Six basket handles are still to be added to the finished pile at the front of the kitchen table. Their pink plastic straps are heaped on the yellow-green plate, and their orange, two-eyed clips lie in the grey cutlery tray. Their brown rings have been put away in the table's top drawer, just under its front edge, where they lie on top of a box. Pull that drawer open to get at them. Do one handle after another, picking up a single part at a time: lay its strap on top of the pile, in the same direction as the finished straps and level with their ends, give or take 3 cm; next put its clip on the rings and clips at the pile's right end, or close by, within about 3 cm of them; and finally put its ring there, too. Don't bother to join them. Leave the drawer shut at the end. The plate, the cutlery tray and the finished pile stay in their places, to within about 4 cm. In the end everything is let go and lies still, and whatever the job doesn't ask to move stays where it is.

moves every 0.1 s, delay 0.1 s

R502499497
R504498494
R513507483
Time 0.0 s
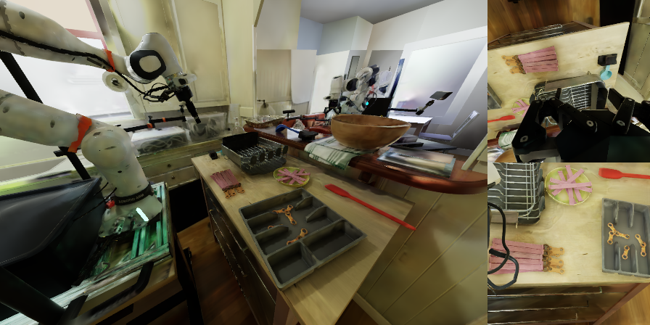C526 R439530436523594524463486592085e336469338

R522516471499500501500
R533533456500503502500
R542546447502505503500
R547556442504510505500
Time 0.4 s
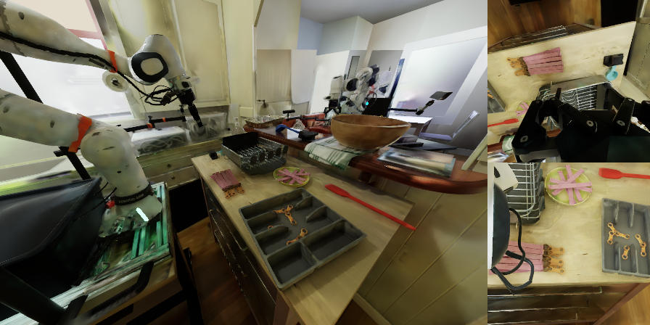C526 R446537426521595523466484593085e337468339

R548561440506514506500
R546562439507518509491
R545562438508521510491
R541562436508524512481
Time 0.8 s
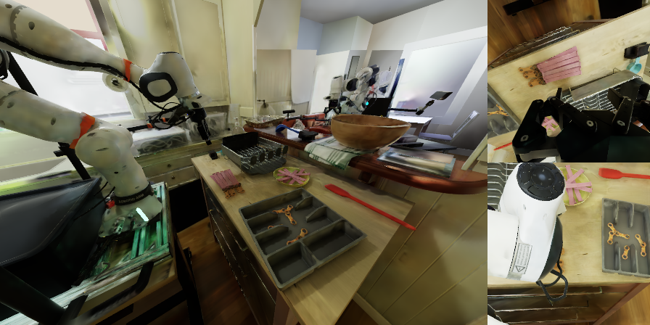C526 R459555408516595527485475596075e343463344

R539561435509526514489
R534561432510528515480
R531560429510529515489
R527558424509530515479
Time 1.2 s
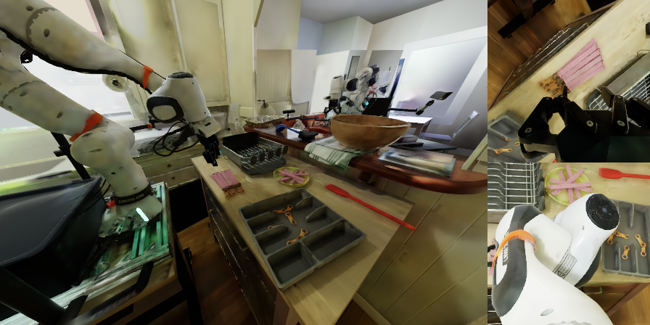C526 R467575386510593535521464591055e360456349

R524556421509530515487
R519554417509530514478
R515553414509529513486
R510552414508526511486
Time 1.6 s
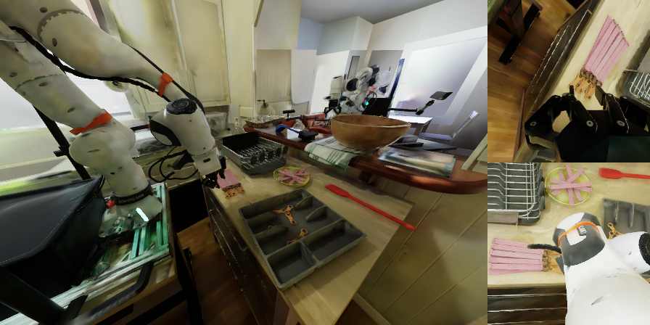C526 R471590363510590543553458574034e380452352

R506550416509524510492
R506547428510519506500
R508545435511515502500
R510546444513510496500
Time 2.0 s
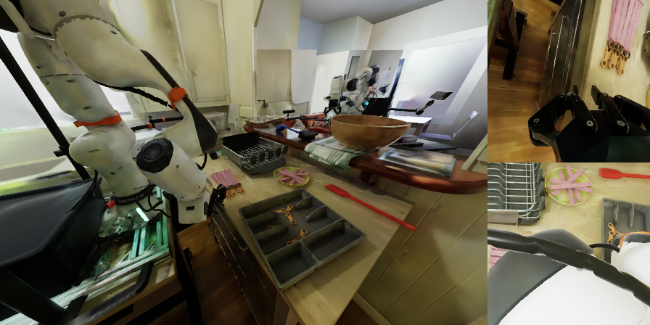C526 R471601345516585551569454556028e400455355

R511547449515507491500
R514551457516505486500
R516554464516503482500
R520556479514500482500
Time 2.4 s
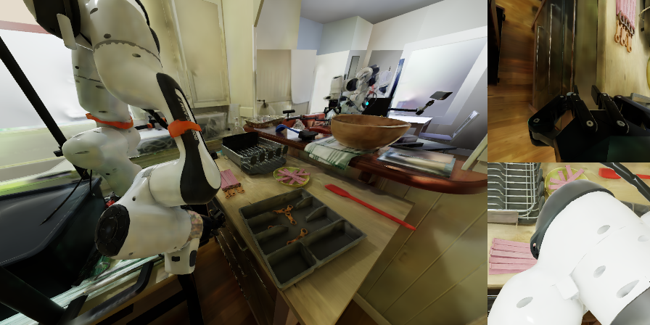C526 R474614332533571563565435540028e428468353

R524556491513499482500
R526550502510498486500
R527543509507498489500
R523530508504499492500
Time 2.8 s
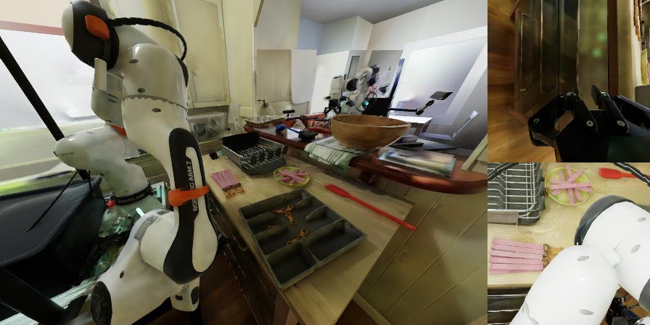C526 R478628332540561569556425534028e442482347

R519519506503499494500
R514507502502500496500
R510500498502500496500
R507496497501501496500
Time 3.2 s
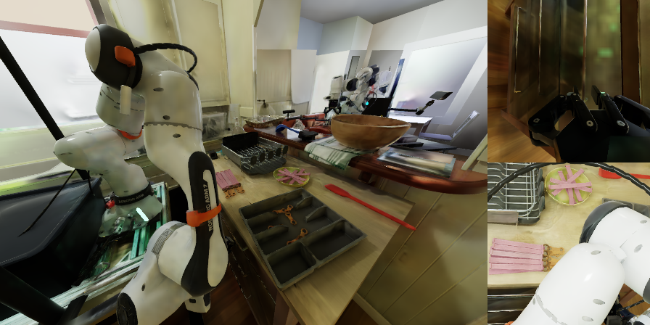C526 R481634335540559570554423534028e447489345

R506495497501501497500
R505496498502501497500
R505496498502501497500
R504496498501501497500
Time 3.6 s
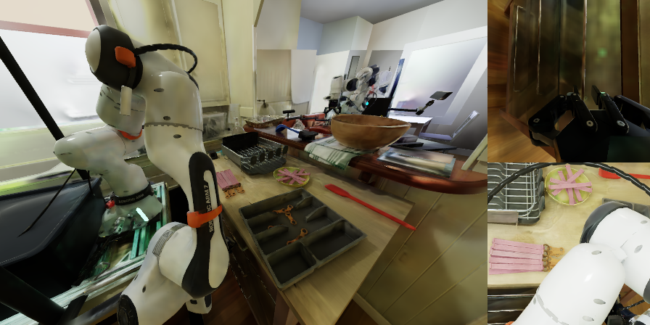C526 R482633334541558570553422533028e447489345

R502498498
hold
hold
R501500502
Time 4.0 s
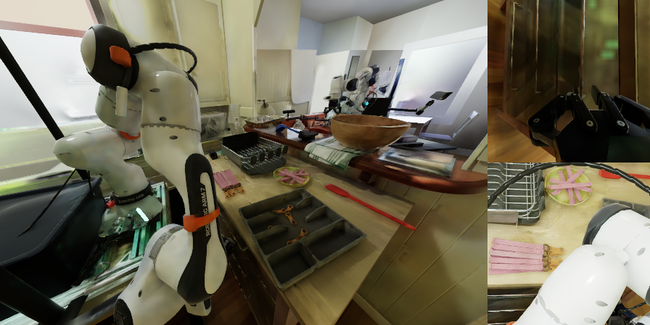C526 R483632334542557570552421533028e446489344

hold
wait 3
R502502503
R504505506
R506509511
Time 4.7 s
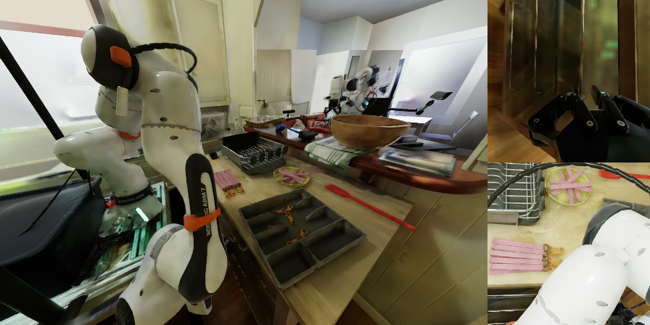C526 R483632334543557570552421532028e447489344

R507513513
R506516514
R506519514
R505519511498499502500
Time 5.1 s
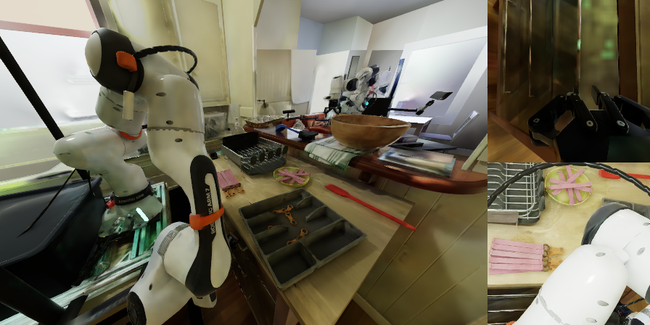C526 R486634339544554571551419530028e447491344

R504518509497499503500
R502515505497499503500
R500512501497500503500
R499509499497500502472
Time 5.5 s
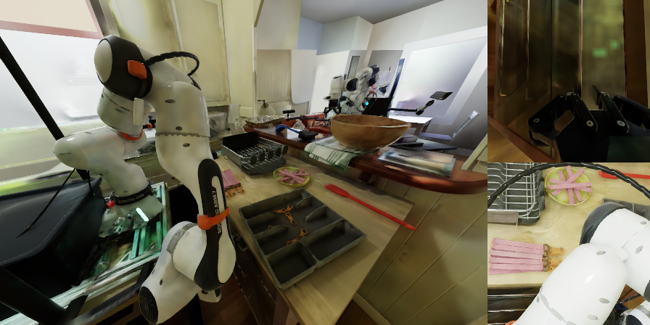C526 R487637342544554572551419530028e449492345

R498508498497500502472
R498507498497499502474
R499505499497499502483
R502502500498499501492
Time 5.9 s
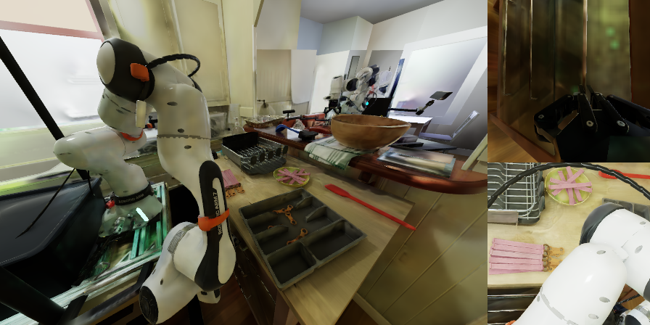C526 R486638341543556571552420531007e449493345

R502501501498499501493
R502501501498499501493
R502501501498499501493
R502501501
R502501501
R502501501
R502501501
R502501501
R502501501
R502501501
R502501501
R502501501
R502501501
R502501501
R502501501
R497501498496499504493
R493501495494499508493
R485502490491499513493
R477502485488500518493
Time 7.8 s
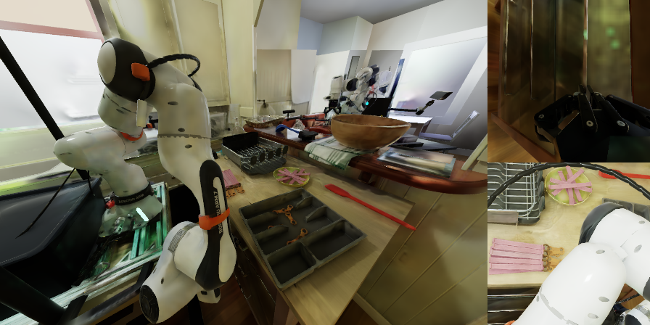C526 R486638341540559570555423533007e449491348

R465503478485500522493
R454503471483500525494
R443503465484500524494
R437503461485501521494
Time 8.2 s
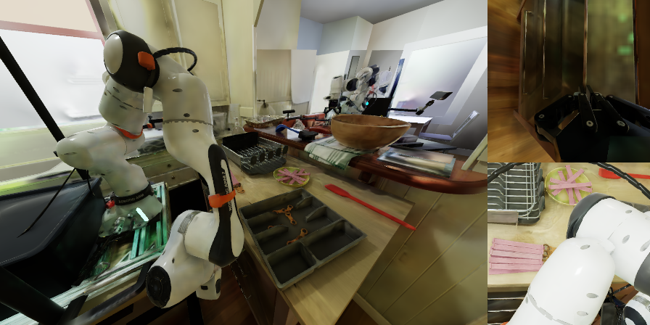C526 R481639338529572563566437541006e448488352

R434503459489501516494
R433503458491501512494
R434503459493501509494
R435503460494500507494
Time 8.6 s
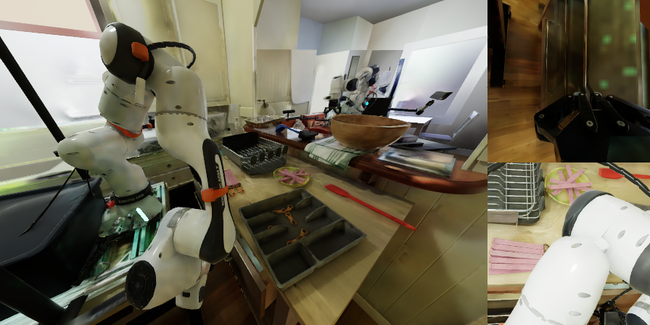C526 R466639328521579558573448544006e446485352

R441503463495500506494
R446503467495500505494
R454503471496500504494
R461503475496499504494
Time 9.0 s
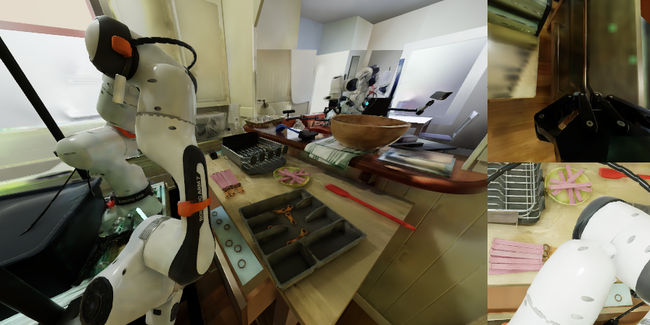C526 R455639321520580557574450544006e445485348

R465503478497499504494
R467503479497499503494
R470503481497499503494
R471503482497499503494
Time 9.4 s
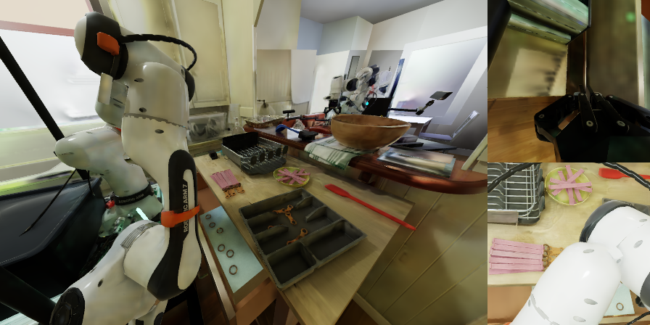C526 R449639318520580556574450545006e444485345

R475503484498499503494
R479503487498499503494
R482503488498499503494
R482503488498499503494
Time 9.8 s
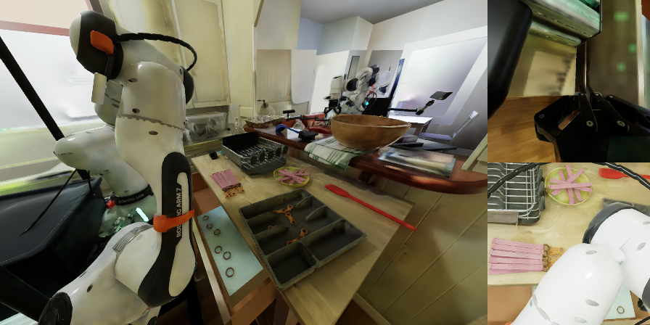C526 R448639317520580556574450545006e444485344

R482503488498499503494
R482503488498499503494
R482503488498499503494
R482503488498499503494
R491502494498499503522
R500500500498499503522
R500500500498499503521
R500500501498499503512
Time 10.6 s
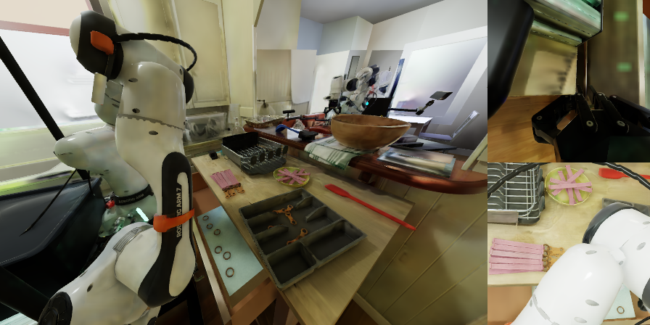C526 R448639317520581556574451545024e444485344

R499500501499499503500
R498499500499500503500
R497499499
R497499499
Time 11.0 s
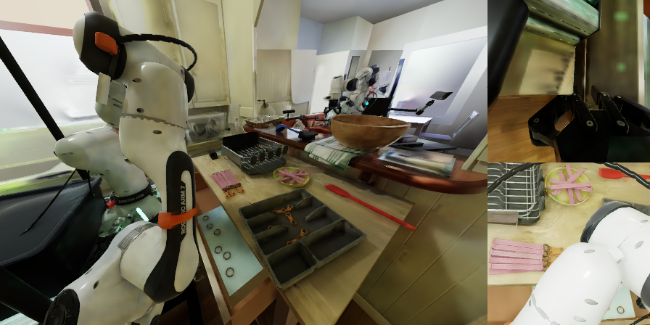C526 R448639317519581555574451546028e444485345

R497499500
R498498501
R499498501
R500498501
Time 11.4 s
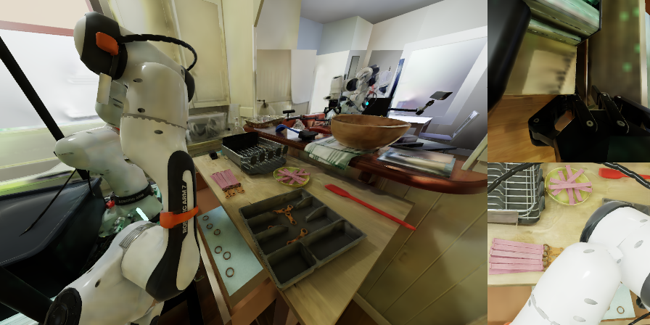C526 R447639317517582555575454546028e444485345

R500498501
R500498501
hold
hold
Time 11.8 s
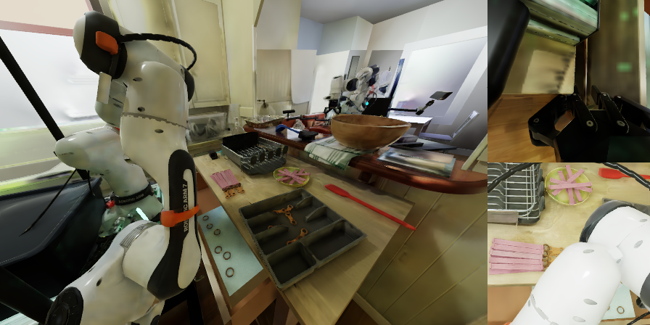C526 R448639317517582555575454547028e444485346

hold
hold
hold
hold
hold
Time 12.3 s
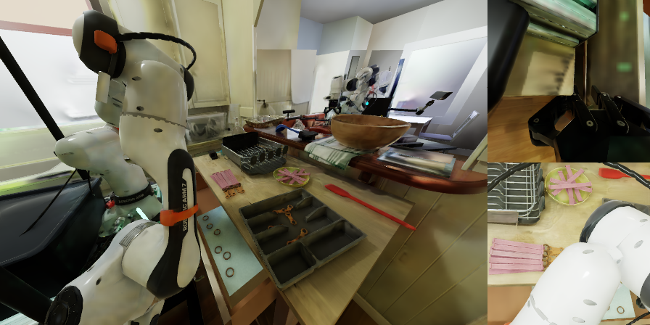C526 R447639317517582555575453546028e443484346

hold
R499493497
R498486494499500501500
R497467489495500507500
R497449484491501513500
R508434489488501516500
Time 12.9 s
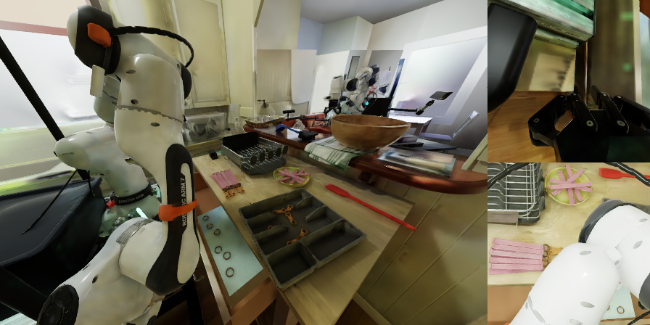C526 R445633313510585552578461549028e439479349

R519426499486501517500
R537424515488501511500
R550425526490501506500
R561433537492501501500
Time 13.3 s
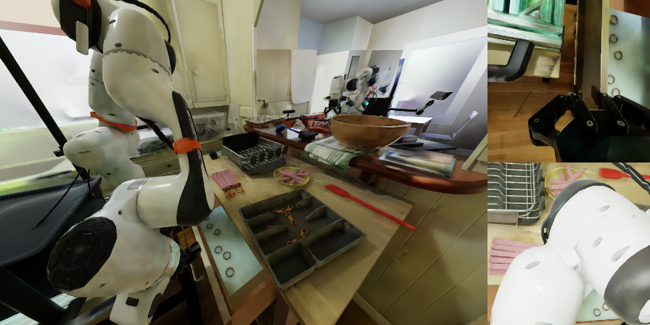C526 R456609313495593537582482555028e422463360

R567439542494501499500
R571448546495501497500
R574453547495501497500
R576458547494501496504
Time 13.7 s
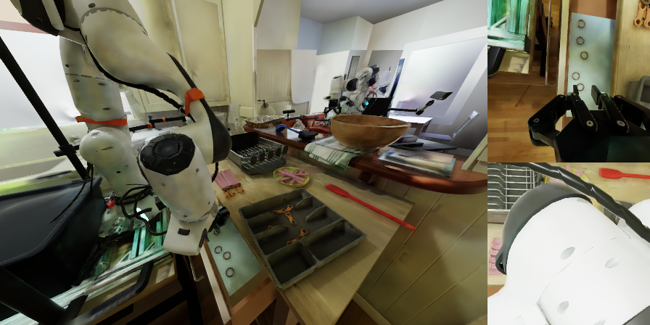C526 R478594328497595531581484557028e408455362

R578461546493500497500
R578467548492500498505
R578471549491499498500
R577478550490499499500
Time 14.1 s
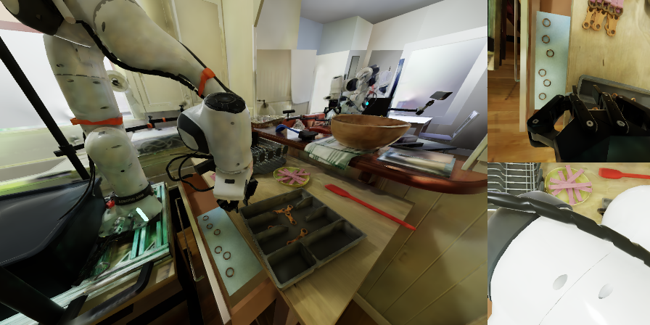C526 R498584342502596527580482557033e406455364

R577484552490499500500
R577491555490500500500
R577497558490500501500
R576503562490500502500
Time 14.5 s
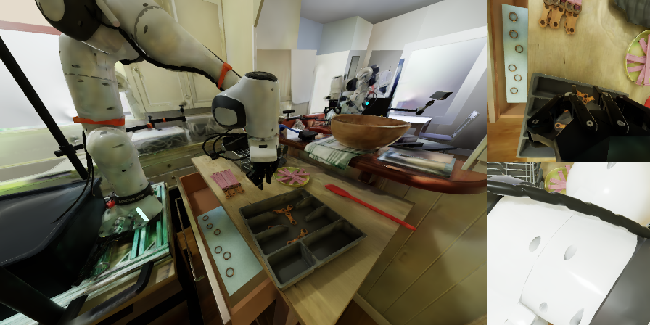C526 R520576359508598520579482559033e413458374

R575507566491500502500
R573511568492499503500
R571514568492499504500
R564518561493499505500
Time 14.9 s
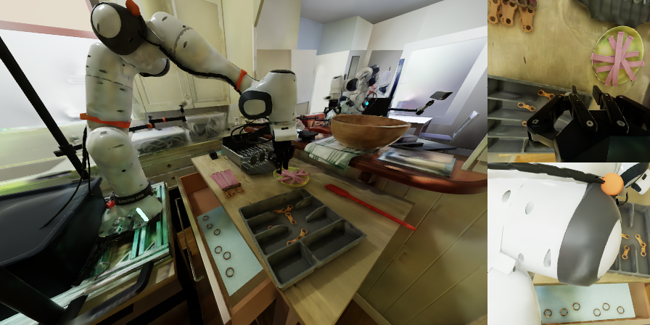C526 R544574382511599512578484560033e424468387

R559521555494500506500
R548524544496500506500
R539526537498499506500
R526527526499499506500
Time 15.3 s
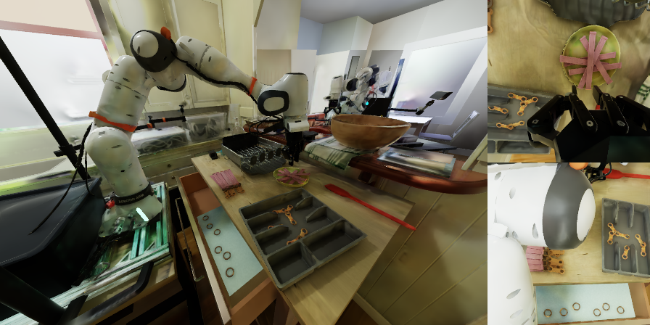C526 R558575394512599508579486560033e433477394

R516527519499499506500
R507524513500499506500
R501521511500498506500
R498518511501498506500
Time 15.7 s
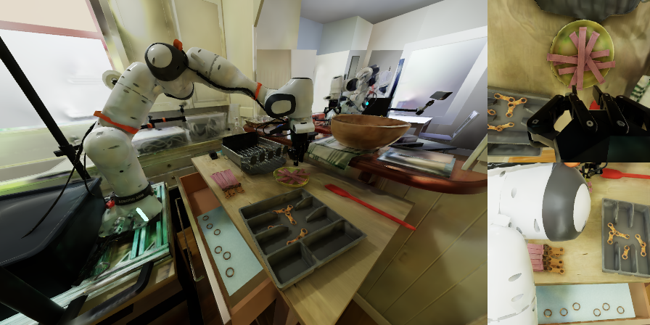C526 R562578395512599507579487560033e437482396

R496516511501498506500
R495516511501498506500
R494517511501498506500
R496516509501498505500
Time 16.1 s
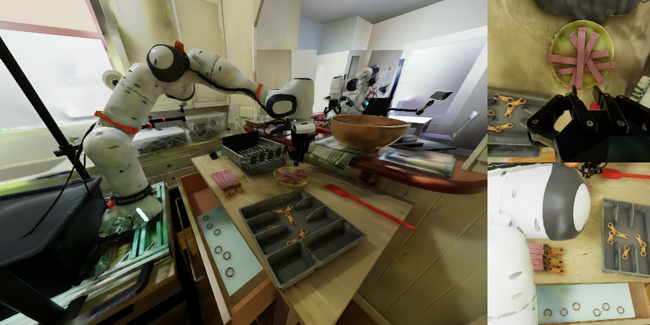C526 R561579397510599508579488560033e438484396

R498512505500499503500
R499506502
hold
R499497499
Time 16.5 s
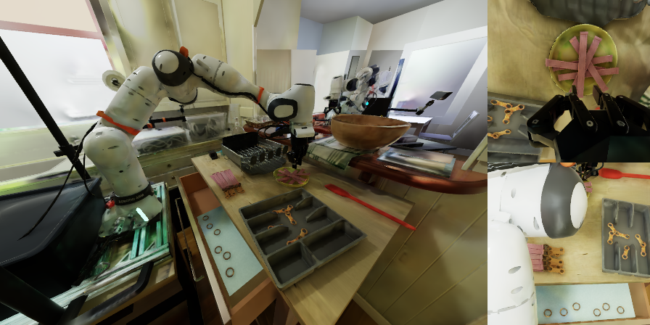C526 R561583398507600507579490561033e440486397

R499496499
R498497499
R498498499
R497498500
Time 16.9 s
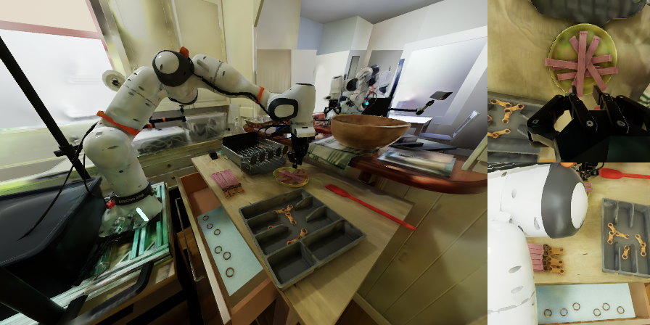C526 R561582398507599507579490561033e440486397

R497498500
R497498500
R497498500
R497498500
R497499500
R497500500
R497501500
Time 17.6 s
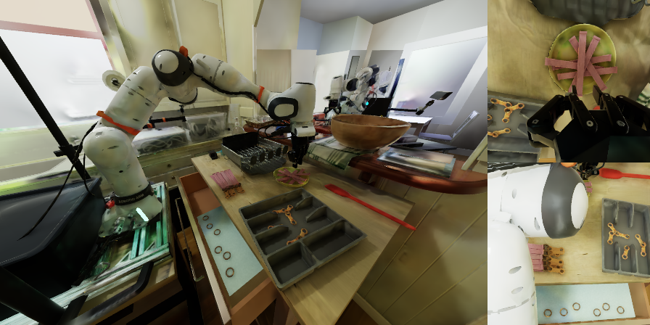C526 R561582398507599508579490561033e440486397

R498501500
hold
hold
hold
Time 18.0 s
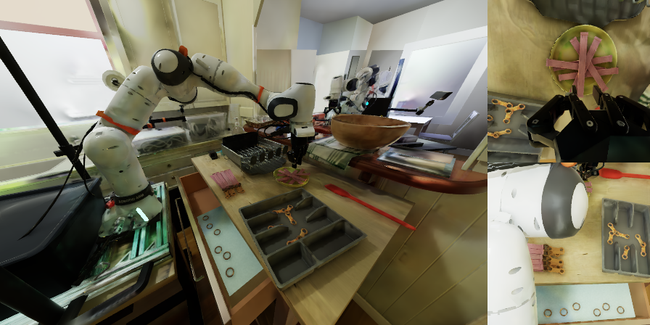C526 R560582398507599508579490561033e440486397

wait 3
R498512509499501501500
R496523517498502501500
R496524518498502501500
R499530519497503501500
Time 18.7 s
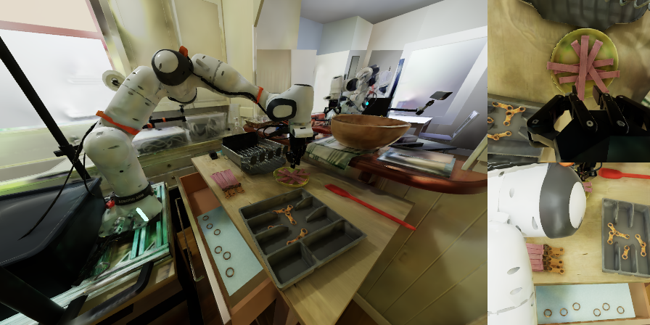C526 R558585401505600508579492561033e439486398

R503531516496504500500
R505530513496504499500
R507525509497504499500
R509523505497503498500
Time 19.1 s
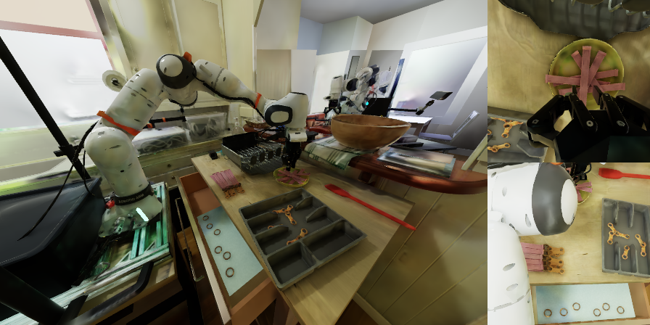C526 R556592406502600505580495560033e440489401

R511520502498503498500
R511519501499503497500
R511518501499503497500
R511518501499502498500
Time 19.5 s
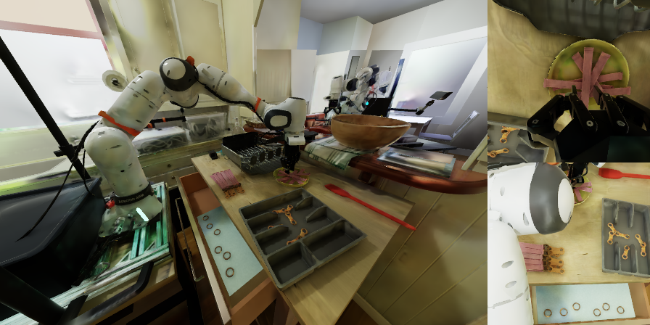C526 R556596406502600504580496560033e440491402

R510518501500502498500
R511518502500502498500
R511515501500502498500
R511513501500502498500
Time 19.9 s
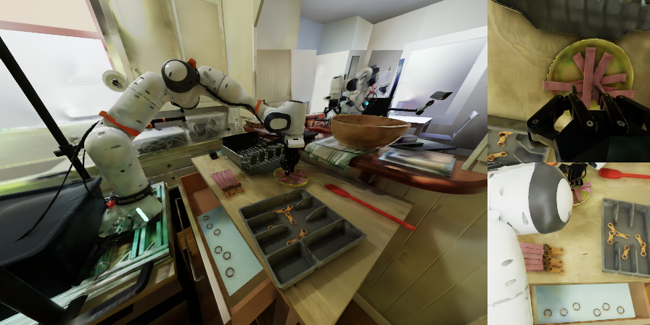C526 R555598406502600503580497560033e441492403

R512510501501503497500
R512508501501503497500
R512508501501502498500
R511508501500502498500
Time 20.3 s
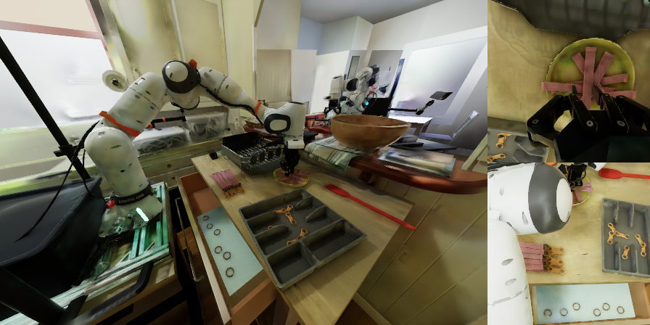C526 R556599406503600503580496560033e441492403

R510507501
R508505501
R506502501
R503500501
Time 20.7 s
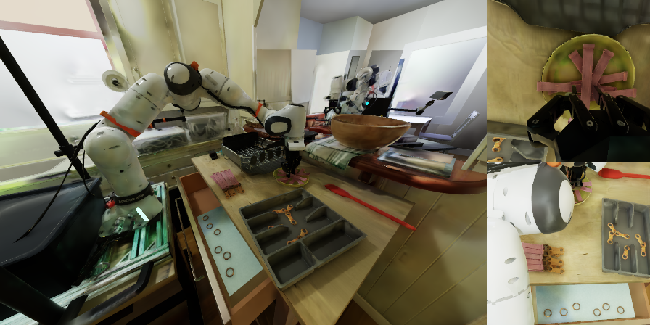C526 R558600406504600504581494559033e442494402

hold
hold
hold
hold
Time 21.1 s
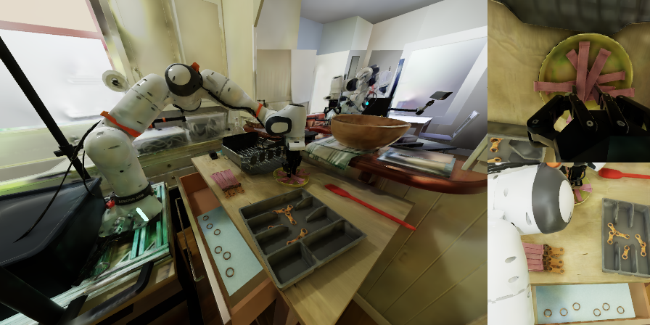C526 R558601406505600503581494559033e443494402

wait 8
R496498499
R494497498
R494497498
R494497498
R494497498501500500467
R494497498501500500467
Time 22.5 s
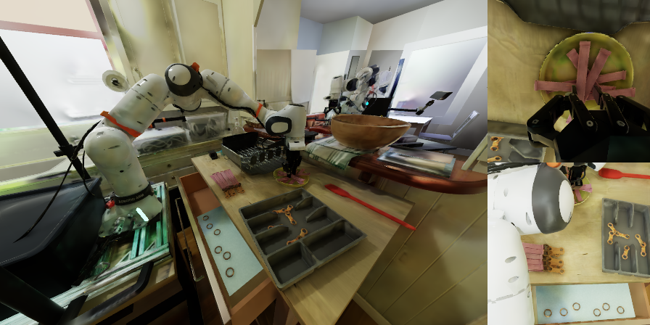C526 R558601406505600503581495559031e442494402

R494497499501500500469
R495499499501500500478
R496499501500500500484
R499499502500499499484
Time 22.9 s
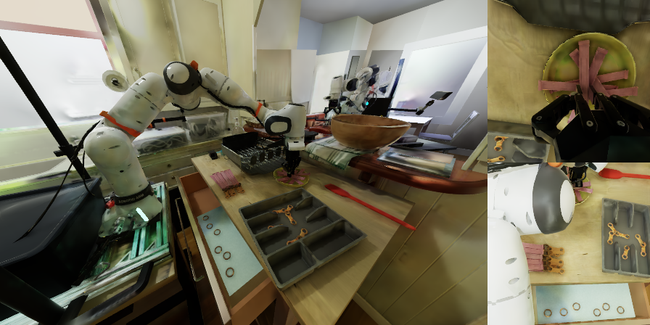C526 R557600405504600504581495558017e442493402

R501499502500499499484
hold
hold
hold
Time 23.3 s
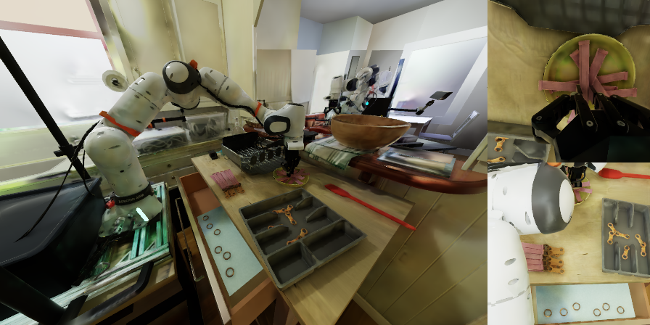C526 R556600406504600504581494558017e441492402

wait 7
R501494501
R500486501
R493470495501501500490
R485456490501502501490
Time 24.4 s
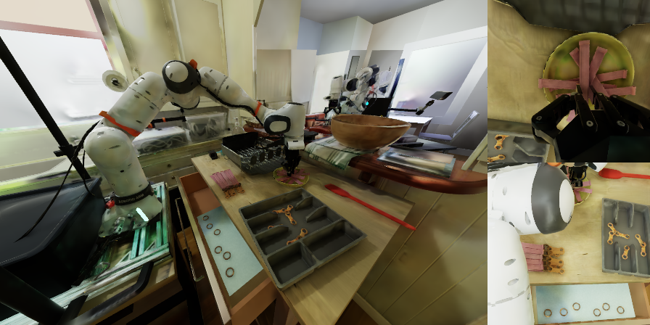C526 R558598405506600504581493558017e440490402

R462453475502503502490
R441456463503504503490
R422467453505506504490
R411476449506506503490
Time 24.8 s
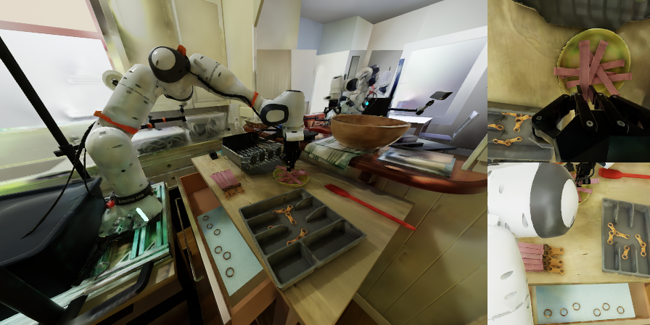C526 R549585395506600503583493555017e432479397

R403485454507506502490
R399489461507505502490
R400492482507505501490
R404492499508505500490
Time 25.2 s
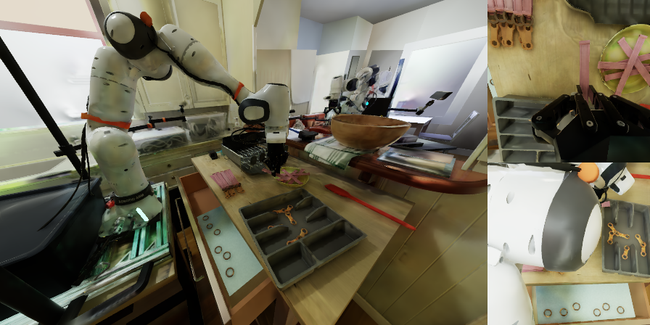C526 R524582378504600505586495550017e417463385

R409494526509506500490
R414494544509506499490
R421495562509507499490
R428495573509507498490
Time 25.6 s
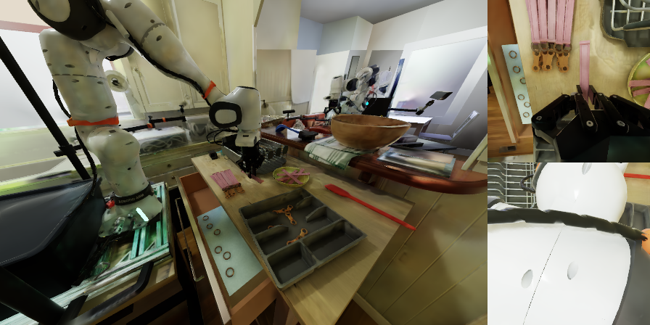C526 R498584386501600508588495546017e401453367

R437500575508507497490
R443506572506506497490
R455518557503505498490
R466527545501505498490
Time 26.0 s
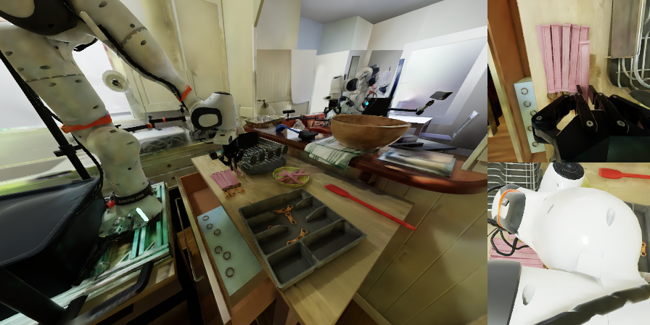C526 R478587409503599515589491544016e393452359

R483530526500505499490
R496531513500505499490
R507525503499505499490
R512520499499503498490
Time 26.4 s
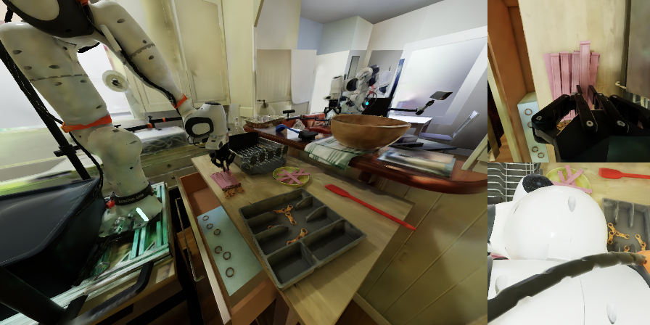C526 R470596416503599516590490542016e395452365

R514515497499502498490
R514511497
R513508498
R513506498
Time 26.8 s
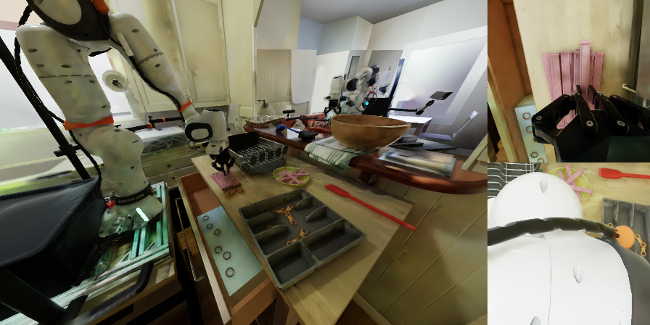C526 R470600416503599516590490542016e397452370

R513504499
R514501499
R514500499
R514499499
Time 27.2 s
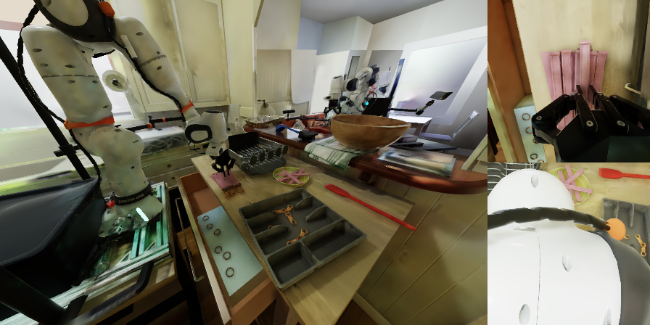C526 R470601416503599516590490542016e398453371

R514499500499502499514
R514499500499502499510
R512499500499502499510
R509500500
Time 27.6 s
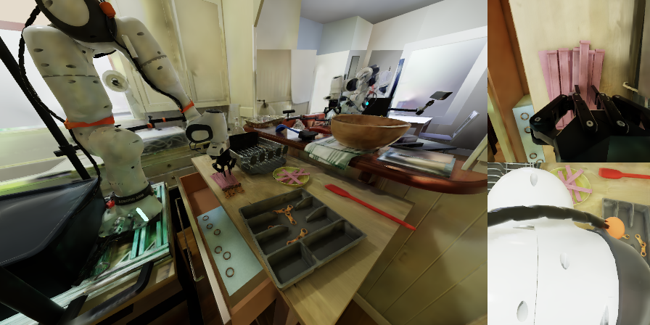C526 R472601416505599516591489541027e398453372

R504500500
hold
hold
R498499501
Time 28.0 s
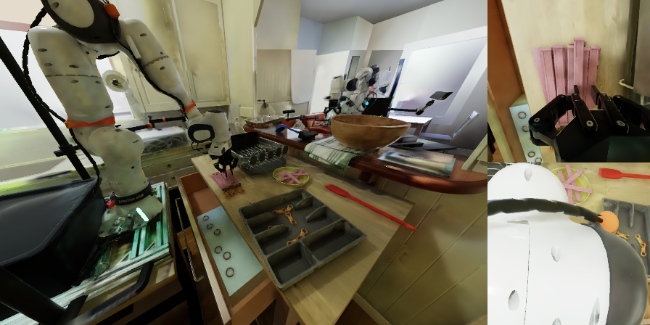C526 R474601416505599515591489541026e399453374

R498499501
R498499501
R498499500
R498499500
R498499500
R498499500
R498499500
R498499500
R498499500
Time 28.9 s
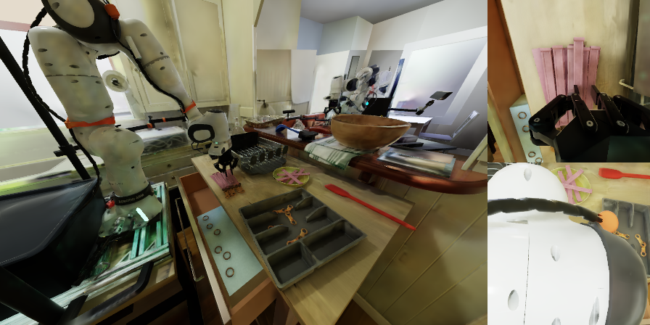C526 R474601416505599515591489540026e399453374

R498499500
R498499500
R498499500
R498499500
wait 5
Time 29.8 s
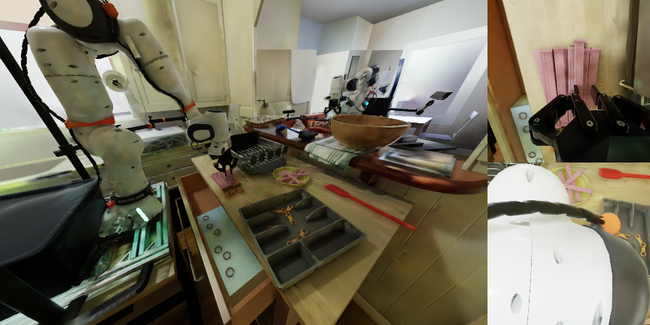C526 R473600416505599515591489540026e399453373

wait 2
R501497499
R501493499
R503481495
R506470491
R517461473
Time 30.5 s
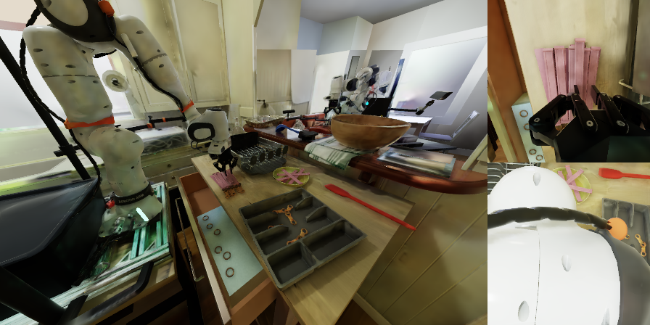C526 R474598414505599513591490541026e397452368

R527456457
R537463439500503501500
R543473428499504502500
R548485425496505502500
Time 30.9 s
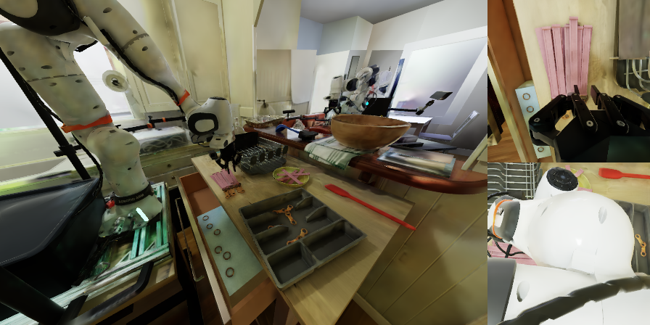C526 R482587398504599514592491537026e393452358

R553493424494505502500
R559499427492505503505
R565503429490506504505
R573507433489505504505
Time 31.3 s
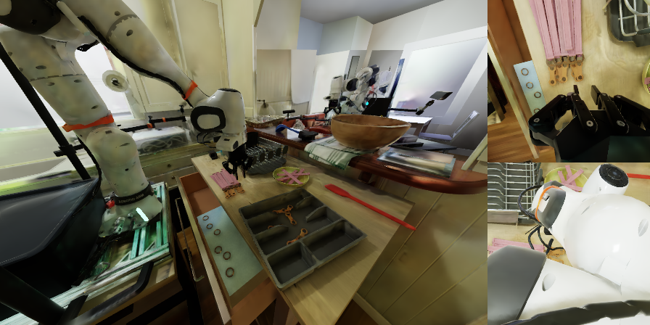C526 R495583375503599512595494529031e397453359

R579509435488505503500
R582512440489503503500
R583515443490501503500
R577518452493499503500
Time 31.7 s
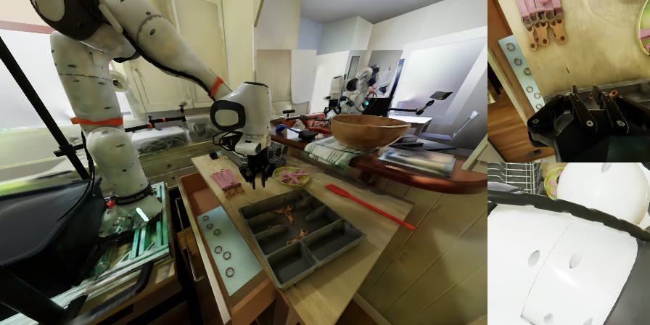C526 R515582355502600504598497522032e412458372

R571522460495497503500
R560525471497497503500
R552526479498496502500
R538527490499496501500
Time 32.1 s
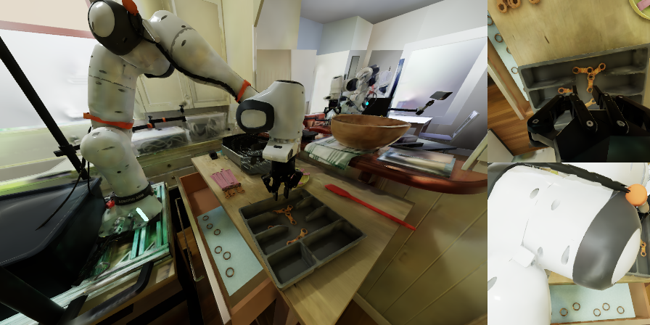C526 R530584341501600500598499521032e427467378

R528526499500496501500
R519522506501496501500
R514517509501497501500
R512513510502497500500
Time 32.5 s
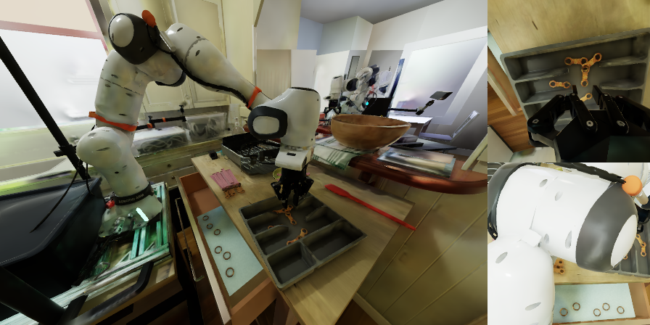C526 R535588339500600498598501522032e433472379

R510512510502497500500
R509512510502497500500
R509512510502497500500
R508511508
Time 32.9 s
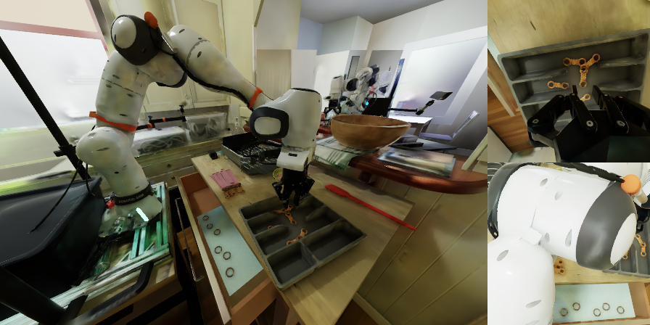C526 R536589340500600500597500523032e435473380

R506509504
R503505501
hold
hold
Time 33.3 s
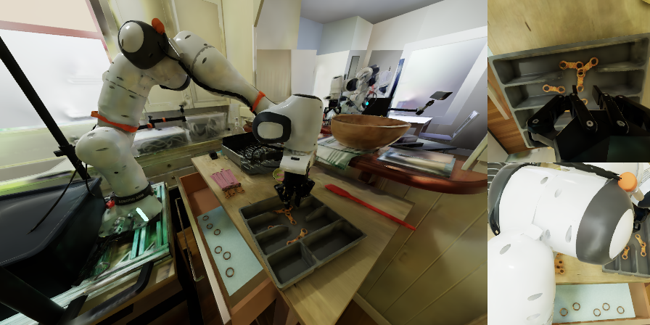C526 R538592341500600500597500524032e436475380

R499497500
R499497501
R498498501
R498498502
R498498502
R498498501
R498498501
R498498501
R498499501
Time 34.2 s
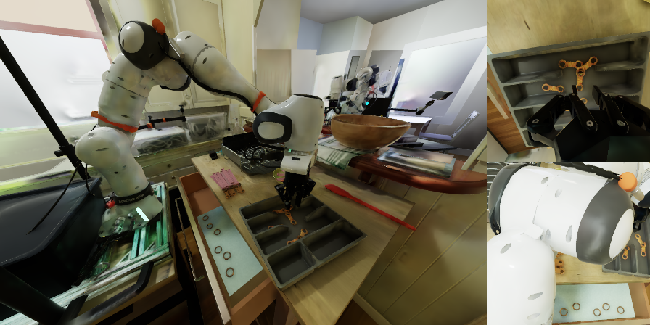C526 R538591341500600500597500524032e437475380

R498499501
R498500501
R498501500
R498501500
R498501500
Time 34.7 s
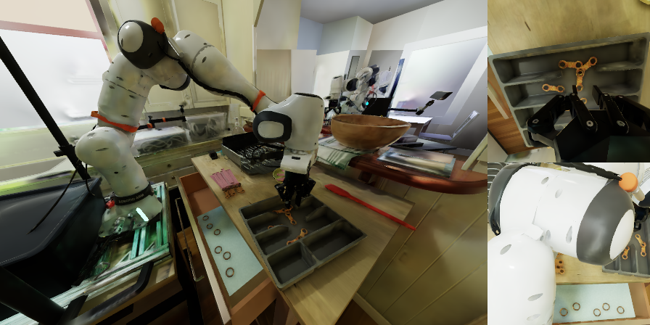C526 R538591341500600500597500524032e436474380

hold
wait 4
R503506498499498500500
R506512495499496499500
R506522495499496499500
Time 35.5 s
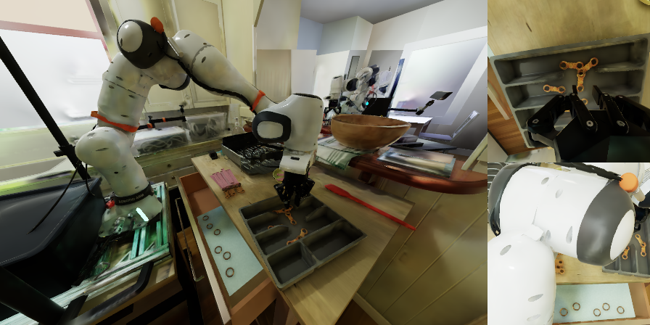C526 R537591342499600501597500525032e436475380

R507529493499497498500
R508533491
R509532491
R509528492
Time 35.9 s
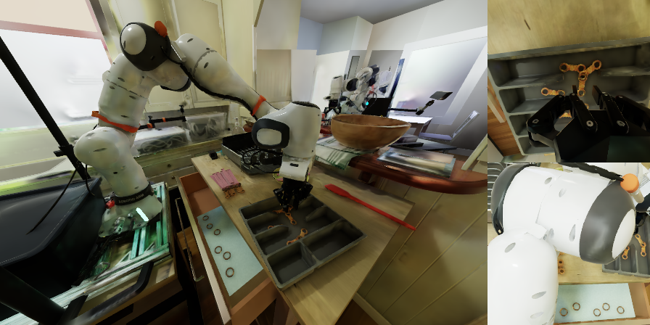C526 R537598342500600501596500527032e438476380

R510523492
R510518493
R508515493
R506514494
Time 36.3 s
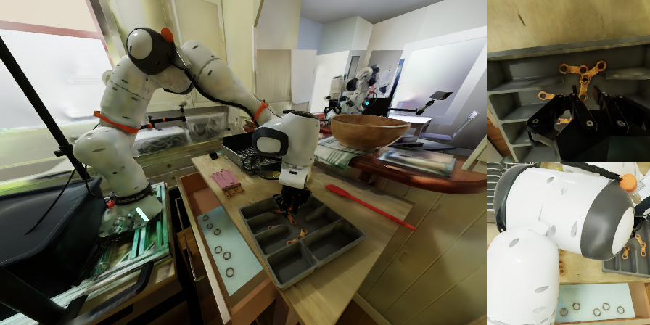C526 R537602342499600501596500527032e440478380

R504514494499500499500
R502514494
R503513494
R505511494
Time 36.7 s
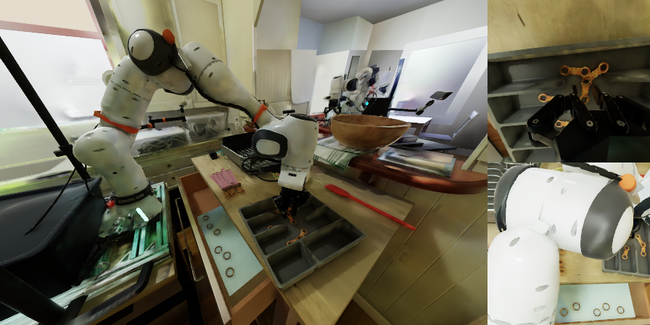C526 R535604342499600501596501527032e440479380

R506509493
R507508493
R507508493
R507508493
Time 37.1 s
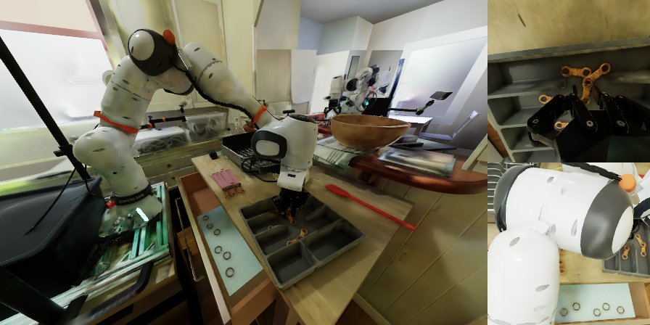C526 R536604342499600501596501527032e441479380

R506508494
R504506496
R504503498
R504501499
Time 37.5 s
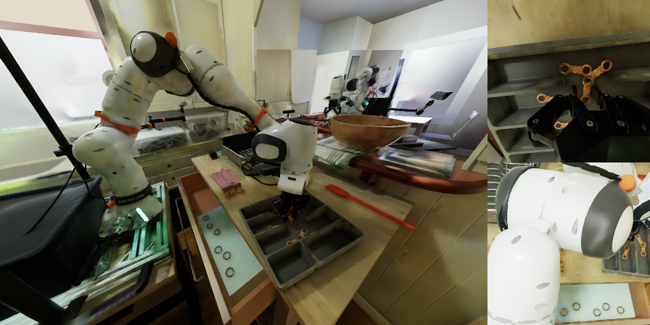C526 R536606340500600500596500527032e441480380

R503501499
hold
hold
hold
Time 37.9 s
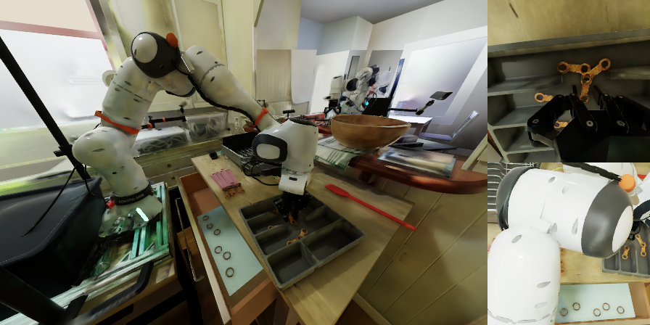C526 R537606340501600500596499527032e442480380

hold
hold
R499501501500499501468
R499501501500499501468
R498500501500500501470
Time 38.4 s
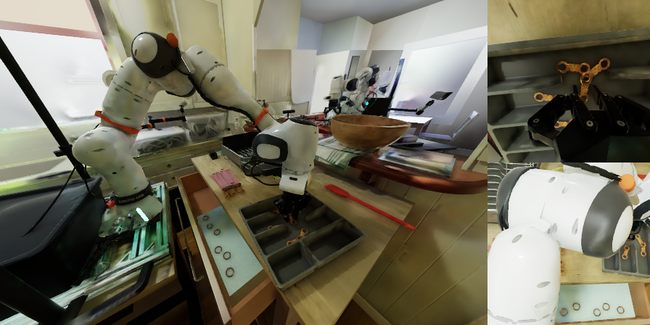C526 R538605340501600500596499528021e442480380

R497500501500500501479
R497501501500500501488
R497501501500500501488
R497501501500500501488
R497501501
R497501501
R497501501
R497501501
R497501501
R497501501
R497501501
R497501501
R497501501
R497501501
R497501501
R497501501
R497497500
R497493499
R496492496
R495492492
R494491488
R493490484
R493482485500499501490
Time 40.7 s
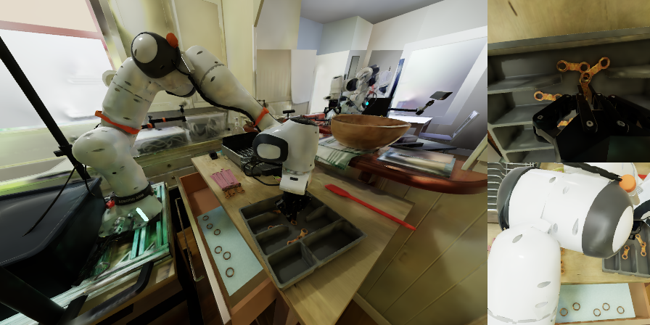C526 R538605339501600500596499527012e442480380

R494475487500497501490
R495453493500490501490
R496432499501483500490
R489418514502474500490
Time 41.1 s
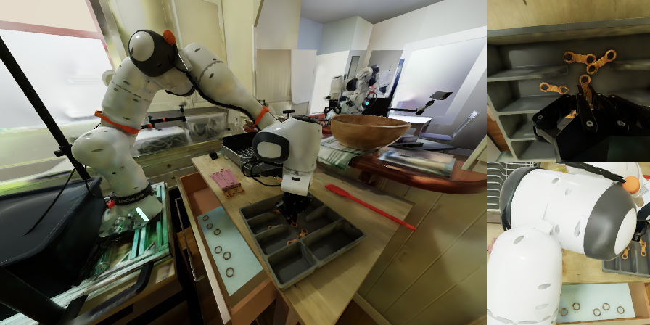C526 R537600336499600498594502535012e439477378

R481412527502468499490
R464427549502460499490
R449445567502453499490
R433469576503448500490
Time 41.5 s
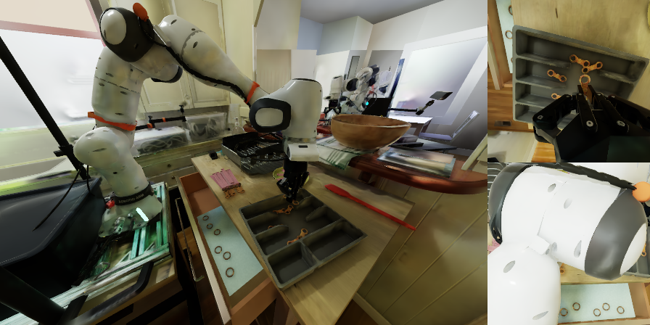C526 R533580345499600497575503566012e427467376

R425484579503445500490
R420497572504443499490
R417504565504442497490
R415513555505445497490
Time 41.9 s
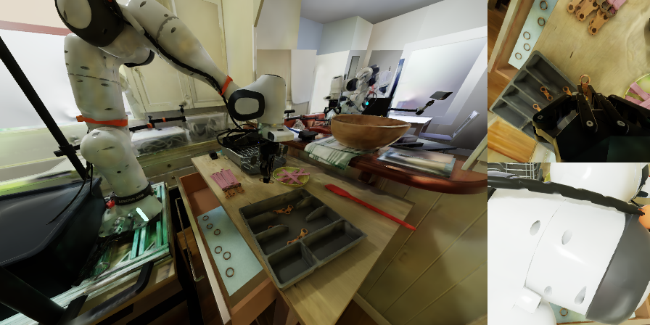C526 R513579368496600496527505596012e411457372

R414518549505447496490
R424525540505455496490
R434530534505462496490
R455533523505471496490
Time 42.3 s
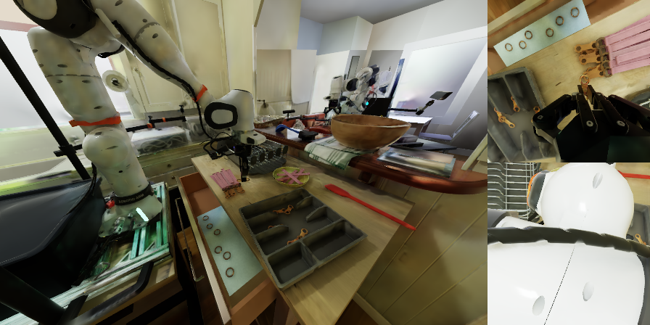C526 R490589381496600497479503598012e400453367

R472533515504478496490
R488527508503485496490
R497522505503490497490
R503517503502494497490
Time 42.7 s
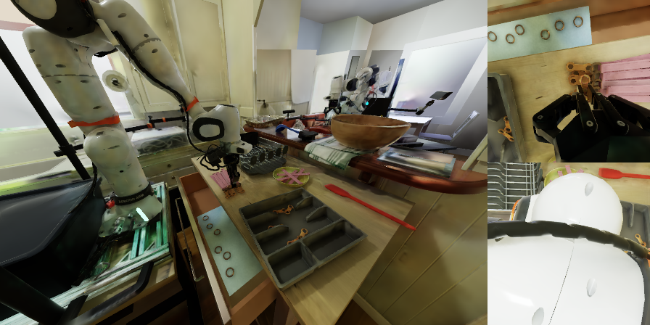C526 R482598384497600498460501592012e400453367

R506513503502497497490
R506508503502499497490
R506503503502500497490
R506499503502500497514
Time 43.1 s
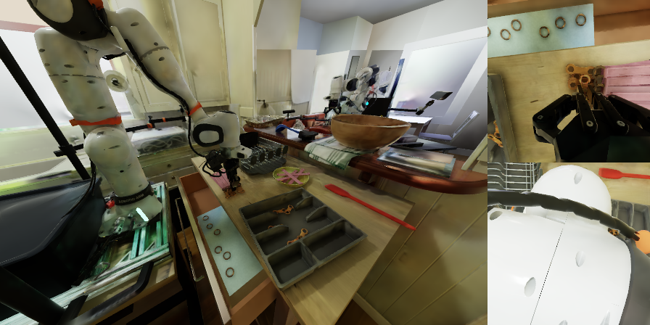C526 R481602384497600498458500591012e403454370

R506497503502500497514
R506496503502500497514
R507496503502500497507
R505497503501500497500
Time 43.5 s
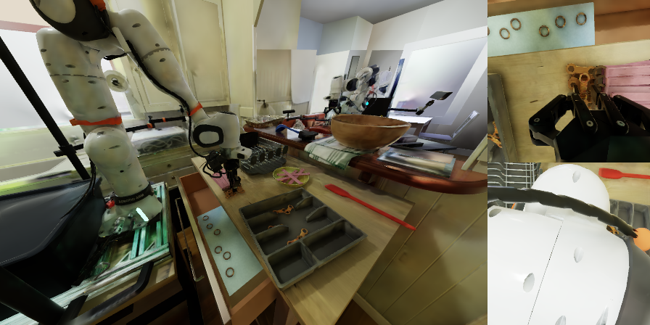C526 R482602384499600499458500591026e403454371

R503497502
R501498500
hold
R499499499
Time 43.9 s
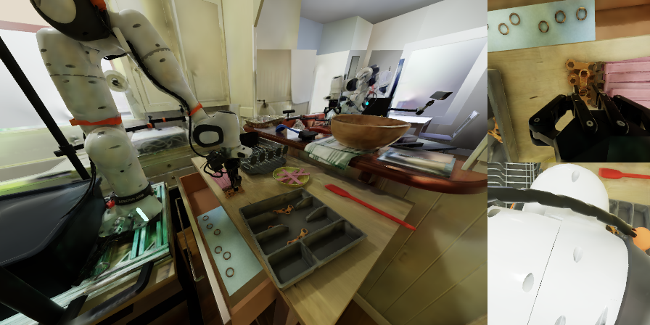C526 R483602384500600500458500591026e403454371

R498499500
R498499500
R498499500
R498499500
hold
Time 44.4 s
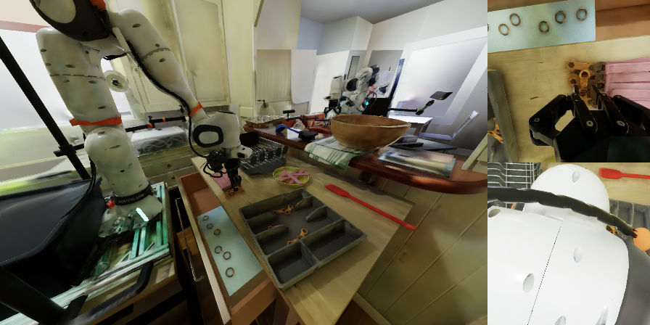C526 R483602384500600500458500591026e403454371

hold
hold
hold
hold
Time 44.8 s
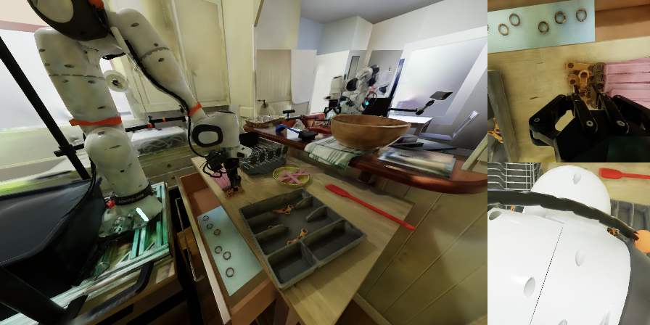C526 R483602384500600500457500590026e402454370

hold
hold
R501493499
R500487498
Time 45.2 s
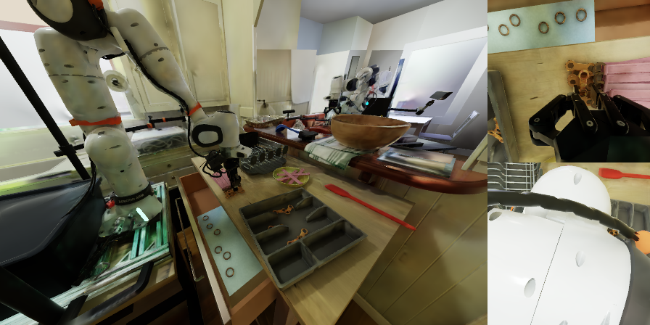C526 R483602384500600499458501591026e402453369

R496479482
R490473466
R481478440501503502500
R475484421502505502500
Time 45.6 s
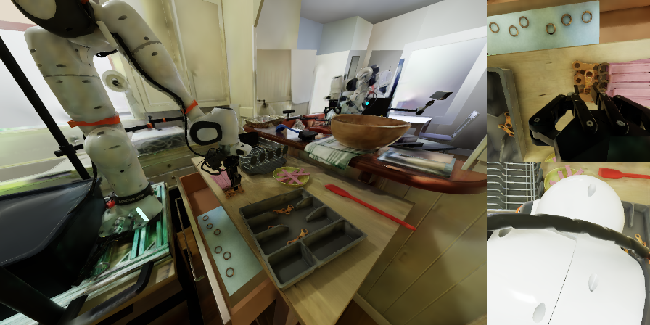C526 R482596373502600498459503591026e396452363

R475497410502507502512
R478508408502507503512
R486519413501507502517
R496528419500506502508
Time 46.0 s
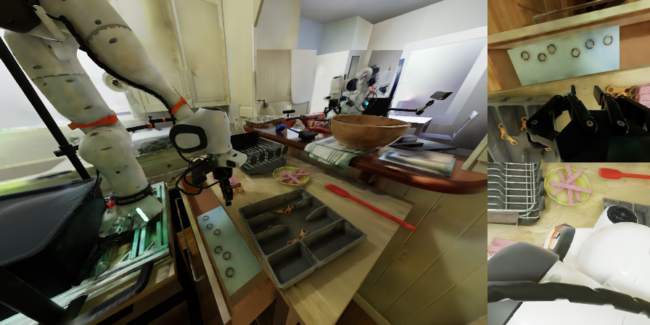C526 R476597349501600500467500594038e393452356

R503536430499505501507
R507543435497504502500
R510549444495502502500
R510553451494501503500
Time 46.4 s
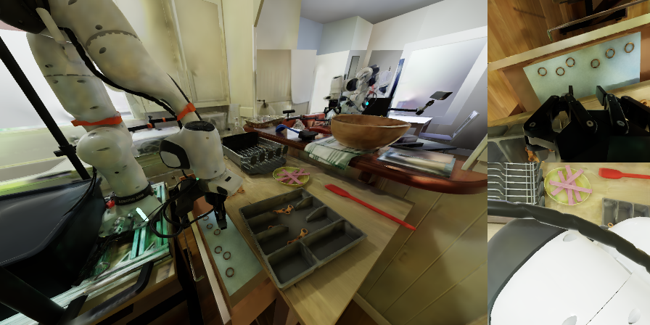C526 R475606333503600505475496597045e404455360

R509554465494499503500
R508553477496498503500
R507544486497498503500
R507534491
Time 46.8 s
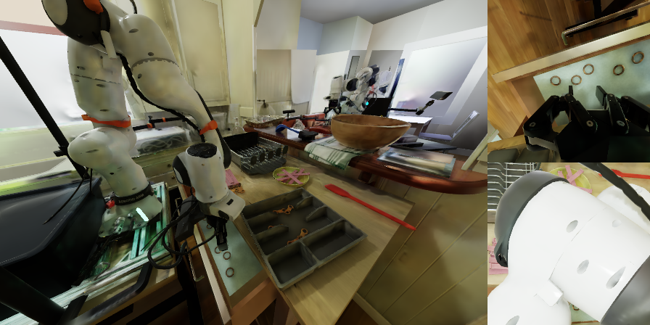C526 R476618325501600500476500597045e420461366

R508522494
R508514496
R508509498
R507507498
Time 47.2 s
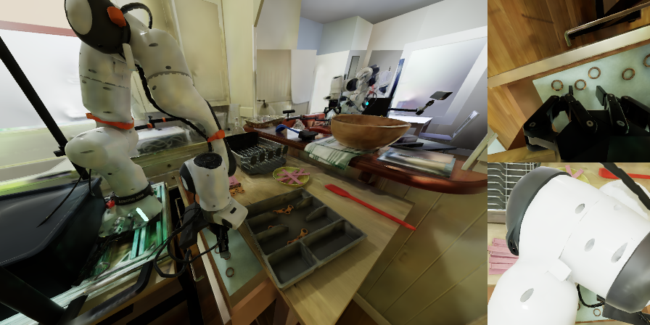C526 R476622324499600499476501597045e426465367

R506507499
R505507499
R504507498
R502506498
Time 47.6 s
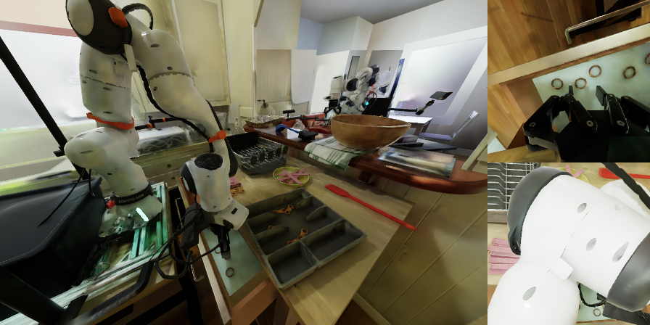C526 R477623324500600500475500597045e427465366

R501504499
hold
hold
R500498501
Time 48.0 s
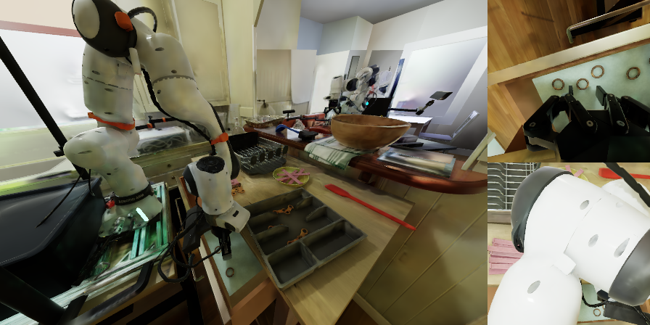C526 R478624324499600499474500597045e429466366

R500498501
R500498501
R500498501
R500498501
R500498501
R500498501
R500498501
R500498501
R500498501
R500498501
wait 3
R498500500
R498500500
R498505501
R498510502
R498510502
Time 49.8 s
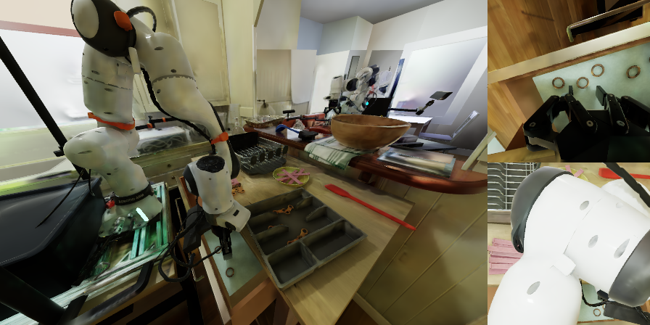C526 R478624324500600500475500597045e429466366

R499514501
R499516498
R500518496
R500519495
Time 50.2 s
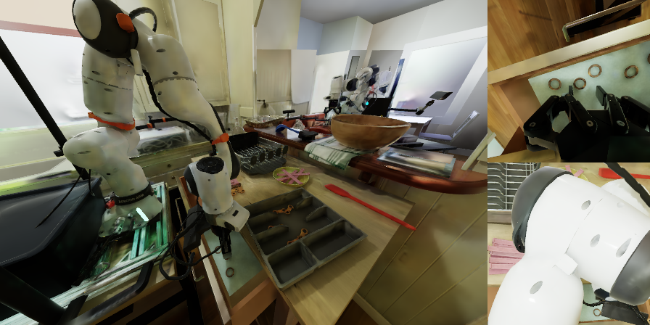C526 R477626326500600500475500597045e430467366

R502519495
R503519495
R504517495
R505514495
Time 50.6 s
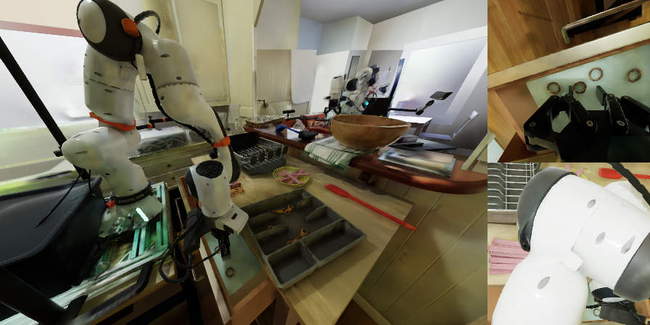C526 R476629325500600500475500597045e431468365

R505512496
R505510496
R504509496
R504509496
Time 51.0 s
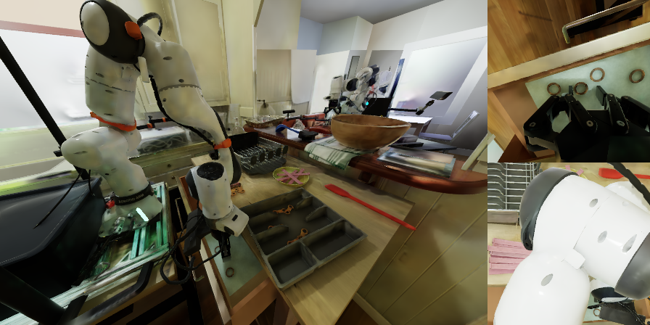C526 R477630325500600500475500597045e433470365

R503508496
R502506497
R501504499
hold
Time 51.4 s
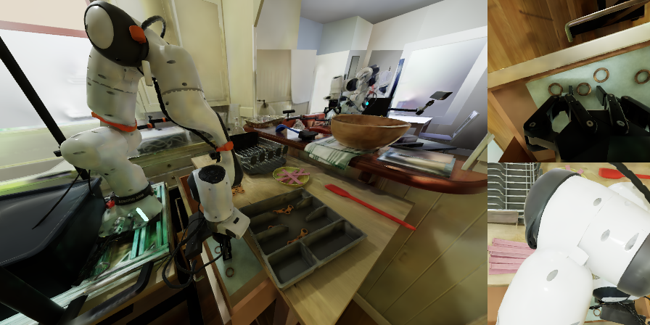C526 R477632324500600500474500597045e434471364

hold
hold
hold
R500499501501500500460
R500499501501500500460
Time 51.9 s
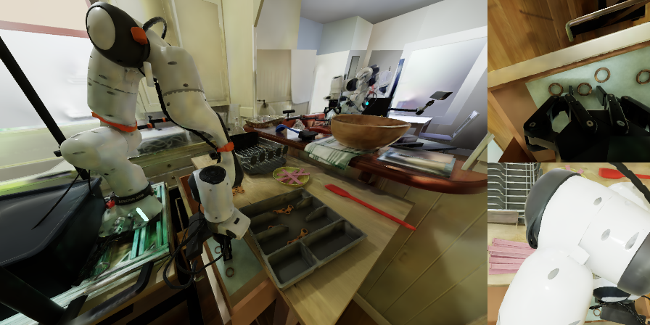C526 R478632324500600500474500597043e435471364

R500499501501500500460
R498500500500500500466
R497501499500500500473
R497501499500500500473
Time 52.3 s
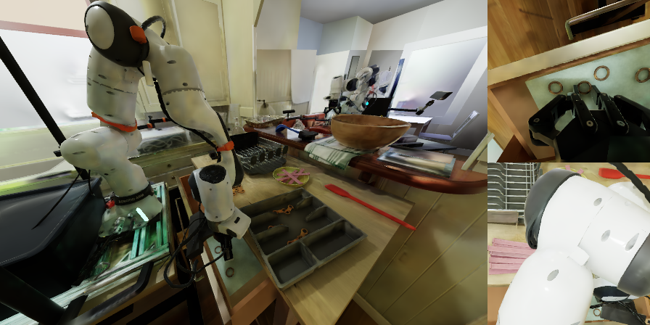C526 R478631324500600500474500597027e434471364

R497501499500500500473
R497501499
R497501499
R497501499
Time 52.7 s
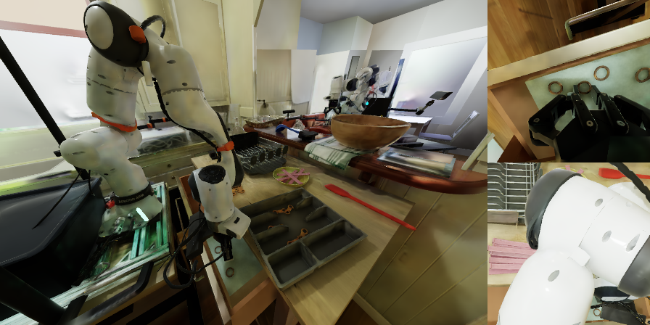C526 R478631324501600500475500597027e434470364

R497501499
R497501499
R497501499
R497501499
R497501499
R497501499
R497501499
R497501499
R497501499
R497493499
R497486499
R497464502500499501490
R497443506500498501490
R495428525502497500490
R491422544504497500490
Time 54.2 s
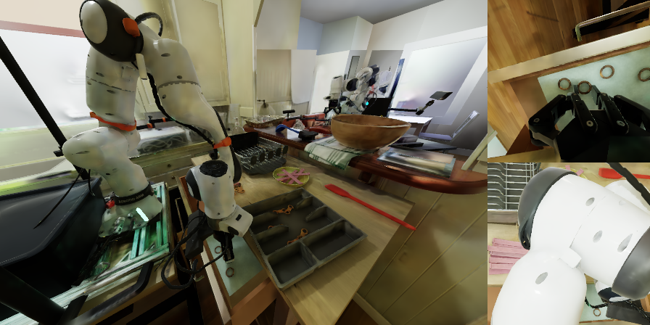C526 R480622320500600495471505596027e427466365

R485432562506497500490
R480443573507498500490
R477454587508497500490
R476459596507496500490
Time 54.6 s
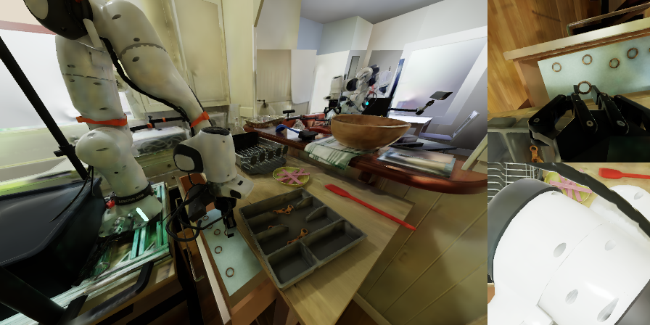C526 R481604335500600495466505594027e406455363

R478464602506495500490
R480467604505495501490
R482473597504496501490
R483480587502497502490
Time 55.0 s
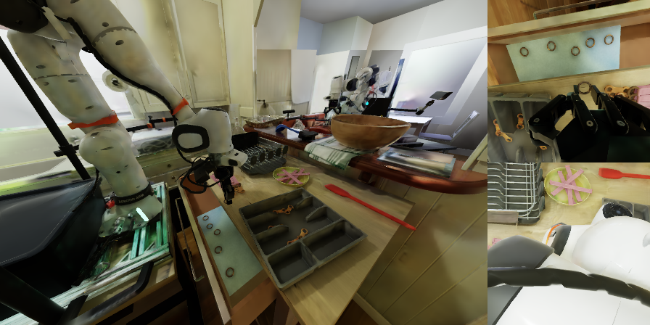C526 R478595365502600500460501592027e392452357

R484489570
R485496558
R487508538500501503490
R489518522500501503490
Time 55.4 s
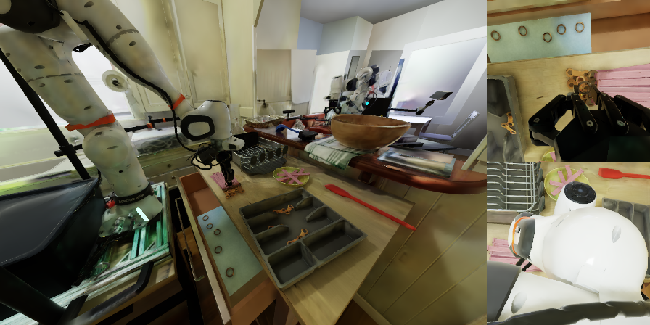C526 R476592385503600501457500590027e390451359

R492524509499502503490
R495526503
R496523501
R496519501
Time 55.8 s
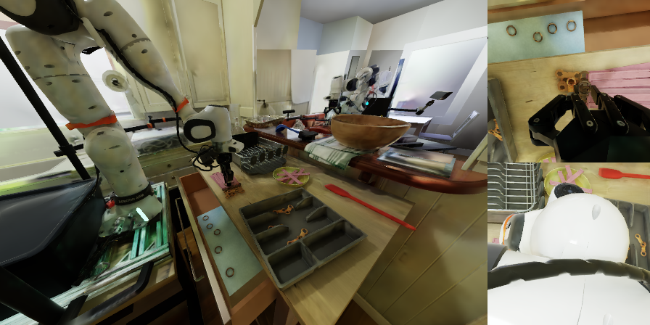C526 R475598387501600500458500591027e394452363

R496513501
R497508501
R497504502500499500514
R497502502500499500510
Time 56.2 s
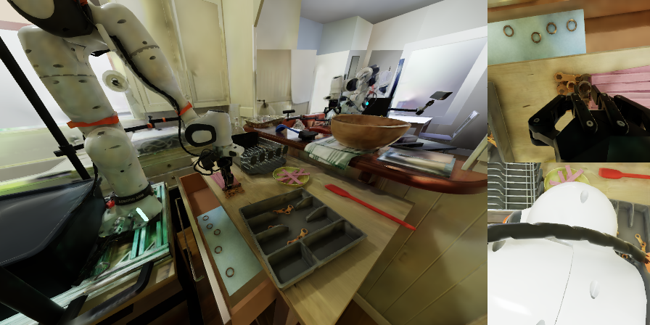C526 R475601387500600500458500591027e397452366

R497501502500500500510
R496501502
R497501501
R497501500
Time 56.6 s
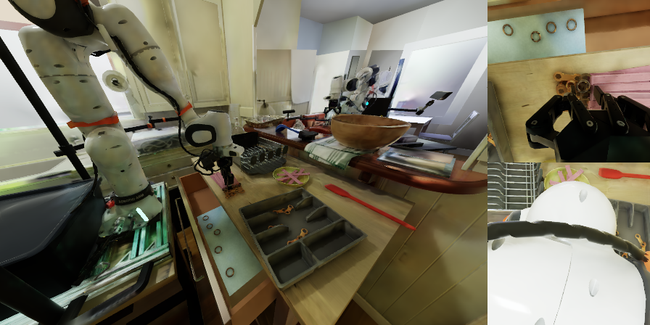C526 R475601388501600500458500591037e397452366

R497501499
R498500499
hold
hold
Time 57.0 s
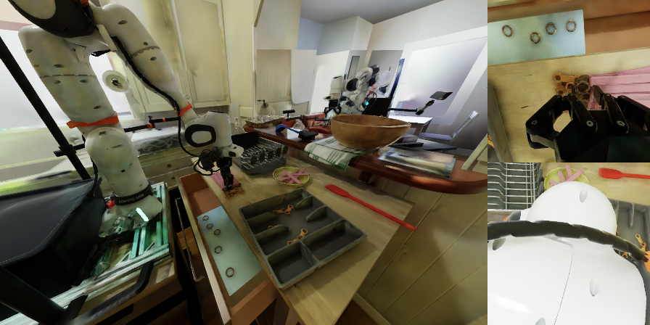C526 R474602387500600500458500591037e397452366

hold
hold
hold
hold
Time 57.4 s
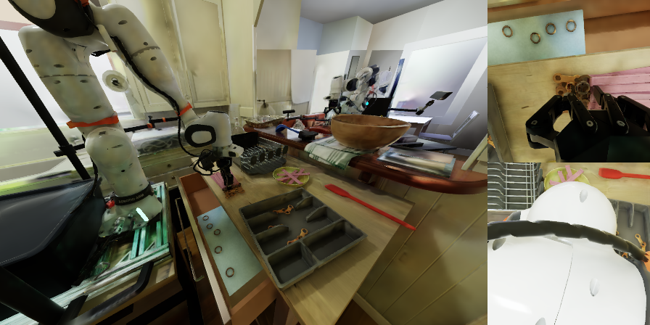C526 R475602387500600500459501591037e397452366

hold
R501492501501499500500
R503485501
R523475501500491500500
R542467501500484501500
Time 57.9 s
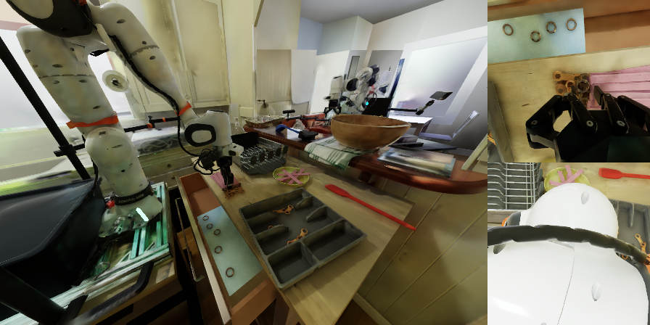C526 R476599388502600500457501590037e397452365

R568466500498471502500
R586470501497462502500
R597479506496453503500
R602488510494447503500
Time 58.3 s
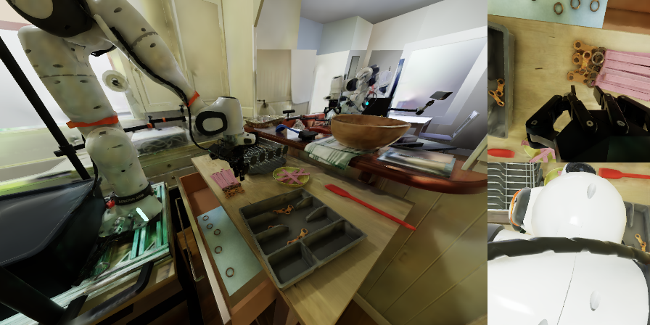C526 R500586388506600501426503567037e403454370

R605495516492444503500
R606498520492442503500
R604500526493444503500
R602500531495446503500
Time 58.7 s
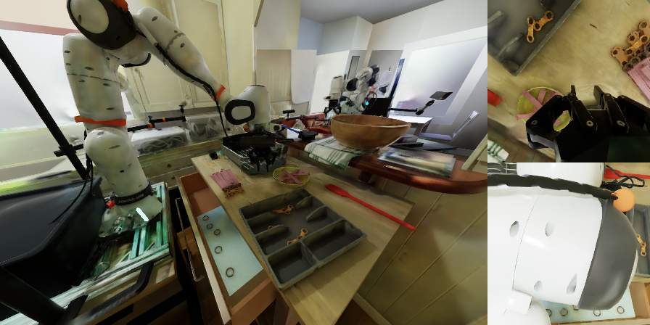C526 R530581393509600496402509517037e418462381

R590503532497455503500
R580505531498463502500
R563510527499473503500
R551514524500479504500
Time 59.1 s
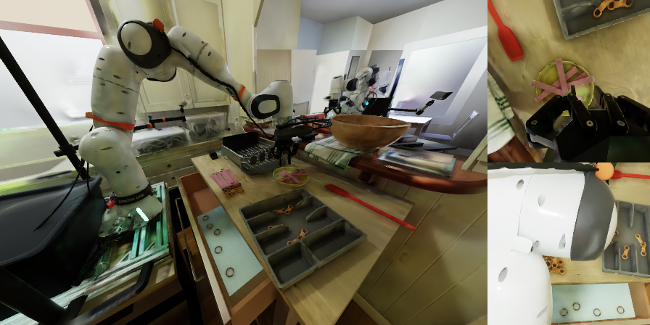C526 R550579398512599494402511484037e430471387

R534518519502486504500
R522521516502490504500
R511518513503493505500
R504514511503495505500
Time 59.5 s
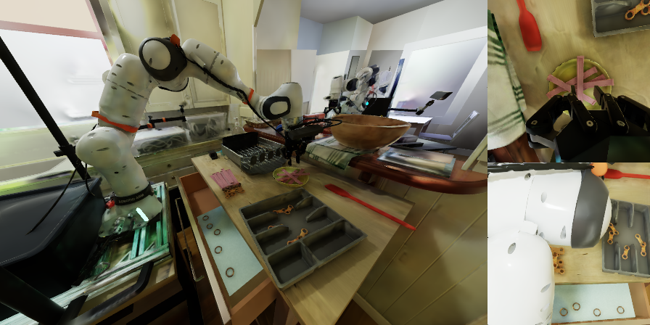C526 R559582401513599493404511474037e437479389

R501510511504496505500
R499509510504497505500
R498509510504497505500
R497509510504497505500
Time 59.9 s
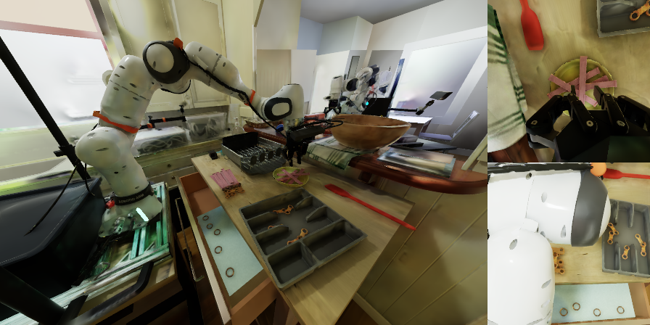C526 R559582401512599494404510473037e439480389

R499508508503498504500
R500506505502499502500
R501503503
hold
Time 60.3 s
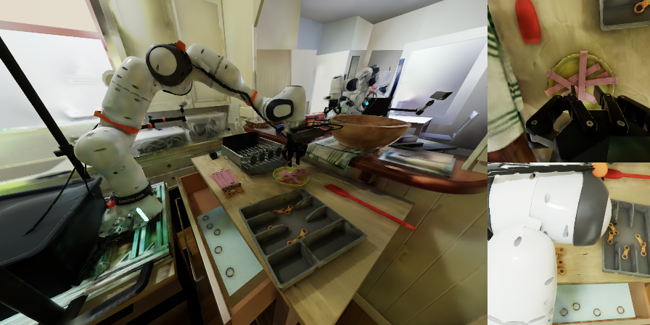C526 R559584403509600497404508472037e440482389

hold
hold
R498499499
R498499499
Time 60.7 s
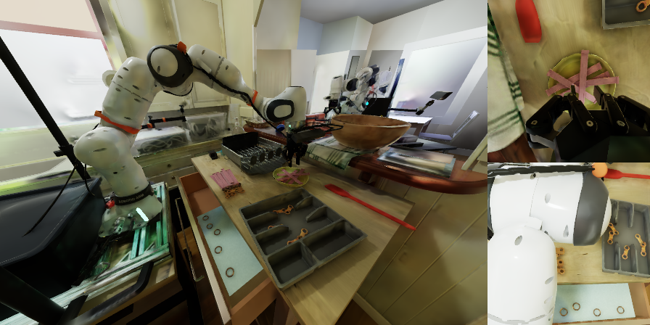C526 R559584403509600497404508472037e441482389

R498499499
R498499499
R498499499
R498499499
R498499499
R498499499
R498499499
R498499499
R498499499
R498499499
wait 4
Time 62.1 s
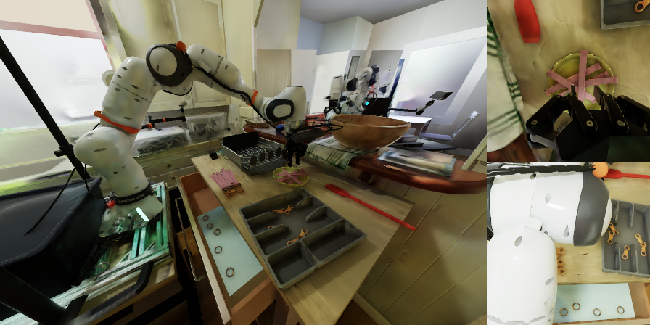C526 R559584403509600497404508472037e440482388

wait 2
R502512496502500501500
R503523491505500503500
R504523491505500503500
R507528491506499503500
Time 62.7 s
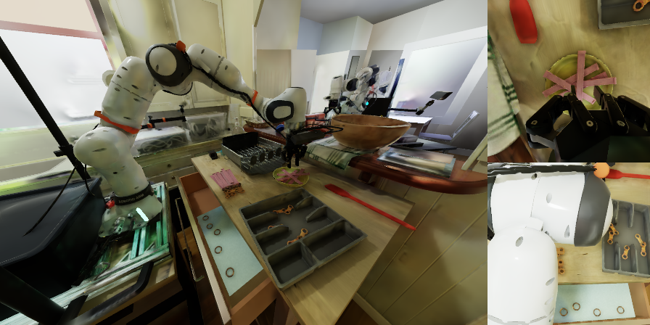C526 R558587401507600499404506473037e441482387

R508529494506498503500
R509528497506498502500
R511521500505498501500
R513519502503498500500
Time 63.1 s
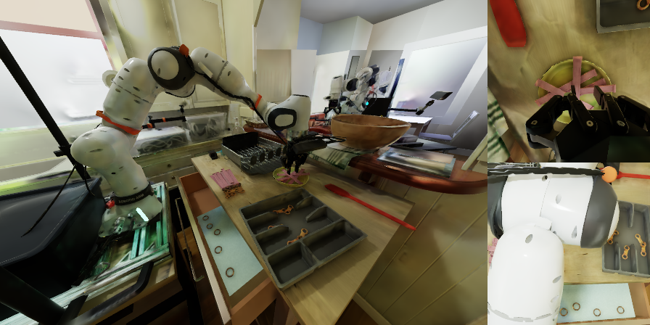C526 R557594398502600504404503473037e443484385

R514517504502499499500
R513517505
R513517505
R513517505502499498500
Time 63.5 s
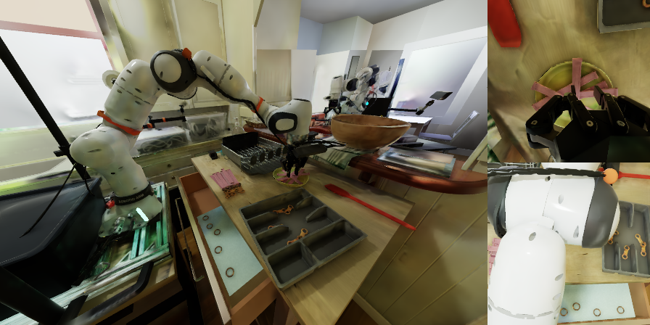C526 R557597398502600504404503473037e445486385

R514516504502499498500
R514516503502499498500
R513514503502499498500
R513511503502499498500
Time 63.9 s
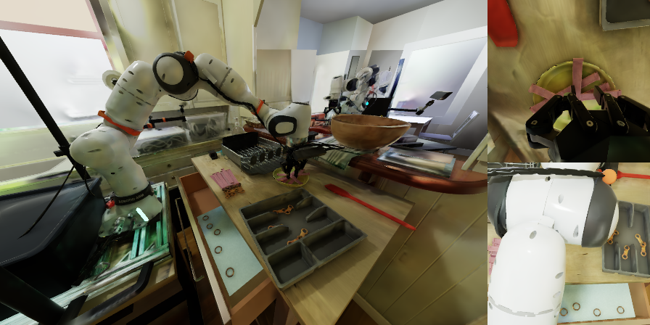C526 R557600398502600504404503473037e446487385

R513509503502499498500
R513507504502499498500
R513506503502499498500
R511506502
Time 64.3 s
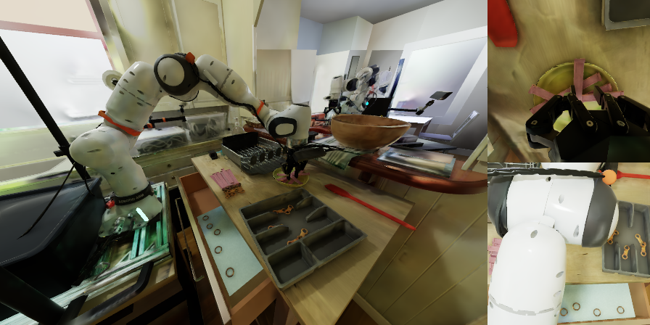C526 R558601399503600505404504473037e447489385

R508505501
R505503501
R502501501
hold
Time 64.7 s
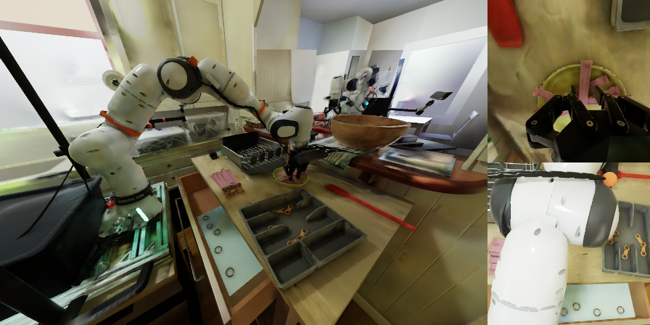C526 R560602399504600506404505473037e448490385

R499498501
R498498500
R498499500
R497499500
R497499500
R497499500
R497499500
R497499500
R497499500
R497499500
R497499500
R497499500
R497499500
R498499500
R498499500
hold
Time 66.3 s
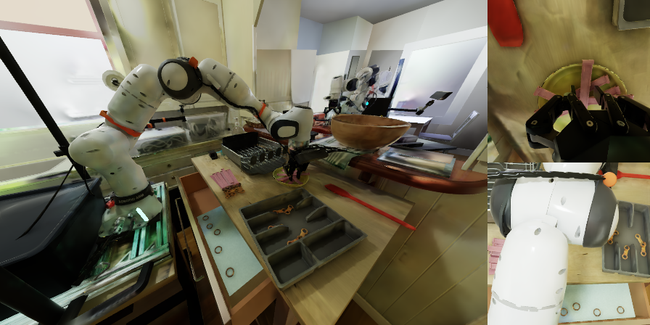C526 R560602399504600506404505472037e448490385

hold
hold
hold
R500500499500500500463
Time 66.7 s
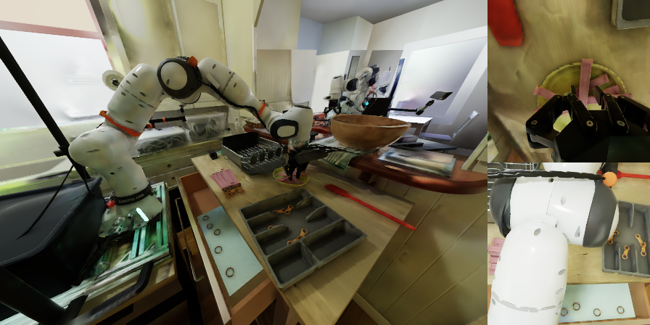C526 R560602399503600506404505472036e448490385

R500500499500500500463
R501500499500500500465
R501500499500500500474
R501500499500500500483
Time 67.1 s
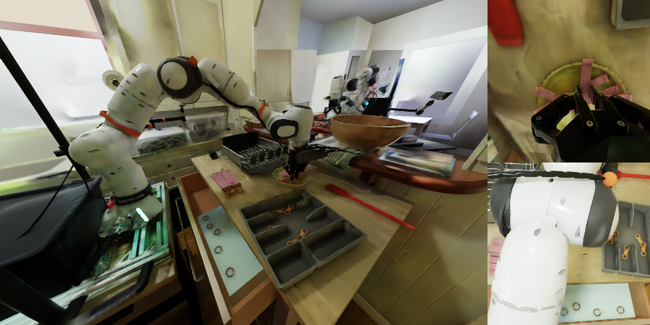C526 R560602399503600506404505472017e447490385

R501500499500500500483
R501500499500500500483
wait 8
R501492500
R500485500
R490469494500499501490
R479457486
R454458471500496503490
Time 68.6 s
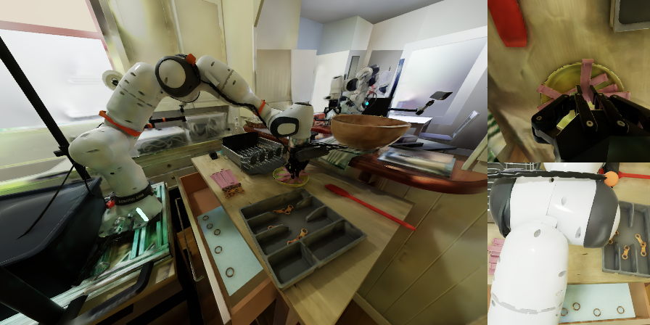C526 R559594397504600506404506473017e444484383

R432464458500494504490
R412478449500492505490
R402488445501491505490
R396495452501491503490
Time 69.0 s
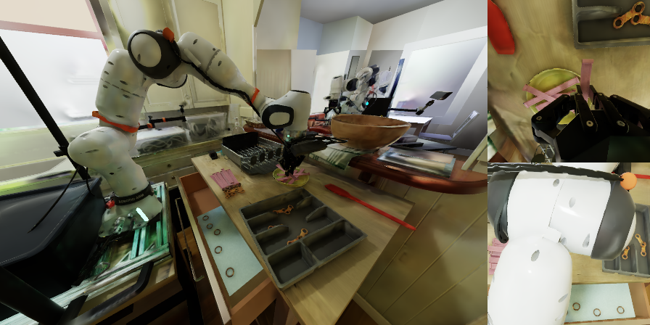C526 R543588385499600507405501468017e434473378

R393499460501490502490
R390501480501490501490
R389501496502491500490
R393500519501493499490
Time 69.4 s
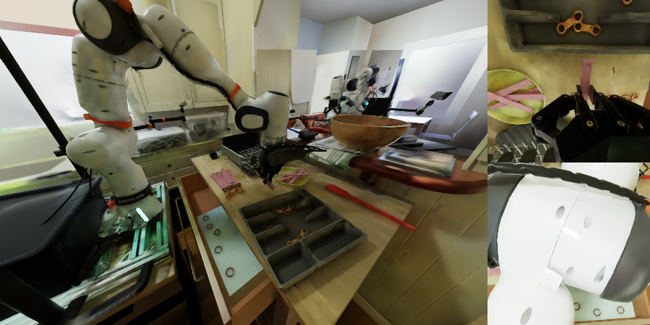C526 R509589375493599509409497460017e415459371

R398499535501494498490
R406499551500496497490
R413500559500499496490
R424503556499500495490
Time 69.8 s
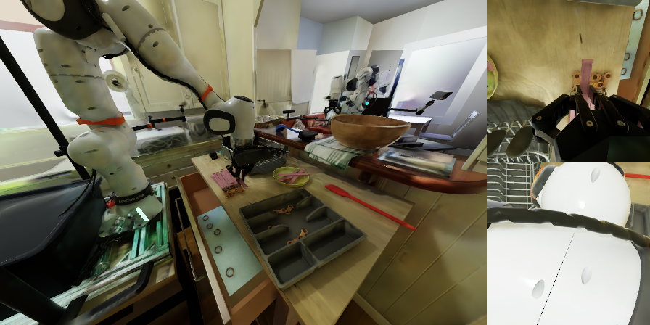C526 R485591388491599510411496455017e399453368

R433506550499501495490
R449512538499501496490
R461516529500501496490
R478518518500502497490
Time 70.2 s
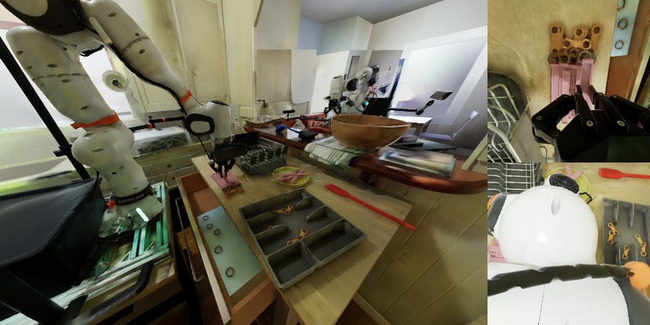C526 R465595402493599509411498454017e389451367

R490519511501502497490
R500517507501502497490
R504516505500502498490
R506512505
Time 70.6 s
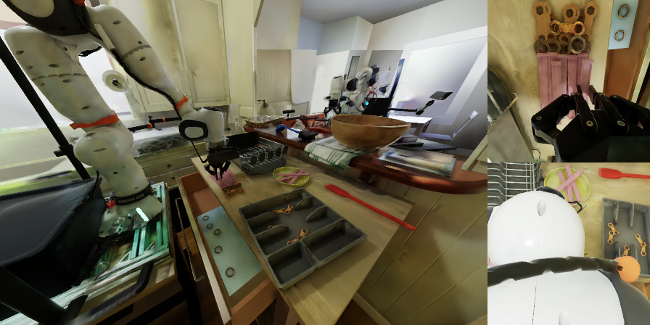C526 R462599403494599509411499455017e389451368

R507508505
R507504506
R508502506
R508501506501501498514
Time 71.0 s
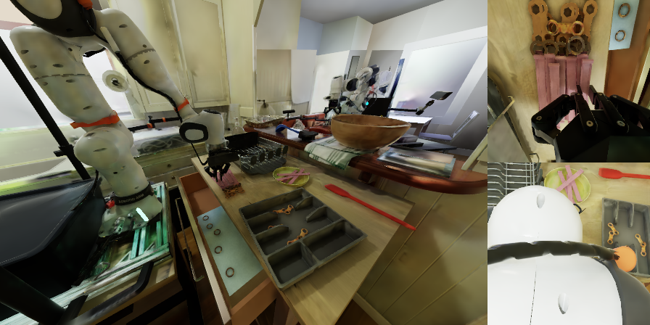C526 R462601403494599509411498455017e391451369

R507501506501500499510
R505502504500500499510
R504501502
R502501500
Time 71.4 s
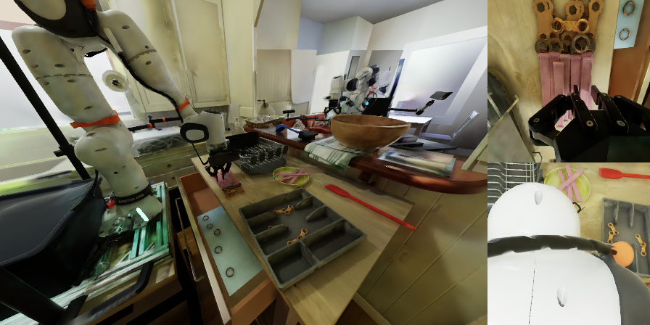C526 R463601404495599509410500456027e392451370

hold
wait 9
R501493498500503500500
R503486497500506501500
R518477486499518501500
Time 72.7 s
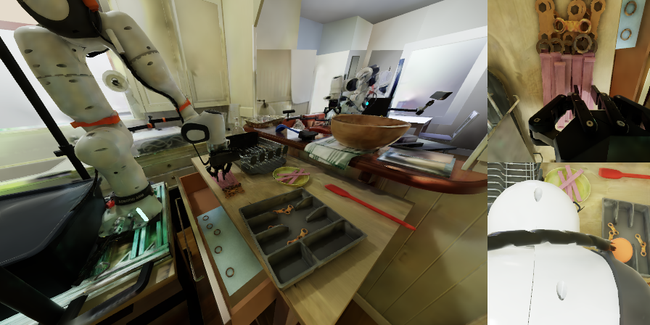C526 R464601405496599509410500457027e392452369

R532469475498529503500
R544469464497541504500
R552473458497550506500
R552480457496554506511
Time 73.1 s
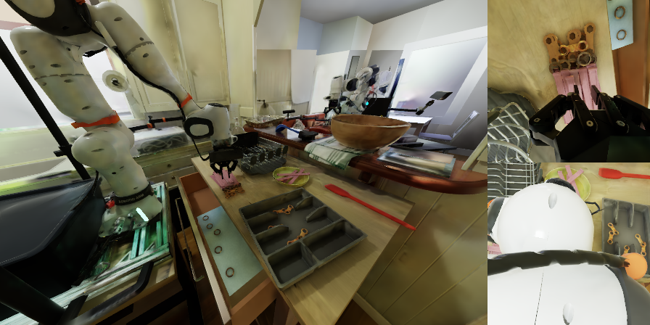C526 R476593397499600509400500491027e392451368

R551487459496556507511
R550494462496557507519
R549498465496558507511
R548501465496558507519
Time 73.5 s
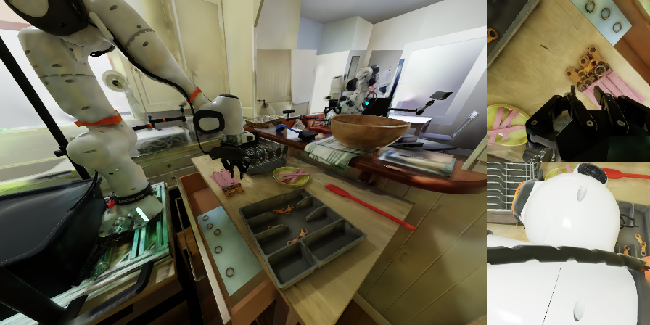C526 R491588385501600507412498547046e397452367

R547501465497558507511
R548502465497558507518
R548502464497558506511
R549503463497558506517
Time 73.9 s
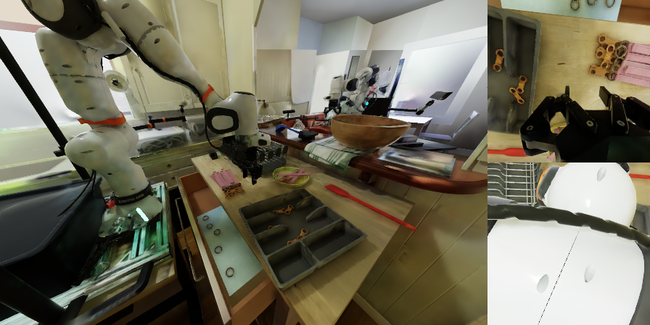C526 R507587374502600505461497592065e408455368

R550504463497558506510
R552505461498557505507
R554507461498556505500
R553509462499551505500
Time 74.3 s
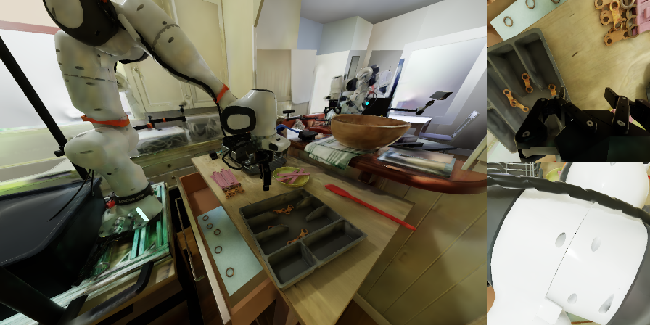C526 R520586363503600502510498599074e417459369

R552511464500547504500
R546515470500538504500
R540518475500531504500
R527519485501522504500
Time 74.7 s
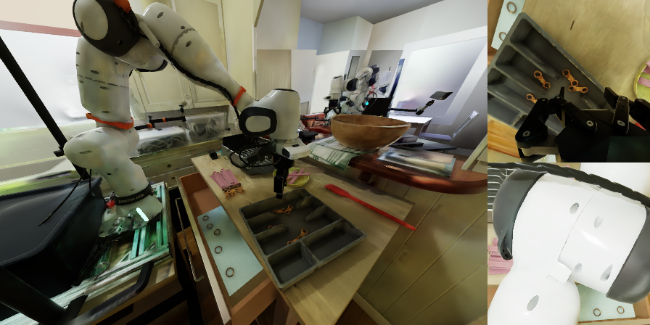C526 R534588353504600499550499587073e427466369

R517519492501515504500
R508514498502509504500
R502508500502506504500
R499504501502504504500
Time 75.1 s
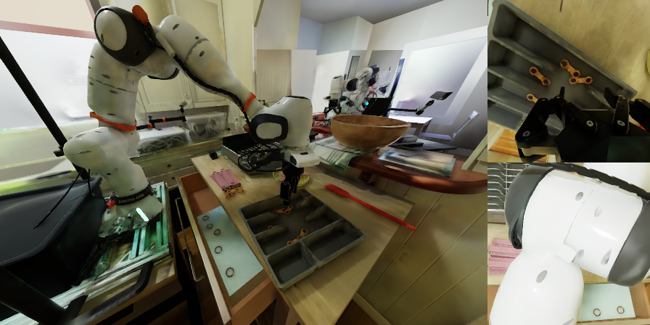C526 R539593350503600498559500581073e433470370

R498502501502503504500
R497502502502502504500
R496503502502502504500
R497503501502501503500
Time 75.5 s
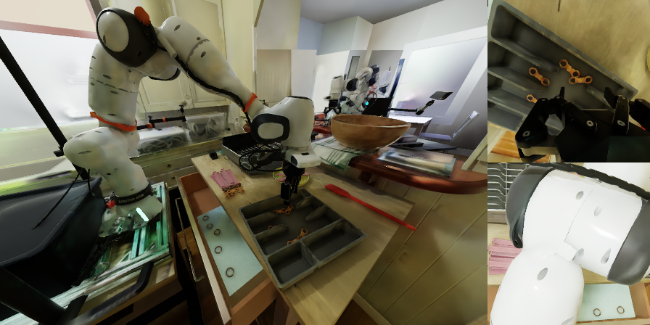C526 R539592351501600499560500580073e434471370

R499503500
hold
hold
hold
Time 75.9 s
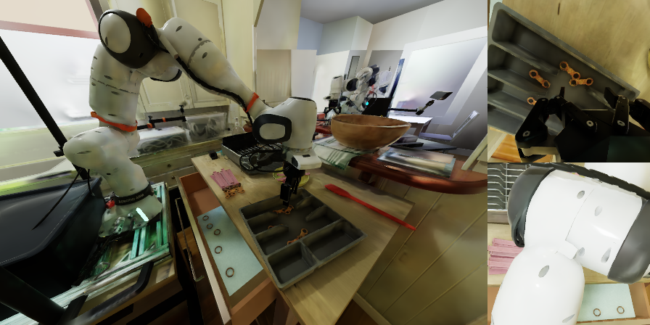C526 R539593350500600500561500579073e435471370

hold
hold
hold
hold
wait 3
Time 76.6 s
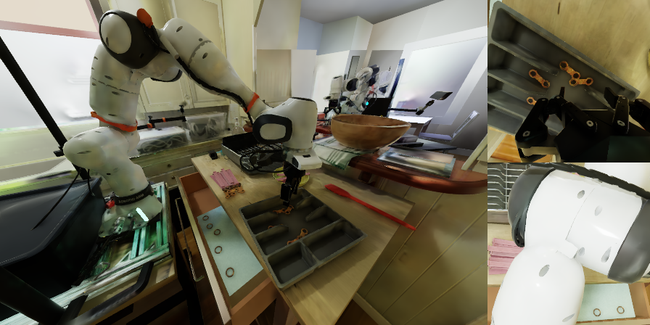C526 R539593350500600500561500579073e435472370

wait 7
R502504500
R504509500500499499500
R505518499
R506526498
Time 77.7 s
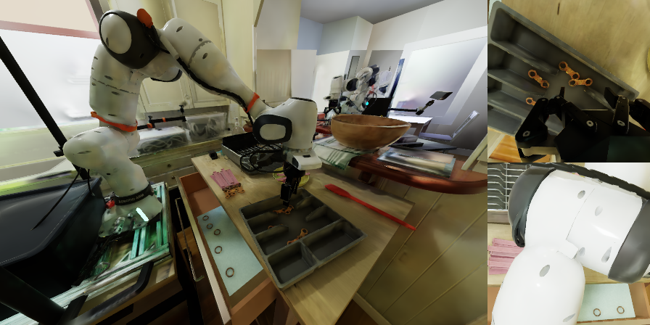C526 R538594351499600501560500580073e436472370

R507530497
R508529497499500497500
R509525497499500497500
R509520497499500497500
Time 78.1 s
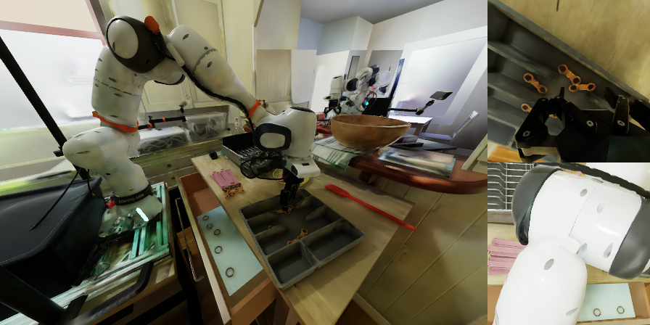C526 R538601351499600501560500580073e438474370

R509515497498500497500
R506513497
R504512498499500498500
R501512498
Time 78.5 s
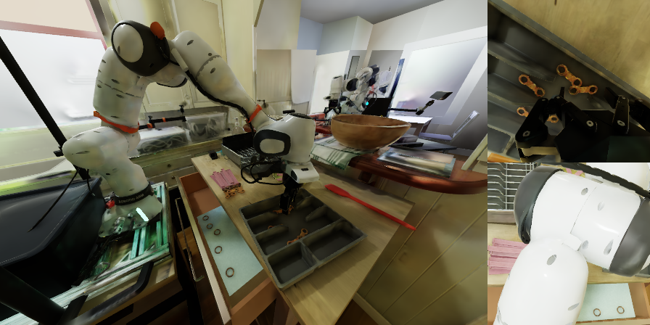C526 R538604351499600501560500580073e440476370

R500511498
R501509498
R502507498
R503506498
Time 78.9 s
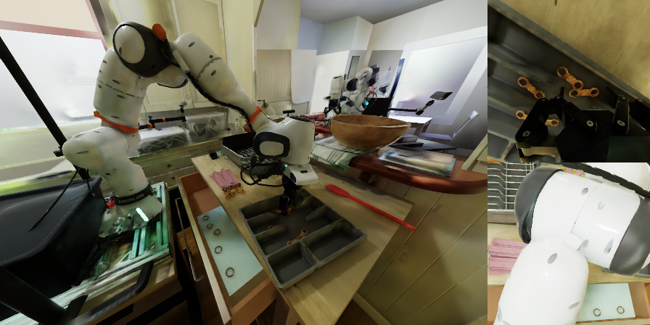C526 R538606351499600501560500580073e440477370

R503505498
R502505498
R501504498
R501502499
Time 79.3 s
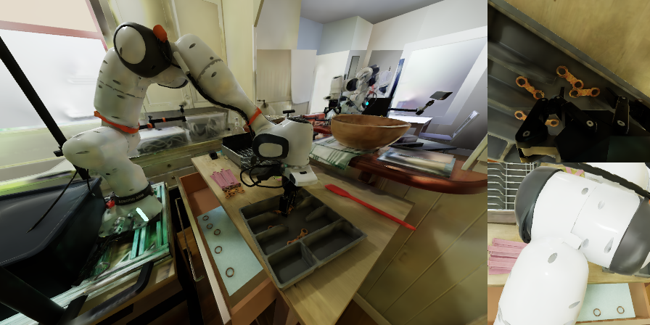C526 R538607350501600500560499580073e440477370

hold
hold
hold
R500499500500500501460
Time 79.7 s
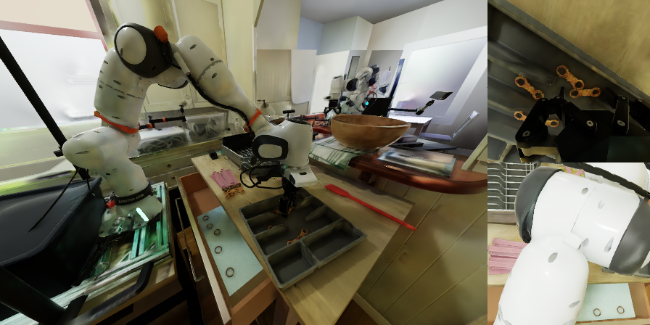C526 R538607350501600500560499580072e440477370

R500499500500500501460
R500499500500500501460
R499499501500500501460
R499500501500500501460
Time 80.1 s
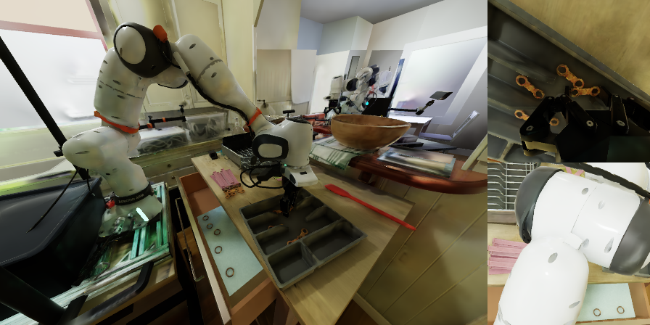C526 R539607350501600500560499580058e440477370

R499500501500500501460
R499500501500500501460
hold
hold
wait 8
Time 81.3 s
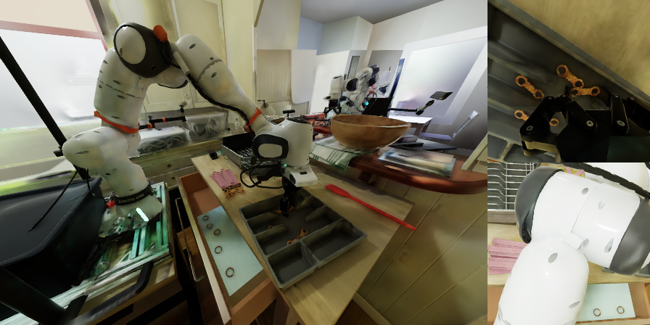C526 R538607350501600500560499580058e440477370

hold
hold
hold
R500494499
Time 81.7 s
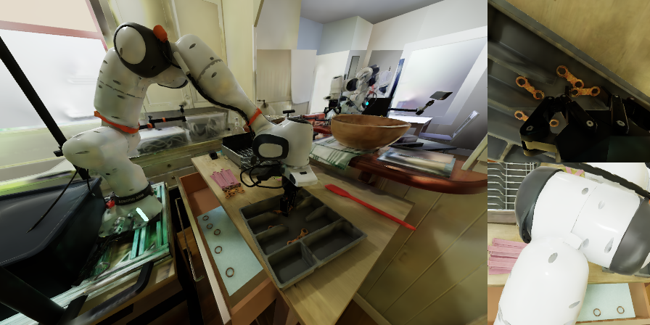C526 R538607351500600501560499580058e440477370

R500487499
R500468499
R500449499
R491437502499502500490
R482433505499505500490
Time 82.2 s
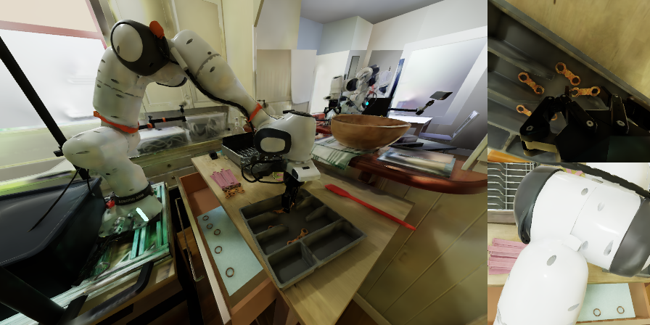C526 R540598351500600501559499580058e437473370

R459447517499516500490
R438464527499526500490
R418483536499535500490
R406494541499540500490
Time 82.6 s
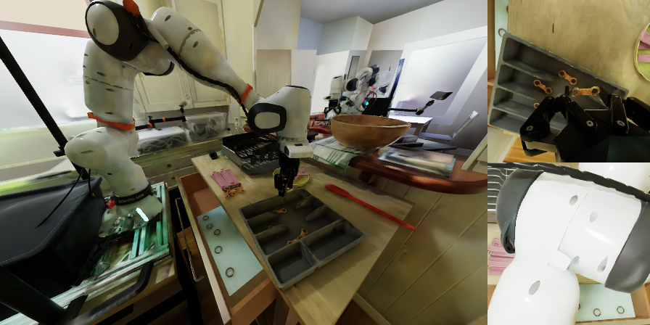C526 R530585358498600500575501566058e425465370

R403500542499535498490
R403502542500528496490
R409503539501517495490
R416504536502510495490
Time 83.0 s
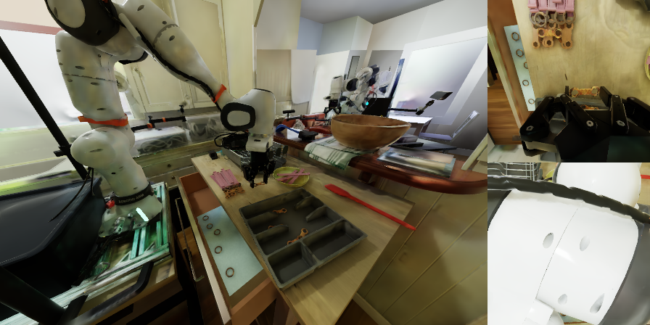C526 R504587370496600498591505541058e409456369

R431511529502505495490
R446517524502502495490
R466525515501501495490
R481531508501501495490
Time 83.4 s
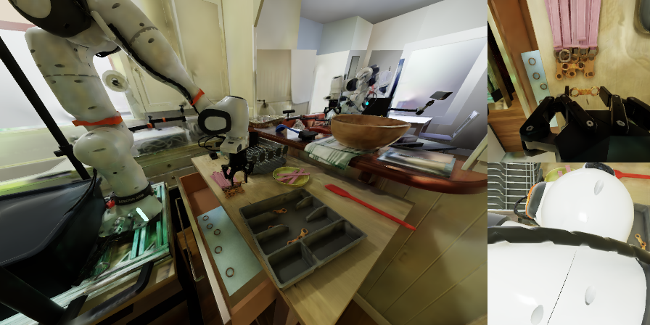C526 R486593378496600499592504538058e400453367

R492530503501501495490
R498528501501501496490
R501523502501501497490
R502518503501501497490
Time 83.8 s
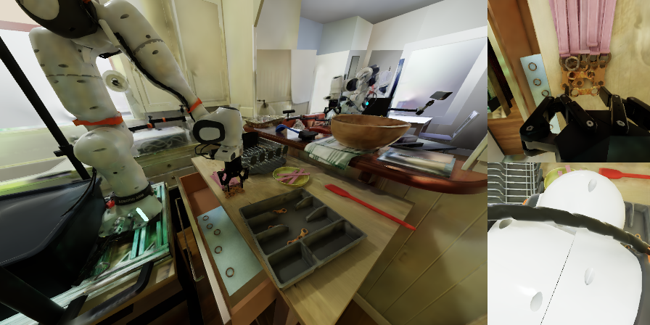C526 R484600378497600499593503537058e402453368

R503512503501500497490
R503507503501500497490
R503503503501499497514
R503501503501499496510
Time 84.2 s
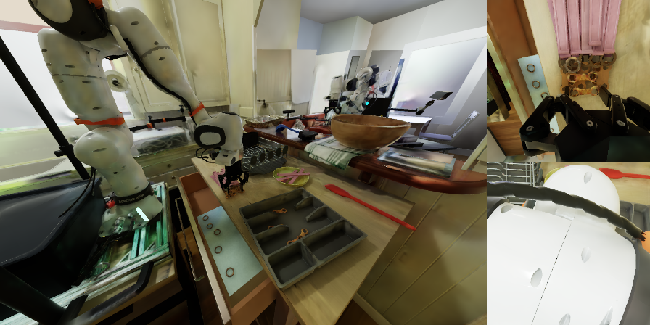C526 R484603378497600499593503536058e404454370

R504500503502499496510
R503500503502499497500
R501501503
R499501502
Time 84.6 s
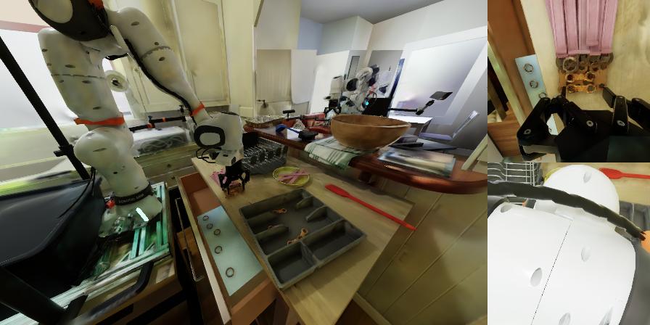C526 R485603379499600500593501537068e404454370

R499501501
hold
hold
hold
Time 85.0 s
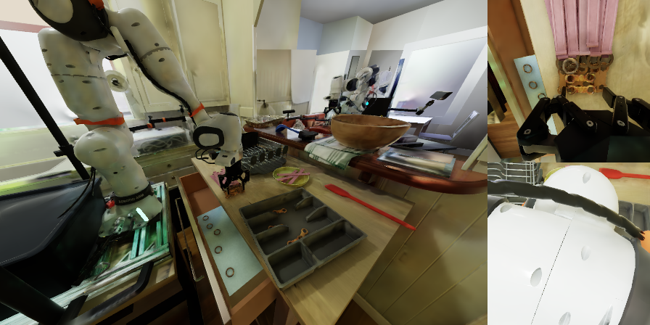C526 R485603379500600500593500537068e404454370

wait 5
R500492500499498500500
R500484500499496500500
R490471491499487501500
R479459482498480503500
R456461464497467508494
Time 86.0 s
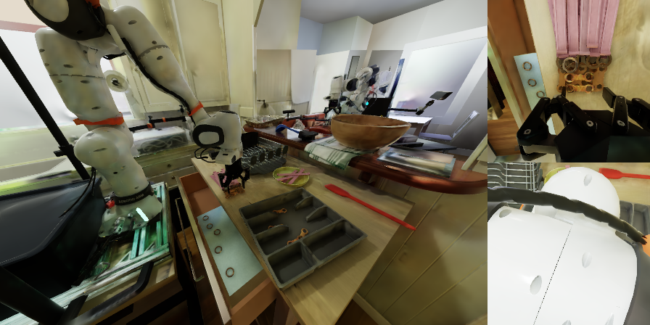C526 R485599379500600499589501546068e400453367

R438467448496457512494
R427489445498450514487
R425509449499447515492
R435536461502445513485
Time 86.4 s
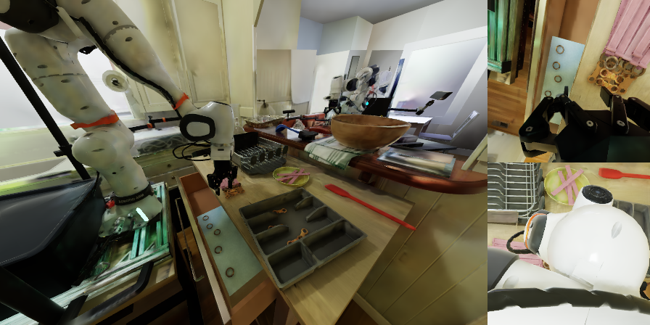C526 R468595365489599494557511581053e390451360

R446555469503444512492
R466565479506449504492
R480570484507454497500
R491560487506465494500
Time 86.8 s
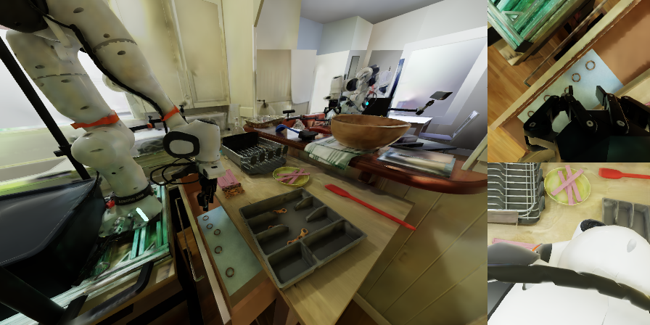C526 R455610359488599495507506600045e395452361

R495548489504475493500
R500534490502484495500
R501524492501489496500
R502517493501492497500
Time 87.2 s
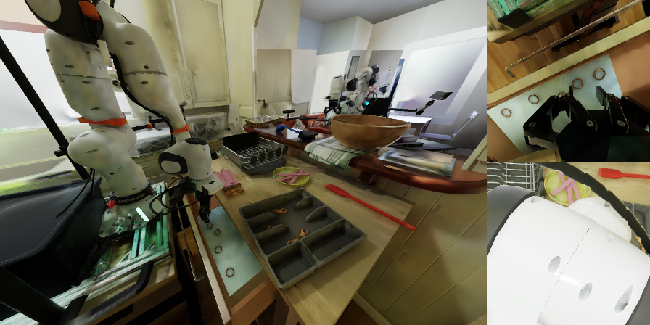C526 R453622358495600498486502599045e410456366

R503512495501494498500
R503508496501496498500
R504507497501497498500
R504507498
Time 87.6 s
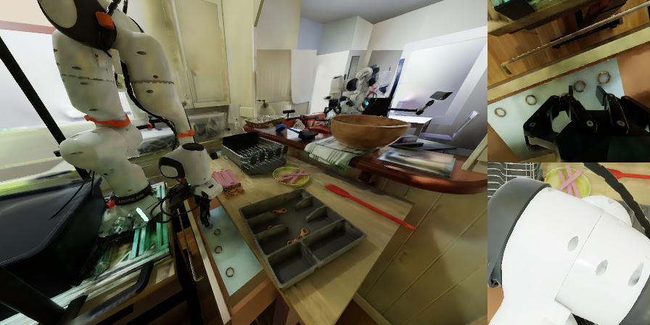C526 R453625357498600499481501598045e415458365

R503507498501498499500
R502509499501498499500
R503510499501497499500
R503512499501497498500
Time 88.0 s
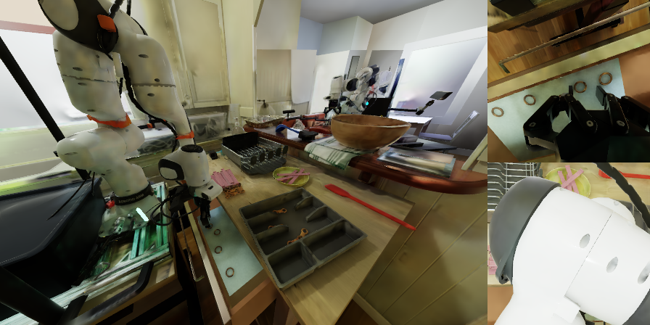C526 R453626357499600499479500598045e418460363

R503514499501496498500
R503515499501496499500
R503514499501496500500
R504511500
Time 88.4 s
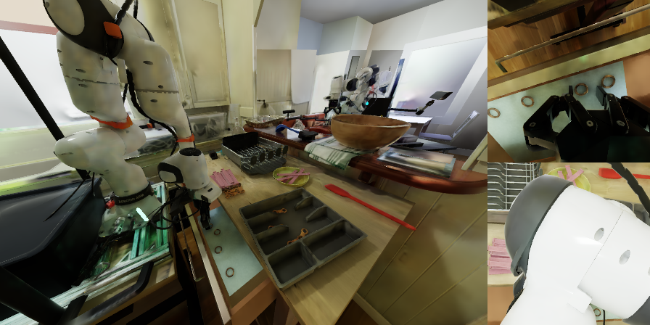C526 R453630357500600499476501597045e422462362

R505507500
R505505501
R505503500
R505503500
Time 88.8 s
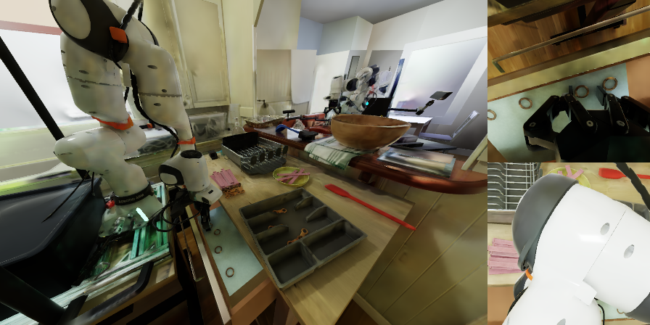C526 R453631357500600500475500597045e424463361

R505502500
R504502500
R502502500
hold
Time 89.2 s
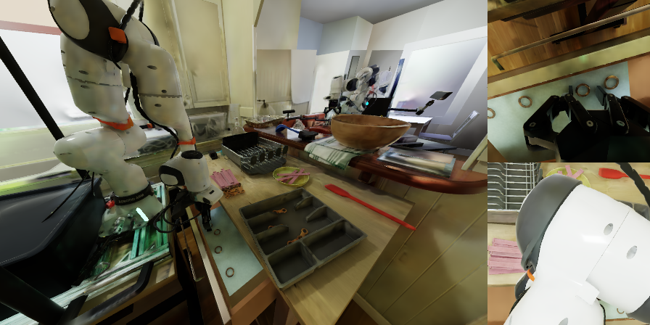C526 R454631356500600500474500597045e424463360

hold
hold
hold
hold
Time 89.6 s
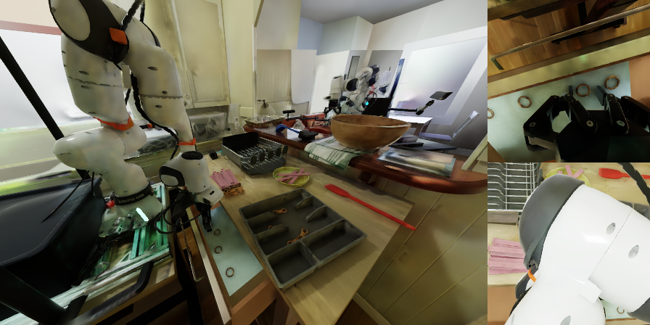C526 R454632357500600500474500597045e425464360

R500499501500501500460
R500499501500501500460
R500499501500501500460
R499500501500500500466
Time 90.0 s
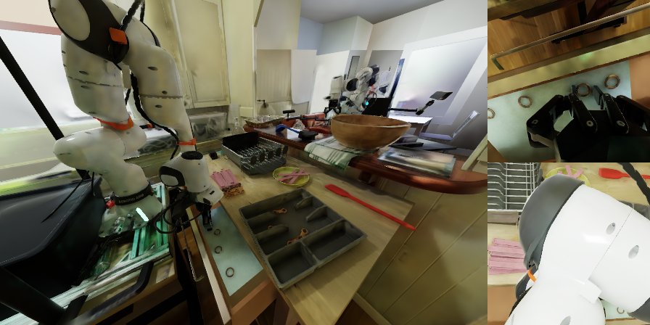C526 R454631357500600500475500597028e425464360

R498497501500500500473e496497501
R498497501500500500473
R498497500500500500473
R498497500
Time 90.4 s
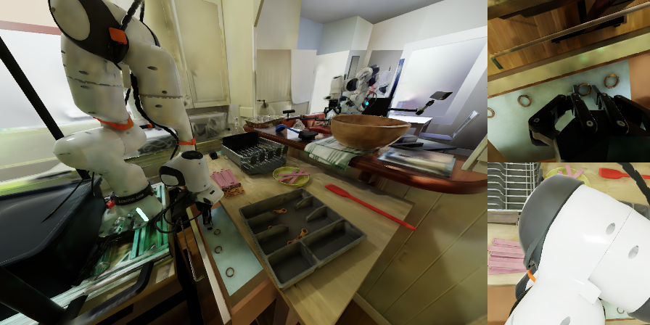C526 R454631357500600500474500597028e424464360

R498497500
R498497500
R498497500
R498497500
R498497500
R498497500
R498497500
R498498500
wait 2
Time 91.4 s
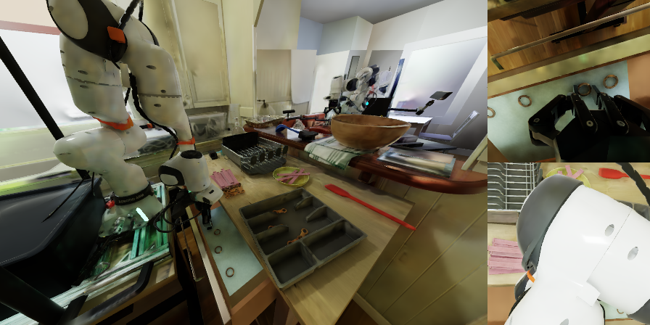C526 R454631357501600500475500597028e424463360

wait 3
R500496500
R500492500
R501482500499500502490
R500474501499499503490
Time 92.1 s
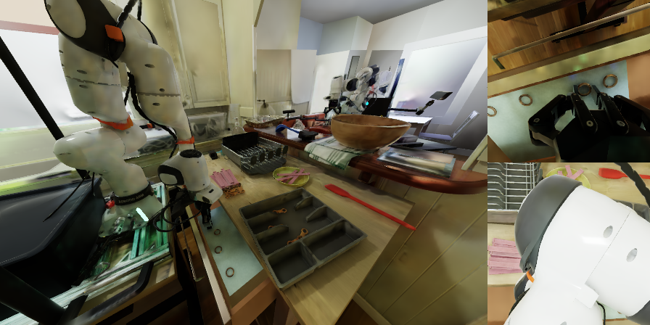C526 R454629357501600500474500597028e421461361

R501468502498499504490
R502466505498499503490
R503462510499499503490
R503460512500498502490
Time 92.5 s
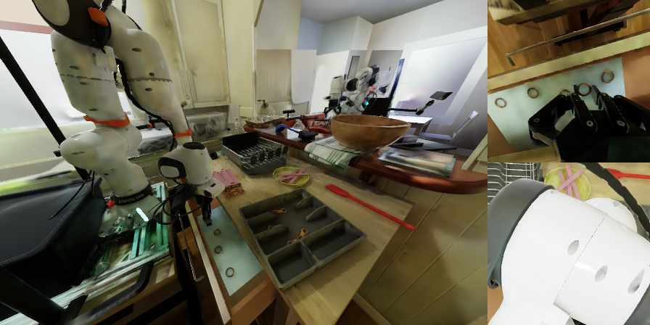C526 R455621356497600497473502596028e409456364

R511447519501497501490
R519435524502496500490
R533428535502495499490
R543426543503493498490
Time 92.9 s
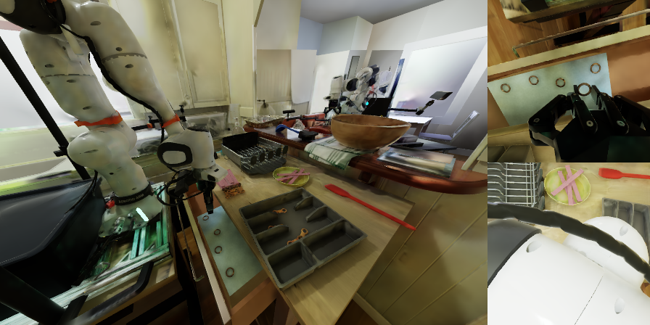C526 R460606363496600497469501595028e392452360

R551440554502492497490
R554455561502493498490
R552481561502494500490
R550501558501495502490
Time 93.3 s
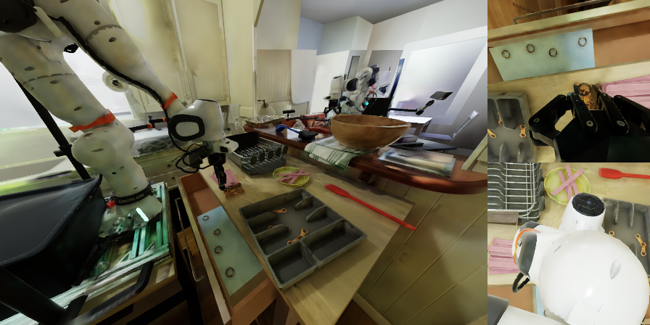C526 R475588381503600501461500592028e385451360

R543518547500497503490
R538528538498497503490
R530532526498498503490
R525532518
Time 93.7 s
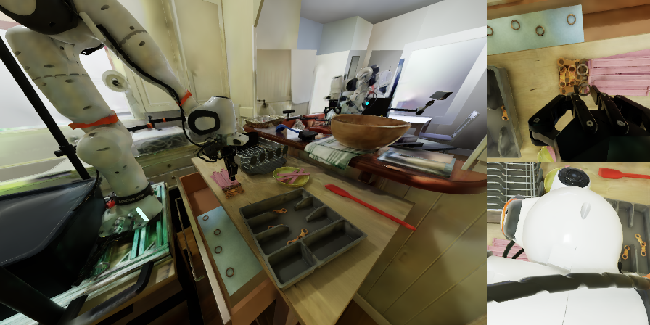C526 R482591391501600500459500591028e393452365

R519528511
R515524507
R512518506
R511513506
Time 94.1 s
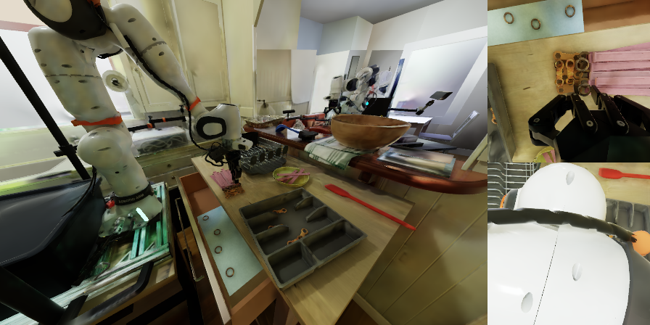C526 R484597392499600499460501592028e400453370

R510509506501498499514
R510507507501498499510
R510507507501498499510
R509507506
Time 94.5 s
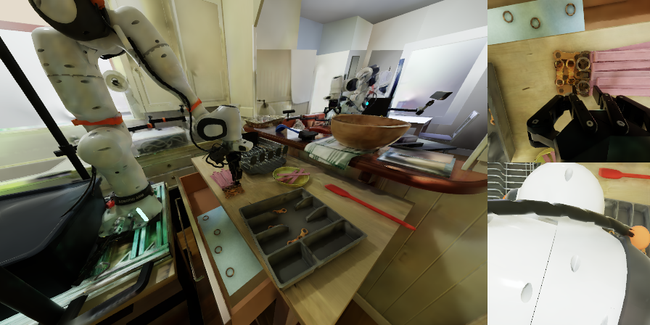C526 R485598392500600500460500591038e402454371

R508507505
R506506503
R503504502
hold
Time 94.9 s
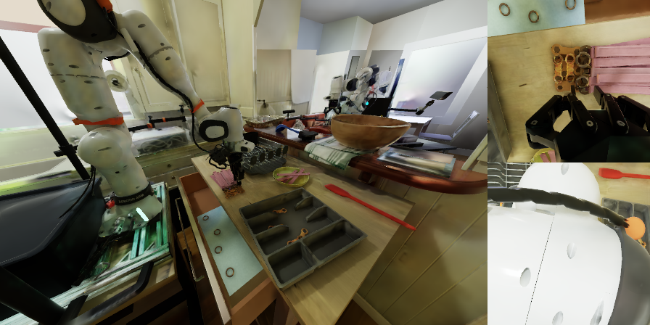C526 R487600393500600500458500591038e404454373

hold
R499498500
R499497500
R499497499
R499498499
R498498499
R498498499
R498498499
R498498499
R498498499
R498499499
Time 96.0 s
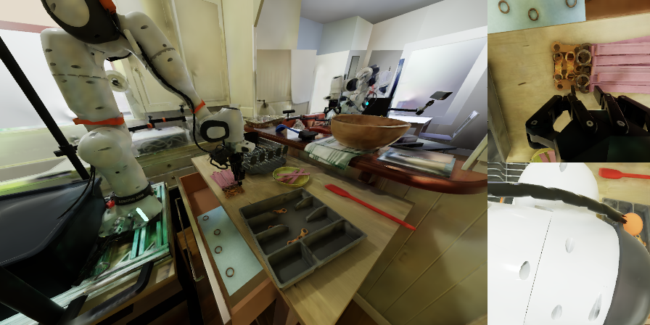C526 R488600394500600500458500591038e405455373

R497499499
R497500499
R498500499
hold
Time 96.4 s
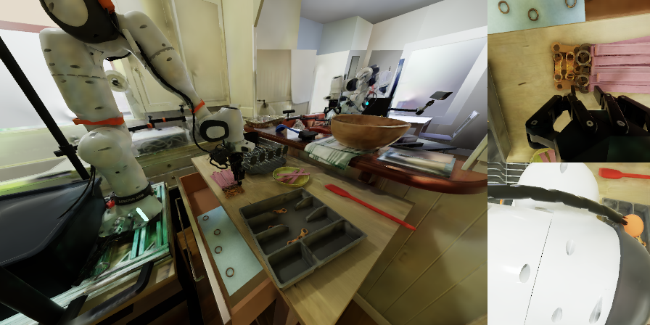C526 R487599394500600500458500591038e404454373

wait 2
R500494499
R501487499
R509470496
R516456493
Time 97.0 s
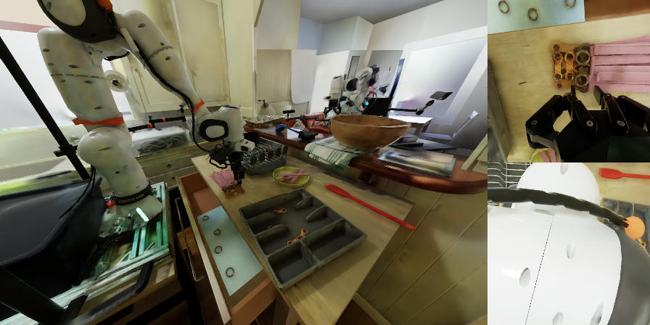C526 R488596394501600501458500591038e402454371

R539449486500504500500
R558448480500508500500
R576460476500514499500
R586473477501518499500
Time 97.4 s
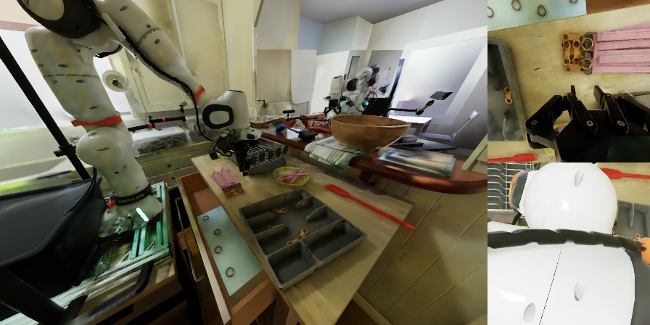C526 R500581390504600503465498594038e401453369

R593488487502523499500
R598499497502526500500
R599509515503528500500
R599514529504529500500
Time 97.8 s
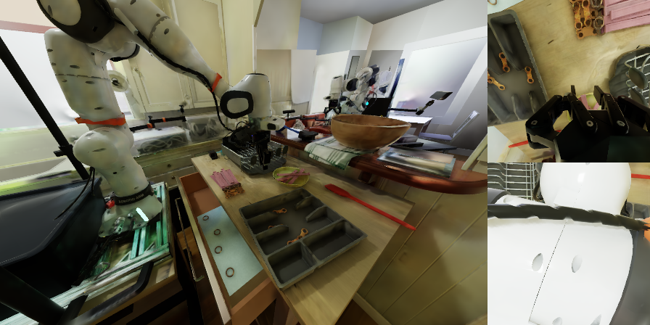C526 R525574386510599507488494599038e411458373

R593519543504528500500
R586521552504527501500
R575523552504522502500
R567524549503518502500
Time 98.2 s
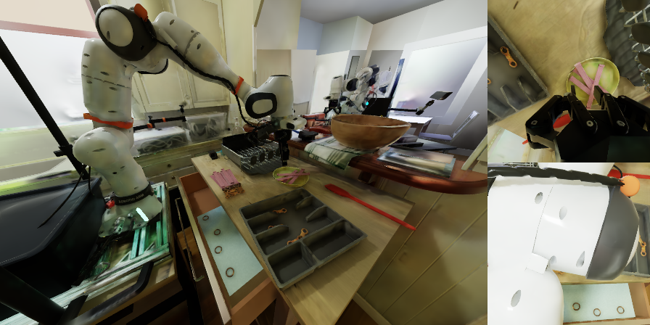C526 R548575398514598510515488598038e427467381

R554525540502514502500
R545526533502511502500
R531526523501507502500
R521525517500504502500
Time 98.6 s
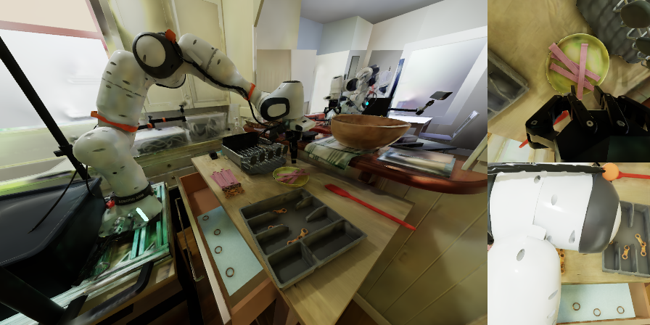C526 R561579407516598511526485595038e437477386

R512520511500503503500
R507515509500502503500
R504511507500502503500
R503510507
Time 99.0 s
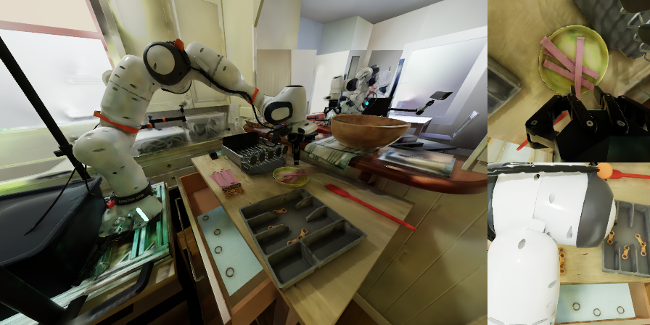C526 R564582408517598510527485595038e440481387

R502511506
R501512506
R502511505
R502508504
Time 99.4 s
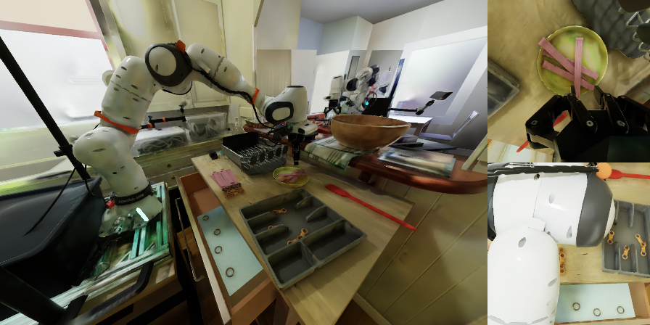C526 R564584409515598510528486595038e441482388

R502504502
hold
R500498500
R499497500
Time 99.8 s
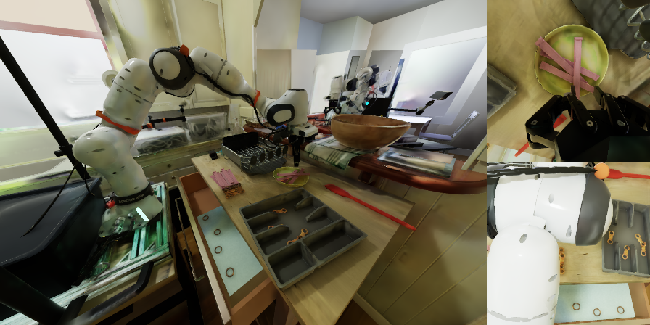C526 R565585410514598510529486595038e442484388

R498498500
R498499500
R497499500
R497499500
R497499500
R498499499
R498499499
R498499499
R498499499
R498499499
R498499499
R498499499
R498500499
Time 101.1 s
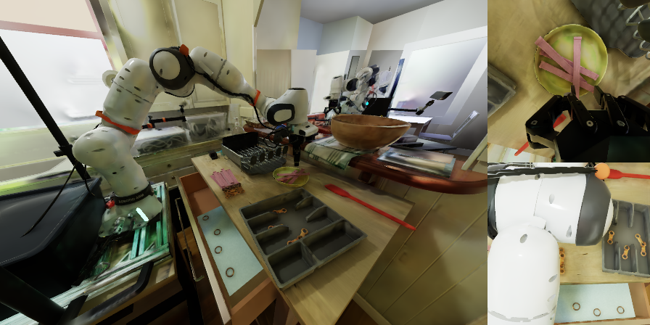C526 R564584410514598510529486595038e442483388

hold
hold
hold
hold
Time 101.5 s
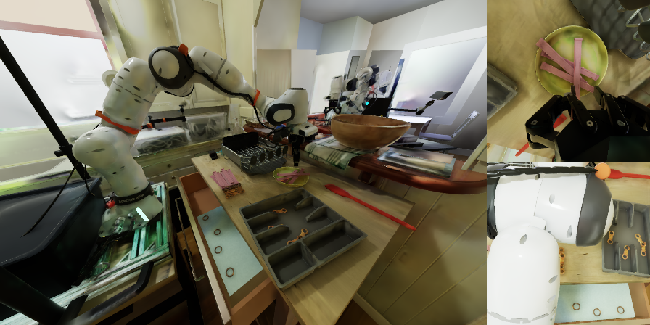C526 R564584410514598510529486595038e442483388

hold
R501514501499499502500
R501525501499499503500
R502533501498499505500
R505536500498499505500
R508530500498500504500
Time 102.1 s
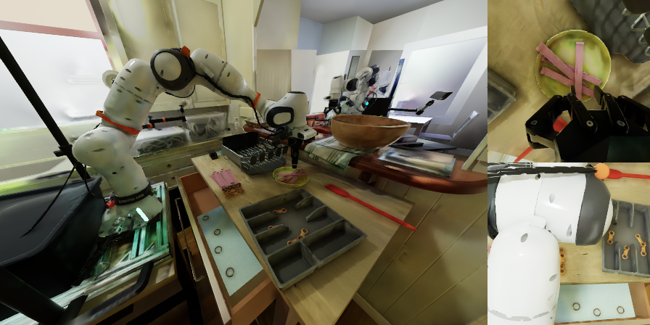C526 R561592410509599509529488595038e443486388

R511525500
R511520501
R511517501
R511515502
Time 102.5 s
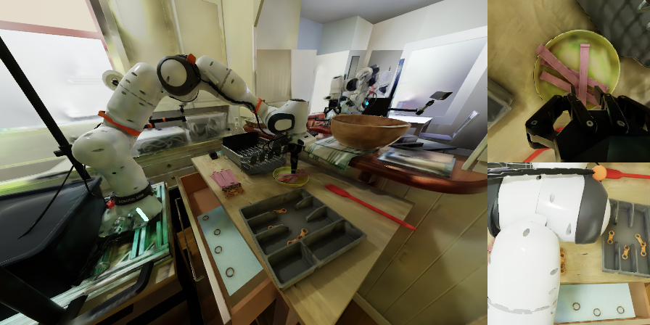C526 R561597410507599509529490595038e445489389

R511515501
R511515501
R511516501
R512514502
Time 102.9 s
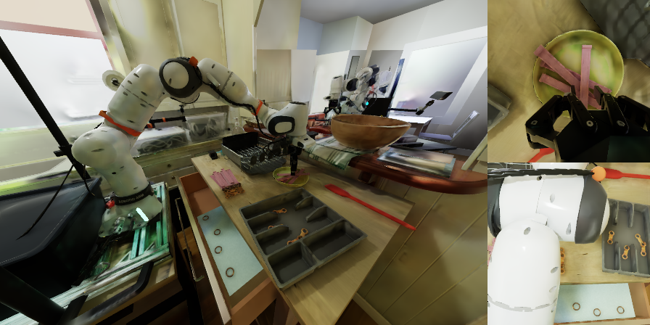C526 R561599409506599508529490595038e446490389

R513511502
R514508502
R514506502
R514506502
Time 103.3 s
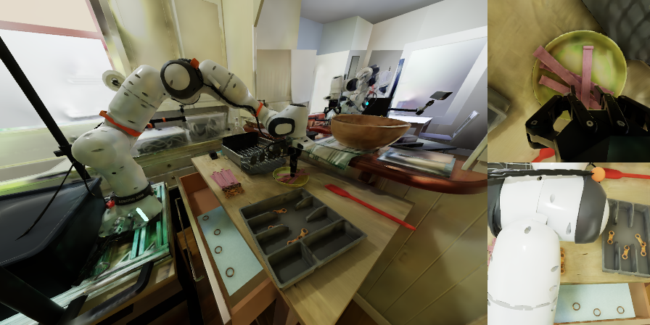C526 R561600410506599508529490595038e447491389

R512506501
R509505501
R505503501
R502501501
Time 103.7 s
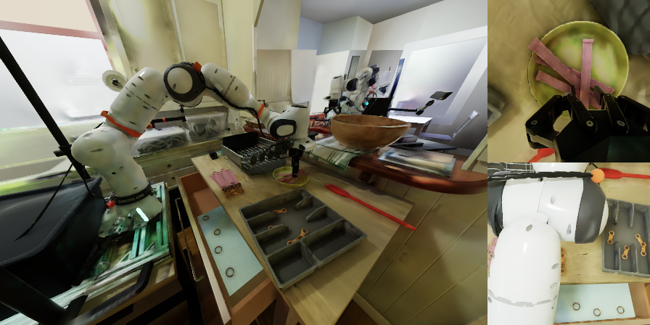C526 R564602410508599508529490595038e448493389

hold
hold
hold
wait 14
R498500500499499500463
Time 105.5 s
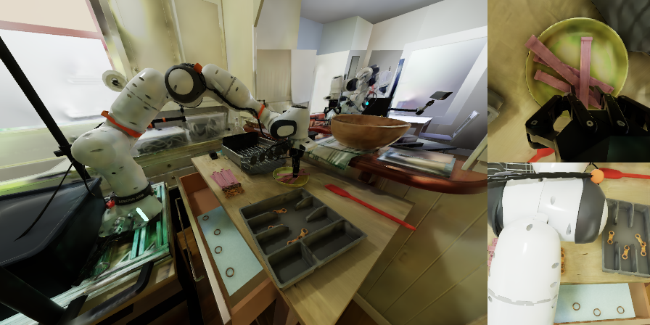C526 R565602410508599508530490595038e448494389

R498500500499499500463
R499500500499499500465
R499500500499499500474
R500501501499499500483
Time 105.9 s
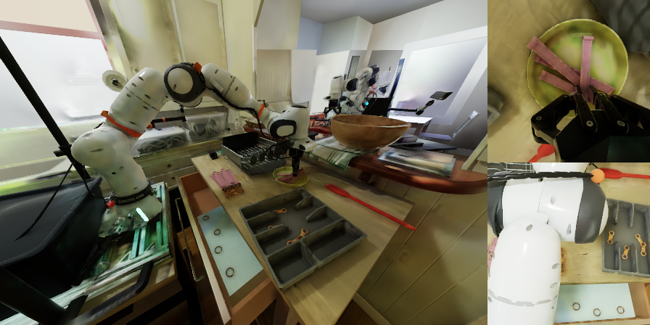C526 R564602410508599508530490595016e448493389

R500500501499499500484
R500500500499499500484
R500500499499499500484
R501500499
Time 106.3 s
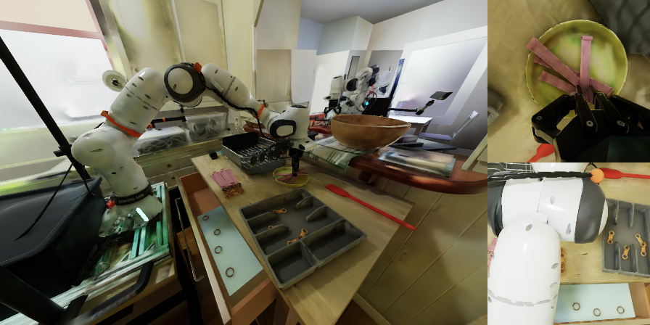C526 R564602410508599508529490595016e448493389

hold
hold
hold
hold
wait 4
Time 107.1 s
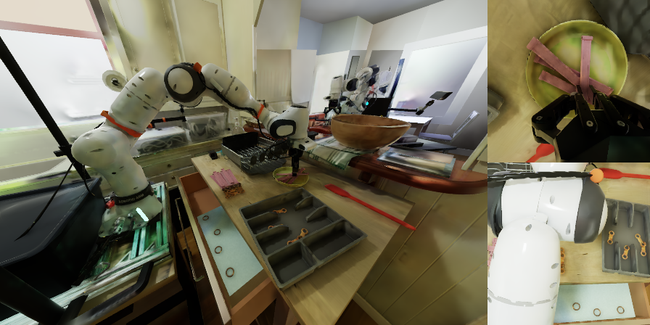C526 R564602410508599508528490595016e448493389

hold
hold
hold
hold
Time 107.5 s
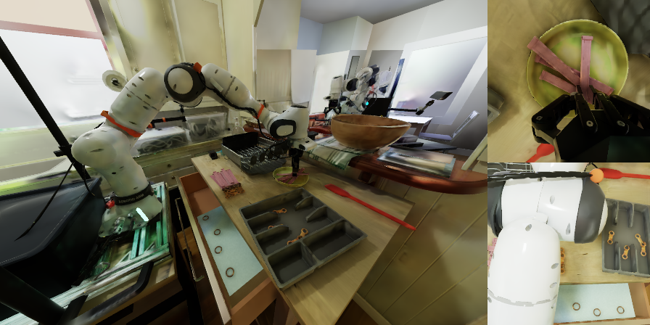C526 R564602410508599508529490595016e448493389

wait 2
R500493500500501500490
R500486500
R496470497501503501490
R490455495501506501490
R471448483502509503490
R452447471502512504490
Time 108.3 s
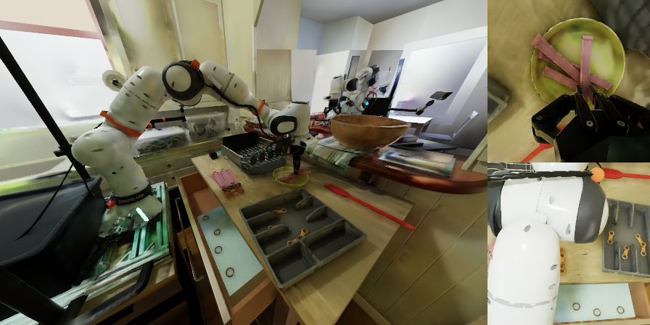C526 R565594408509599507531490594016e445489388

R430457458502516505490
R414467451503518506490
R403476451503520506490
R398481453503521505490
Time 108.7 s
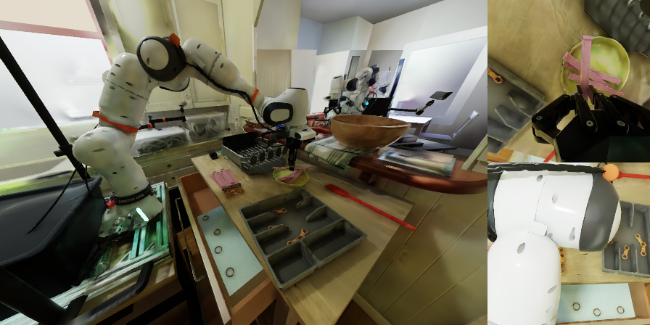C526 R549584393504600507546492588016e434474383

R393486466503522504490
R390488478503523503490
R389492499503523503490
R389493516503523502490
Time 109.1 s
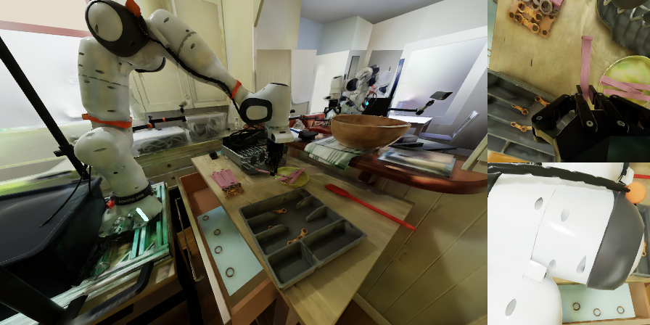C526 R522582382499600506565496576016e417461376

R394496535503522501490
R400498547503522501490
R407502554503521500490
R414506557502520500490
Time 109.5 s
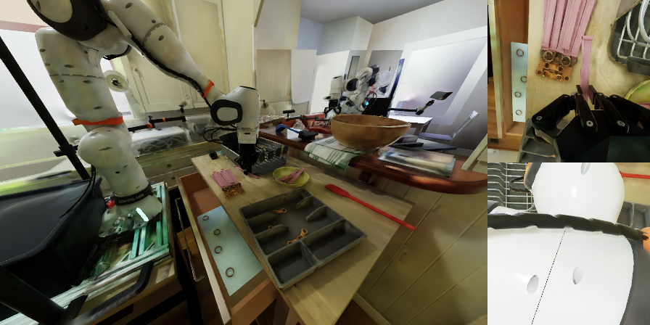C526 R490584395495600507581500559016e399453369

R425514551502517499490
R435520544502515499490
R452526531501513499490
R466530523502511499490
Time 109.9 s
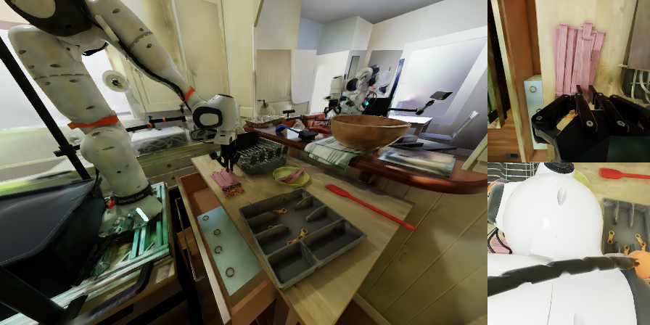C526 R473590407494600507587502549016e392451367

R481527514502509498490
R492525509502507498490
R498520506501505498490
R501517505501504498490
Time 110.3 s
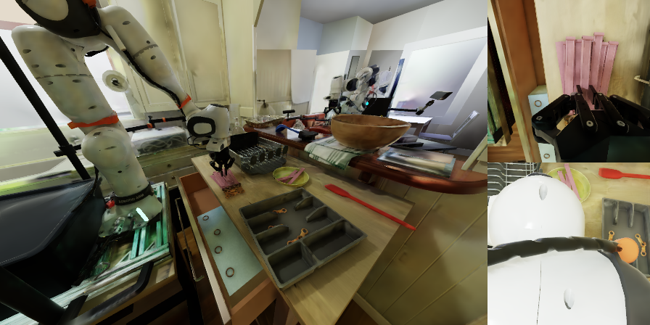C526 R467599409494600508590502544016e394452370

R502510506501503498490
R501505506502502498490
R501502506502502498490
R502500506502501498490
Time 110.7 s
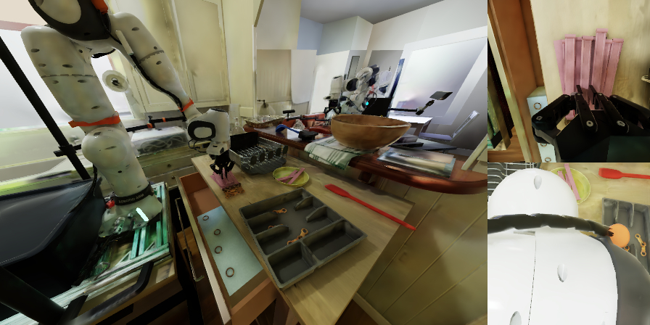C526 R467601409494600508590502543016e396452371

R502499506502501498514
R501499506502501498510
R501500505502501499510
R500500502
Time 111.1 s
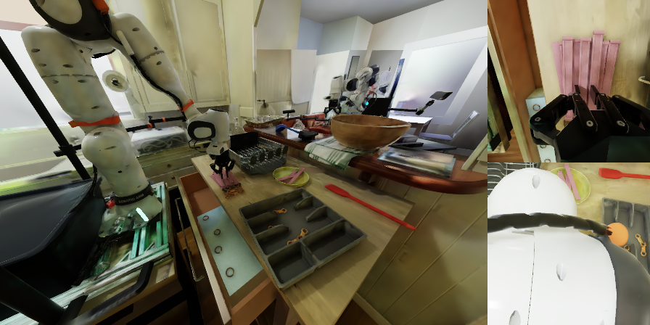C526 R468601410495599509591500542027e396452372

hold
hold
hold
hold
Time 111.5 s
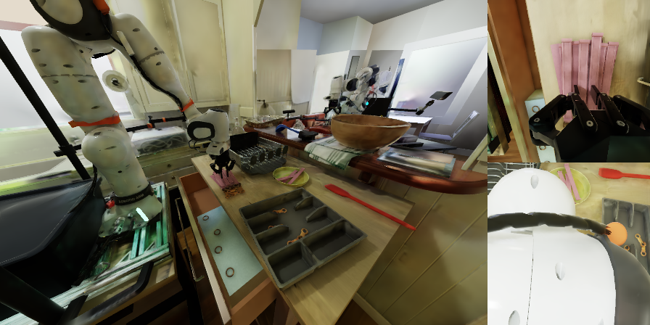C526 R468601410496599510591500542026e396452372

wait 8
R500493500499498500500
R500486500499497499500
R507475491499492499500
R514464482499488499500
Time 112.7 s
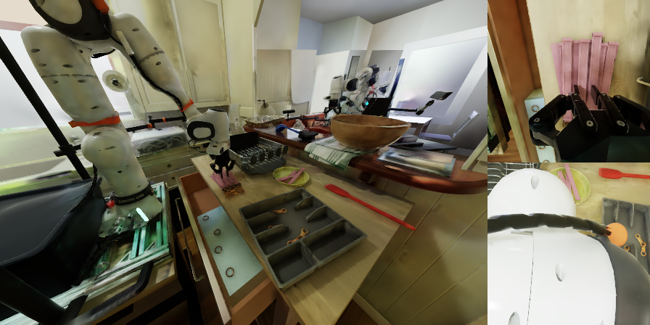C526 R469599410497600509589498546026e395452370

R529462462499479499500
R542465446499471498500
R552474433498464498500
R556484428497459498500
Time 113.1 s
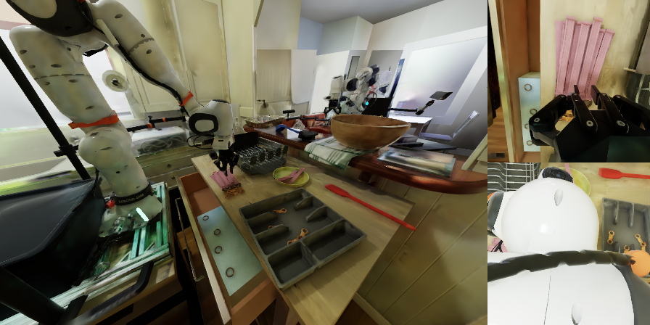C526 R479590398499600509575495565026e393452367

R558491430496456498500
R560496433495454498500
R563499436494453499500
R566501437493453500500
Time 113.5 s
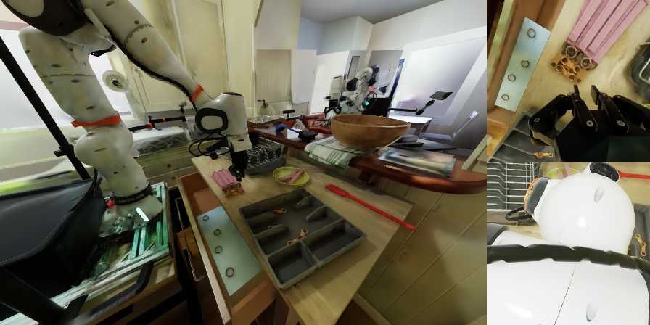C526 R498586375502600506533493594026e401453366

R568501440494456501500
R570502442495458501500
R565504448495465502500
R560506453496470503500
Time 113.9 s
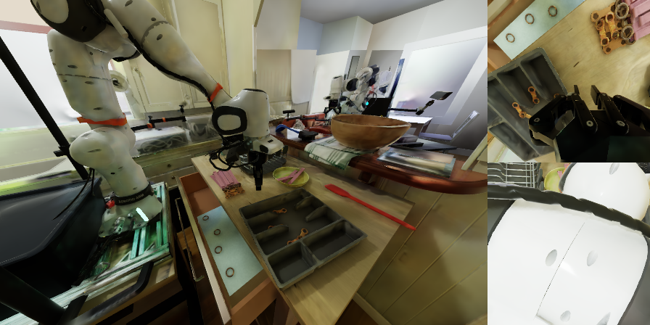C526 R517586358503600503493498600026e414458368

R549509464497478503500
R542511472498483503500
R529513484498489503500
R518513492499492503500
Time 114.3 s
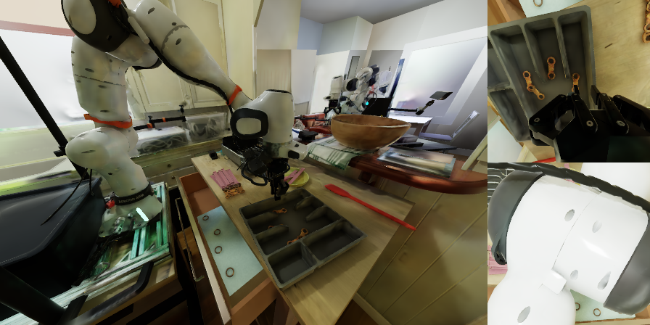C526 R527589349502600501476500597026e424463369

R510508499499495503500
R506503501500497502500
R505499502
R504497501
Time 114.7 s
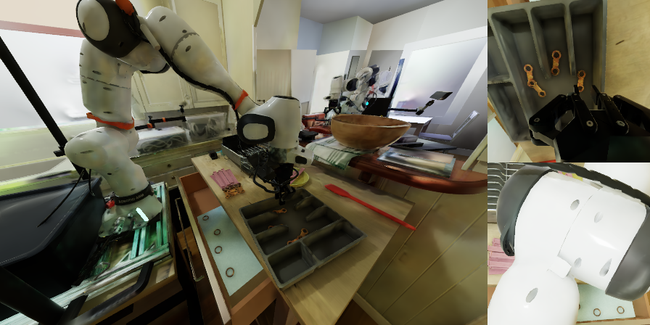C526 R529592349502600500474500596026e427465369

R503497500
R502498500
R502498501
hold
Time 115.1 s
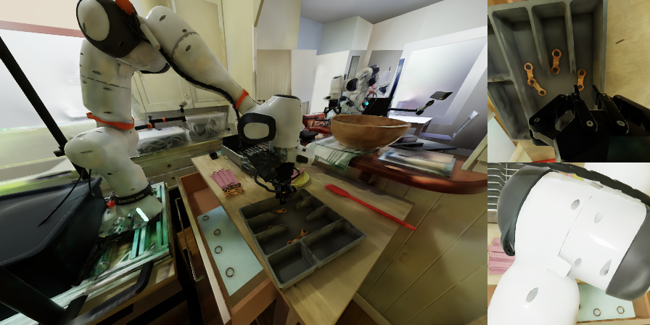C526 R529591349501600500473500596026e427466369

hold
hold
hold
hold
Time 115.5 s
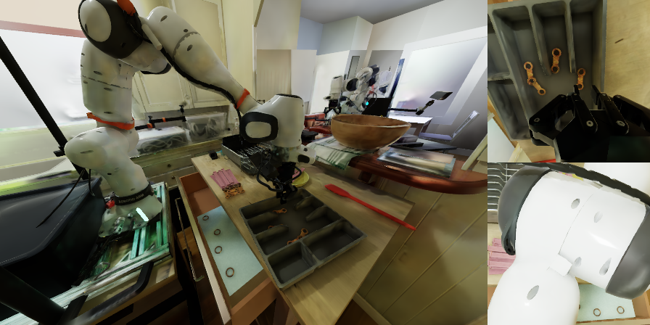C526 R530591349500600500473500596026e428466369

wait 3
R500506499
R500512499499499500500
R500521499
R501526499
R503527498
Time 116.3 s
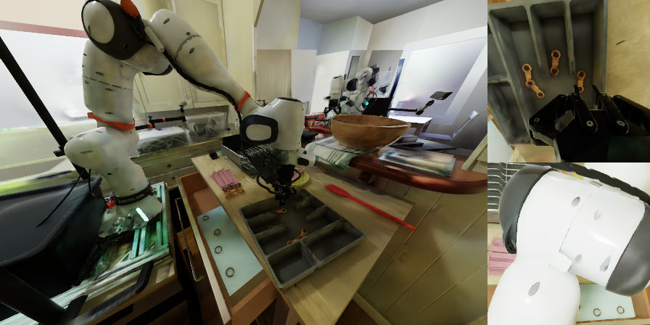C526 R528595349498600500472499596026e430467370

R505525498
R506520498
R507516498500500497500
R507513498500500497500
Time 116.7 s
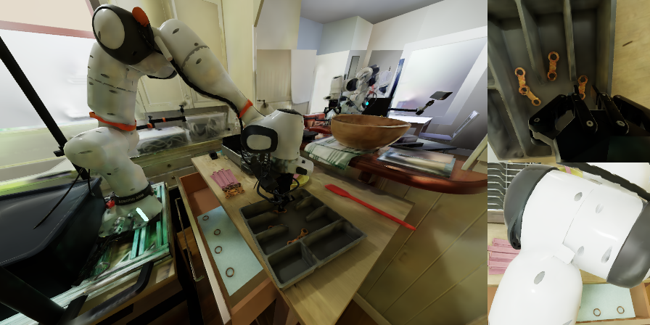C526 R528601349497600500472499596026e433470370

R507509498500500497500
R506509498499500497500
R505509499499500497500
R504510499499500497500
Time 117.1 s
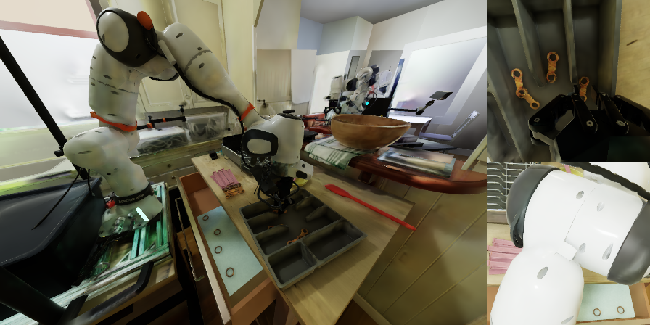C526 R528604349497600500473499596026e434471370

R504508499499500497500
R504506499499500497500
R505503499500500497500
R505502499500500496500
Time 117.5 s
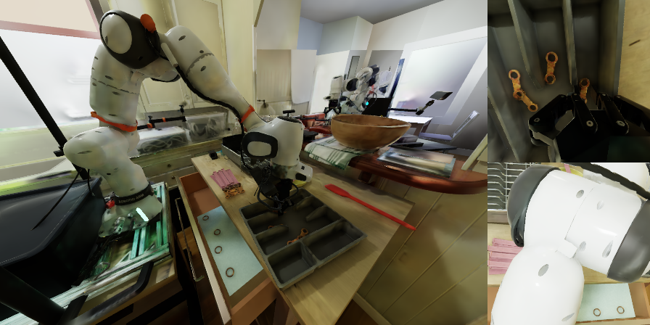C526 R528605349497600500473499596026e435472370

R505501498500500496500
R505501498499500497500
R502502499
hold
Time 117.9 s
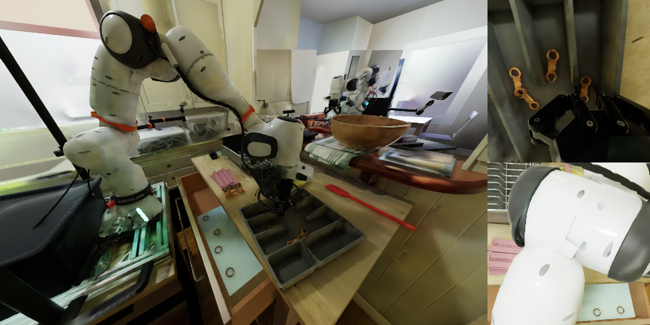C526 R529605348499600500473500596026e435472370

hold
R498501500
R498500500
R498500500
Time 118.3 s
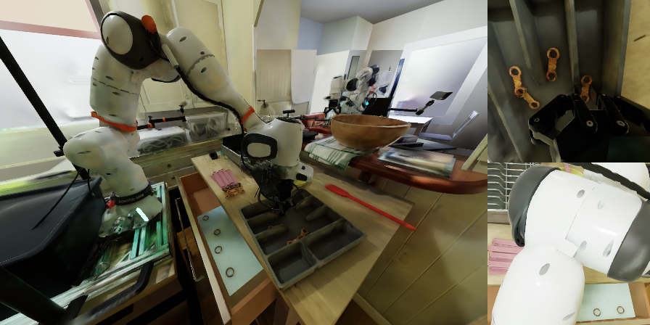C526 R530606348500600500473500596026e435472370

R498500500500500500474
R498500500500500500474
R497500500500500500476
R497501499500500500485
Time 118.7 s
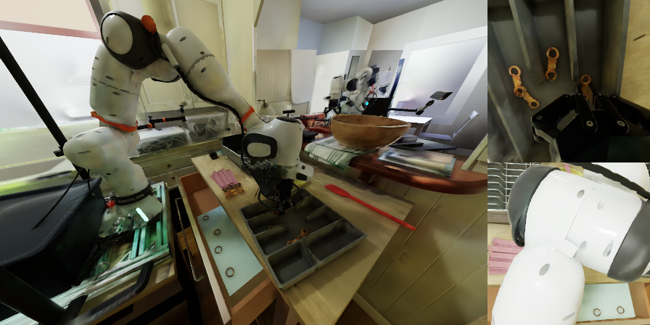C526 R530605349500600500473500596012e435472370

R497501499500500500488
R497501499500500500488
R497501499500500500488
R497501499
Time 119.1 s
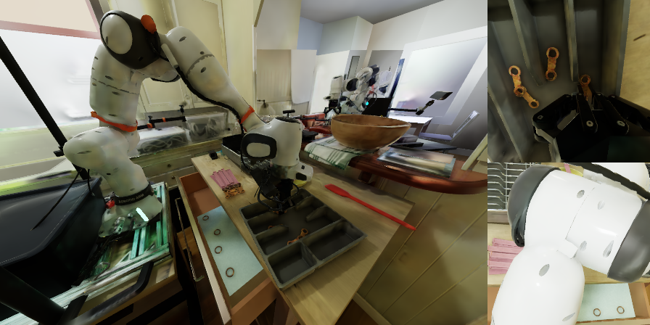C526 R530605349501600500473500596012e435472370

R497501499
R497501499
R497501499
R497501499
R497501499
R497501499
R497501499
R497501499
R497501499
R497501499
R497501499
R497494499
R497487499
R497466499
R496446500
R485434508
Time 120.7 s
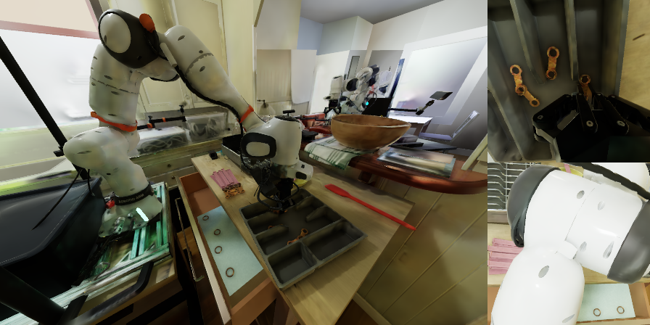C526 R531602348502600500472501596012e432469370

R472430518500499503490
R449445535500497503490
R431461549500496503490
R416478557500494503490
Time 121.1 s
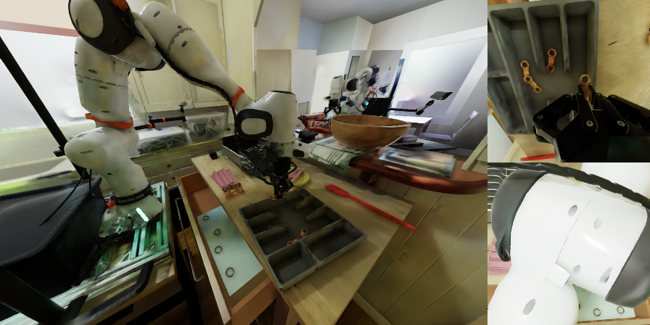C526 R523586356502600500469501595012e420461369

R410488559500492502490
R412493557500492501490
R416496553500493499490
R428503545500496498490
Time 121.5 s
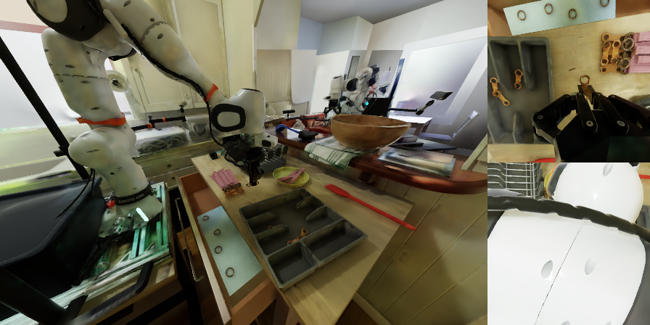C526 R499586374498600500460499592012e404454367

R438510537
R459520522
R476527511
R491526503
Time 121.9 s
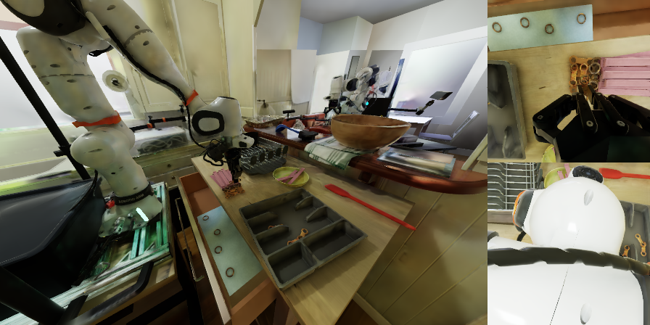C526 R483592384500600501457499590012e395452366

R500524500
R505520501
R507516502
R507510502
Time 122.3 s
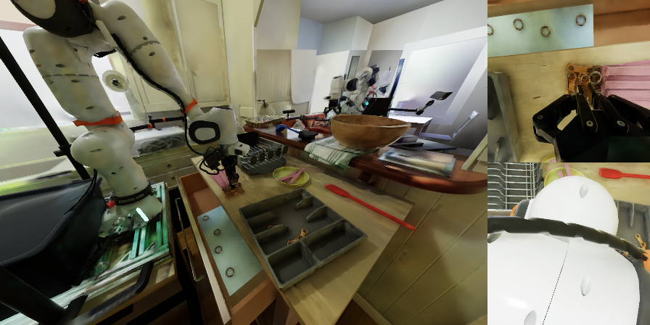C526 R481600383500600500458500591012e399453368

R507504503
R507500503500501500514
R507498503500501500514
R507498503500501500514
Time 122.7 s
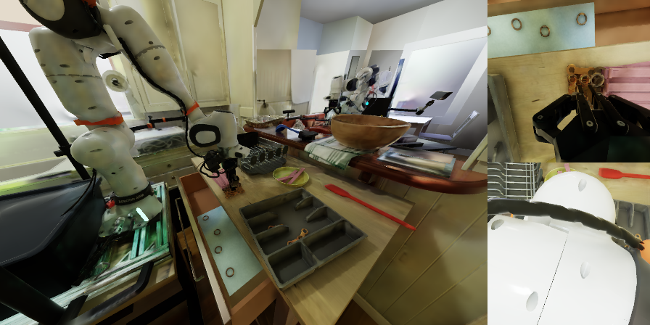C526 R481601383500600500458500591019e400453369

R507498503500501500507
R507498503
R506499502
R503500501
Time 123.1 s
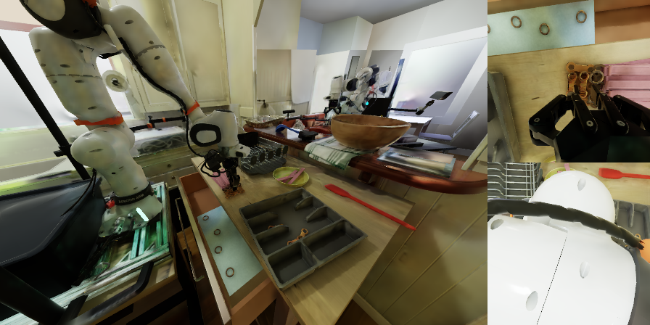C526 R483600384501600500458500591026e401453369

hold
hold
hold
R498499499
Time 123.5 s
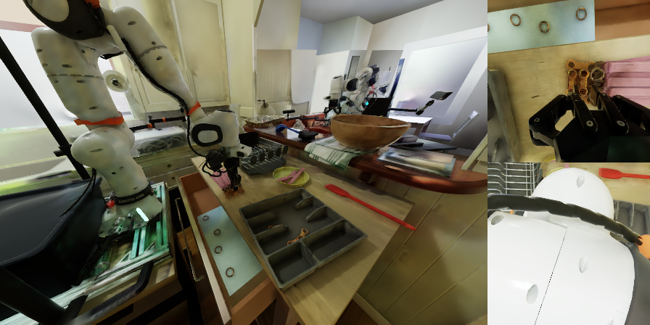C526 R483601384501600500458500591026e402453369

R498499499
R498499499
R499499499
hold
hold
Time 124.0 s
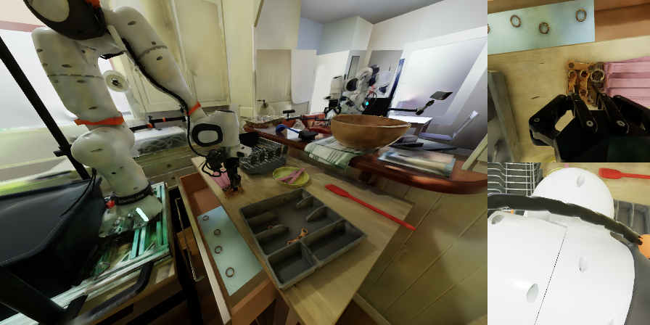C526 R483601384500600500459500591026e402453369

hold
hold
R499491500
R499484499
R490472491500499501500
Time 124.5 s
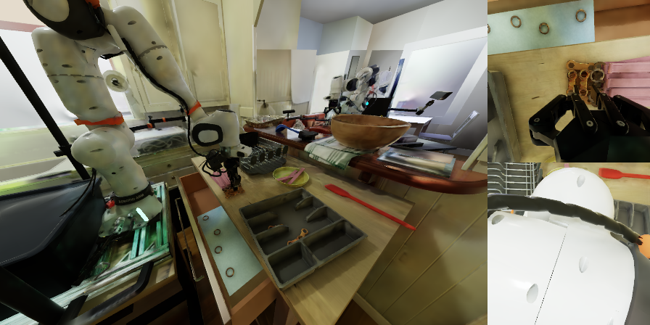C526 R483599384499600500459500591026e399453368

R481463483
R462471467498500502500
R444482455497500503500
R427511456496500505513
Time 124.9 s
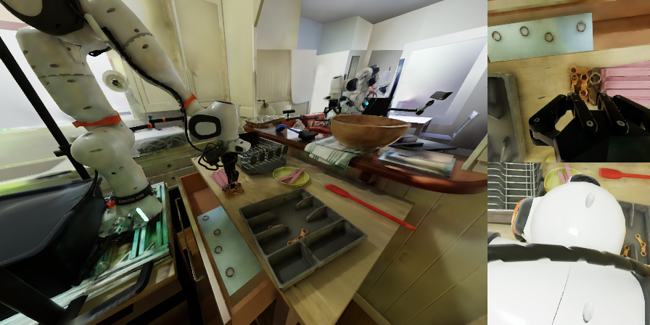C526 R474593376495600498458500591027e391451364

R419533464496500507513
R422554477495499507517
R432567487495499506509
R453567493497499503506
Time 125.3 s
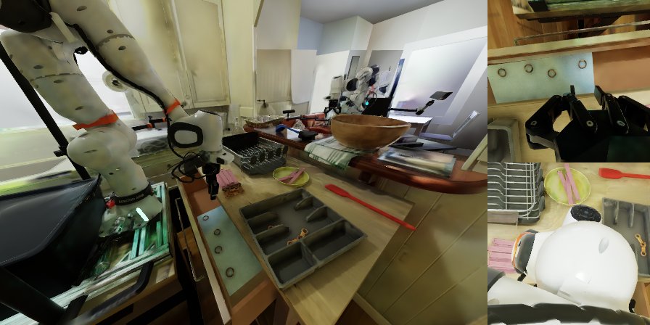C526 R454604368486599494458500591045e389451362

R469565496497500502500
R485554497499500499500
R494546498501499496500
R498535499502499495500
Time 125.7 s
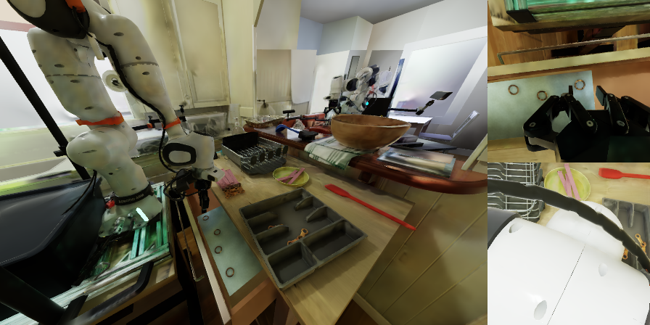C526 R446621368485599492459501591046e404454367

R500527499503499495500
R500520500503499495500
R501517501504499494500
R501515502504499495500
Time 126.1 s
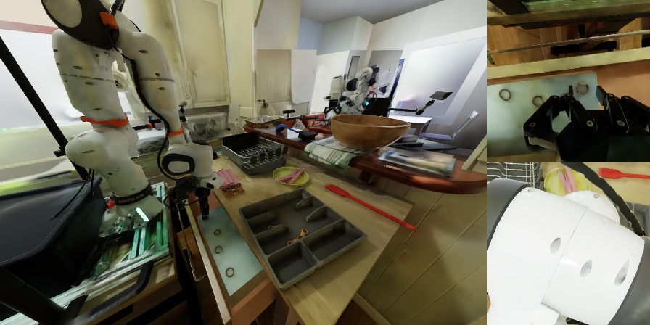C526 R446626367487599493459501591046e414458369

R499515502503498495500
R499514502503498496500
R499512502503498497500
R499509501502498497500
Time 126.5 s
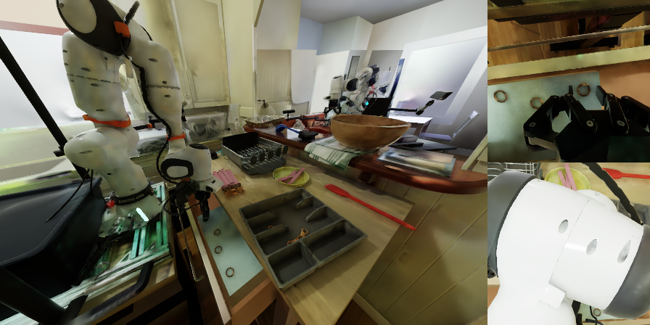C526 R446630367490599495459501591046e419460370

R500506501502498497500
R501503502502498497500
R502502501502498498500
R502502501502498498500
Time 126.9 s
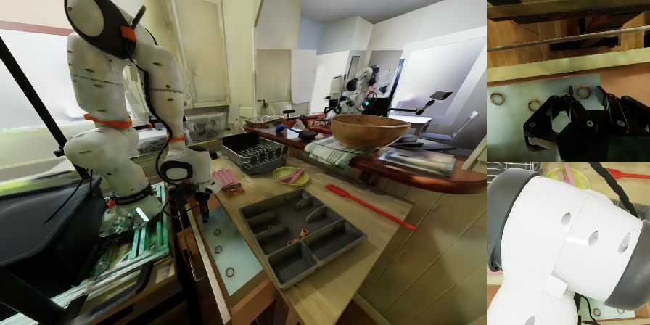C526 R445631367490599495459501591046e421461370

R502501501502498498500
R501502501
hold
R498501501
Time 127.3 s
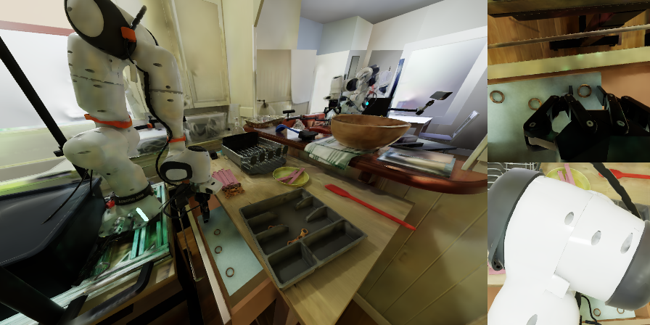C526 R446631367492600496458500591046e422462369

R498500501
R498499501
R499499501
hold
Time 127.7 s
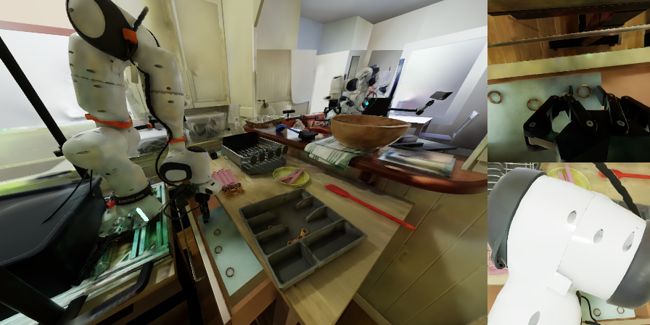C526 R446631368492600496457500590046e422462369

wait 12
R500499500500501500460
R500499500500501500460
R499499500500501500460
R499499500500501500466
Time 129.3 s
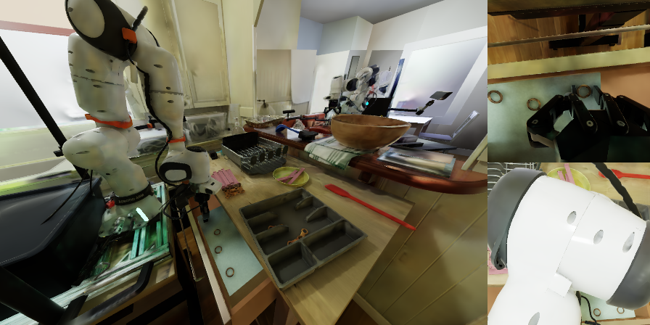C526 R446631368492600497458500591027e422462369

R499500500500501500473
R500500500500500500473
R500500500500500500473
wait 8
R500496500
R500492500499500501490
R500482500497500504490
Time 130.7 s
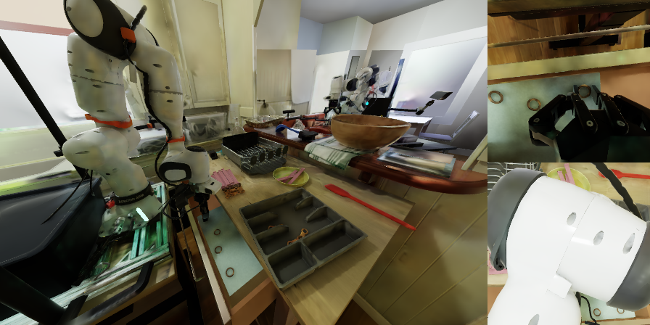C526 R446630368492600497458500591027e419461369

R500472500495500508490
R506456504495500508490
R514442509496500505490
R526429516499500500490
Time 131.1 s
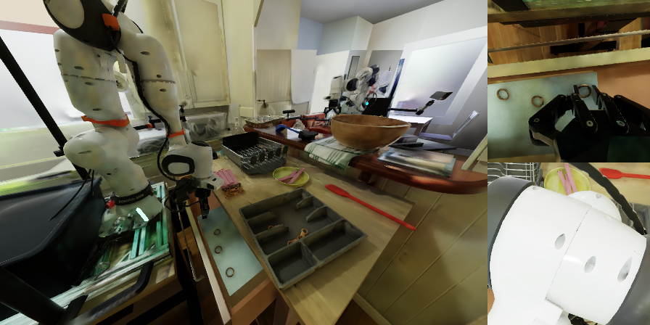C526 R447622368486599492458501591027e408456367

R533420522501500497490
R541419531504500494490
R546421538505500492490
R549438544506500493490
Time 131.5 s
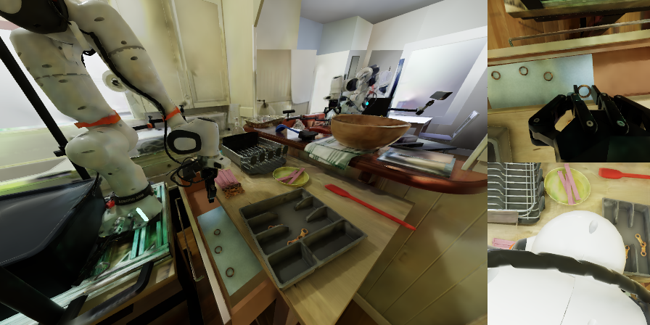C526 R460600373493600494458503591027e387451363

R551455547506500494490
R547479545505500497490
R544498542503499499490
R531518531
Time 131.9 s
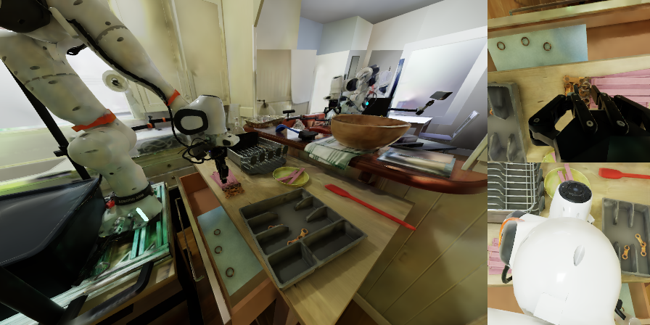C526 R474587384502600499458502591027e382451363

R522533523
R514538517
R510537513
R508530512
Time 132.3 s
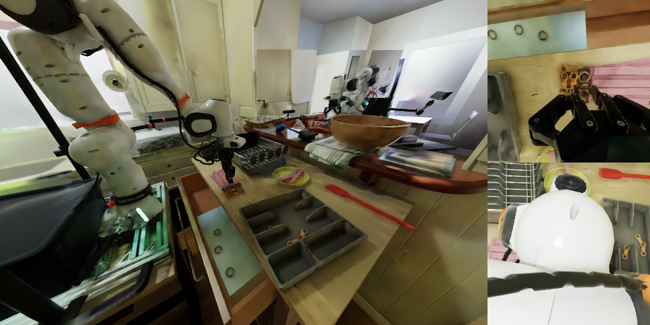C526 R478594387501600498458502591027e391451366

R507524512
R507516512
R506511512
R506508512502500501514
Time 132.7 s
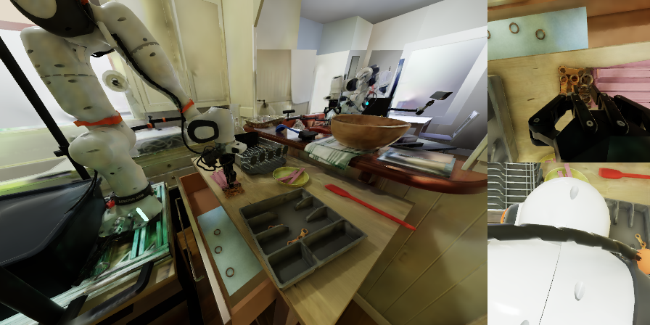C526 R478598387501600498459502591027e396452368

R505507512502500501510
R505507512502499501510
R505507511
R505507509
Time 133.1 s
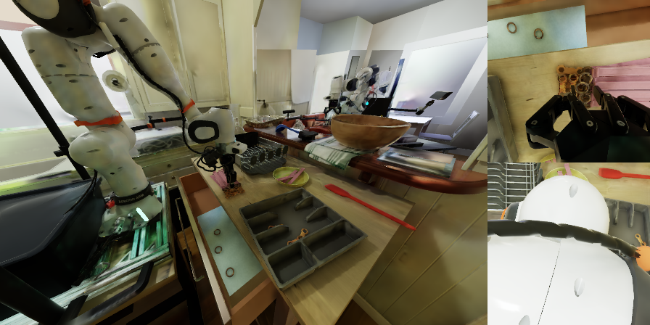C526 R479599388500600499459501591037e397452369

R504506505
R502504502
hold
hold
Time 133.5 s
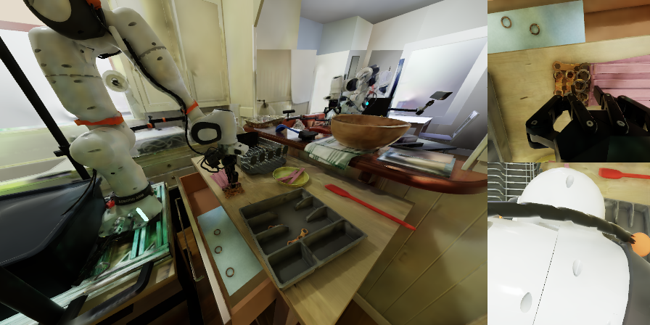C526 R480601390499600500458500591037e400453370

R499498499
R499497499
R499498499
R499498499
R499498499
R499498499
R499498499
R499498499
R499498499
R498499499
R498499499
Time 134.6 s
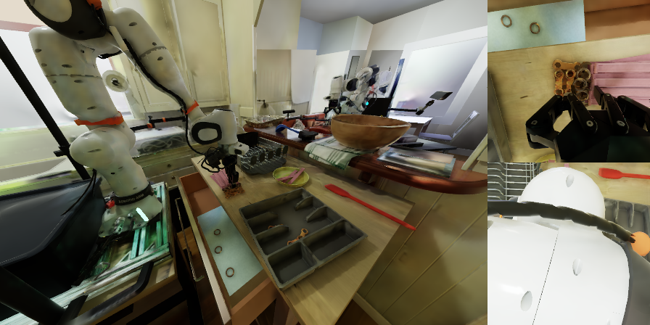C526 R480600390500600500458500591037e400453370

R497500499
R497500499
R498500499
hold
hold
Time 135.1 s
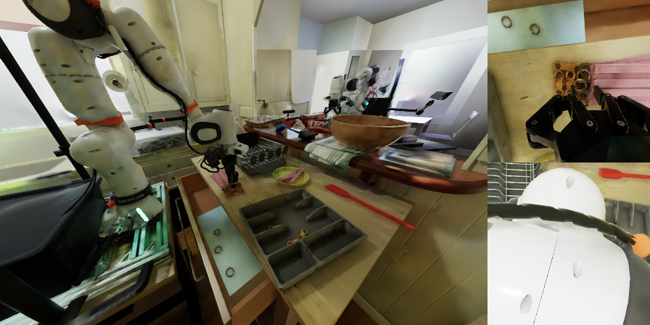C526 R480600390500600500458500591037e399453370

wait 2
R501493500
R502486500
R518474498500499499500
R533465497501498499500
R559464494502496497500
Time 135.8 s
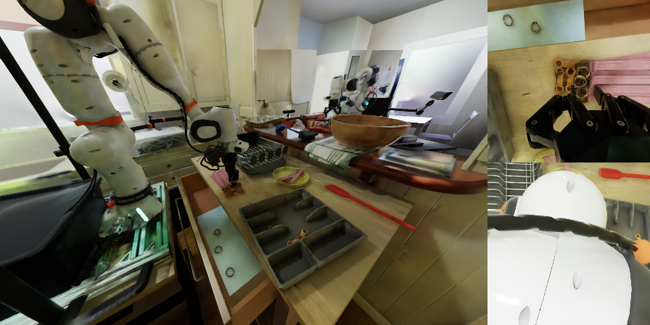C526 R483595390502600501457500590037e398452369

R578468492503494496500
R591478493504492495500
R598489496504490495500
R602499504504488494500
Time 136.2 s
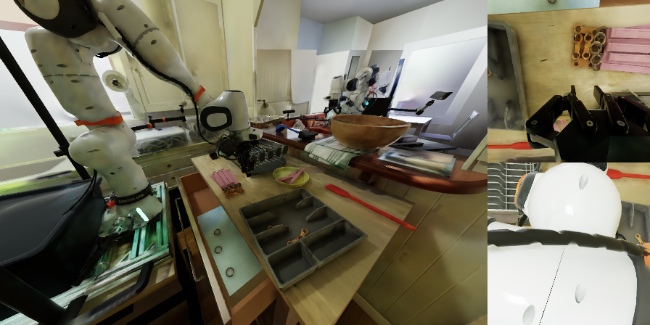C526 R505583388511599507451499587037e402454369

R604505512504488494500
R603507524504487493500
R603508534504487492500
R599508544504488492500
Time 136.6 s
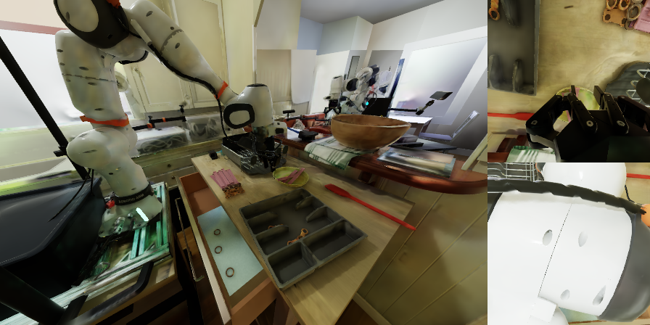C526 R533579391520597513441501581037e417460373

R595509549505489492500
R586512548504491494500
R578514544504492495500
R564518536503494497500
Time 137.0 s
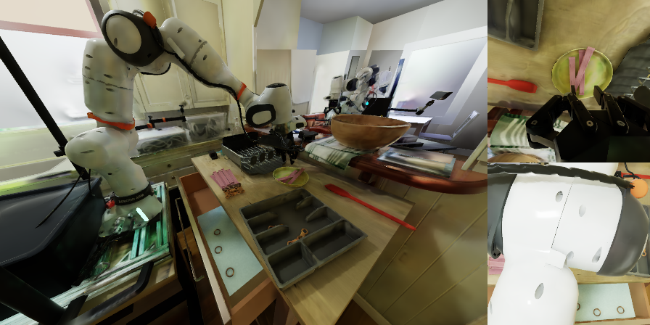C526 R556578404527594518433505574037e431469377

R553521530503496499500
R537523521503497500500
R526524515502498501500
R516520510502498502500
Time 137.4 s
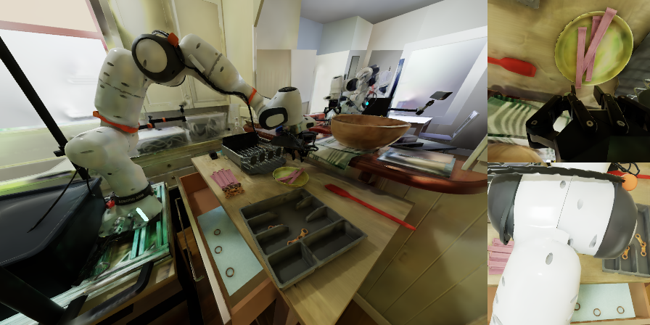C526 R568581410530593520431506572037e439477379

R510516508502499502500
R506512507502499503500
R504511507502499503500
R503511506502499503500
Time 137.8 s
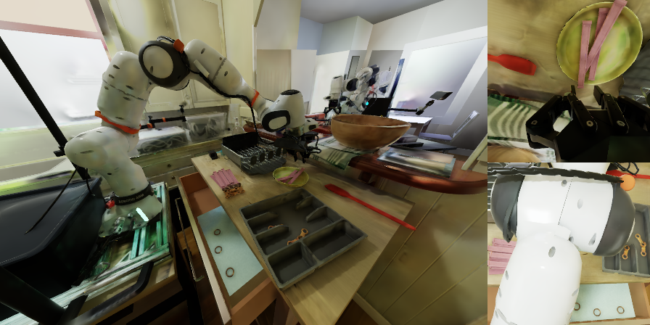C526 R570582410530593520431506572037e442480379

R502512506502499503500
R502511505
R502508503
R502504502
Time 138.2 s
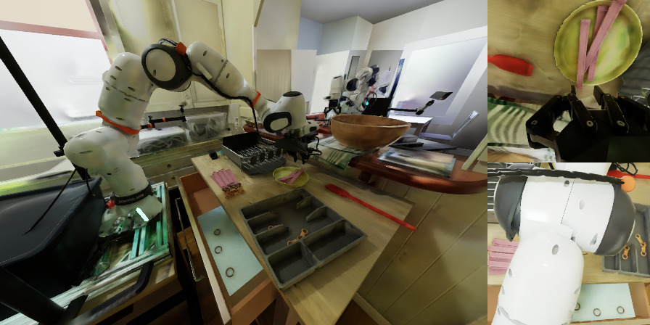C526 R570585412528594522430504572037e443482379

hold
hold
R499498500
R498498500
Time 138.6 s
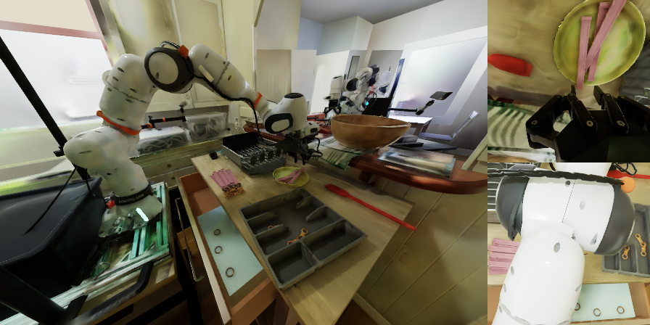C526 R571585412528593523430503571037e444483379

R498499499
R498499499
R498499499
R498499499
R498499499
R498499499
R498499499
R498499499
R498499499
R498499499
R498499499
R498500499
R497500499
R498500500
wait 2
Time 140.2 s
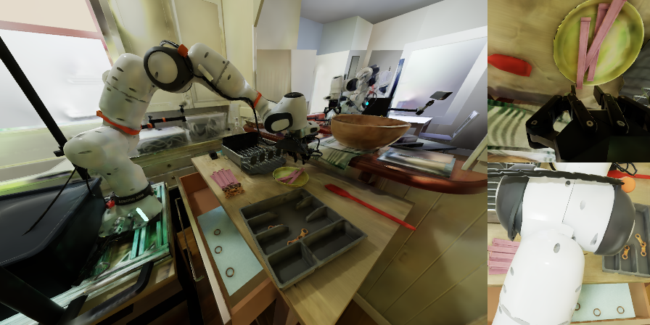C526 R570585412527594522430503571037e444482379

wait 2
R502515501497501498500
R503526501496501496500
R505533502494502495500
R509535501494502494500
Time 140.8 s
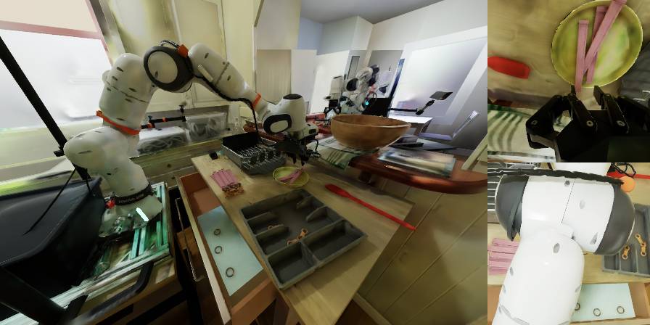C526 R569589412527594521430504571037e444483380

R511530501494502494500
R512525501496502495500
R512520500497502496500
R512517499497502496500
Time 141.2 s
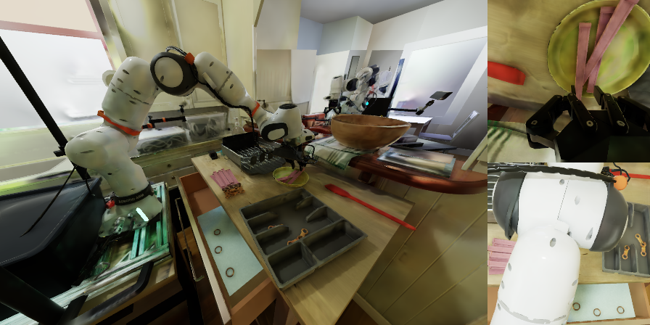C526 R568596413529594519430508571037e445485382

R512515499497502496500
R512515500498502496500
R512515501498502496500
R511515501498502497500
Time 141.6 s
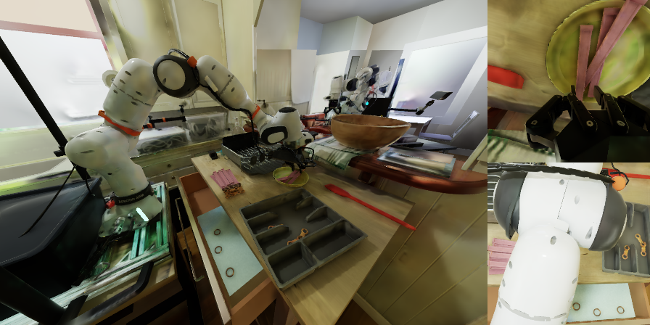C526 R569599412529594518430508571037e446487382

R511513502498502497500
R512510502498502496500
R513507502498502496500
R513506502499502496500
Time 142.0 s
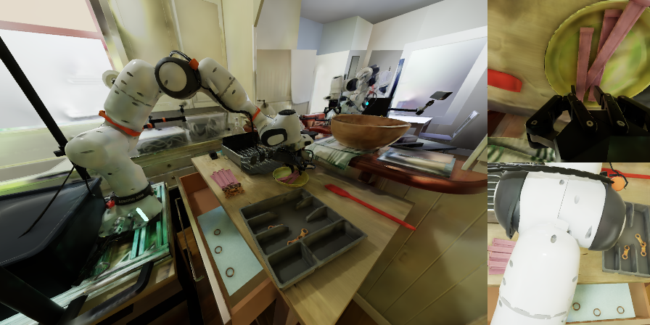C526 R568601412529594518430508571037e447488382

R512505502499502496500
R512505502499502496500
R510505502499502497500
R508504502
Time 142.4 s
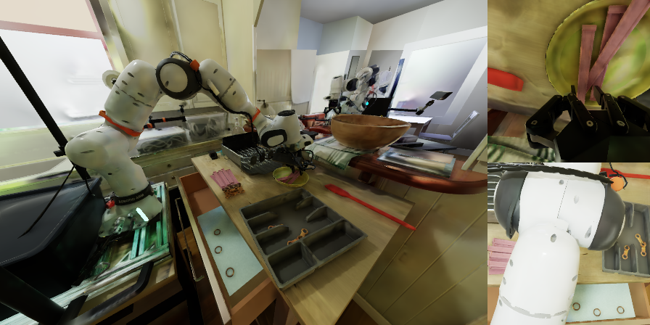C526 R570602412532593517431511572037e448489383

R506502501
R504500500
R502499499
hold
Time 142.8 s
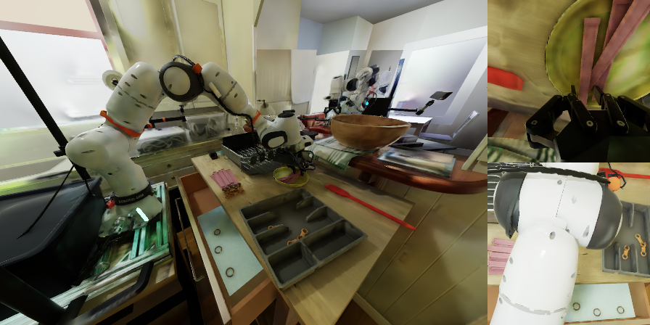C526 R572603413533593516432512572037e448490383

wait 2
R498500500
R498500500
R498500500
R498500500
R498500500
R498500500
R498500500
R498500500
R498500500
R498500500
R498500500
R498500500
R498500500500499501463
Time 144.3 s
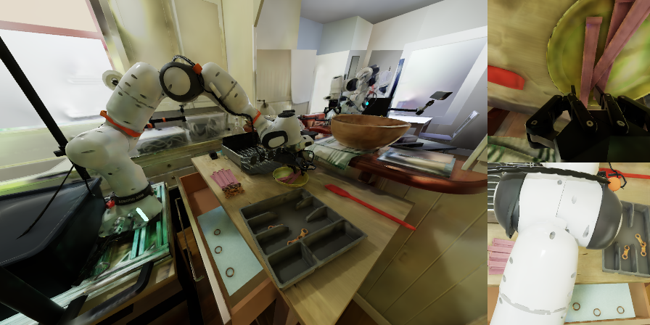C526 R572602412533593516432512573037e448490383

R498500500500499501463
R498500500500499501465
R499499500500499501475
R499499500500499500482
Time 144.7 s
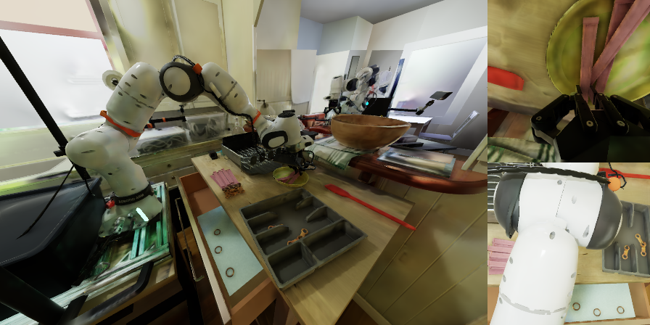C526 R572603412533593516432511572017e448490383

R499499500500499500483
R499499500500500500483
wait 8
R499493500
R499486500
R498472499
R496461497
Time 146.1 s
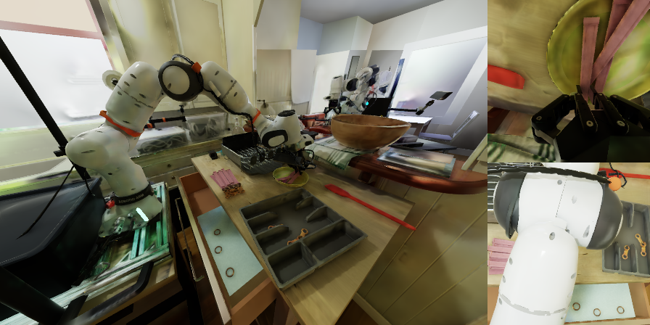C526 R572600413533593516432511572017e447488383

R480456484499499501490
R465456471
R445463455497493503490
R430470445495488504490
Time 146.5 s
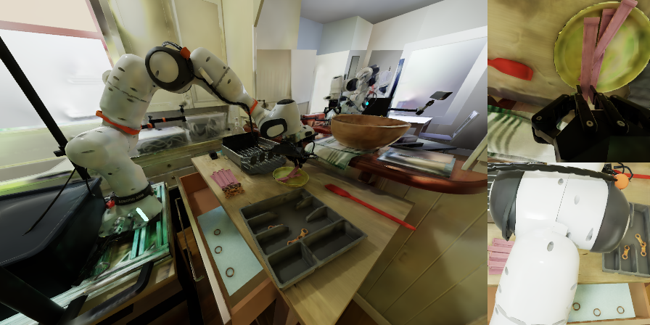C526 R566588408532593516430512571017e440479379

R420476440494481505490
R416479441494476505490
R412482447495472505490
R410483452495470504490
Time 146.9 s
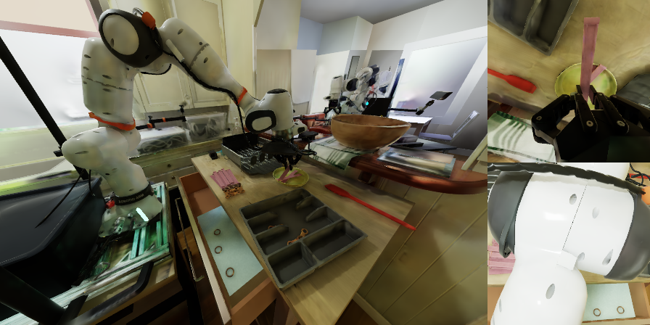C526 R544582389522596515416511552017e426465371

R407487467496467504490
R405489480497466504490
R405494502499465503490
R408498518500465503490
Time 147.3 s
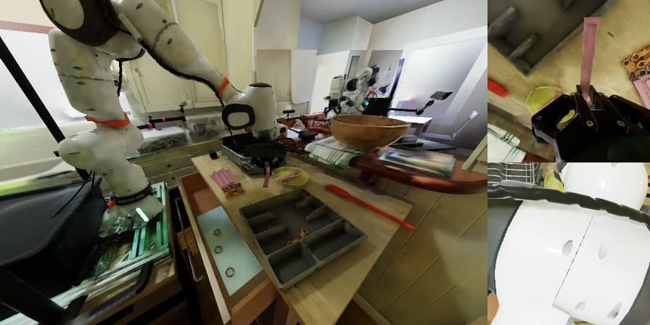C526 R516581380509598516402506519017e409456367

R415502536501466502490
R422505548501467502490
R430508558502470501490
R436509563503471501490
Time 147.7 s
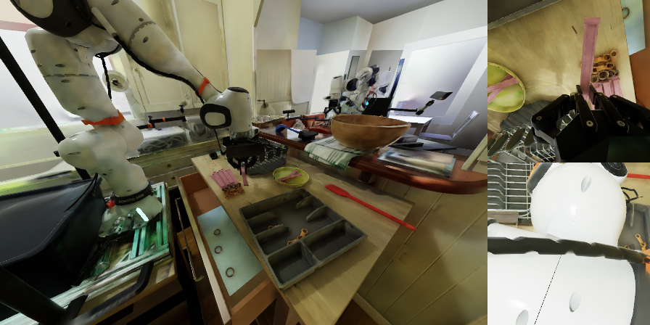C526 R486585395496598517402499480017e394452369

R443510562503476500490
R450510559504480500490
R460510551504487499490
R470510545503492497490
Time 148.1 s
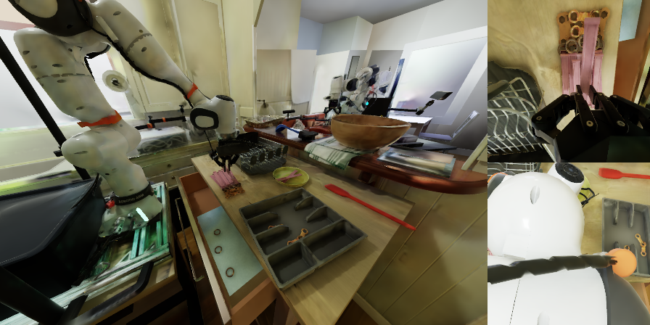C526 R468589410488598517408496460017e389451371

R484513534503497496490
R494515526503500495490
R504517517503502495490
R511519512503502496490
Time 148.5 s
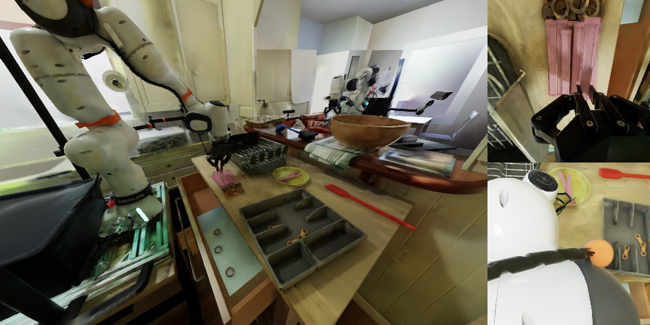C526 R460594417488598517410496456017e388451373

R514518510503502496490
R516517510503502496490
R517511511502502496490
R516506511502502497490
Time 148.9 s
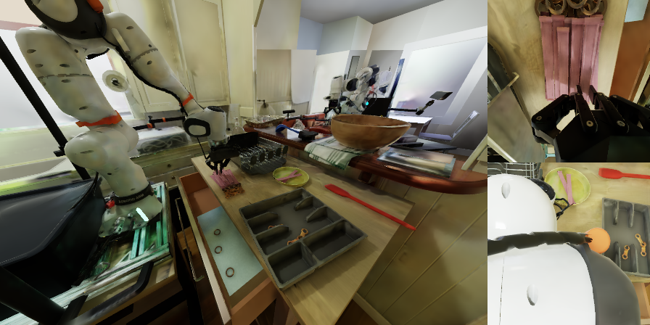C526 R459599417488598517410497456017e391452374

R516502511502502497490
R517500512502502496490
R517500512502502496514
R517500512502502496510
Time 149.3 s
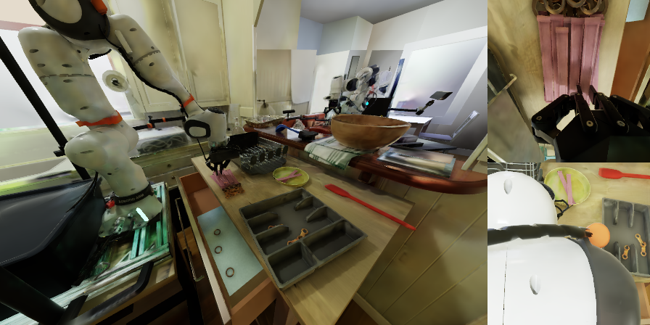C526 R460599417489598517410497456017e392452374

R514500511502502497510
R511501508
R506501505
R503501502
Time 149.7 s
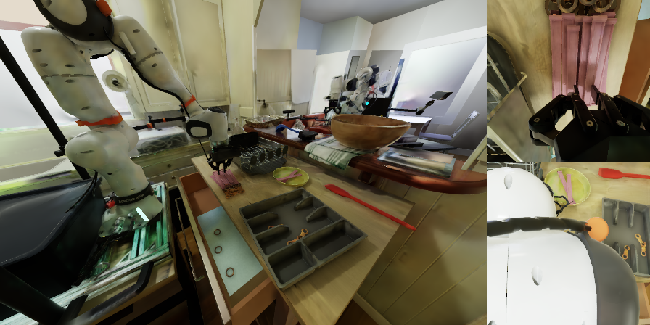C526 R463599419492598518409500458027e394452375

hold
hold
hold
hold
hold
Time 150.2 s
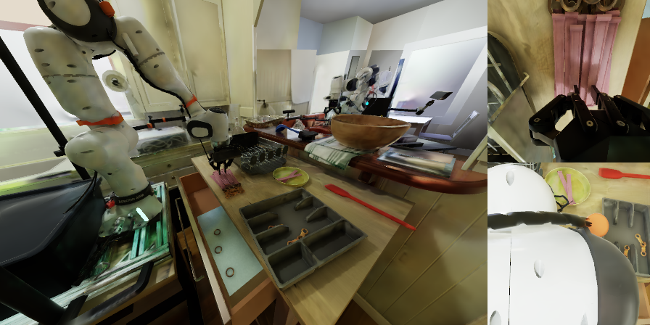C526 R464599420492598519409500458027e395452375

hold
hold
hold
hold
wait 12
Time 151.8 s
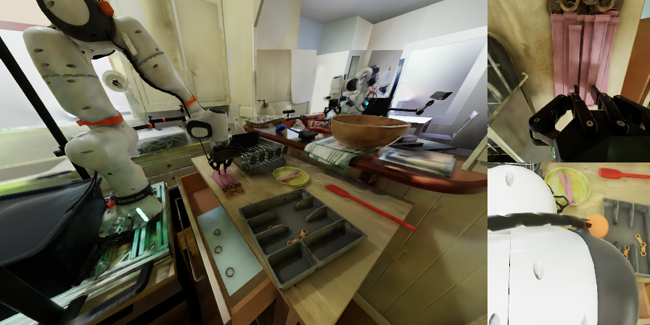C526 R463599419492598519409500458027e394452375

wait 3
R502493498
R504486496
R515479479
R525473461
R539475438498501501500
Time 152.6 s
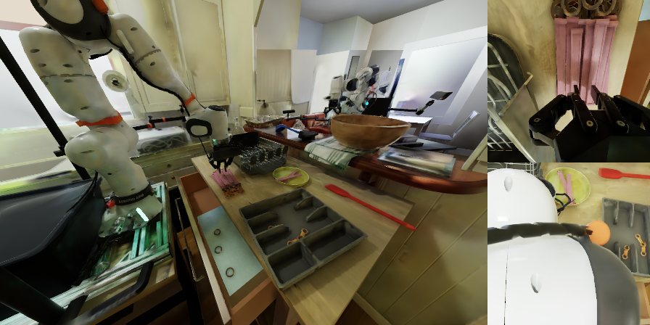C526 R466595416494598519409502459027e392452373

R550478424496502501500
R555485417495502501517
R556490416494502502517
R557495416493503502530
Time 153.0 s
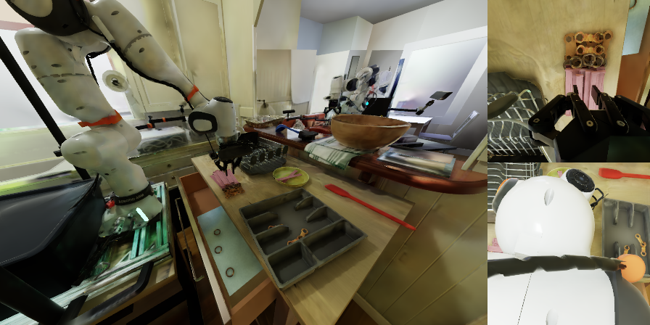C526 R481588393497599515408503462037e392451369

R558500416492503502521
R559505416492503502527
R559507415493503502518
R559510415493503502515
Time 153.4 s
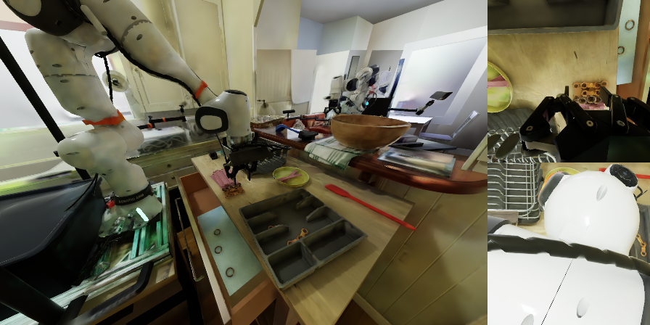C526 R497586368501600508406504466063e400453365

R558511414493503502510
R554513421494502503500
R549515427495502504500
R541519440497501504500
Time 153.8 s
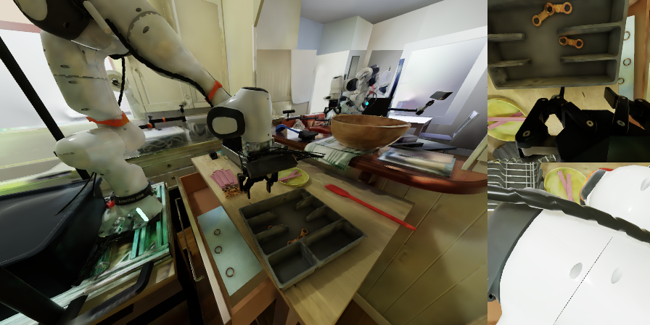C526 R512586345503600502405504470073e411457361

R535521450497500504500
R524523465498499504500
R515523477499499504500
R508518486499499504500
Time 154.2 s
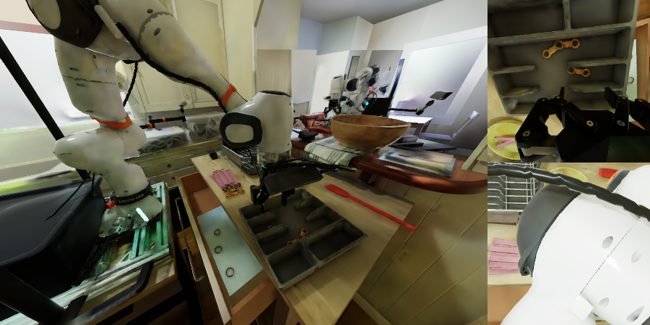C526 R520590334503600501404503471073e420461358

R505514490499499504500
R503510491499499503500
R502508492499499503500
R501508492499499503500
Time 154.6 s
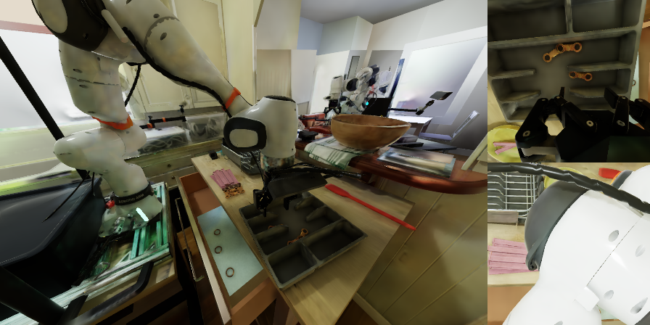C526 R521591334503600501404503471073e422463358

R501508492499499503500
R501507493499499503500
R501506494
R501503496
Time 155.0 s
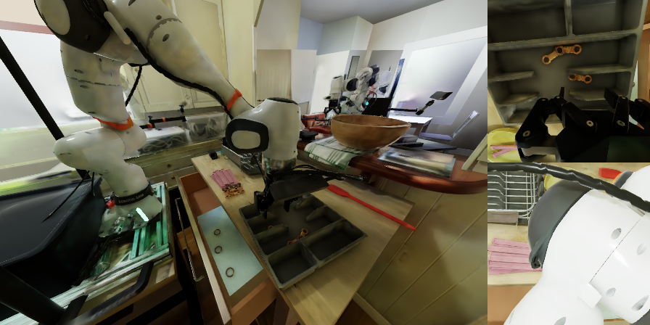C526 R522593332501600500404501471073e424463357

hold
hold
R499498501
R498498501
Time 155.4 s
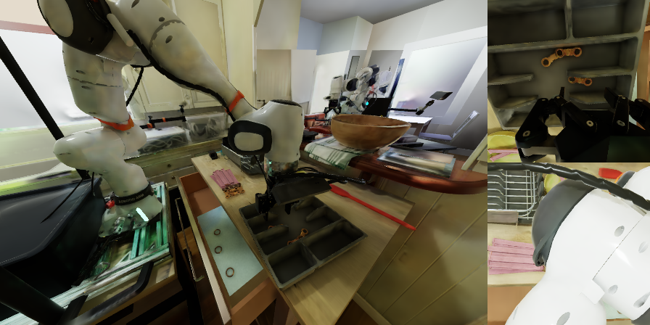C526 R522593331500600500404500471073e425464357

R498499501
R498499501
R498499501
R498499501
R498499501
R498499501
R498499501
R498499501
R498499501
R498499501
R498499501
R499499501
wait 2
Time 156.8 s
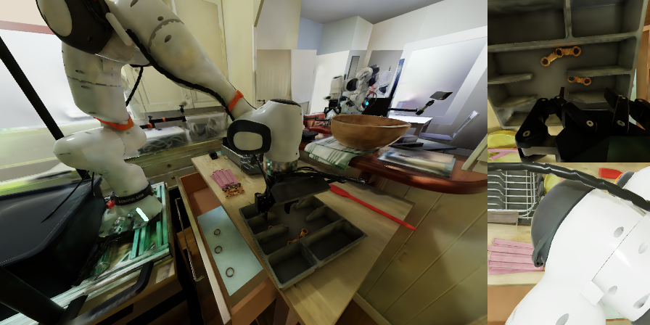C526 R521593332500600500404500471073e425464357

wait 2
R504505500
R508510499500501500500
R508520499
R509527498
R510531498500501498500
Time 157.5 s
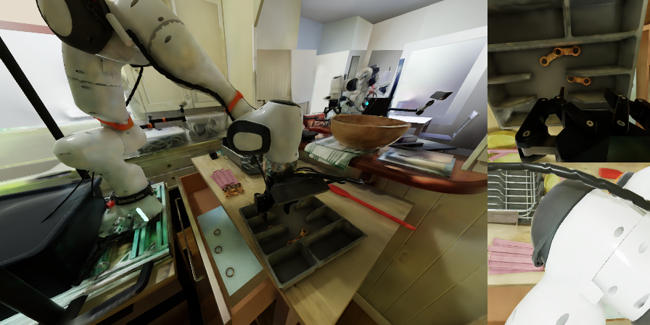C526 R521595332499600500404499471073e425465357

R512531498
R513527498
R512523499
R511518500
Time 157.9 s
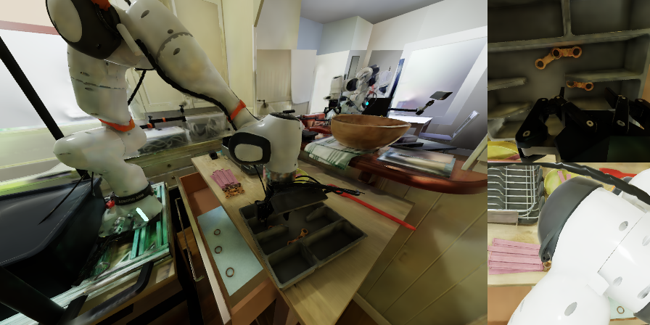C526 R521602331499600499404499471073e429467356

R509516500
R507514501
R505514501501501499500
R504514502
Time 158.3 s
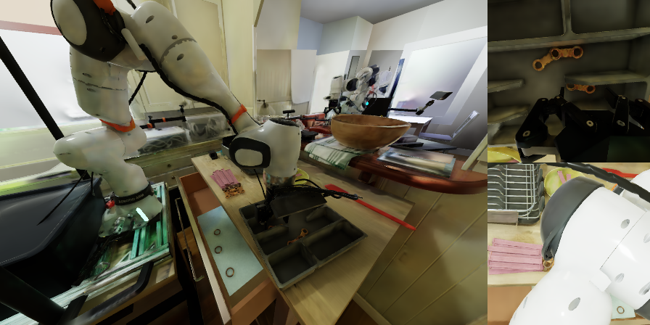C526 R521604331499600499404499470073e430468356

R505512501
R506510501
R507509501
R507508501
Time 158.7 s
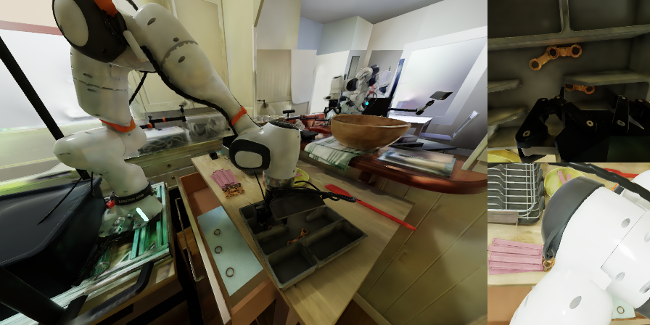C526 R520605331498600499404498470073e431468356

R507508501
R507507500
R505505500
R504503499
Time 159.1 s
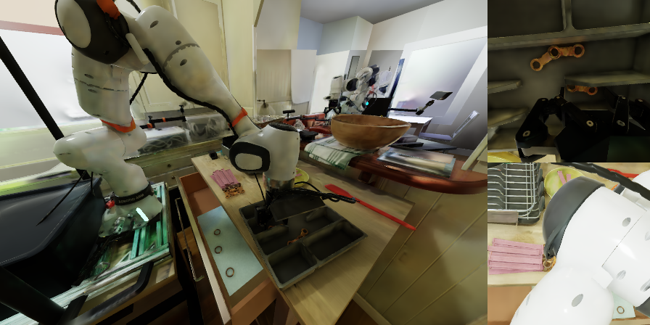C526 R521607332500600500404500471073e431469356

R503500499
R503498499
R503498500
hold
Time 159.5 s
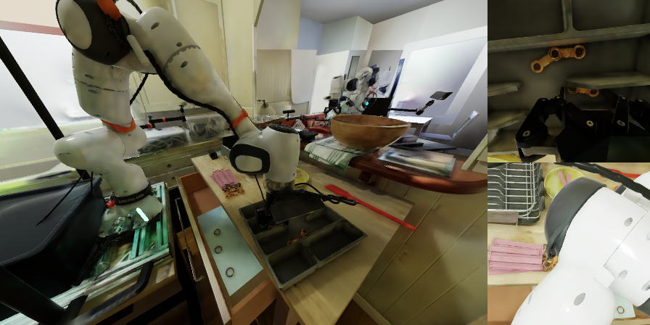C526 R522607331501600500404501472073e432470355

hold
hold
hold
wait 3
R499500500500500501460
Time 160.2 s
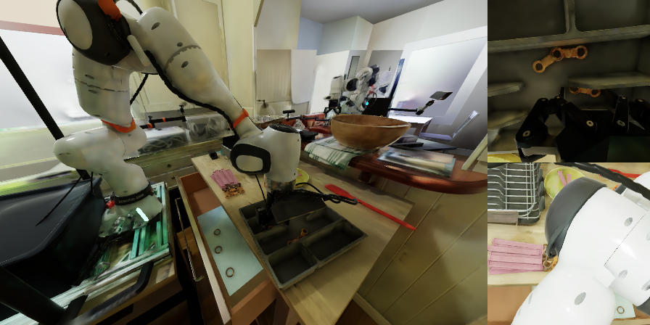C526 R522607332501600500404501471073e432470355

R499500500500500501460
R498500500500500501460
R498500500500500501460
R496499501500500501460
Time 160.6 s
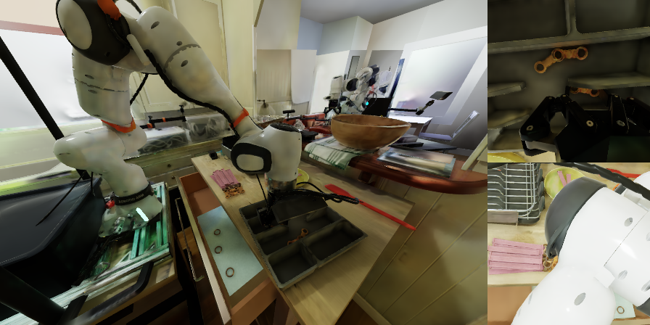C526 R523606331501600500404501471057e432470355

R496499501500500501460
R496499501500500501460
R496499501
R496499501
R496499501
R496499501
R496499500
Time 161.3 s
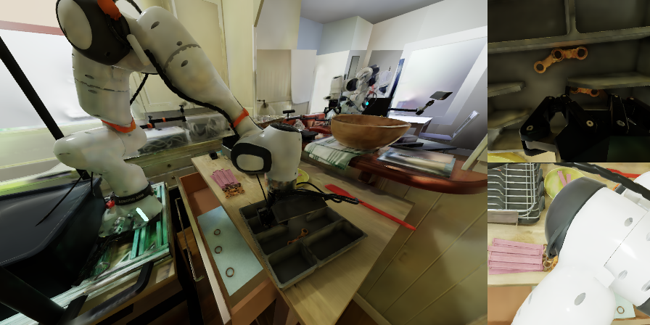C526 R523607331500600500404500471057e432470355

R497499500
R497499500
R497499500
R498499500
R498499500
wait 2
R499491500
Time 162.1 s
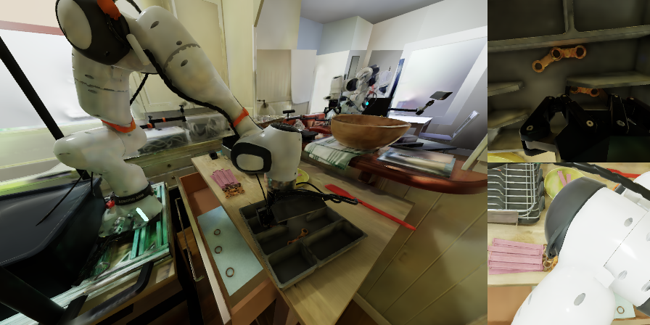C526 R522606332499600500404500471057e431469355

R500484500
R500462500
R500444500
R492435510500498499490
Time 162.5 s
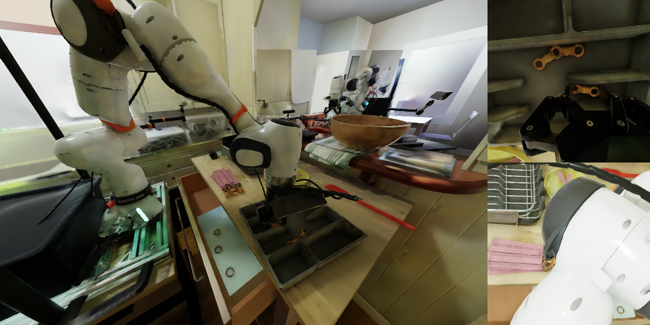C526 R521600332499600501404499471057e427466356

R484434520499497499490
R467451542499491499490
R453468561499486499490
R441485574499482499490
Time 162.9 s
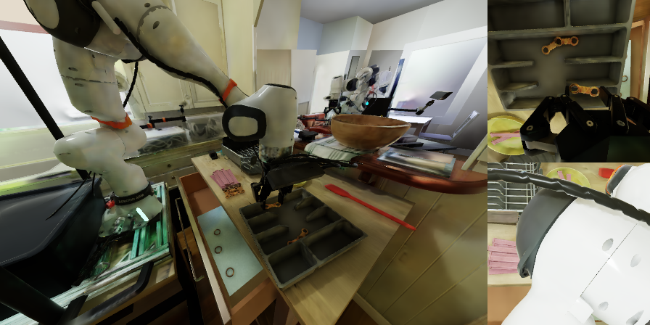C526 R515583341499600501406500465057e415459360

R436494578499479499490
R436500575499482498490
R439503572499485496490
R449513561499491495490
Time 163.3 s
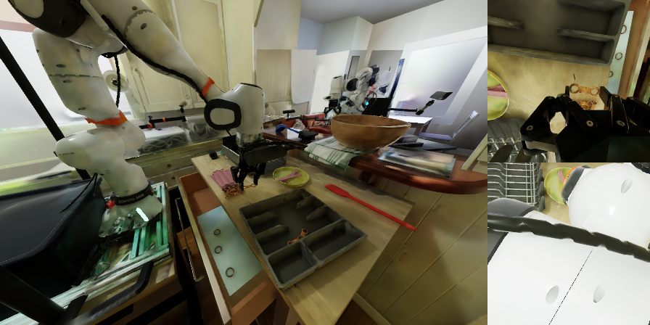C526 R495584366495600501415496447057e400453365

R458521553499497495490
R476531535500500495490
R490538521501502495490
R503535509501502495490
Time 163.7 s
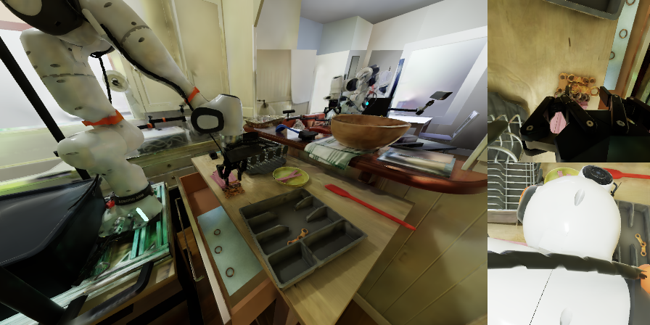C526 R482591379496600499418496442057e394452368

R510532505501503496490
R514526505501502496490
R515521505501502497490
R515514504501502497490
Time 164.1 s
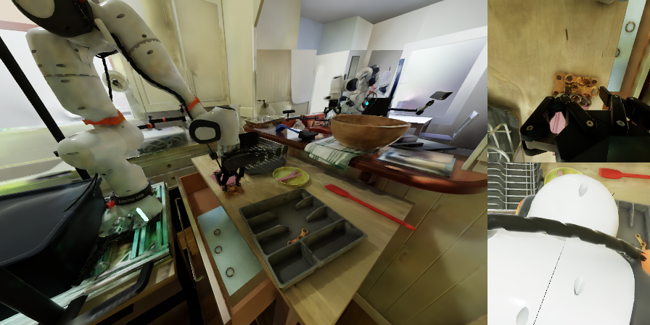C526 R480599379497600500418497443057e398453368

R515509504500502497490
R516504503500502496514
R516502503500502496510
R516502503500501496510
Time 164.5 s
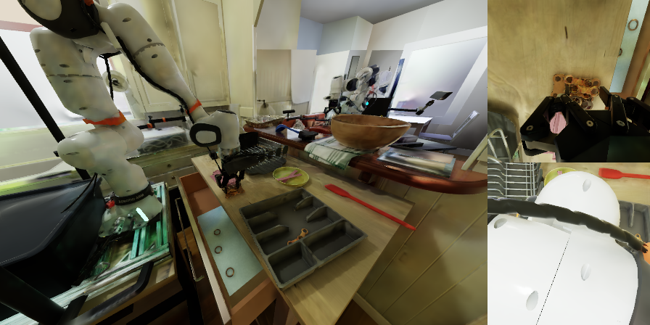C526 R481601379497600500418497444065e401453368

R516502503500501496505
R513502503500501497500
R510502503
R506502502
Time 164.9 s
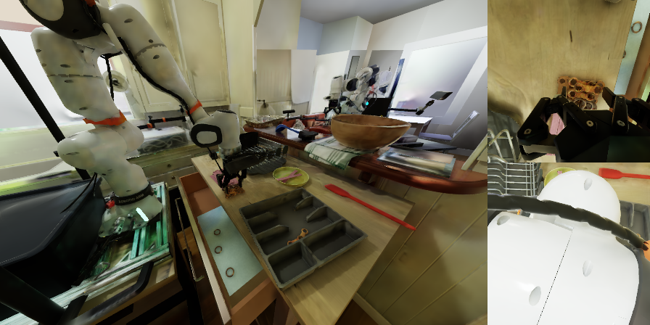C526 R484601379500600500417500444067e402454368

R503501502
hold
hold
hold
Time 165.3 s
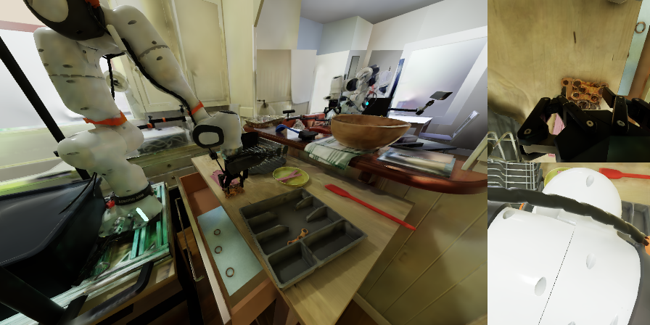C526 R484601380500600500417500444067e403454368

hold
hold
hold
hold
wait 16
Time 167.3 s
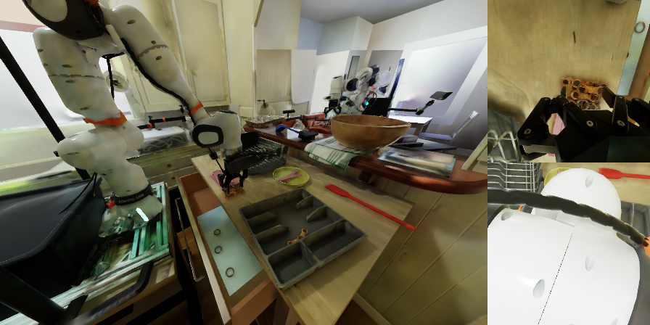C526 R484601380501600500417500445067e401453368

hold
R500492500500502500500
R500484500500504500500
R492474490500513500500
R482465481501522501500
R468471463501536501500
R457479450501546501500
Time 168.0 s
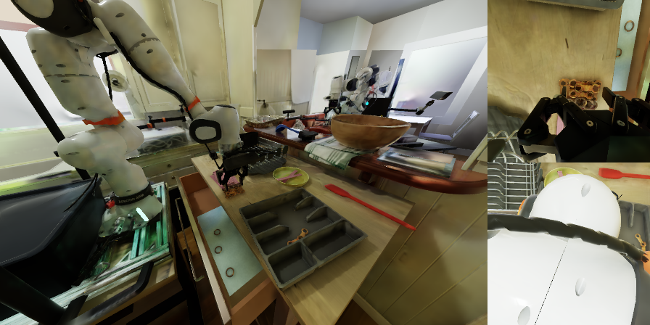C526 R481593373501600500406500466067e393452368

R453496443501553501489
R453509442501557500489
R461526449501559500484
R471539455501560499493
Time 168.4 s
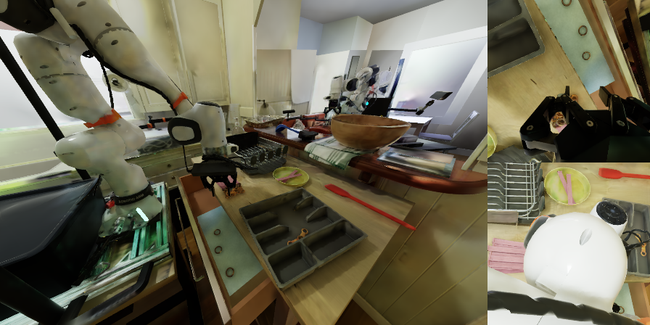C526 R469595358499600500401499515056e386451366

R482553467501558499490
R489564476501557499500
R497567486501550500500
R501567493501543501500
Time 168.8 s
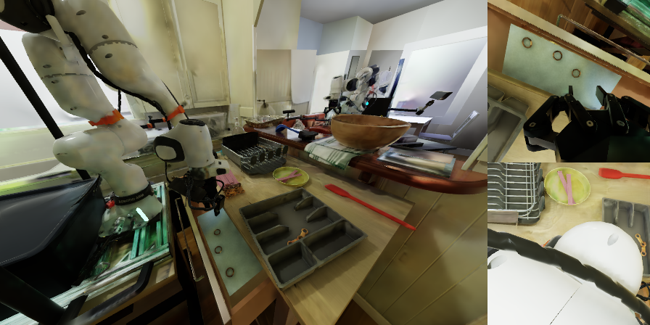C526 R462610349501600500429501570046e397453363

R504559497501532501500
R507550497501525501500
R509539497501517501500
R510532498500513500500
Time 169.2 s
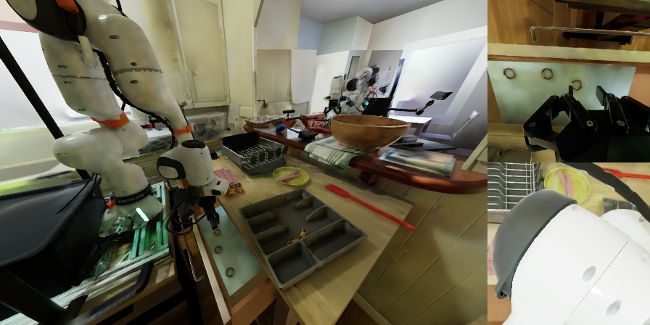C526 R461622349500600500447500585046e412457359

R510527498500510500500
R509525499500509500500
R508522499500507500500
R507521498500506500500
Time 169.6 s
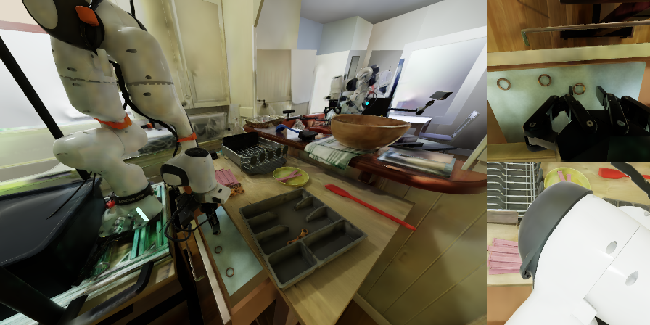C526 R462627349500600500455500589046e420461357

R507517498500504500500
R506513499500503500500
R506510499
R506508499
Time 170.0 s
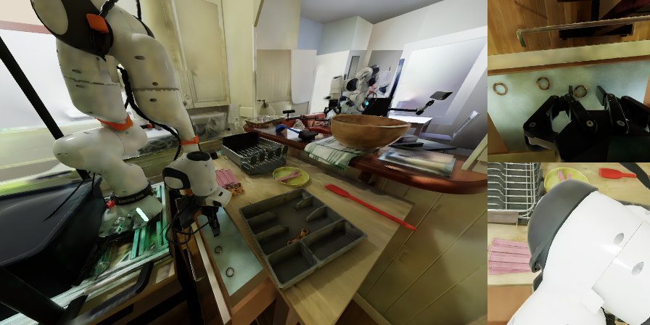C526 R462629349499600500456500590046e423463357

R506507499
R506507499
R505507499
R503506499
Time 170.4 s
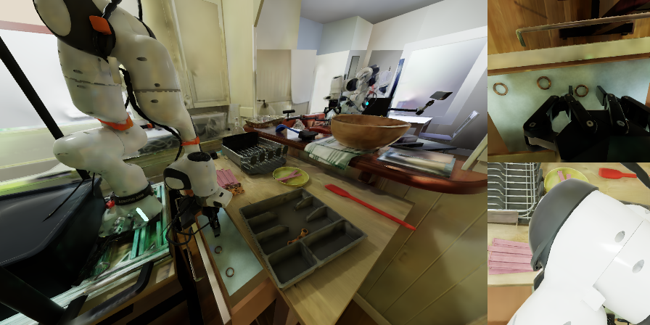C526 R463630348500600500458500591046e424464356

R502504499
hold
hold
hold
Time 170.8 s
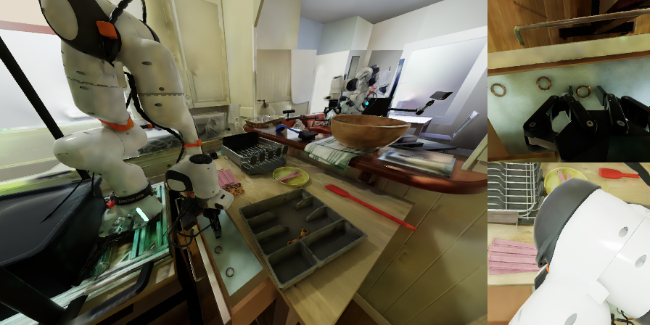C526 R463632348500600500458500591046e426465356

R499498500
R499498500
R499498500
R499498500
R499498500
R499498500
R499498500
R499498500
R499498500
R499498500
R499498500
R499498500
R498499500
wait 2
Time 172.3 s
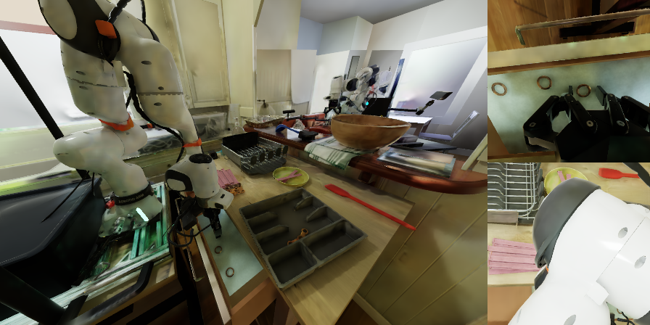C526 R463631348500600500458500591046e425465356

hold
hold
R501500500500500500460
R501500500500500500460
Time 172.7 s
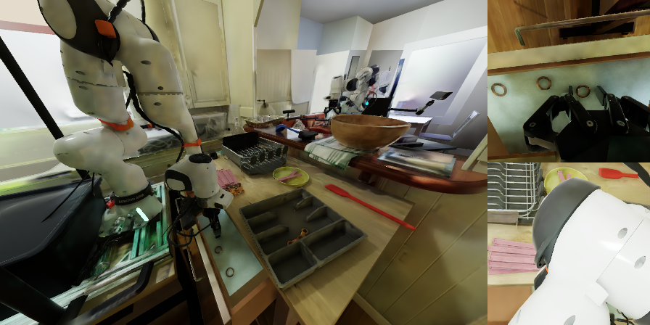C526 R463631348500600500458500591044e425464356

R501500500500500500460
R501500500500500500466
R500500500500500500473
R500500500500500500473
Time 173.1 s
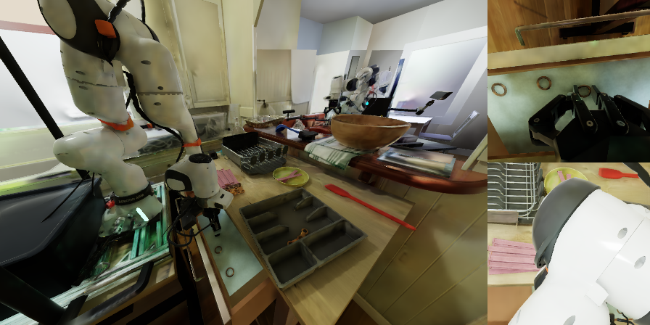C526 R463631348500600500458500591027e425464356

R500500500500500500473
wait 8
R500495500
R500489500
R500473503
R499458505
R500439515
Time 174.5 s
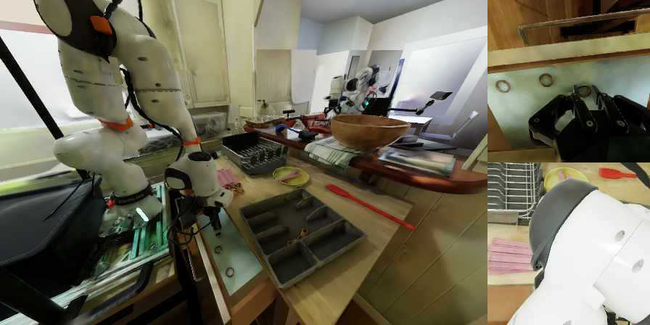C526 R464627348501600500458500591027e418461358

R501425525
R502416540
R502412550
R504419561
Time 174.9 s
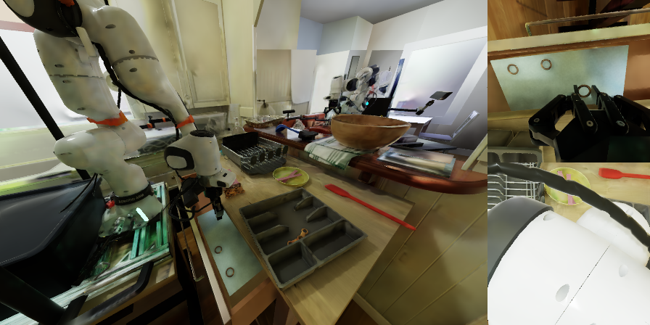C526 R468606357500600501457499590027e397453364

R507429568
R510454569
R514476568499503501490
R513504552499503502490
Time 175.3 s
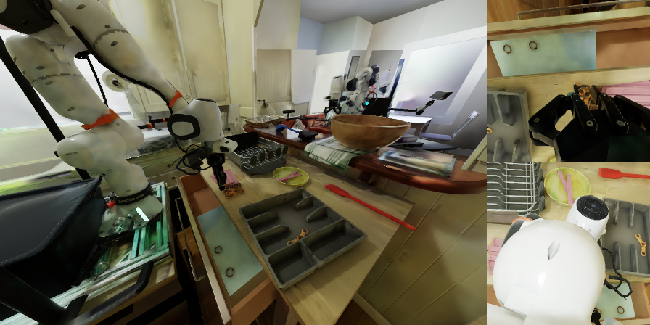C526 R471588377503600500456501590027e379451368

R511523538500503503490
R508532522500503504490
R509534512500503503490
R509530508500503502490
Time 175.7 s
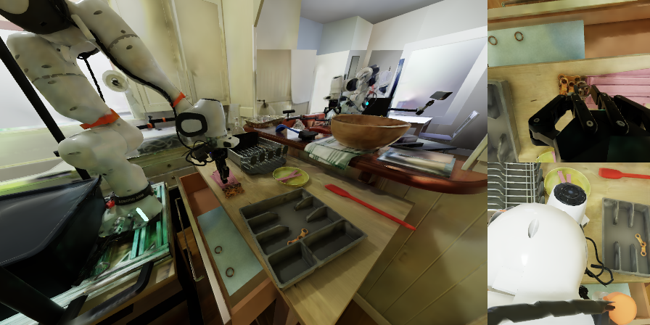C526 R472593386501600500457500590027e383451370

R509525505
R509517504
R508511503
R508507503499501500514
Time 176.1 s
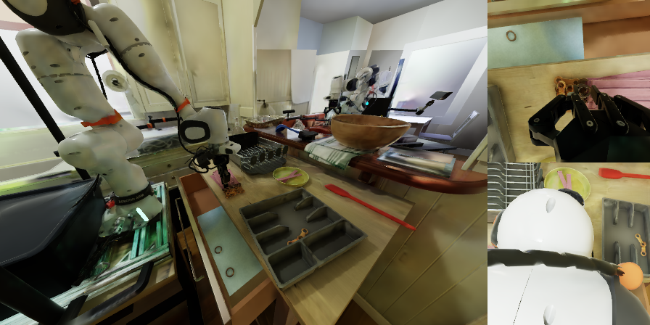C526 R472598386500600501457499590027e390451370

R508505502499501500510
R508505502499501500510
R507505502
R506505502
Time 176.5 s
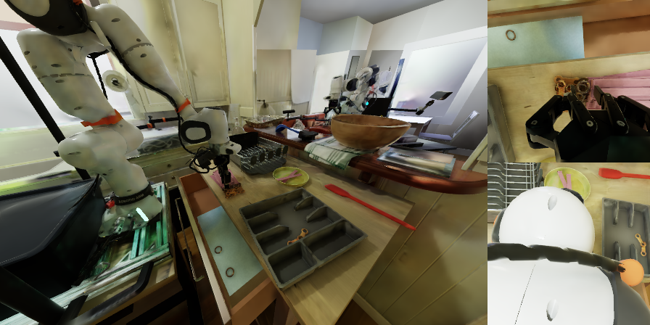C526 R473598387501600500458500591037e391451370

R504505501
R503503500
hold
hold
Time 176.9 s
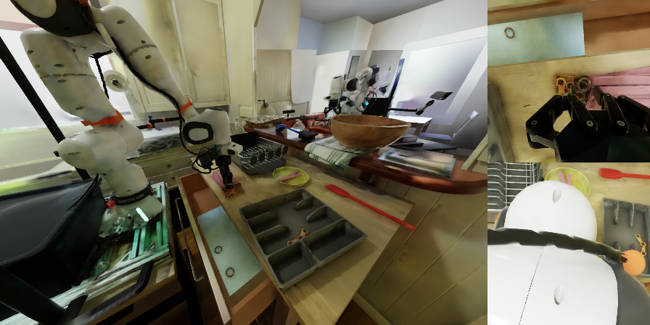C526 R474599387500600500458500591037e393452370

hold
R498501499
R498501499
R498501499
R498501499
R498500499
R498500499
R498500499
R498500499
hold
R501495499
R504489499
R521481498
R539472498
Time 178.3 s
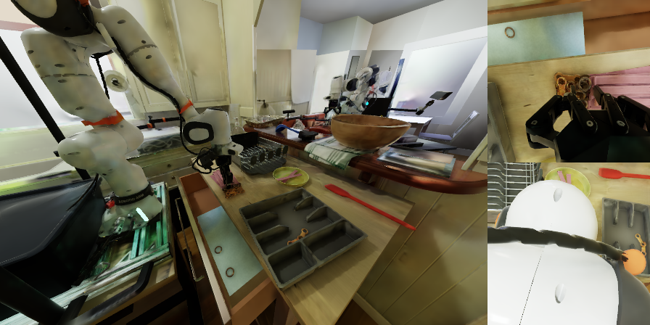C526 R477598387501600500459501591037e394452370

R561466497499499502500
R577465497499498503500
R588470500500498504500
R594476503500498504500
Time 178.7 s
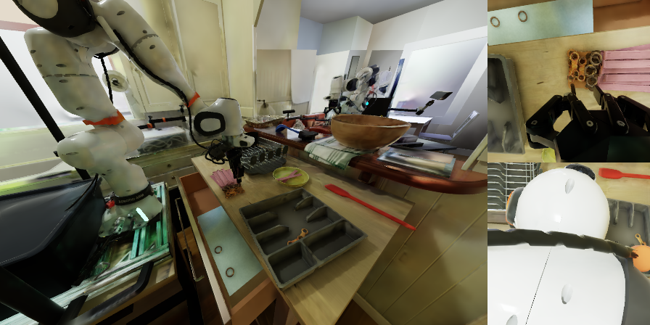C526 R494588386503600499458502591037e400453369

R595482510500497505500
R594486517500497505500
R592490525500497504500
R589492532500497504500
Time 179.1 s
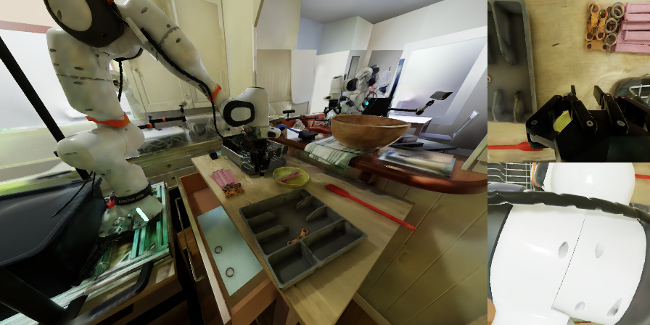C526 R520583388502600499456502590037e417460369

R582494538500498503500
R577495541500499503500
R566497538
R557498534
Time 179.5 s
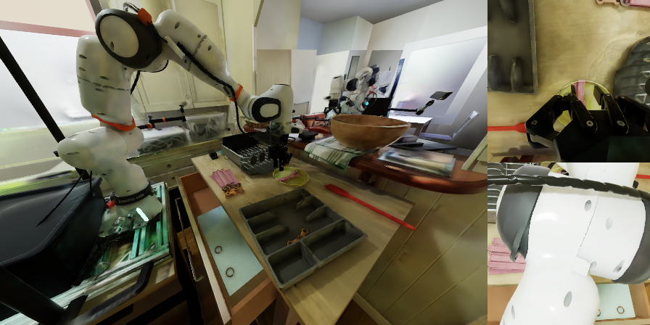C526 R542583397501600500455501589037e433470370

R546500528
R537501523
R525502517
R516502513
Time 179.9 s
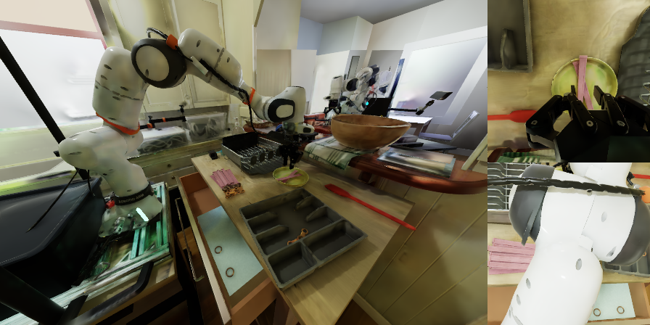C526 R553586403500600501456500590037e443480372

R508499510
R503495508
R500491507
R499489507
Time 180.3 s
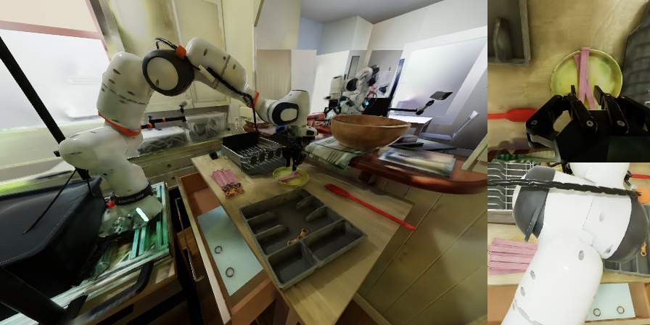C526 R556588403500600501456499590037e446484373

R498489506
R498489506
R498491506
R498494505
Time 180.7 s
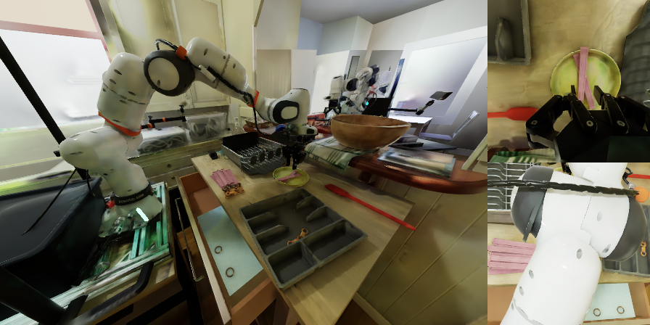C526 R556586404499600499455500589037e446484374

R499497502
hold
hold
hold
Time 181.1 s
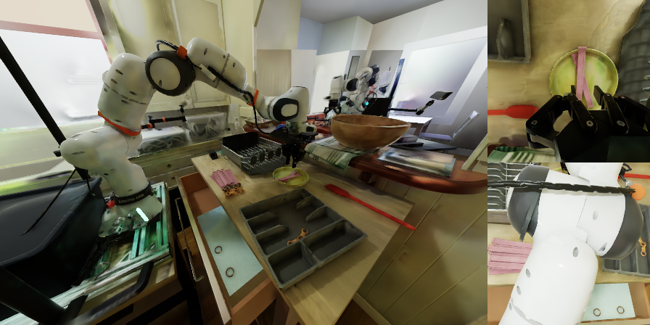C526 R556585405499600498455501589037e445484375

hold
R499501501
R499501501
R499501501
hold
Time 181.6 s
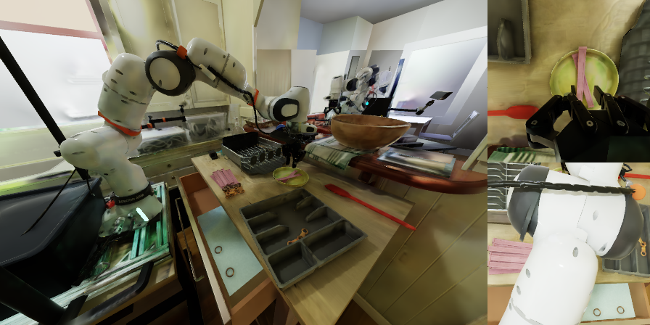C526 R556585405499600499455501590037e446484375

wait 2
R496514499
R495525499
R494533498501499499500
R497533499
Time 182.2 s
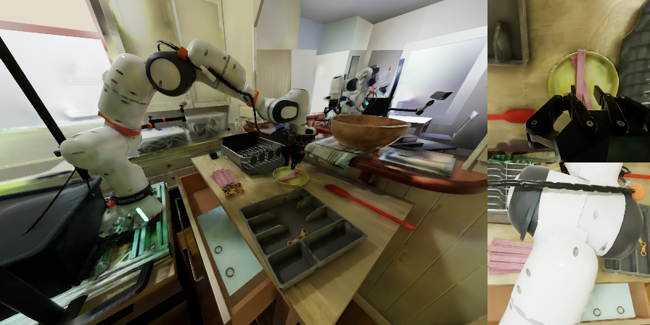C526 R553592405497600499455500589037e446485375

R499527498501499498500
R501520499501499497500
R503515499501499497500
R504512500500499497500
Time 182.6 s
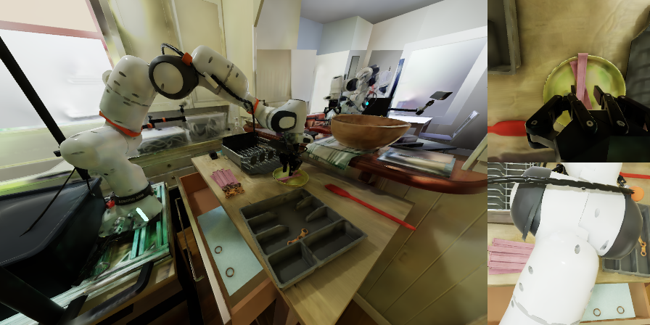C526 R552598404497600499455499590037e447486375

R505512499500499497500
R505511500500498497500
R505512499500498497500
R505512499500498497500
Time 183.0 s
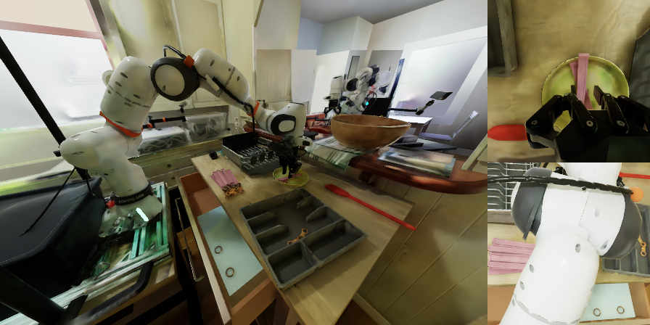C526 R552601405496600500455499589037e448488375

R506509499500499497500
R506506499500499497500
R506503499500499496500
R506502499500499496500
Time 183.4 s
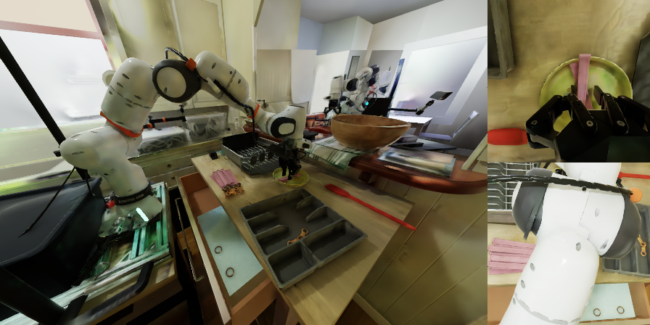C526 R552603405496600500455498589037e449488375

R505501499500499497500
R504502499500499497500
R503501499
R502501499
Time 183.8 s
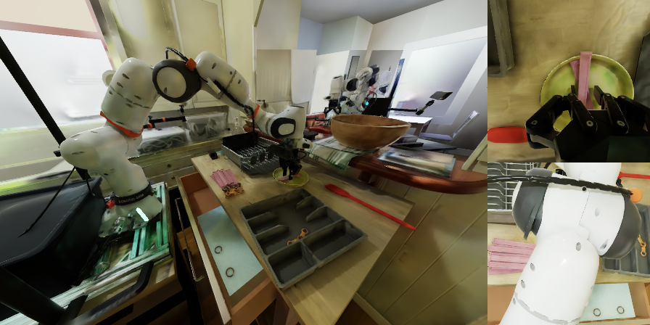C526 R553603405498600500455499589037e449488375

hold
hold
hold
hold
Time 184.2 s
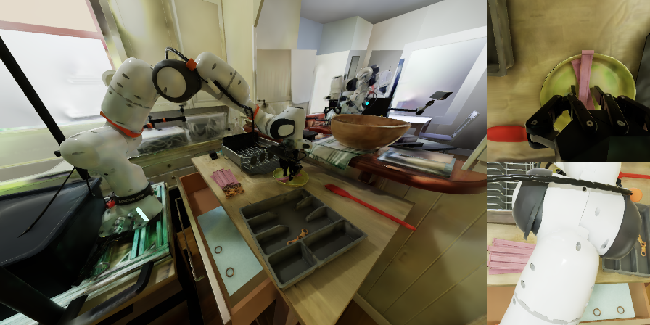C526 R554603404499600500455499589037e449488375

hold
hold
hold
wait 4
R499499500499500500463
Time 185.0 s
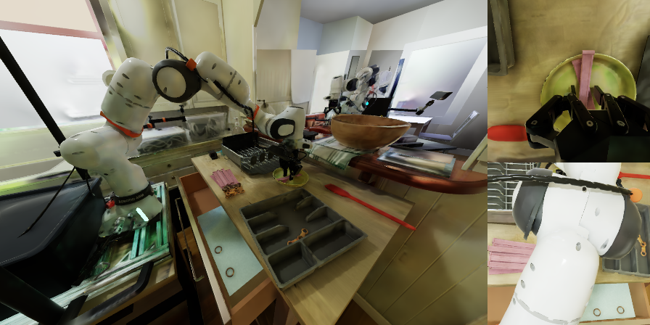C526 R554603404499600500454500589037e449488375

R499499500499500500463
R499500500500500500465
R499500501500500500474
R499500501500500500483
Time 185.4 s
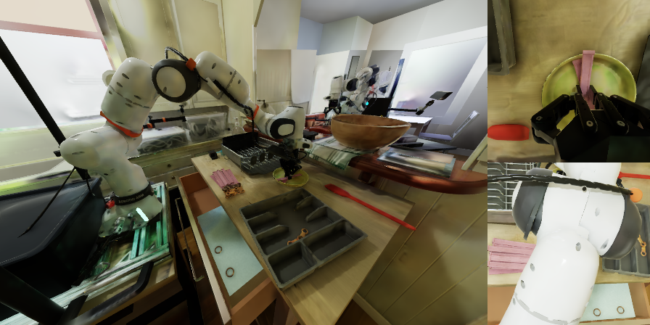C526 R554603404499600500454500589017e448488375

R499500501500500500483
R499500501500500500483
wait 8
R501493500
R501486500
R495467497500504500490
R488449494500508500490
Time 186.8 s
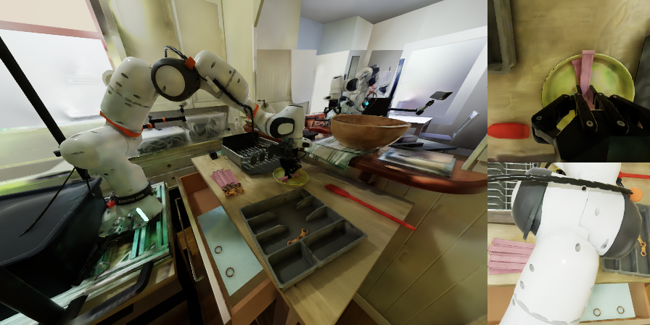C526 R554599404501600500455501589017e445484375

R466440484500517500490
R445436474500525501490
R425443466500534500490
R413451461500539500490
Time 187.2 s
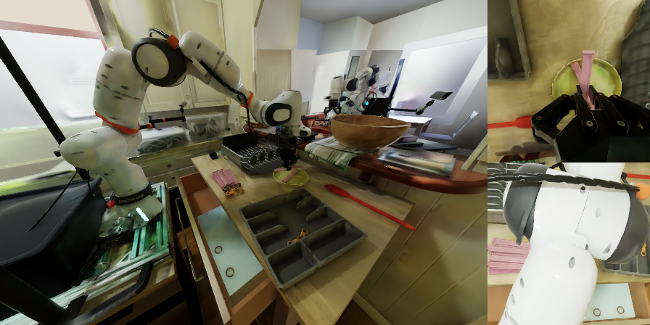C526 R546584399503600499473502596017e435474373

R404461464501545498490
R400469470502548496490
R396480487503551494490
R393489503503552493490
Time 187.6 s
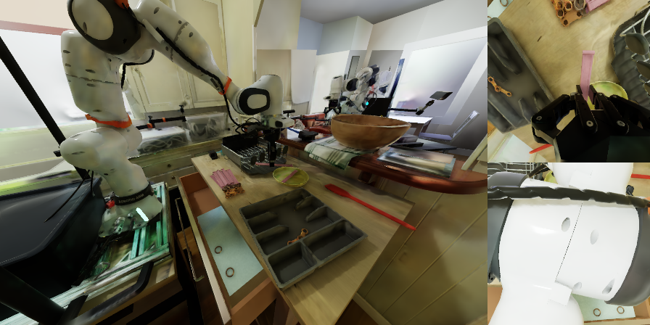C526 R517574389504600497527502596017e410457370

R399501525504552493490
R406510539504551492490
R418519550504547493490
R428525555504544493490
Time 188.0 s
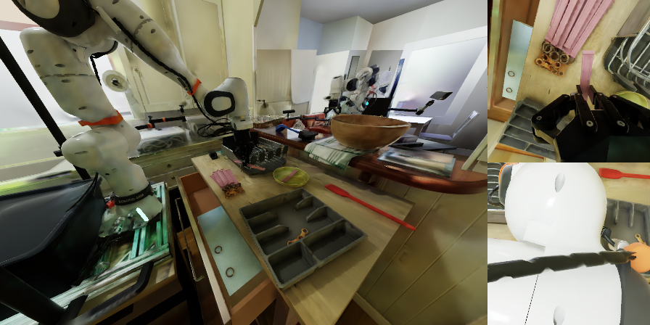C526 R489578401509600496570496571017e390451371

R442530551503537494490
R453533546503532495490
R468533535502523496490
R480534527502516497490
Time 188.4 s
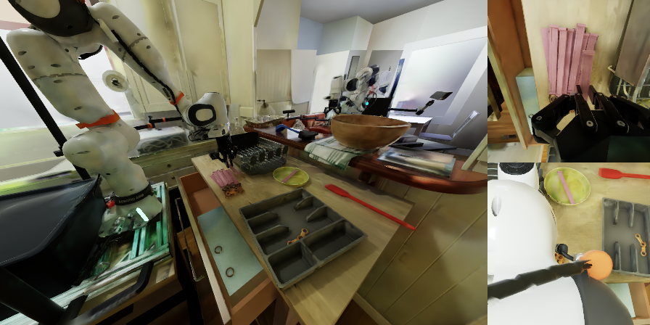C526 R474588413512599495588491548017e385451373

R493530518502509498490
R501528513501504500490
R507522509
R510518508
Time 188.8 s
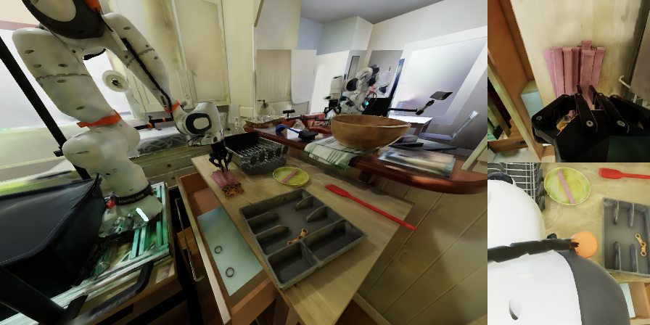C526 R469596415514599495590490542017e388451374

R511511509
R512506510
R512502510
R512500510
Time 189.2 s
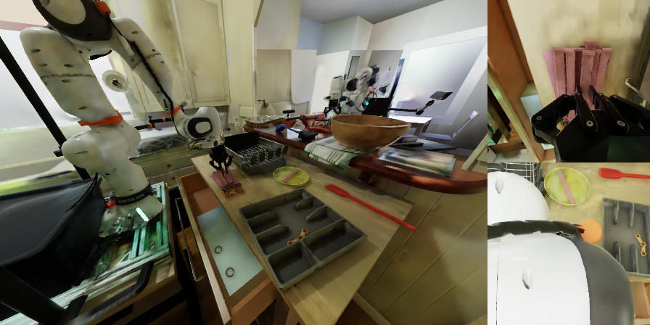C526 R468599415513599495591490541017e392452375

R513500510501501500514
R513500510501501500510
R511500508501500500510
R507501505
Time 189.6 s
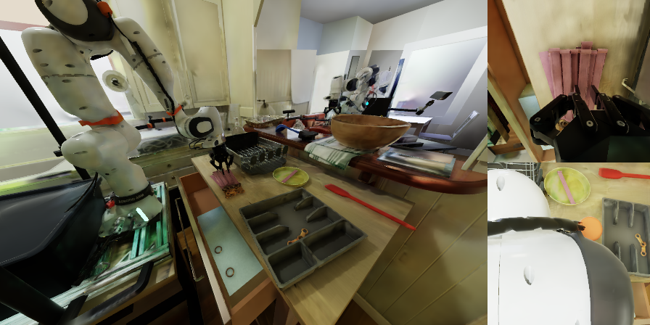C526 R471598417514599495591489541027e393452375

R503502503
hold
hold
R499499499
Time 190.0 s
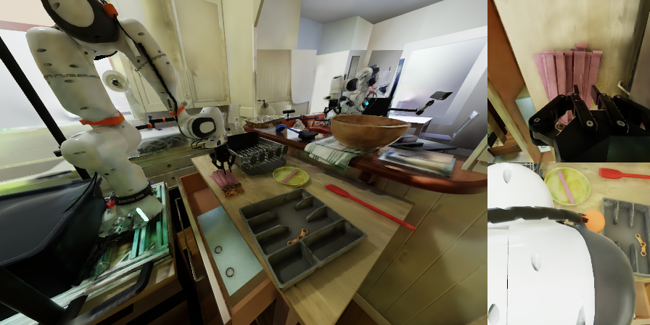C526 R472599418513599496591490541027e396453376

R499498498
R499498498
R499498498
R499498498
R499498498
R499498498
R499498498
R499498498
R499499498
R498499498
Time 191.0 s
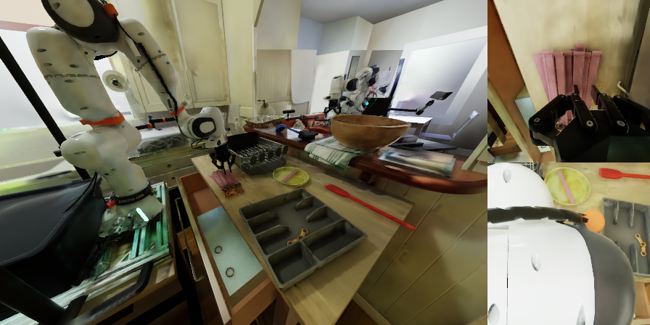C526 R472599418513599496591489541027e395453376

R498500498
R498500499
hold
hold
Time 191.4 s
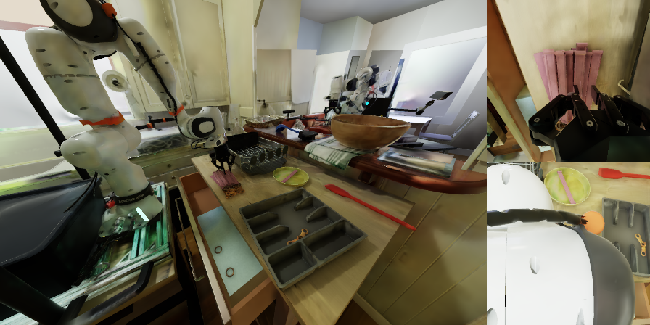C526 R472598417514599496591489541027e394452376

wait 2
R500494500500498500500
R500488500500496501500
R507474490499489501500
R512462480498482502500
R524461462496472503500
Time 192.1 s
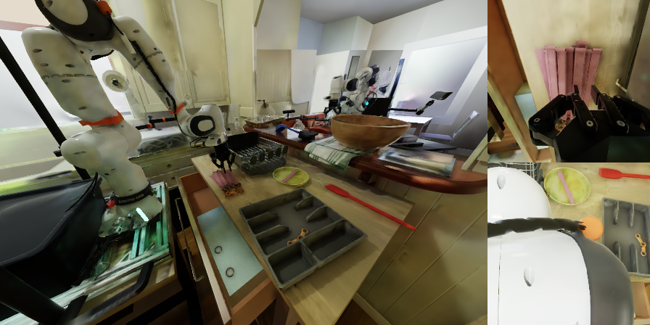C526 R473594415513599496587490548027e391452374

R533464449496464504500
R539477442496458505500
R541489440496454506500
R541499442496452506500
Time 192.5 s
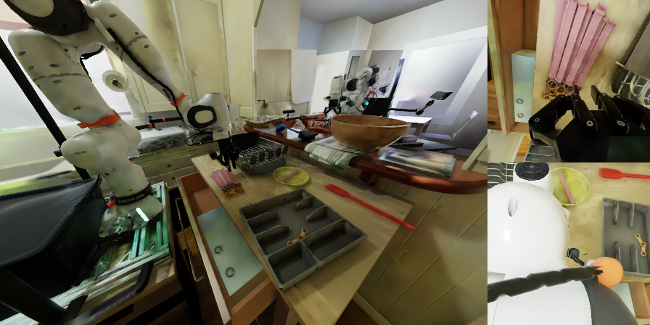C526 R483584398513599496562495579027e386451371

R542505443496451507500
R544509446496450507500
R547511447497449508500
R549511448497448508505
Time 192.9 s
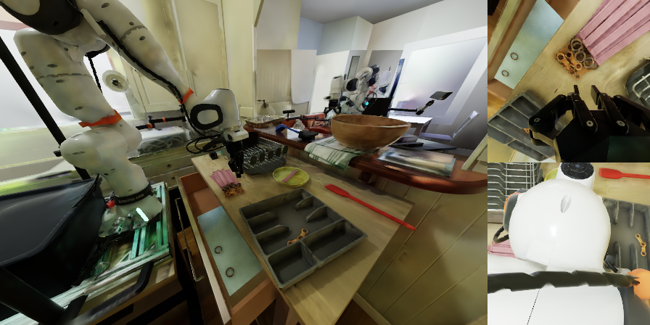C526 R494583380511599496516502599027e392452368

R551511448497448508505
R554511448498447507505
R556511447498447507500
R560512445499445507500
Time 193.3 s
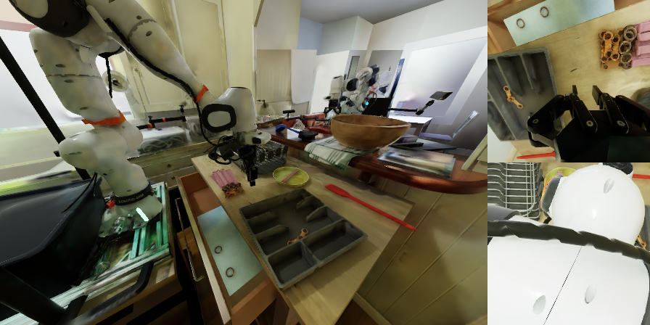C526 R508584363506600497456505590032e405455365

R563512443499444507500
R569512440500444507500
R573513438500445506500
R572515441501451505500
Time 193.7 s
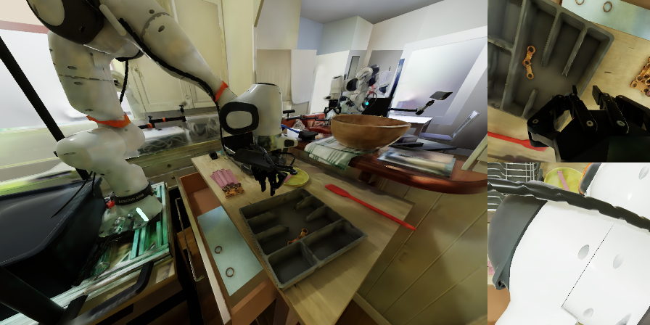C526 R525583344503600497415504552032e419461360

R570518446502457504500
R560521457503467503500
R552523466503475502500
R538524479503483502500
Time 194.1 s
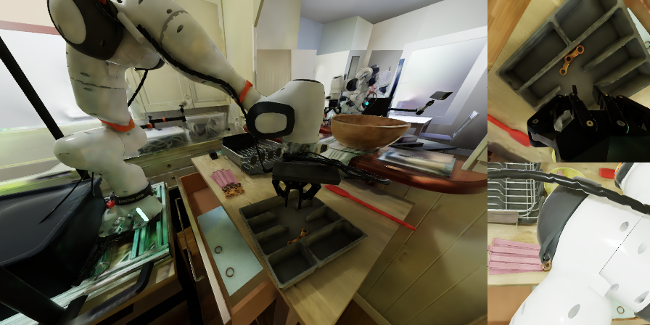C526 R539586330501600498402502521032e431469355

R527524488503488502500
R518520495502493502500
R512515498502496501500
R509511499
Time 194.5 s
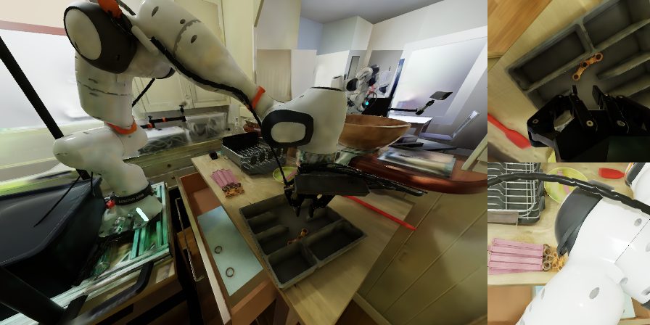C526 R543589329501600499401501514032e436474353

R506509499
R505509499
R504510499
R504509499
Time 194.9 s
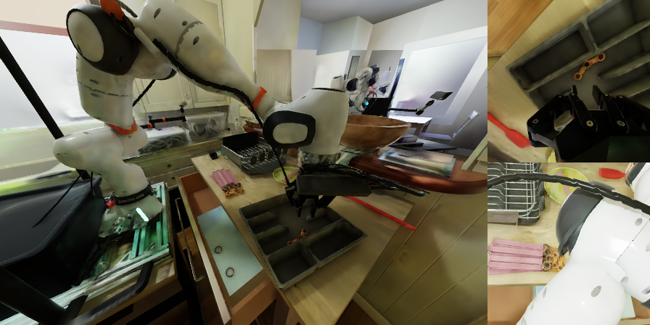C526 R544589329500600499401501513032e437475352

R504507499
R503504500
hold
hold
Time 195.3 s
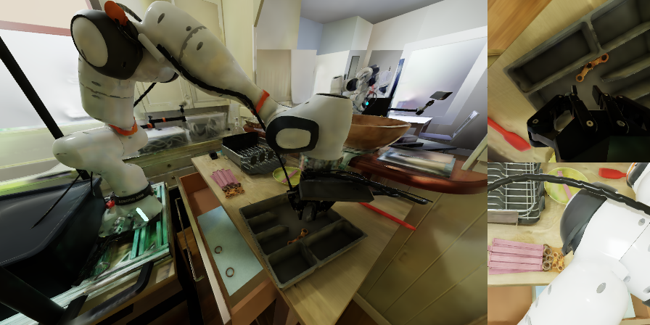C526 R545592328500600500401500513032e438476351

R499498501
R499498501
R498499500
R498499500
R498499500
R498499500
R498499500
R498499500
R498499500
R498499500
R498499500
R498499500
R498499500
R498499500
R501504499500502500500
R505510499500504500500
R506520498500504500500
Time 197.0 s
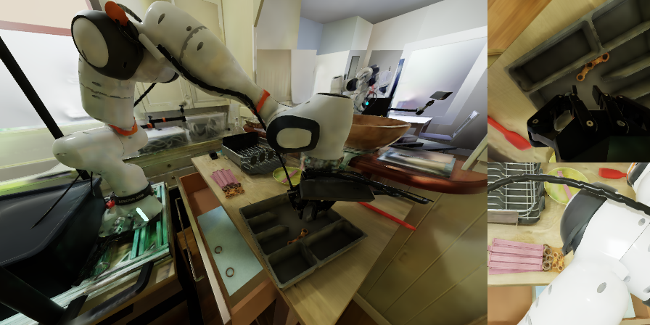C526 R545591329500600501401500513032e439477351

R507528498499504499500
R508532497499503499500
R510532497499503498500
R512528496499502497500
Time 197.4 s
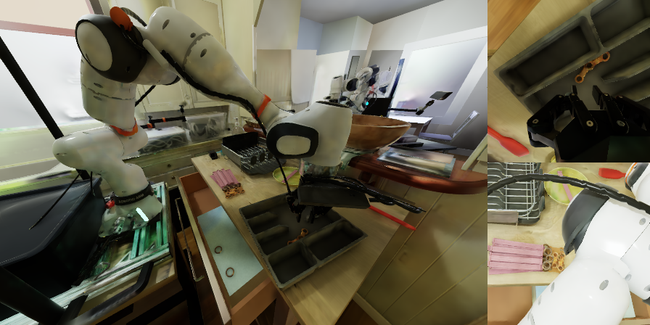C526 R544597329498600501401498515032e440478351

R512523496498502497500
R512518496498502496500
R510515497498502497500
R507514497499502498500
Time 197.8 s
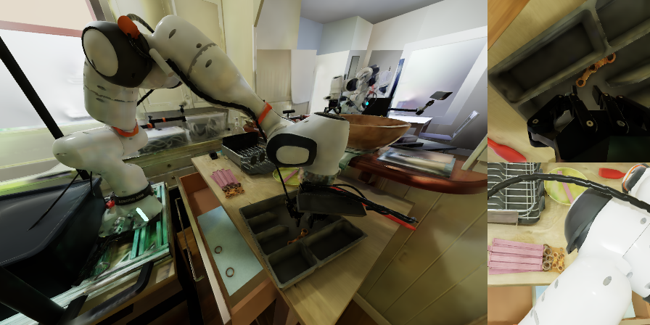C526 R544602329499600501401498515032e442480351

R505514498499502498500
R503515498499502498500
R505513498499502498500
R506511497499502498500
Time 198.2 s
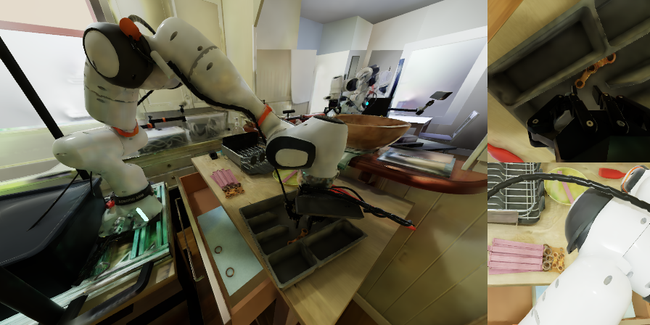C526 R543603329497600501401497515032e442481350

R508509497499502497500
R509508497498502497500
R509508497498502497500
R509508497498502497500
R507508497
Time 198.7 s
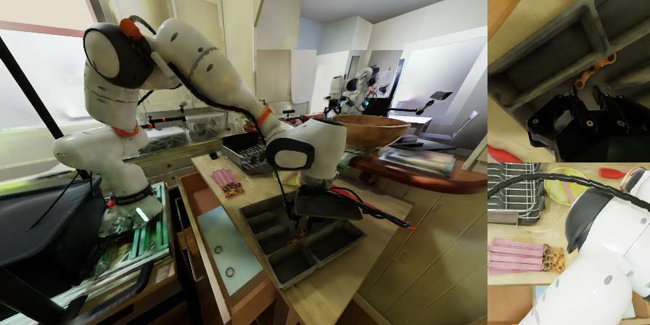C526 R544604329499600501401499516032e442481350

R505506498
R503503499
R502500499
hold
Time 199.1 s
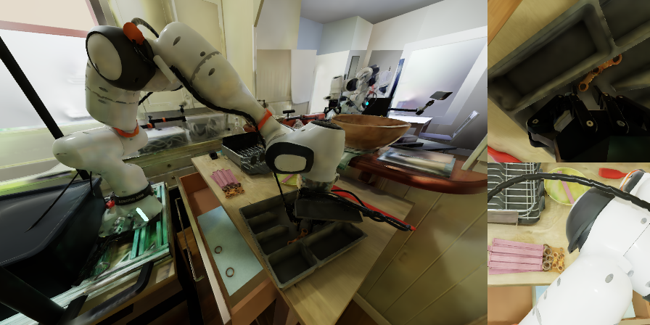C526 R545606328500600501401500517033e443482350

hold
R501500500500500500468
R501500500500500500468
R501500499500500500470
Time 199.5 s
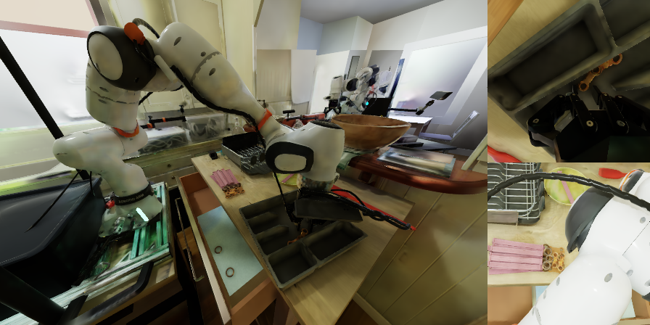C526 R545605328500600500401500517021e443482351

R500501500500500501479
R500501500500500501481
R500501500500500501481
R500501500500500501481
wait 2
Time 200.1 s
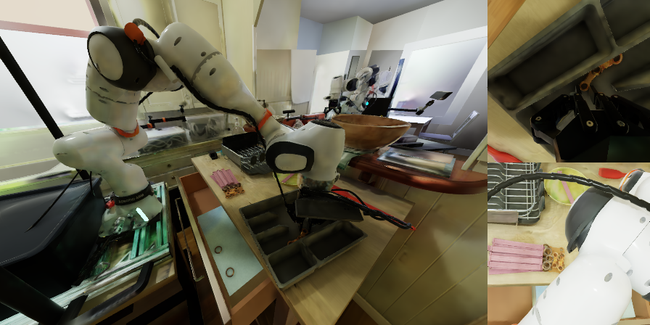C526 R545605328500600500401500517019e443482351

hold
hold
hold
hold
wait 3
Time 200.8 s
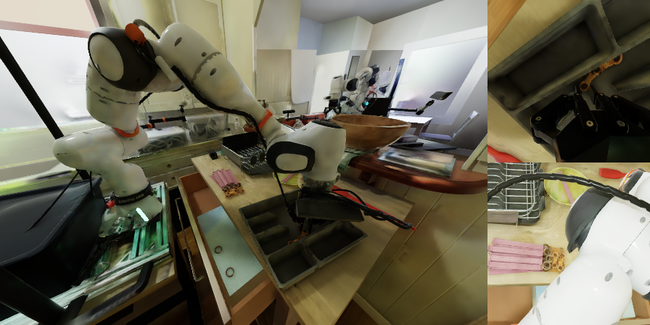C526 R545605328500600500401500517019e443482351

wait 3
R498497501
R497493501
R493492503
R490492505
R486491507
R483490509
R483482508
R485474507
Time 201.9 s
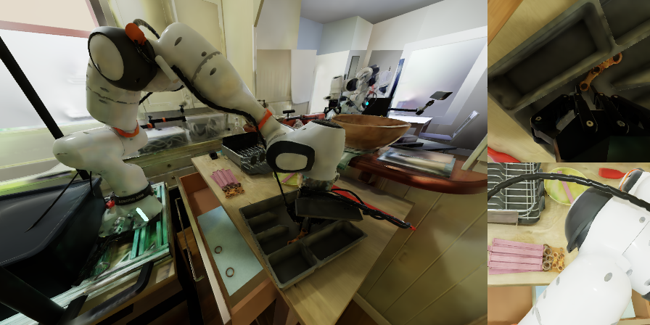C526 R544605330499600500401499517019e442481351

R485454506
R486435507
R473430521500502499490
R459433535500505498490
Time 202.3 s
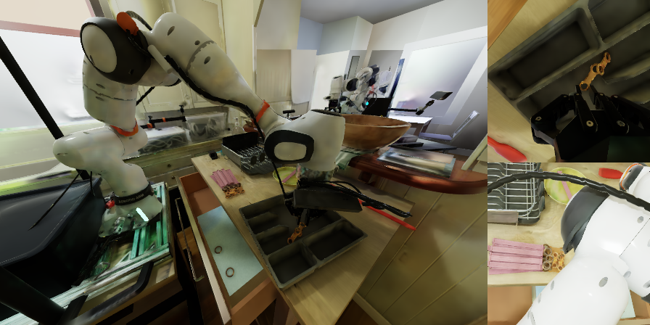C526 R543595331498600500402499517019e438476353

R439453555500510499490
R424471568501514499490
R415486575500518499490
R414494575500521497490
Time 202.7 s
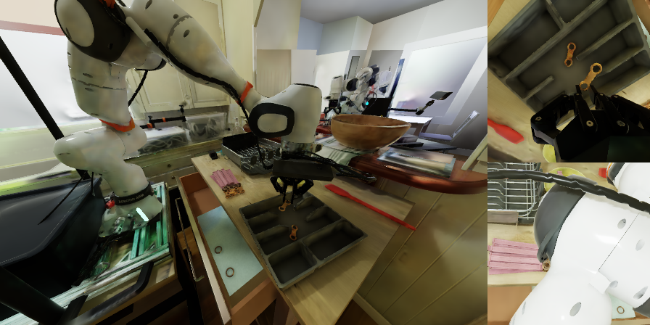C526 R528586348496600500405496529019e426465359

R415499573500521496490
R417502570500520495490
R424504563500516494490
R430506556500512494490
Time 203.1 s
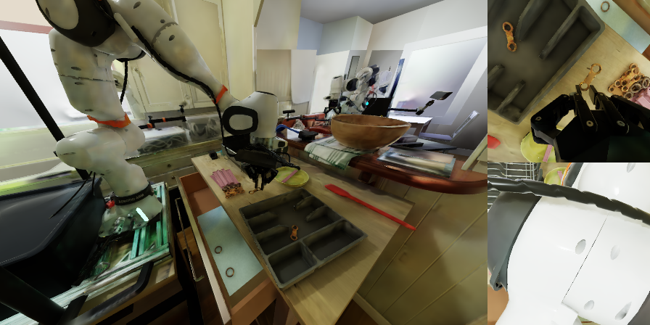C526 R506589371495600500412496547019e412457366

R444510543500508494490
R456514533501505495490
R472515518501503495490
R484515509501502495490
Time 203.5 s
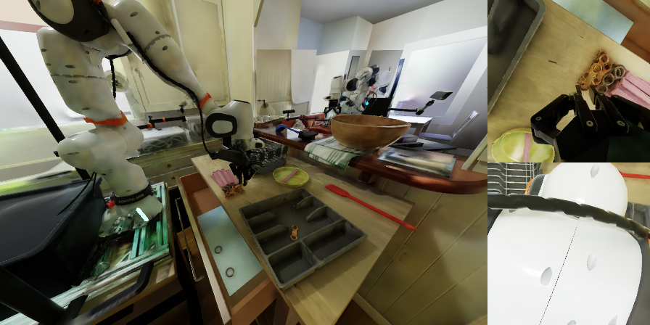C526 R491596383496600499415497552019e406455369

R494512503501501495490
R499511501501501495490
R501506501501501496490
R502502501501500496490
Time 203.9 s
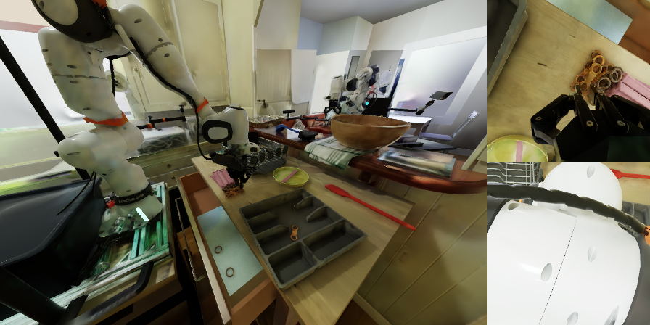C526 R489600384496600500415497553019e406455369

R502499501501500496514
R503496500500500496510
R503496500500500496510
R503496500500500496500
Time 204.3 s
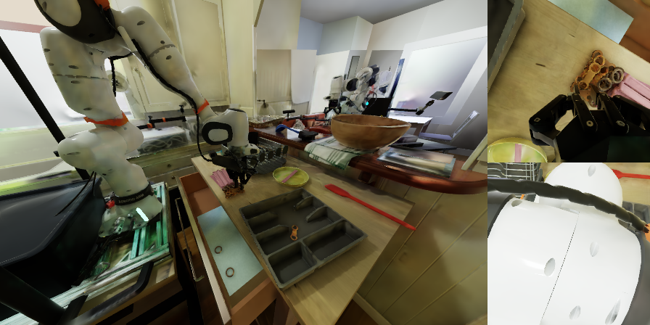C526 R490600384497600500415497553029e407455369

R501496500500500496500
R499497500
R498496499
R498496498
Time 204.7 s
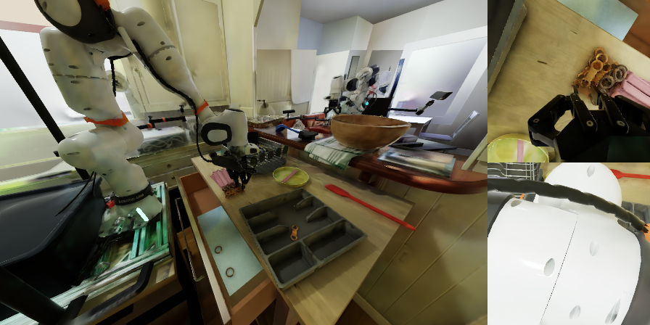C526 R490601384500600500415500553029e407455369

R498496498
R499497498
hold
hold
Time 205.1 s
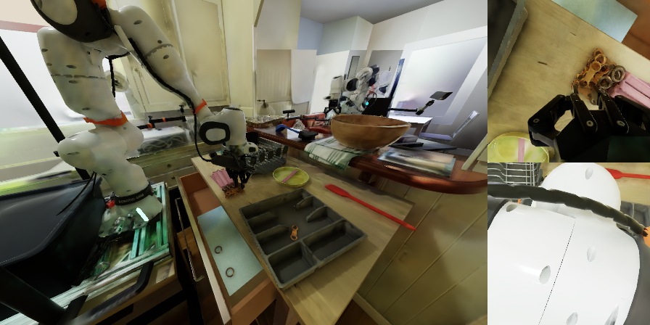C526 R490599384500600500415500553029e405455369

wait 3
R499495497
R498488495500501501500
R488481477500506501500
R477476459501511501500
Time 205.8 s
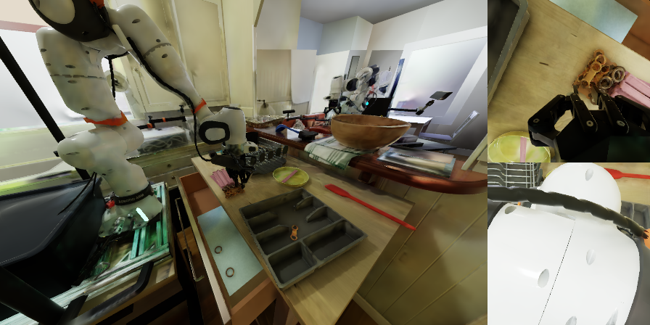C526 R490598382501600500416501554029e403454368

R463481438501519502500
R454488424501524502500
R453508420501528502510
R456525422502530501510
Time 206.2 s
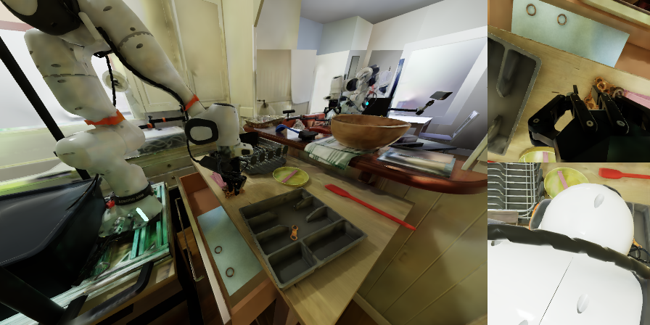C526 R480595361500600499430501571031e396452365

R466544430502529500514
R475558435501527500506
R483564445501520500505
R489566452501515501500
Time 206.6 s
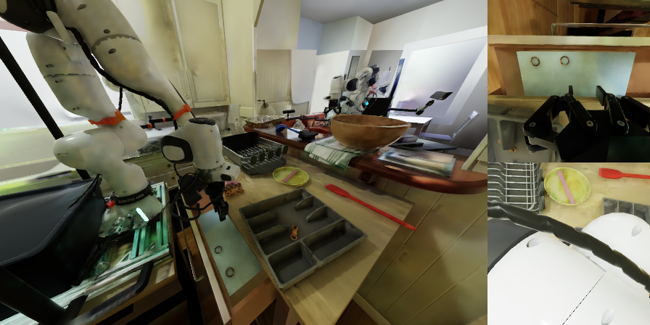C526 R470607340501600499452501588045e399453360

R494561463501508501500
R498554471501503501500
R503543480
R506535488
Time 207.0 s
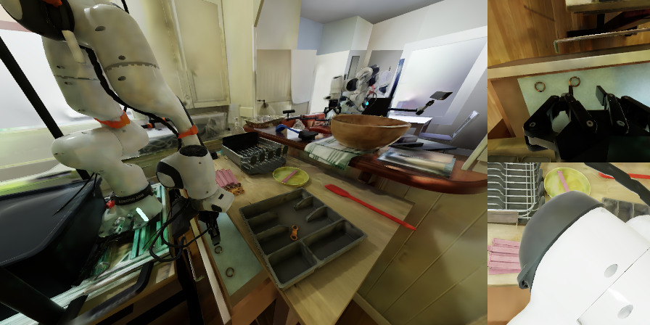C526 R466621331500600500459500591045e414459354

R508529493
R508526495
R507523496
R506521495
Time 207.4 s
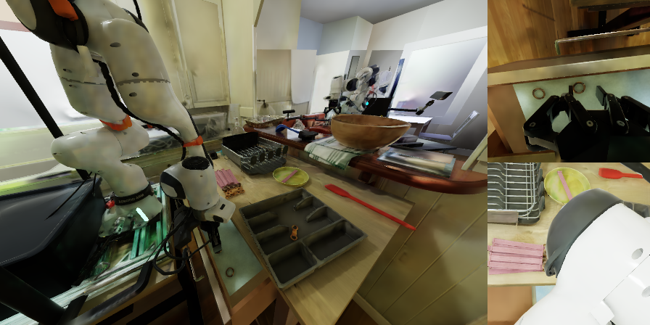C526 R467627331500600500459500591045e421463350

R505516495
R504512495
R504509495
R504507495
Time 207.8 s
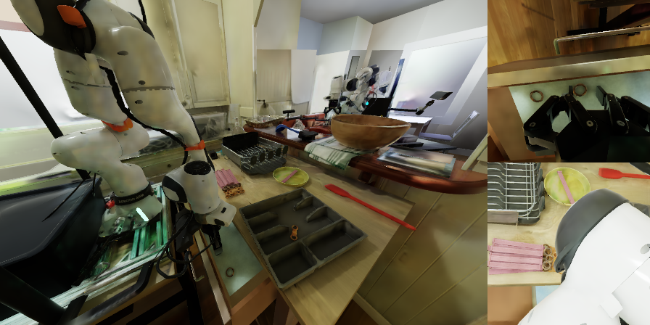C526 R467630331500600500459500591045e424465349

R504506495
R504506495
R503506496
R502505497
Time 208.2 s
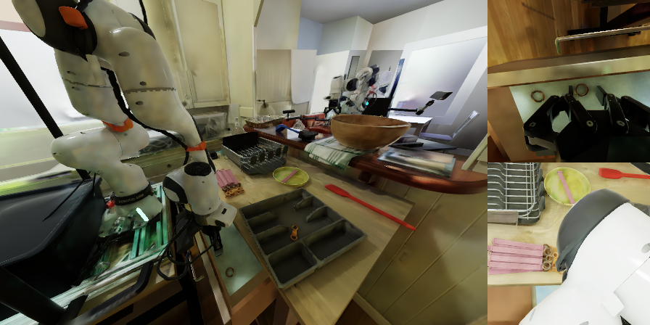C526 R468631330500600500458500591045e425466348

R501503499
hold
hold
hold
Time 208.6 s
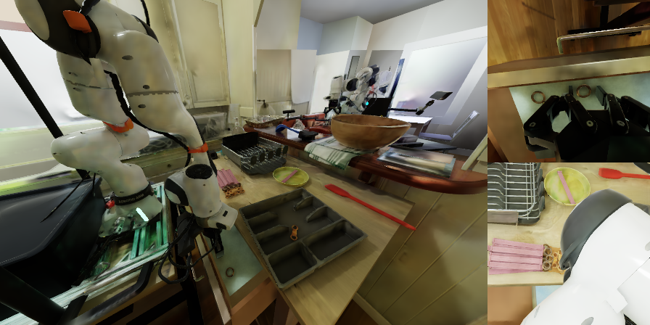C526 R468632329500600501458499591045e426467348

hold
R500499500500500500460
R500499500500500500460
R499499501500500500460
R497497502500500501466
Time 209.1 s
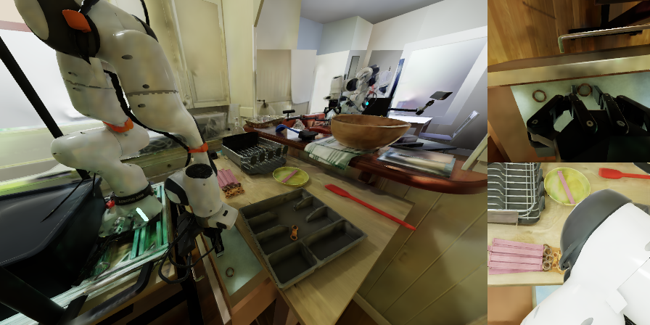C526 R469631329501600500458500591027e426466348

R496495502500501501473
R496495502500501501473
R496495502500501501473
R496495502
R496495502
R496495502
R496495502
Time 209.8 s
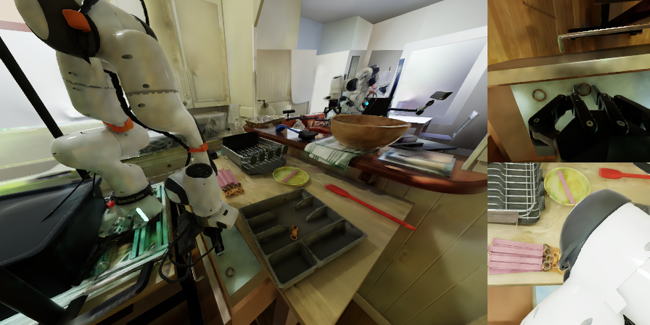C526 R469631329501600500458500591027e425466348

R496496502
R497497501
R498499501
hold
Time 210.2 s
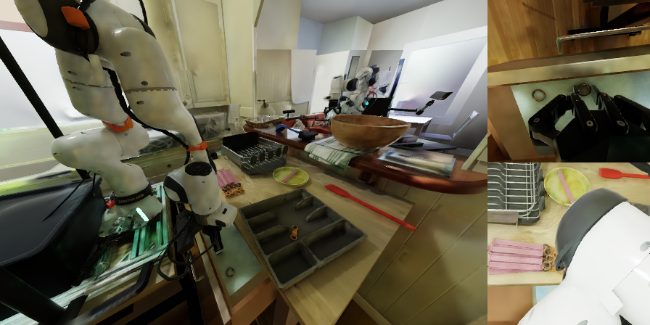C526 R468630330500600500458500591027e424465349

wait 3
R501495500
R501489500
R502472505
R503456510
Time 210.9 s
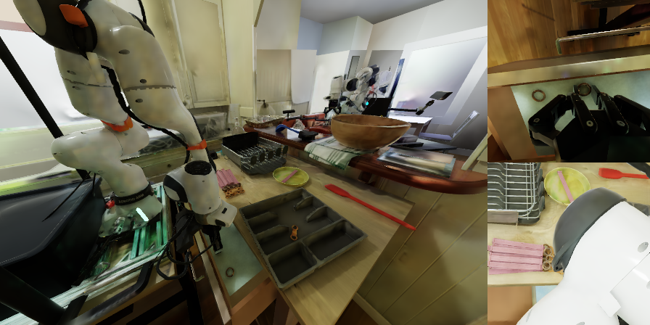C526 R468628330499600501459499591027e421463351

R506438526
R508425541
R510422556
R510424564
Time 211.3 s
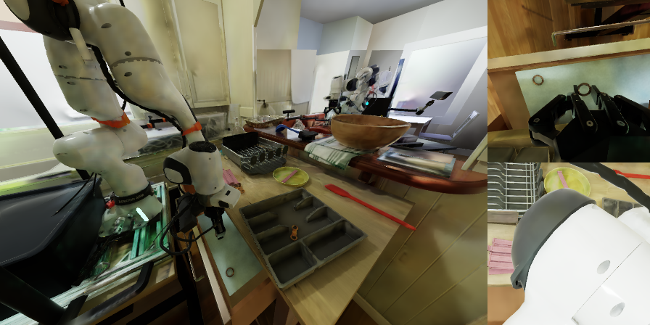C526 R471611340498600501459498591027e406456359

R512434570
R514443574
R518460577
R523473579
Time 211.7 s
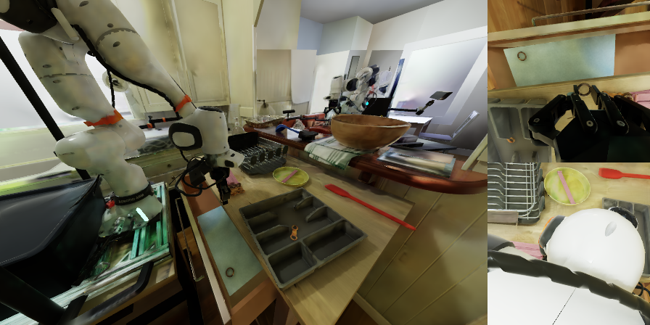C526 R475593363500600501458499591027e389451366

R527489574
R529501568
R527510556
R526517547
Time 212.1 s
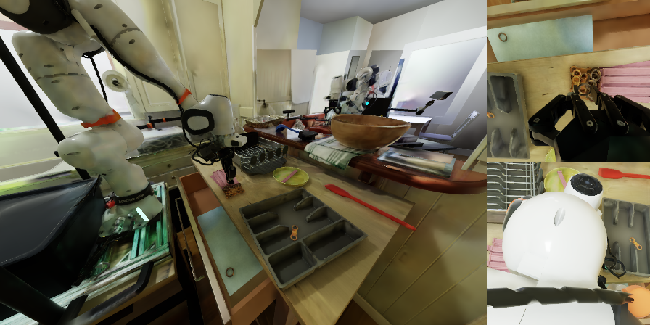C526 R480588384501600500458501591027e388451369

R522522533
R519525522
R517524512
R516522507
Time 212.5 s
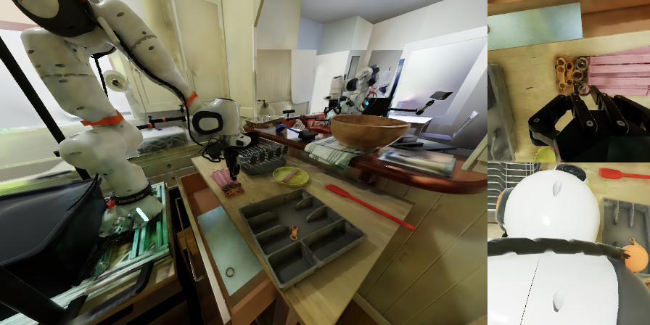C526 R482593392498600500459499591027e395452370

R515517505
R514512505
R514508504500499498514
R513506504500499497510
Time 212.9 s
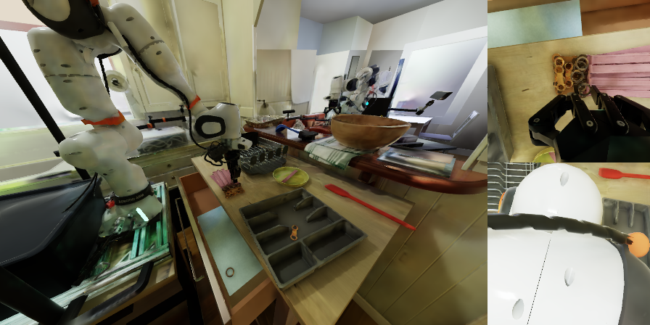C526 R483595392498600500459499591030e399453371

R513506504500499497510
R512506504
R510506503
R507505502
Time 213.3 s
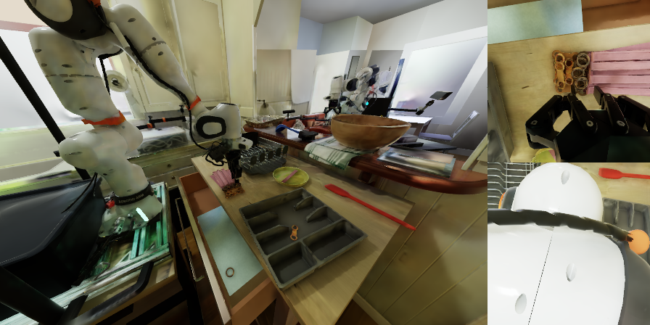C526 R485596393500600500459500591038e400453371

R505503500
R503501499
R501500498
R500499498
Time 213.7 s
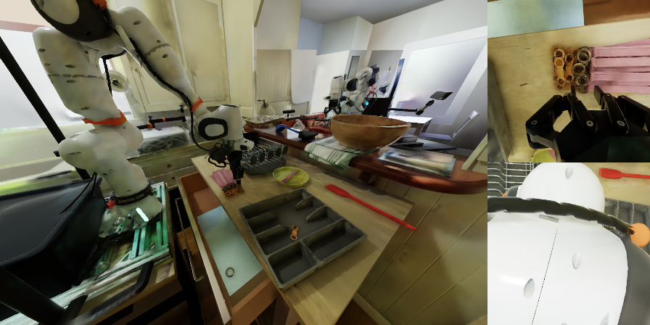C526 R486597393500600500459500591038e402454371

R499499499
R498499500
R498499500
R498499500
R499499499
R499499499
R499499499
R499499499
R499499499
R499499499
R499499499
R499499499
R499499499
R499499499
R498499499
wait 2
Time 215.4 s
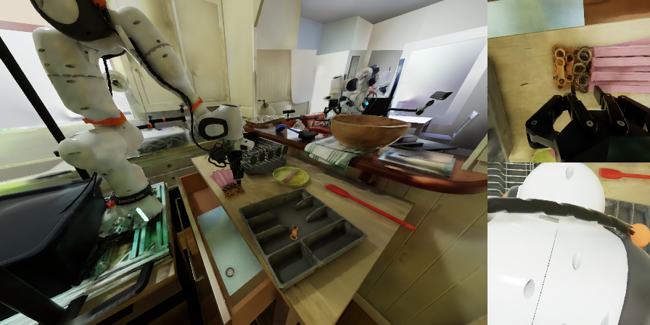C526 R486597393500600500458500591038e402454371

hold
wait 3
R503494500
R505487499500499500500
R522478494501496500500
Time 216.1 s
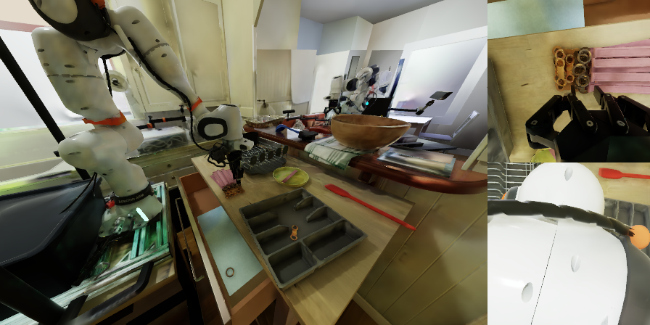C526 R486596393501600500459500591038e401453370

R538471489501494500500
R560471482502491500500
R576474478502488501500
R588483483503486501500
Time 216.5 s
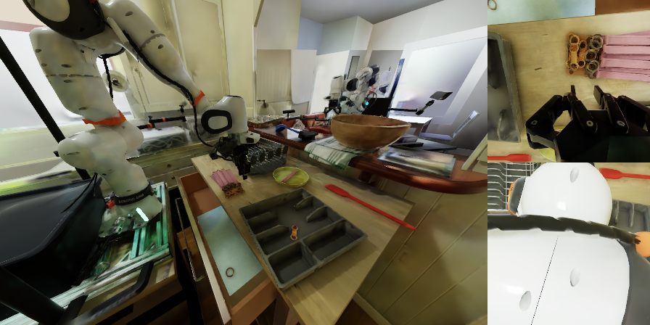C526 R499586388506600501452502588038e403454369

R596492491503484502500
R598501510503483502500
R599507525503483502500
R592511542503483501500
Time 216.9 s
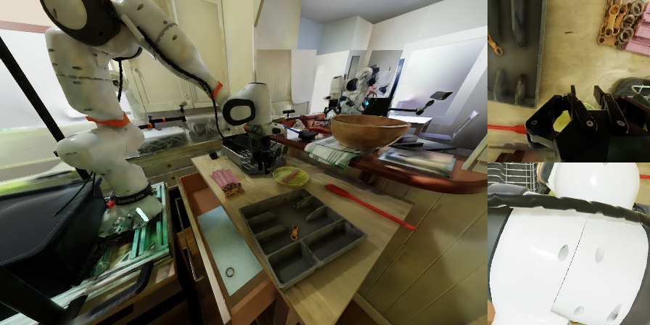C526 R525580386509600504440502580038e416459368

R586513555502484501500
R573516558502487502500
R564517556501489502500
R552519545501492503500
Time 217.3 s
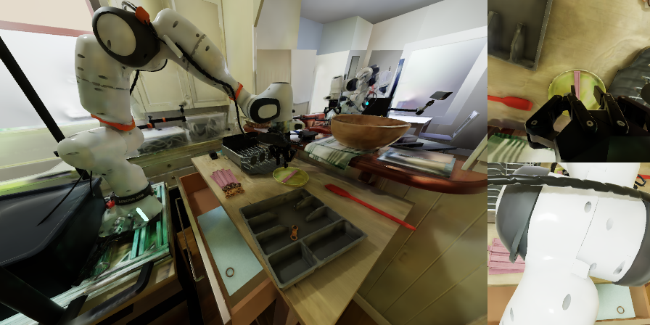C526 R546581401510599507431502572038e432469370

R543521536500495503500
R530522524500497503500
R520522515500498503500
R511518509499499503500
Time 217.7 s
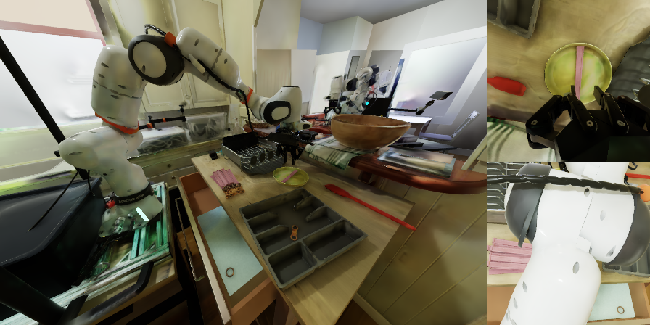C526 R556584409510599508428502569038e441477373

R506514506499499503500
R503510505499499503500
R501509505499499503500
R501509505499499503500
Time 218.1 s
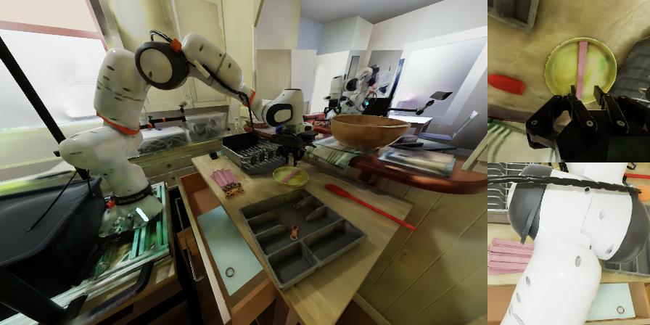C526 R558585409510599508428502569038e443480373

R500509505499499503500
R501509504
R501507503
R502504500
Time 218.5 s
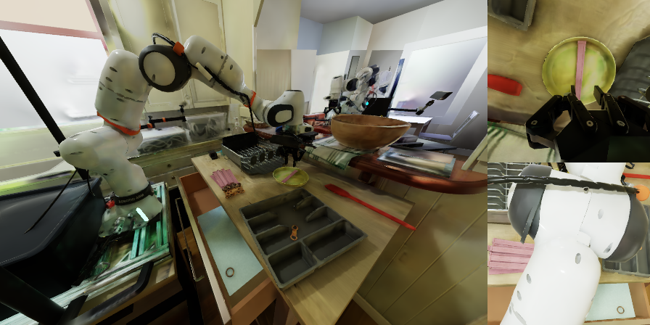C526 R557588410508599508427500568038e444482374

R501501499
R501498498
R499498499
R499498499
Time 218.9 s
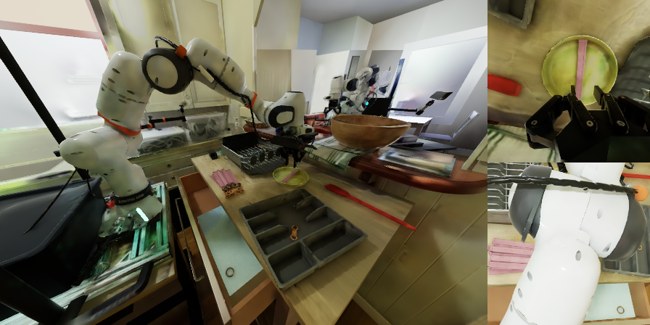C526 R558588410508599508427500569038e444482374

R498499500
R498499500
R498499500
R498499499
R498499499
R498499499
R498499499
R498499500
R498499500
R498499500
R498499500
R498499500
R498500500
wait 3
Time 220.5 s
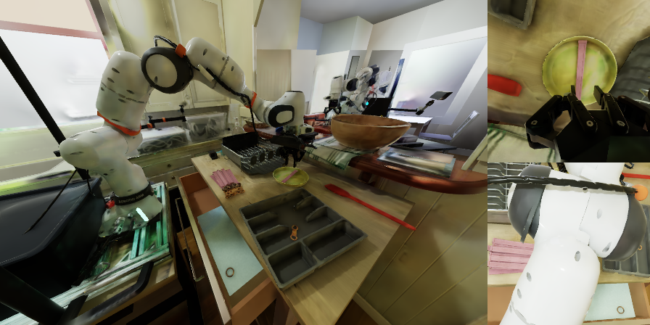C526 R558588410508599507427501568038e444482374

hold
hold
R499514498
R498525497
R498532496500501499500
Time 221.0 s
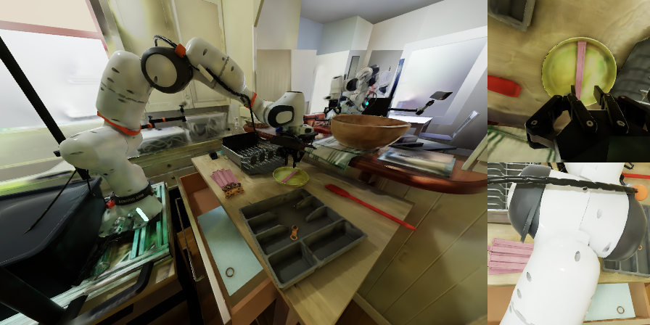C526 R556590410506600507427500569038e444482374

R501533497
R504529499501501497500
R507525501501501497500
R508522502
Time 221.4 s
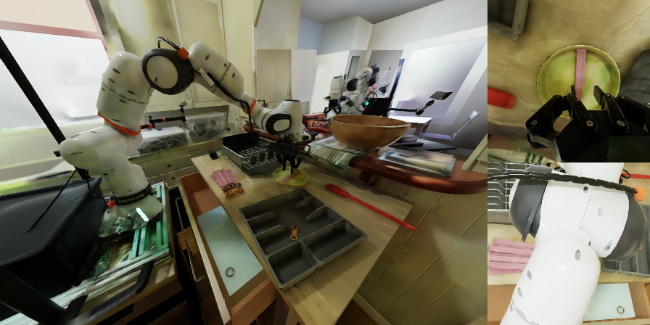C526 R554598408506600507428500569038e445483374

R509519502
R509517502
R510517503
R510516503
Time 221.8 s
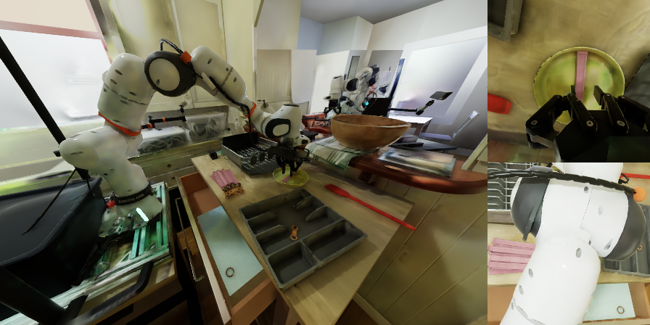C526 R554601408506600507428500569038e446485374

R510517503
R510515503
R510512503
R510509503
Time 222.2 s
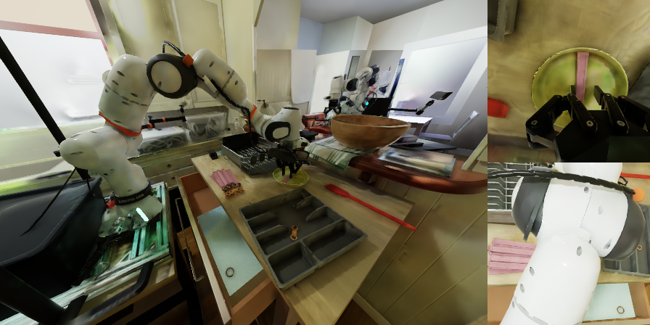C526 R554604408506600507428499570038e447486374

R510507503
R510506502
R509506502
R507505501
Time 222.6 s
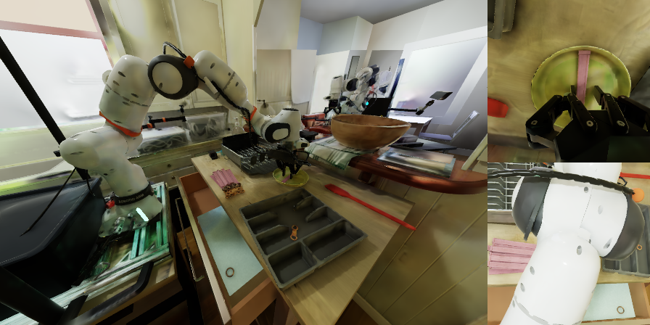C526 R555605408508599507428501569038e447486374

R506503501
R504500501
R502499501
hold
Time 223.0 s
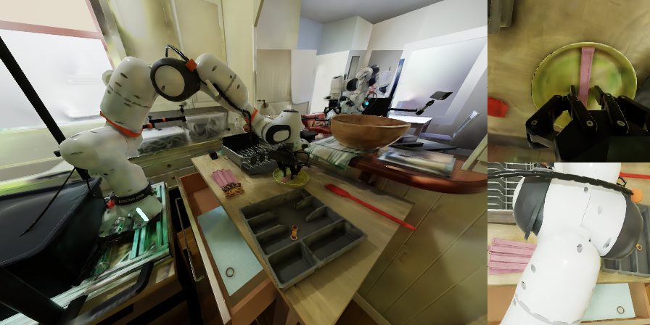C526 R556606409509599507428501569038e448488374

hold
hold
hold
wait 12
R499500499500500501463
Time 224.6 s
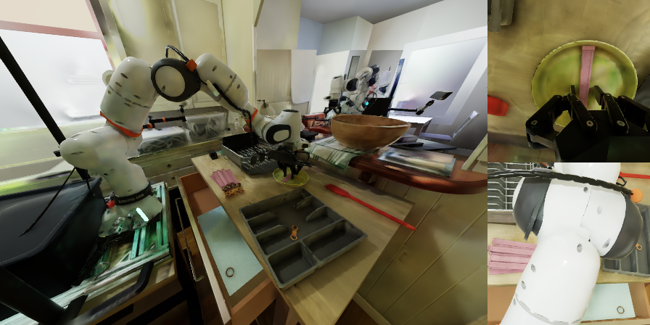C526 R557605409509599507428501570038e448488374

R499499499500500501463
R499499499500500500465
R500499500500500500474
R500499500500500500482
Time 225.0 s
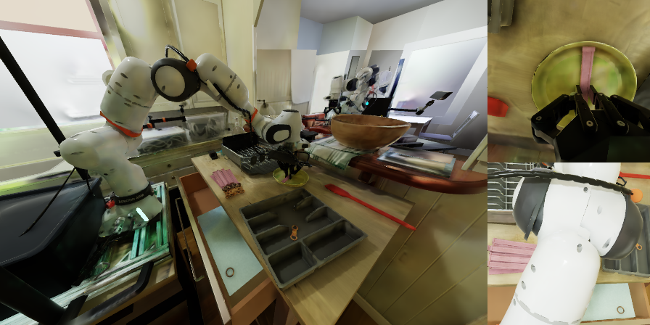C526 R556605409509599507428501570017e448487374

R500499500500500500483
R500499500500500500483
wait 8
R500492500
R500485500
R496464499500497500490
R491445498500495500490
R473430492499487501490
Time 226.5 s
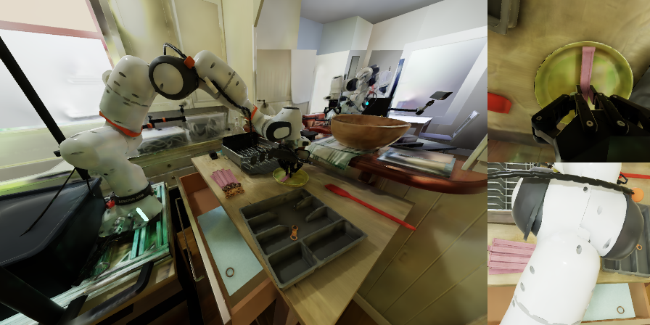C526 R556596408509599506427502568017e444482373

R455422488499480501490
R435425482500472502490
R422430477500468502490
R411439476501464502490
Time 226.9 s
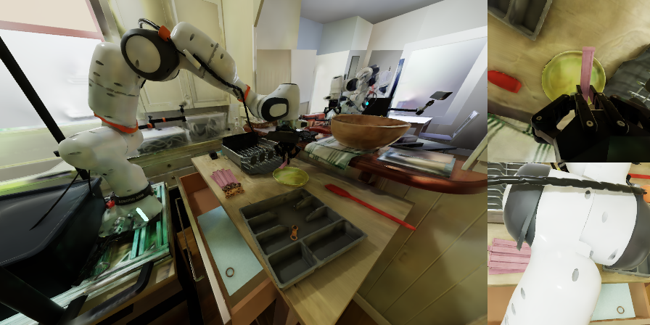C526 R543574403505600506412502547017e429468371

R406446476501461502490
R399459481501459502490
R395470486501459501490
R393490495502459500490
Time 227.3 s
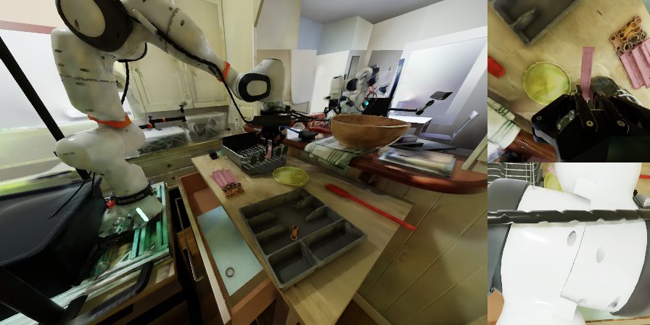C526 R520561398499600507401498515017e410457369

R392506502502460499490
R397525510502463499490
R404538516502465498490
R416548520503470496490
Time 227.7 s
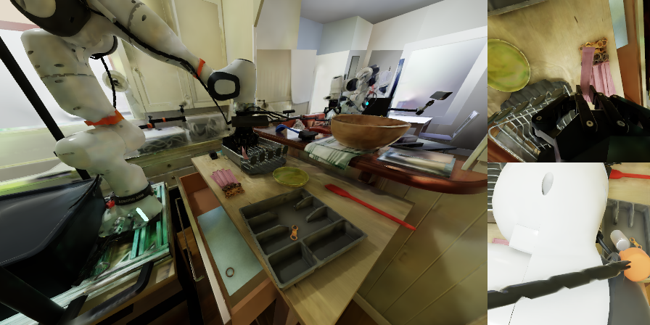C526 R489566401492599507403494477017e389451372

R424554522504475495490
R438556518503483494490
R450555515503490494490
R468550511502495494490
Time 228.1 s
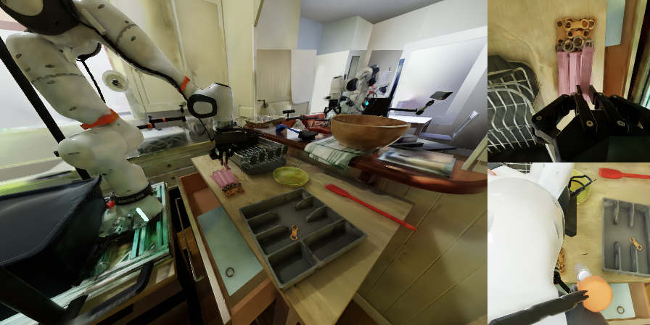C526 R466583407490599507409494458017e379451373

R481545508502497494490
R495536506503498495490
R502531506503499496490
R507524507503499497490
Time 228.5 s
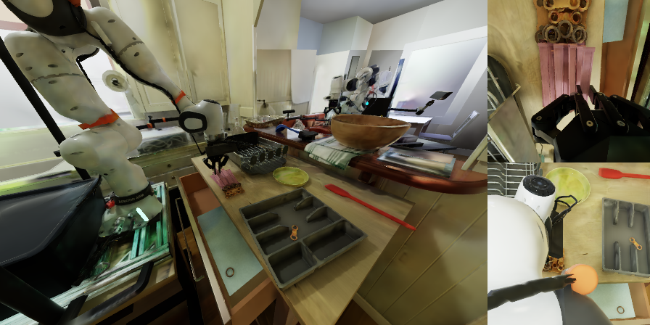C526 R459595407493599507410496457017e382451374

R509519508503499497490
R509513508503498497490
R509508508503498497490
R509504507503498497490
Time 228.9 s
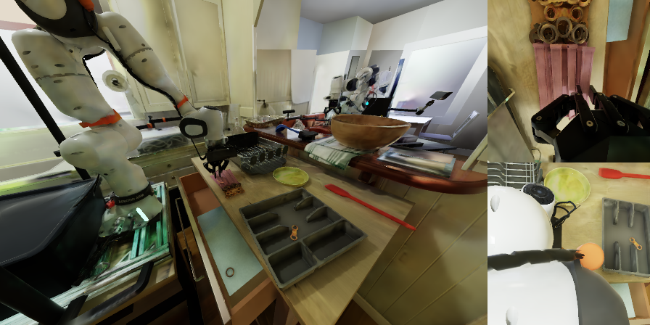C526 R459598407492599507410496457017e386451374

R509502507502498496490
R510501507502498496514
R510501507502499496510
R507502506502499497510
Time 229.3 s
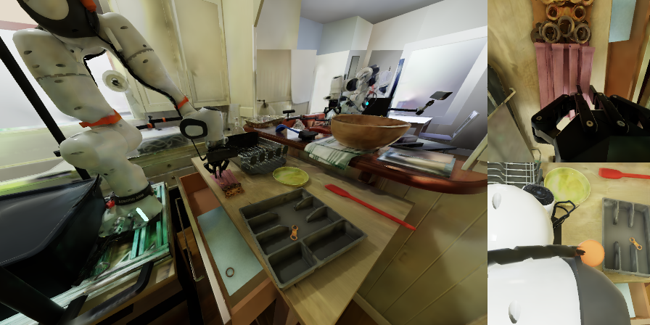C526 R460598408494600508410498457023e387451374

R505502504
R503502502
hold
hold
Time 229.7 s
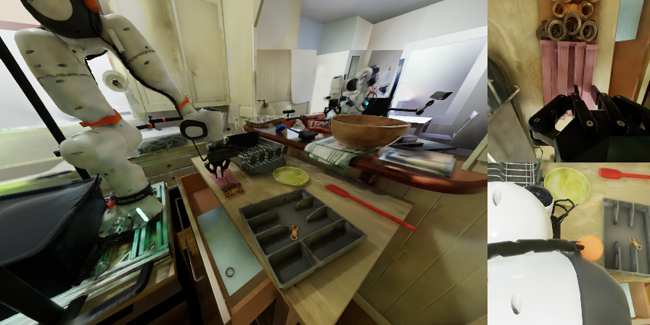C526 R461599409496600509410500456027e388451374

hold
hold
hold
hold
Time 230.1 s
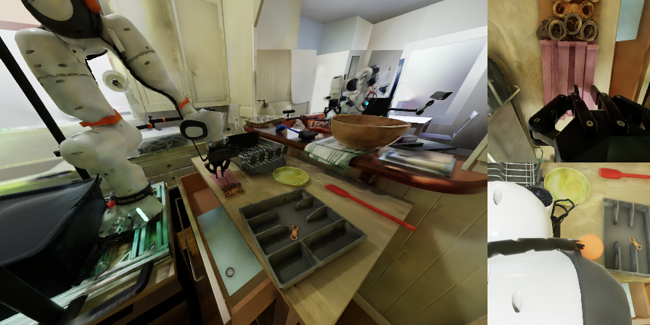C526 R461599409496600509410500456027e388451374

hold
hold
hold
hold
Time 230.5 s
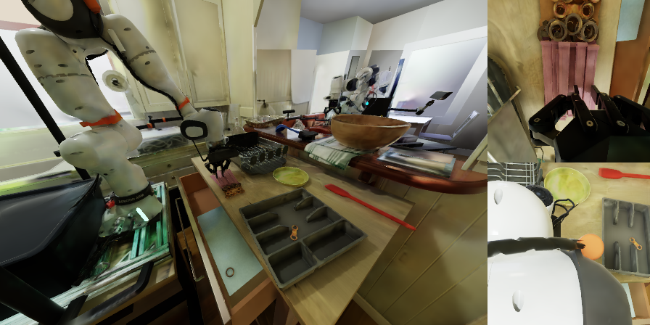C526 R462599409496600509410500456027e388451374

R501493497
R503487495
R515480479
R525474463
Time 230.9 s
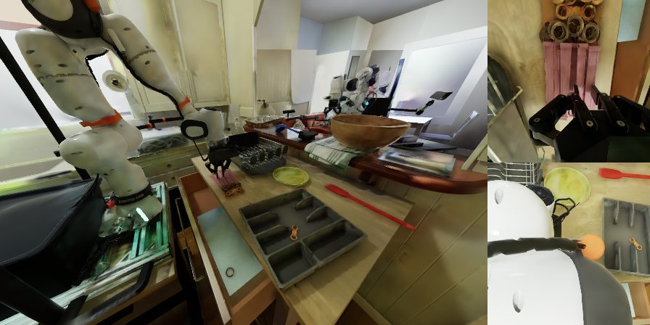C526 R463598408496599510410501456027e388451374

R539472442498501501500
R548473428497501501500
R553478422496501501512
R554483421496501501512
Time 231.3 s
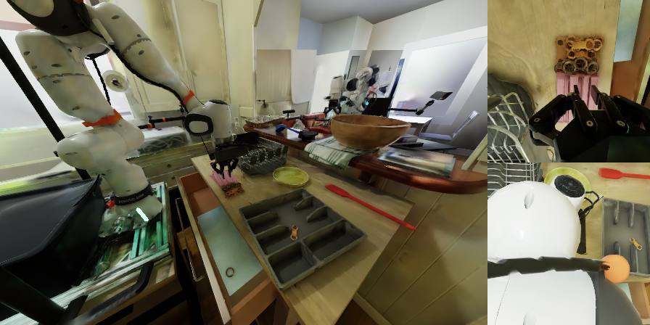C526 R478590390498600508409502458029e389451371

R555490423496501501523
R556494425496501502514
R558498425496501502525
R559500425496501503518
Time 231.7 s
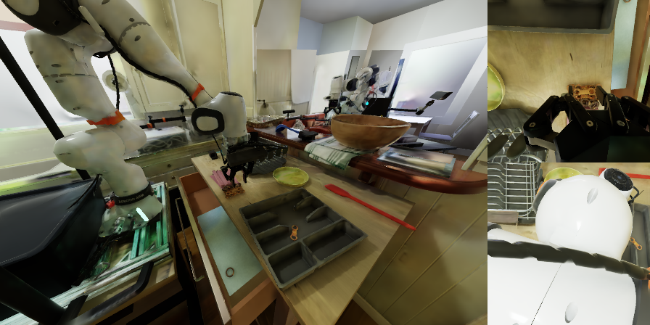C526 R495586367501600505408503460053e398453366

R561503424496500503521
R562504424496500503512
R562506425497500503510
R561508426497500503500
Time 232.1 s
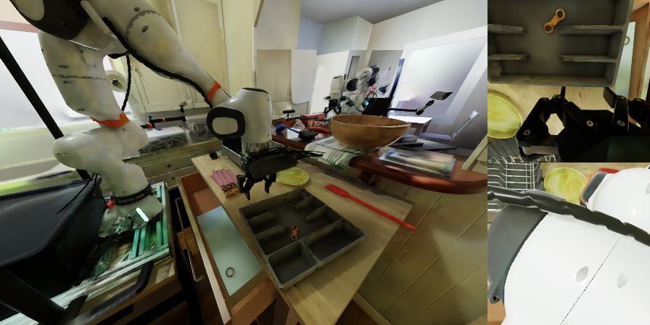C526 R515586341502600502408503462074e414459358

R556510433498500503500
R551511439498500503500
R542512451498499504500
R534513459498499504500
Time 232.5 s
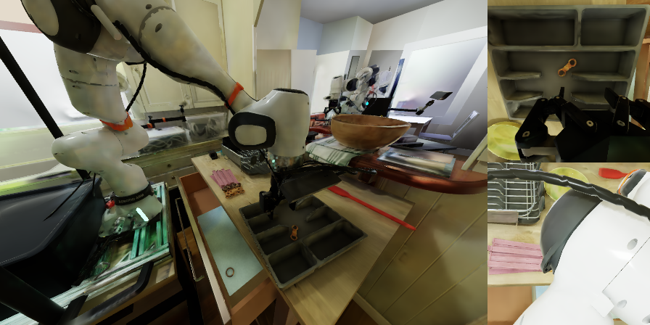C526 R528589325503600502407503462074e425465352

R523513473498499504500
R514512483498499503500
R506507491498499503500
R501502495498499503500
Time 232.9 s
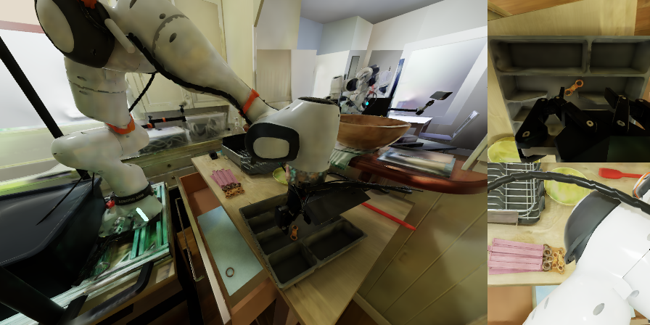C526 R534594319502600502407503463074e432471348

R498498496498499503500
R496496497498499503500
R495496497498499503500
R495497497498499503500
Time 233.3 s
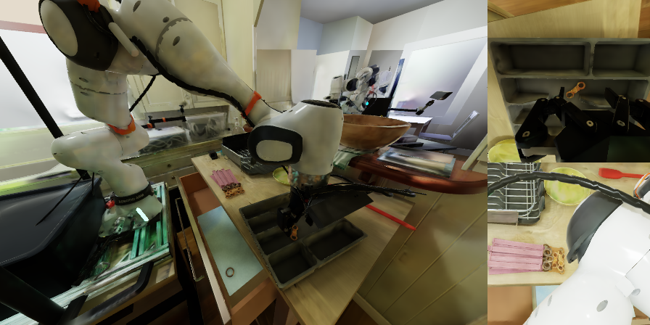C526 R535594319501600502408502462074e433472348

R496497498498499503500
R497498499
R498499500
R499499501
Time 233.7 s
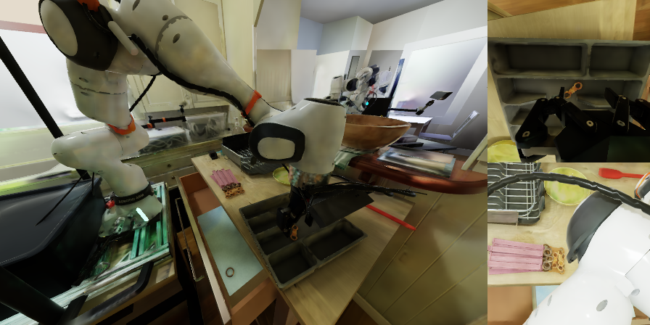C526 R534593318499600500408499461074e433472348

hold
hold
hold
hold
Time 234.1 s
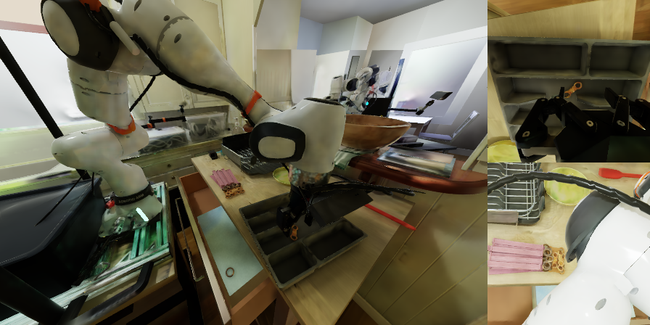C526 R534593318499600500408499461074e433472348

hold
R500500501500505499500
R500500501500509499500
R501500503500520499500
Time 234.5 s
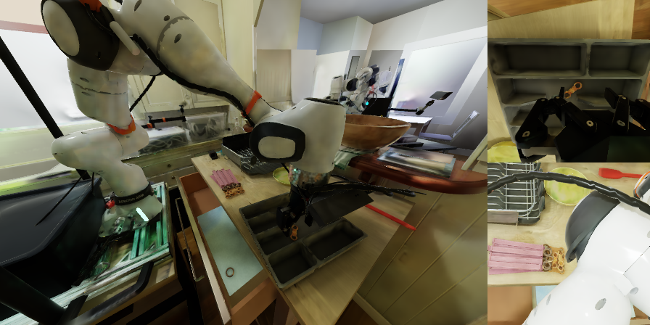C526 R534593318499600500407499465074e433472348

R501500504500529499500
R502500506500541499500
R503500508501548499500
R503500509501553498500
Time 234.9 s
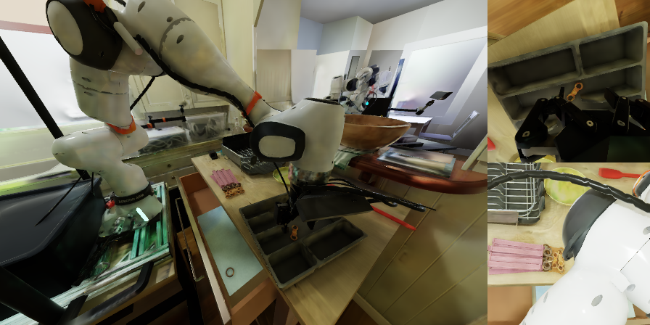C526 R534593318498600499400498500074e434472350

R503500509501555498500
R503500508501557498500
R503501508501557498500
R503501508501557498500
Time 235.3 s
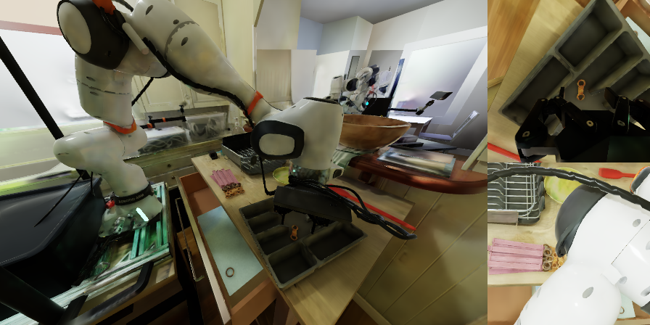C526 R534593320498600499416499554074e435472353

R503502508501557498500
R503503508501557498500
R502504507501557498500
R502505507501557498500
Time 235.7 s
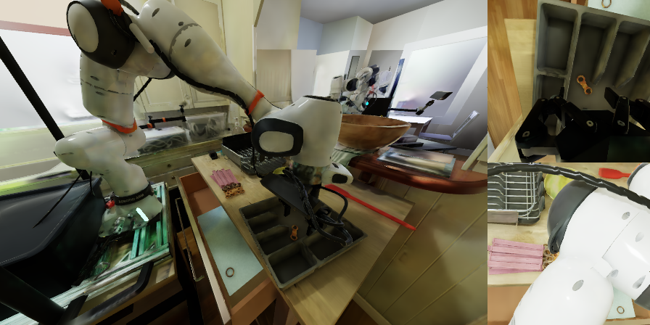C526 R535592322499600499460500592074e435472357

R501506507501557499500
R501506507501557499500
R501506507501556499500
R500506506501550499500
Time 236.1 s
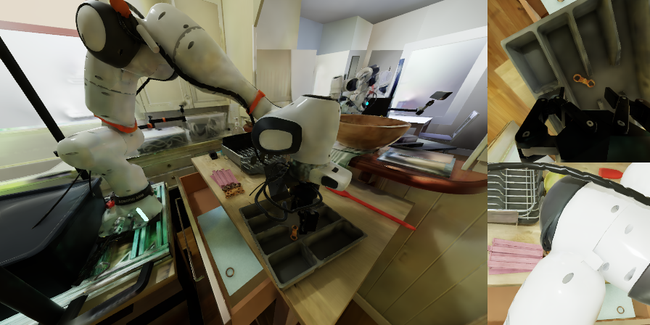C526 R536592324499600499523501597074e436472360

R499507506501545499500
R499507505501537499500
R498507504501532500500
R498507503501523500500
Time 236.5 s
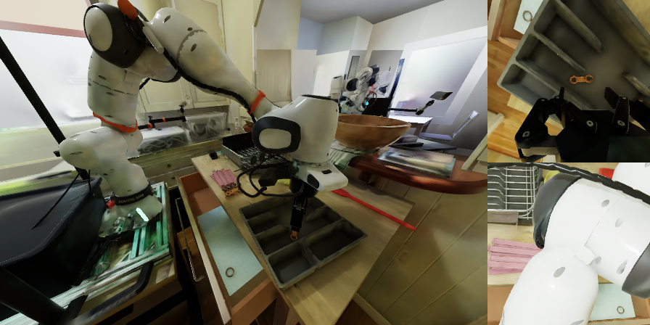C526 R537592325500600499558501582074e436473362

R498507502502517500500
R498506502502510500500
R498506501502505500500
R498506501502503500500
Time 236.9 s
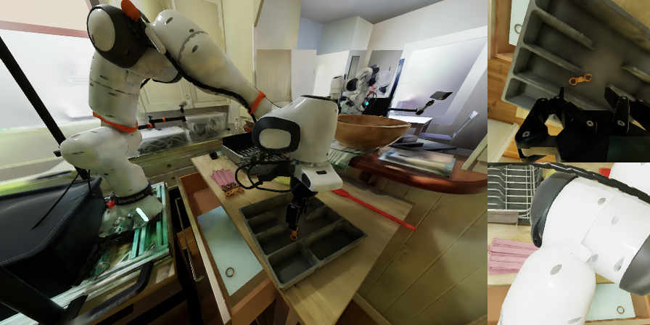C526 R537592325500600499566501576074e436473363

R498506502
R498506502
R498505502
R498504501
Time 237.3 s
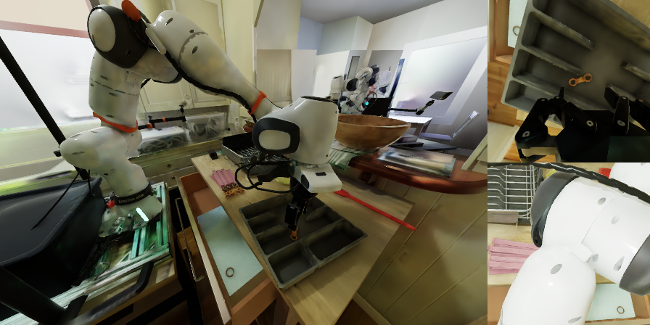C526 R536593326500600500567500574074e437473363

R499502500
hold
hold
hold
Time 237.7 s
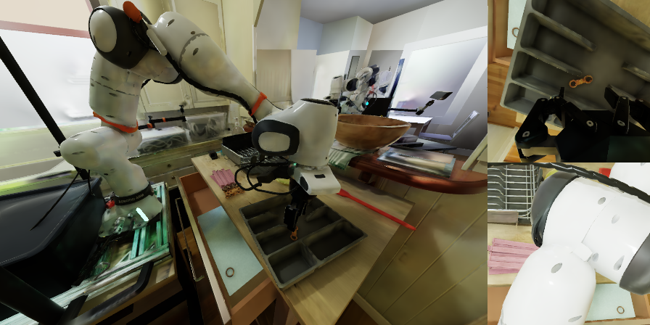C526 R536594326499600501567500574074e437473363

R500504500
R500508500499498499500
R501517500
R502523499
R504525499
R505524499
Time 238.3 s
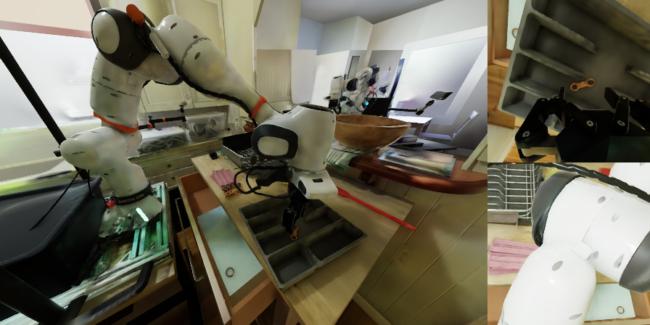C526 R535598326498600500567501574074e438475363

R506520500
R506516500
R506513500
R506509500
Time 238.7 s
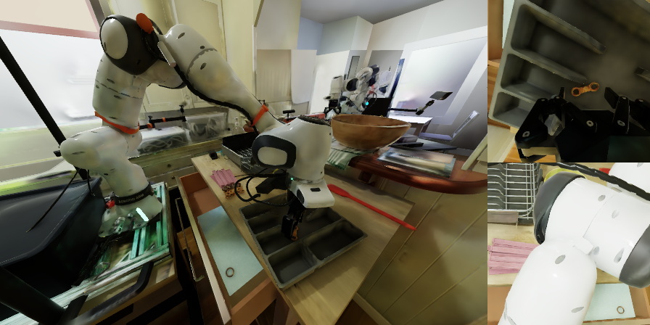C526 R535604326498600500567502575074e441477364

R506509500
R506509500
R506510500
R506508500
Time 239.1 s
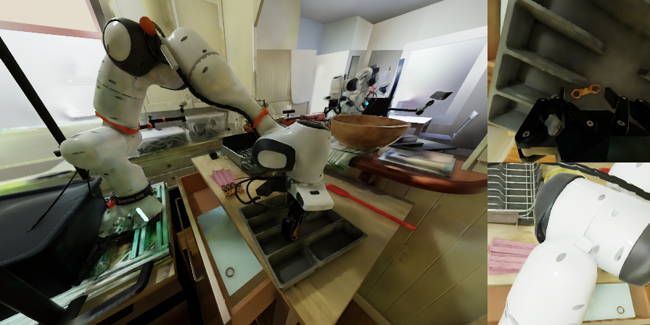C526 R535605326498600500567502575074e441478364

R506506500
R506504499
R506502499
R505502499
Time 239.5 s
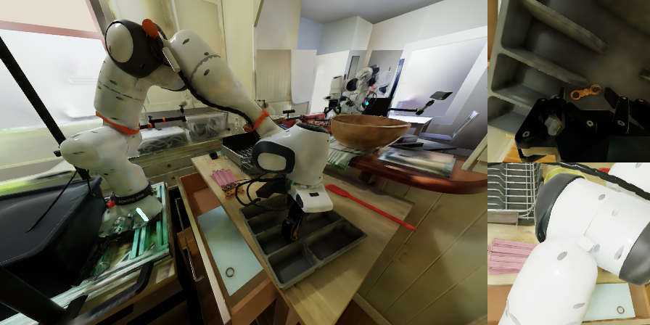C526 R536607326499600499566501575074e442478364

R503501499
hold
hold
hold
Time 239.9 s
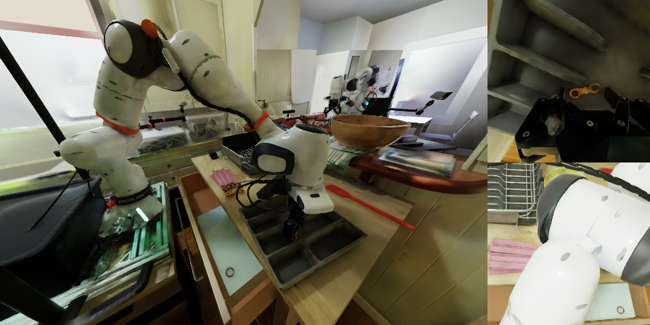C526 R536607325500600500566500575074e442479363

hold
hold
R500500500500500500460
R500500500500500500460
R500500500500500500460
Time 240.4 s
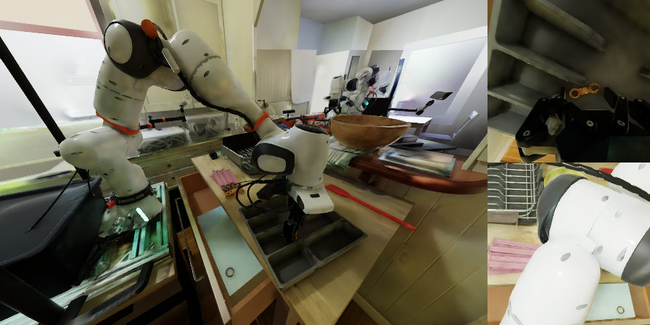C526 R536607325500600500566500575059e442479363

R500500500500500500460
R499501501500500501460
R499501501500500501460
R499501501500500501460
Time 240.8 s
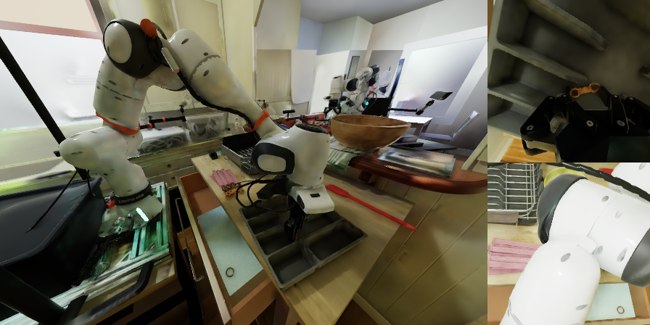C526 R536607325500600500566500575056e442479363

hold
hold
hold
hold
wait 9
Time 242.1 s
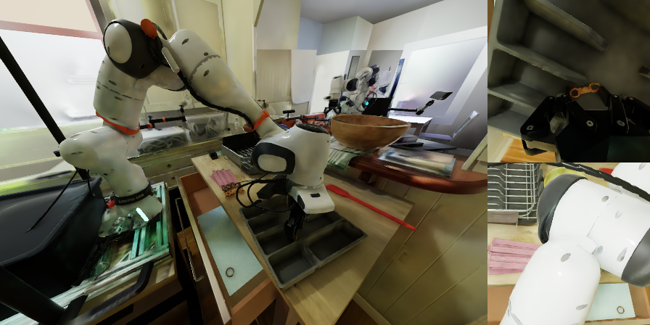C526 R536607326500600500566500575056e442479363

R499494500
R499487500
R499465500
R500444499
R491427506499503499490
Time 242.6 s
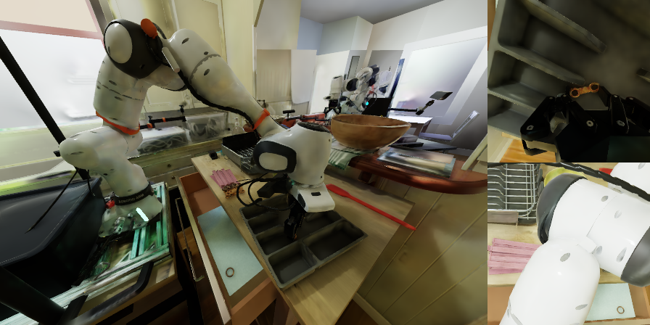C526 R537601327499600500565501576056e439475364

R481418514499505498490
R460432533500511498490
R441449549500517499490
R426472561500523499490
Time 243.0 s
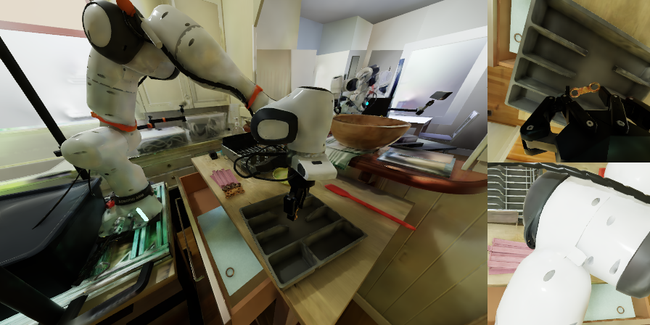C526 R530584336498600499573502568056e428466366

R418487568500527499490
R418498570500530497490
R420504569500532495490
R424509568501532494490
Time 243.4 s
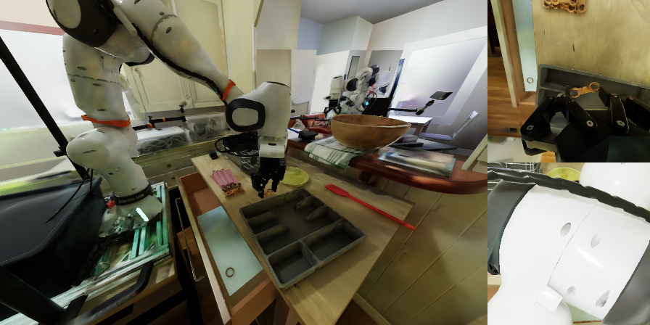C526 R509586357495600498590505544056e412457368

R427512568501531494490
R435513563501526494490
R443513557501522494490
R455513545501516494490
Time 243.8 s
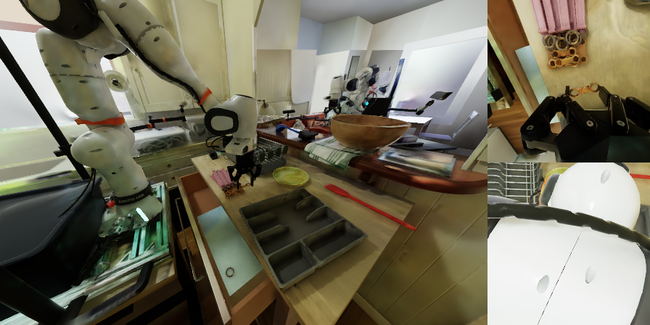C526 R492592375495600498597505522056e403454368

R465513535502512494490
R478513521502508494490
R488513511502505494490
R496510505502503495490
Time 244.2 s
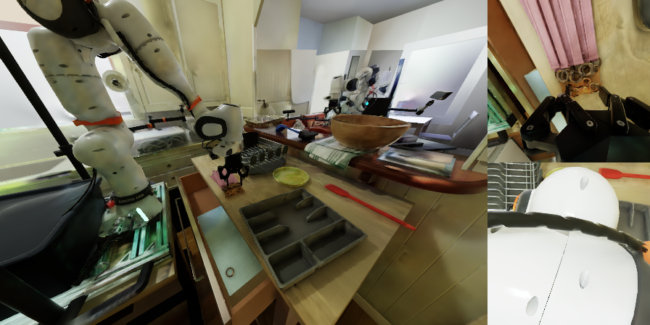C526 R483597384496600498599504514056e400453368

R500509502502502495490
R503506502501502496490
R504503503502502496490
R504500503502502496514
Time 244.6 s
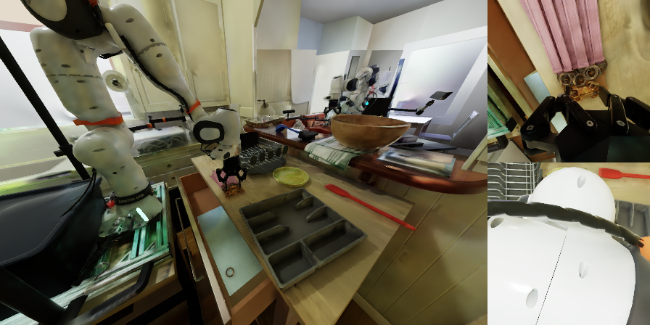C526 R482600383497600498599504514056e401453369

R504498504502502496510
R504497504502502496510
R504497504502502496500
R502497503502502497500
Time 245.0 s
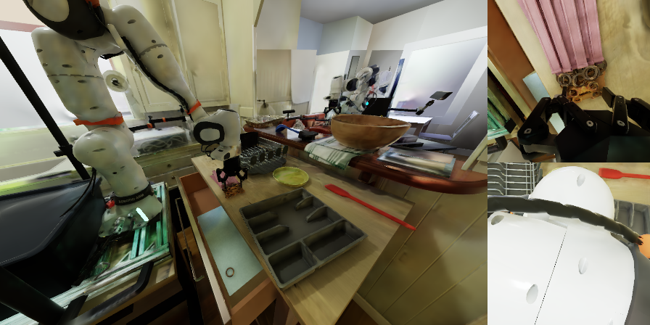C526 R483600384499600499599501513066e402453369

R500498502
R499498501
R499497501
R499497500
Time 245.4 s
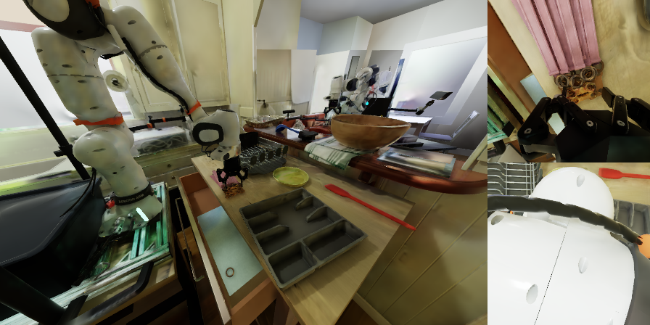C526 R483601384500600500599500512066e401453369

R499497500
R499498500
hold
hold
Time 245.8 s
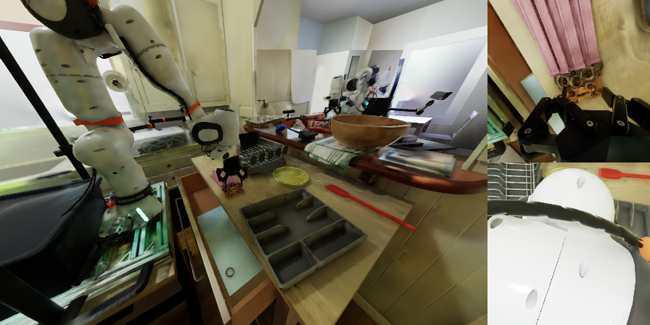C526 R483600384500600500599500512066e401453369

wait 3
R499493498499498500500
R499486497499495500500
R494478478499487501500
R488472459499478501500
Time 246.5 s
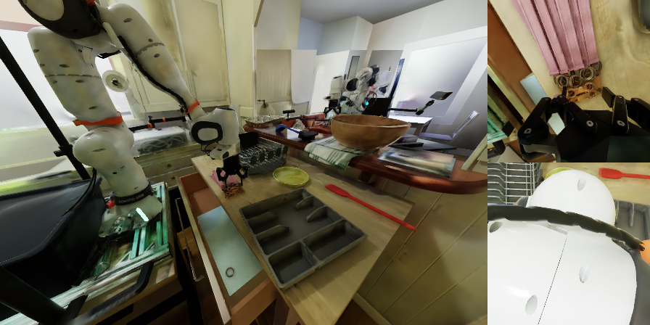C526 R483598384501600500599499515066e398453367

R481476433499466502500
R476482416499457503500
R476494412499451504493
R479502416498448504493
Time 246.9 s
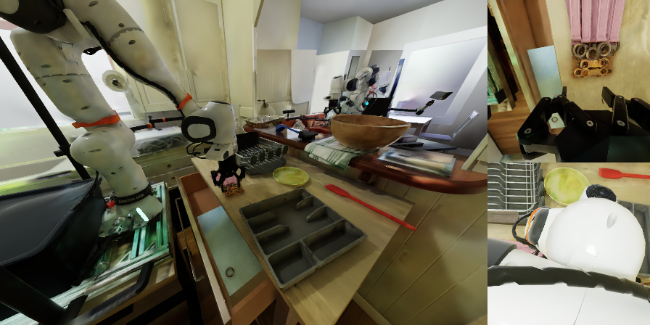C526 R479593364500600500587500549065e391451361

R486511424498448504490
R492517429498448504495
R499523434498450504491
R506528435498452503495
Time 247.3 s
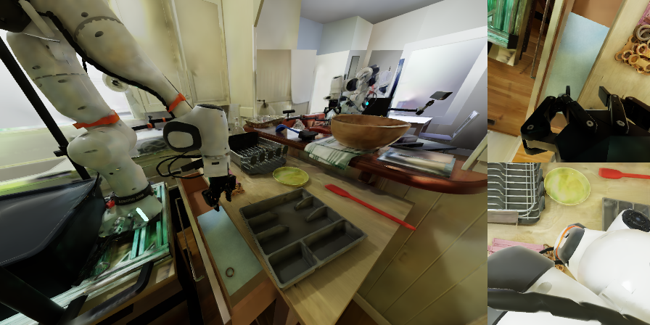C526 R474596342497600500547501588052e392452357

R512532437498456503492
R516535438497458503500
R517539438497459502500
R517542437496460502500
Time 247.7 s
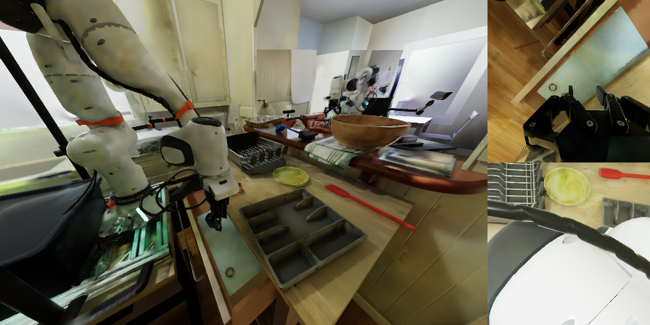C526 R475603330497600501513499599045e402454358

R516545442497463501500
R516547447498466500500
R514547458499471499500
R512546466499475499500
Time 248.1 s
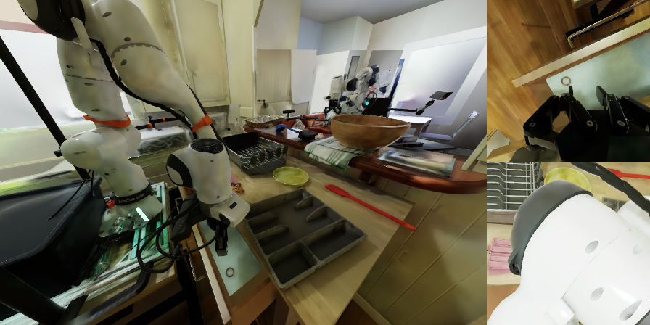C526 R478615316498600501477499597045e419461358

R510542476499480499500
R509537483499484499500
R509532489499487499500
R508529491499489499500
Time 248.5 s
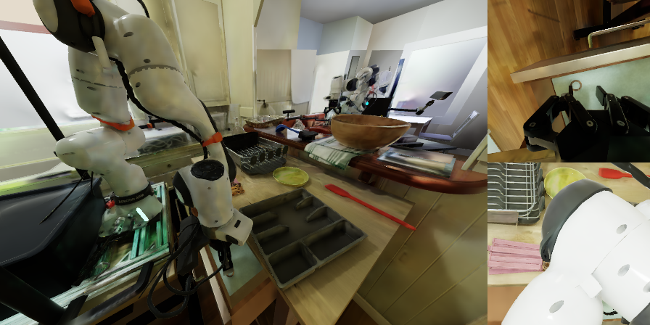C526 R479623313499600501465499594045e427466354

R508526492499492499500
R507523492499494499500
R506518491499496499500
R506513492499497499500
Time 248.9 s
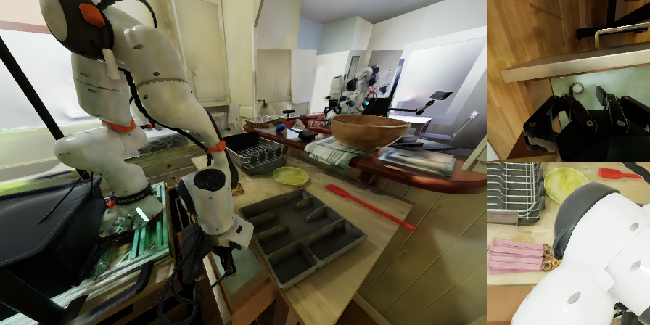C526 R479628313500600501460499592045e430469352

R506509492499497499500
R506507493
R505507493
R505507493
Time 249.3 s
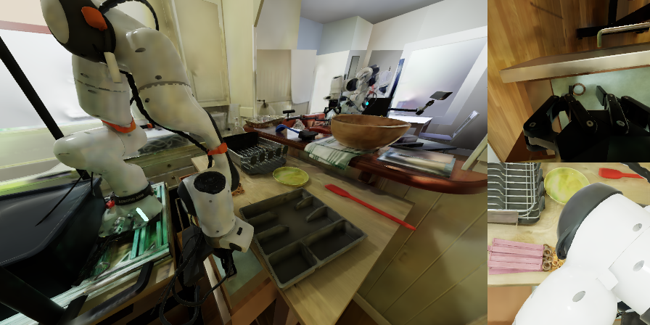C526 R480629312500600500459500591045e432470351

R504507494
R503506495
R502504497
R501501499
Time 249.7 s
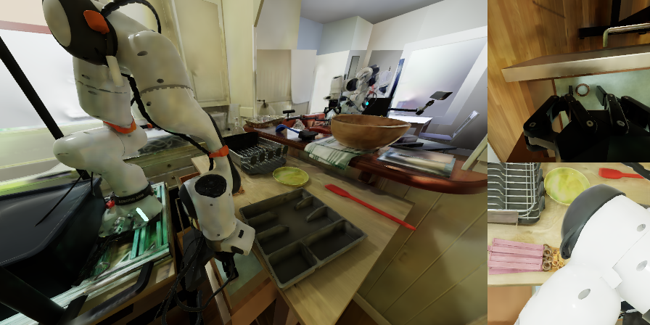C526 R480631311500600500458500591045e433471350

hold
R500498501
R499498501
R499498501
R499498501
R499498501
R499498501
R499498501
R499498501
R499498501
R499498501
R499498501
R499498501
R499498501
R498499501
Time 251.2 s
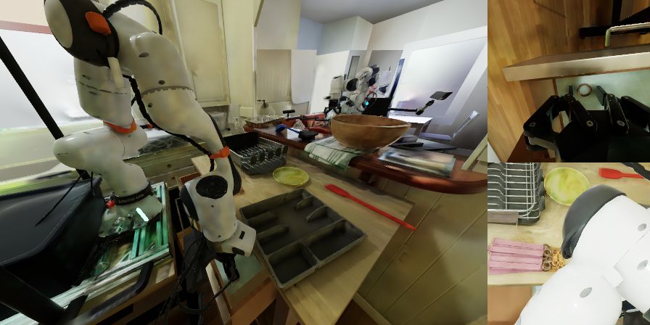C526 R481631311501600500458501591045e433472350

R498499501
hold
hold
R500500500500500501460
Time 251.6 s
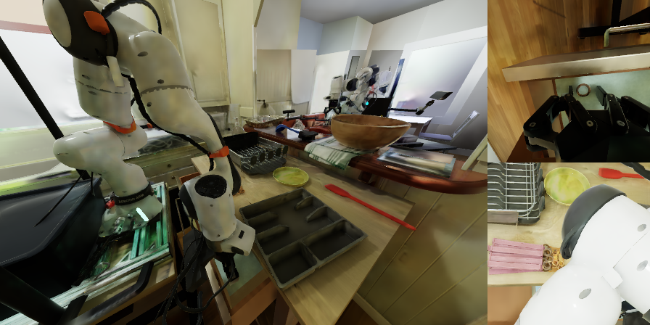C526 R480631311501600500458500591045e433471350

R500500500500500501460
R500501500500500501460
R500501500500500501466
R500501500500500501473
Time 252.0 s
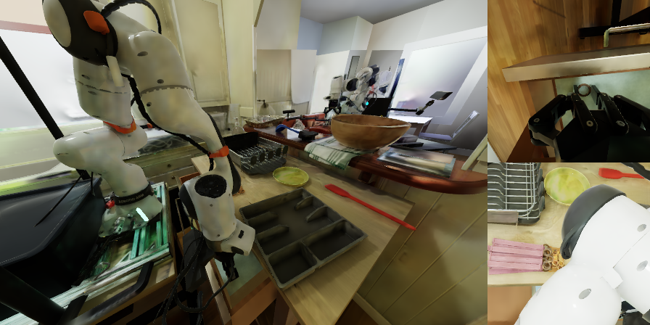C526 R480631311501600500458500591027e433471350

R500501500500500501473
R500501500500500500473
hold
hold
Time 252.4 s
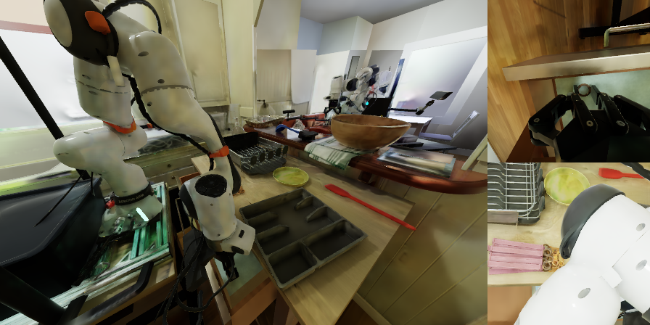C526 R480631311501600500458501591027e432471351

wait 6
R500494501
R500486502
R497469517
R495453531
R491438554
R488428571
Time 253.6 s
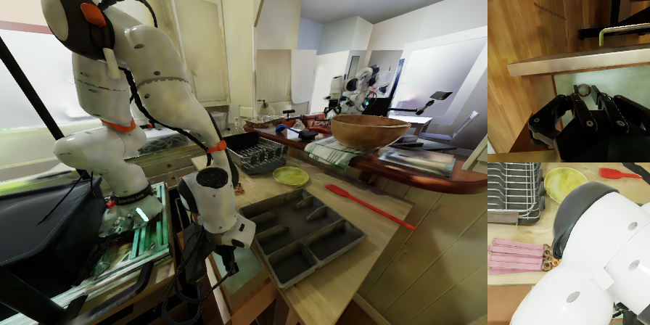C526 R481621317499600498457502590027e423464356

R485427584
R482428589503501499490
R483436592503501499490
R486442592503501498490
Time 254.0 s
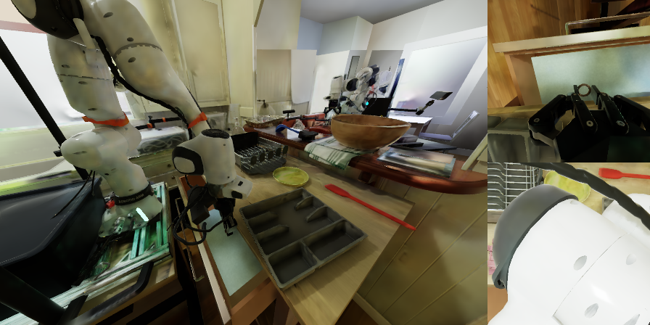C526 R479604339498600498457501590027e405455361

R492455594503501498490
R497466596
R502480591
R505490584
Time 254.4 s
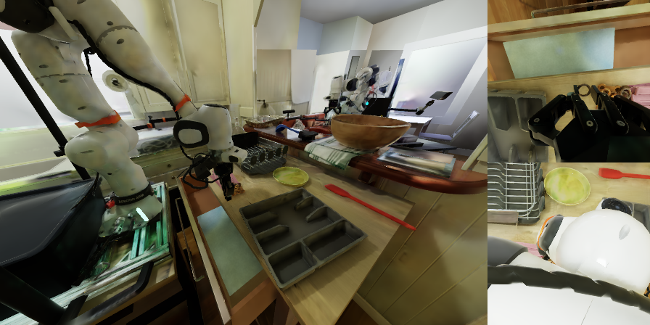C526 R478593371501600500458501591027e390451363

R506499570
R508504559
R509511540
R509516527
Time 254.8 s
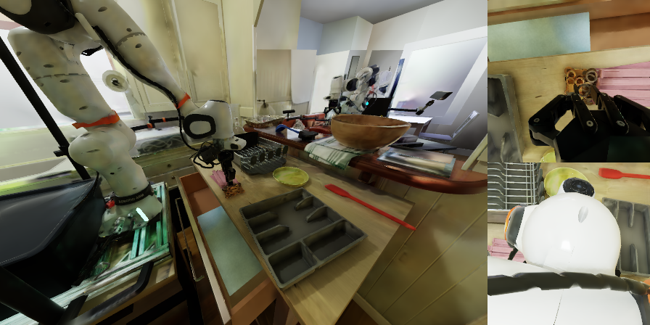C526 R478593386501600500457501590027e391451365

R509518516
R510518511
R510513509
R510508508
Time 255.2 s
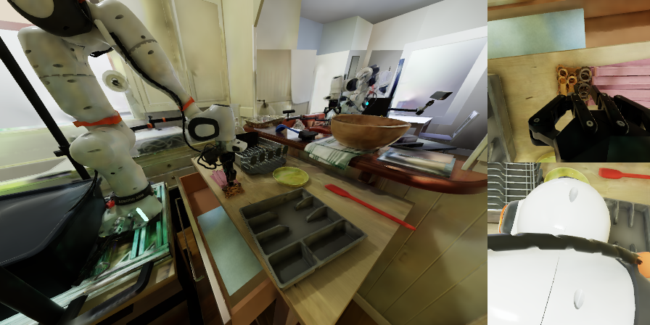C526 R478597388499600499458500591027e395452368

R509504508501500499514
R509502509501500498510
R508501509501500498510
R508501508
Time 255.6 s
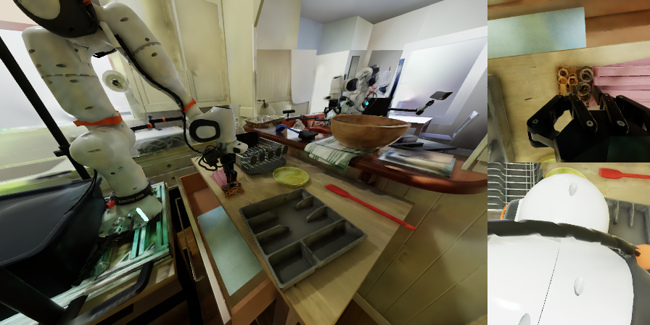C526 R479598388499600499458500591037e397452368

R506502507
R505502505
R503502502
hold
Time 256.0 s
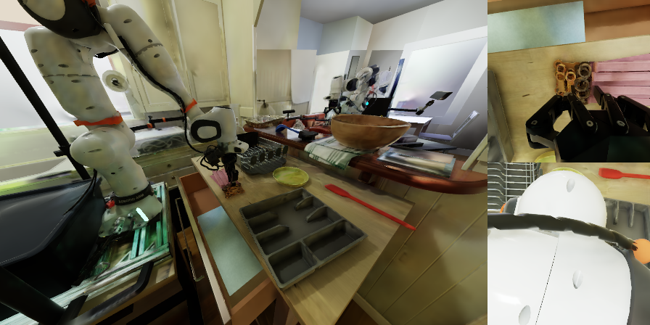C526 R480598390500600500458500591037e398453369

hold
hold
hold
hold
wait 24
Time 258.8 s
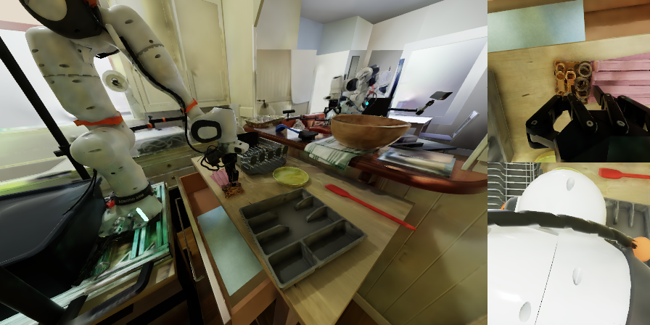C526 R481598390501600500458500591037e397452368

R499494497
R498488495
R492485477501498501500
R485484459502497502500
R477490435503496504500
R471496421505495505500
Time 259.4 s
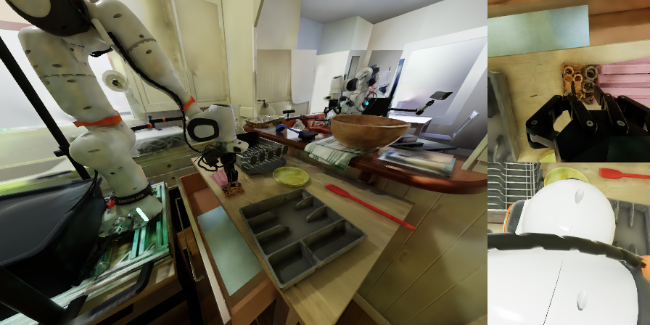C526 R479595380500600501457499590037e393452365

R465505416506493505490
R463511417507492505490
R460518422507492505482
R459524425507493504490
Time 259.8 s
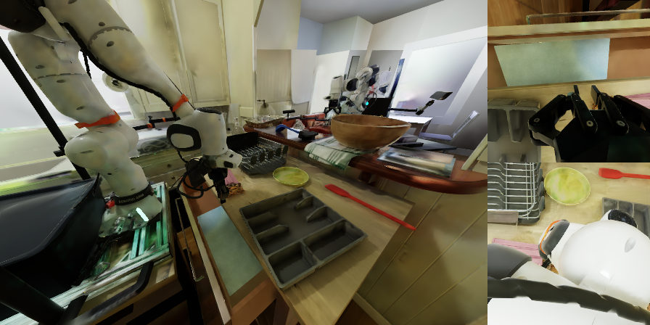C526 R469598353496600507452492587026e389451359

R458531428505494504481
R457537429503496503489
R459546430500497502484
R460552430498498502493
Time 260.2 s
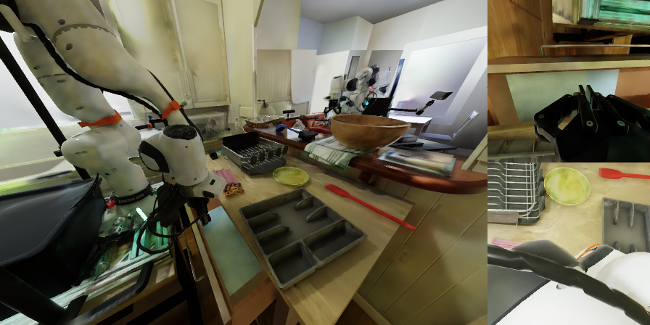C526 R455606334494599515449484585006e393452355

R465557437497498502494
R470560442496497503500
R479560453495497504500
R487560463496496504500
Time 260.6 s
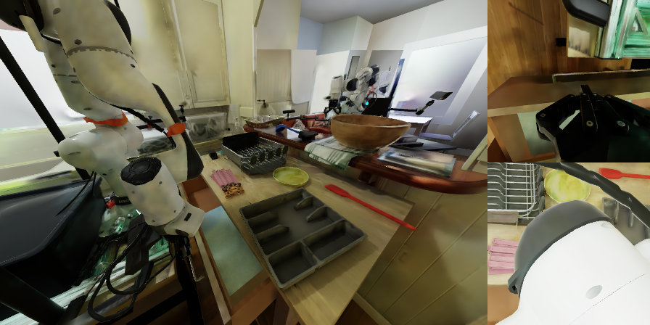C526 R444620319496599515450485585001e409457354

R496555475497496504500
R501549483498497503500e559540482
R505540488498498502500
R506534491498498501500
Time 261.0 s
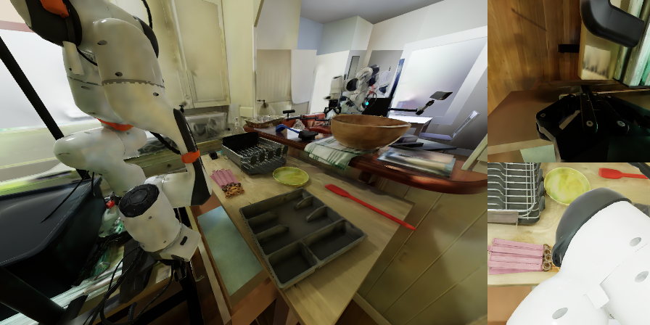C526 R441632314494599513449485585001e425466350

R507530493
R506528494
R506525494
R505523494
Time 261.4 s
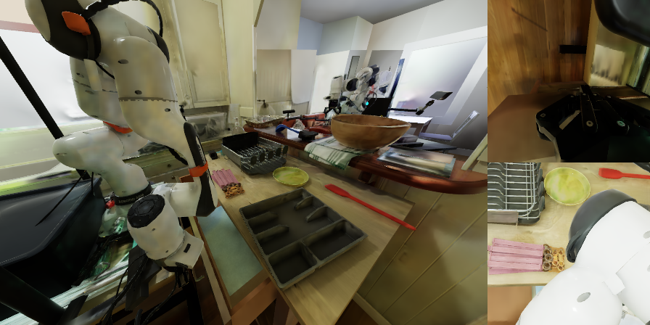C526 R441638314493599513449486585001e431471347

R505518495
R505514495
R505511496
R506509496
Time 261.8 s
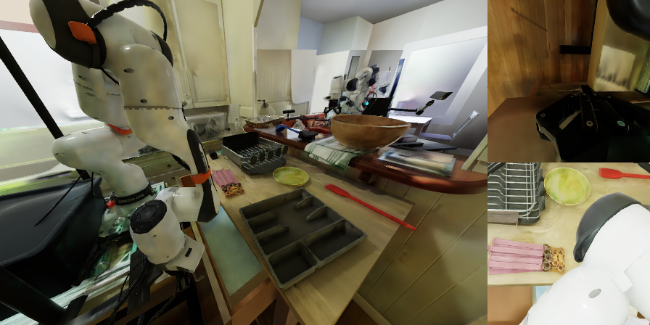C526 R441641313493599513448486584001e433473345

R505508497
R505508497
R504507498
R502506498
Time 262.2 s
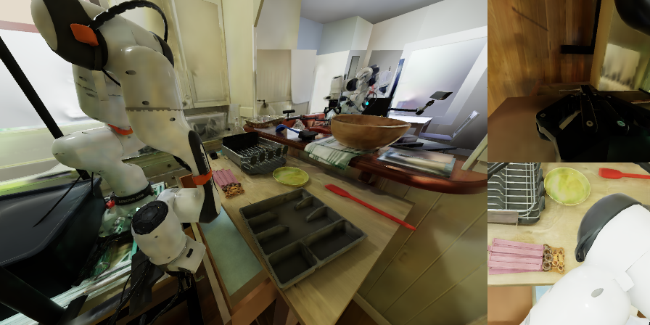C526 R442642313493599512448486584001e434475344

R501504499
hold
hold
R500498500
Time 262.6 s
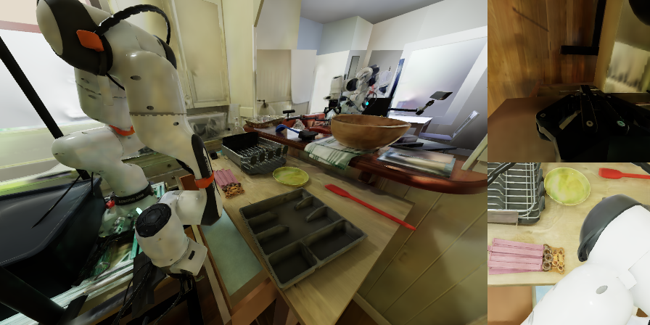C526 R442643312492599512448486584001e435476344

R500497500
R500498500
R500498500
R500498500
R500498500
R500498501
R500498501
R500498501
R500498501
R500498501
R500498501
R499498501
R499498501
R498499501
hold
R503500504
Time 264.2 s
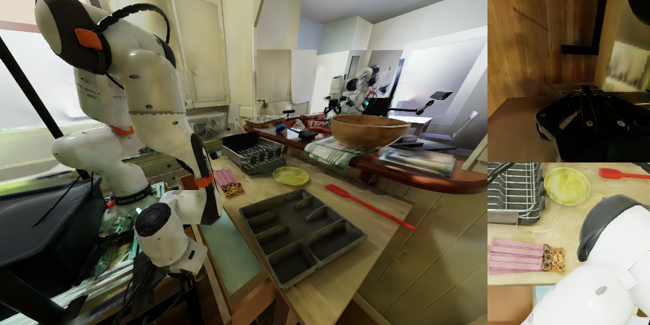C526 R443643312493599512448486584001e435475344

R508501506501500499500
R514502510502500499500
R519503513502500498500
R527504517504500495500
R534504520506501493500
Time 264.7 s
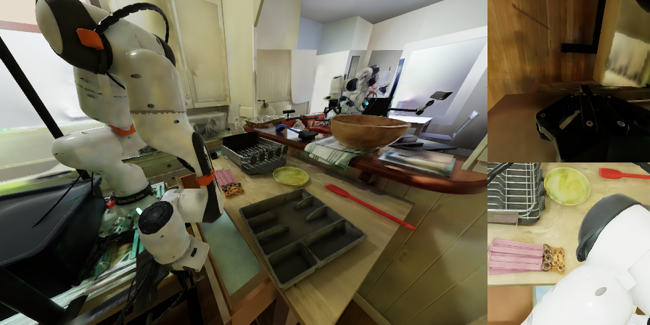C526 R445643314494599512447486584001e435475344

R547504528509500488500
R557504534511500485500
R565504539513500482500
R570504541514500481500
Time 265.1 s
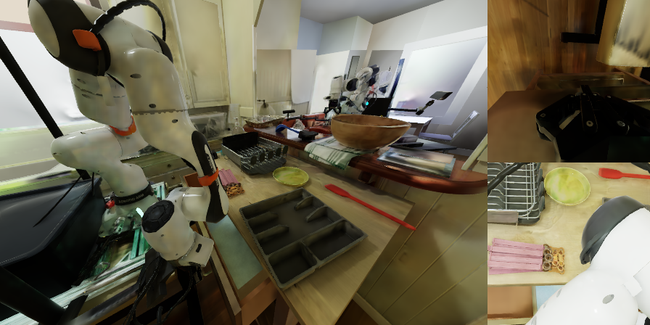C526 R454643320505598517446488584001e434475342

R571504542515499480500
R572505542515499480500
R567506538514499482500
R562507535513499483500
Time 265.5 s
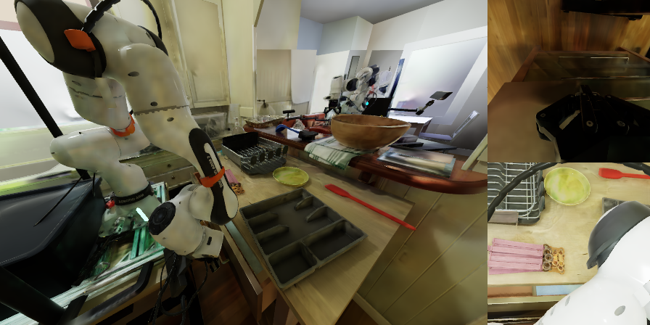C526 R470643330521594528444488582001e434476339

R552507529510500487500
R544507524508500491500
R537507519506500494500
R533507517505500496500
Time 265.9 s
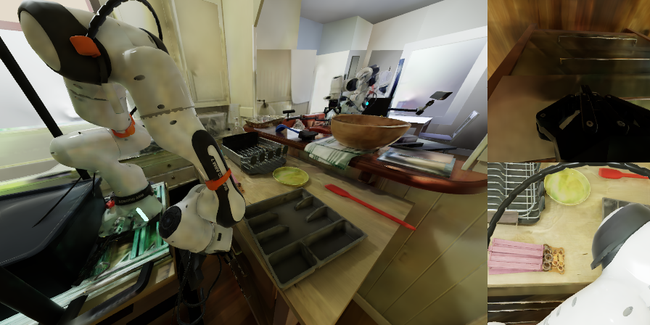C526 R480643337529589534442489581001e435478338

R532506517504501497500
R532506517504501498500
R531506517504501498500
R530506517503501499500
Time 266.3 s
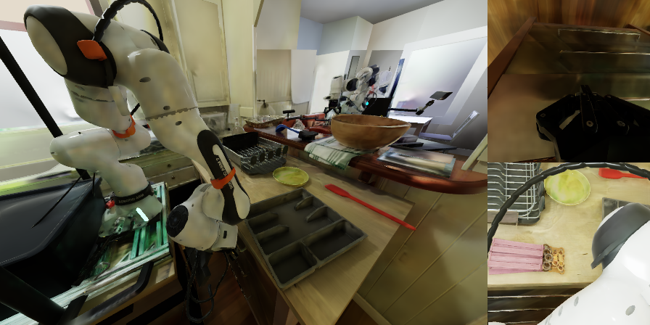C526 R484643339531589535441489580001e436479338

R526506514503502499500
R525505514503502499500
R525505514503502499500
R525505514503501499500
R525505514503501499500
R525504514503501499500
R525504514503501499500
R525504514503501499500
R520501510503501499500
R515497506503501499500
R502482496503501500514
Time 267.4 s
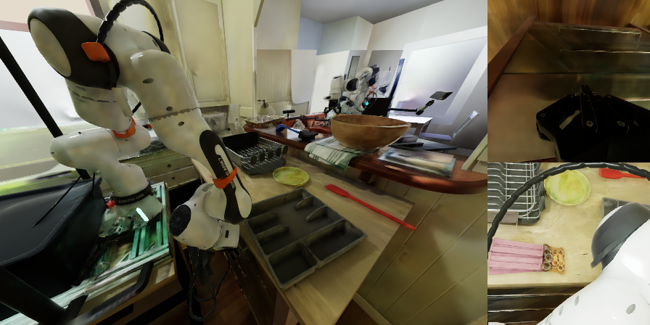C526 R485643339531589534441489580001e435478339

R488467486502501501500
R478444480498502506526
R468427480494503510518
R467421487493503513532
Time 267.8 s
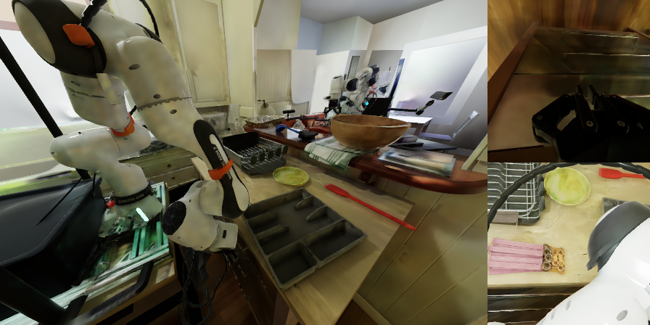C526 R480630330525592530442489581023e426469344

R468422493491503514527
R471430498491503513533
R473439500492503512525
R474448500493503511528
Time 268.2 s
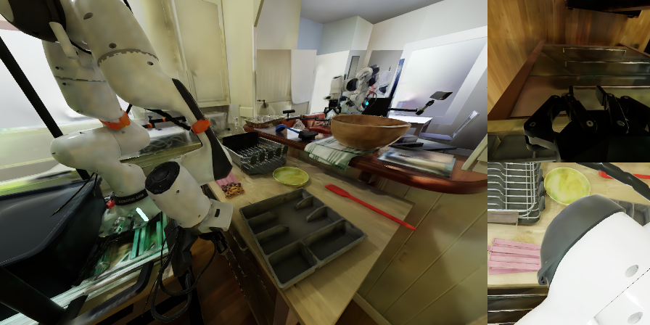C526 R474612326516597521444491582053e410458352

R476454500495503511519
R478460500496503510520
R481464499496503509512
R485473500497503507513
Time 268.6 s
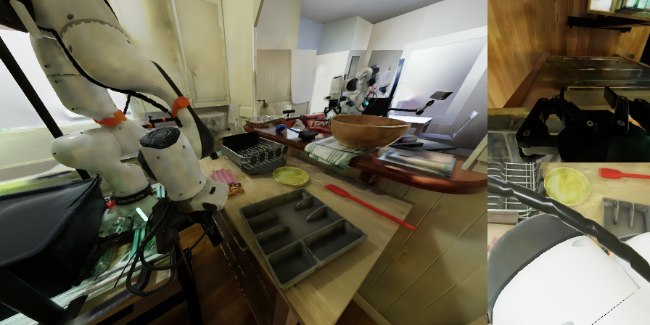C526 R469599324508599514445493583079e395452358

R487480499498503506506
R489489500500502505500
R492495500500502505500
R494499501501502504500
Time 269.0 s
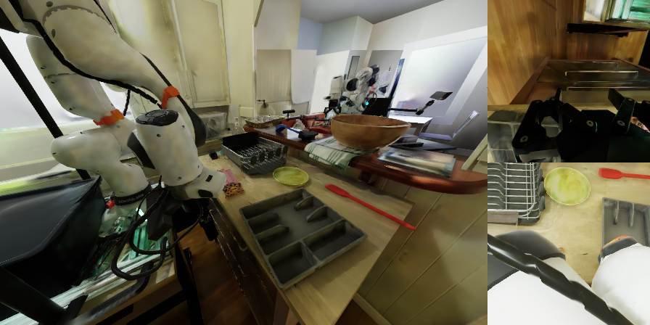C526 R467593323506599512446493584085e388451360

R495501501501501504500
R495501501501501504500
R496501501501501504500
R497500499500501503500
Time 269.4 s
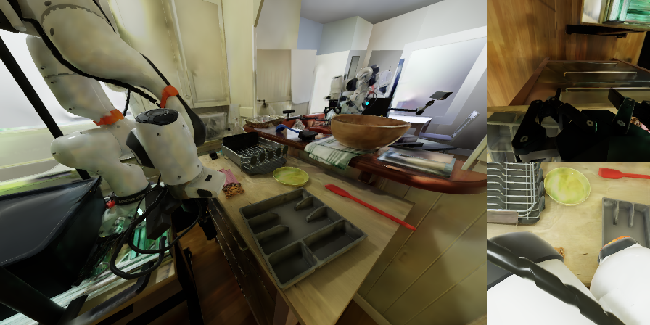C526 R465594324504599512447492584085e387451361

hold
R501499498
R502499499
R502500499
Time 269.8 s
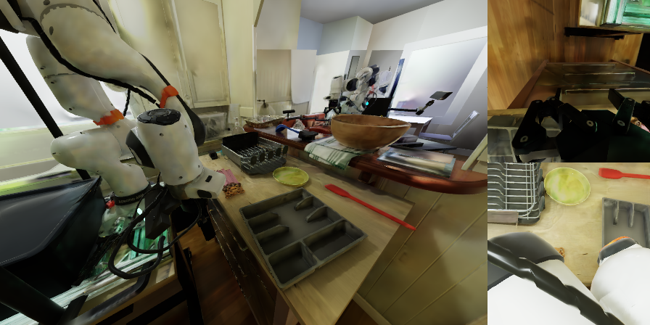C526 R465594324502599512447491585085e387451361

hold
hold
hold
hold
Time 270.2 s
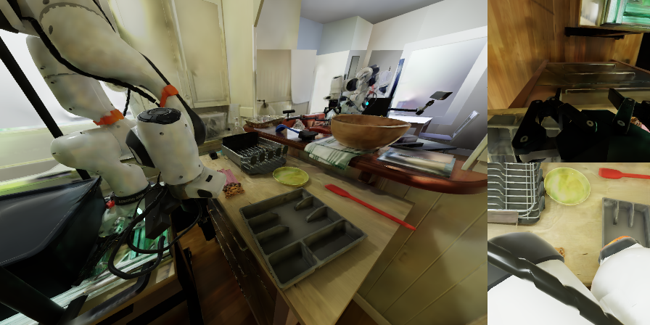C526 R465593324503599512447491585085e387451361

hold
hold
hold
hold
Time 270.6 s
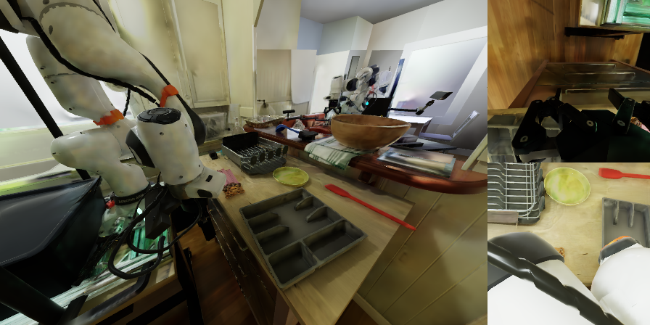C526 R465593324503599512447491585085e387451361

hold
hold
hold
hold
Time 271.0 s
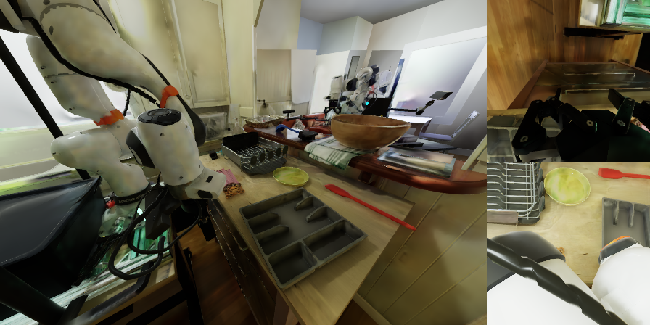C526 R465594324502599512447491585085e388451360

hold
hold
hold
hold
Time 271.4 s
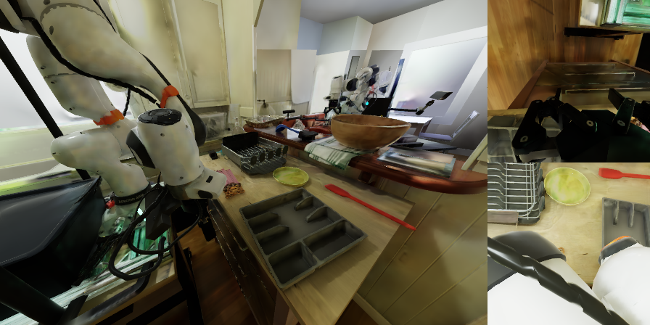C526 R465594324502599512447491585085e388451360

done
